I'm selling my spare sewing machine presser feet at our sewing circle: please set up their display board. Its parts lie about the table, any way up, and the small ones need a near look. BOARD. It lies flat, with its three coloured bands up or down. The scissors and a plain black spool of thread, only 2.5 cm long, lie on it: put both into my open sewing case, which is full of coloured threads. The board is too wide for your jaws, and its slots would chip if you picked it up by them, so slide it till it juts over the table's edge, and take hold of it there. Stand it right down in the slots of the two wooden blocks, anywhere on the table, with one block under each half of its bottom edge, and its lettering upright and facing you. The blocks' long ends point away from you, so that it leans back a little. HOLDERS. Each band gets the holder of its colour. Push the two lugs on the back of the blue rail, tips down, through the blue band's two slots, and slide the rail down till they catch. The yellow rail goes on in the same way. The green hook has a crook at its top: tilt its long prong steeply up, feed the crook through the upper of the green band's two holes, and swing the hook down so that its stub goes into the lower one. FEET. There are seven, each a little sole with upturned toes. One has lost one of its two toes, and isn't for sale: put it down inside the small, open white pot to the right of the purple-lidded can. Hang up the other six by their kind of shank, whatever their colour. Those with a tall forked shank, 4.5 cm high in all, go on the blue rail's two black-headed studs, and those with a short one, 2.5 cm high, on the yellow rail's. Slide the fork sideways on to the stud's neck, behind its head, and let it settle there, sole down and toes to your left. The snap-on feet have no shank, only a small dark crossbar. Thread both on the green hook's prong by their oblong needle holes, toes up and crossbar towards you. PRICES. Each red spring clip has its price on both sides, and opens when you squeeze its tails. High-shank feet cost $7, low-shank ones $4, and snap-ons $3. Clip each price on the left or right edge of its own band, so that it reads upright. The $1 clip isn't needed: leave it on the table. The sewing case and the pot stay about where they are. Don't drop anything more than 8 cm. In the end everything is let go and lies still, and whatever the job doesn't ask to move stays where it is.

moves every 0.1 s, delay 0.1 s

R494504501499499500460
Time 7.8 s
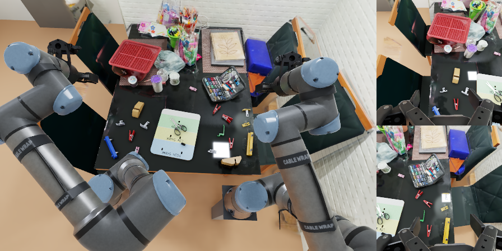C562 R584663375501588548600500499088 L397660384500587549600501499088

R488508502498499499460
R471519504496497498460
R457528506494495497490
R440539508493493496460
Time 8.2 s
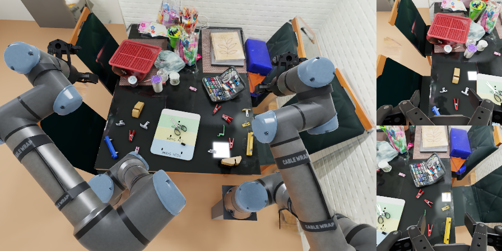C562 R581665376501588547600499500064 L397660384500587549600501499088

R427547510491491496475
R418553511491490495483
R413557512490489495483
R410559512490489495500
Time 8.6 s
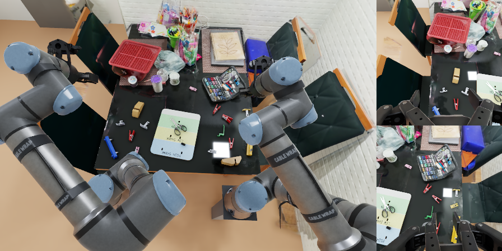C562 R565675378501591540600496507032 L397660384500587549600501499088

R409560512490489495500
R408561512491489496500
R408561511491489496500
R409562511491488496500
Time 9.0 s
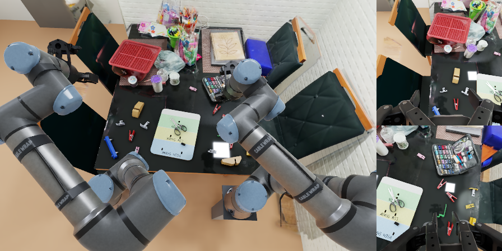C562 R543689382501594533598493516031 L397660384500587549600501499088

R409562511491488496500
R410564511490487497500
R411564511490487497500
R412566511490486497500
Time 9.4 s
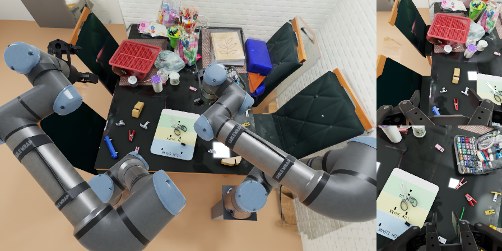C562 R522704386501597525596492527031 L397660384500587549600501499088

R413568511489486497500
R416572511488485497500
R420575510487484498500
R431577509486483498500
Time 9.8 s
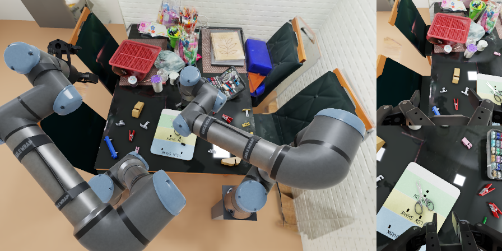C562 R501720389501599516592493538031 L397660384500587549600501499088

R442577507486483499500
R460566505487485499500
R474554503489488500500
R485536502493492500500
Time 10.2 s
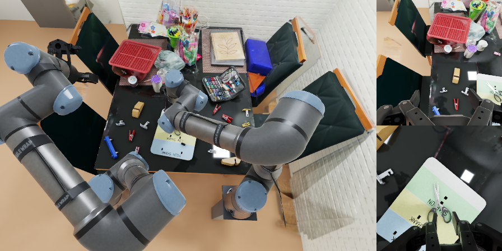C562 R487738391501600505586497551031 L397660384500587549600501499088

R492522501496495500500
R496512501498497500500
R498506501
R499503501
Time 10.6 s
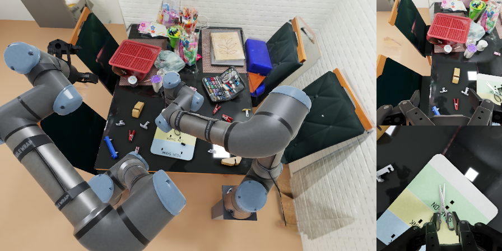C562 R484745391501600500583500556031 L397660384500587549600501499088

hold
hold
hold
hold
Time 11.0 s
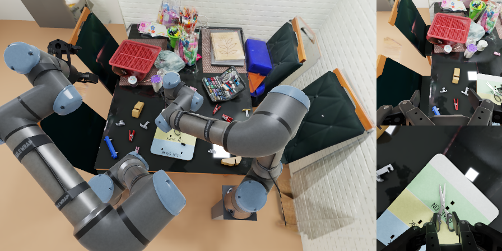C562 R484746391500600500583500556031 L397660384500587549600501499088

hold
R500505500
R500511500
R500525500
R501539500
R501544500
R501546500
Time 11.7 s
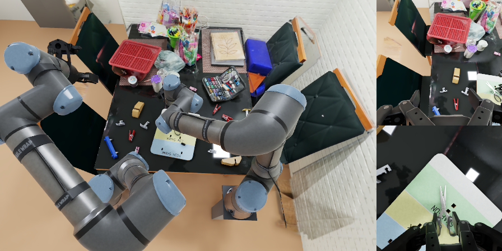C562 R484750392500600500583500556031 L397660384500587549600501499088

R501540499
R501533499
R502523499
R502514499
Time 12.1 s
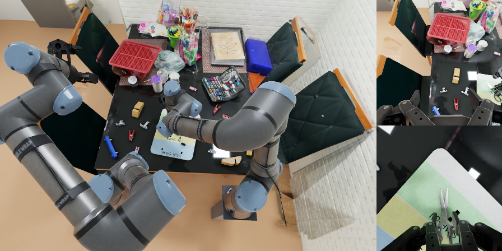C562 R484760392500600500583500556031 L397660384500587549600501499088

R502508499499499500470
R501504499499499500470
R501503499499499500470
R501502499500500500471
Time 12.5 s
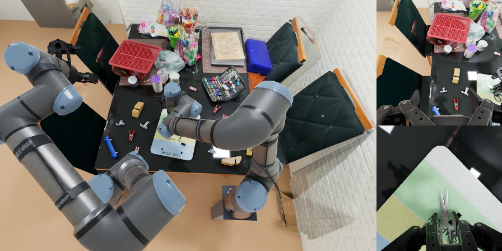C562 R484762392500600500582500557022 L397660384500587549600501499088

R501501499500500500487
hold
R501493499
R501486499
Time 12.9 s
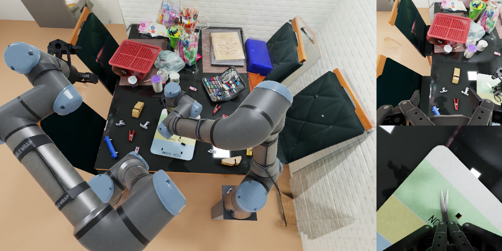C562 R484763392500600500582500557000 L397660384500587549600501499088

R501478499
R500472500
R499476500
R500482500
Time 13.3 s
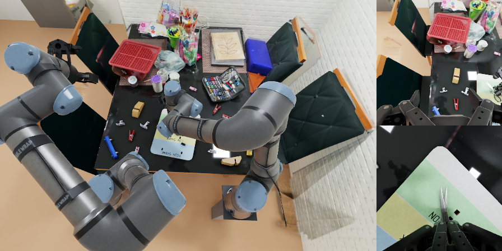C562 R484759392500600499582500557000 L397660384500587549600501499088

R500489500
R500493500
R499495500
R499497500
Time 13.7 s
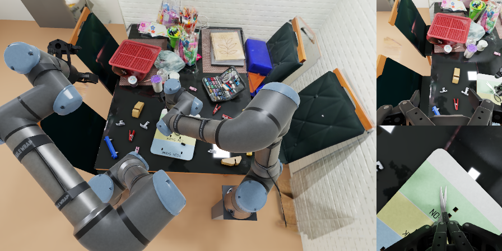C562 R484756392500600499582500557001 L397660384500587549600501499088

R499497500
hold
hold
hold
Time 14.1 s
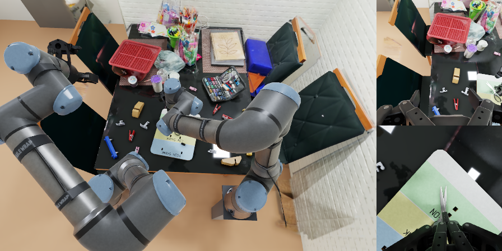C562 R484755392500600499582500557000 L397660384500587549600501499088

hold
hold
R500496500500500500530
R500491500500500500530
R500481500500501500530
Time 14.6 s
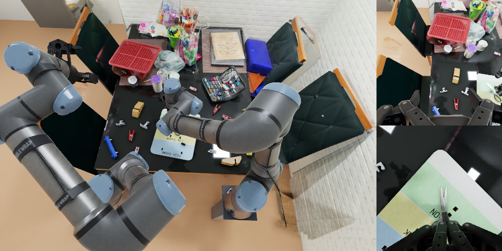C562 R484755392500600500582500557001 L397660384500587549600501499088

R500472500500501500529
R500471500500501500513
R500472499
R500480499
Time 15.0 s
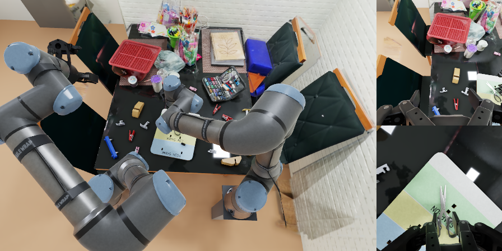C562 R484749392500600500583500556031 L397660384500587549600501499088

R500487500
R500493500
R500497500
hold
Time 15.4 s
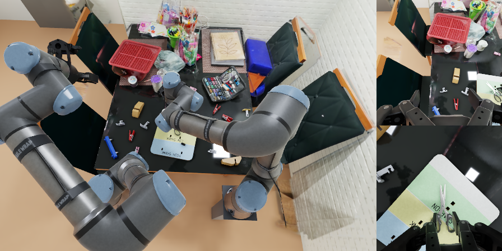C562 R484746391500600500583500556031 L397660384500587549600501499088

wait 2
R501506500
R501512499
R500526499
R501540498499499499500
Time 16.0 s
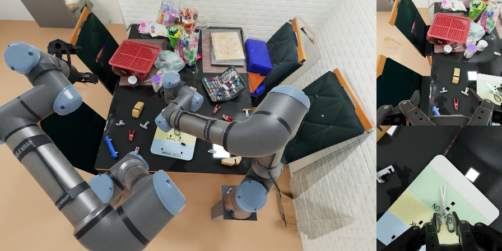C562 R484746391500600500583500556031 L397660384500587549600501499088

R501546498
R501548498
R501542498
R501535498
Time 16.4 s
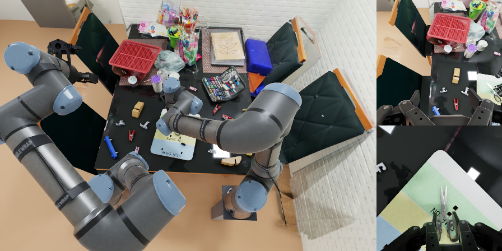C562 R484755391500600499583500556031 L397660384500587549600501499088

R501525498
R501516499
R501510499500500500470
R501506499500500500470
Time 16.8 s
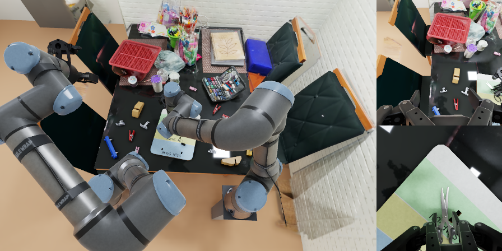C562 R484761391500600499582500557031 L397660384500587549600501499088

R501504499500500500470
R501504499500500500471
R501503499499500500487
R500502499
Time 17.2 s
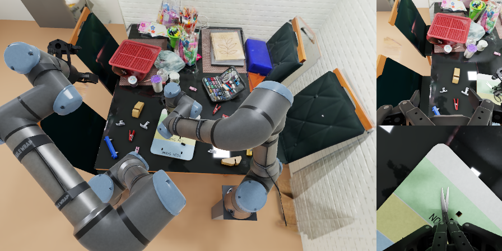C562 R484762391500600499582500557000 L397660384500587549600501499088

R500494499
R500486499
R500478499
R500471500
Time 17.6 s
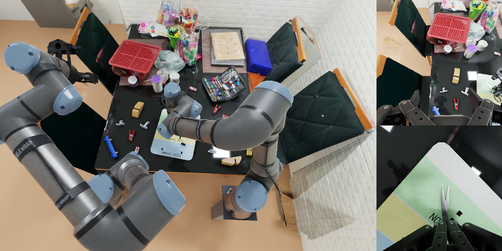C562 R484762391501600499582500557000 L397660384500587549600501499088

R499475501
R500481501
R500488501
R499492501
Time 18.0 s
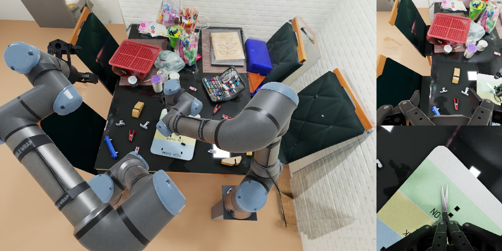C562 R484757390501600498582500557000 L397660384500587549600501499088

R499494502
R499495502
R499496501
R500498501
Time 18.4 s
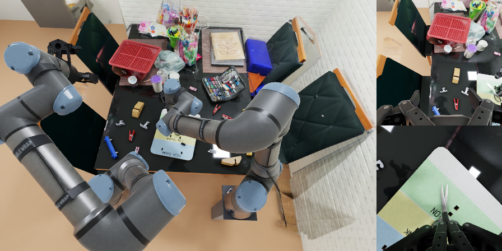C562 R484756391501600498582500557000 L397660384500587549600501499088

hold
hold
hold
hold
R500496500501500500530
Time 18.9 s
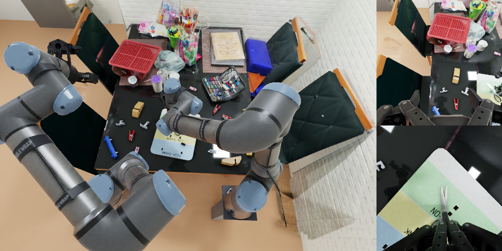C562 R484755391500600499582501557000 L397660384500587549600501499088

R500491500501500500530
R500481500501500500530
R500472500500500500529
R499470500500500500513
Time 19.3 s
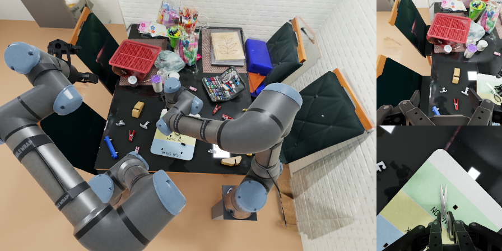C562 R484753391500600499582500557024 L397660384500587549600501499088

R499472500
R499480500
R499487500
R499493500
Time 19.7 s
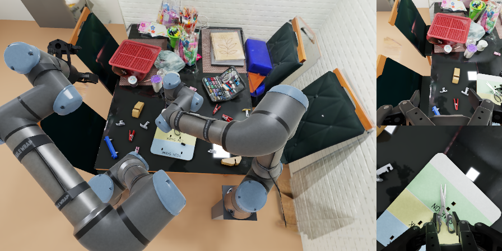C562 R484747391500600499582500557031 L397660384500587549600501499088

R500496500
hold
hold
hold
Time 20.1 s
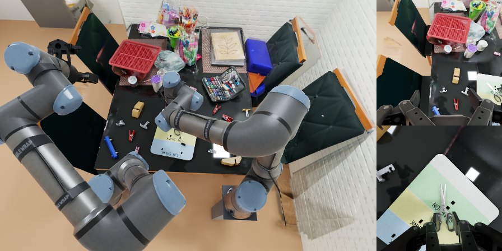C562 R484745391500600499582500557031 L397660384500587549600501499088

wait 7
R500507500
R500513500
R500527501500501499500
R500539501499502499500
R500544501
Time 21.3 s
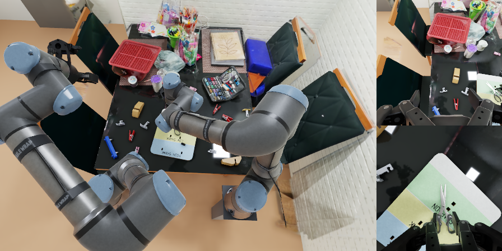C562 R484748391500600499583500556031 L397660384500587549600501499088

R500545501
R500539500
R500532500
R500522500
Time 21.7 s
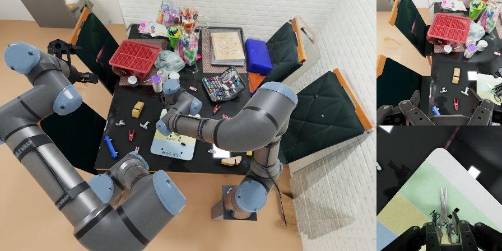C562 R484758391501600498583500555031 L397660384500587549600501499088

R500514500
R500507500500500499470
R500503500500500499470
R500501500500500499470
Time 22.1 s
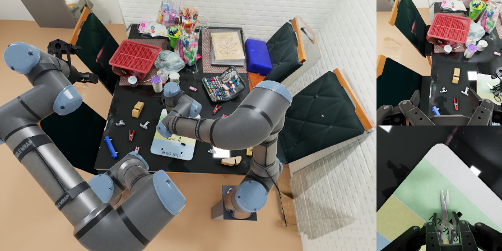C562 R484763391501600498583500555030 L397660384500587549600501499088

R500500500500500500471
R500499500500500500486
R500498500500500500488
R500491500500500500488
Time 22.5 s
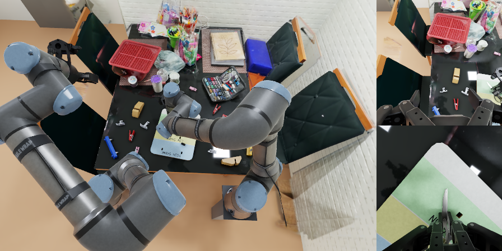C562 R484763391501600498583500555013 L397660384500587549600501499088

R500483500500500500488
R500476500
R499471501
R499476501
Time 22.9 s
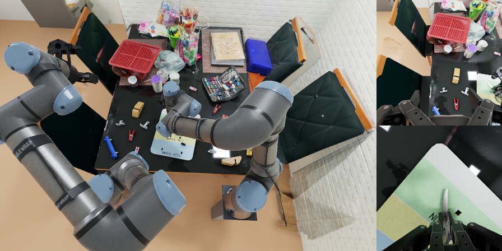C562 R484761391502600498583500555013 L397660384500587549600501499088

R499483501
R500489501
R500494501
R500496500
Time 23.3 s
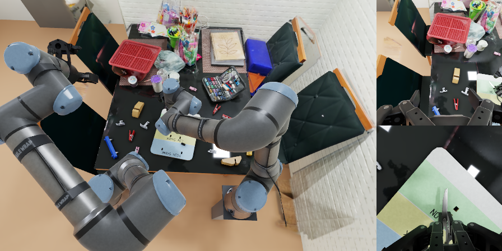C562 R484756391502600498583500555013 L397660384500587549600501499088

R500497501
R500498500
R500498500
hold
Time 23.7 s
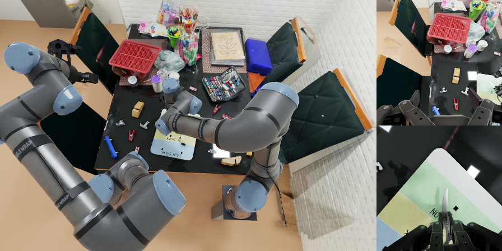C562 R484755391502600498583500555013 L397660384500587549600501499088

hold
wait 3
R500495500500495500490
R501489501500490500490
R506476506500475501490
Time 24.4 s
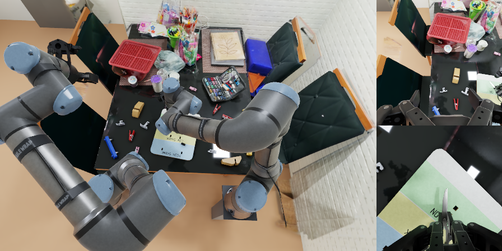C562 R484755391501600498583500556013 L397660384500587549600501499088

R511465512500461501490
R523458525500445501490
R535455537500434501490
R549459550500427501490
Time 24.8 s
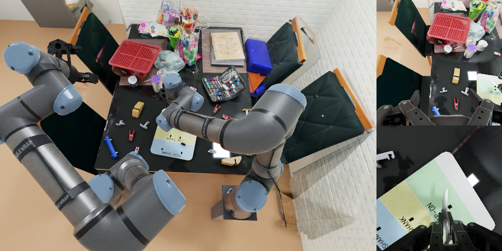C562 R487748394501600498563500577013 L397660384500587549600501499088

R559463560500424501490
R568470568500424501490
R574475574500423501490
R580481579500422501490
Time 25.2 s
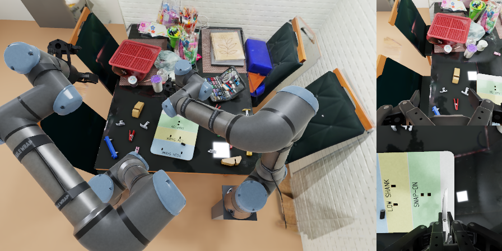C562 R499739406501600499511501599013 L397660384500587549600501499088

R584487583500421501490
R587492586500420501490
R590496588500418501490
R591503589500414501490
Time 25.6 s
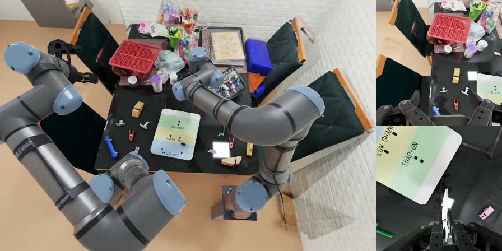C562 R515736421500600499458501591013 L397660384500587549600501499088

R592509590500410501490
R587520585500405501490
R583530580501400501490
R570542567501402501490
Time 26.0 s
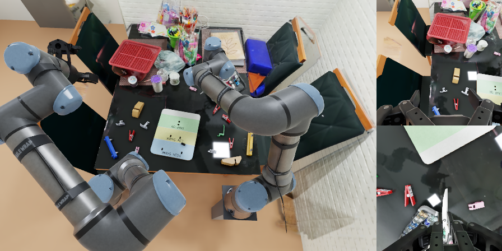C562 R532736437500600500416500555013 L397660384500587549600501499088

R558552555501404501490
R544555542501421501490
R532556531501438500490
R521549521501456500490
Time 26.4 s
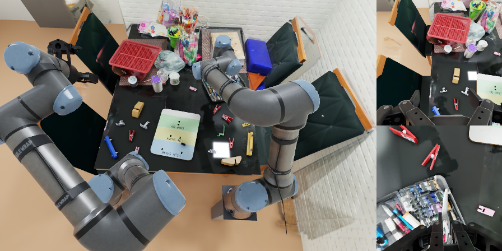C562 R544744449499600500400499497013 L397660384500587549600501499088

R512539512501474500490
R506525507500486500490
R503516502500494500490
R502509501
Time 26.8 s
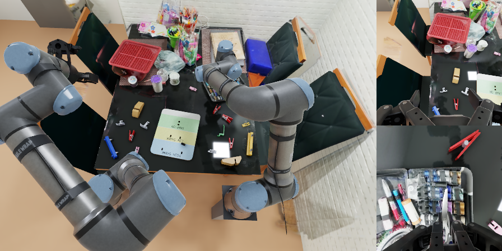C562 R548754452499600500405499469013 L397660384500587549600501499088

R501505500
R501504500
R500503500
R500502500
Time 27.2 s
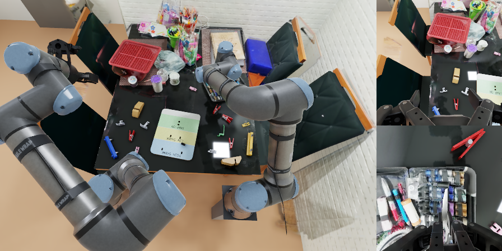C562 R548755453499600500405499467013 L397660384500587549600501499088

hold
hold
hold
R500500500500500500514
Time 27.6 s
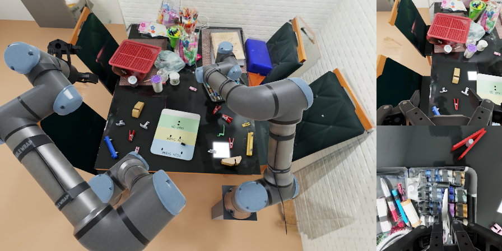C562 R548756453499600500405499467013 L397660384500587549600501499088

R500499500500500500509
R500499500500500500509
R500499500500500500509
hold
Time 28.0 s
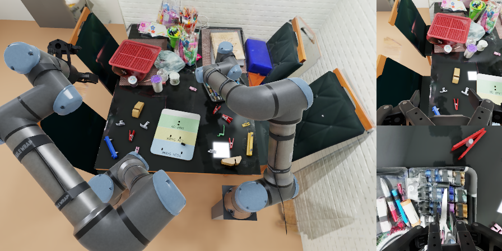C562 R548756453499600500405499467022 L397660384500587549600501499088

hold
R500492500
R500485500
R500469500500499500500
R500455500500498500500
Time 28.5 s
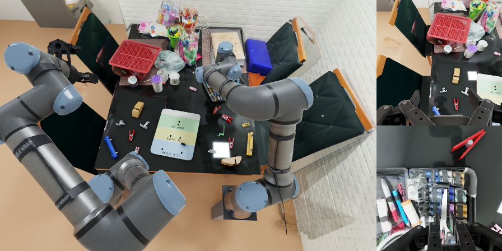C562 R549755452499600500405499467022 L397660384500587549600501499088

R492442486500491500511
R484434471501484500511
R472439449501480500511
R463448431501477500511
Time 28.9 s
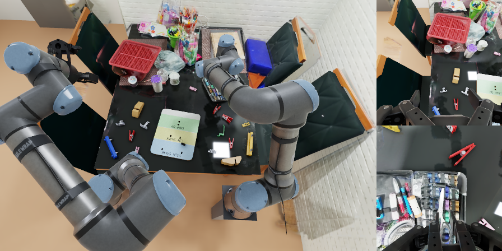C562 R547742450499600500408499462027 L397660384500587549600501499088

R457461417500478500500
R454471409500479499500
R452481405500480499500
R451487402500481499500
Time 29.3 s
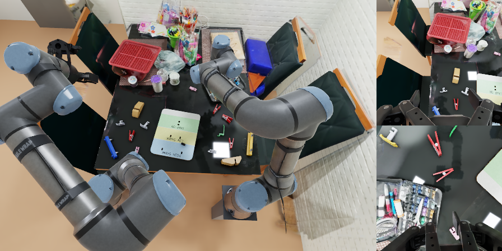C562 R537732432499600500416499446033 L397660384500587549600501499088

R450492402500482500500
R449495402500482500500
R449499401500483500500
R449502401500483500500
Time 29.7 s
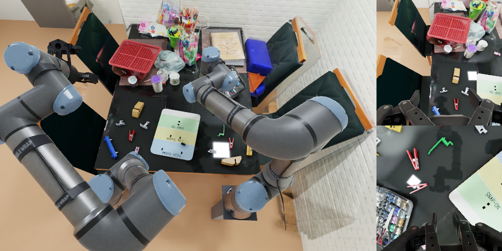C562 R524729409500600500425500433033 L397660384500587549600501499088

R449506401500482500500
R450509402501482500500
R450516403501480500500
R451521404501479500500
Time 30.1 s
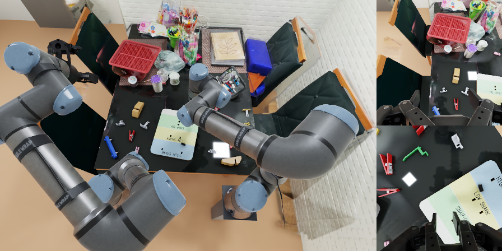C562 R511730385500600500436500423033 L397660384500587549600501499088

R457533415500478500500
R463542426500477500500
R474543447500481500500
R483541465500484500500
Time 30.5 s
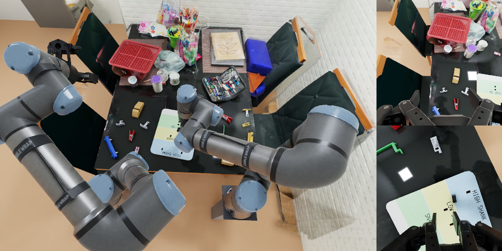C562 R499737365500600500451500413033 L397660384500587549600501499088

R491529480500489500500
R496520489500494500500
R498511495500497500500
R499506497
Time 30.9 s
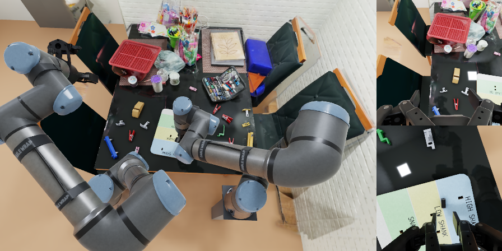C562 R496745359500600500460500408033 L397660384500587549600501499088

R499503498
R500502499
hold
hold
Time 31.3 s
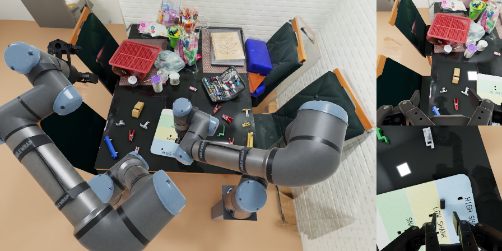C562 R496746358500600500461500408033 L397660384500587549600501499088

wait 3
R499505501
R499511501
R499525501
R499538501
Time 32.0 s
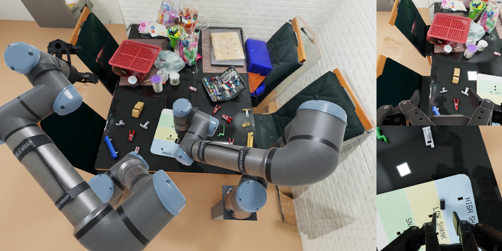C562 R496747358500600500461500408033 L397660384500587549600501499088

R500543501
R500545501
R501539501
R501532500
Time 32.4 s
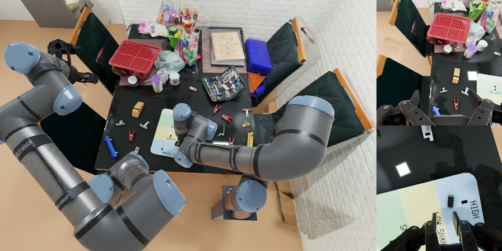C562 R495756358500600500461500408033 L397660384500587549600501499088

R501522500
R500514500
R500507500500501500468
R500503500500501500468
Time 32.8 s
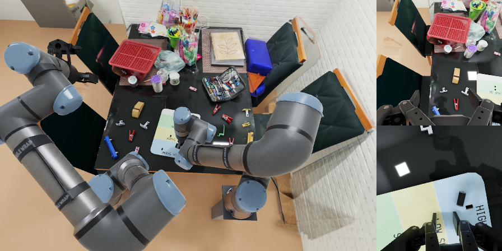C562 R496763358500600500461500408033 L397660384500587549600501499088

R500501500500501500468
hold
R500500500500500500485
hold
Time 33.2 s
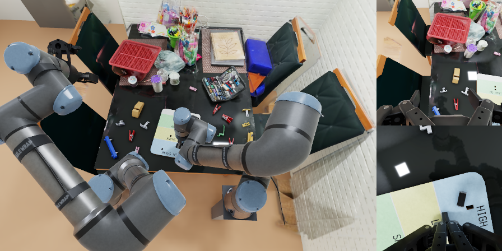C562 R496763358500600500460500408001 L397660384500587549600501499088

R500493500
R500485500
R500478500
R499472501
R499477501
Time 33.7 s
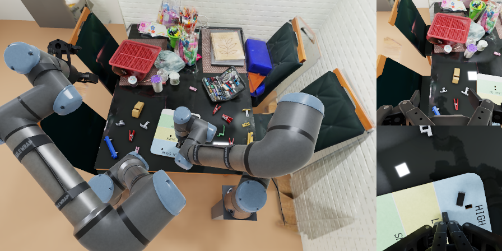C562 R496761358500600500460500408000 L397660384500587549600501499088

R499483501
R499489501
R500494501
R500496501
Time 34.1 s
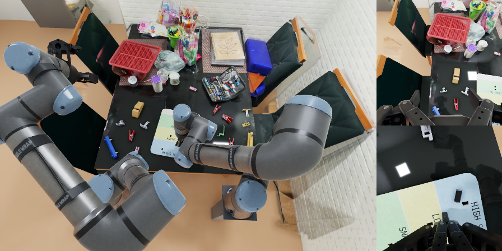C562 R496756358500600500460500408000 L397660384500587549600501499088

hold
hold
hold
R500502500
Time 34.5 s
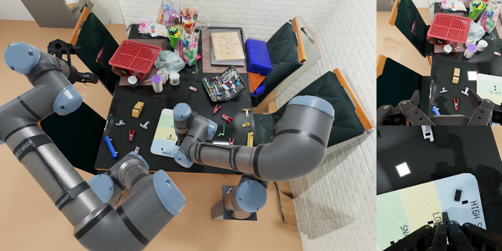C562 R496755359500600500460500408000 L397660384500587549600501499088

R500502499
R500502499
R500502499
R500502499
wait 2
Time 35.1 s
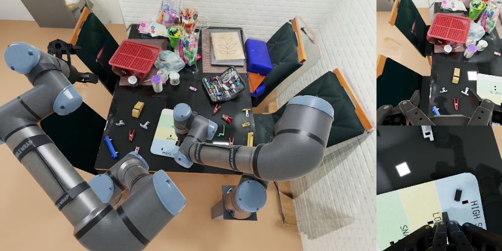C562 R496756358500600500460500408000 L397660384500587549600501499088

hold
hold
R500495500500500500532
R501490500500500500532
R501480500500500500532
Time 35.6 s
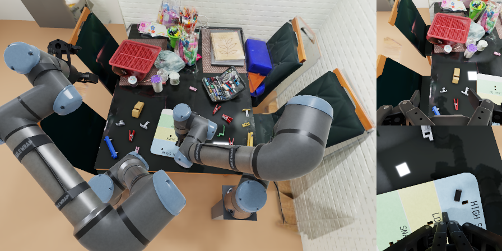C562 R496756358500600500460500408001 L397660384500587549600501499088

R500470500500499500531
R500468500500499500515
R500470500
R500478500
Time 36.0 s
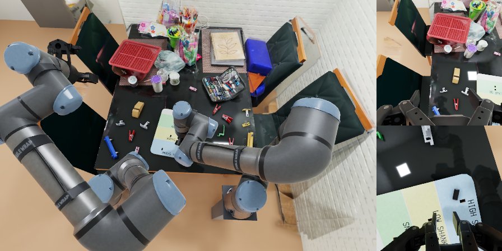C562 R496750358501600500461500408033 L397660384500587549600501499088

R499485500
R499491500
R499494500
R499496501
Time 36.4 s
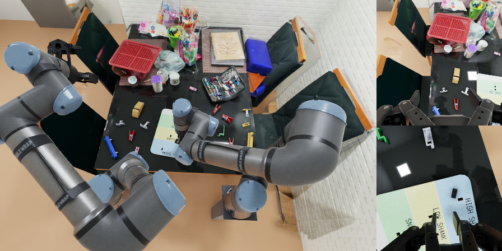C562 R496747358501600500461500408033 L397660384500587549600501499088

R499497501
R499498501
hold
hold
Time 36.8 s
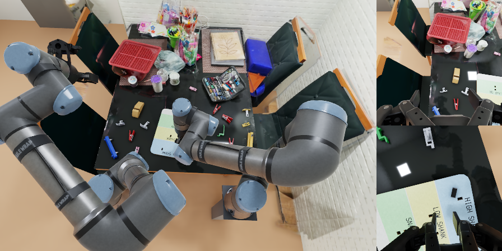C562 R496746358501600500461500408033 L397660384500587549600501499088

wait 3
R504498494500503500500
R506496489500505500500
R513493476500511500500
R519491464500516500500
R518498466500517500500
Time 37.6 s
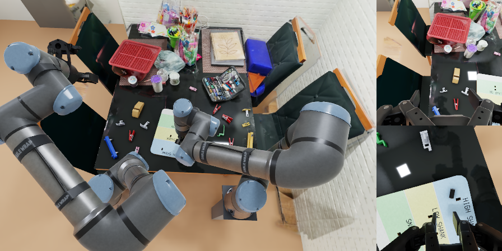C562 R497744356500600500457500410033 L397660384500587549600501499088

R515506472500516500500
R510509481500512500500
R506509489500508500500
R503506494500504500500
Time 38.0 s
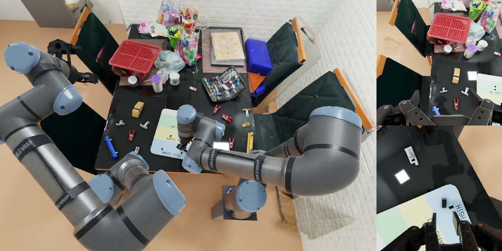C562 R500745349500600500446500416033 L397660384500587549600501499088

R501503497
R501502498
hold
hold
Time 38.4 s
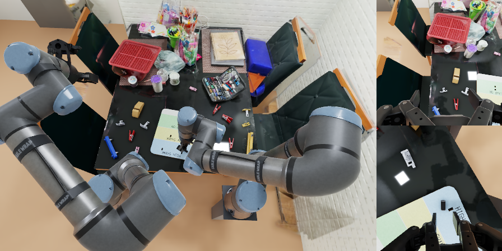C562 R501746348500600500444500417033 L397660384500587549600501499088

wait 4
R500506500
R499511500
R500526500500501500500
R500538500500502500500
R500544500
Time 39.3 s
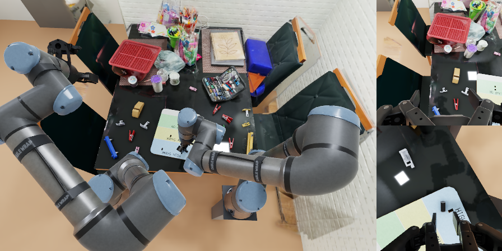C562 R501748348500600500444500417033 L397660384500587549600501499088

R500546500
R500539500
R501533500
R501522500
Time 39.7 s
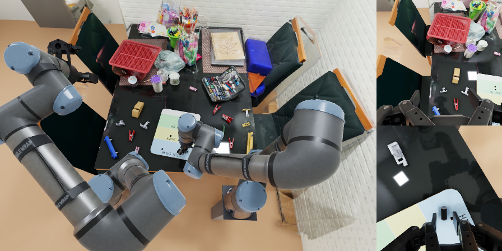C562 R501759348500600500443500418033 L397660384500587549600501499088

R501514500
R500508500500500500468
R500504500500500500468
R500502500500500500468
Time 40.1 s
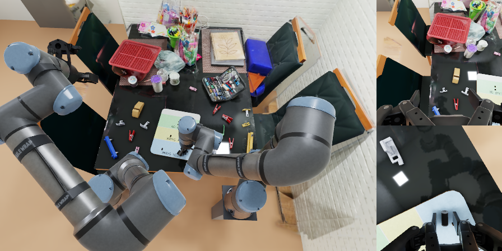C562 R501763348500600500443500418032 L397660384500587549600501499088

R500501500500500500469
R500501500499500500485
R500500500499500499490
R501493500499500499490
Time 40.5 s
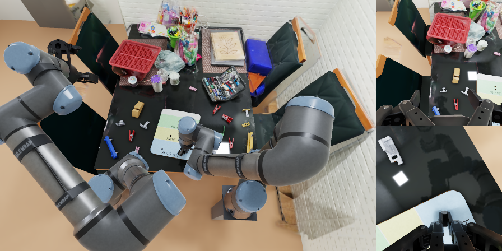C562 R501763348500600500443500418011 L397660384500587549600501499088

R501485500500500499490
R500500500
R500500500
R500503500
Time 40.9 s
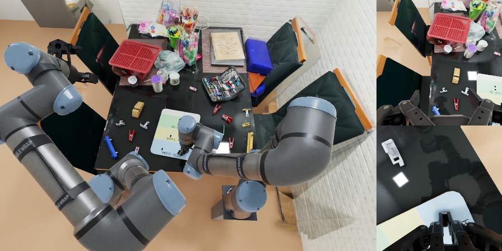C562 R501762347500600499443500418011 L397660384500587549600501499088

R500503500
hold
hold
hold
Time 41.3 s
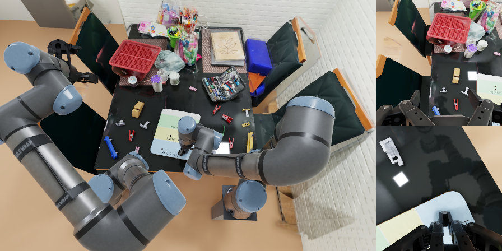C562 R501763347500600500442500418011 L397660384500587549600501499088

hold
R500499500499500500516
R500499500499500500516
R500500500499500500516
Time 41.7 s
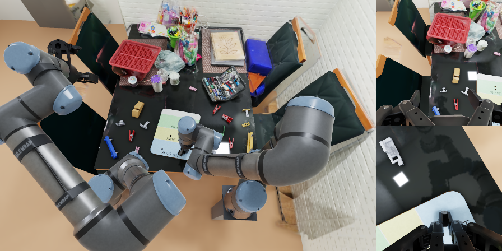C562 R501763347500600500442500418011 L397660384500587549600501499088

R500500500500500500516
R500500500500500500505
hold
hold
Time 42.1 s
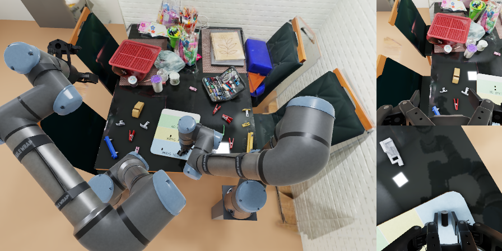C562 R501763347500600499442500418027 L397660384500587549600501499088

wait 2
R500501500
R500502500
R500503500
R500503500
R500503500
R500503500
R500503500
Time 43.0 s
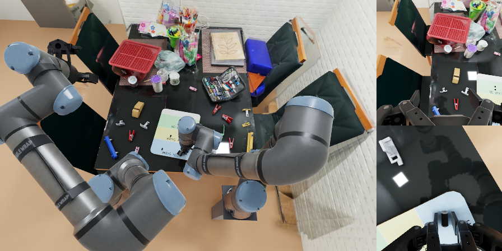C562 R501763347500600499442500418027 L397660384500587549600501499088

R500503500
R500502500
R500502500
R500500500
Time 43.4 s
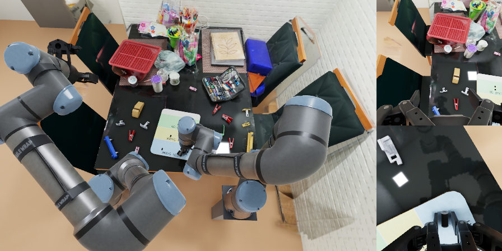C562 R501764348500600499442500418027 L397660384500587549600501499088

hold
R501499500
R501498500
R501497499
R501496499
R501496500
R500497500
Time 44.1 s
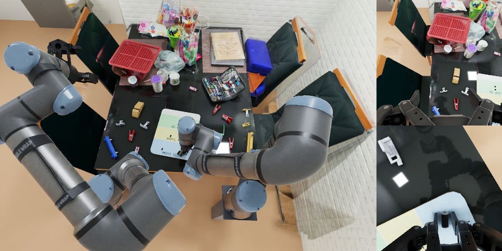C562 R501764347501600499442500418027 L397660384500587549600501499088

R499497500
R499498500
hold
hold
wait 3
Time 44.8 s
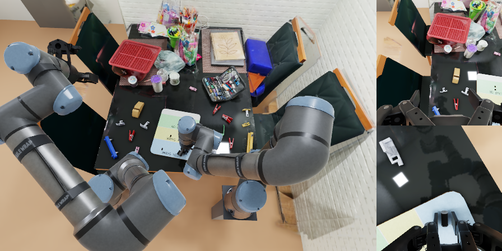C562 R501763347500600499442500418027 L397660384500587549600501499088

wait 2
R500502500
R500503500
R500503500
R500503500
R501502500500500500474
R501502500500500500474
R501502500500500500474
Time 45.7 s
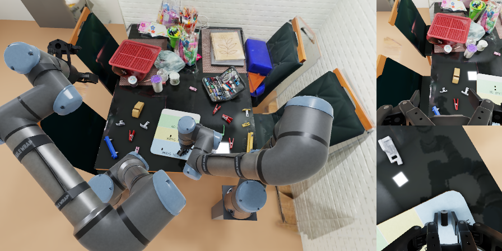C562 R500763347500600500442500418027 L397660384500587549600501499088

hold
R501501500500500500489
R501501500500500500489
R501493500500500500489
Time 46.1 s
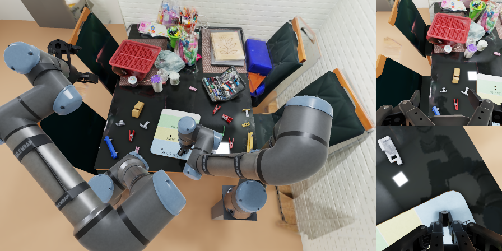C562 R501764347500600500442500418012 L397660384500587549600501499088

R501485500
R501478500
R500472500
R499476501
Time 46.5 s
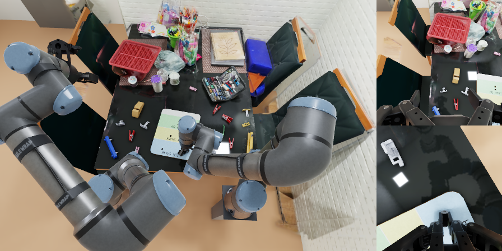C562 R501761347500600499442500418012 L397660384500587549600501499088

R499483501
R499489501
R499493501
R499496500
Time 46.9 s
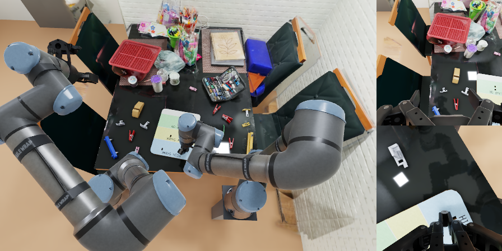C562 R501757347500600499442500418012 L397660384500587549600501499088

R499497500
R500498500
hold
hold
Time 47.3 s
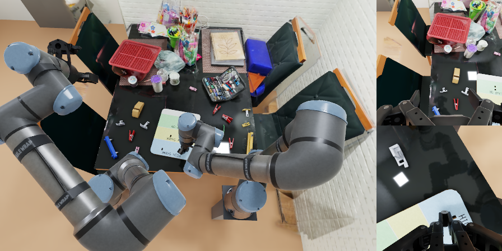C562 R501756347500600499442500418012 L397660384500587549600501499088

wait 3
R500493501500505500490
R501486502500509500490
R507472514500523500490
R514460527500536500490
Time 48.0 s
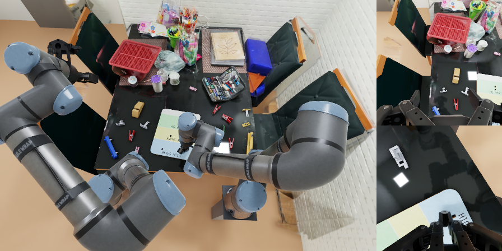C562 R501755348500600500440500420012 L397660384500587549600501499088

R525457548500546500490
R534457565500552500490
R542463579500553500490
R547470588500552500490
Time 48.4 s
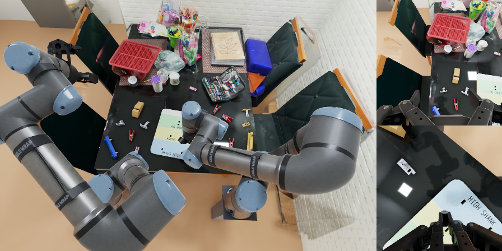C562 R506745357500600500417500445012 L397660384500587549600501499088

R550477593500549499490
R552483596500547499490
R553488598500544499490
R554491598500543500490
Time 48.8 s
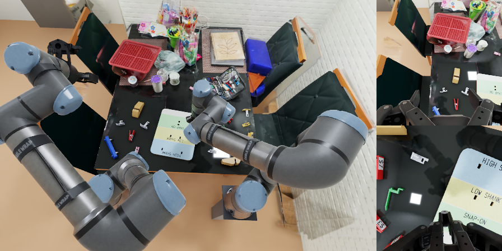C562 R517739379500600500401500483012 L397660384500587549600501499088

R554494599500542500490
R555497599500542500490
R554500599500542500490
R554502599500543500490
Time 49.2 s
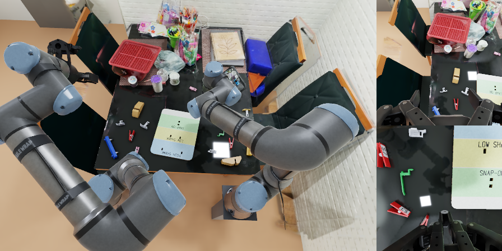C562 R530737402500600500402500519012 L397660384500587549600501499088

R554506599500545500490
R554510598500546500490
R553519597500551500490
R553526595500555500490
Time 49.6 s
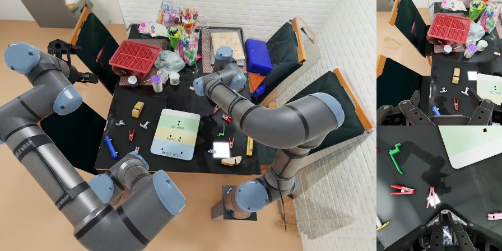C562 R543738426500600500415500553012 L397660384500587549600501499088

R545539580500558500490
R537550564500560500490
R525552543500546500490
R515549526500532500490
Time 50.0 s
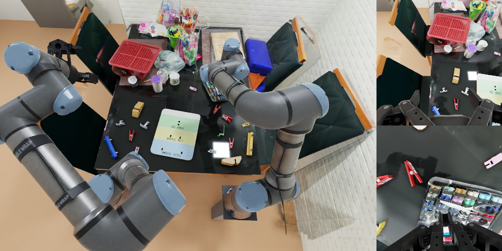C562 R555745445500600500448500586012 L397660384500587549600501499088

R508540514500518500490
R504531507500509500490
R503521503500504500490
R502514501
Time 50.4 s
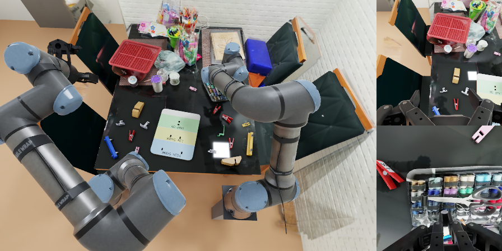C562 R557755450500600501467500594012 L397660384500587549600501499088

R502509500
R501505499
R501504499
R501503499
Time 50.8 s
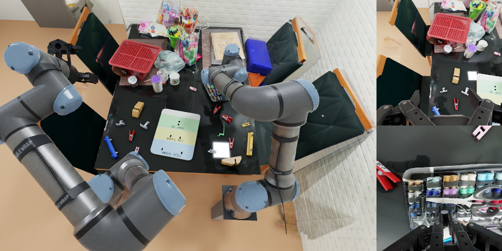C562 R557757450500600501467499595012 L397660384500587549600501499088

R501503499
hold
hold
hold
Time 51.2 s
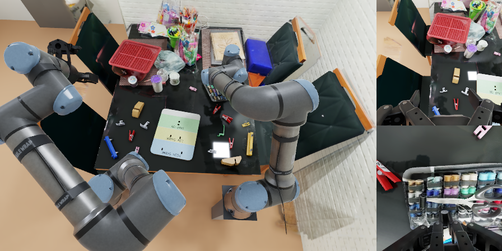C562 R558758450500600500468500595012 L397660384500587549600501499088

hold
hold
R500499501500500500514
R500499501500500500509
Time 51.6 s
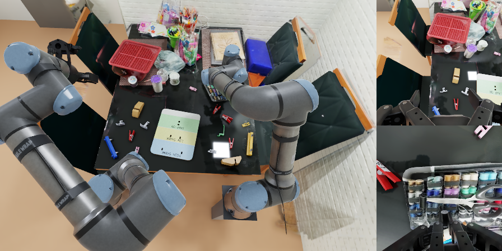C562 R558758450500600500468500595012 L397660384500587549600501499088

R500499500500500500509
R500499500500500500509
hold
hold
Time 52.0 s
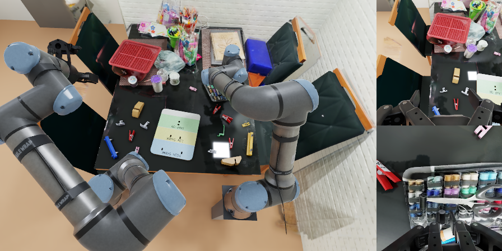C562 R558758450500600500468500595021 L397660384500587549600501499088

hold
R500492501
R500485501
R499469500499498500500
R499455500499495499500
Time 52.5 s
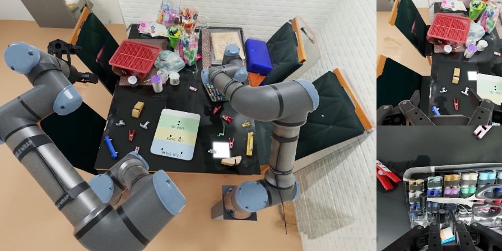C562 R558757450500600500468500595020 L397660384500587549600501499088

R494445486493476497500
R489439473488457495500
R478445450483442493500
R470452431480433493500
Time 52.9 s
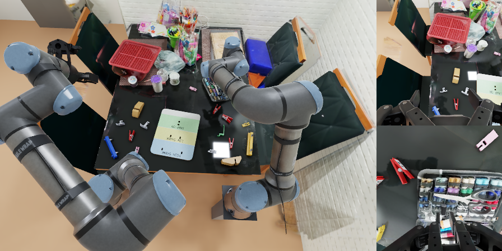C562 R557745447503600495453506588020 L397660384500587549600501499088

R463465416479433493500
R460475407479435494500
R459486401479439494500
R458492398480442495500
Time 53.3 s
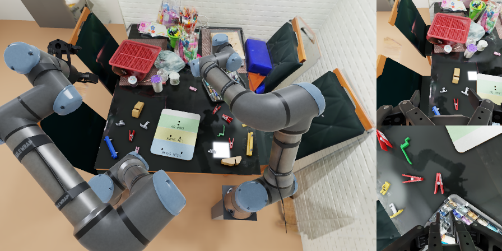C562 R548736430514597483415521548020 L397660384500587549600501499088

R458498397480445495500
R459501396479447495500
R460505396479448495500
R461507396478448495500
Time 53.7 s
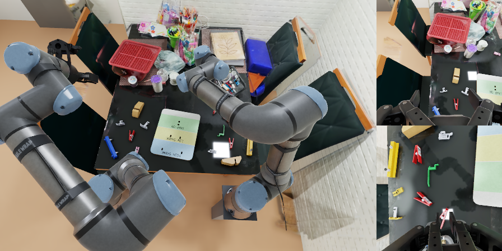C562 R537735405528593477404529501020 L397660384500587549600501499088

R463510396476447495500
R465513395475446494500
R471519395472442493500
R476524395469439492500
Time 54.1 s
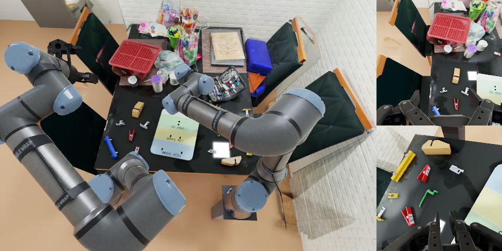C562 R526737381542587475415528454020 L397660384500587549600501499088

R489529409467438491500
R501534422466439490500
R511532445471450491500
R516529463477461492500
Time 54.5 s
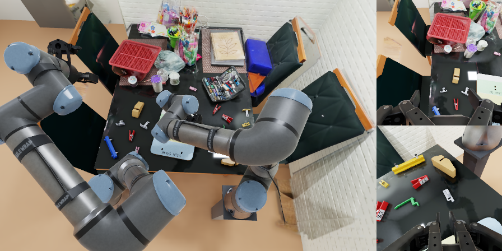C562 R522743358560578479451514414020 L397660384500587549600501499088

R515521478484475494500
R510514488491485497500
R506508494495492498500
R503504497498496499500
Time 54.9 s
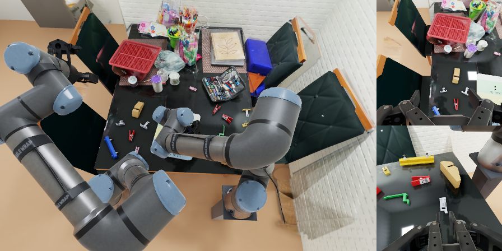C562 R525749352568571484475502403020 L397660384500587549600501499088

R502503499
R501502499
hold
hold
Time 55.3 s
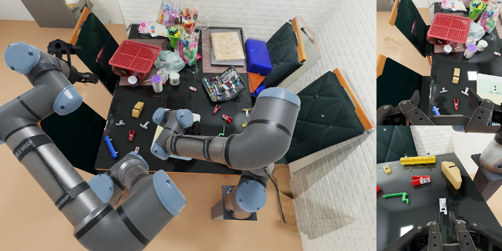C562 R525749351569571484477501403020 L397660384500587549600501499088

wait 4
R504504500
R508508499
R518518497
R527527495
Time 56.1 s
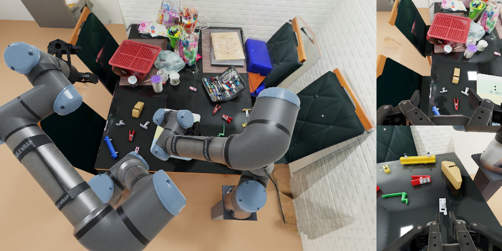C562 R526750351569571485478501403020 L397660384500587549600501499088

R531531494
R532532494
R528528495
R523523495
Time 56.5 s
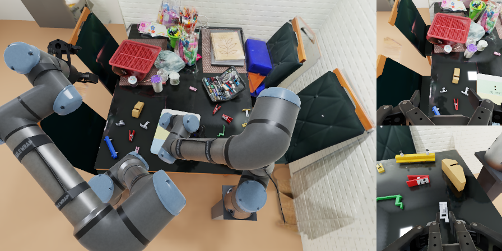C562 R533757349569571485477501403020 L397660384500587549600501499088

R516515497
R510509498
R506505499499500500480
R503502500499500500480
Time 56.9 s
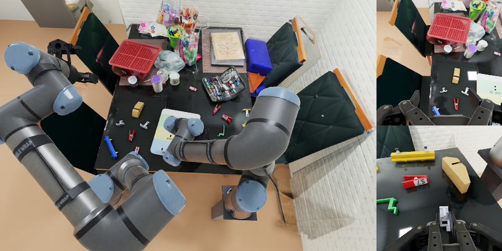C562 R537762348569571485477501403020 L397660384500587549600501499088

R502501500499500500480
hold
hold
hold
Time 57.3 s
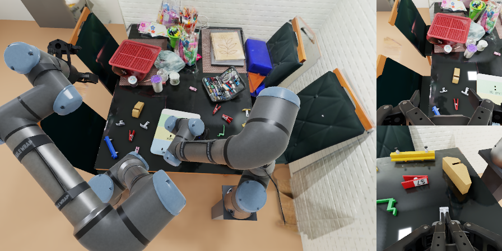C562 R537762348569571484478500403005 L397660384500587549600501499088

R500493500
R499485500
R499478500
R498472500
R498477500
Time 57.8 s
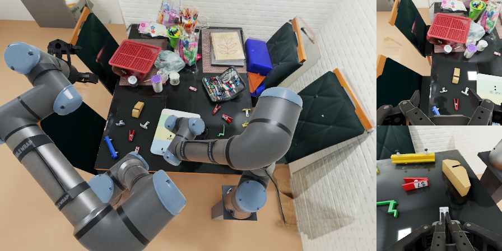C562 R538760348569570484477500403005 L397660384500587549600501499088

R498483500
R498489500
R498494500
R499497500
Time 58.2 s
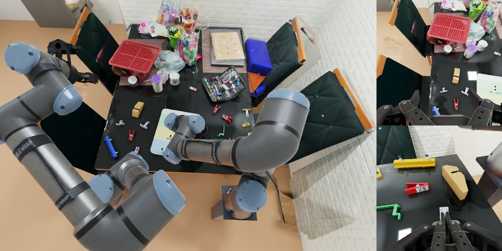C562 R538755348569570484477500403005 L397660384500587549600501499088

hold
hold
hold
hold
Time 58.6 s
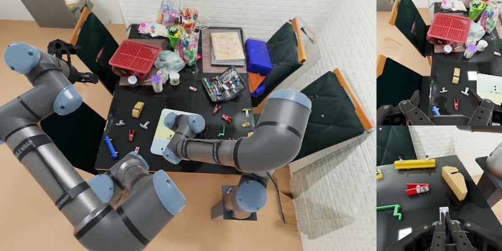C562 R537754348569571484477500403005 L397660384500587549600501499088

hold
R500494501503502502496
R499487502506504503497
R493472515514509506497
R487460528521514510497
R477454549525518512496
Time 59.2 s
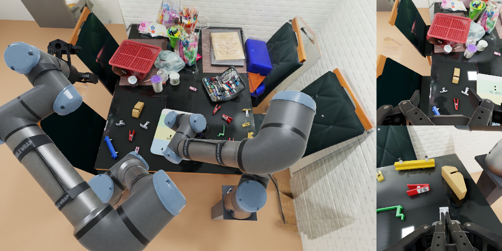C562 R537752349567573485474504403005 L397660384500587549600501499088

R469452566528521514497
R463456580527522514497
R459460590526522514496
R456466596523521514497
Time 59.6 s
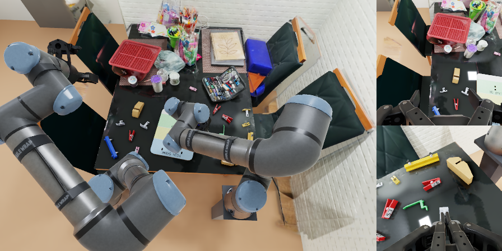C562 R530741363557582493458521412005 L397660384500587549600501499088

R455471599521520513497
R455475600519520513497
R454477601518520513497
R454480602517520513497
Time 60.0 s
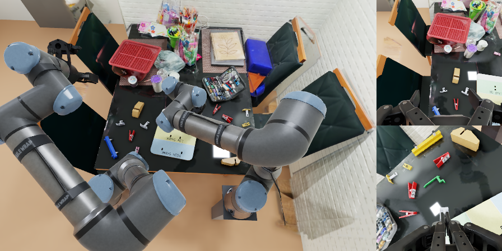C562 R519734386547588500441531425005 L397660384500587549600501499088

R454482602516519513497
R454485603516519513496
R454487603515520513497
R453489603514520513497
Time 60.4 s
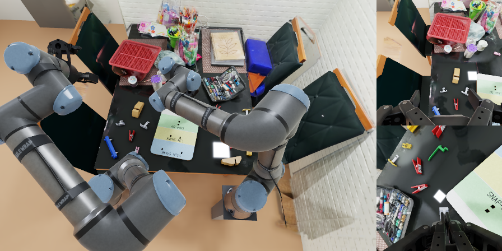C562 R509730411538593505427533441005 L397660384500587549600501499088

R453491603514521514497
R453494602514522515497
R453496602514523516497
R453502602514525519497
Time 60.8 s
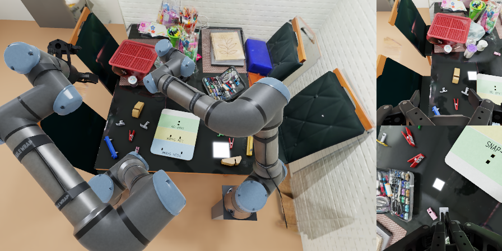C562 R497727436528595511414531459005 L397660384500587549600501499088

R453508602514527521497
R458520592514529525497
R463531582514531527497
R474535559511526524497
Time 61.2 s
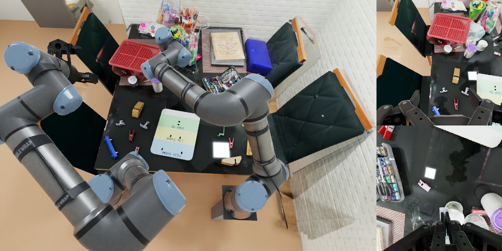C562 R487729460515597518403519482005 L397660384500587549600501499088

R483535539509521519497
R491526522505514513497
R496518511503508508497
R499511505501504504497
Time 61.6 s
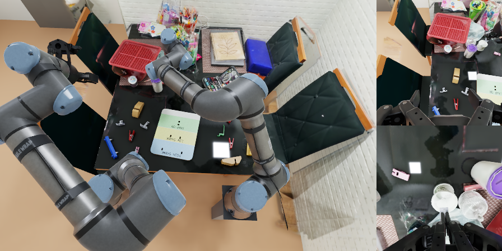C562 R481737471503597525400503501005 L397660384500587549600501499088

R500506502
R501504501
R501503501
R501502500
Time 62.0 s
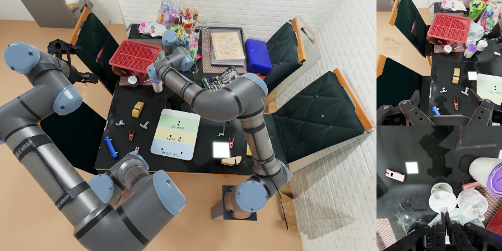C562 R481738472501597526400500504005 L397660384500587549600501499088

hold
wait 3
R500504500
R500508501
R500514501
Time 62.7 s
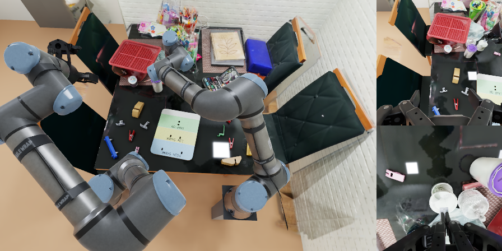C562 R481739472501597526400500504005 L397660384500587549600501499088

R499518502
R499522501
R499526501
R500528501
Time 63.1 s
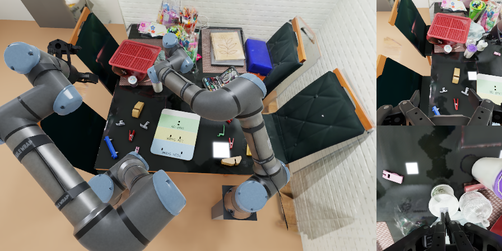C562 R481743472501597526400500504005 L397660384500587549600501499088

R500530501
R500528500
R500526500
R500519500
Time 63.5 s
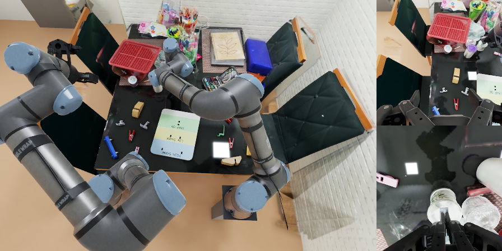C562 R481750472501597526400500504005 L397660384500587549600501499088

R500512500
R500507501
R499503501
hold
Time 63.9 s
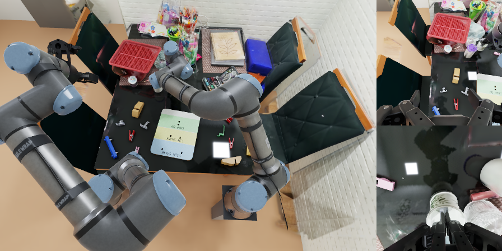C562 R481754472501597526400500504005 L397660384500587549600501499088

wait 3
R500498500
R500498500
hold
hold
R500499500500500500514
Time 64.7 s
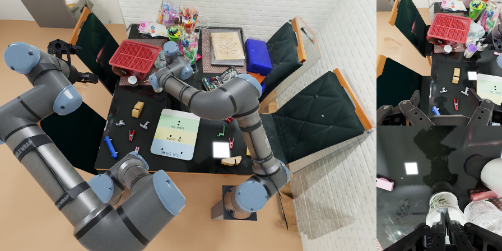C562 R481754473501597526400500504005 L397660384500587549600501499088

R500498500500500500506
R500498500500500500506
R500498500500500500506
R500499500500500500493
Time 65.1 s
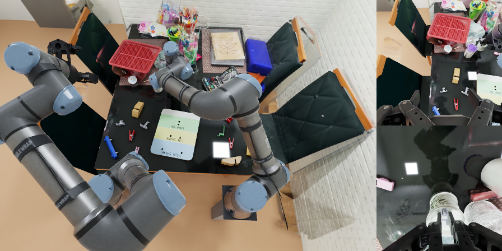C562 R481754473501597526400500504014 L397660384500587549600501499088

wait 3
R500493500
R500486500
R500473500
R500462500
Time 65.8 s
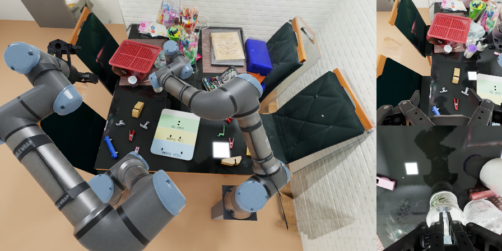C562 R481753473501597526400500504010 L397660384500587549600501499088

R500447498499501500540
R501435496498501500540
R507434474494503501540
R512437452491505501540
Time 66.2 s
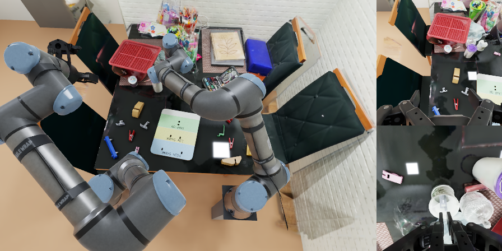C562 R481741472501597525400500504018 L397660384500587549600501499088

R518456428490506502540
R523475410489507502539
R526498400489507501531
R528513395490507501529
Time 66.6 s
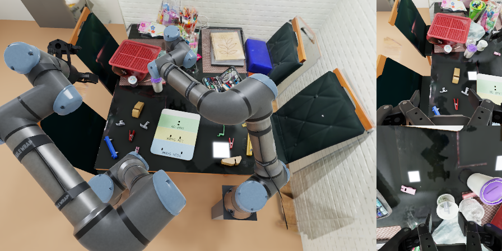C562 R485729458501598518400499509059 L397660384500587549600501499088

R527530396490507501515
R527542399490507501500
R523555414490506501500
R519564429490506501500
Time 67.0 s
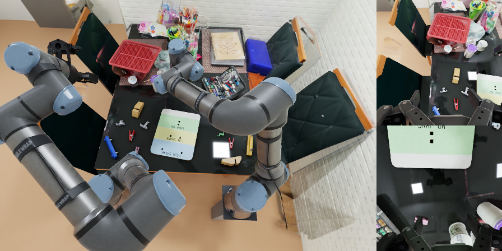C562 R491734433501600509401499515081 L397660384500587549600501499088

R513560451491505500500
R508553468493504500500
R505537482495502500500
R503526490497501500500
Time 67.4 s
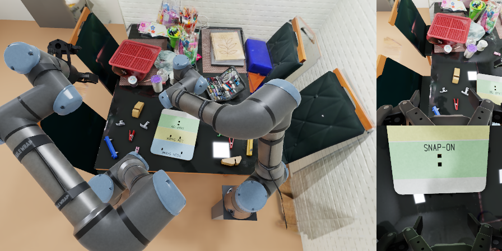C562 R494747420500600502402500519081 L397660384500587549600501499088

R501516495
R501510497
R501506498
R501505498
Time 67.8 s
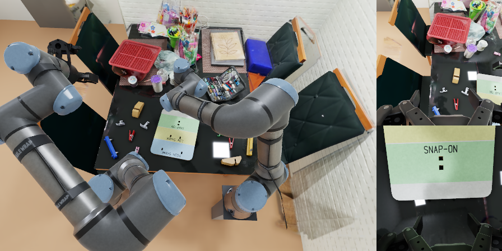C562 R494751418500600501402500519081 L397660384500587549600501499088

R501504499
R500502499
hold
hold
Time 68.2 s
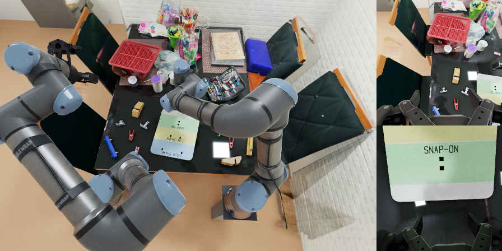C562 R494753418500600500402500519081 L397660384500587549600501499088

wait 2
R500505500
R500510501
R500523501
R500535501
R501539501
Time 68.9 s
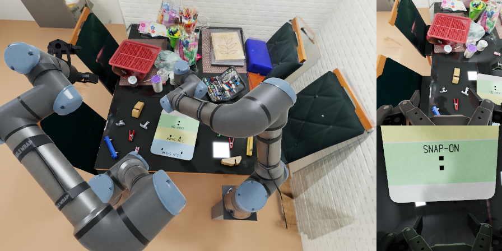C562 R494755418500600500402500519081 L397660384500587549600501499088

R501540500
R501533500
R501526500
R500517500
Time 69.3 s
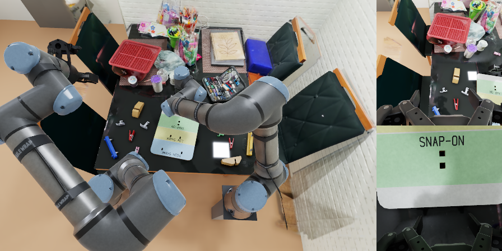C562 R494764418500600500402500520081 L397660384500587549600501499088

R500511500
R500506499
R500503498
R500501496
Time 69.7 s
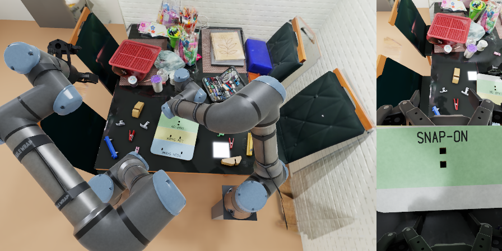C562 R494767418500600500402500520081 L397660384500587549600501499088

R499501494
R498500488
R496499483
R495498475
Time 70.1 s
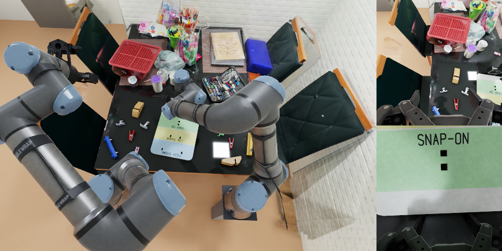C562 R494768416500600500402500520081 L397660384500587549600501499088

R494498470
R493498465
R493498463
R493498462
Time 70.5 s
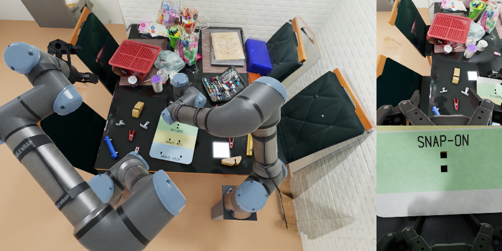C562 R493768410500600500402500519081 L397660384500587549600501499088

R493499461
R492499461
R492499461
R492499461
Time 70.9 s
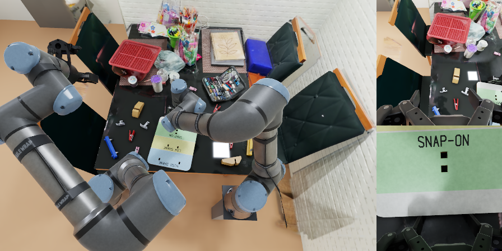C562 R491768400500600500402500520081 L397660384500587549600501499088

R493499461
R493498461
R493498460
R493498463
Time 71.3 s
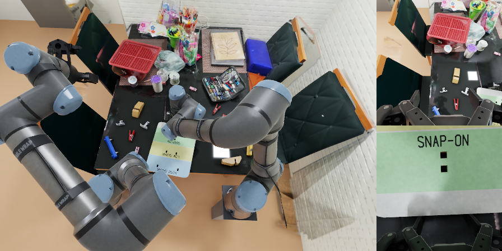C562 R489768391500600500402500520081 L397660384500587549600501499088

R494499466
R495499476
R497499484
R498499491
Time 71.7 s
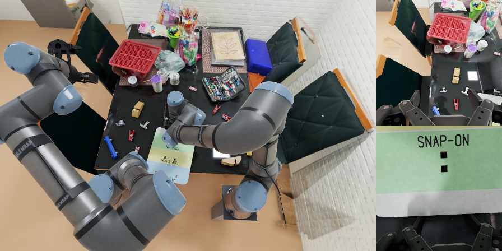C562 R487768383500600500402500519081 L397660384500587549600501499088

R499498496
R499498498
R499498499
hold
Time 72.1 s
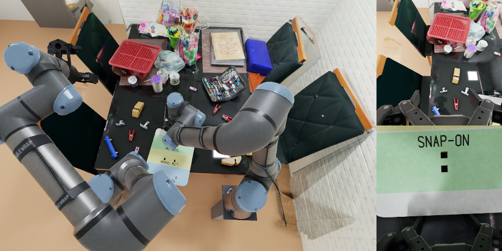C562 R487768381500600500402500519081 L397660384500587549600501499088

hold
hold
hold
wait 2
R500494502 L503507503499501500468
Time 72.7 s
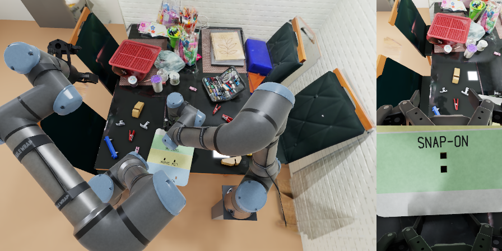C562 R487767381500600500402500519081 L397660384500587549600501499088

R500487504 L505513505498501500468
R500471508 L511530512496502500468
R500457512500500501500 L517545517494503501490
R509439516503501506500 L524563524493505501479
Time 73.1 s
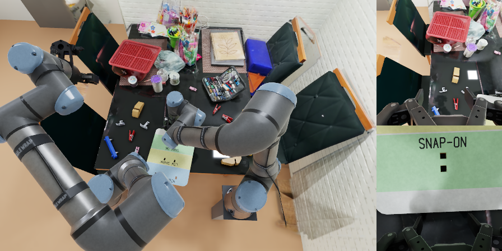C562 R487765382500600500402500519081 L399663385500588548600501498069

R517425520506501511500 L530577530491506501495
R538422520509502516500 L534587533491507501500
R556423520511502518500 L536592535491507501500
R575434516511502519500 L537595536491508501500
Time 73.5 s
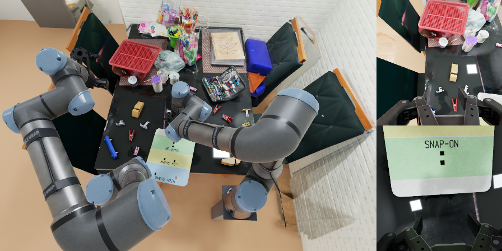C562 R491748386493600504402492520081 L405680391501591542600502493056

R587442514511502519500 L537597536491508501500
R590453511511501519500 L536598535490508501500
R589461509510501518500 L536599535490508501500
R574471507509501515500 L533600533490508501500
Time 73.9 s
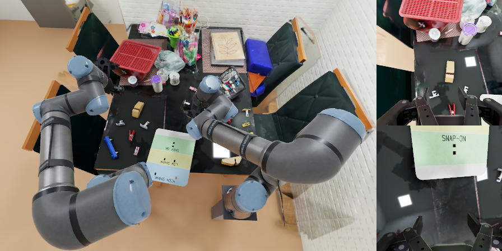C562 R510734390477596514405475520081 L414703400503594535599502486056

R559478505507501512500 L531601532490509501500
R539486503505501508500 L526596528489509501500
R523492502503500505500 L522591524489509500500
R512496501502500503500 L516575518491507500500
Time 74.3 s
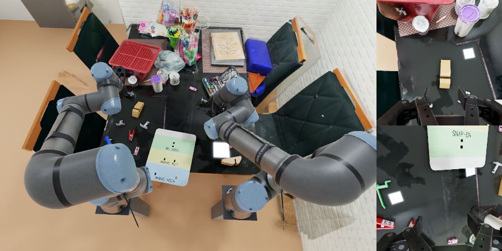C562 R525728391467592520409463519081 L421726408504596527598502479056

R506498500 L511560513493506500500
R503499500 L507540508495504500500
L504525504497502500500
L502513502
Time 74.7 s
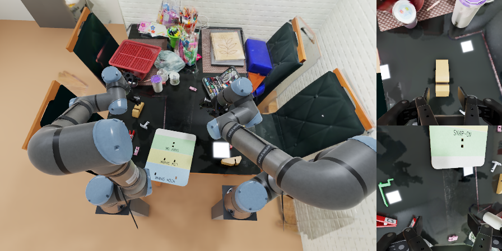C562 R527727391465591521410461518081 L424741412505598520597500474056

L501506501
L501503501
hold
hold
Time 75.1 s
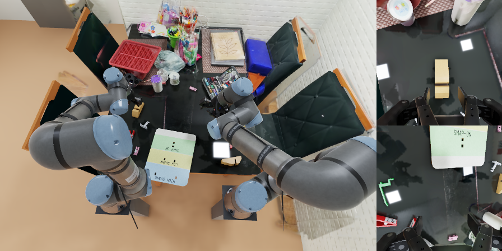C562 R528727391465591521410461518081 L425744412505598519596500474056

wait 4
L499505501
L499511502
L500526505
L501539506
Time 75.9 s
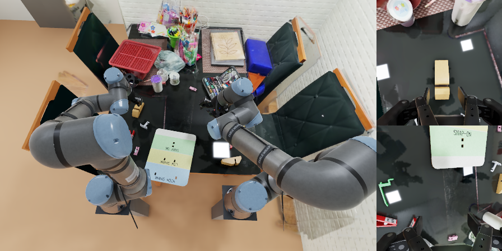C562 R528727391465591521410461518081 L425745413505598519596500474056

L501545507
L502547507
L502541505
L502534504
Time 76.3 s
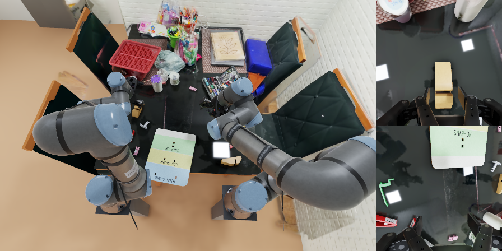C562 R528727391465591521410461518081 L425754415505598519596500474056

L502524502
L501515500
L501509499499500500460
L500505499499500500460
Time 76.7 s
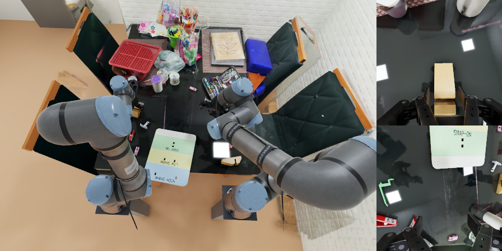C562 R528727391465591521410461518081 L425760416505598519596500474056

L500503499499500500460
L500502499
L500501499500500500460
L500501499500500500464
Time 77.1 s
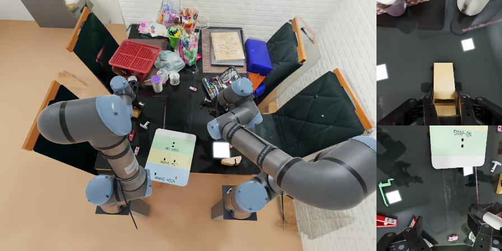C562 R528727391465591521410461518081 L425761416505598519596500474038

L500493499500500500463
L500486499500500500463
L500478499
L500472500
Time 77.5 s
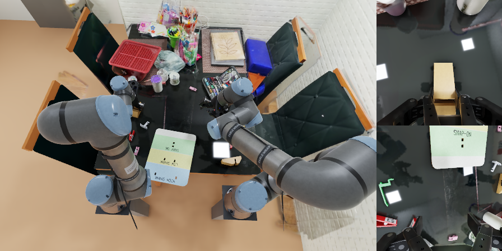C562 R528727391465591521410461518081 L425760415505598518596500474038

L500476501
L500483501
L500489501
L500493500
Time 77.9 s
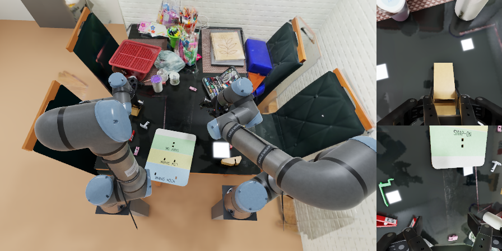C562 R528727391465591521410461518081 L425755415505598518596500474038

L500496500
L500497500
L500498501
hold
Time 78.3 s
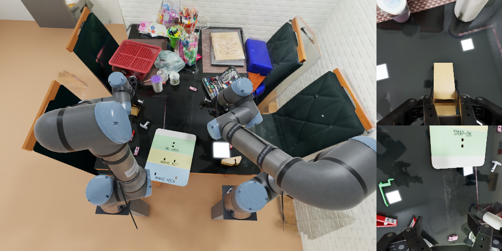C562 R528727391465591521410461518081 L425754415505598518596500474038

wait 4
L501493500
L501485500499499500490
L514471502498496500490
L527458504498493500490
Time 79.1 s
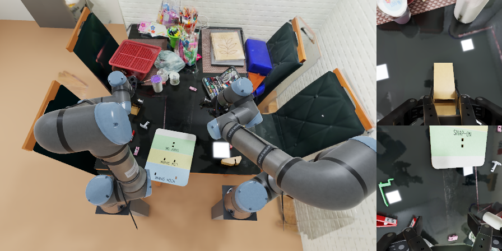C562 R528727391465591521410461518081 L425752416505598519597500474038

L552460508498491500490
L573466511498489501490
L590482514497488501490
L600496515497488501490
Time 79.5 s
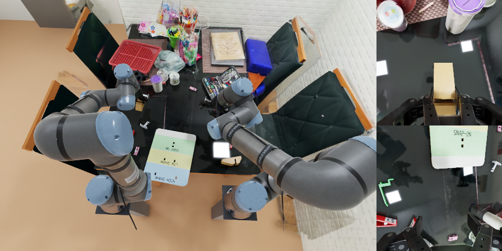C562 R528727391465591521410461518081 L436743417504598517598500480038

L595520514497487501490
L586539513497487501490
L563550509498489501490
L541554506498492500490
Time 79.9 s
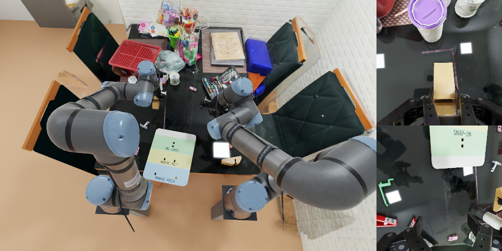C562 R528727391465591521410461518081 L458746420501599515600500491038

L523546503499495500490
L512537501
L505525500
L502516498
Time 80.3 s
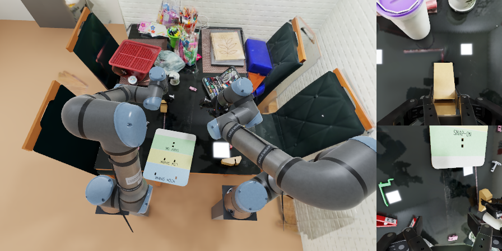C562 R528727391465591521410461518081 L466757422500599514600500496038

L501510498
L500506498
L500504499
L500503499
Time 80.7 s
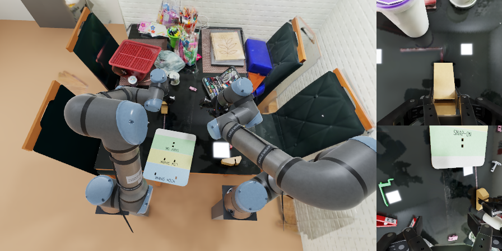C562 R528727391465591521410461518081 L467759422500599514600500497038

L500502499
hold
hold
hold
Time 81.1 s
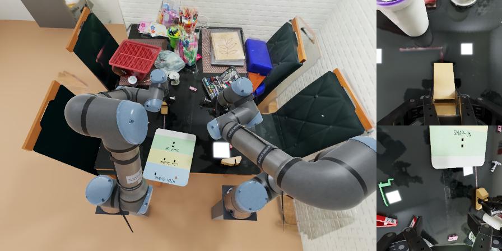C562 R528727391465591521410461518081 L467760421500599514600500497038

hold
L500500500500500500514
L500499500500500500511
L500500500500500500511
L500500500500500500511
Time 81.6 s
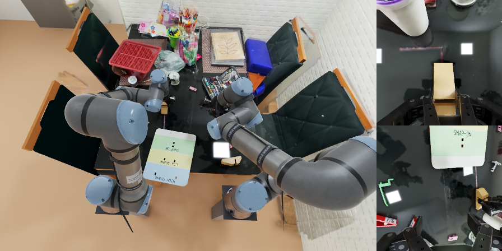C562 R528727391465591521410461518081 L467760421500599514600500497038

L500500500500500500511
hold
hold
hold
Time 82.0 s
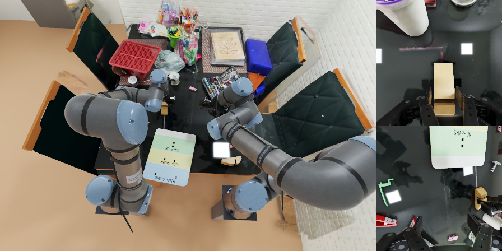C562 R528727391465591521410461518081 L467760421500599514600500497048

R500502493498496497474 L500493500
R501505486496492494474 L500487500
R502511467492481486474 L500472500
R502515451488472479490 L500459501
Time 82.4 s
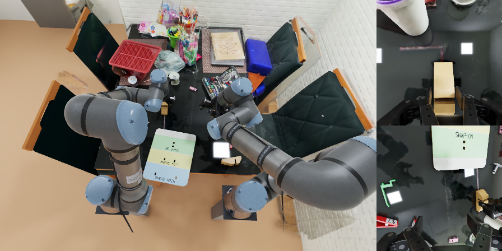C562 R528728389467592519408464516072 L467759421500599514600500497048

R504521431483459470490 L500457501
R506525415479449463500 L500459501
R508528406476441458500 L500470501
R511529401475436456500 L500480501
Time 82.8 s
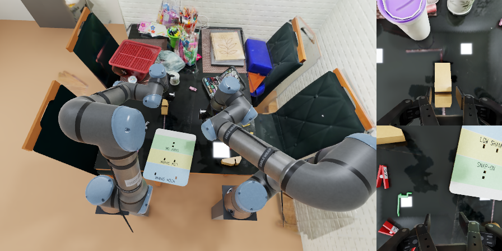C562 R528733374485599498401485491055 L467750421500599514600500497048

R514528404474433454500 L500489501
R517528407474432453500 L500494501
R521527417474432453500 L500497501
R525526425474433452500
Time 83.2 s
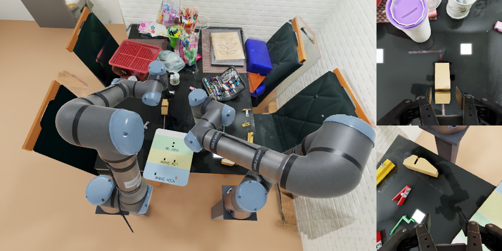C562 R530741350529594480420512441055 L467746421500599514600500497048

R531525438474434451500
R536525449475436451500
R539522465477442453500
R541520477479447456500
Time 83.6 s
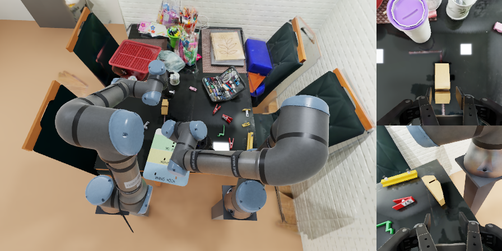C562 R536747334571570489470516406055 L467746421500599514600500497048

R537516489484459464500
R532512497488469472500 L500502500
R523508500493481482500 L499502499
R514505501496489489500
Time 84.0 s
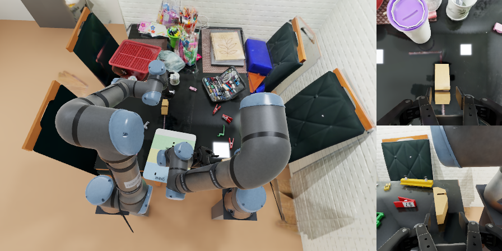C562 R545752329589544511510504401055 L467746421500599514600500497048

R508502501498494494500
R504501501499497497500
hold
hold
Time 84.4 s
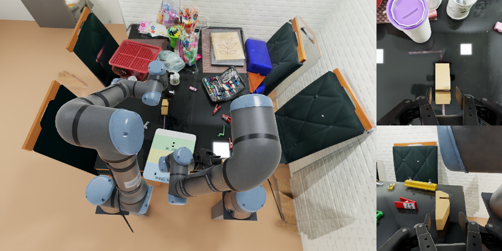C562 R547753329591539516517500402055 L466746421500599514600500497048

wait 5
R505503501
R510505502
R523511504
R534515507
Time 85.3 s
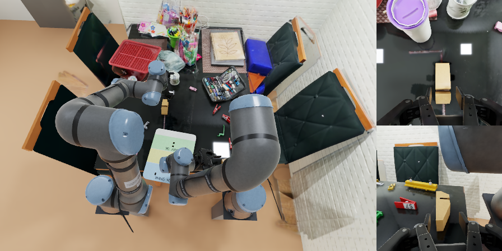C562 R549753330591538517518500402055 L466746421500599514600500497048

R539517508
R541517509
R536515507
R530512506
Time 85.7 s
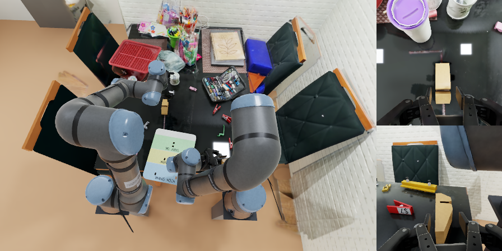C562 R557757331591538517518500402055 L466746421500599514600500497048

R520508504
R512505502
R507503501500500500460
R503501501500500500460
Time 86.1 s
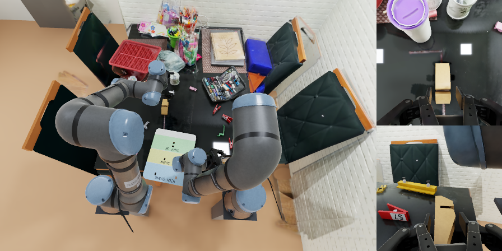C562 R563759332591538517518500402055 L466746421500599514600500497048

R502501500500500500460
hold
R501500500500500500463
R500500500500500500464
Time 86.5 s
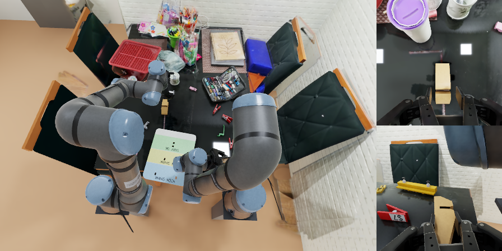C562 R563759332591538517518500402036 L466746421500599514600500497048

R500493500500500500464
R499485500500500500464
R500478500
R499473500
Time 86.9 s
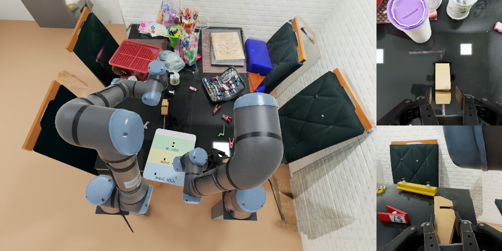C562 R564758332591538517518500402036 L466746421500599514600500497048

R499478500
R499484500
R499490500
R499495500
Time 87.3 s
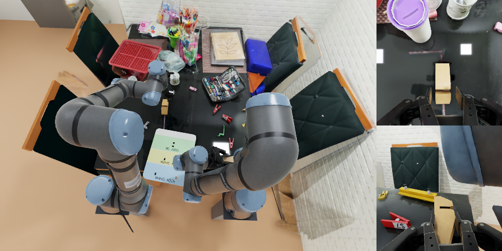C562 R564753332591538517518500402036 L466746421500599514600500497048

R499497500
hold
hold
hold
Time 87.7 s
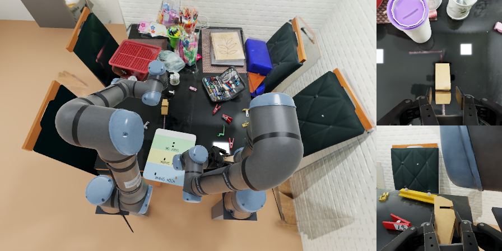C562 R563752332591538517518500402036 L466746421500599514600500497048

R500502500
R500502500
R500502500
hold
hold
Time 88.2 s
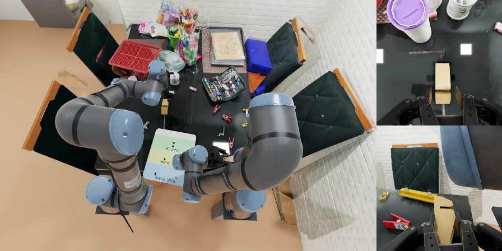C562 R563752332591538517518500402036 L466746421500599514600500497048

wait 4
R500494500499504501490
R500489500497507501490
R497479502493517504490
R494472504489526506490
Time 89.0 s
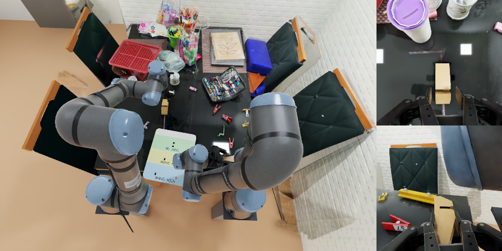C562 R564751332591538514516499401036 L466746421500599514600500497048

R487467511485536509490 L495497497500501499500
R481465518482544512490 L489494494501502497500
R472468529480549516490 L480484483502505491500
R466472538479552519490 L472474472503508486500
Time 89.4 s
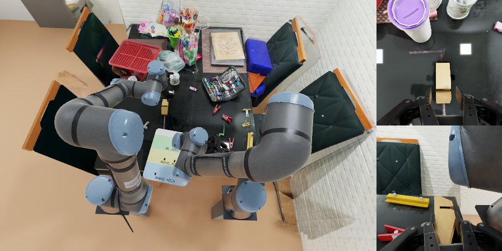C562 R561744334588544485489488401036 L466746421501599514600499496048

R458478549480553522490 L481461455505512479500
R452484557481554525490 L493451441507516473500
R446490565484554527490 L518450433508518472500
R442494571486554529490 L540452429509518471500
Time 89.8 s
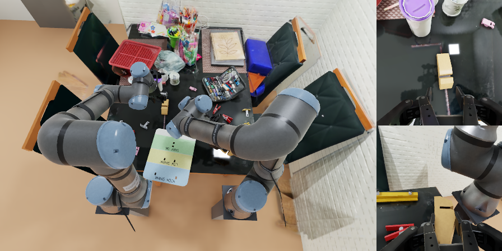C562 R551738344564551442453467418036 L461738412518597516598484487048

R439498576488553531490 L561461433508517474500
R436501580491553533490 L575469437508516476500
R434503583494552534490 L585481445507514480500
R432504586497552535490 L592490451506513482500
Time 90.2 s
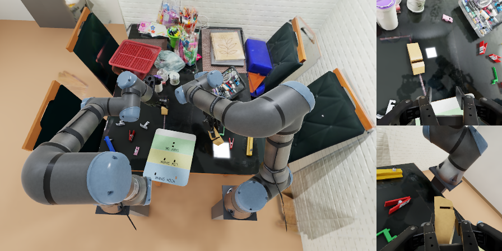C562 R537738361518554418433445449036 L473728395542589517589464472048

R435504583500549534490 L589504462505510486500
R439504580503546532490 L584515472504508489500
R450503566504537526490 L566521482502505493500
R461502553504529521490 L550524490501503495500
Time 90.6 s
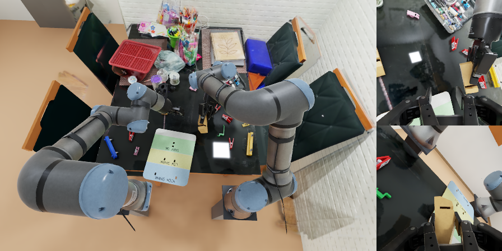C562 R522739380469552420436426477036 L494727386554582517581455462048

R474501536503519514490 L531518495501502497500
R485500523502512508490 L518513497
R492500512501506504490 L509507499
R496500506500503502490 L504504499
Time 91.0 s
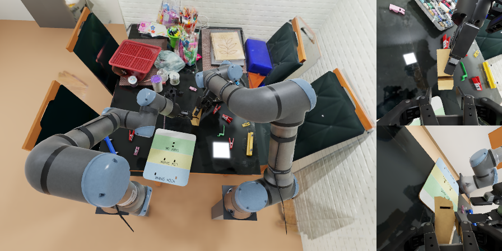C562 R515740390447549430443419486036 L503732384557580516578452460048

R498500503 L502502499
R499501502
hold
hold
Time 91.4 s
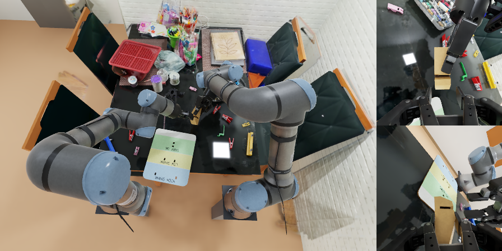C562 R514740391446548431444418488036 L504732383558580516578452460048

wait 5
L504507502
L509514504
L517525507
L523535509500499500500
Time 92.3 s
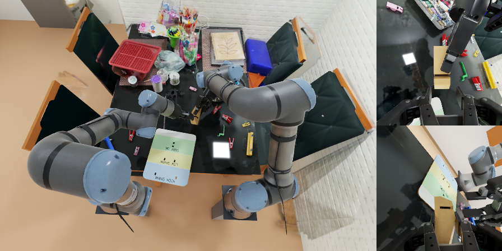C562 R514740392445548431444418487036 L505734384558580516578452460048

L524535510
L523532509
L516523507
L511514504
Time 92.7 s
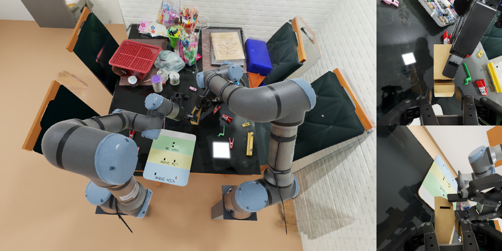C562 R514740392446548431444418487036 L510742385558580516578452460048

L506507503
L503503502
L501501502500500500460
L501500502500500500460
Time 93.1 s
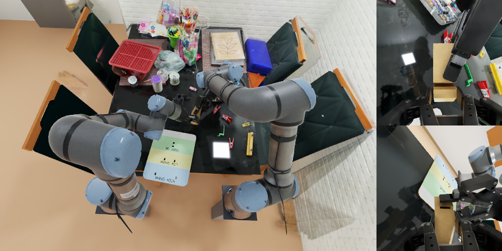C562 R514740391446548431444418487036 L512744386558580517578452460048

L500500501500500500460
hold
L500500500500500500463
L500500500500500500463
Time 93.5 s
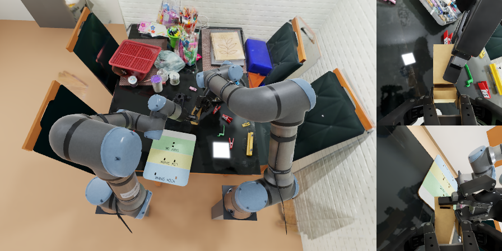C562 R514740391446548431444418487036 L512745386558580517578452460038

L500500500500500500463
hold
R500499500500500500514
R500499500500500500511
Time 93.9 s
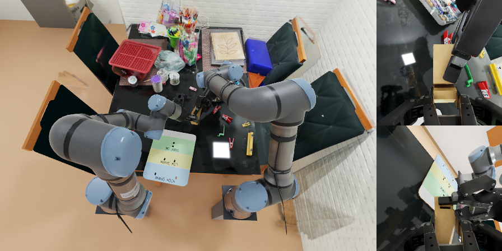C562 R514740391446548431444418487036 L512745386558580516578452460038

R500499500500500500511
R499499500500500500511
R500499500500500500506
hold
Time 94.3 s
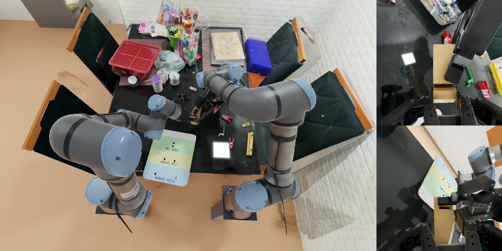C562 R514740391446548431444418487047 L512745386558580516578452461038

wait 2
R504497505
R507493510
R514487520
R520483527
R528478535504503497500
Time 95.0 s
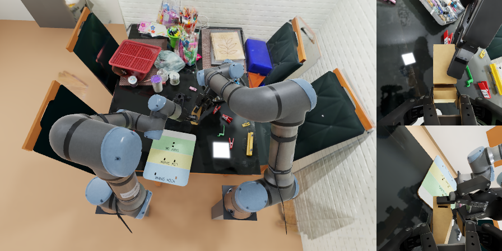C562 R515738393446548431444418487047 L512745386558580516578452460038

R534473542508506493500
R541466536516515485500 L497501506498498503490
R546460529524523477500 L495502511496497505490
R548455512530529474500 L488504527491492512490
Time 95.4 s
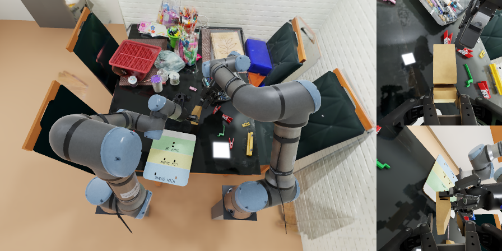C562 R523732402445555437439422486047 L512745386557580516579452461038

R549453496532533472500 L483505540486489519490
R549453481533535473500 L475512556482483528490
R548452470534536475500 L469516567479480537490
R545456464533535478500 L470528563480479541490
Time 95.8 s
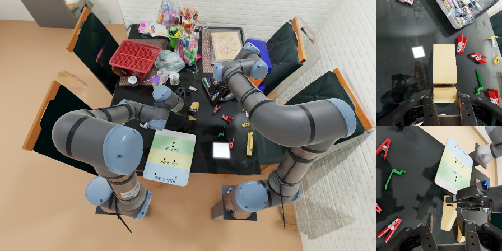C562 R535720402449580467419443486047 L509746395544589513588461472038

R541459462532534481500 L473538555481479543490
R533467468526528485500 L480542537486484535490
R526474474521523489500 L487543523491489526490
R518483483514515493500 L493537512495494516490
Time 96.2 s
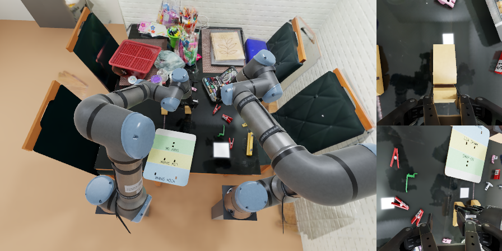C562 R544710393461592502408461498047 L502754409511599503599489492038

R511490490509509496500 L497530506497497509490
R506496495505505498500 L499520502499499505490
R503499498502502499500 L499513501
L500507500
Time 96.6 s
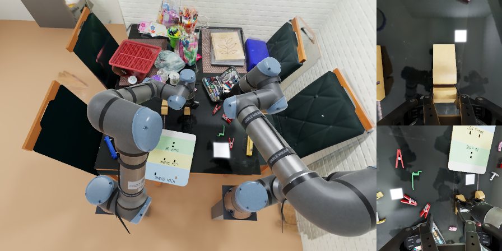C562 R547707390466593514406465504047 L501761411501600500600499496038

L500504500
L500503500
L500502500
L500502500
hold
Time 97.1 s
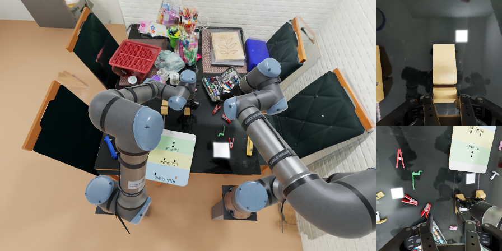C562 R548707389466593515406465504047 L501762411500600501600500496038

hold
L500500500500500500514
L500499500500500500511
L500499500500500500511
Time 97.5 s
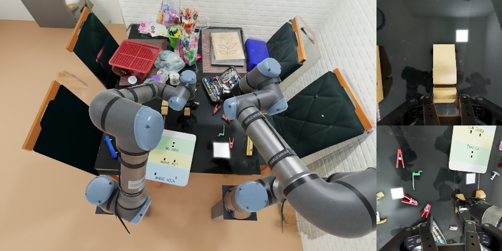C562 R548707390466593514406466504047 L501763411499600500600501496038

L500499500500500500511
L500499500500500500511
hold
hold
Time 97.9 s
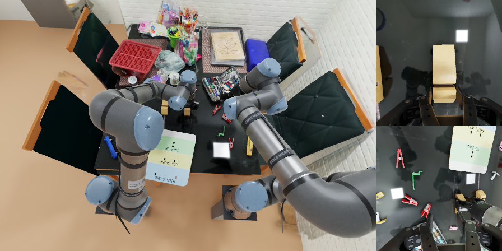C562 R548707390466593514406465504047 L501762411499600500600501496048

hold
R503502500497506500500 L500493500
R505504500495512499500 L500486500
R512511500488529500500 L500472500
R518518500483543501500 L500461500
R525524499477560506500 L500451498503511501482
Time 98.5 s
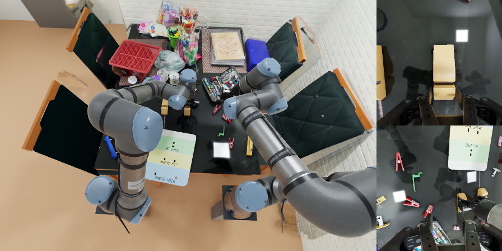C562 R549708389468594514407466515047 L501759411499600500600501496048

R530530499474571510500 L500445495506522503482
R533534498471579515500 L499442479511542507482
R533535499470582520500 L498441463515558511490
R533535499468581528500 L496444441516568516493
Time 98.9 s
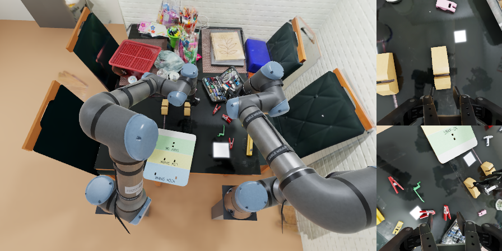C562 R555714389467594512433468567047 L501747410498600505598503479034

R532534499468579535500 L495447424517573520500
R528529499470568543500 L494453411516572524500
R524525499473558549500 L494459403516569527500
R518518499480542545500 L493467398515565529500
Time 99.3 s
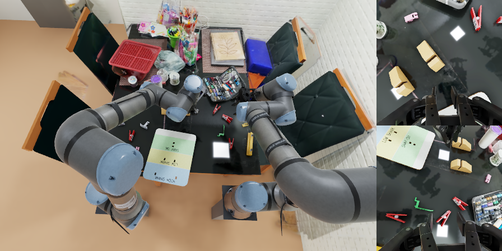C562 R562722389451586516497480598047 L500733393491597523569523431030

R514512500486529538500 L492473395514562531500
R509507499492517526500 L492480393513560534500
R506504499496510516500 L492485391512558536500
R503502499498505509500 L491492391511556540500
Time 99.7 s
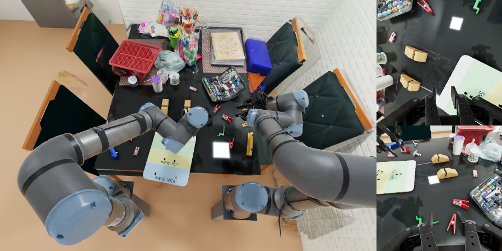C562 R566726389431568523529497596047 L498726368485590541517544412030

R501501499499502504500 L491497391510555542500
L490505391510553547500
L490511392509553550500
L490520394508552555500
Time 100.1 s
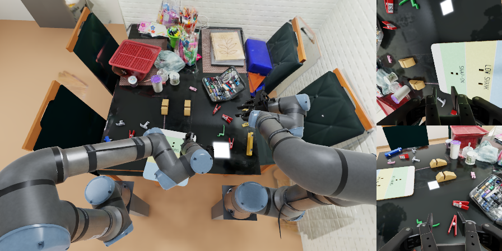C562 R567726389428565525532500595047 L496725342479579558461548421030

L490528396508551560500
L489538402507550566500
L488545406506548570500
L489551418504545575500
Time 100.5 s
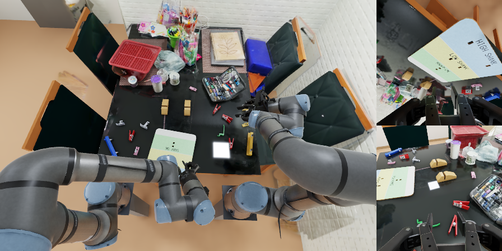C562 R567726389428565524532500595047 L493732317472562574415521451030

L489557427503541578500
L488561442502536581500
L487563454501532583500
L486561471499526585500
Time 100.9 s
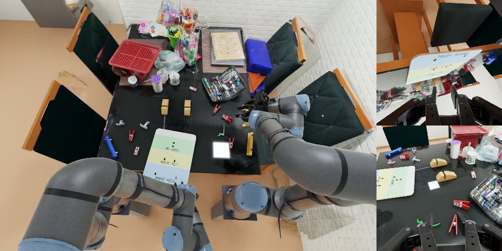C562 R567726389428565524532500595047 L490745298469539586408463483030

L485558485498522587500
L485548500497516583500
L485538511496511579500
L486526517497507562500
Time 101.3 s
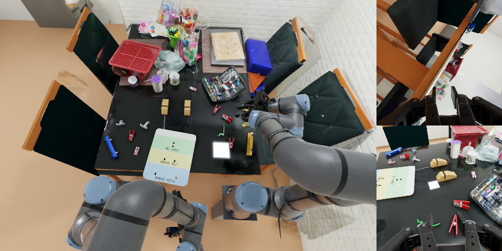C562 R567726389428565524532500595047 L487758294467515593453412498030

L488516520497504547500
L492509516498502530500
L495505511499501517500
L496503507500500509500
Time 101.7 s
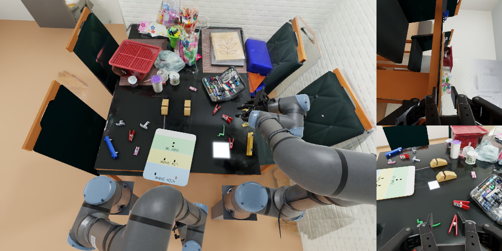C562 R567726389428565524532500595047 L484763298468502595494400500030

L497502504500500505500
L498501502
L498501501
hold
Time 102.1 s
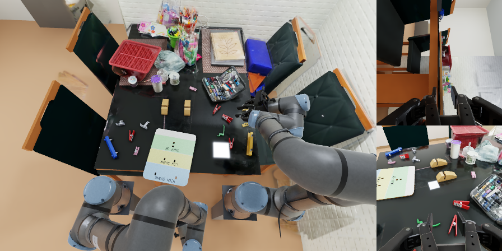C562 R566726389428565524532500595047 L484763299468500595499400500030

hold
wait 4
L499500506
L496500512
L493500522
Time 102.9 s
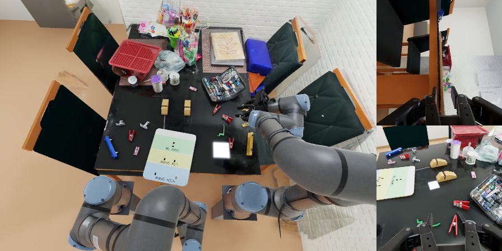C562 R566726389428565524532500595047 L483764299468500595501400500030

L490500530
L488499536
L486499540
L487499538
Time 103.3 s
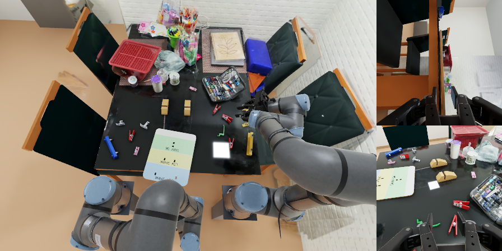C562 R566726389428565524532500595047 L481764306468500595501400500030

L488499534
L492499524
L495499515
L498499508500500499470
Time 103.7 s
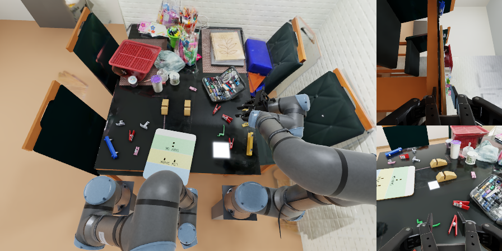C562 R566726389428565524532500595047 L478764314468500595501400500030

L499499504500500499470
L500499502500500499470
hold
L501500499500500500481
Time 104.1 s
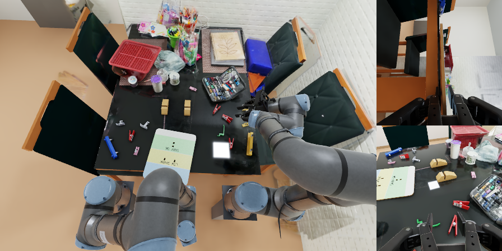C562 R567726389428565524532500595047 L478764316468500595500400500013

L501500499500500500495
L501500498500500500495
L501500498500500500495
L500500499
L500501499
hold
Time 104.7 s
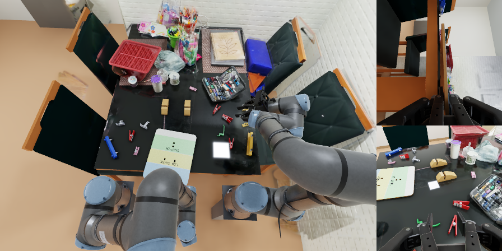C562 R567726389428565524532500595047 L478763316468500595500400500007

hold
L500494500
L500487501
L499474501497496500495
L499463501495492500495
L497455505489483498495
L497450508484476497495
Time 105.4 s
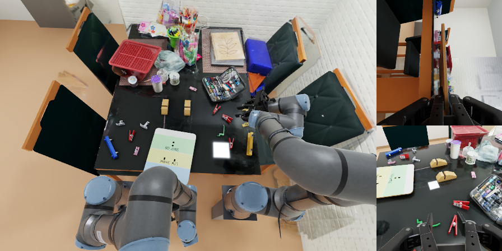C562 R567726389428565524532500595047 L478759315465502594500400502007

L497446514481471495495
L497443518479468493495
L497441523480468492495
L497439526480468491495
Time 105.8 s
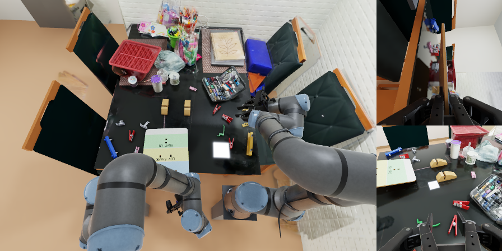C562 R567726389428565524532500595047 L477746318446516582495401515007

L497438530482469490495
L497438533483469489495
L497438536484470489494
L497438538485470488494
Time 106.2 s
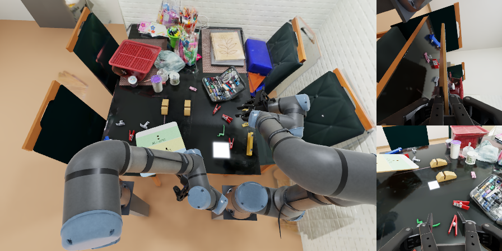C562 R567726389428565524532500595047 L477732325428532562482406528007

L498438540486471487495
L498439541487471487494
L498440543488471486495
L498441544488471485495
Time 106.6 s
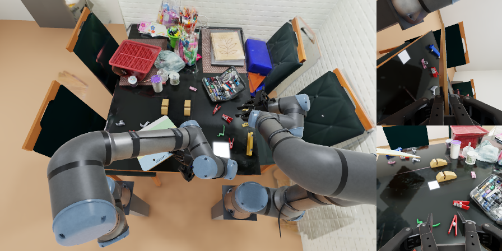C562 R567726389428565524532500595047 L477717334419546538466412533007

L498442546489470485495
L498443548490470484495
L498444550491470484495
L498446552492469483495
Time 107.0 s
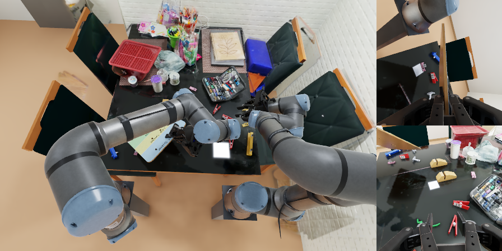C562 R567726389428565524532500595047 L477704345419558513447420530007

L498448554493469483494
L498450555494468482495
L498452558495467482495
L499454559496466481495
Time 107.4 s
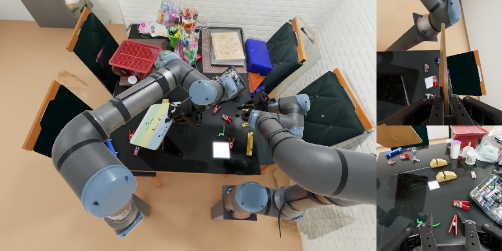C562 R567726389428565524532500595047 L477691357428569488430431519007

L499457562497465480494
L499459565499464479494
L499463568500461478495
L499465571502459477495
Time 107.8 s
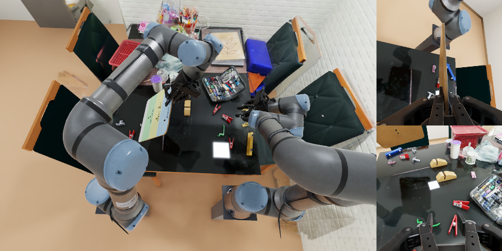C562 R567726389428565524532500595047 L478681372447578468417444499007

L500470576504456476494
L500474580505453475494
L500481583508449474494
L500487585510446474495
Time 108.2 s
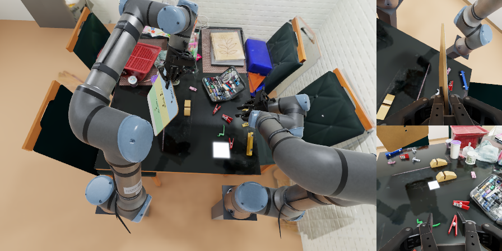C562 R567726389428565524532500595047 L479673389478587455414461467007

L500498587510443477494
L500506588507441481494
L499521584504437484494
L499535578500434486494
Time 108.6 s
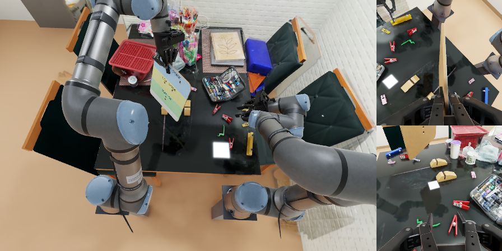C562 R567726389428565524532500595047 L480672409516591461433480428007

L498543560499437488495
L498545543499442489495
L498540525499457492494
L498534512499471494494
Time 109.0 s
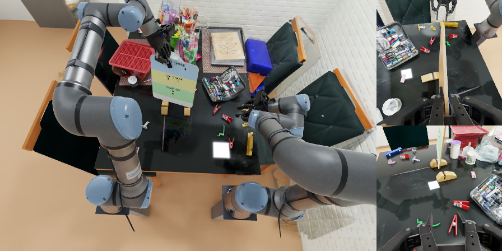C562 R567726389428565524532500595047 L480682425542588476476485404007

L499524504500483496494
L499515501500491498494
L499508500500496499494
L499503500
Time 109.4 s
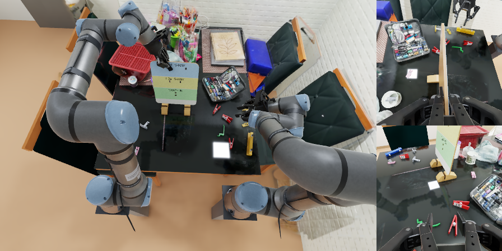C562 R567726389428565524532500595047 L480689427549586484494485401007

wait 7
L500502499
L500504499
L499507499499500500494
L499509499
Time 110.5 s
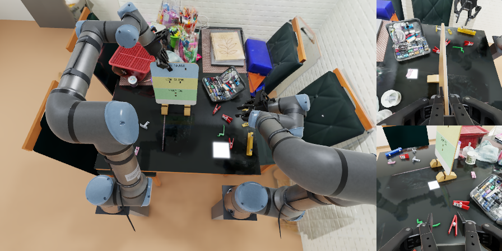C562 R567726389428565524532500595047 L480689427550586485495485401007

L499510499
L499511499498500501494
L500512499
L500513499
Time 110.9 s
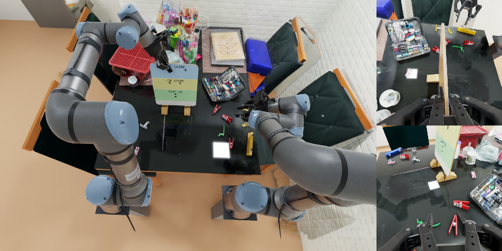C562 R567726389428565524532500595047 L480691427549585484495484401007

L500514499
L501514499
L501514498
L501514498
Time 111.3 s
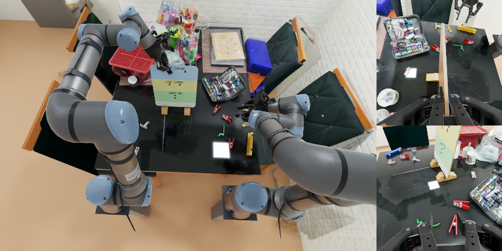C562 R567726389428565524532500595047 L480694427549586483496483401007

L501514498
L501513498
L501512498
L500511499
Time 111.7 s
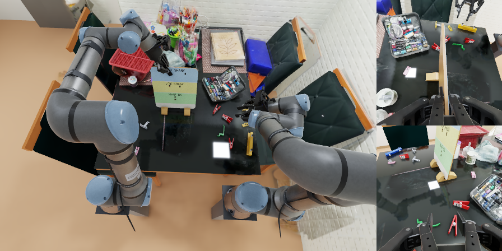C562 R567726389428565524532500595047 L480697426549586483496483402007

L500509499
L500508499
L500506499
L500505499
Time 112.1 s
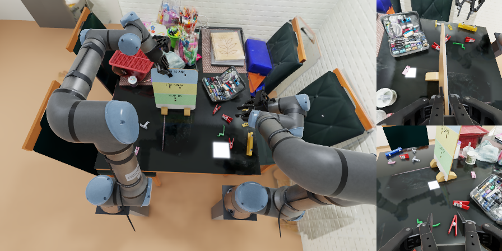C562 R567726389428565524532500595047 L480699426549586483496483402007

L500503500
L500502500
hold
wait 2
L501501500500500500528
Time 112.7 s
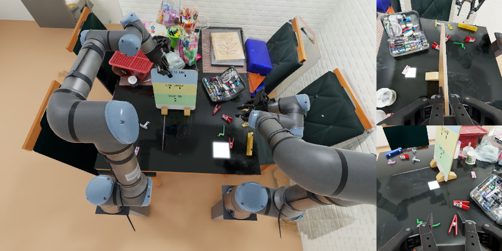C562 R567726389428565524532500595047 L480699426549586483496483402007

L501501500500500500528
L501501500500500500528
L500501500500500500528
L500501500500500500519
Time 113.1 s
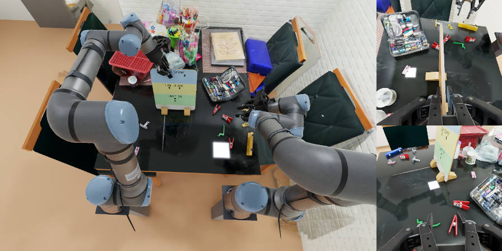C562 R567726389428565524532500595047 L480699426549586483496483402023

hold
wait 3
R495503496 L496493501
R490507492 L492486502
R483512485504495494500 L484472505
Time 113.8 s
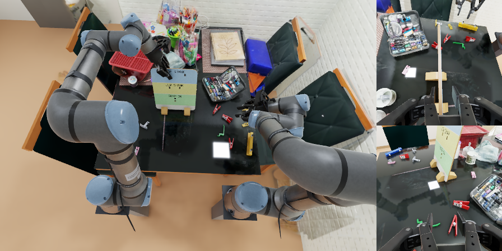C562 R566726389428565524532500595047 L480700426549586483496483402035

R477516479509490488500 L477459508
R475518477518476476500 L476457508
R475519476525463466500 L477458507
R477519477529451459500 L483469505
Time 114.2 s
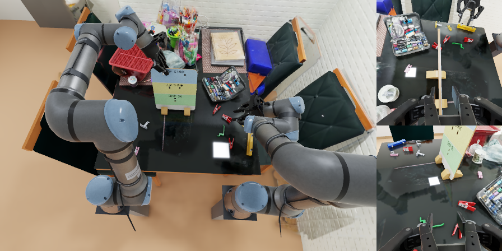C562 R561730385432570523523491597047 L475692428549586483496483402035

R480519479531442456500 L489480503
R482521480528435456500 L493489502
R484522481525431456500 L496494501
R487524483520427457500 L498497501
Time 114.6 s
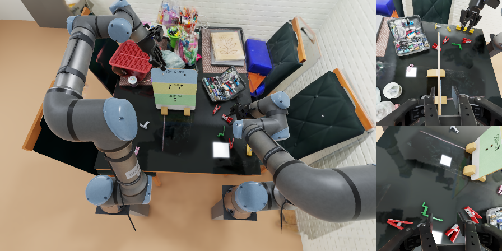C562 R556735379452587515472469591047 L472686428549586483496483402035

R489526486515425458500 L498498501
R492526490509428462500
R495526493504432465500
R497523496501446472500
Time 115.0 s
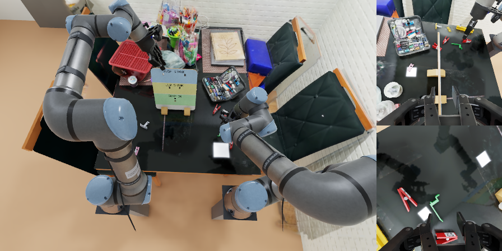C562 R553741376479598506417479552047 L472686429549586483496483402035

R499520498499459478500
R499514499498474486500
R500508500499485492500
R500504500499492496500
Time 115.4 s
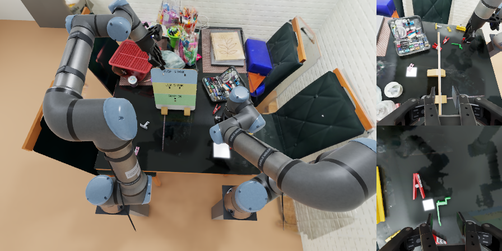C562 R552746375498600501402498518047 L472686429549586483496483402035

R500502500500496498500
hold
hold
hold
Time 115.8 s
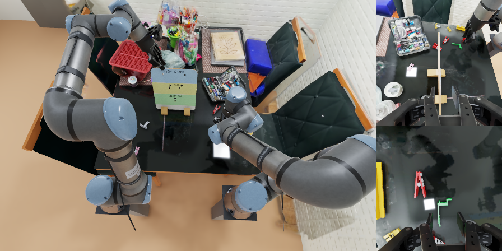C562 R552747375500600500401500513047 L472686429549586483496483402035

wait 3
R500506500
R500512500
R500526500499500500500
R500538500
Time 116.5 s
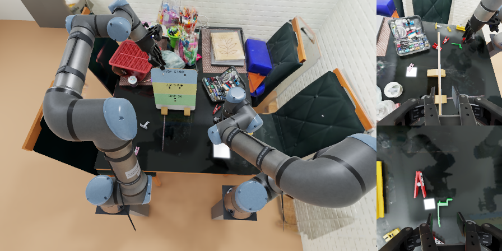C562 R552748375501600501401500512047 L472686429549586483496483402035

R500544500
R500545500
R501539500
R501532500
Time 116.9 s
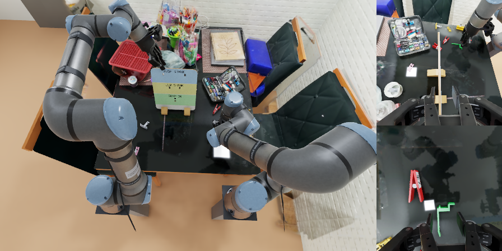C562 R552758375501600500401501512047 L472686429549586483496483402035

R501522500
R500514500
R500507500500501499460
R500503500500501499460
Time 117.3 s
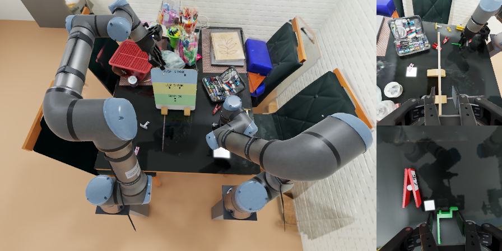C562 R552764375501600500401501512047 L472686429549586483496483402035

R500502500500501499460
hold
R500501500500500500470
R500501500500500500473
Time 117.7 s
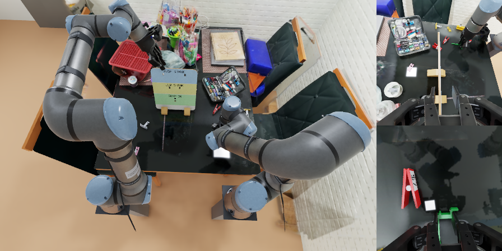C562 R552765375501600500401501513028 L472686429549586483496483402035

R500493500500500500473
R500485499500500500473
R500478499
R500471501
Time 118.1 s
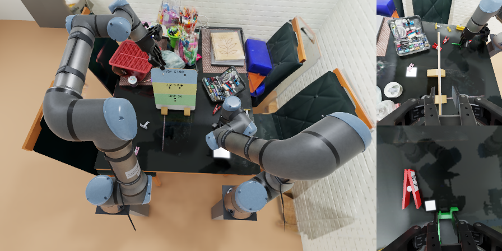C562 R552764375502600500401502513028 L472686429549586483496483402035

R500476501
R500483501
R500489501
R500494501
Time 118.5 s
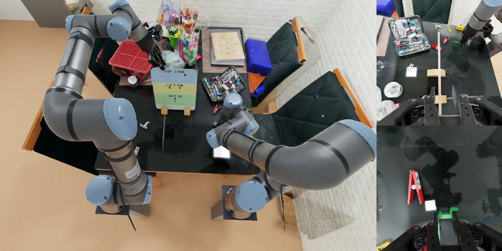C562 R552759375502600500401502513028 L472686429549586483496483402035

R500496501
R500497501
R500498501
hold
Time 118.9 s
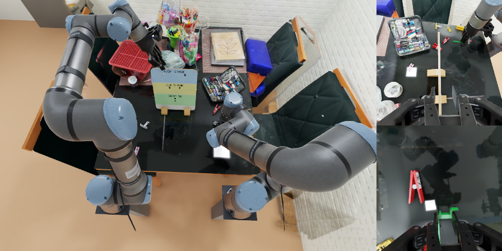C562 R552758375502600500401502513028 L472686429549586483496483402035

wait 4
R499493500501497502490 L495494501499497499500
R498486500502494503490 L490489503498494498500
R487471501507485508490 L474478501495486495500
R476457501511476511490 L459469499492479493500
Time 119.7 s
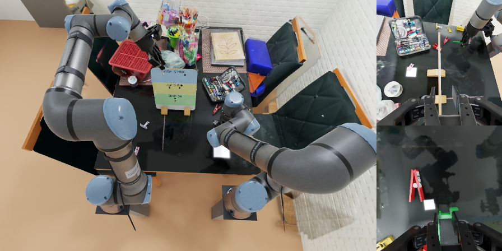C562 R552756375500600501401500511028 L471685429550585483497482402035

R454450502516468514490 L443472483488471490490
R436446502519463515490 L430477467484465489490
R419450502520462514490 L428495448481464488490
R408455502521463512490 L430510435480464488490
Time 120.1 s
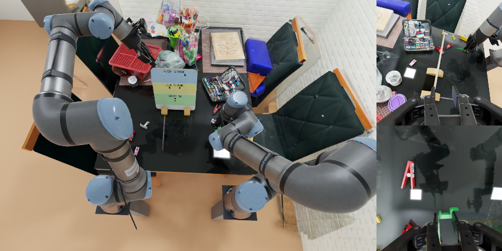C562 R543745376489599511401490487028 L458678426558580488517473405031

R401461502521465510490 L439527425479466488500
R397466502521467508490 L447539419480468488500
R395470503521469507490 L460551417479469487500
R393473503521471506490 L470559416478469487500
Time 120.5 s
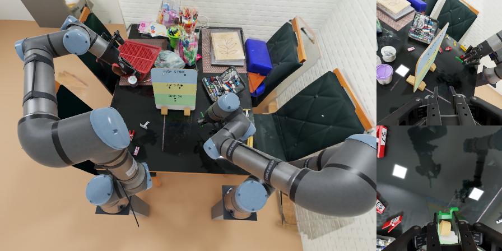C562 R520735378475594523411487456028 L442683410569572493539455419024

R392475503521472506490 L488563425477470485500
R391477503522473505490 L503564435477471485500
R391478503523474505490 L514553454481476486500
R391478503523475504490 L520543470485481489500
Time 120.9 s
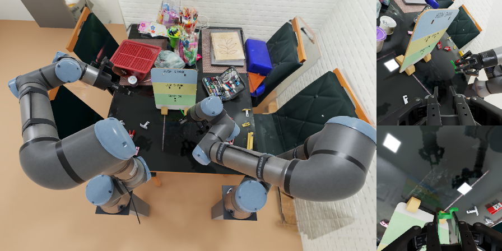C562 R494729379464588532425493435028 L437697392577563498550437441024

R398480502523477504490 L517528483490487492500
R405482502522479503490 L512517491494492495500
R423485501518484503490 L507509496496496497500
R439489501515487502490 L504505498
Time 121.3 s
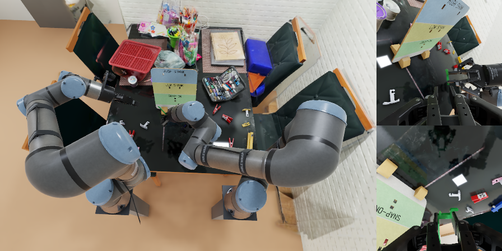C562 R470724381455580540439505421028 L441705386582558502552428454024

R459493500510492502490 L502502499
R475496500506495501490 L501502499
R486498500503498501490
R493499500
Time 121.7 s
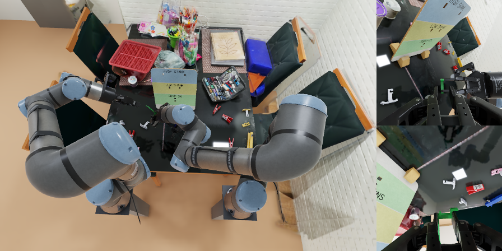C562 R458721381450575544446512417028 L441706386582557502552427456024

R497500500
hold
hold
hold
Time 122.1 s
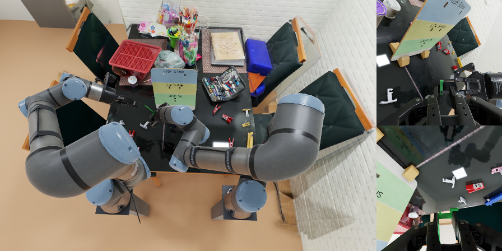C562 R457721382450574544446513417028 L442706386582557502552427456024

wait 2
L506505501
L513510502
L525519503499501500500
L534525503
L535525503
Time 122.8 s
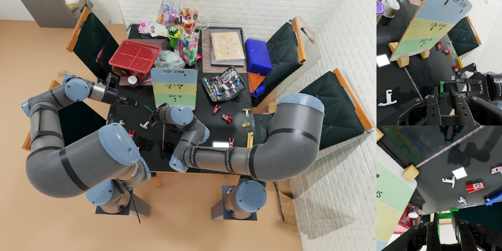C562 R457721382450574544446513417028 L444708386582557502552427456024

L533523502
L524516501
L515510500
L508506500
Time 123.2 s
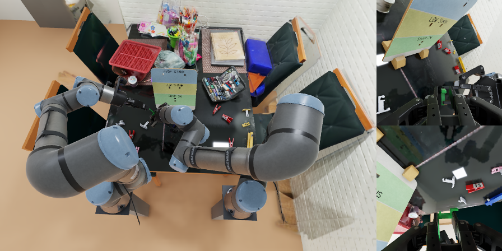C562 R457721381450574544446513417028 L452714387582557501551426456024

L504503500
L502502500499499500476
L501501500499499500476
L501500500499500500476
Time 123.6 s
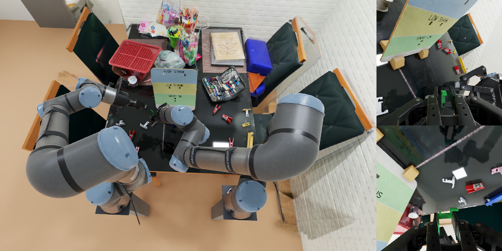C562 R457721381450574544446513417028 L453715387582557501552426456024

hold
L500500500500500500488
L500499500500500500493
L500499500500500500493
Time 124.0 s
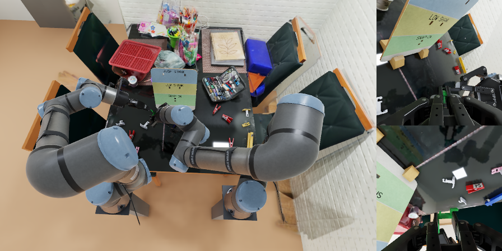C562 R457721381450575544446513417028 L454715387582557501552426457008

L500499500500500500493
R499499500500499500514
R499499500500499500511
R499499500500499500511
R499500500500500500511
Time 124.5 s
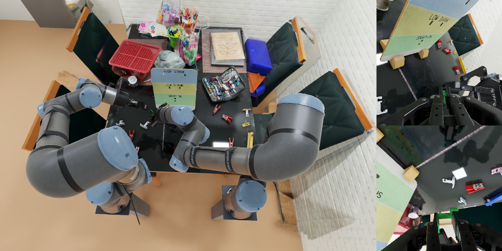C562 R457721381450575544446513417031 L454715386582557501552426457008

R499500500500500500505
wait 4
R504496497
R507490494
R514481489
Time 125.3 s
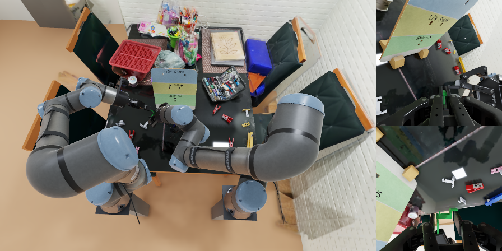C562 R457721381450575544446513417039 L454715387582557501552426457008

R520473484
R527463479498503502500
R533456475496506505500
R550453478487517513500 L503502500504505502493
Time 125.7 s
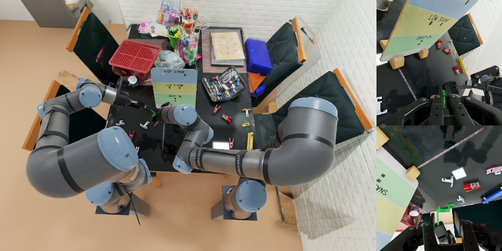C562 R461715378450575544446512417039 L454715387582557501552426457008

R566452482478527521500 L506504500507510504493
R582463496472534526500 L514508499515523508493
R593474508467538529500 L521512499523535511493
R598487520466538528500 L529516499531549514493
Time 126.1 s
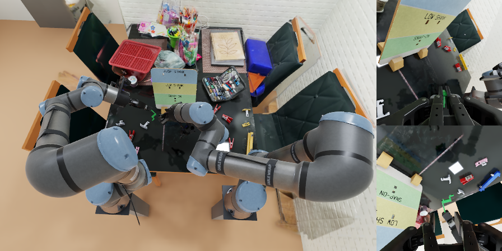C562 R475704374447573543431492428039 L455716386580559498550430448008

R600497528466538528500 L535519500537560516493
R600505534467536526500 L539521500540569516493
R600509538468535526500 L541522501542574515493
R593511538471532524500 L541522503541577513493
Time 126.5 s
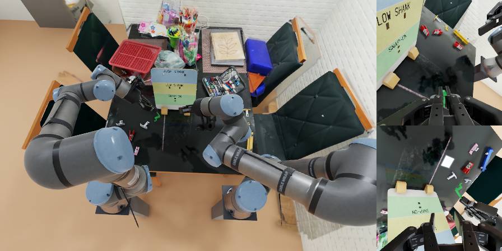C562 R499702380443572540419458460039 L462720386567572482524456414008

R587512537473529522500 L541521505540579512493
R570510530478523518500 L539520508538581511493
R555508524483518514500 L537519511536582510493
R536504516489511509500 L533518516533584510493
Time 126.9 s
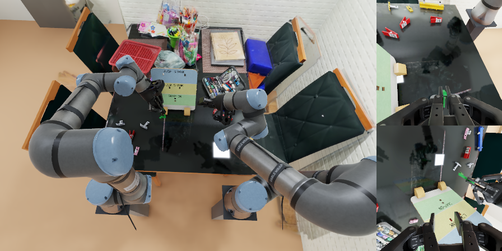C562 R520706388440570538423437492039 L472725387544586472466487407008

R522502510493507506500 L530516520531584509493
R512501505496503503500 L525513526528584510493
R506500502498502502500 L520511531526583510493
R503500501 L515507535520569509493
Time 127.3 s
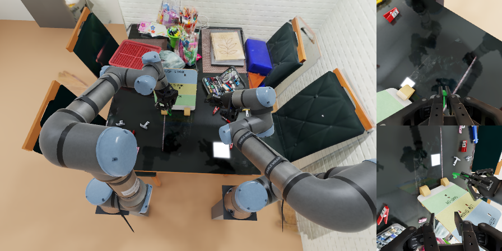C562 R526706391438569538426432502039 L479729391518595476414503450008

L510505538515555507493
L506503537510536505493
L504502534506521503493
L502501525503511502493
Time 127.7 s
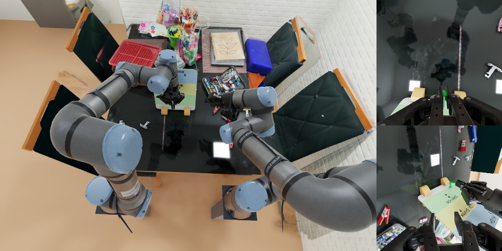C562 R527706391438568538427432503039 L482730399502599485400502497008

L502501516501505501493
L501501509
L501501504
hold
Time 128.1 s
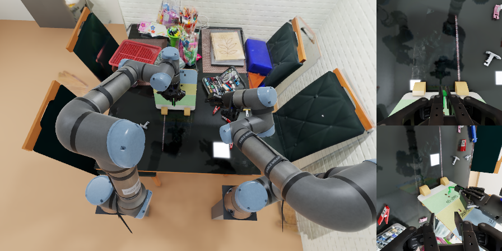C562 R527706391438568538427432503039 L482730404500599487400501504008

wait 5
L500499502
L500498505
L500498509
L500499513
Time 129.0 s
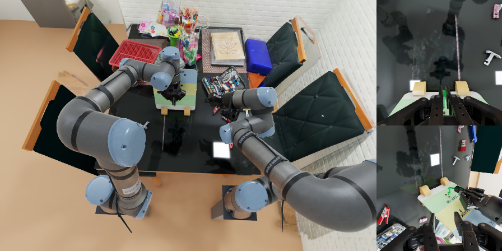C562 R527706391438568538427432503039 L483731405500599487400501504008

L499499514
L499499515
L499499513
L499499512
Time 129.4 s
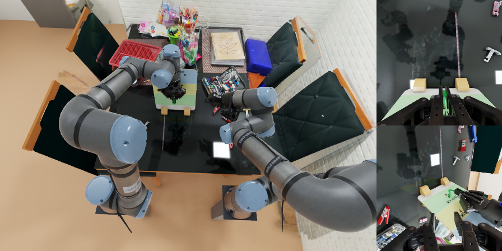C562 R527706391438568538427432503039 L483730408500599487400501504008

L499500508504500500493
L499502505507500500493
L499504501514500500493
L500505497519500500493
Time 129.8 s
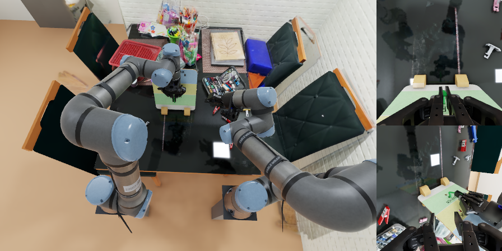C562 R527706391438568538427432503039 L483731410500599489400500505008

L500507496523500499493
L500508495526500499493
L500509495527500499493
L499510495528499499493
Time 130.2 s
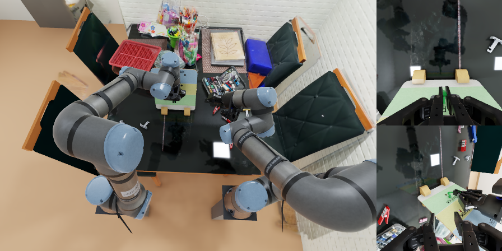C562 R527706391438568538427432503039 L483732410501600507400500505008

L499510496528499499493
L499510496528499499493
L500510497528499499493
L500510497528499499493
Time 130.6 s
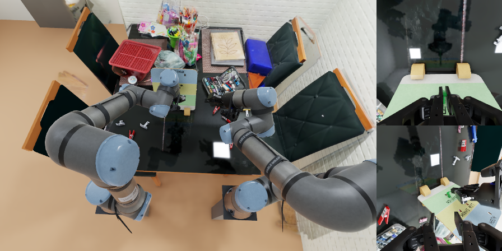C562 R527706391438568538427432503039 L483735409502596529400500505008

L500511498528499499493
L499511498529500499493
L499512499528500499493
L499511499528500499493
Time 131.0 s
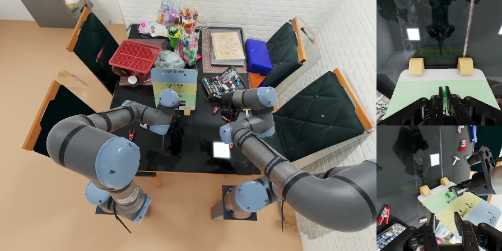C562 R527706391438568538427432503039 L483738409503586551400501504008

L499511499528500499493
L499511500528499499493
L499512500527499499493
L499512500525499500493
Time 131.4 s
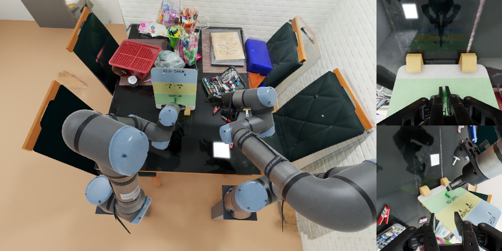C562 R527706391438568538427432503039 L483741409504572570400501505008

L499510500521499500493
L499508500517500500493
L499505499512500500493
L499503499507500500493
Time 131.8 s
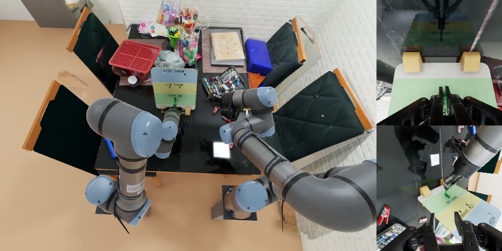C562 R527706391438568538427432503039 L483743410504558582400501504008

L499502499504500500493
hold
hold
hold
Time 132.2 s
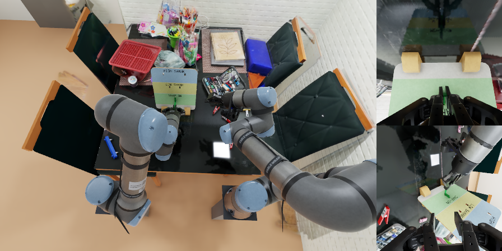C562 R527706391438568538427432503039 L483744410504554584400501504008

hold
hold
hold
hold
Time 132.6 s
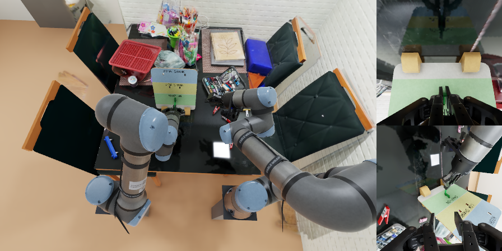C562 R527706391438568538427432503039 L483744410504553585400501504008

L500499500500500500514
L500499500500500500511
L500499500500500500511
L500499500500500500511
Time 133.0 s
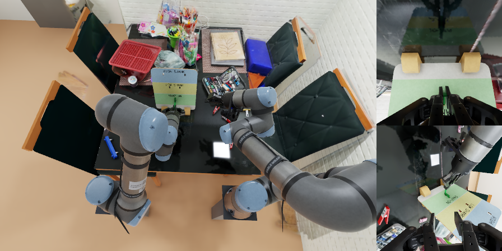C562 R527706391438568538427432503039 L483744410504554584400500504011

L500499500500500500506
hold
hold
hold
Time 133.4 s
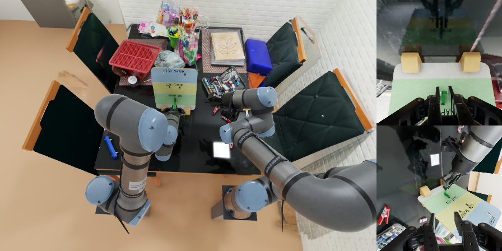C562 R527706391438568538427432503039 L483744410504554584400500504019

hold
R507502497499500498496 L500497494
R514505493499500496500 L500493488
R533510485497501491500 L500484475
R550515478496502487490 L499477464
R569522469495503482500 L495461453
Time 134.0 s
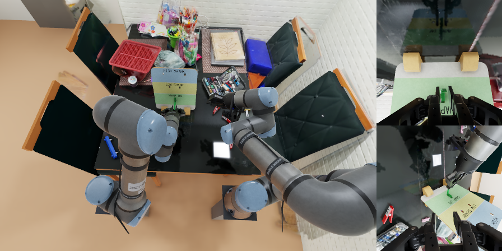C562 R530707390440571538425434504035 L483742407504554584400500504019

R583526463494503479500 L490447446
R592530458493503477500 L481431452
R597533455492503477505 L473418460
R599536455492503476506 L465411474
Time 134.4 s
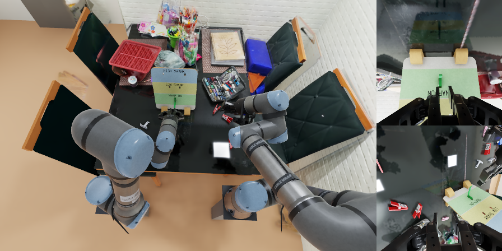C562 R548713382453581535415447509029 L480730396504554584400500504019

R600539455491503476506 L459406485
R598546457491503474505 L455404496
R596552459490503472500 L453404502
R583560468490504471500 L456408507
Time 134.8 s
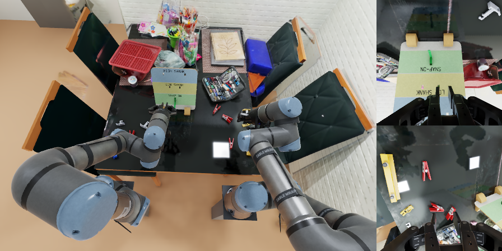C562 R572722371472591530407466515035 L471708392504554584400500504019

R571566475489504470500 L458414509
R550560485491503475500 L466430508
R533553493493503480500 L473444506
R519536497495502487500 L482463504
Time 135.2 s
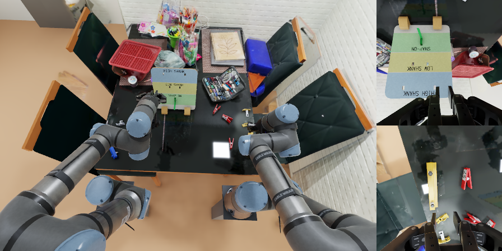C562 R589737364495597522402490520035 L461688394504554584400500504019

R510523499497501492500 L489477503
R505512499499500496500 L494487502
R502506499 L497493501
R501503499 L499496501
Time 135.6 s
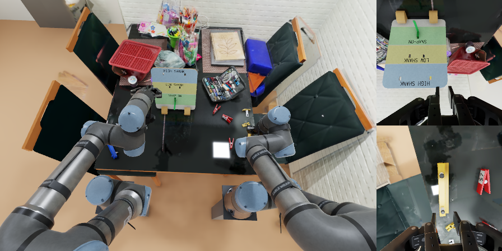C562 R593744364503598519402499521035 L458681395504554584400500504019

L499498501
hold
hold
hold
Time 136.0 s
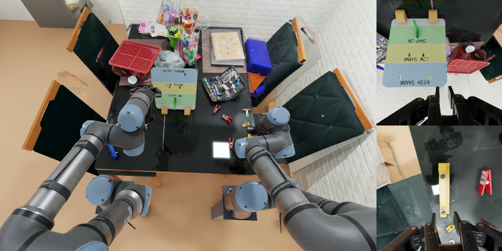C562 R593744364504598519402500521035 L458680395504554584400500504019

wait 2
R500505502
R500511503
R500525506
R501538508499501500500
R502543508
R502545508
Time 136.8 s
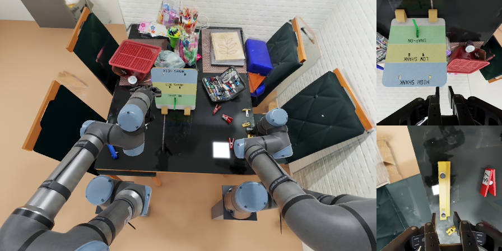C562 R593749365504598519402500521035 L458680395504553584400500504019

R502539507
R502532506
R501522504
R501514502
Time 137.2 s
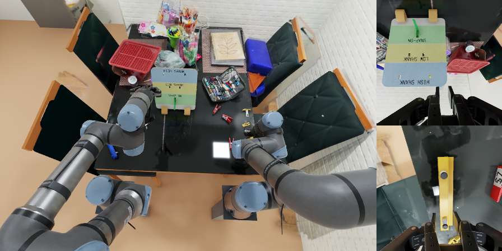C562 R593759367504598519402500521035 L458680395504553584400500504019

R500508501500500500466
R500504500500500500466
R500502500500500500466
hold
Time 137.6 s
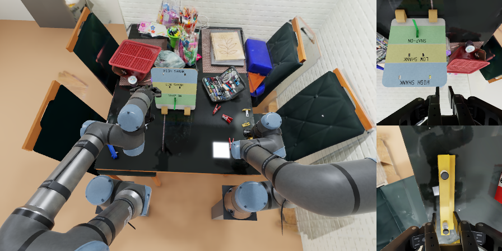C562 R594761367504598519402500521026 L458680395504554584400500504019

R500501500500500500483
R500501499500500500484
R500493499500500500484
R500485499500500500484
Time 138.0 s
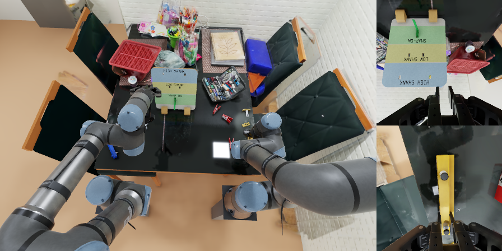C562 R594761367504598519402500521017 L458680395504554584400500504019

R500478499
R500472501
R500477501
R500483501
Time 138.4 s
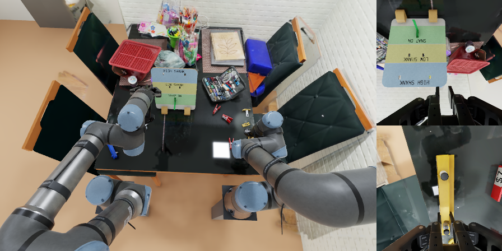C562 R594758367504598519402500521017 L458681395504554584400500504019

R500489501
R500494501
R500496501
R500497501
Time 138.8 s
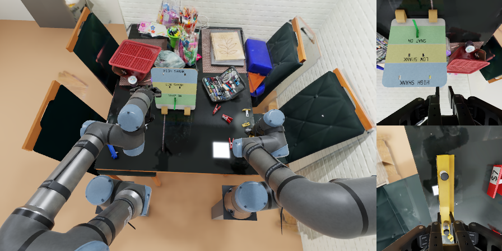C562 R594755367504598519402500521017 L458681395504554584400500504019

R500498501
hold
hold
hold
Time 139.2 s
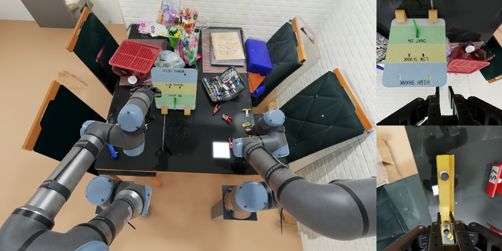C562 R594754367504598519402500521017 L458681395504554584400500504019

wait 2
R499493500502496499490
R498485500504492499490
R487467503510482498490
R476452505515474496490
R457441509520467494490
R441434512523463492490
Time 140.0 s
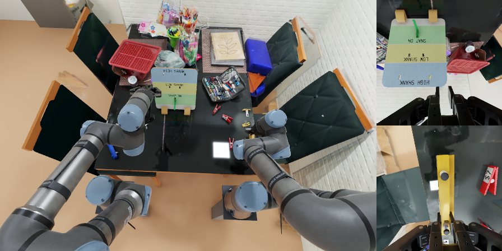C562 R591747368503596527400500509017 L458681395504554584400500504019

R426435515525462490490
R415437516525463489490
R407443518524465488490
R402448519524467487490
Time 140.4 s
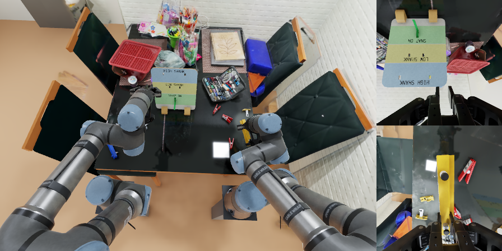C562 R575731373499589545403510479017 L458681395504554584400500504019

R398454520523469486490
R395459521523470486490
R393465522523472485490
R391468523524473484490
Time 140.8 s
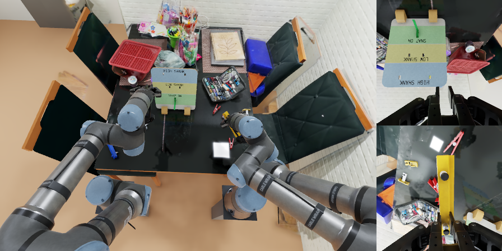C562 R551720378495579561414528457017 L458681395504554584400500504019

R389474524524474482490
R388479525525475481490
R388485527526476479490
R388490528526477478490
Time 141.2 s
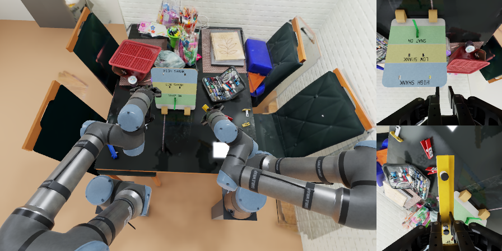C562 R525713385491567574430549447017 L458681395504554584400500504019

R390496532528477476490
R391501534529478474490
R400507539531479472490
R408512542532480470490
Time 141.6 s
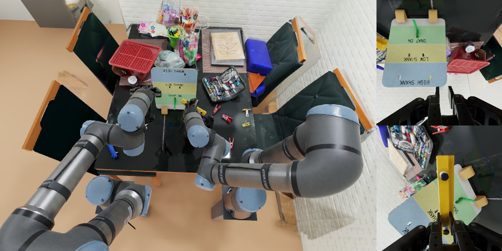C562 R499711394488551585453572450017 L458681395504554584400500504019

R425515546532483469490
R440517548532485469490
R461517548527489474490
R478516548522492479490
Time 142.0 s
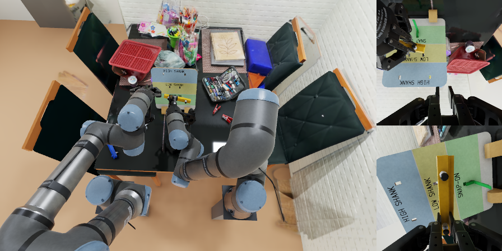C562 R478713405484532593481592466017 L458681395504554584400500504019

R490513542514495486490
R496511537509497491490
R499507526505499495490
R500505517502500498490
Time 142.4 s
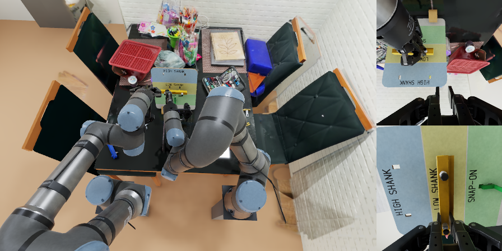C562 R475716416482521596496598478016 L458681395504554584400500504019

R500503509
R500502504
R500501502
hold
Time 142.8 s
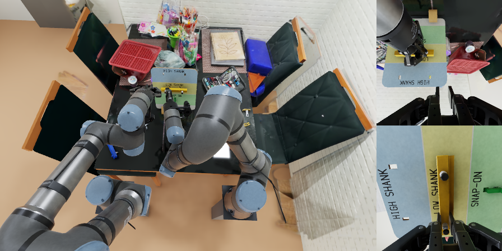C562 R475717419483520597497598480016 L458681395504554584400500504019

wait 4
R501501501
R501501502
R501502504
R501502505500500499490
R501501507
R501501508
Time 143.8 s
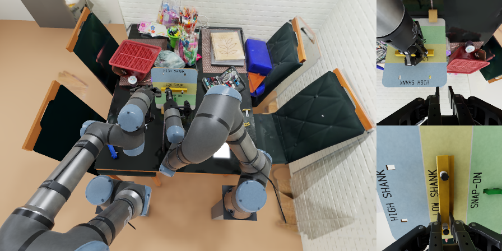C562 R475718420483520596497598479017 L458681395504554584400500504019

R501501509
R500501509
R500501508
R500501508
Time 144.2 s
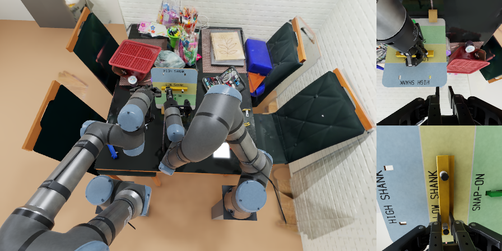C562 R475718422483520596498598479017 L458681395504554584400500504019

R500501506
R500501504
R500501502
R500502501
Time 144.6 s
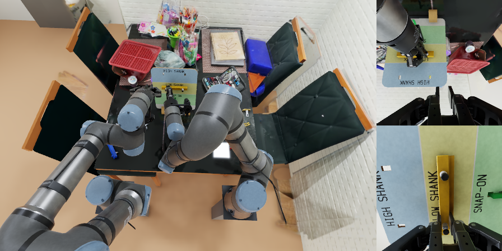C562 R475719423483520596498598479017 L458681395504554584400500504019

R500503500
R500504499
R500504499
R500504499
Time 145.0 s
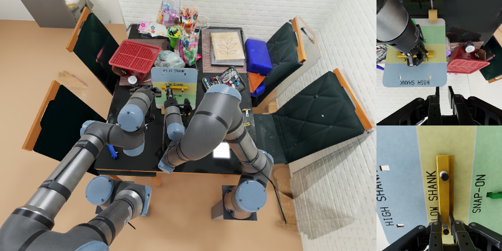C562 R475719424483520596498598479017 L458680395504554584400500504019

R500503499
R500502499
hold
hold
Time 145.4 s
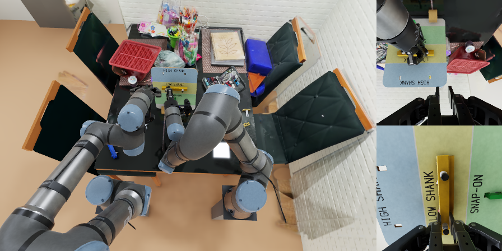C562 R475720424483520596498598479017 L458680395504554584400500504019

hold
hold
R500500499500500500514
R500500499500500500511
R501500499500500500511
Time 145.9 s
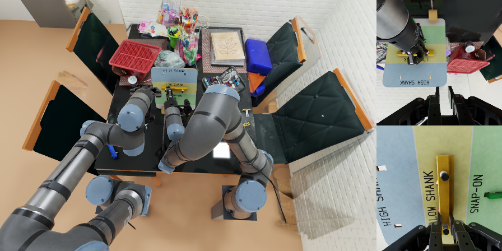C562 R475720423483520596498598479017 L458680395504554584400500504019

R501500500500500500511
R501499500
hold
hold
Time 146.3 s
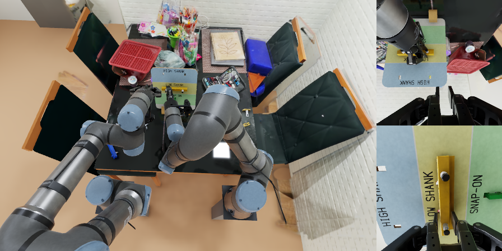C562 R475720423483520596498598479027 L458680395504554584400500504019

R501498496 L495505497497499499517
R501497491 L490510494495498499517
R503496481 L477523486487495498517
R505494473 L465534480481492497517
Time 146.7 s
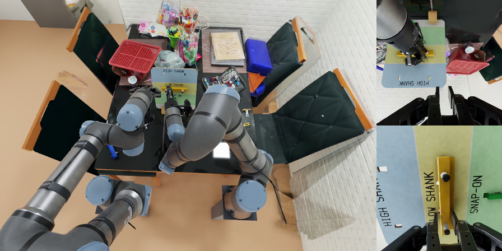C562 R476720422483520596498598479027 L457681394503555583400501504024

R505494471 L451549471473488496506
R505494473 L440559465467485496500
R504496480 L433566460463482496500
R502497487 L429569456460480497500
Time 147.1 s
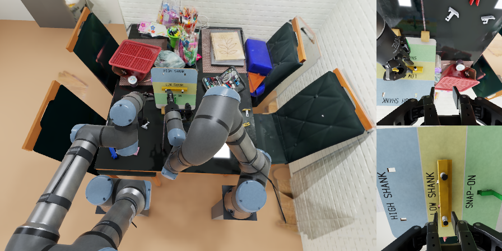C562 R477719416483520596498598479027 L446692389498571571400502494036

R501498493 L428570454458479498500
R501499497 L428571453457478499500
L429572452456477500500
L430573452455476501500
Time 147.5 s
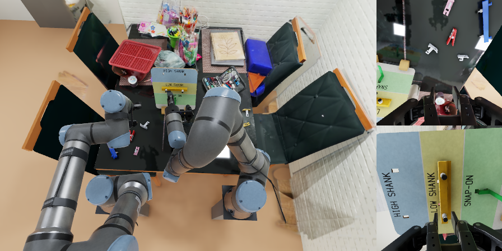C562 R477718414483520596498598479027 L428709379489590542403498477036

L433575452454474503500
L435577451453473505500
L444575454455474507500
L452572457457476509500
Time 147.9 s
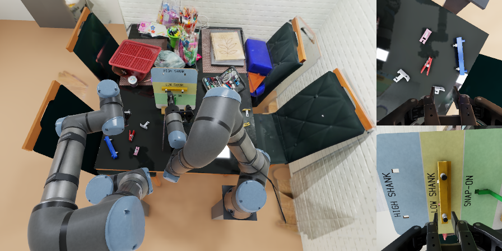C562 R477718414483520596498598479027 L412727369481598502410484460036

L464560465466481508500
L475548472474485507500
L484532482483490505500
L491519489490494503500
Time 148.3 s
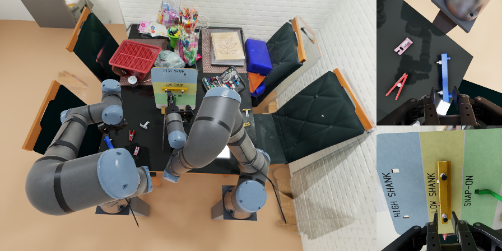C562 R477718414483520596498598479027 L402742360477592469419464453036

L495510494495497501500
L498505497497499501500
L499502498
hold
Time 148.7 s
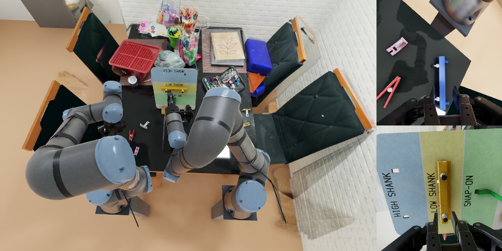C562 R477718414483520596498598479027 L400746358476590463422460453036

hold
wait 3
L499505498
L497511496
L494524490
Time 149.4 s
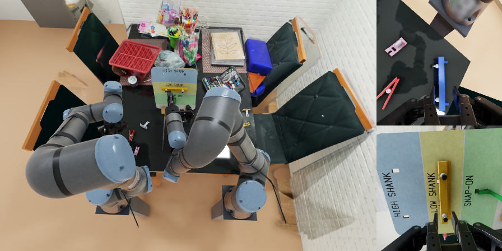C562 R477718414483520596498598479027 L400746358476589462422459453036

L491536484
L490540482499499500500
L490542481
L491536483
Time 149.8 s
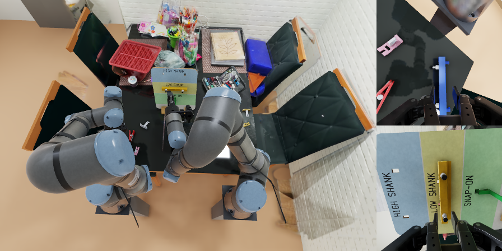C562 R477718414483520596498598479027 L398753355476589462422459453036

L493530486
L495521490
L497513493
L498507496500500499465
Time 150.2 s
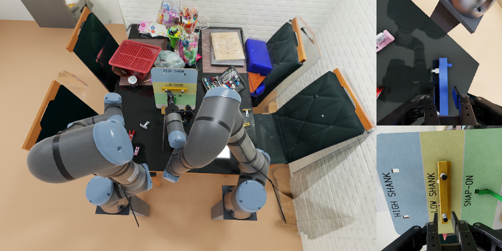C562 R477718414483520596498598479027 L396760352476589461422459453036

L499504498500500499465
L500502498500500499465
hold
L500501499500500500476
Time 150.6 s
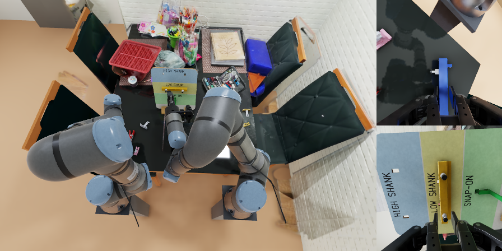C562 R477718414483520596498598479027 L396761351476589461422459453020

L501499499500500500485
L502489499500500500485
L501482500500500500485
L501475500
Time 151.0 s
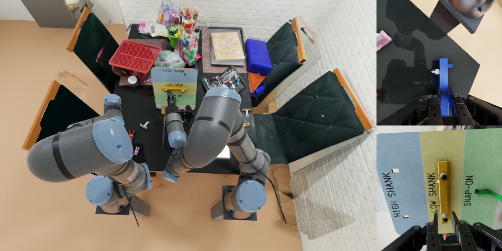C562 R477718414483520596498598479027 L396761351477589461422459453016

L501470501
L500476501
L500483501
L500489501
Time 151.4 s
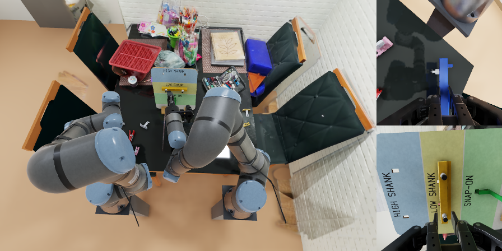C562 R477718414483520596498598479027 L396755351477589461422459453016

L500494501
L500496501
L500498501
hold
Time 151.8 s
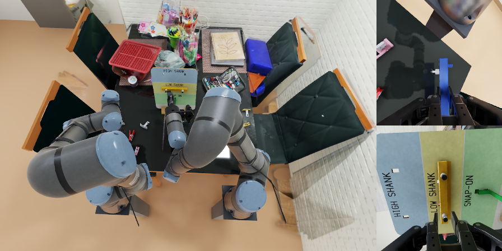C562 R477718414483520596498598479027 L396753351477589461422459453016

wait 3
R499497495498499505500 L501493501501502496490
R499495491495498511500 L502485501501505492490
R498487480488497524500 L511466506505515478490
R497480469481496536500 L521449511509524465490
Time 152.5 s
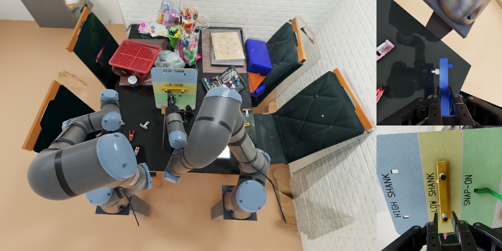C562 R477718413482521596495597478027 L397751351479590462420462454016

R496473457471496550500 L541440523516534453490
R495467448463497559500 L559435534523542446490
R494465442456500565500 L575439544530545446490
R494464440451503567500 L586443551536546448490
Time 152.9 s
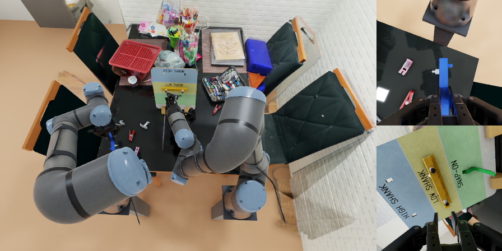C562 R476712404469530590461583459027 L405739356504596473403497474016

R492467441445506566500 L593450555542545454490
R491470444441509564500 L596454558546543458490
R487477452437511560500 L593460556547539464490
R484482459434513557500 L589464554547535469490
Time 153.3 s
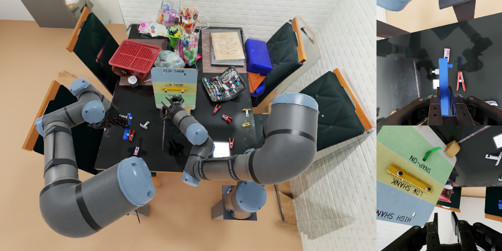C562 R473704391450542576427527437027 L427727368539592495409539517016

R481491472435513549500 L574472543540528476490
R477497482437513543500 L559478534533521482490
R479502492449510532500 L539486521523513489490
R481505499460508524500 L523492512514508494490
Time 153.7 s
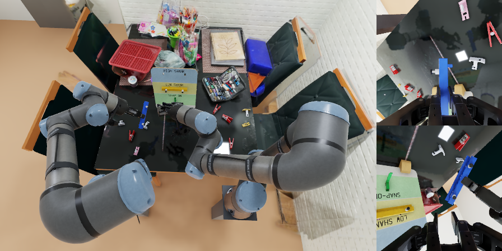C562 R468701383436552556424461449027 L446720379560579512428546552016

R486505501474505515500 L512496506508504497490
R491504502484503508500 L506498502504502498490
R495502501492502504500 L503500501
R497500501496501502500
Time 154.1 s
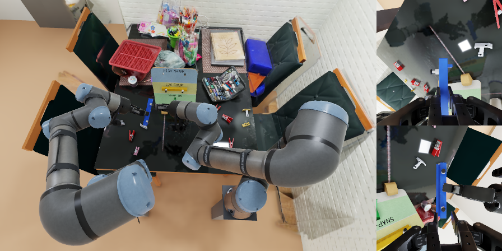C562 R465703383430554546429438466027 L450718381563576516433544560016

hold
hold
hold
hold
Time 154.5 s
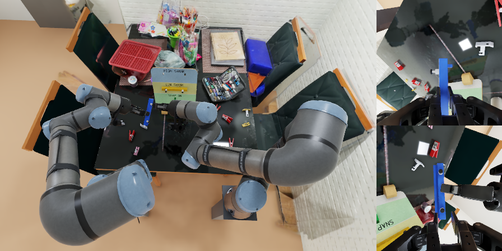C562 R464703383429555545430436468027 L451718381564575517433544560016

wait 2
R495506504
R489511508
R479519514501501499500
R470525520
R470525520
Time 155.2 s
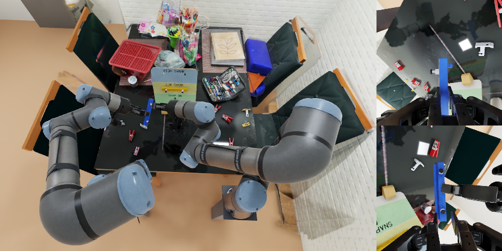C562 R462705385430555545430436468027 L451718381564575517433544560016

R471523518
R480516512
R487510508
R493505504
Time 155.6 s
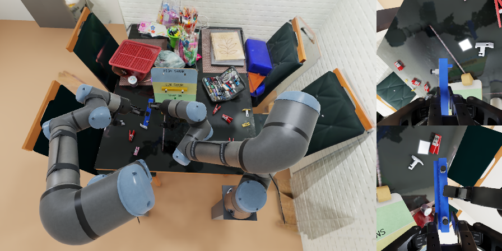C562 R455710389430555546429437468027 L451718381564575517433544560016

R496502502
R498501501500500500473
R499500500500500500473
R499500500500500500473
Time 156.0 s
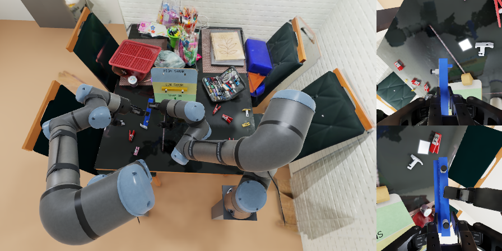C562 R454711390430555546429437468027 L451718381564575517433544560016

hold
R500500500500500500484
R500500500500500500484
R500500500500500500485
hold
L500500500500500500514
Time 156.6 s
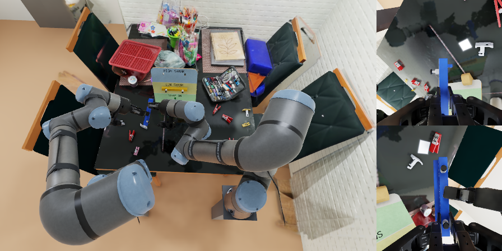C562 R454711390430555546429437468017 L451718381564575517433544560016

L500499500500500500511
L500499500500500500511
L500500500500500500511
L500500499500500500508
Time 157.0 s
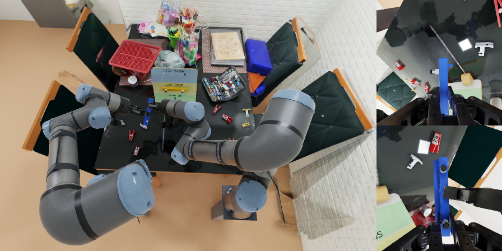C562 R454711390430555546429437468016 L451718381564575517433544560024

hold
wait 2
L496495499
L491491498
L484481496
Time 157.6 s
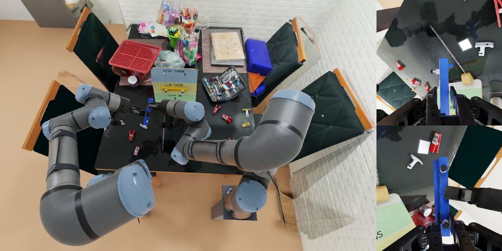C562 R454711390430555546429437468016 L450718381564575517433544560027

L477473494
L468463492497497499500
L461456491495493497500
R507496501499505502490 L447461507485480489500
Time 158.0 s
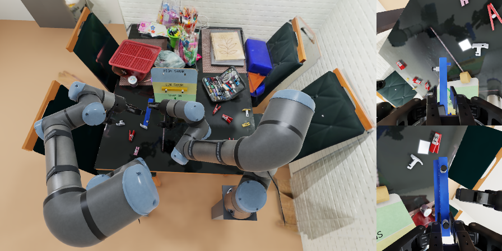C562 R454711390430555546429437468016 L445712380564575517433544559027

R513493503499510503490 L435468522477468482500
R530485508497522509490 L433484537472462478500
R544478513496532514490 L435496547471460477500
R562469519495544522490 L447504544475467480500
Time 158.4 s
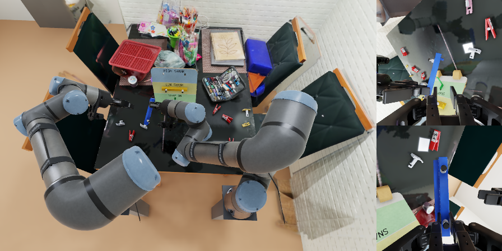C562 R457710391433554551429435475016 L432704384569570519429560536027

R576462525494552529490 L458507538480474484500
R584459533495558538490 L472507526487483489500
R588458541497561545490 L483505516492490494500
R578466553502559549490 L490503509496494497500
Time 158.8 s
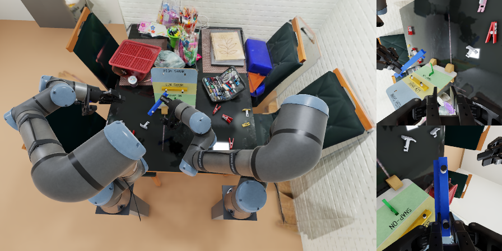C562 R473702396448544573440420505016 L422705393573564524433574507027

R568474563506557552490 L495501505498497499500
R548486563507545543490 L497500503
R532495560507534534490 L498500502
R520502550505522522490
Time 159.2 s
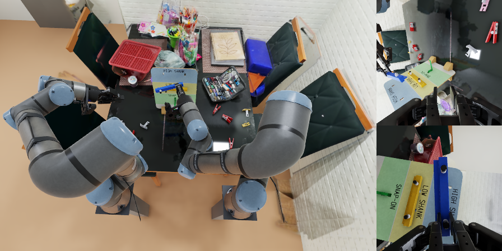C562 R490695410474524593482404520016 L420706395573564525434575503027

R511505541503513513490
R506504528502507506490
R503503518501503503490
R502502510
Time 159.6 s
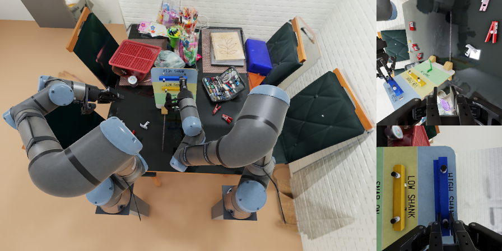C562 R493695420485518597499402518016 L420706395573564525434575502027

R501501505
R500501503
hold
hold
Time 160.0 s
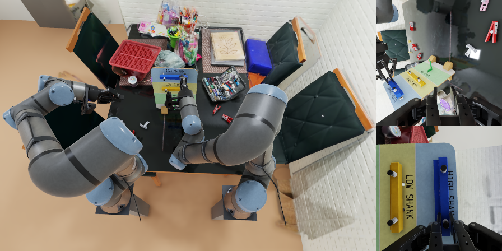C562 R494696422485518597500402518016 L420706395573564525434575502027

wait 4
R501500501
R501500502501501500490
R501501504
R501501506
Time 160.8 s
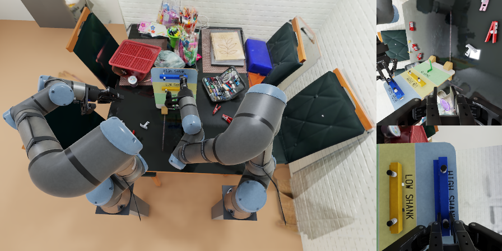C562 R494696422485517597500402518016 L420706395573564525434575502027

R501501507
R501501508
R500502509
R500502509
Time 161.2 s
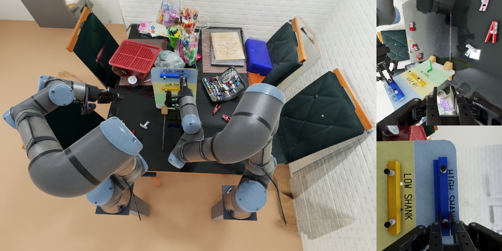C562 R494696424486517598500401517016 L420706395573564525434575502027

R500502509
R500501508
R500501506
R500501504
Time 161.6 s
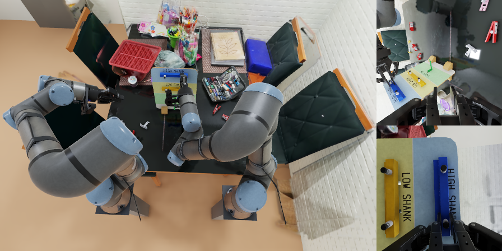C562 R494696426486517598500401517016 L420706395573564525434575502027

R500502502
R500502501
R500503500
R500504499
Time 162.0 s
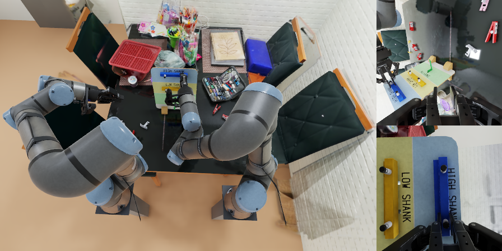C562 R494697427486517598500401517016 L420706395573564525434575502027

R500504499
R500505499
R500504499
R500503499
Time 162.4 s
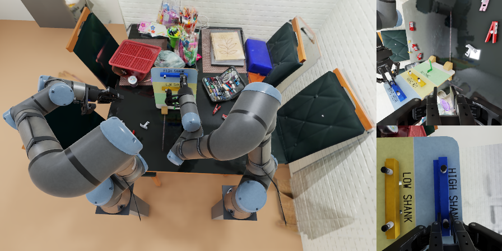C562 R494697427486516598500401517016 L420706395573564525434575502027

R500502499
R500502499
hold
hold
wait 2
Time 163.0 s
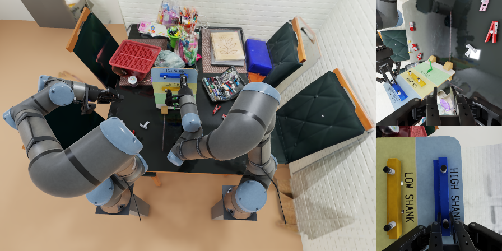C562 R494698426486517598500401517016 L420706395573564525434575502027

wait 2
R501499500500500500514
R501499500500500500511
R501499500500500500511
R500499500500500500511
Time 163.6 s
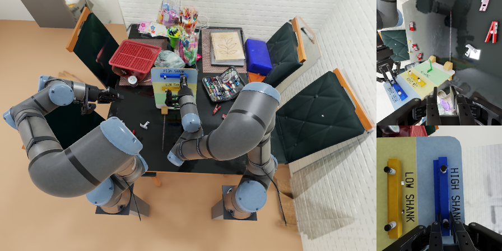C562 R494698426486517598500401517021 L420706395573564525434575502027

hold
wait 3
R501499494 L502502499496497500500
R502498487 L503504498492494501500
R505496473499500501500 L507511497482485502540
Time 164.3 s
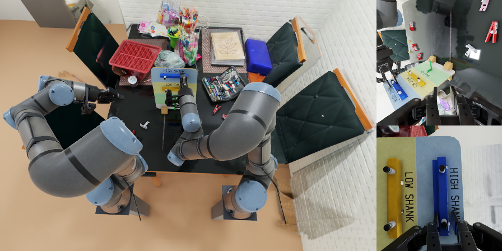C562 R494698426486517598500401517027 L420706395573564525434575501027

R507494461498500502500 L511516495473477503540
R511494450488495512500 L516522493463466504540
R516495443478491522500 L519527491456458505540
R527501442466489534500 L521531490453450506528
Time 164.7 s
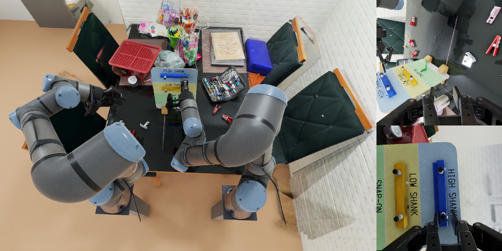C562 R495697418484519597503402520027 L422709394567570523434571475046

R537507442456488542500 L522533490452445507513
R547515448450491544500 L523535489453439508500
R554520453446494543500 L524537489453435509500
R558522459444497539500 L524540489454429510500
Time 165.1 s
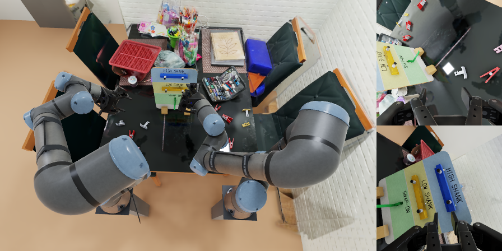C562 R503697405465540585529418550027 L427716392555582519449550430067

R559523463444499536500 L524542489455424511500
R557521468445501531500 L524546489457418513500
R554517472447502527500 L523549489459413515500
R545513478456502521500 L521554490462408517500
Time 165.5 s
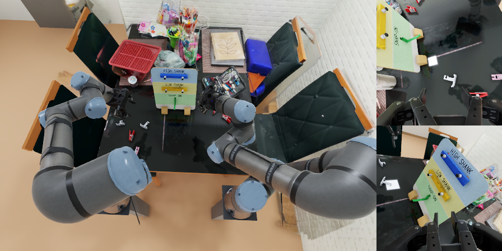C562 R516703396448560561547461579027 L431724389541590514484522404067

R536509483464502516500 L520558491464402519500
R524505489476502510500 L517560492469402521500
R515503494485501506500 L514562493472401523500
R508502497492501503500 L511558495478411523500
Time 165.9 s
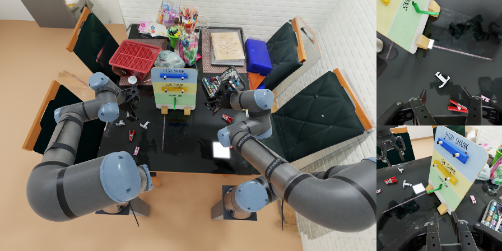C562 R525706391439568541552494585027 L434733388526596508532500405067

R504501499496500502500 L508554496483422521500
L506544497488437518500
L505533498492453514500
L503522499496469510500
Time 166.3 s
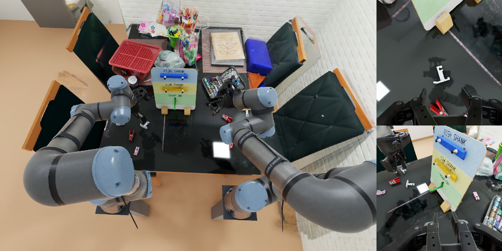C562 R527706391438568538552500585027 L436743387508600503576495435067

L502513499498482506500
L501506499499491503500
L500503500499496502500
hold
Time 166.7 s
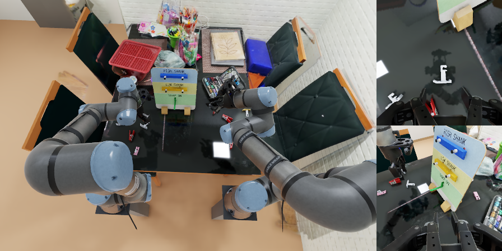C562 R527706391437568538552500585027 L437747386501600501588499452067

hold
hold
hold
hold
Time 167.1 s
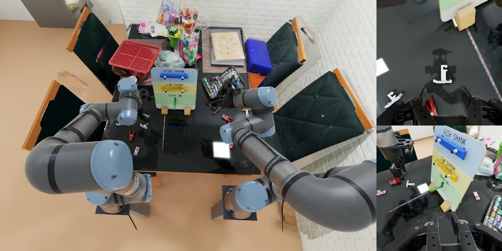C562 R527706391437568538552500586027 L437747386500600501588500453067

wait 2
L500506500
L500512499
L500526499
L501540498501500499500
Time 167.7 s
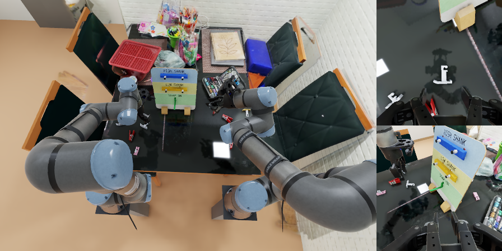C562 R527706391437568538552500586027 L437748387500600501588500452067

L501545499
L501547499
L501540499
L501534499
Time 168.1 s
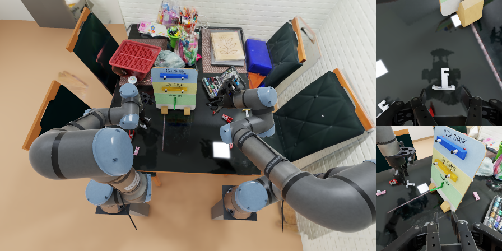C562 R527706391437568538552500586027 L437758387501600502588500452067

L500523499
L500515499
L500508499500499500460
L500504499500499500460
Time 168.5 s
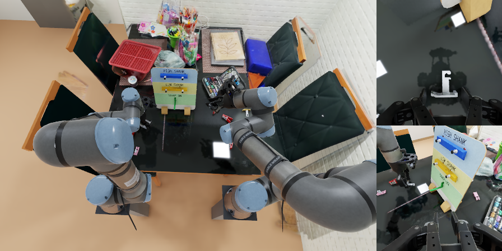C562 R527706391437568538552500586027 L437764387501600502588500452067

L500503499500499500460
L500502499
L500501499500500500460
L500501499499500500460
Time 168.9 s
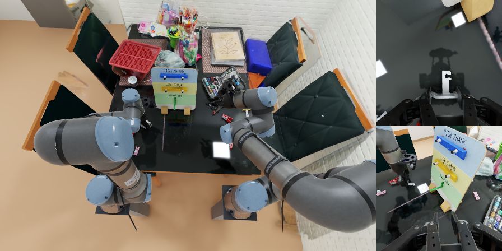C562 R527706391437568538552500586027 L437765387501600502588500453048

L500493498499500500460
L500486498499500500460
L500478498
L500471501
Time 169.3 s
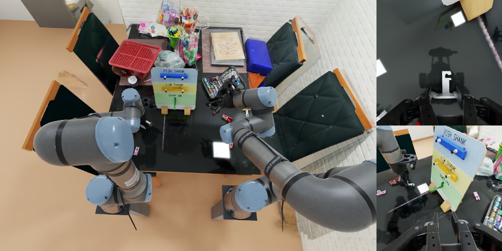C562 R527706391437568538552500586027 L437764386501600501588499453048

L500476501
L500482501
L500489501
L500493501
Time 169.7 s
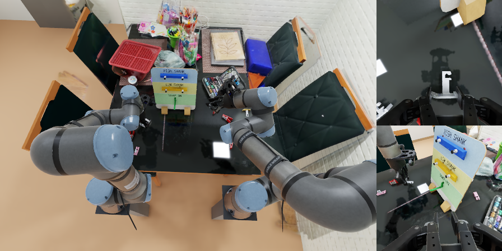C562 R527706391437568538552500586027 L437759386501600501588499453048

L500495501
L500496501
L500497501
L500498501
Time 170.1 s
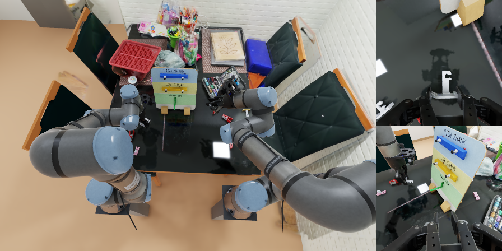C562 R527706391437568538552500586027 L437758386501600501588499453048

hold
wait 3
L500493500503500501490
L500486501506500502490
L507467503517500506490
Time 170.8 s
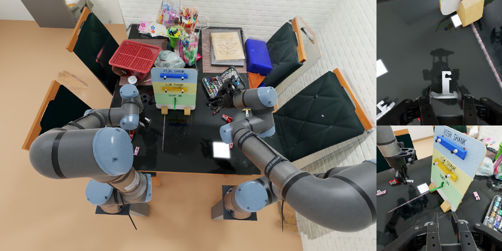C562 R527706391437568538552500586027 L437757387501600502588500453048

L513452504527500509490
L529436508538499510490
L542424511547498509490
L557420515552497506490
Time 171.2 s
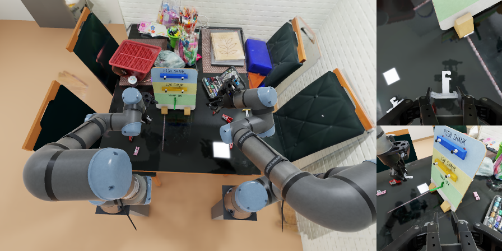C562 R527706391437568538552500586027 L440747388495597522588515454048

L568419517555496502490
L575422519556495496490
L580425520555495491490
L579432522553496486490
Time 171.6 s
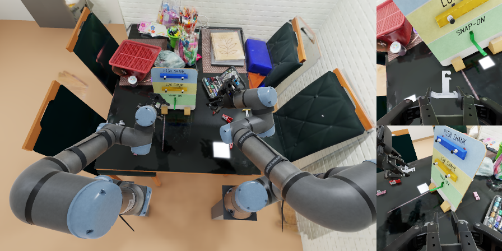C562 R527706391437568538552500586027 L455728393491578562588535468048

L577438523551496482490
L571446527549497478490
L567452532548497475490
L557463540546498471490
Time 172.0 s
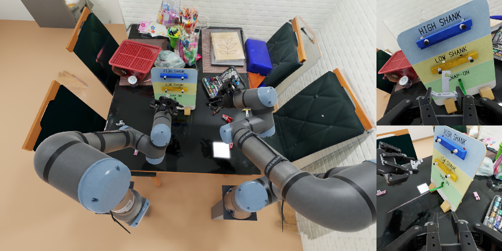C562 R527706391437568538552500586027 L474712399497546589593533486048

L548472548545499468490
L533485551538500471490
L521495552530501475490
L511502545520501483490
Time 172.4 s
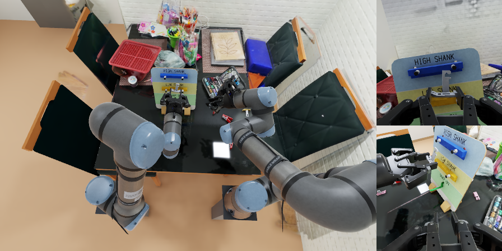C562 R527706391437568538552500586027 L487703410503511599599511495048

L505505539512501489490
L502505527506501494490
L501504517503500497490
L500503510
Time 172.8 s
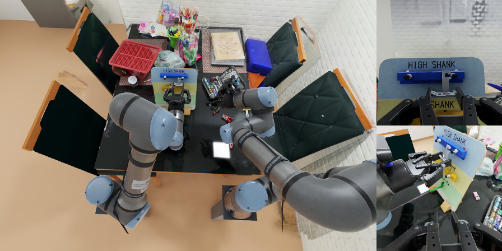C562 R527706391437568538552500586027 L489704420505498600600500495048

L500502505
L499501503
hold
hold
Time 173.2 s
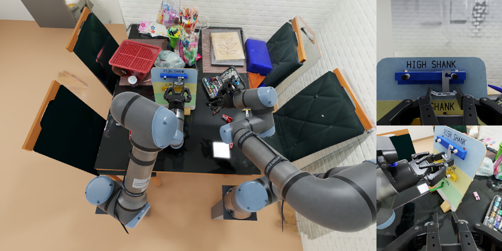C562 R527706391437568538552500586027 L489704422504497600600499495048

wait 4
L502500499
L503500498
L505500498
L507500498
L508500498
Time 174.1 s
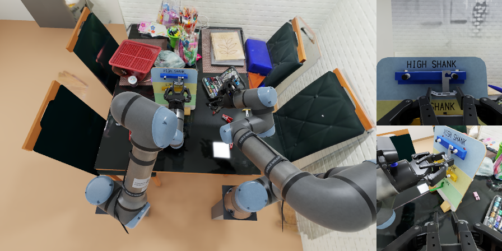C562 R527706391437568538552500586027 L490704422504497600600499496048

L509501499
L509501499
L510500499
L509500499
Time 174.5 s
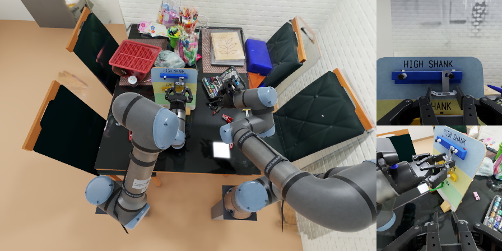C562 R527706391437568538552500586027 L491704421504497600600499496048

L509500500
L507500500
L505500500
L503501500
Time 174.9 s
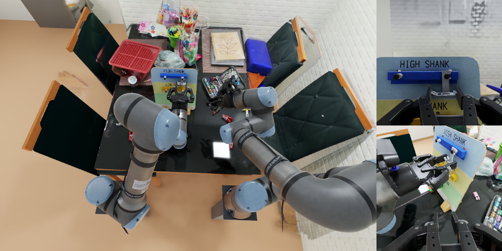C562 R527706391437568538552500586027 L493704421504497600600499496048

L501502499
L500502499
hold
hold
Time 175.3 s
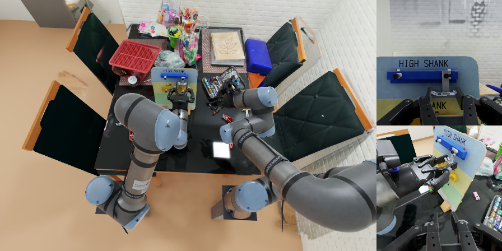C562 R527706391437568538552500586027 L494705421504497600600499496048

hold
hold
L500500500500500500514
L500500500500500500508
L500500500500500500508
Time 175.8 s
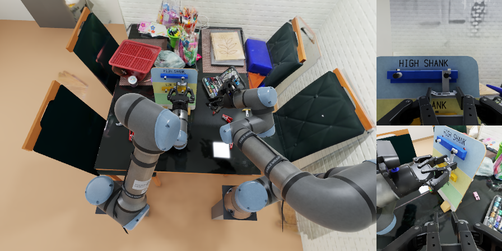C562 R527706391437568538552500586027 L494705421504497600600499496048

L500500500500500500508
L500500500500500500508
hold
hold
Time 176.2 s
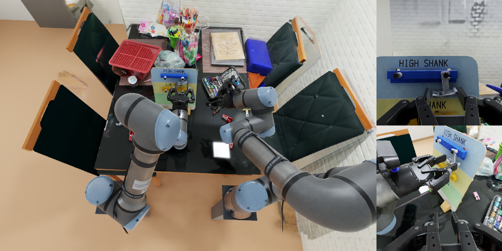C562 R527706391437568538552500586027 L494705421504497600600499496056

hold
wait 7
L500500493
L500501486
L499501470498501500500
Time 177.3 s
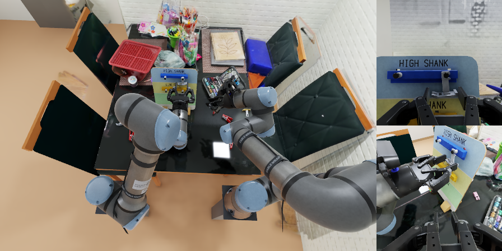C562 R527706391437568538552500586027 L494705421504497600600499496056

L498501456497501500500
L484505444485501498511
L469509436473501496511
L449515442464501494511
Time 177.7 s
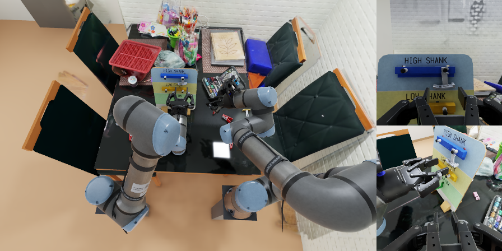C562 R527706391437568538552500586027 L492706412505501600600499495056

L433520448458500494511
L423524460456499494500
L418527467456499494500
L417528474458499495500
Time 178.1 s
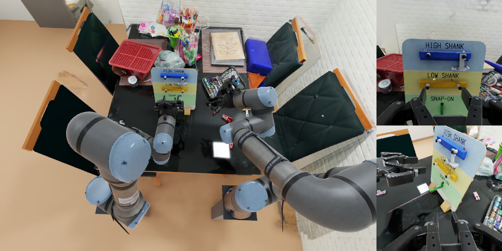C562 R527706391437568538552500586027 L478709401506533594600495496067

L417528479459498495500
L417527483460498495500
L417526486460498496500
L412527487458498496500
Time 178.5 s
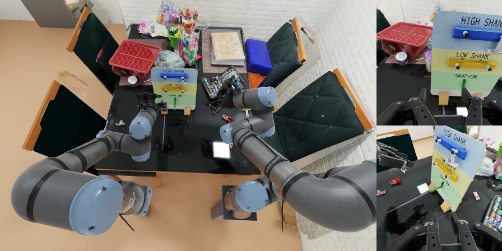C562 R527706391437568538552500586027 L458716397506563577600492499067

L408527489457497496500
L403530490454497496500
L400532490452496497500
L400538490451496497500
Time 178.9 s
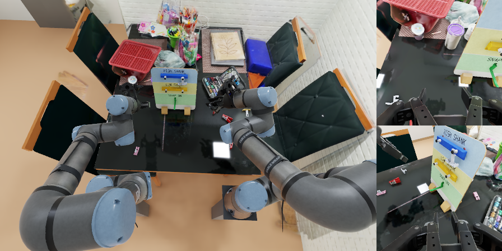C562 R527706391437568538552500586027 L435723396505587549600492505067

L401543489450495498500
L414551487451495498500
L427557486453495499500
L449553487462496500500
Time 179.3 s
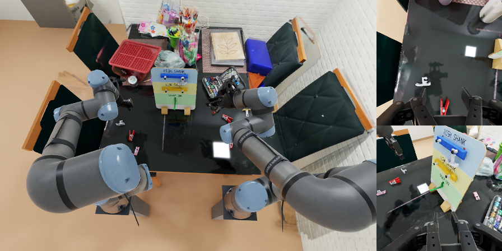C562 R527706391437568538552500586027 L412734394504599511599495512067

L467546489471497500500
L482532492482498500500
L490520495490498500500
L495511497495499500500
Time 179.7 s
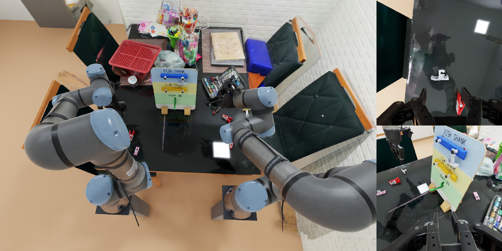C562 R527706391437568538552500586027 L403745392504599484599499516067

L498505499
L499502500
hold
hold
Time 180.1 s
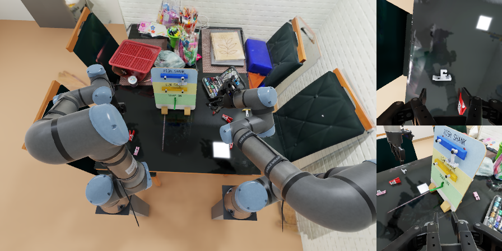C562 R527706391437568538552500586027 L402747391504598481599499516067

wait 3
L500505499
L500511497
L501525495
L502538491
L502544490
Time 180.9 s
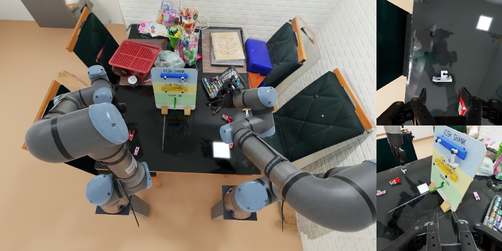C562 R527706391437568538552500586027 L402750391504598481599499517067

L502546490
L502540491
L501533492
L501523494
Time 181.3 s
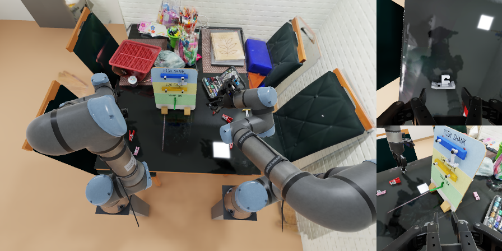C562 R527706391437568538552500586027 L402760389504598481599499517067

L501514496
L500508498500500501460
L500504498500500501460
L500502499500500501460
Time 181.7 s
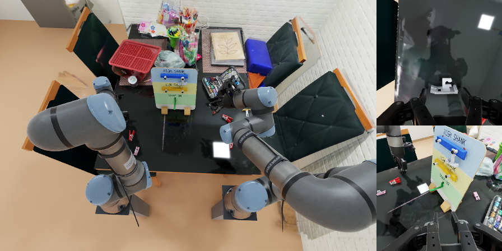C562 R527706391437568538552500586027 L402764388504598481599500517067

L501502499
L501501499500500500460
L501498499500500500460
L501491499500500500460
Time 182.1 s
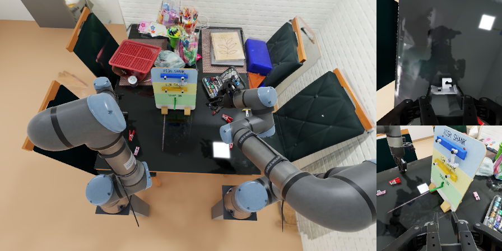C562 R527706391437568538552500586027 L402764388503598481599500517047

L501483499499500500460
L501476499
L500471501
L500476501
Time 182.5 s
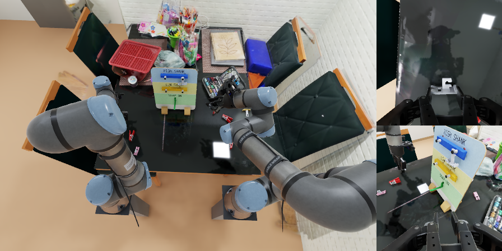C562 R527706391437568538552500586027 L402761387503598480599500517047

L500483501
L500489501
L500494501
L500496501
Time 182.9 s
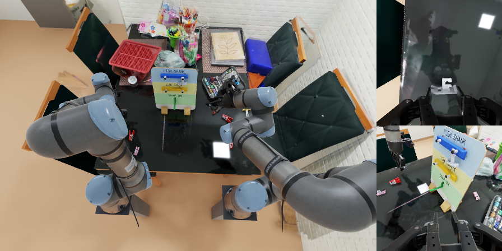C562 R527706391437568538552500586027 L403757387503598480599500517047

L499497501
L499498501
hold
hold
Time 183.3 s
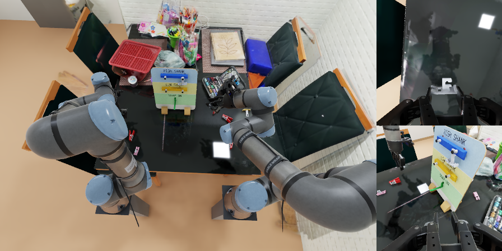C562 R527706391437568538552500586027 L402756388503598480599500517047

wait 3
L501493500503501499490
L502486500506501499490
L513470501515502499490
L524457502523503499490
L545449505531504500490
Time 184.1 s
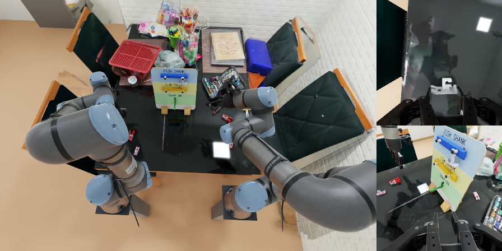C562 R527706391437568538552500586027 L403753388503599486599499516047

L564446507537505500490
L581449508539506500490
L593454508539506500490
L600460509539505501490
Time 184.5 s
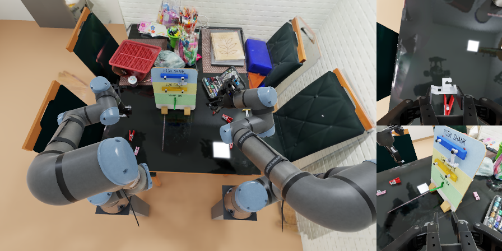C562 R527706391437568538552500586027 L416740390504599514599495511047

L604465509538505501490
L606468510537504501490
L607471511537504501490
L608473513538504502490
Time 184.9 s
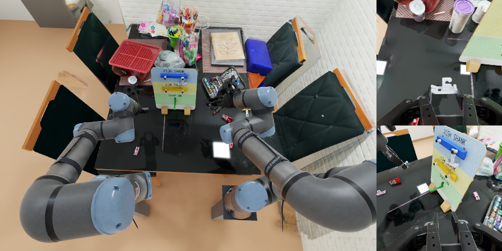C562 R527706391437568538552500586027 L440731392504590544600493505047

L609475516538504502490
L607478522540504503490
L604480527541504503490
L591485537541503503490
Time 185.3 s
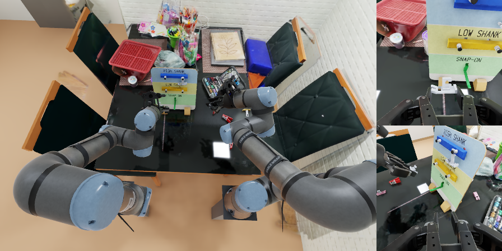C562 R527706391437568538552500586027 L466725397504571570600495499047

L578490544541503503490
L555497547534502503490
L536503547526501503490
L520507541517500502490
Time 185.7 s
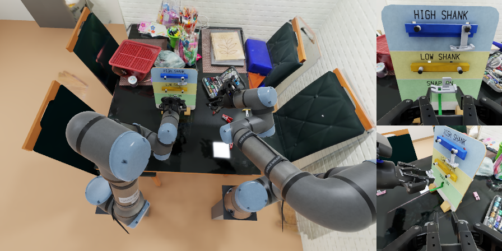C562 R527706391437568538552500586027 L485722407505545589600498495047

L510508535510500501490
L505506524505500500490
L502504516
L501503509
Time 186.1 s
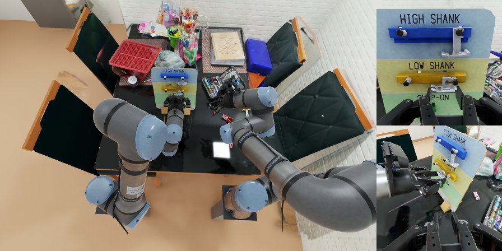C562 R527706391437568538552500586027 L489723416505534594600500495047

L501502504
L501502502
hold
hold
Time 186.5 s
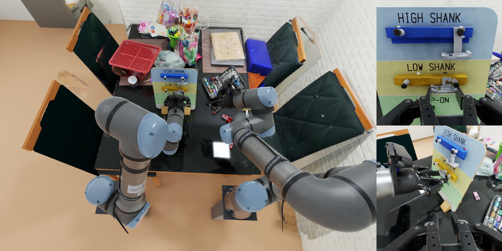C562 R527706391437568538552500586027 L489723418505534594600500495047

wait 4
L501499499
L502499499
L504499499
L506499499
L507499499
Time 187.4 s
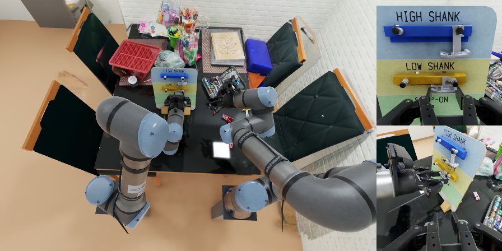C562 R527706391437568538552500586027 L490724417505534594600499495047

L508499500
L509500500
L509501500
L509501500
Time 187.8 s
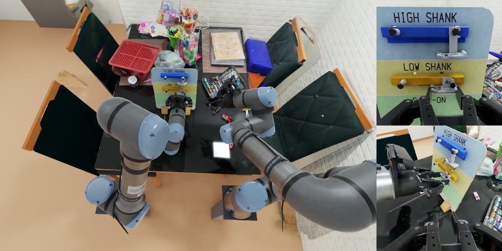C562 R527706391437568538552500586027 L491723417505534594600499495047

L508500500
L506500500
L504500500
L502501500
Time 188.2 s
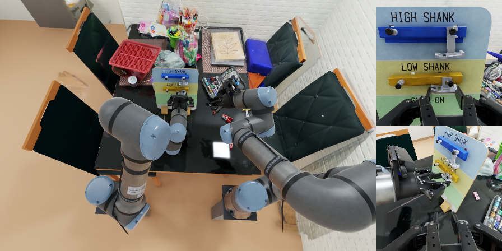C562 R527706391437568538552500586027 L493723417505534594600499495047

L500502500
L500502500
hold
hold
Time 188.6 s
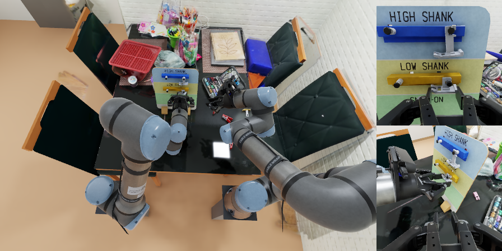C562 R527706391437568538552500586027 L494724417505534594600500495047

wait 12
L500499500
hold
hold
hold
L499498500
L497498500
L495499500
L493499500
L492500500
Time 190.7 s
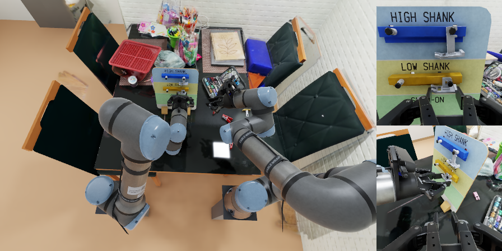C562 R527706391437568538552500586027 L493723417505534594600500495047

L492500500
L492500500
L492500500
L494500500
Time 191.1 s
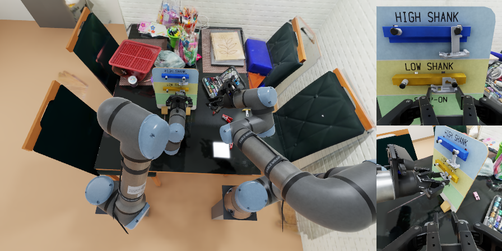C562 R527706391437568538552500586027 L491723417505534594600500495047

L496500500
L497500500
hold
hold
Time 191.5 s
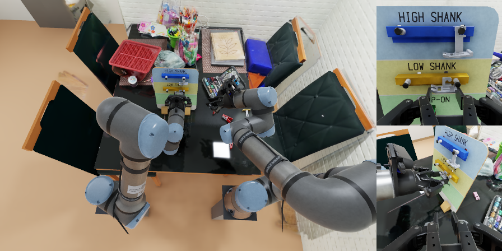C562 R527706391437568538552500586027 L490723417505534594600500495047

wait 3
L502500500
L504500500
L505500500
L507500500
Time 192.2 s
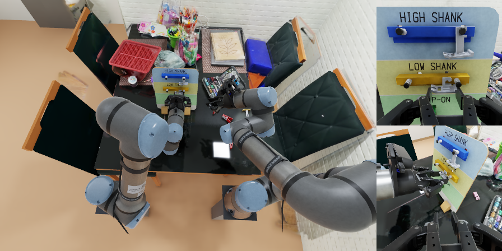C562 R527706391437568538552500586027 L490723417505534594600500495047

L507501500
L508501500
L509501500
L509501500
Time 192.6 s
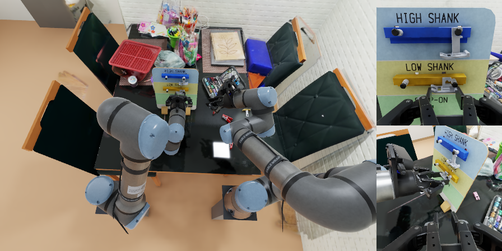C562 R527706391437568538552500586027 L491723417505534594600500495047

L510501500
L510501500
L510501500
L509501500
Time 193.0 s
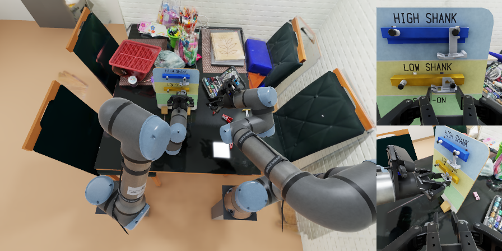C562 R527706391437568538552500586027 L494723417505534594600500495047

L507502500
L505502500
L503503500
L501504500
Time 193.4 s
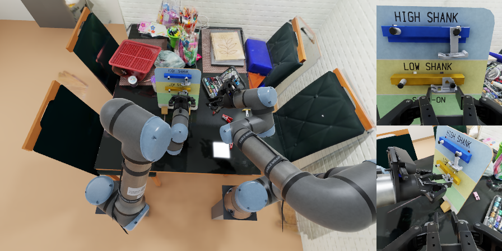C562 R527706391437568538552500586027 L495723417505534594600500495047

L500504500
L500503500
hold
hold
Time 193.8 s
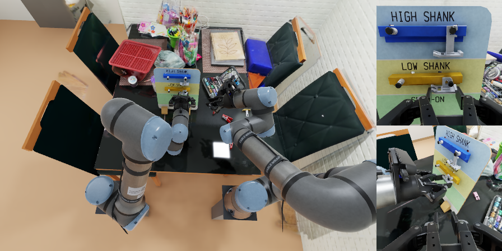C562 R527706391437568538552500586027 L495724417505534594600500495047

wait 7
L501499500
L502499500
L503499500
L505499500
L506499500
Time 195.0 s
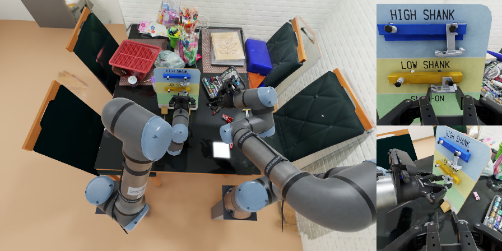C562 R527706391437568538552500586027 L496724417505534594600500495047

L506499500
L505499500
L503499501
L502499501
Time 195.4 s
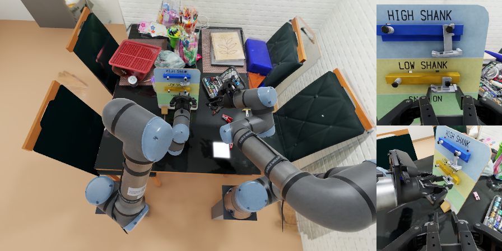C562 R527706391437568538552500586027 L497724417505534594600499495047

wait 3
L500501500
L500502499
L500502499
L500502499
L500501499500500500514
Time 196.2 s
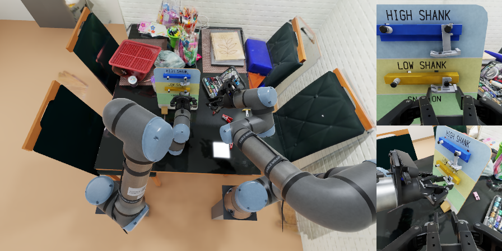C562 R527706391437568538552500586027 L497724417505534594600500495047

L500501499500500500508
L500501500500500500508
L500501500500500500508
L500500500500500500507
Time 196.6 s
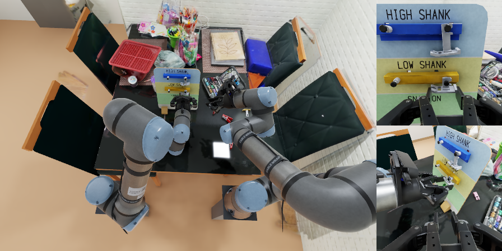C562 R527706391437568538552500586027 L497724417505534594600500495053

hold
hold
hold
hold
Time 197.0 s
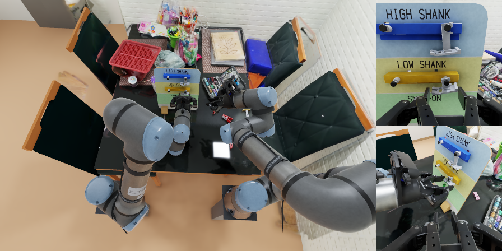C562 R527706391437568538552500586027 L497724417505534594600500495055

hold
L499497493
L499495486
L499490471498499497500
L498486458497497494500
L492485448488489479469
L486485441480481464469
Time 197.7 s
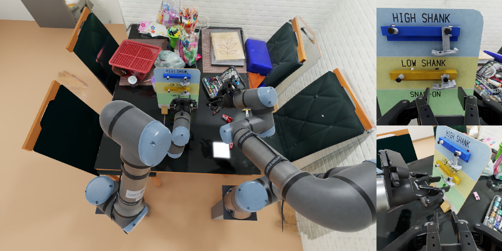C562 R527706391437568538552500586027 L497722411505535593600497496055

L475490441472471453469
L466495441467464447490
L455501444463457448480
L447506447461452450500
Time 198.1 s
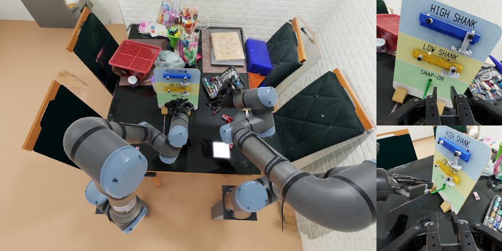C562 R527706391437568538552500586027 L492719398502553585592465519026

L439511450458446454500
L434514451456441458500
L429516453455435464500
L426517454453430469500
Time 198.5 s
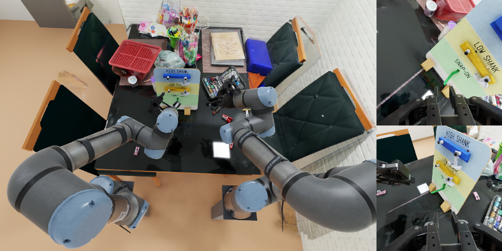C562 R527706391437568538552500586027 L478722387497580560556452567024

L424519454453426477500
L423520455453423484500
L424522455455420493500
L426524455456419500500
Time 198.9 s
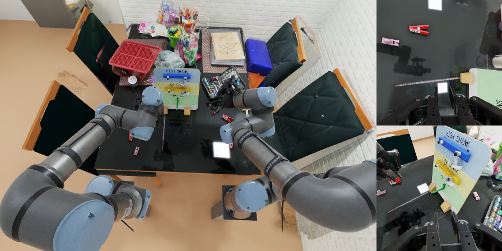C562 R527706391437568538552500586027 L459727377491598520496480598024

L431529455459418509500
L436533455461419516500
L447537456466424522500
L456540458469429526500
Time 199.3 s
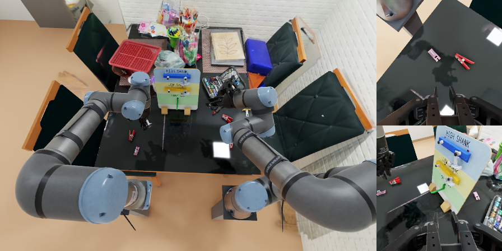C562 R527706391437568538552500586027 L442734367488597477434510575024

L469536465476444524500
L480532472482457521500
L488522481488473515500
L494514488493484509500
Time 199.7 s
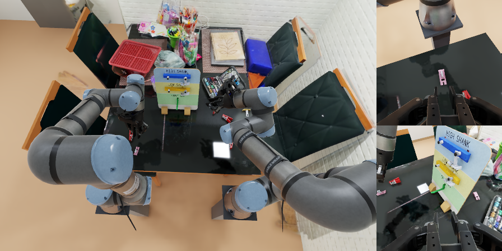C562 R527706391437568538552500586027 L433743359488586451405505531024

L497508493496492505500
L498504496498496503500
L499502498
L499502499
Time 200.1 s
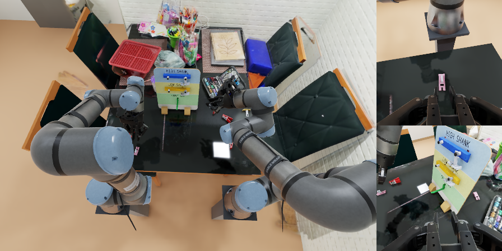C562 R527706391437568538552500586027 L432745357488583446402500522024

hold
hold
hold
hold
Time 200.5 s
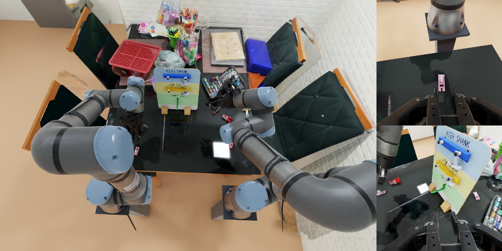C562 R527706391437568538552500586027 L432746356488583445402500521024

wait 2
L500504497
L499509494
L498521486
L497532479
L496536476
L496538475
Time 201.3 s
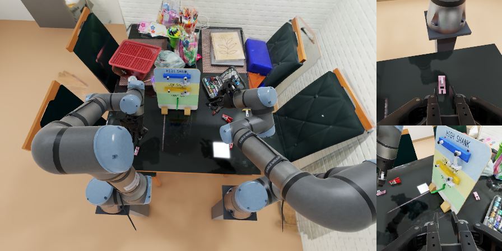C562 R527706391437568538552500586027 L432750354488583446402500521024

L496532478
L497527482
L498518488
L498511492
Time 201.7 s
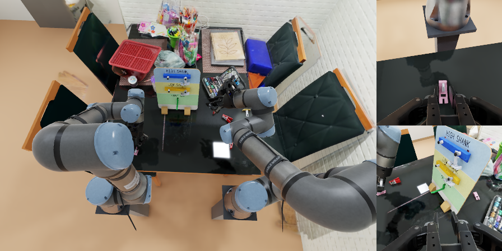C562 R527706391437568538552500586027 L431758348488583446402500521024

L499506496500500499477
L499503498500500499477
L500501499500500499477
hold
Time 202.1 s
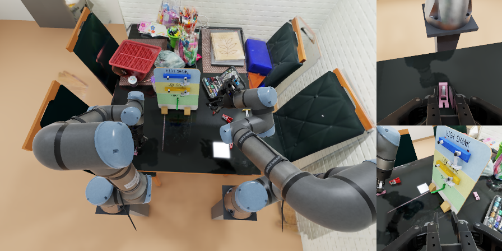C562 R527706391437568538552500586027 L430760347488583446402500521018

L500500500500499500488
hold
L500493500
L500485500
L500478500
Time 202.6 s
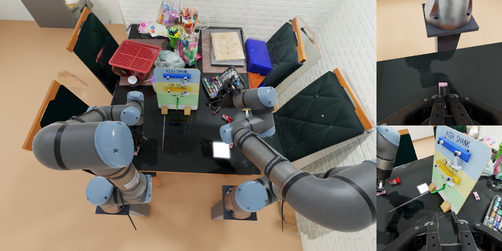C562 R527706391437568538552500586027 L430760347489583445402501521005

L500472501
L500477501
L500483501
L500490501
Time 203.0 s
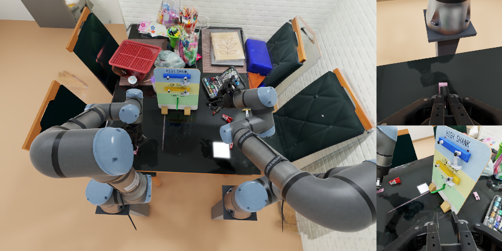C562 R527706391437568538552500586027 L430755347489583445402501521005

L500494501
L500497501
hold
hold
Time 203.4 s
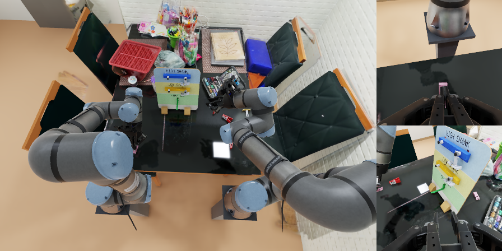C562 R527706391437568538552500586027 L430753347489583445402500521005

hold
hold
hold
hold
hold
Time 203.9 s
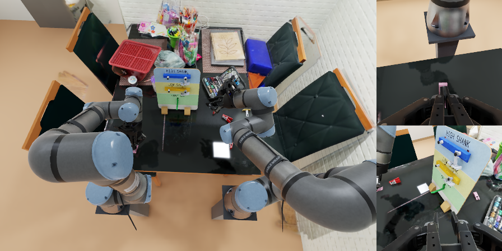C562 R527706391437568538552500586027 L430753347489583446402500520005

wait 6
R492500496501502500500 L500493501502496501497
R485501492501504500500 L501487501504491501497
R468501482503507500500 L503474504509475503497
R453501474505510501500 L505463507514460505497
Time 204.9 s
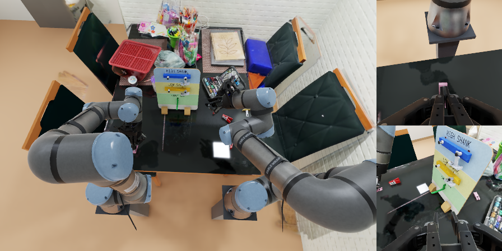C562 R525706390438568539553500585027 L430752347490584446402499518005

R439501465506513501536 L510454515517443505497
R429501460507515502536 L514448521520430505497
R422501456507516503536 L520447531519421502497
R418501455508516504536 L524447538518415499497
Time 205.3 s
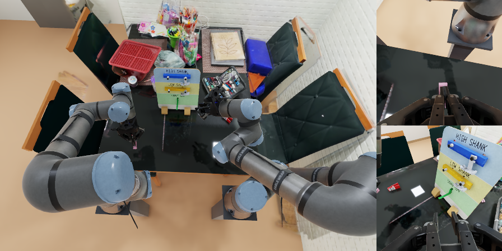C562 R512707383443567547561496579036 L433742350507590458403496476005

R413502453508517504520 L528450547514412494497
R408503453509518505500 L531453553512411490497
R402506457510520506500 L534455559509412483497
R397510461511521506500 L536456563507412478497
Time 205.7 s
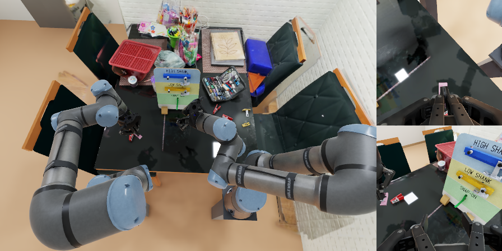C562 R491708373449562559572493569064 L440730360531594485443506418005

R404516479513522507500 L536459563504419473497
R411520495514523507500 L535461561503425470497
R432520508512519506500 L529468551502441473497
R451520516510516505500 L523474541501454476497
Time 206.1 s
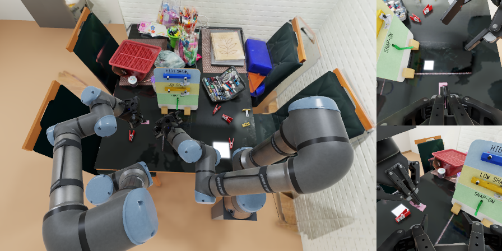C562 R468712369459554573584490554064 L449721374549586518511514402005

R470515514507510503500 L515482527500471483497
R483510510504506502500 L509489516500483489497
R491506506502503501500 L505493508500491494497
R496503503 L502496504500495497497
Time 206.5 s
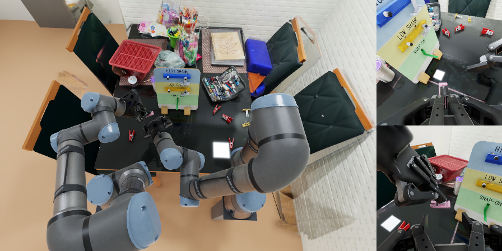C562 R459716372465548581589489545064 L453716382554577533542510410005

R498501502 L501498502
hold
hold
hold
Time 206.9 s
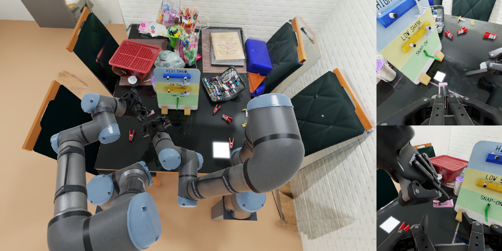C562 R458717372466547581589489544064 L454715383554576535545509411005

hold
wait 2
R497504507
R494508513
R489515525
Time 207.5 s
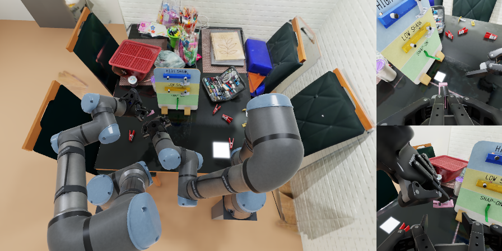C562 R458717373466547581589489543064 L454715383554576535545509411005

R485521534
R485521534
R486519532
R490514522
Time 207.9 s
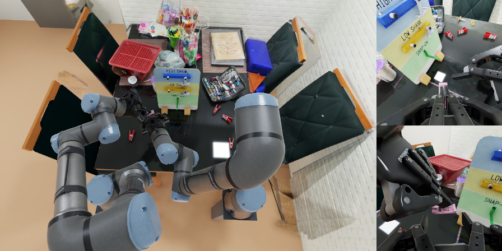C562 R455721380466547581589490543064 L454715383554576535545509411005

R494509514
R497506508
R498503504
R499502501500499499460
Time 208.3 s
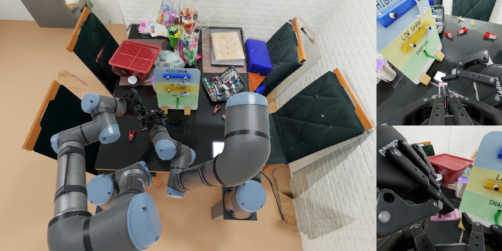C562 R453723384466547581589490543064 L454715383554576535545509411005

R500501500500499499460
R500500499500499500460
R500500499
R500500499500500500460
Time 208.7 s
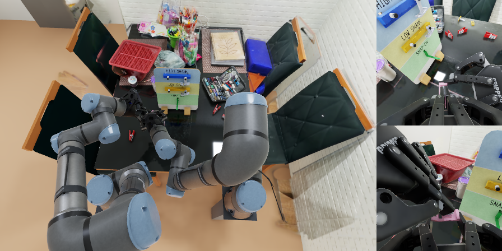C562 R453723385466547581589489544048 L454715383554576535545509411005

R500500499500500500460
R501500499500500500460
hold
L500500500500500500514
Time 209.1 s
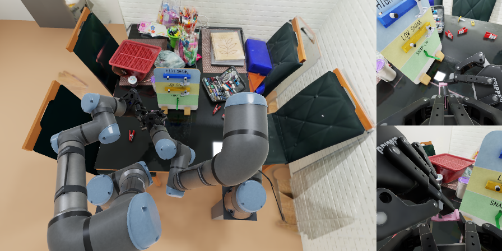C562 R453723385465547581589489544048 L454715383554576535545509411005

L500500500500500500511
L500499500501500500511
L500499501501500500511
hold
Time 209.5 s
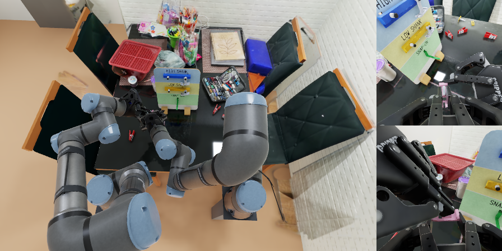C562 R453724385465547581589489544048 L454715383554576535545509411014

hold
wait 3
L496496497
L493490494
L486481490
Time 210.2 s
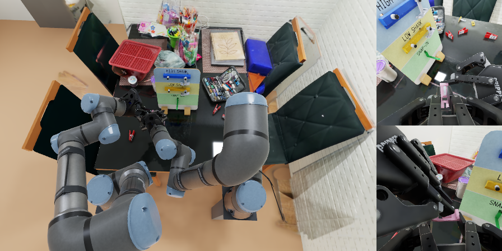C562 R453723384465547581589489544048 L453715383554576536545510411015

L480471487
L473459483
L467450481
L467437497
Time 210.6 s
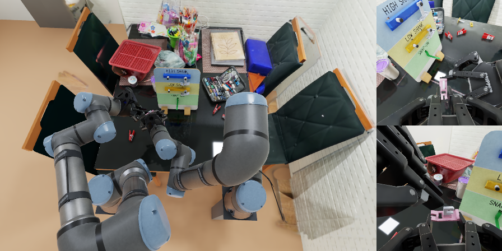C562 R453723384465547581589489544048 L449709380554576536545510411015

L468427515
R505500507498504500490 L475428535
R511500513495507500490 L482433549
R526500530490517501490 L488447548
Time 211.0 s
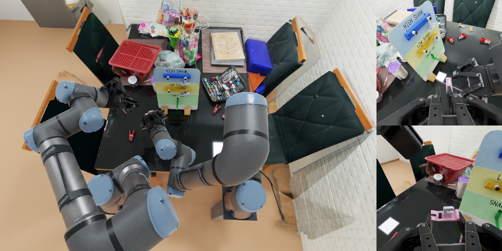C562 R454724385466548581589489544048 L441693382554576536545510411015

R539499545485525502490 L493459543
R547501563481535503490 L496473530
R551503577479542504490 L498483519
R542505579482538503490 L499491511
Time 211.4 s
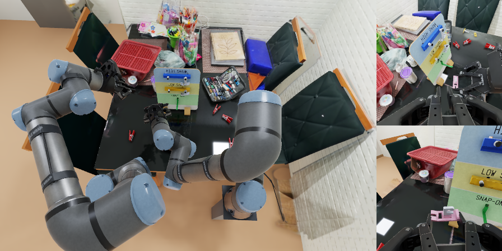C562 R461724394480556580596494527048 L439683392554576536545510411015

R531507576485533503490 L500495505
R520507562490522502490 L500497503
R512507550494514501490 L500498501
R506506534497507501490
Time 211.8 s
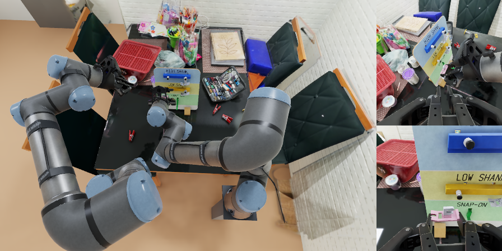C562 R470725412501566575600499500048 L439681394554576536545510411015

R503504521499503500490
R501502512
R500501506
R500500503
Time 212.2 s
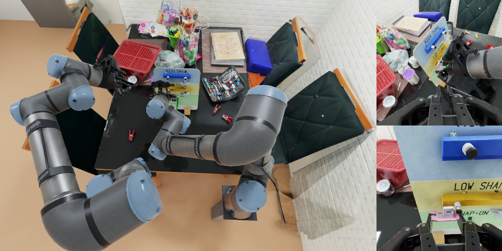C562 R471726418504567574600499496048 L439681395554576536545510411015

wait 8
R501501500
R503501500
R505501500
R507501500
R508501500
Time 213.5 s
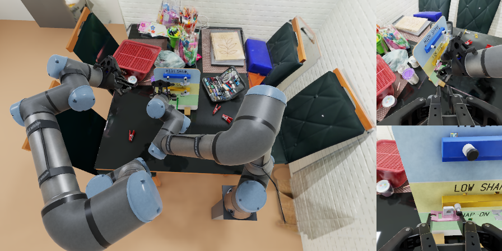C562 R472727419504567574600499496048 L439681394554576536545510411015

R509500500
R510499499
R510499499
R510499499
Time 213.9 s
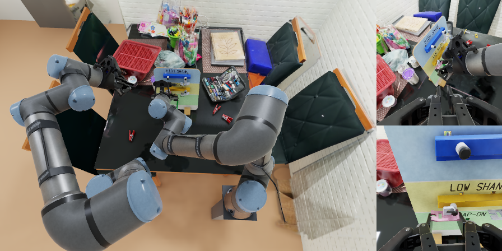C562 R473727418504567574600499496048 L439681394554576536545510411015

R510499500
R507500500
R505500500
R503500500
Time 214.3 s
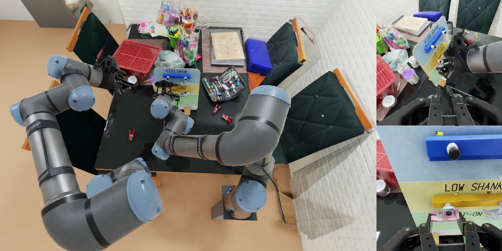C562 R475727418504567574600499496048 L439681394554576536545510411015

R501501500
hold
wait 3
R501501500500500500514
R501501500500500500508
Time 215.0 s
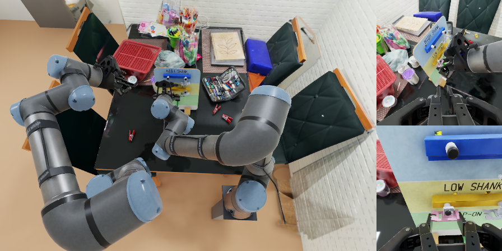C562 R476727418503567574600499496048 L439681394554576536545510411015

R501501500500500500508
R500501500500501500508
hold
hold
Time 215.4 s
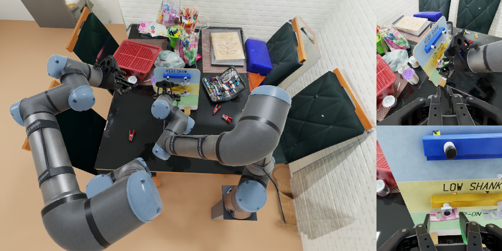C562 R476727418504567574600499496056 L439681394554576536545510411015

hold
hold
hold
hold
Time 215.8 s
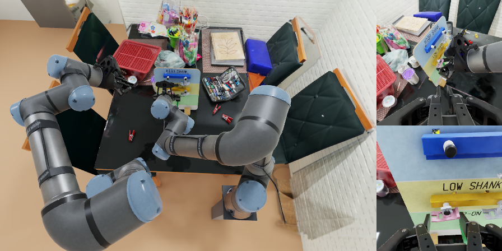C562 R476727418504567574600499495055 L439681394554576536545510411015

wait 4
R501495494
R500490489
R501479477498497499500
R501470467497495497500
R521466458489482490482
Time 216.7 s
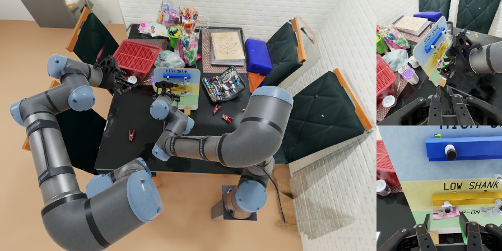C562 R476725416504568574600499496055 L439681394554576536545510411015

R540465452482469483482
R565474456479461480482
R585483462478457479490
R598494471481457482500
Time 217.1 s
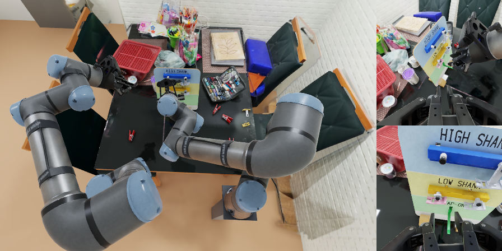C562 R483717406498576565598488517039 L439681394554576536545510411015

R605501478483459485500
R609507483485461487500
R610511487487463489500
R610514490489464491500
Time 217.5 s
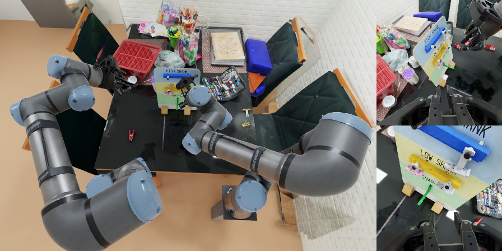C562 R507717400489586549584481551037 L439681394554576536545510411015

R610516492489465493500
R610518493490466494500
R610519494491466495500
R610521494491466496500
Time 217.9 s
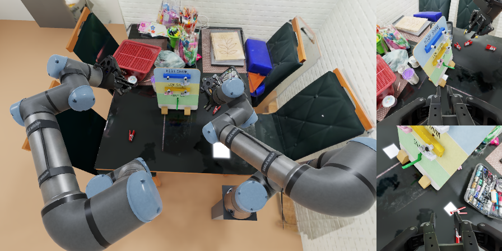C562 R534720398483592536563482575037 L439681394554576536545510411015

R610523495491465497500
R609525496492463499500
R608527496492462500500
R606533496492458502500
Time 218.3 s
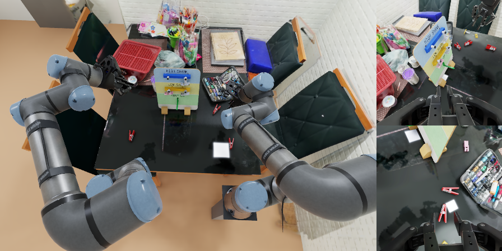C562 R560726396477595523538487592037 L439681394554576536545510411015

R605538495491455503500
R591546493491451506500
R577553491490448508500
R551550491492455509500
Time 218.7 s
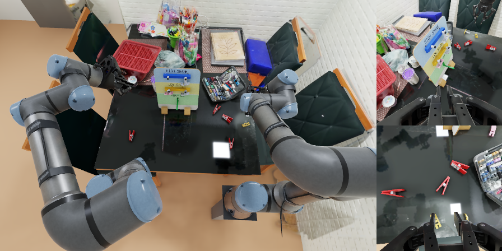C562 R585735395471595506502495600037 L439681394554576536545510411015

R530545492493463509500
R515531494496476507500
R506520496497485504500
R502511497499492502500
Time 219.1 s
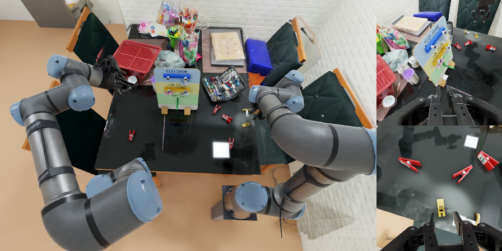C562 R594746393465593489470500595037 L439681394554576536545510411015

R501505498499496501500
R501502499
hold
hold
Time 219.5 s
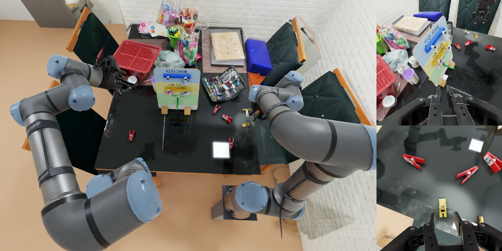C562 R594747392464592487465500594037 L439681394554576536545510411015

hold
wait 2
R498505499
R495511498
R490524496
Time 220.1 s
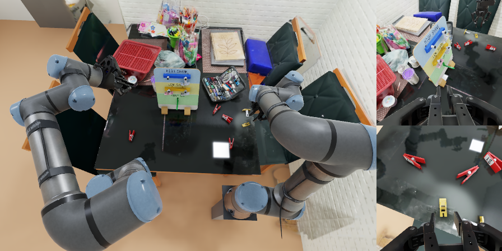C562 R595748392464592486465500594037 L439681394554576536545510411015

R485537494
R483542494
R482543493
R485537494
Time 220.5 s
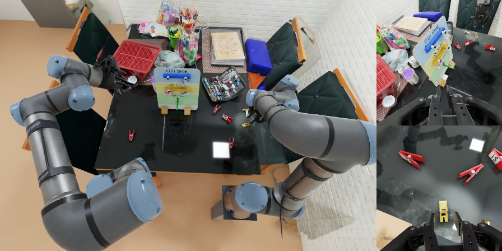C562 R592755391464592487465500594037 L439681394554576536545510411015

R487531495
R491521496
R494513497
R496507498500500500463
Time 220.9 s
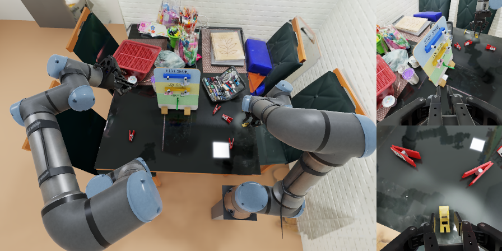C562 R589762390464592487465500594037 L439681394554576536545510411015

R497504499500500500463
R498502499500500500463
hold
R499500500500500500480
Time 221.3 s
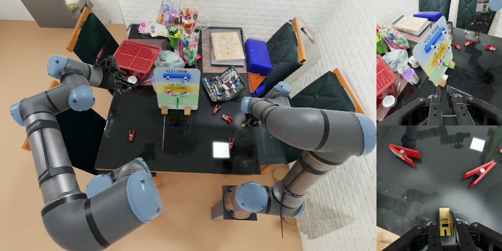C562 R588764390464592487465500594020 L439681394554576536545510411015

R500500499500500500483
R500493499500500500483
R500485499500500500483
R500478499
R500471500
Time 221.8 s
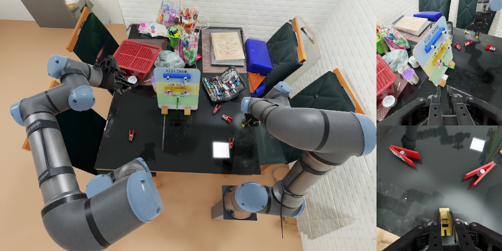C562 R588763389464592486465500594018 L439681394554576536545510411015

R500475502
R501482501
R501488501
R501493501
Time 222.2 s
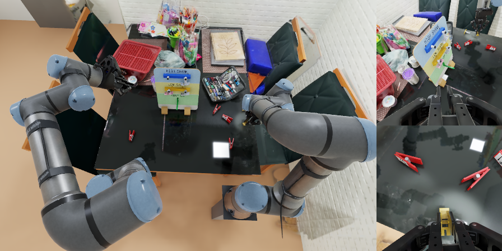C562 R588758389464592486465500594018 L439681394554576536545510411015

R501495501
R501496501
R501497501
R501498501
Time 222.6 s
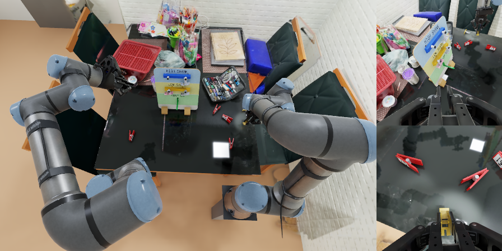C562 R588757389464592487465500594018 L439681394554576536545510411015

hold
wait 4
R498493500504498500490
R497485500507496499490
R482471498518489497490
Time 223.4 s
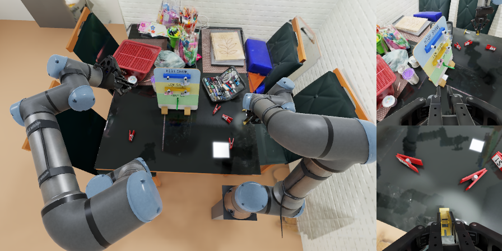C562 R588756390464593487465499594018 L439681394554576536545510411015

R467460495527483495490
R443458491534478493490
R423460487538475491490
R407468484537475489490
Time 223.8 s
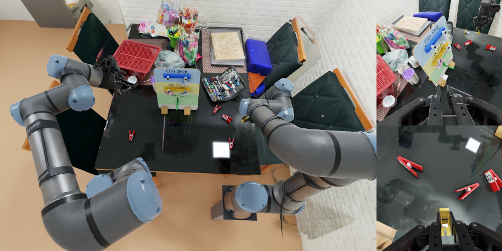C562 R581748389469595501454484587018 L439681394554576536545510411015

R397476482536476488490
R392483481533477487490
R389488481531478486490
R388492481529479485490
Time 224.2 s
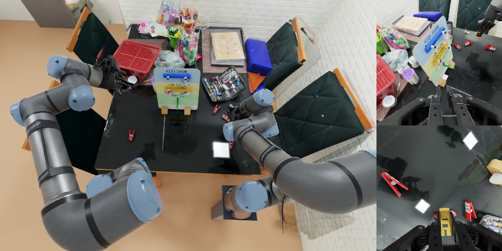C562 R557741386477594524434467568018 L439681394554576536545510411015

R387495482528480484490
R386497484528481483490
R385499485528481482490
R385500490529480479490
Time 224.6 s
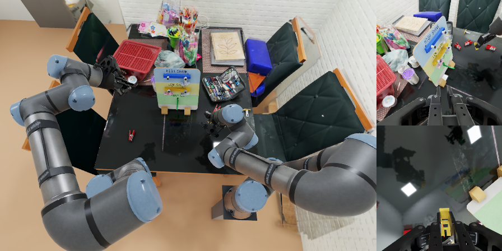C562 R530740383485590542419465547018 L439681394554576536545510411015

R385502493529480476490
R390506506532479470490
R393508519535478465490
R418512533531481467490
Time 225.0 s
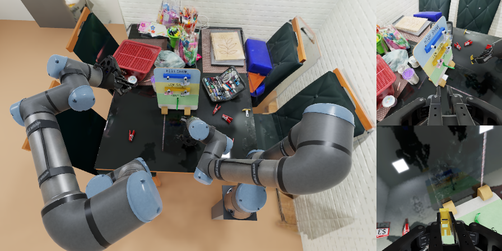C562 R504741383494580560407475525018 L439681394554576536545510411015

R442514542527484470490
R466514541518489479490
R482513538511494486490
R492509527506497492490
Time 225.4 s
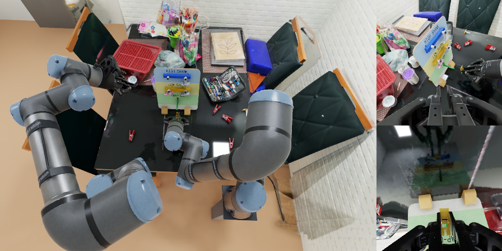C562 R488743393503564576400496508018 L439681394554576536545510411015

R497506518503499496490
R499503510
R500502505
R500501502
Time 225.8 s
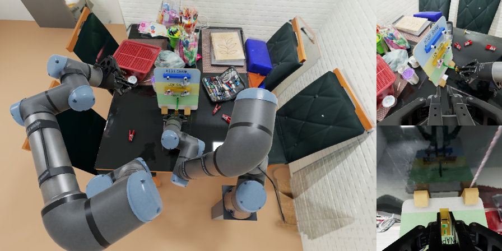C562 R486745398505561579400500506018 L439681394554576536545510411015

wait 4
R500501501
R501501502
R501502504
R501502506
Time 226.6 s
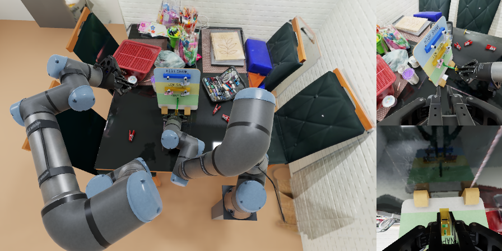C562 R487745398505561579400501506018 L439681394554576536545510411015

R500502507
R500502508
R500503509
R500503509
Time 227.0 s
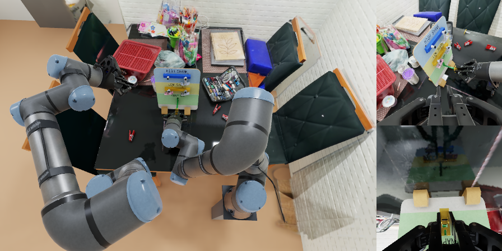C562 R487746400505561579400501506018 L439681394554576536545510411015

R500504510
R500504510
R500504511503500500490
R500504513505500500490
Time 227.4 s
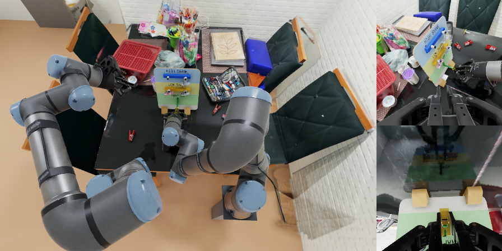C562 R487747402505561579400501506018 L439681394554576536545510411015

R500504517510500500490
R501505520513500500490
R501505522516500500490
R501505524517500499490
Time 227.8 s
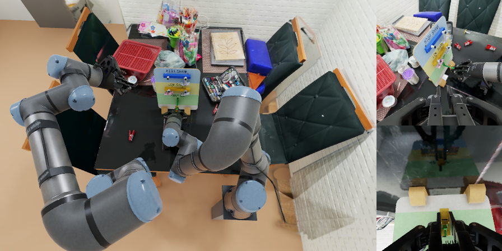C562 R487748406505555583400500506018 L439681394554576536545510411015

R501505521516500499490
R501504518514500499490
R502503512510500500490
R501502508506500500490
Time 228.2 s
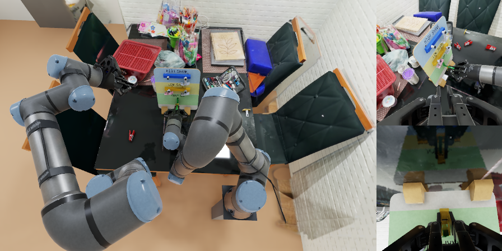C562 R487749412505544590400500506018 L439681394554576536545510411015

R501501504503500500490
R501500502
hold
hold
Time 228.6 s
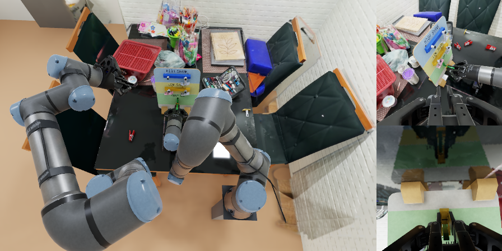C562 R487749413505540591400500506018 L439681394554576536545510411015

hold
hold
R500500500500500500514
R500500500500500500511
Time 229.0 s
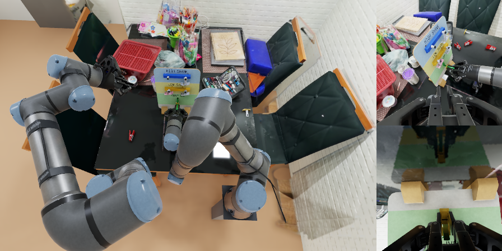C562 R487749413505540591400500506018 L439681394554576536545510411015

R500500500500500500511
R500500500500500500511
R500500500
hold
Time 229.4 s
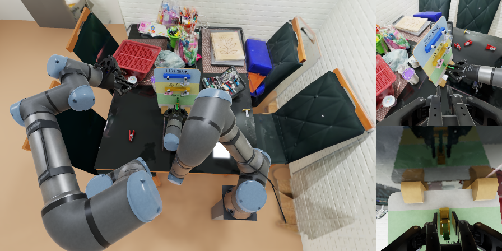C562 R487749413505540591400500506029 L439681394554576536545510411015

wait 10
R500500499
R500500500
hold
hold
R500500500
hold
R499498493
R499495487
R499488473
R498482461
R503480450494498496538
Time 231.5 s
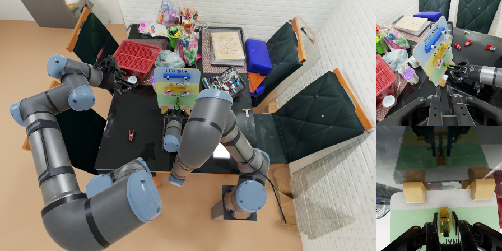C562 R487748410506540591400500506029 L439681394554576536545510411015

R508480442488496492538
R528490455475495485538
R547500470463495480537
R569508494456498480521
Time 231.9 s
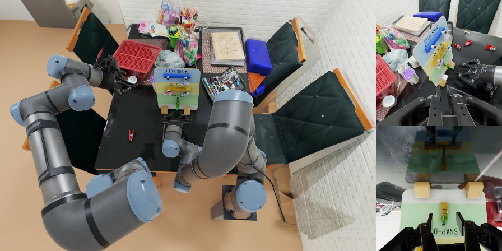C562 R488744398506549587400507503053 L439681394554576536545510411015

R585512512453502482506
R594509523455506487500
R599505528457510491500
R602500529461512495500
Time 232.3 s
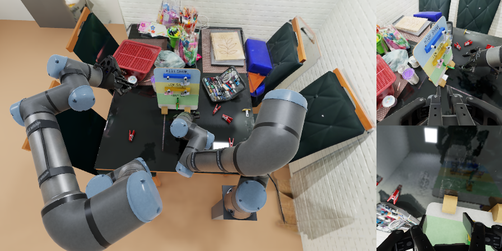C562 R507747399516576563403522498067 L439681394554576536545510411015

R603496528463514498500
R604491525465515500500
R605488522467515502500
R605484519468515505500
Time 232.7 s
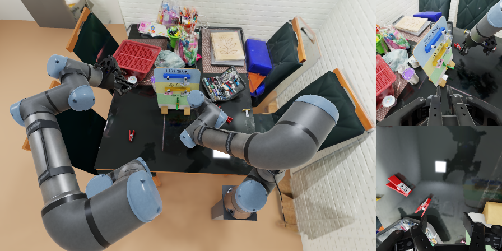C562 R532747406524591534403525502067 L439681394554576536545510411015

R606482516469514507500
R606481515471512509500
R606480514472511511500
R605483517474507515500
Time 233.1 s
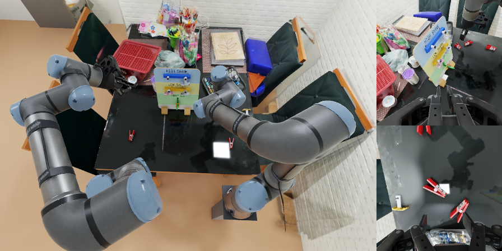C562 R557743410522597507403522507067 L439681394554576536545510411015

R604486521475504518500
R592501523480500519500
R581515524484497518500
R559524517490496514500
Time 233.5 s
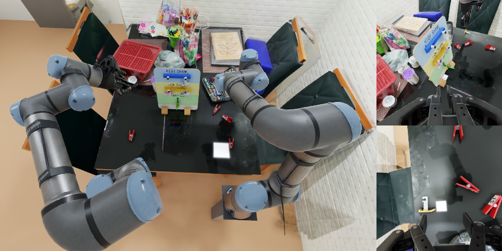C562 R582740414509599485401510508067 L439681394554576536545510411015

R539529511494497510500
R523523505497498506500
R511516502498499503500
R505509502
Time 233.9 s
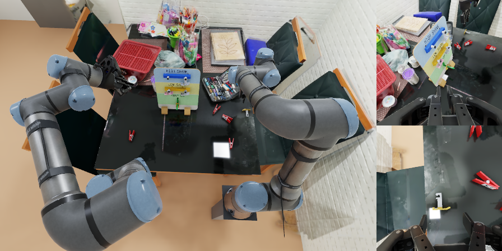C562 R593746416500598479400501505067 L439681394554576536545510411015

R502504501
R501502501
hold
hold
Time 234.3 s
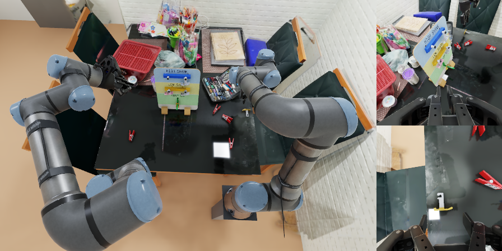C562 R594748417499598478400500505067 L439681394554576536545510411015

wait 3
R500505499
R500511498
R500525495
R499538491
R499544489
R499545489
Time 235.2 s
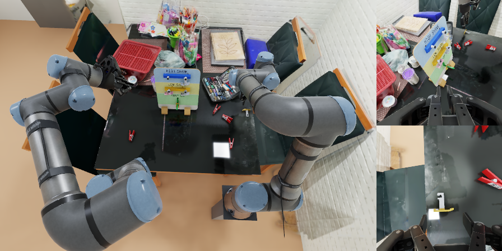C562 R594753416499598479400500505067 L439681394554576536545510411015

R499539490
R499533491
R499523493
R499514495
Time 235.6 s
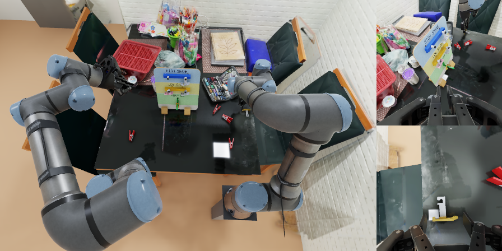C562 R594762414499598479400500505067 L439681394554576536545510411015

R499508497500500500460
R500504498500500500460
R500502498500500500460
R500502498
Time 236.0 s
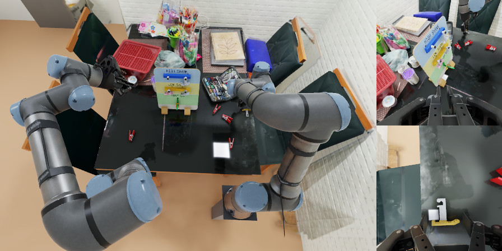C562 R594765414499598479400500505058 L439681394554576536545510411015

R500501498500500500460
R500498497499500500460
R500491498499500500460
R500483498499500500460
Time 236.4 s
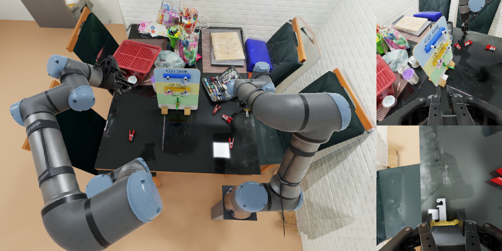C562 R594765413499598479400500505048 L439681394554576536545510411015

R500476499
R500470501
R500475501
R500482501
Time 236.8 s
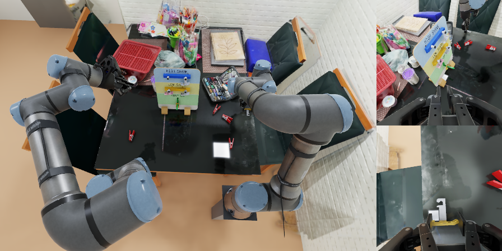C562 R594760413499598478400500505048 L439681394554576536545510411015

R500488501
R500493501
R500496500
R500498500
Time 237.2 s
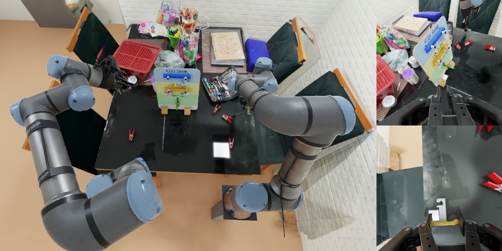C562 R594757413499598478400500505048 L439681394554576536545510411015

hold
hold
hold
hold
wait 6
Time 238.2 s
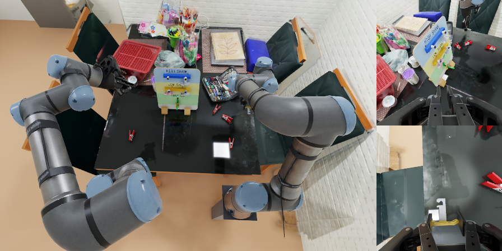C562 R594756413499598478400500505048 L439681394554576536545510411015

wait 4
R500494500498504500490 L505502498503505503500
R500489500495508500490 L509503496506510506500
R496477497486522499490 L521506491514524514500
R493467495478535498490 L532509486521535521500
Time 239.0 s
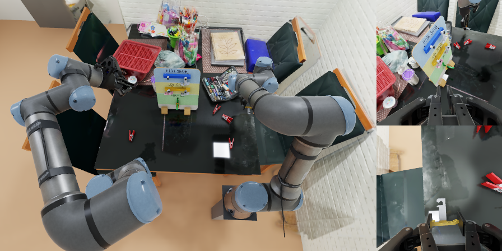C562 R594756413498597476400500507048 L440681394554576535541512410015

R485458490467549493490 L544512480529548528540
R477451485459559489490 L552514476535558534540
R468450479453564481490 L558516473539564537540
R461450475448565476490 L562517472541568539540
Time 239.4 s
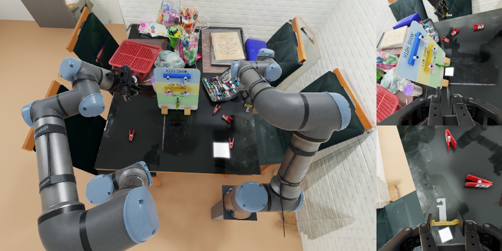C562 R590747410489589456409509541048 L449684390550580534503538407021

R454453471445563469490 L563517471542570539536
R449455468443560464490 L564517471543572540520
R444458466441556459490 L565517472543572540507
R440461465440552455490 L565517472543572540507
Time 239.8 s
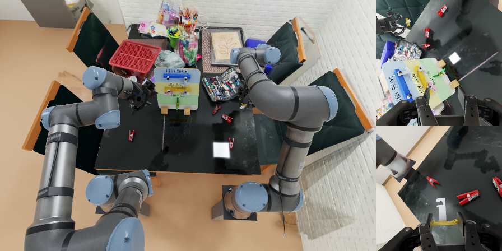C562 R580736404474566430447551567048 L464688383544583535441556442058

R437463464439547451490 L565517473544572540500
R436465464438542448490 L565517473544572540500
R435467463437537446490 L564518475544571540500
R434469463435533444490 L564518476545571540500
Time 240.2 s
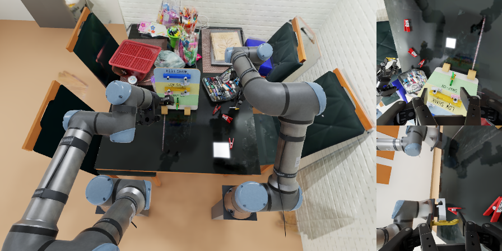C562 R565727395461537416499591541048 L480692376540582541409540509063

R434471463434528443490 L563518478546570541500
R434472463433525442490 L562518479546569541500
R438474465436519445490 L561519482547568542500
R441476468439515448490 L559519484548567542500
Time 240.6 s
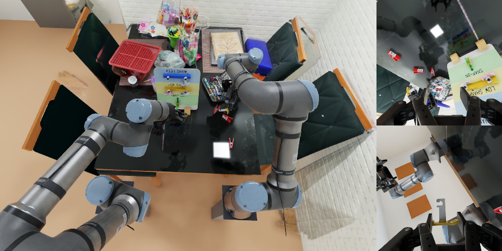C562 R549720386449509414545588483048 L495696371540578549426496568063

R453481474450511458490 L557520488550566542500
R462484479460507466490 L555521491551564543500
R475489486474504478490 L552521497553563543500
R485493492484502486490 L550522501555561543500
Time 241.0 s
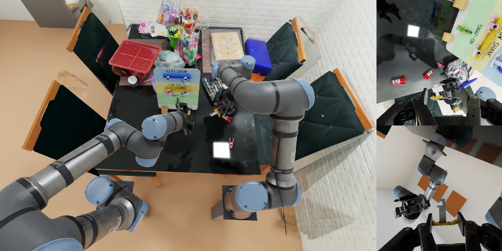C562 R537716380440491420567550445048 L508701368544570556481446582063

R492495496491501493490 L544522507553556541500
R496497498496501496490 L539521511552552539500
R498497499 L530518512543541531500
R499498499 L522515512534531524500
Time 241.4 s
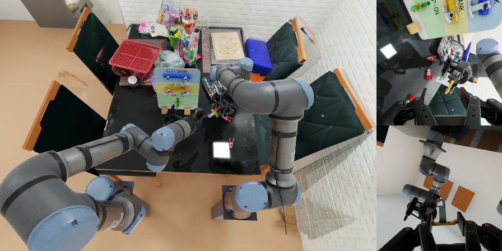C562 R534715379438488422569538439048 L519706369552558563537419545063

L514511508522520516500
L509507505513511509500
L504504503507506505500
L502502501503503502500
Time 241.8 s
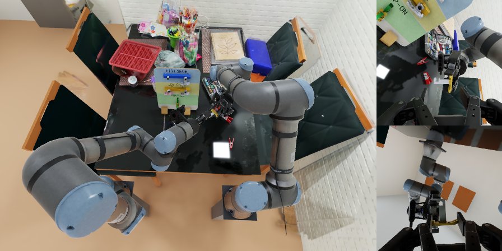C562 R534714378438488423570537438048 L524709371556552564556419517063

hold
hold
hold
hold
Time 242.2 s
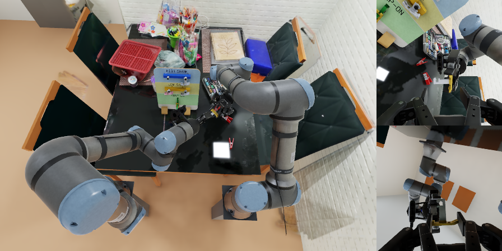C562 R534714378438488423570537439048 L524709371557552564557419515063

hold
L505504506
L509508512
L517515521
L524519529
L524520528
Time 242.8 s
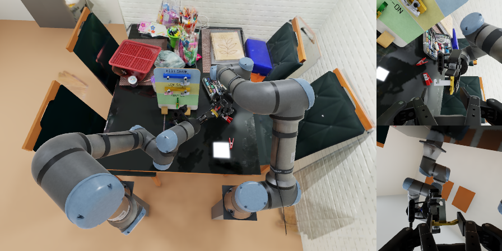C562 R534714378438488422570538439048 L526711374557552564557419515063

L522519526
L516513518
L510508512
L506504507
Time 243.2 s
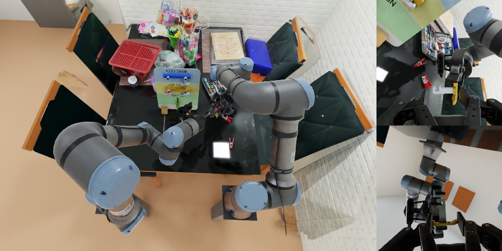C562 R534714378438488422570538439048 L531716379557552564557419515063

L504501503
L502500502500499500460
L502499501500499500460
L501499500500499500460
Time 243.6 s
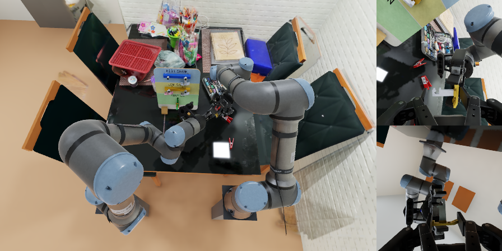C562 R534714378438488422570538439048 L532717381557552564557419515063

hold
L500500500500500500460
L500500500500500500460
L500500500500500500460
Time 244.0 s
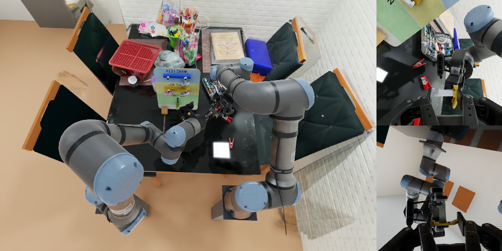C562 R534714378438488422570538439048 L532717381556552564557419515046

L500500500500500500460
R500500500500500500514
R500500500500500500511
R500500500500500500511
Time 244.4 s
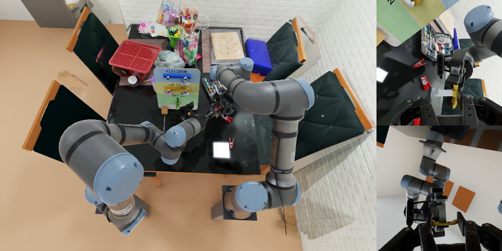C562 R534714378438488422570537439048 L532717381556552565557419515046

R500500500500500500511
R500500500500500500506
hold
hold
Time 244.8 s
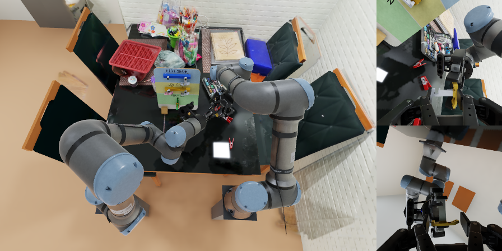C562 R534714378438488422570537439059 L532717381556552564557419515046

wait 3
R504501506
R509502511
R518503524
R526505534
R527505535
R526505533
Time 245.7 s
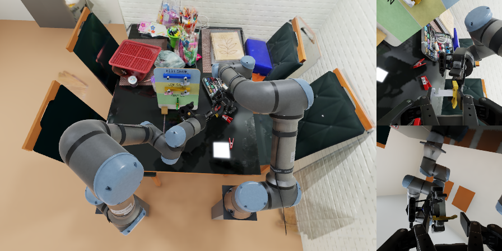C562 R537715383438488422570537439059 L532717381556552564557419515046

R519504524 L494497502504501504490
R512503515 L488495504508502508490
R507501508 L471490508518505520490
R504501504 L456486513527508530490
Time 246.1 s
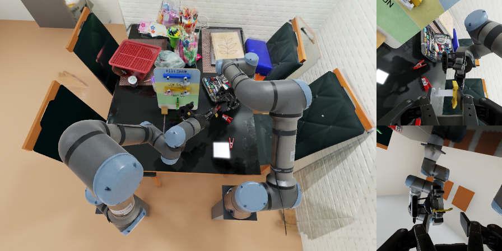C562 R542716389438488422570537439059 L531716381555552565559421512046

R502500502 L438480518535511544490
L425476522541513555490
L416473525543513564490
L411472526543513571490
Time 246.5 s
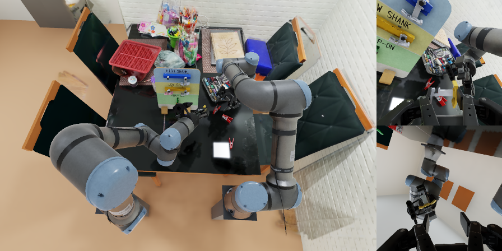C562 R543716390438488422570537439059 L518712385545548575581443487046

L410472528540513575490
L411472529537512578490
L415474532533510582490
L418476535530508585490
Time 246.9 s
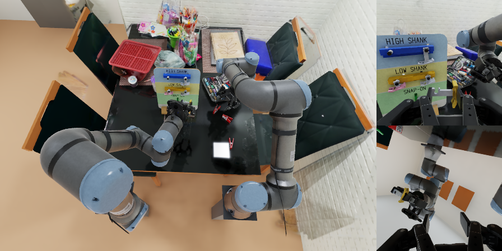C562 R543716390438488422570537439059 L498706392528540587594504468046

L425479541526505588490
L430483545523503590490
L442488551518500591490
L452492556515497591490
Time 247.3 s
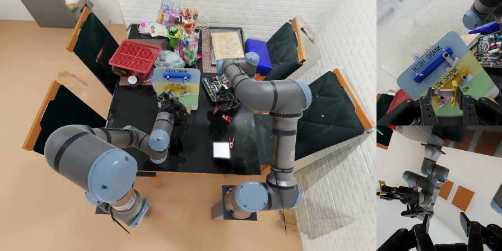C562 R543716390438488422570537439059 L481701401510530595569567472046

L465497557510495577490
L476502557507494563490
L486505550504495544490
L493506541502496527490
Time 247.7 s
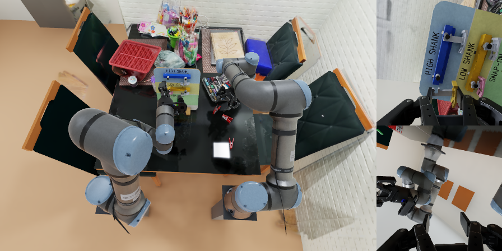C562 R543716390438488422570537439059 L473699414492519598517597483046

L497505528501498514490
L498504518500499507490
L499502510
L500501505
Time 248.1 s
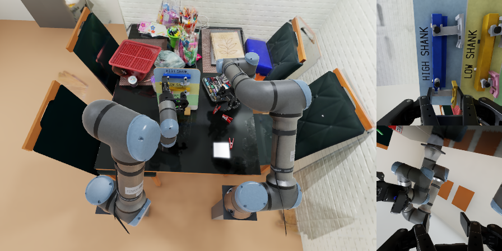C562 R543716390438488422570537439059 L471700422487515598500599485046

L500501503
L501501502
hold
hold
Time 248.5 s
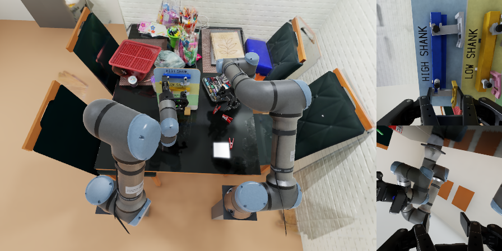C562 R543716390438488422570537439059 L471700423486515598499599485046

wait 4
L501500499
L502501498
L504501498
L506501498
L507500499
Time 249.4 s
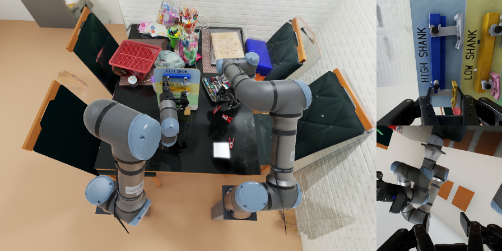C562 R543716390438488422570537439059 L472701423486515598499599484046

L508500499
L509500500
L509500500
L509500500
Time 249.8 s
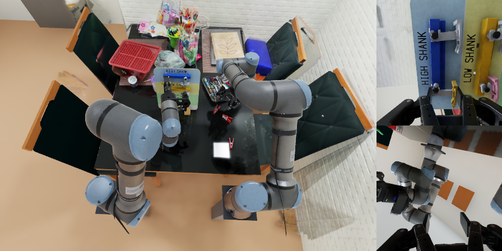C562 R543716390438488422570537439059 L474701422486515598499599484046

L508500500
L506500500
L504500500
L501501500
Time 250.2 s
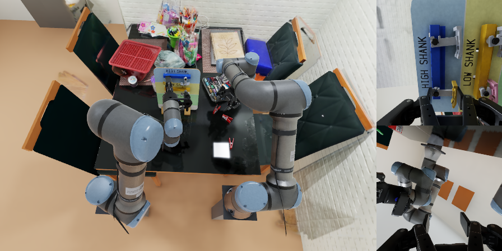C562 R543716390438488422570537439059 L476701422486515598499599484046

hold
hold
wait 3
L500501500500500500514
L500501499500500500508
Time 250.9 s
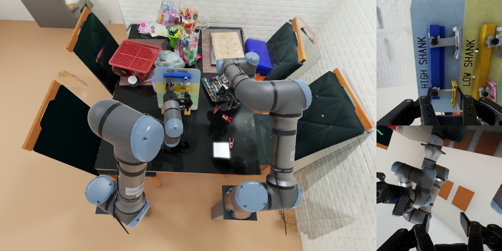C562 R543716390438488422570537439059 L476701422486515598499599485046

L500501500500500500508
L500501500500500500508
L500500500500500500508
hold
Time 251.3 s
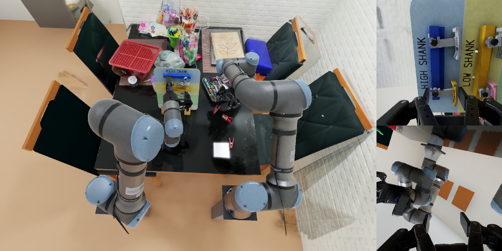C562 R543716390438488422570537439059 L476701422486515598499599485055

hold
hold
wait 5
R498502506505502503479 L500499495
R496504513510504505479 L501498490
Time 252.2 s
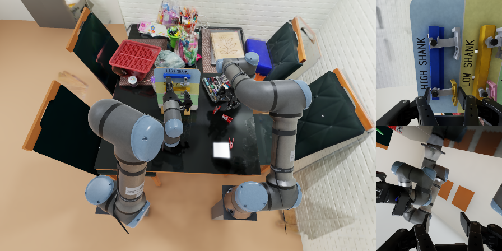C562 R543716390438488422570538439059 L476701422486515598499599485054

R491510530525509509479 L503497480
R487514545537513513490 L505496472
R482519561553516516495 L505495471
R479522573565517517500 L505496472
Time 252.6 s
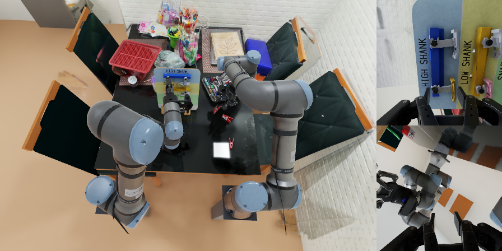C562 R541718396434497425563552442038 L476701419486515598499599484054

R478522577570514515500 L503497480
R478521576571511512500 L502498487
R479519572569507508500 L501499493
R480518567566503505500 L501499496
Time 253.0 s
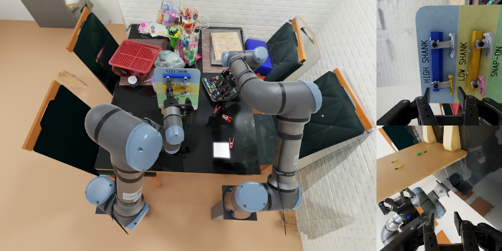C562 R537725413424528441550582474038 L477700413486515598499599484054

R481518562563500501500 L500499498
R481519559561498498500
R480521557562494495500
R479523556563492492500
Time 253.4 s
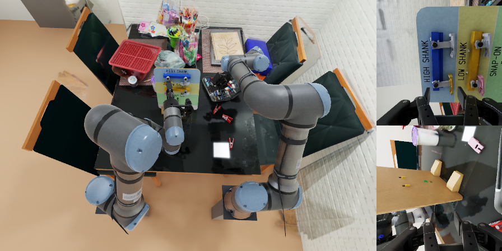C562 R533730429423553464550585520038 L477700412486515598499599485054

R476529556567487487500
R474533556570483483500
R472538550568480479500
R472540545565478476500
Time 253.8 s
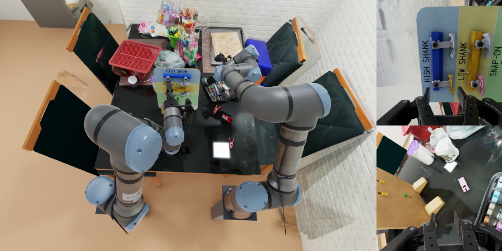C562 R527737442433573492553555564038 L477700412486515598499599485054

R475535533551481479500
R479530524539485482500
R486520514525490488500
R491515507514494492500
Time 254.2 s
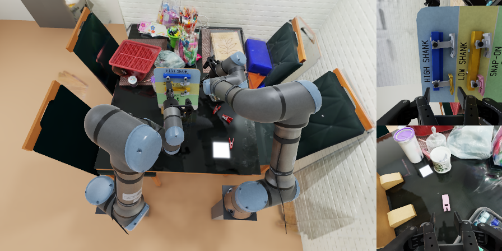C562 R522746451447583518546510588038 L477700412486515598499599485054

R496509503507497496500
R498506501503498498500
R499505500
R500504500
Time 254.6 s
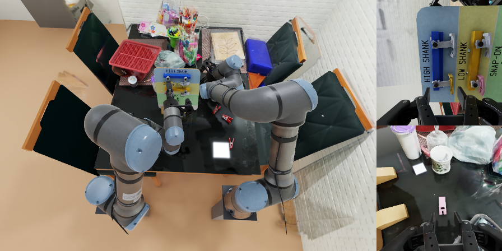C562 R520748453450583524543500590038 L477700413486515598499599485054

R500503500
R500502500
hold
hold
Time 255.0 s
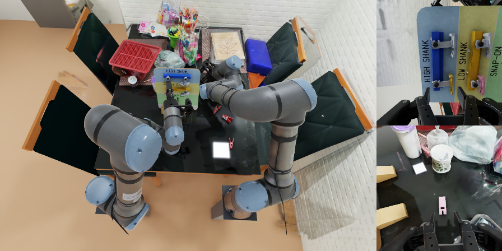C562 R520749453450583524543500590038 L477700413486515598499599485054

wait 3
R497504501
R494509502
R487521506
R480531509
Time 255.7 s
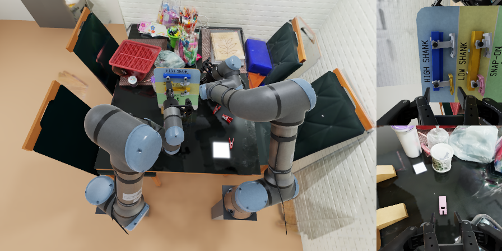C562 R519750453450583523543500590038 L477700413486515598499599485054

R478536510
R477537511
R480532509
R484527508
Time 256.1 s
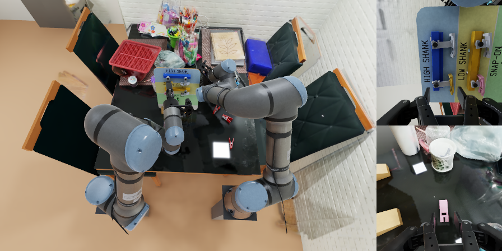C562 R515758455450583523543500590038 L477700413486515598499599485054

R489518506
R493511504
R496506503500500499463
R498503502500500499463
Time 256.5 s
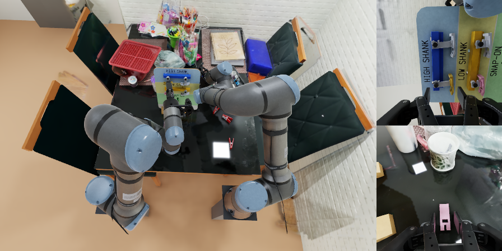C562 R512763457450583523543500590038 L477700413486515598499599485054

R499501501500500499463
hold
R500500500500500500480
R500500500500500500483
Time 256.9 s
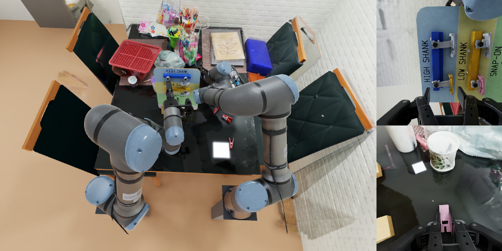C562 R511763457451584523543500590018 L477700413486515598499599485054

R500492499500500500483
R500485499500500500483
R500478499
R500471500
R500475501
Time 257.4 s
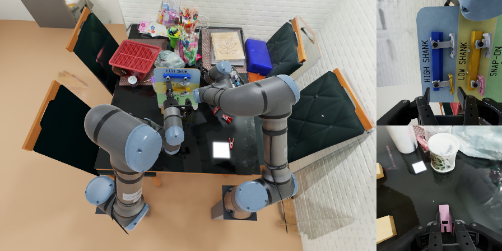C562 R511762457451584523543500590018 L477700413486515598499599485054

R500481501
R500487501
R500492501
R500494501
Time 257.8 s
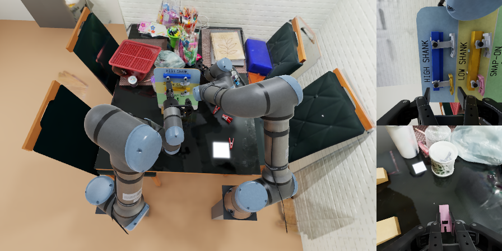C562 R511757457451584523543500590018 L477700413486515598499599485054

R500496501
R500497500
hold
hold
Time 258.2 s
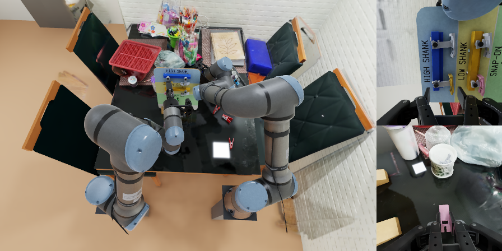C562 R511756457451584523543500590018 L477700413486515598499599485054

hold
hold
R501502500
R501502500
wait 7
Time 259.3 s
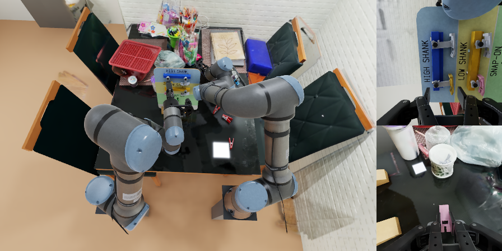C562 R511756457451584523543500590018 L477700413486515598499599485054

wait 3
R500492499497504501490 L504501495499503504500
R501486499494508502490 L507502491497506509500
R511470492485520505490 L517503478494513521500
R521454486478530508490 L525504468491520531500
R538444473471539510490 L535506454490528544481
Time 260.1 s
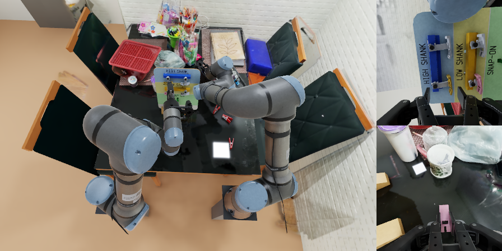C562 R512754456451584522549506587018 L479700410490516598491598483054

R552439462466545511490 L543508444489536554481
R563441449465548510490 L549510437492542561481
R569443440464548510490 L552512433494546565490
R570448432464548509490 L554513432498550565492
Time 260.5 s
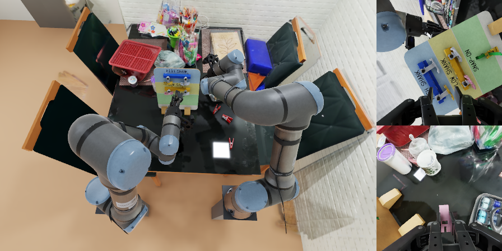C562 R523740448450585517573531560018 L488702398508524597448584484039

R569452426465547508490 L555514433502553565500
R563456418464548507490 L556515438507555563500
R557459412463549507490 L557517443511557561500
R544464404462551506490 L557519454516559557500
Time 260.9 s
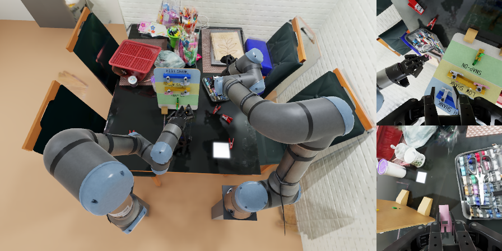C562 R539728431450586512586548516018 L501705382533535588411543516035

R532468398461552505490 L558522464519561554500
R510474395460553504490 L554523480521559547500
R492479394460553504490 L550524492522556541500
R474485403464548503490 L541520502519545530500
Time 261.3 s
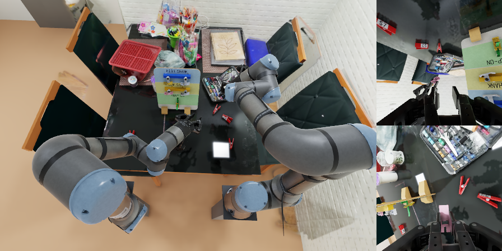C562 R547720407449586506579550463018 L515710373555543571422497563035

R462490413467543502490 L532517508516534521500
R462495432474534501490 L521512508511522513500
R465497448480526500490 L513507506507513507500
R476499466488517500490 L507504504503507504500
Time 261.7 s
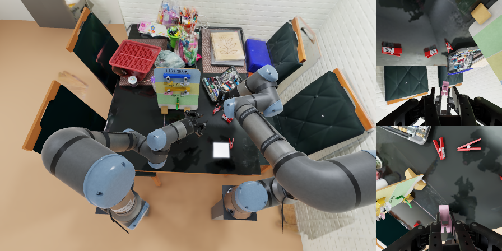C562 R539717386448585501557536426018 L523715373567547558448473581035

R485499480493510500490 L503502502501503502500
R492499489497505500490 L501501502
R496499495
R498500498
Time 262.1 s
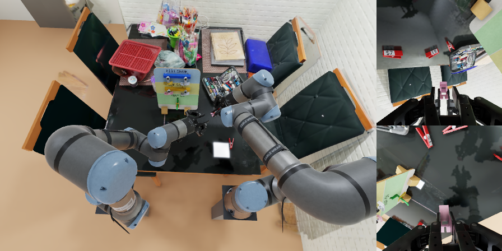C562 R534717380448585500548529417018 L524716374568547556452471583035

hold
hold
hold
hold
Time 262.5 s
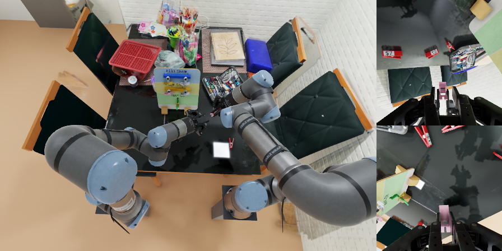C562 R534717380448585500548529417018 L524716374568547556452471583035

hold
L505504504501500498500
L510508509502501497500
L520514517503501496500
L529520524504502495500
L530520524503501496500
L528518522502501497500
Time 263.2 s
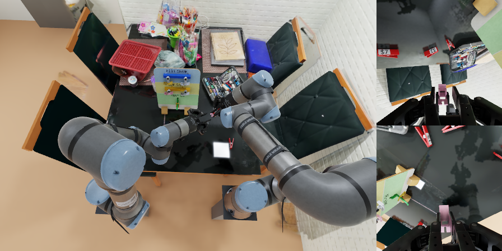C562 R534717380448585500548529417018 L528718378570544556452470583035

L520513516
L513509510
L507505505
L504503502
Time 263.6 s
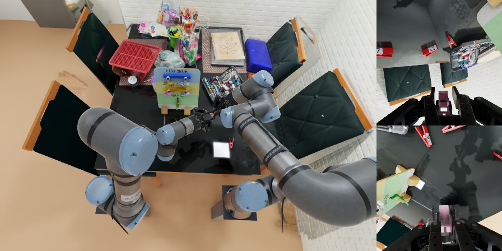C562 R534717380448585500548529417018 L533722382571542557452470582035

L502502501500500500466
L501501500500500500466
L501501500500500500466
hold
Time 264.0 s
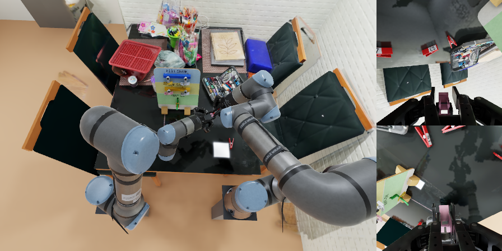C562 R534717380448585500548529417018 L534722383571542557452470582029

L500500499500500500477
L500500500500500500483
L500500500500500500483
L500500500500500500483
R500499499500500500514
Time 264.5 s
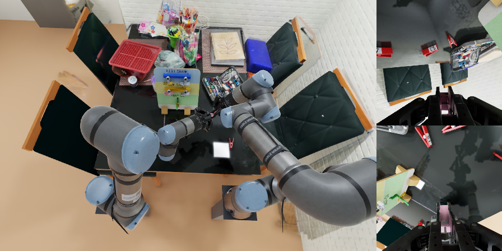C562 R534717380448585500548529417018 L534722383571542557452470582018

R500499499500500500511
R500499499500500500511
R500499500500500500511
hold
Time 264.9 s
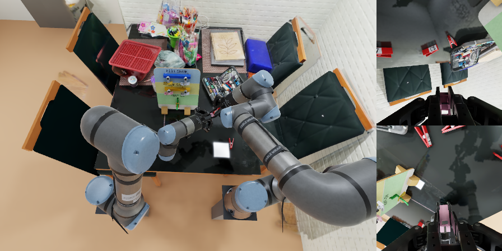C562 R534717380448585500548529417028 L534722382571542557452470582018

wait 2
R504494500
R507488500
R515475500
R522464500
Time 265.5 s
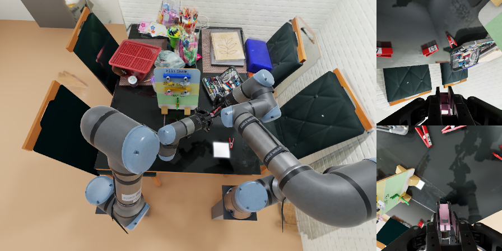C562 R534716380448585500548529417029 L534722383571542557452470582018

R523462500 L492503498496497501490
R523464500 L484506497492494501490
R517474500 L463515493481486502490
R511483500 L445523490472478503490
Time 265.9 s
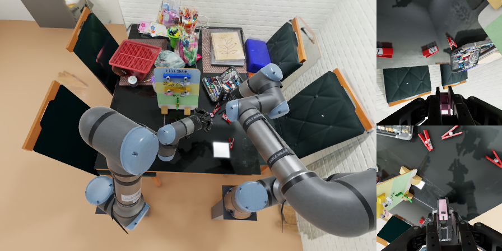C562 R539708380448585500548529417029 L533723382570544557450472582018

R506491500 L425532487463468504490
R503496500 L410539485456461506490
L400545488452452508490
L394549491449447510490
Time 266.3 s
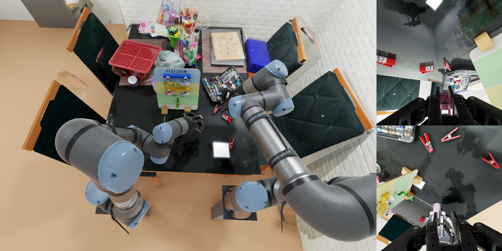C562 R542704379448585500548529417029 L517729381554562556433492574018

L402551508450441514490
R499502500 L411550524451438517490
R499502500 L436541538461447516490
R499502500 L457532546471458514490
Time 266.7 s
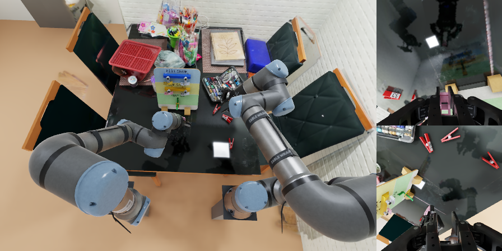C562 R542704380448585500548529417029 L494742383522588542407507535018

R499502500 L475523544482473510490
L487516540490484506490
L493511528495491504490
L497507518498496502490
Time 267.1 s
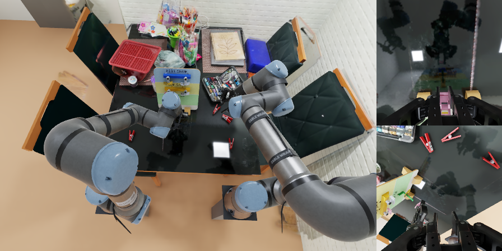C562 R541704380448585500548529417029 L486748393503596528400501507018

L498504510
L499502505
L500501503
hold
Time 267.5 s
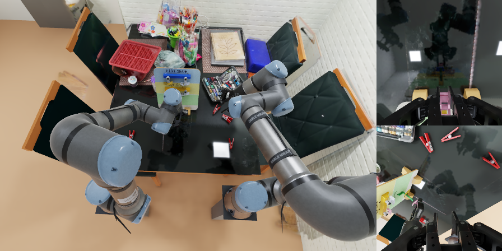C562 R541704380448585500548529417029 L486749396501596527400500505018

hold
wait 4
L500500500501500500490
L500500500503499500490
L500500501505499499490
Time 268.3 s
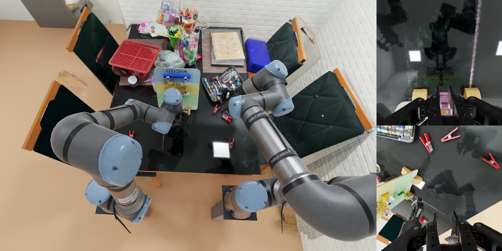C562 R541704380448585500548529417029 L486750397501596527400500505018

L501501501506499499490
L501502503505499499490
L501502505504500500490
L501503506
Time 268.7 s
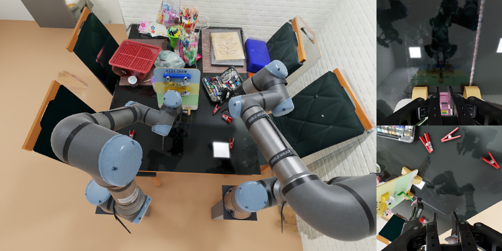C562 R542704380448585500548529417029 L486750398502595531400501504018

L500503507
L500504508
L500503510
L500503511
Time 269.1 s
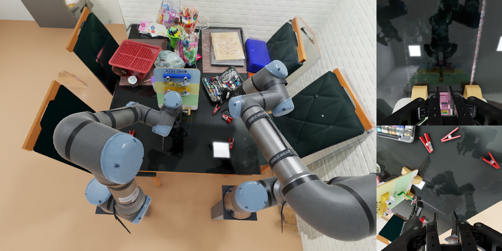C562 R542704380448585500548529417029 L486750399501595532400500504018

L500503511
L500503513502500500490
L501503514505500499490
L501504516510500499490
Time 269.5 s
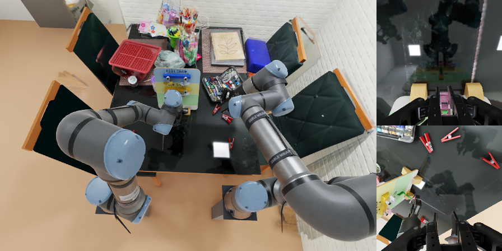C562 R542704380448585500548529417029 L486751402501594533400500504018

L500504517515500499490
L500505515516500500490
L500504513515500500490
L500503509511500500490
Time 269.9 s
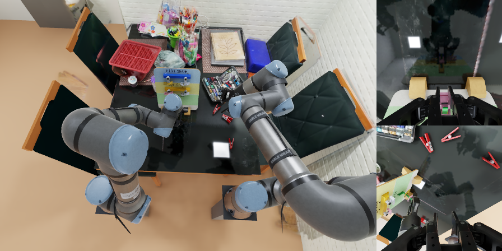C562 R541704380448585500548529417029 L486752406502590543400501504018

L500502505507500500490
L500501502504500500490
hold
hold
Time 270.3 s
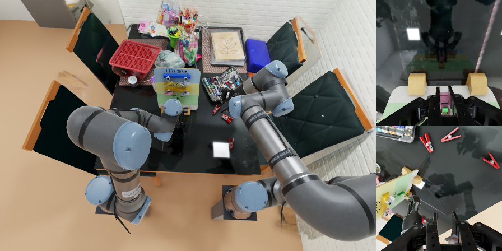C562 R541704380448585500548529417029 L486752408502587549400501503018

hold
hold
hold
hold
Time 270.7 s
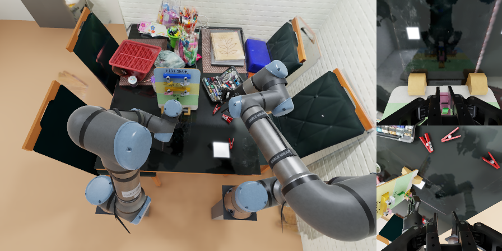C562 R541704380448585500548529417029 L486752408502587550400501504018

hold
L500500500500500500514
L500500500500500500511
L500500500500500500511
L500500500500500500511
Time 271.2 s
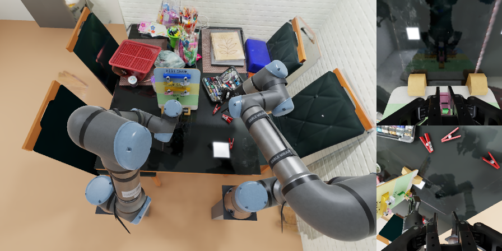C562 R541704380448585500548529417029 L486753408502587550400501504019

L500500500500500500509
hold
hold
hold
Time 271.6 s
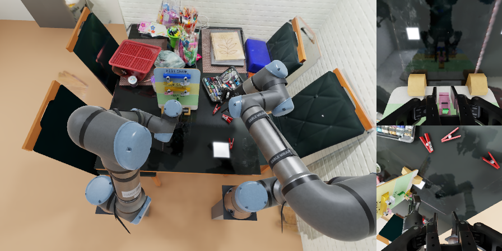C562 R541704380448585500548529417029 L486753408502587550400501504029

hold
hold
hold
hold
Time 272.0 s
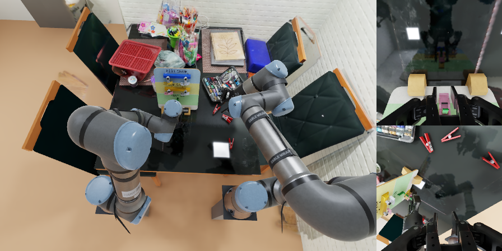C562 R541704380448585500548529417029 L486753408502587550400501504029

hold
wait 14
R506505503498505498517 L500496498
R511509506496509496517 L500491496
R526522513491521492517 L500482490
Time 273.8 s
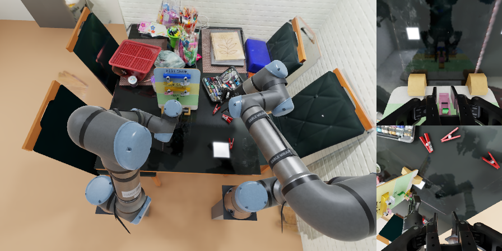C562 R542705380448586500547529416029 L486752408502587550400501504029

R539533520487532489517 L500475486
R553547527483545486500 L499474485
R563558533481556485500 L499476485
R565570535481564484500 L499482489
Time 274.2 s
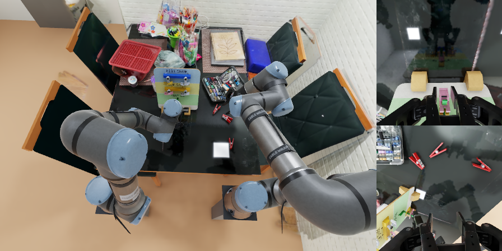C562 R550712384456590503528516405046 L486747405502587550400501504029

R564579536481569484500 L499489493
R551583532485567485500 L500494496
R538584527488563486500 L500497498
R523572519492550489500
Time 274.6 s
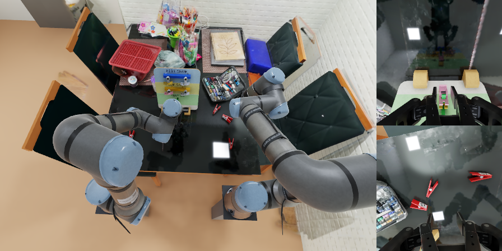C562 R565730392471595508475500403046 L486744403502587550400501504029

R511559513495538491500
R505539508498524494500
R502524505499514497500
R501513503500507498500
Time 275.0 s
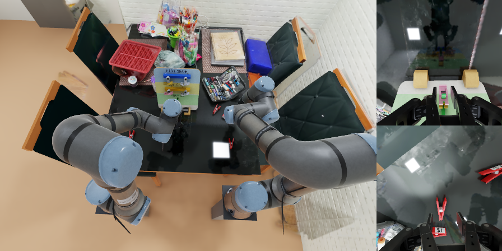C562 R569744395482598511443498418046 L486744403502587550400501504029

R500506501500503499500
R500503501
hold
hold
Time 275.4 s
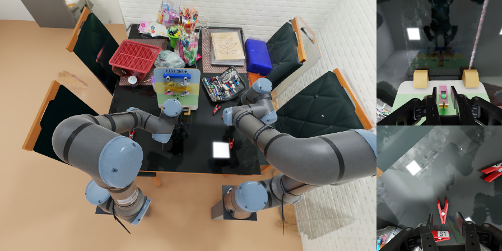C562 R569747396484598511440499420046 L486744403502587550400501504029

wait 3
R499505500
R498511501
R495525502
R493538504
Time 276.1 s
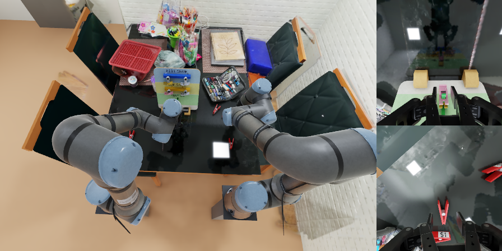C562 R569748396484598511440499420046 L486744403502587550400501504029

R492543504
R492545505
R494539504
R495532503
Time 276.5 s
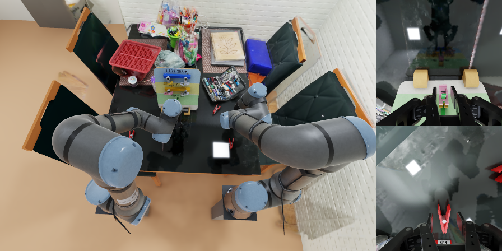C562 R567757397484598511440499420046 L486744403502587550400501504029

R497522502
R498514501
R499507500500501499460
R499504500500501499460
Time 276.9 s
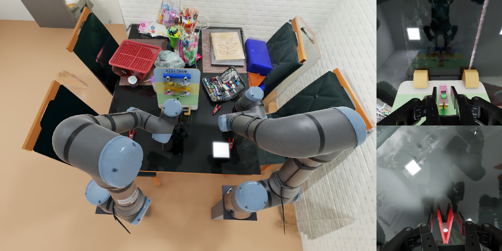C562 R566764398484598511440499420046 L486744403502587550400501504029

R500502500500501499460
R500501500500500500460
R500500500500500500471
R500500499500500500486
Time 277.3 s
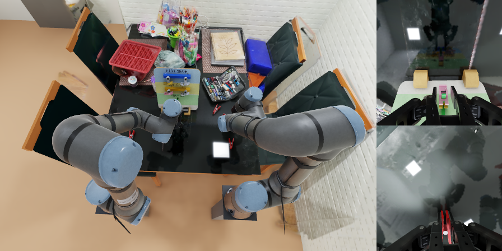C562 R566764398485598512439500421014 L486744403502587550400501504029

R500500499500500500487
R500500499500500500487
R500493499500500500487
R500485499
R500478499
R500472501
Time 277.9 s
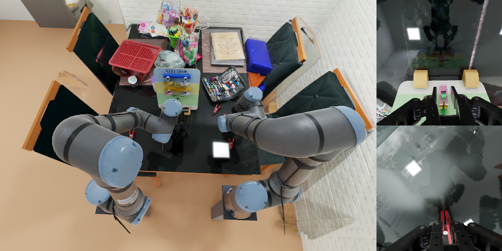C562 R566763397485598511439500421014 L486744403502587550400501504029

R500476501
R500482501
R500489501
R500493501
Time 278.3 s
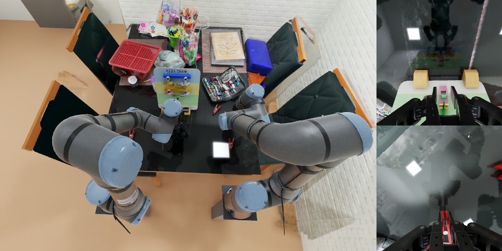C562 R566758397485598511439500421014 L486744403502587550400501504029

R500496501
R500497501
hold
hold
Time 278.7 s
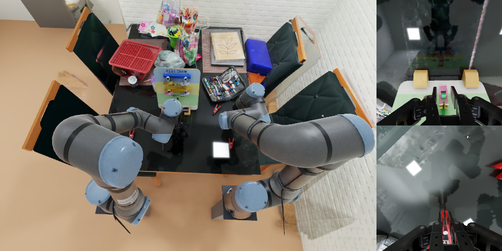C562 R566757398485598512439500421014 L486744403502587550400501504029

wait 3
R500493500499498501490
R499486500498496501490
R493471509495487502490
R486458519492478503490
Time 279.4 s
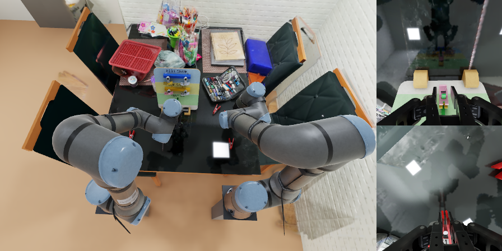C562 R566755398484598511440499420014 L486744403502587550400501504029

R470459537490468505490
R456463553489461507490
R440474556489459509490
R428483555489458510490
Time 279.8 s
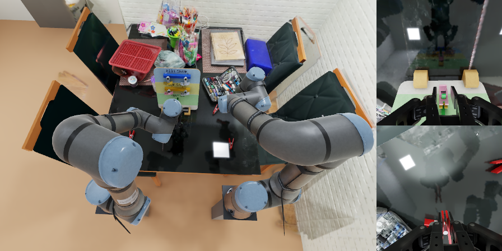C562 R560746406479598499461491409014 L486744403502587550400501504029

R427490540491466509490
R430495527492474508490
R442498514495484505490
R453500507497491503490
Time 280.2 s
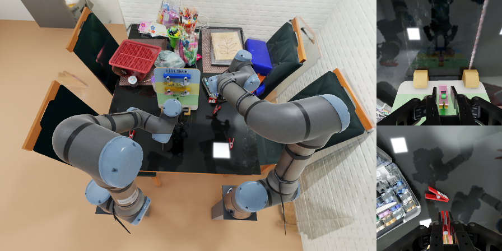C562 R544743417474595485490482402014 L486744403502587550400501504029

R468501503498495501490
R480501501
R489501500
R495501500
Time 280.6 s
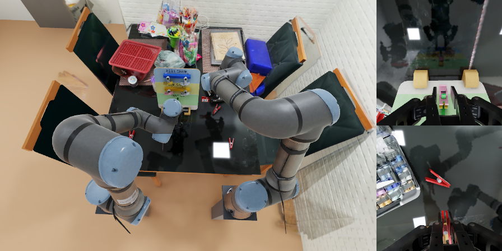C562 R535742419473595482496480402014 L486744403502587550400501504029

R497501499
hold
hold
hold
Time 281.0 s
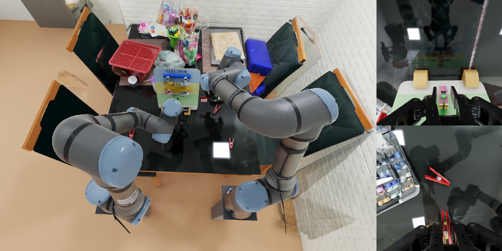C562 R534742419473595481497480402014 L486744403502587550400501504029

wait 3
R499501500500500498490
R496501500500499495490
R489501500500499494490
R482501501500499494490
R478500501501499495490
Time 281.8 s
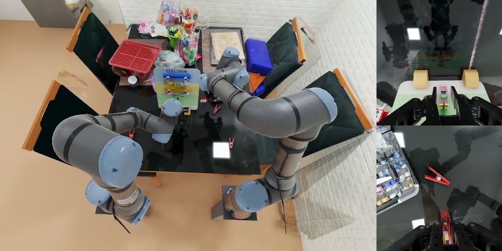C562 R533743418476595481496479402013 L486744403502587550400501504029

R475500501501500497490
R480500501
R486499501
R492499501
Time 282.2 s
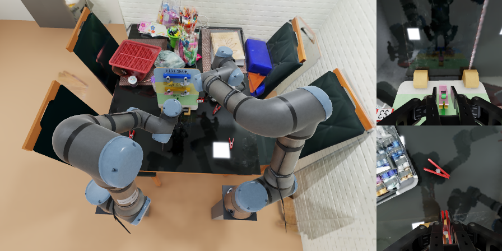C562 R528743418479596481496480402013 L486744403502587550400501504029

R496499501
R498499501
R499500501
R499500501
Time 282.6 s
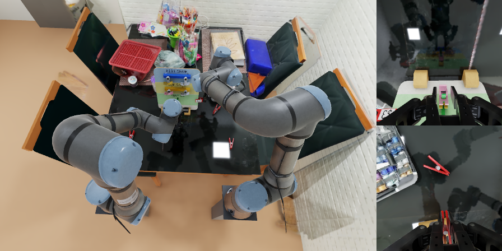C562 R526743419479596481496480402013 L486744403502587550400501504029

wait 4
R500500500499500500529
R500500500499500500529
R500500500499500500529
R500500499500500500529
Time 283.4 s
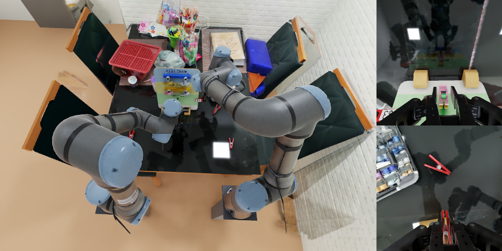C562 R526743419479596481496480402020 L486744403502587550400501504029

R501500500500500500516
hold
hold
hold
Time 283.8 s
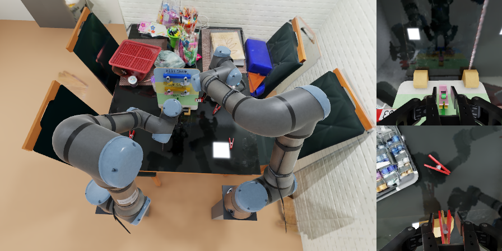C562 R526743419479596481496480402042 L486744403502587550400501504029

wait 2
R501495501 L500494496
R501490502 L500488493
R503480504 L497474484496500500517
R505471506 L495462476492500500517
R506470506 L476455468485500501517
R505471506 L458451463479500501517
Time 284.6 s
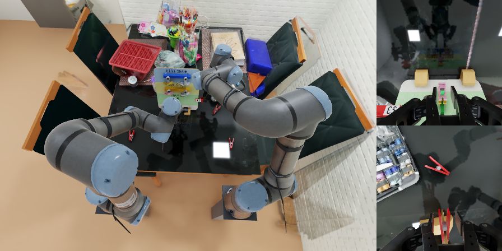C562 R527740420479596481496480402042 L486739400502588547400500504034

R504479504 L435459463476500501507
R502486503 L419469465475501500500
R501491502 L407481469476501500500
R500495501 L401491473477501500500
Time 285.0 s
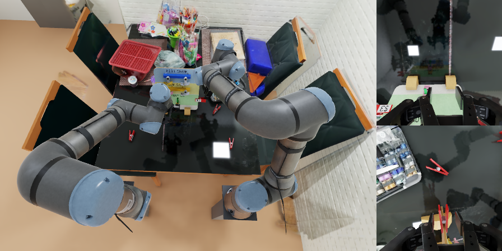C562 R528734420479596481496480402042 L472729392501595530400500504046

R500496501 L399501476478500500500
R500498501 L398508478478500500500
L400520478477500500500
L402529478476500499500
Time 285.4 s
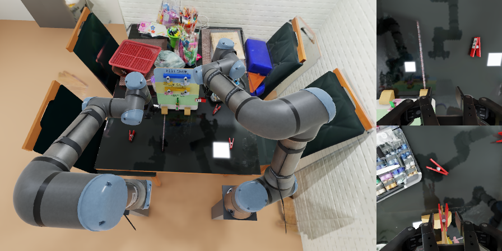C562 R528733421479596481496480402042 L447729387500599512400499504046

L417540478475501499500
L432550478475501499500
L454548482479501500500
L471543485484500500500
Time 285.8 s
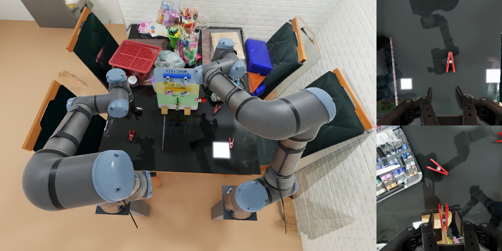C562 R528733421479596481496480402042 L427737382500600492400500505046

L484530490489500500500
L492519494494500500500
L496511496496500500500
L498506497
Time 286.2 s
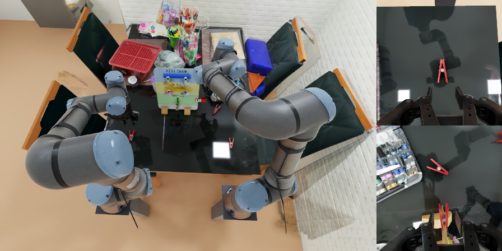C562 R528733421479596481496480402042 L421745380499598481400500505046

L499503499
L499502499
hold
hold
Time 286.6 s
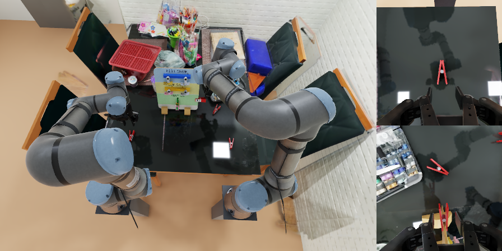C562 R528733421479596481496480402042 L421746379499598480400500505046

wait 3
L500505499
L500511498
L500526495
L501539492
L501544491
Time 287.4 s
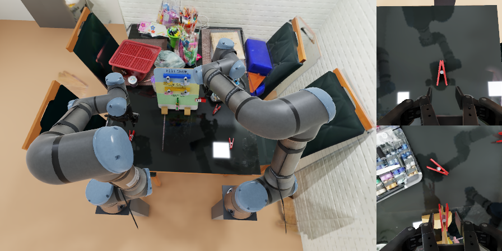C562 R528733421479596481496480402042 L421749379499598480400500505046

L501545490
L501539491
L500533493
L500522495
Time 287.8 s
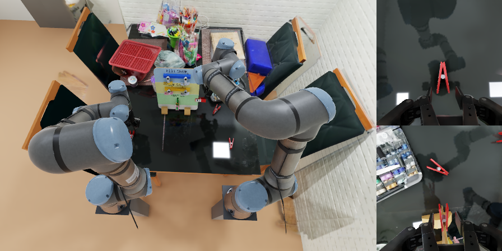C562 R528733421479596481496480402042 L421759377499598480400500505046

L500514497
L500508498500500499460
L500504498500500499460
L500502499500500499460
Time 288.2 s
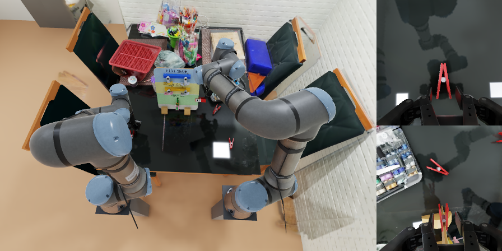C562 R528733421479596481496480402042 L421763376499598480400500505046

hold
L501500500501500500466
L501500500500500500481
L501500500500500500488
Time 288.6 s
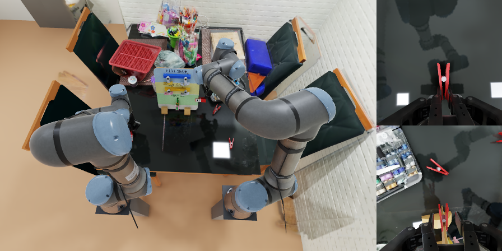C562 R528733421479596481496480402042 L421764376500598480400501505013

L501500500500500500488
L501492500500500500488
L501485500
L501477500
L500471501
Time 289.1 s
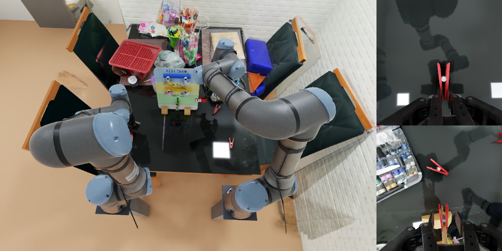C562 R528733421479596481496480402042 L421763375500598480400501505013

L500476501
L500482501
L500489501
L500493501
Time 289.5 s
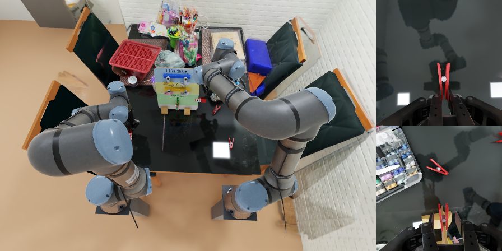C562 R528733421479596481496480402042 L421758375500598480400501505013

L500496501
L500497502
L500498502
L500498501
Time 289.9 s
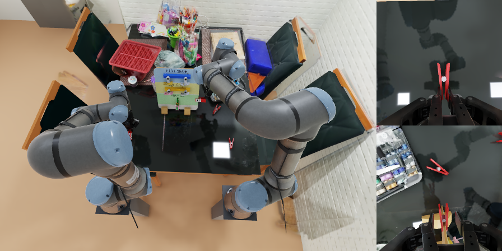C562 R528733421479596481496480402042 L421757375500598480400501505013

hold
hold
hold
hold
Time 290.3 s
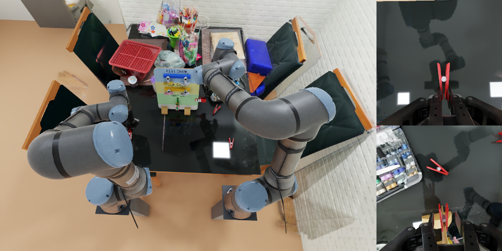C562 R528733421479596481496480402042 L421756376500598480400501505013

hold
L500493500500496500490
L500485501500493500490
L499466510500480501490
L498450520499468502490
L496440541498454503490
L495434560497444504490
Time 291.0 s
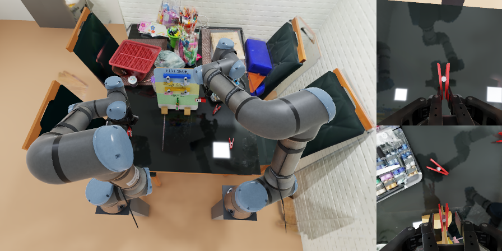C562 R528733421479596481496480402042 L421749378502598480400500491013

L494438578496438504490
L494444590495436505490
L499451598494434505490
L503457603493432505490
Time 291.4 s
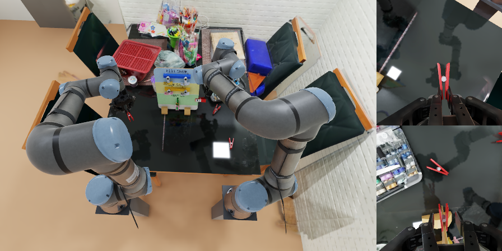C562 R528733421479596481496480402042 L420734395508598480417496445013

L522464596491429505490
L539470589489427505490
L552479565490439504490
L559487543491451503490
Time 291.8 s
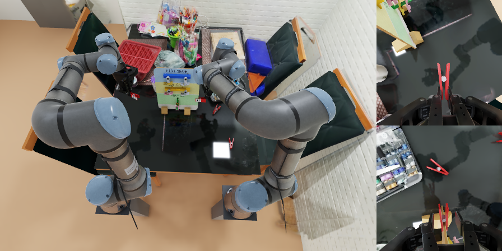C562 R528733421479596481496480402042 L424725418515597481461488409013

L553493524494468501490
L546497512496481501490
L531499506498490500490
L520500503499495500490
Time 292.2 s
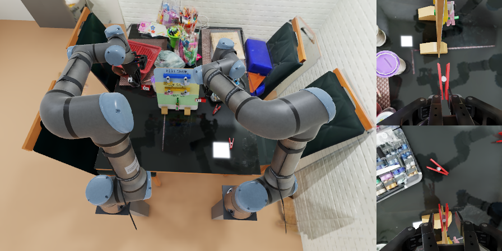C562 R528733421479596481496480402042 L437722426520596481492482402013

L511501501
L505501501
L503501501
hold
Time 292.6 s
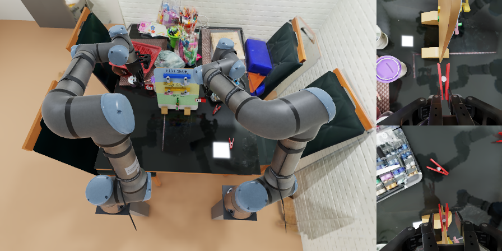C562 R528733421479596481496480402042 L441722426520596481495481402013

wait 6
L502500500
L505501499
L512501499
L518501499
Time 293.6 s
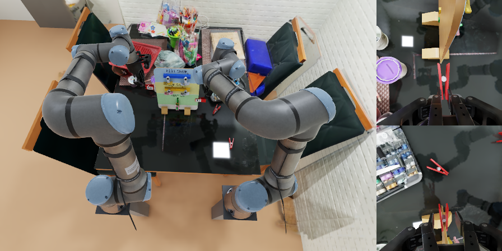C562 R528733421479596481496480402042 L441722426520596481495482402013

L522501499
L524501499
L519500499
L513500499
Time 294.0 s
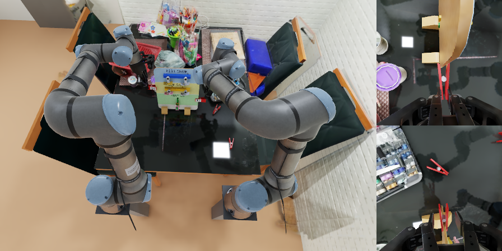C562 R528733421479596481496480402042 L446723426520596481495481402013

L507500500
L504500500
hold
hold
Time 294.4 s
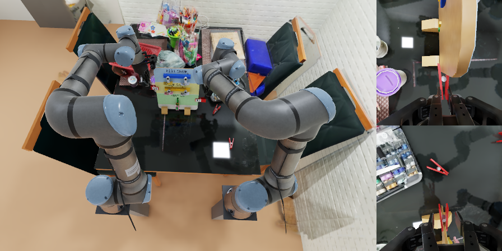C562 R528733421479596481496480402042 L448723426520596481495481402013

hold
hold
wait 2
L499500500500500500529
L499500500500500500529
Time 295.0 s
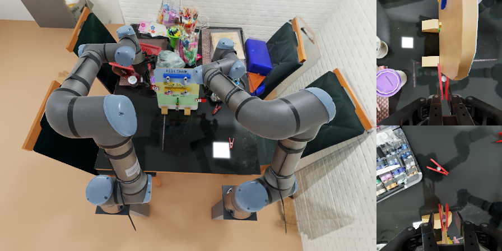C562 R528733421479596481496480402042 L449723426520596481495481402013

L499500500500500500529
L499500500500500500529
L500500500500500500522
L500500500500500500506
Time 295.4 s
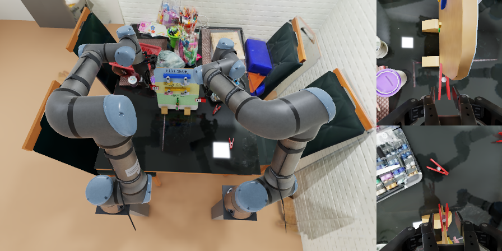C562 R528733421479596481496480402042 L449723426520596481495481402039

hold
hold
R504499493501496500494 L499495501
R508499487501493500494 L498491501
R519498471503484501494 L496481503
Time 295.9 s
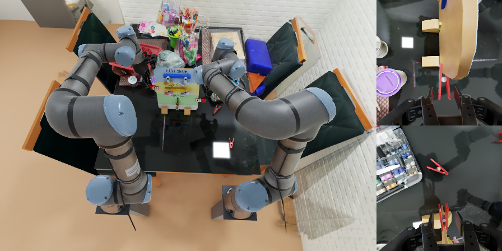C562 R528733421480596481497480402042 L449722426520596481495481402042

R528497457504477501490 L494472505
R539496440506468502500 L494470505
R547495427507461503500 L494471505
R553496418507455504500 L495479503
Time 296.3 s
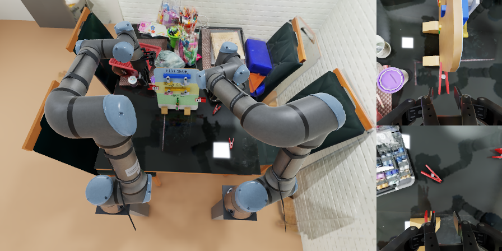C562 R534732411482596481514483402034 L448717427520596481495481402042

R556497412507452504500 L497486502
R558500409507449505500 L498492501
R559503407506447505500 L499495500
R558511407506442505500 L499497500
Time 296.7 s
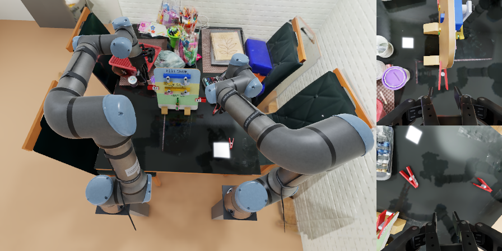C562 R546731391486597481551490414032 L447714428520596481495481402042

R556519408506438505500 L500498500
R547532418505438505500
R539544429504438505500
R526545449503450504500
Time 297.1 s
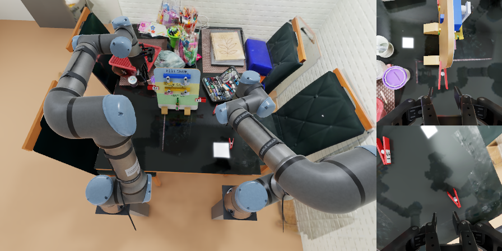C562 R559735369492598480586497448032 L447713428520596481495481402042

R516542465502461503500
R509530479501475502500
R504519488500485501500
R502511494500492500500
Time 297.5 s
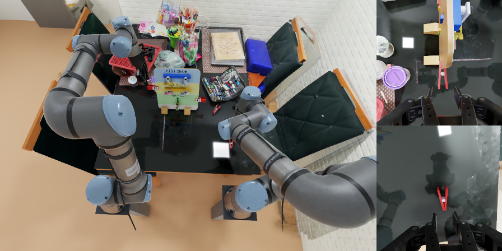C562 R564745359496598480598500481032 L447713428520596481495481402042

R501506497500496500500
R501503499
R500502499
hold
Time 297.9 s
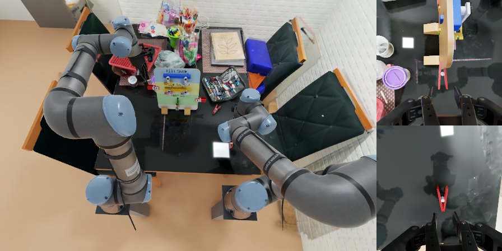C562 R564747358497598480599500486032 L447713428520596481495481402042

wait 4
R500505499
R500511498
R500525495
R499538492
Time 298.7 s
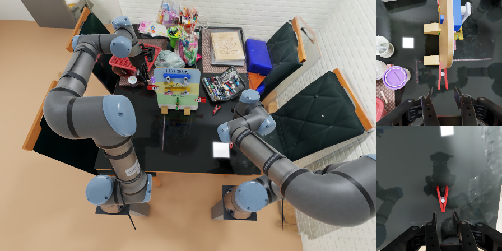C562 R564748357497598480599500487032 L447713428520596481495482402042

R499543491
R499545491
R499538492
R499532493
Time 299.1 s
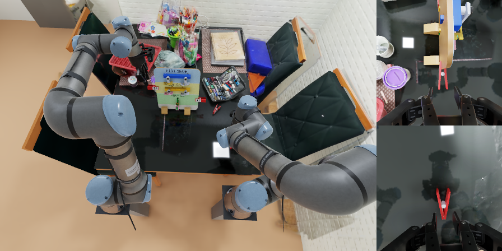C562 R564757356497598480599500487032 L447713428520596481495482402042

R499522495
R499513497
R500507498500500500469
R500503499500500500469
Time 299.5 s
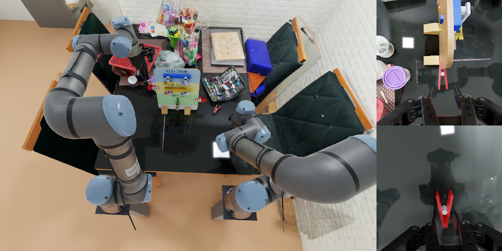C562 R564764354497598480599500487032 L447713428520596481495482402042

R500501500500500500469
R500501500
R500500500500500500485
R501497498500500500486
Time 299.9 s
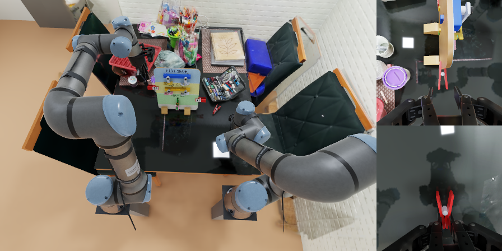C562 R564764354497598480599500487015 L447713428520596481495481402042

R501490499500500500486
R501483499
R501476499
R500471501
R500477501
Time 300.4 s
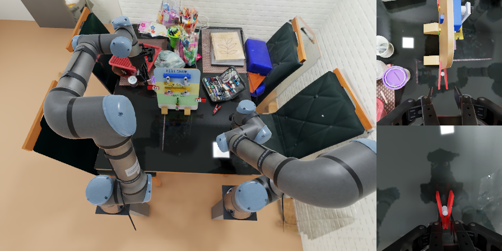C562 R564761354497598480599500487015 L447713428520596481495481402042

R500483501
R500490501
R500494501
R500496501
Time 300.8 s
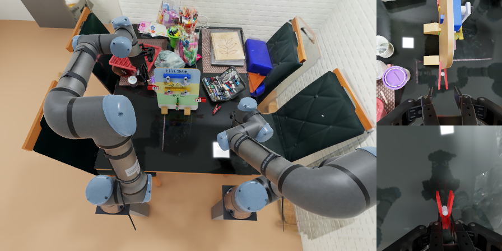C562 R564757354497598480599500487015 L447713428520596481495481402042

R500497501
R500498501
hold
hold
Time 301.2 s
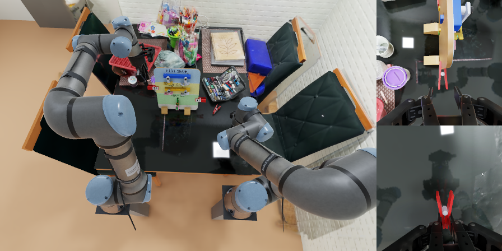C562 R564756354497598480599500487015 L447713428520596481495481402042

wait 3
R499493500502497502490 L497499496497496499500
R498486500504493504490 L495499492493492498500
R486471504512482510490 L489498481485480497500
R474459506519472516490 L483497472477470496500
R452453511525463518490 L477496460467458495500
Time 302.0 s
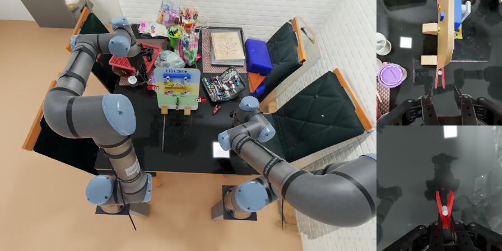C562 R563752355495599484600504493015 L445713425523595477502476403042

R433450516530458519490 L472495452459449495500
R417454520531457517490 L470494446452443496500
R406459522532458515490 L469494444447440496500
R399465523531461512490 L471493444443440497500
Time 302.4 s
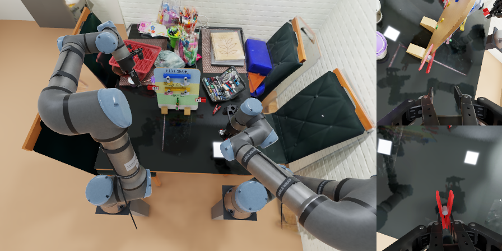C562 R549741359482598504595516527015 L439712415538583461535447423042

R396470523530463510490 L474494444441440497500
R394474523530466507490 L480494446438442498500
R393477523529468505490 L485495449436444498500
R392479523530469504490 L495496453434447497500
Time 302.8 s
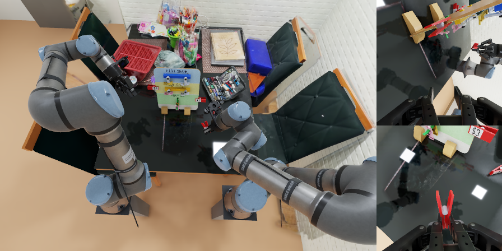C562 R525733366471593522580511559015 L432711401562561451560422480042

R391481523530471503490 L502498457432450496500
R390481524530472502490 L512499465435456495500
R390482524531474501490 L520500471438461495500
R391482524531475499490 L522501479451470495500
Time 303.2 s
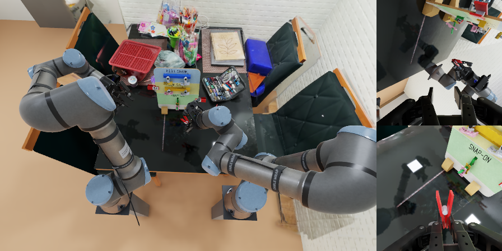C562 R499729373462585536562495578015 L432711390584533456553430548042

R391483524532476498490 L522501485462478496500
R398484522531478498490 L516501491476486497500
R404486521529480497490 L511500495486492498500
R422489516524485498490 L506500498493496499500
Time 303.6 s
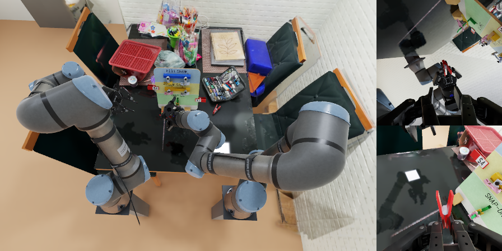C562 R474724380455575548545473585015 L437711386593517466538451578042

R438492513519488498490 L503500499496498500500
R459495508513493499490
R475497504508496499490
R487499502504498499490
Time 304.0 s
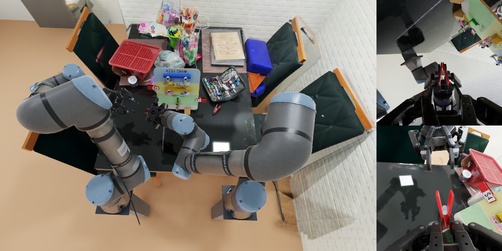C562 R458722384451567555536457583015 L438711386593515468535454582042

R493500501
R497500500
R498500500
hold
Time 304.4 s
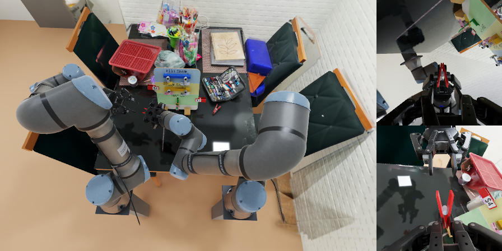C562 R456722384450566557534455582015 L438711385594515468535455582042

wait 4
L508501497
L516503495501500499500
L530505490
L541506487500500498500
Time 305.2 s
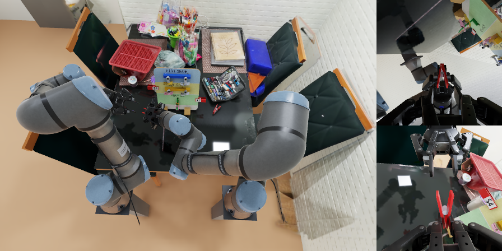C562 R455722384451566556534455583015 L439711385594515468535454582042

L542506487
L539505488
L528504491
L518503494
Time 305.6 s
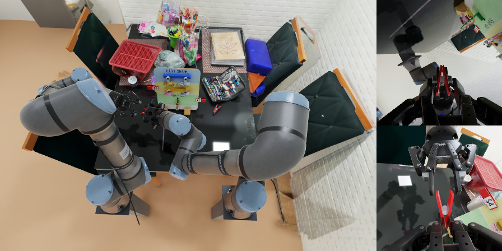C562 R455722384450566556534455583015 L448713382594514468535454582042

L510502496
L505501498
L503500499500500500460
L501500499500500500460
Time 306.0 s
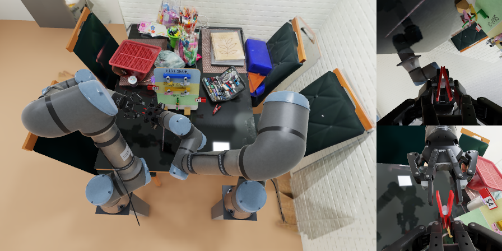C562 R455722384450566556534455583015 L451713381594513468535454582042

L500500500500500500460
hold
L499500500500500500470
R499500499500500501485 L499500500500500500481
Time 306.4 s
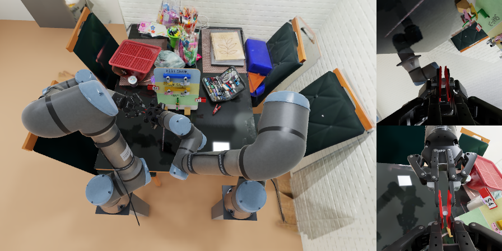C562 R456722384451566556534455583017 L452713381594513468535454582020

R499500499500500501484 L499500500500500500481
R499500499500500501484 L499500500500500500481
hold
R499500500500500500522
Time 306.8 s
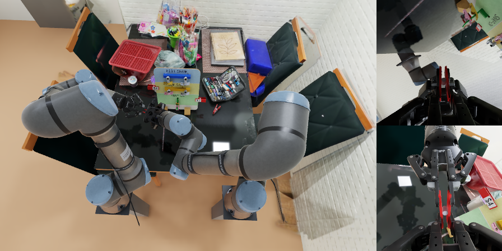C562 R456722384450566556534455583017 L452713381594513468535454582019

R500500500500500500522
R500500500500499500522
R500500500500499499522
R500501500500500499513 L500500500500500500485
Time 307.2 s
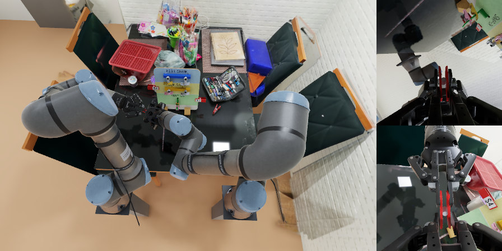C562 R455722384450566556535455583032 L452713381594513468535454582015

L500500500500500500486
L500500500500500500487
L500500500500500500487
hold
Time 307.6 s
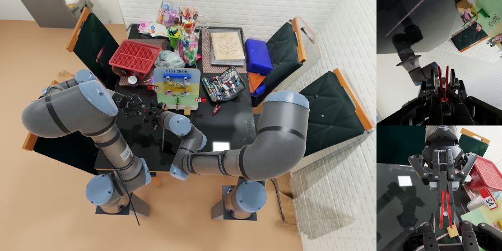C562 R456722384450566556534455583039 L452713381594513468535454582014

hold
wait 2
R503495496
R507490492
R514482485
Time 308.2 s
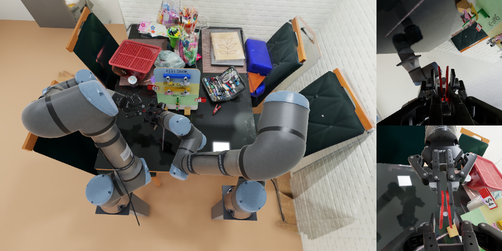C562 R455721384450566557534455582039 L452713381594513468535454582014

R520476479
R528468472
R535461467
R553459471 L496499506506501500490
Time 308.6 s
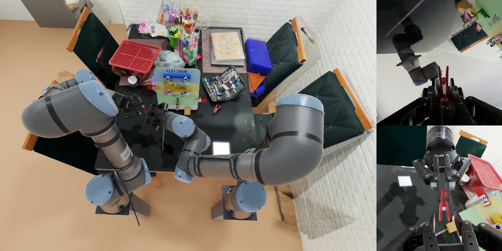C562 R459716379450566557534455582039 L452713381594513468535454582014

R570458476 L492497512512502499490
R585468492 L481494528529506499490
R596477506 L471491542543510498490
R601489520 L461488557559516498490
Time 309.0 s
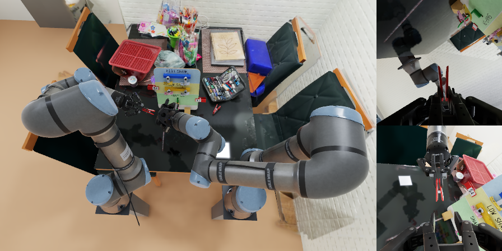C562 R474705373450566557535455582039 L450713383593516468536445576014

R603497530 L454486569571520497490
R602504537 L451484575578525496490
R602507541 L450483579582529496490
R595508540 L455483578583533496490
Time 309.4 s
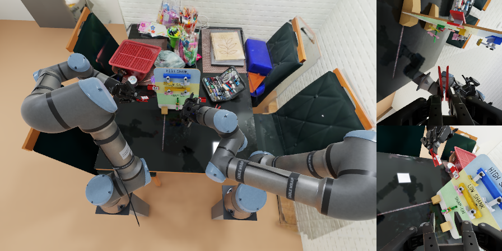C562 R498704379451566556534455583039 L440710399589531467541414530014

R589508539 L459484576583536497490
R572508532 L471485569582539498490
R557506525 L481486564581541499490
R537503517 L499489553578544500490
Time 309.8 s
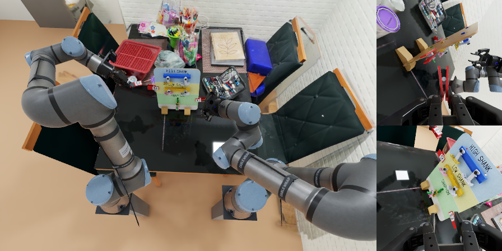C562 R520706388451566556534455583039 L431706417582549471535417457014

R522502510 L514491543576545501490
R512501505 L528493530562539502490
R506501503 L538494519550532502490
R503500501 L539497510532521502490
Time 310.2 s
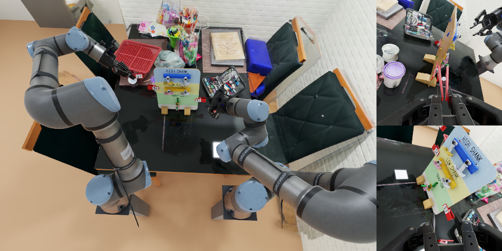C562 R527706391451566556534455583039 L432704428573565479510459409014

L537498505519513501490
L527499502510507501490
L518499501505503500490
L510499500503502500490
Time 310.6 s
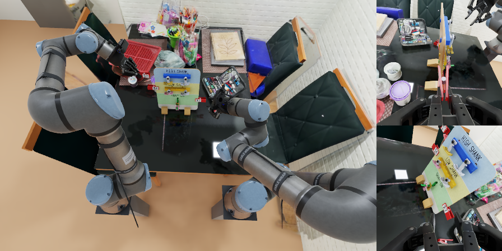C562 R528706391450566556534455583039 L441703429570569483497479402014

L506499500
L503499500
L502499500
hold
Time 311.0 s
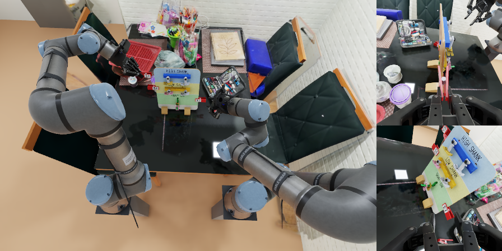C562 R528706391450566556534455583039 L443703430570569484496481402014

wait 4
L502501499
L505502499
L512502499
L518502499
L522501499
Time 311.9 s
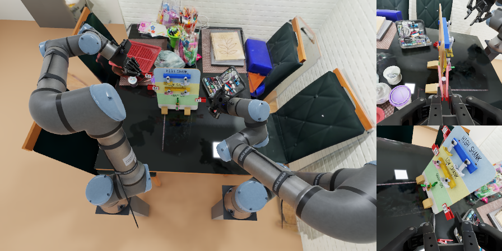C562 R527706391450566557534455582039 L444703429570569484495481402014

L524501499
L518500500
L512500500
L507500500
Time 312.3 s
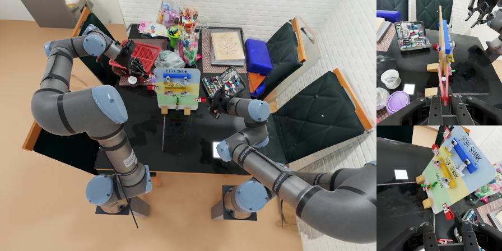C562 R527706391450566556534455583039 L449703429570569484495481402014

L503500500
hold
hold
hold
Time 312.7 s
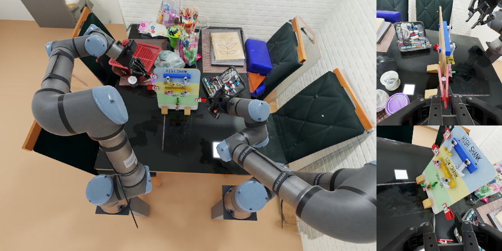C562 R527706391450566556534455583039 L451703429570569484496481402014

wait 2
L500500500500500500528
L500500500500500500528
L500500500500500500528
L500500500500500500528
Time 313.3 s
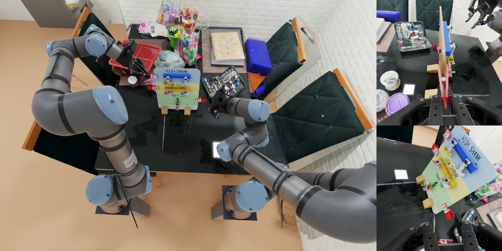C562 R527706391450566556534455583039 L451703429570569484496481402017

L500500500500500500521
L500500500500500500505
hold
hold
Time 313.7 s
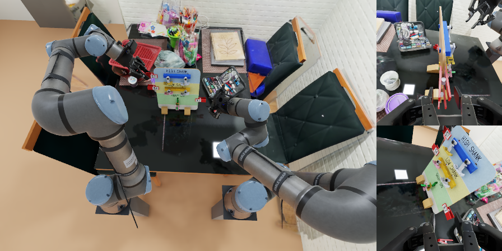C562 R527706391450566556534455583039 L451703429570569484496481402042

L496496501
L491492502
L482482504
L472474506
L466468507
L462464508
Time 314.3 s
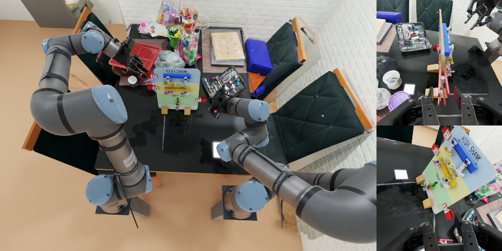C562 R527706391450566556534455583039 L447700430570569484496481402042

L465467507
L470472506
L479481504
L487489503
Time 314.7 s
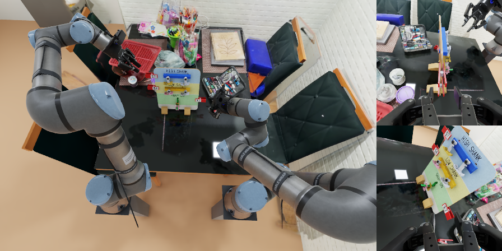C562 R527706391450566556534455583039 L439692431570569484496481402042

L492494502
L496498501
L498499501
hold
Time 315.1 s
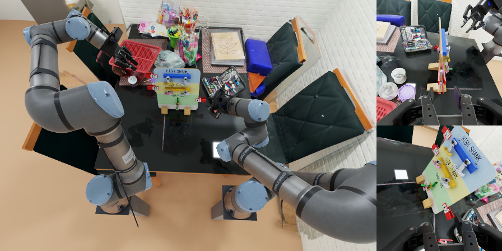C562 R527706391450566556534455583039 L437689432570569484496481402042

hold
hold
hold
hold
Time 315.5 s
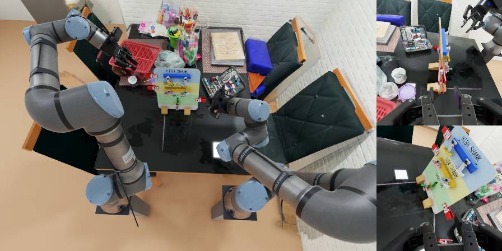C562 R527706391450566556534455583039 L437689432570569484496481402042

hold
hold
hold
hold
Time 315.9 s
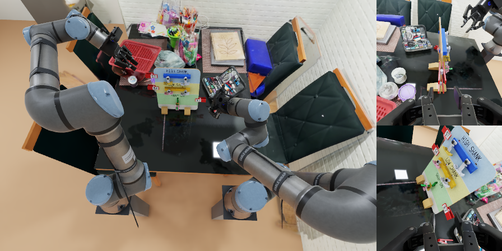C562 R527706391450566556534455583039 L437690432570569484496481402042

hold
hold
hold
hold
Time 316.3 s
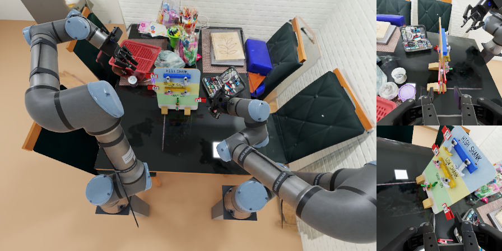C562 R527706391450566556534455583039 L437690432570569484496481402042

hold
hold
hold
hold
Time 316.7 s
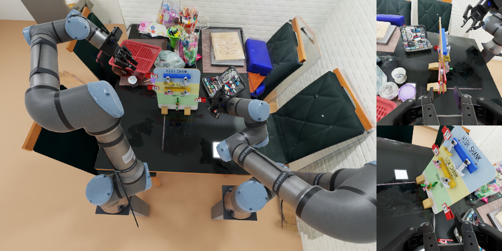C562 R527706391450566556534455583039 L437690432570569484496481402042

done
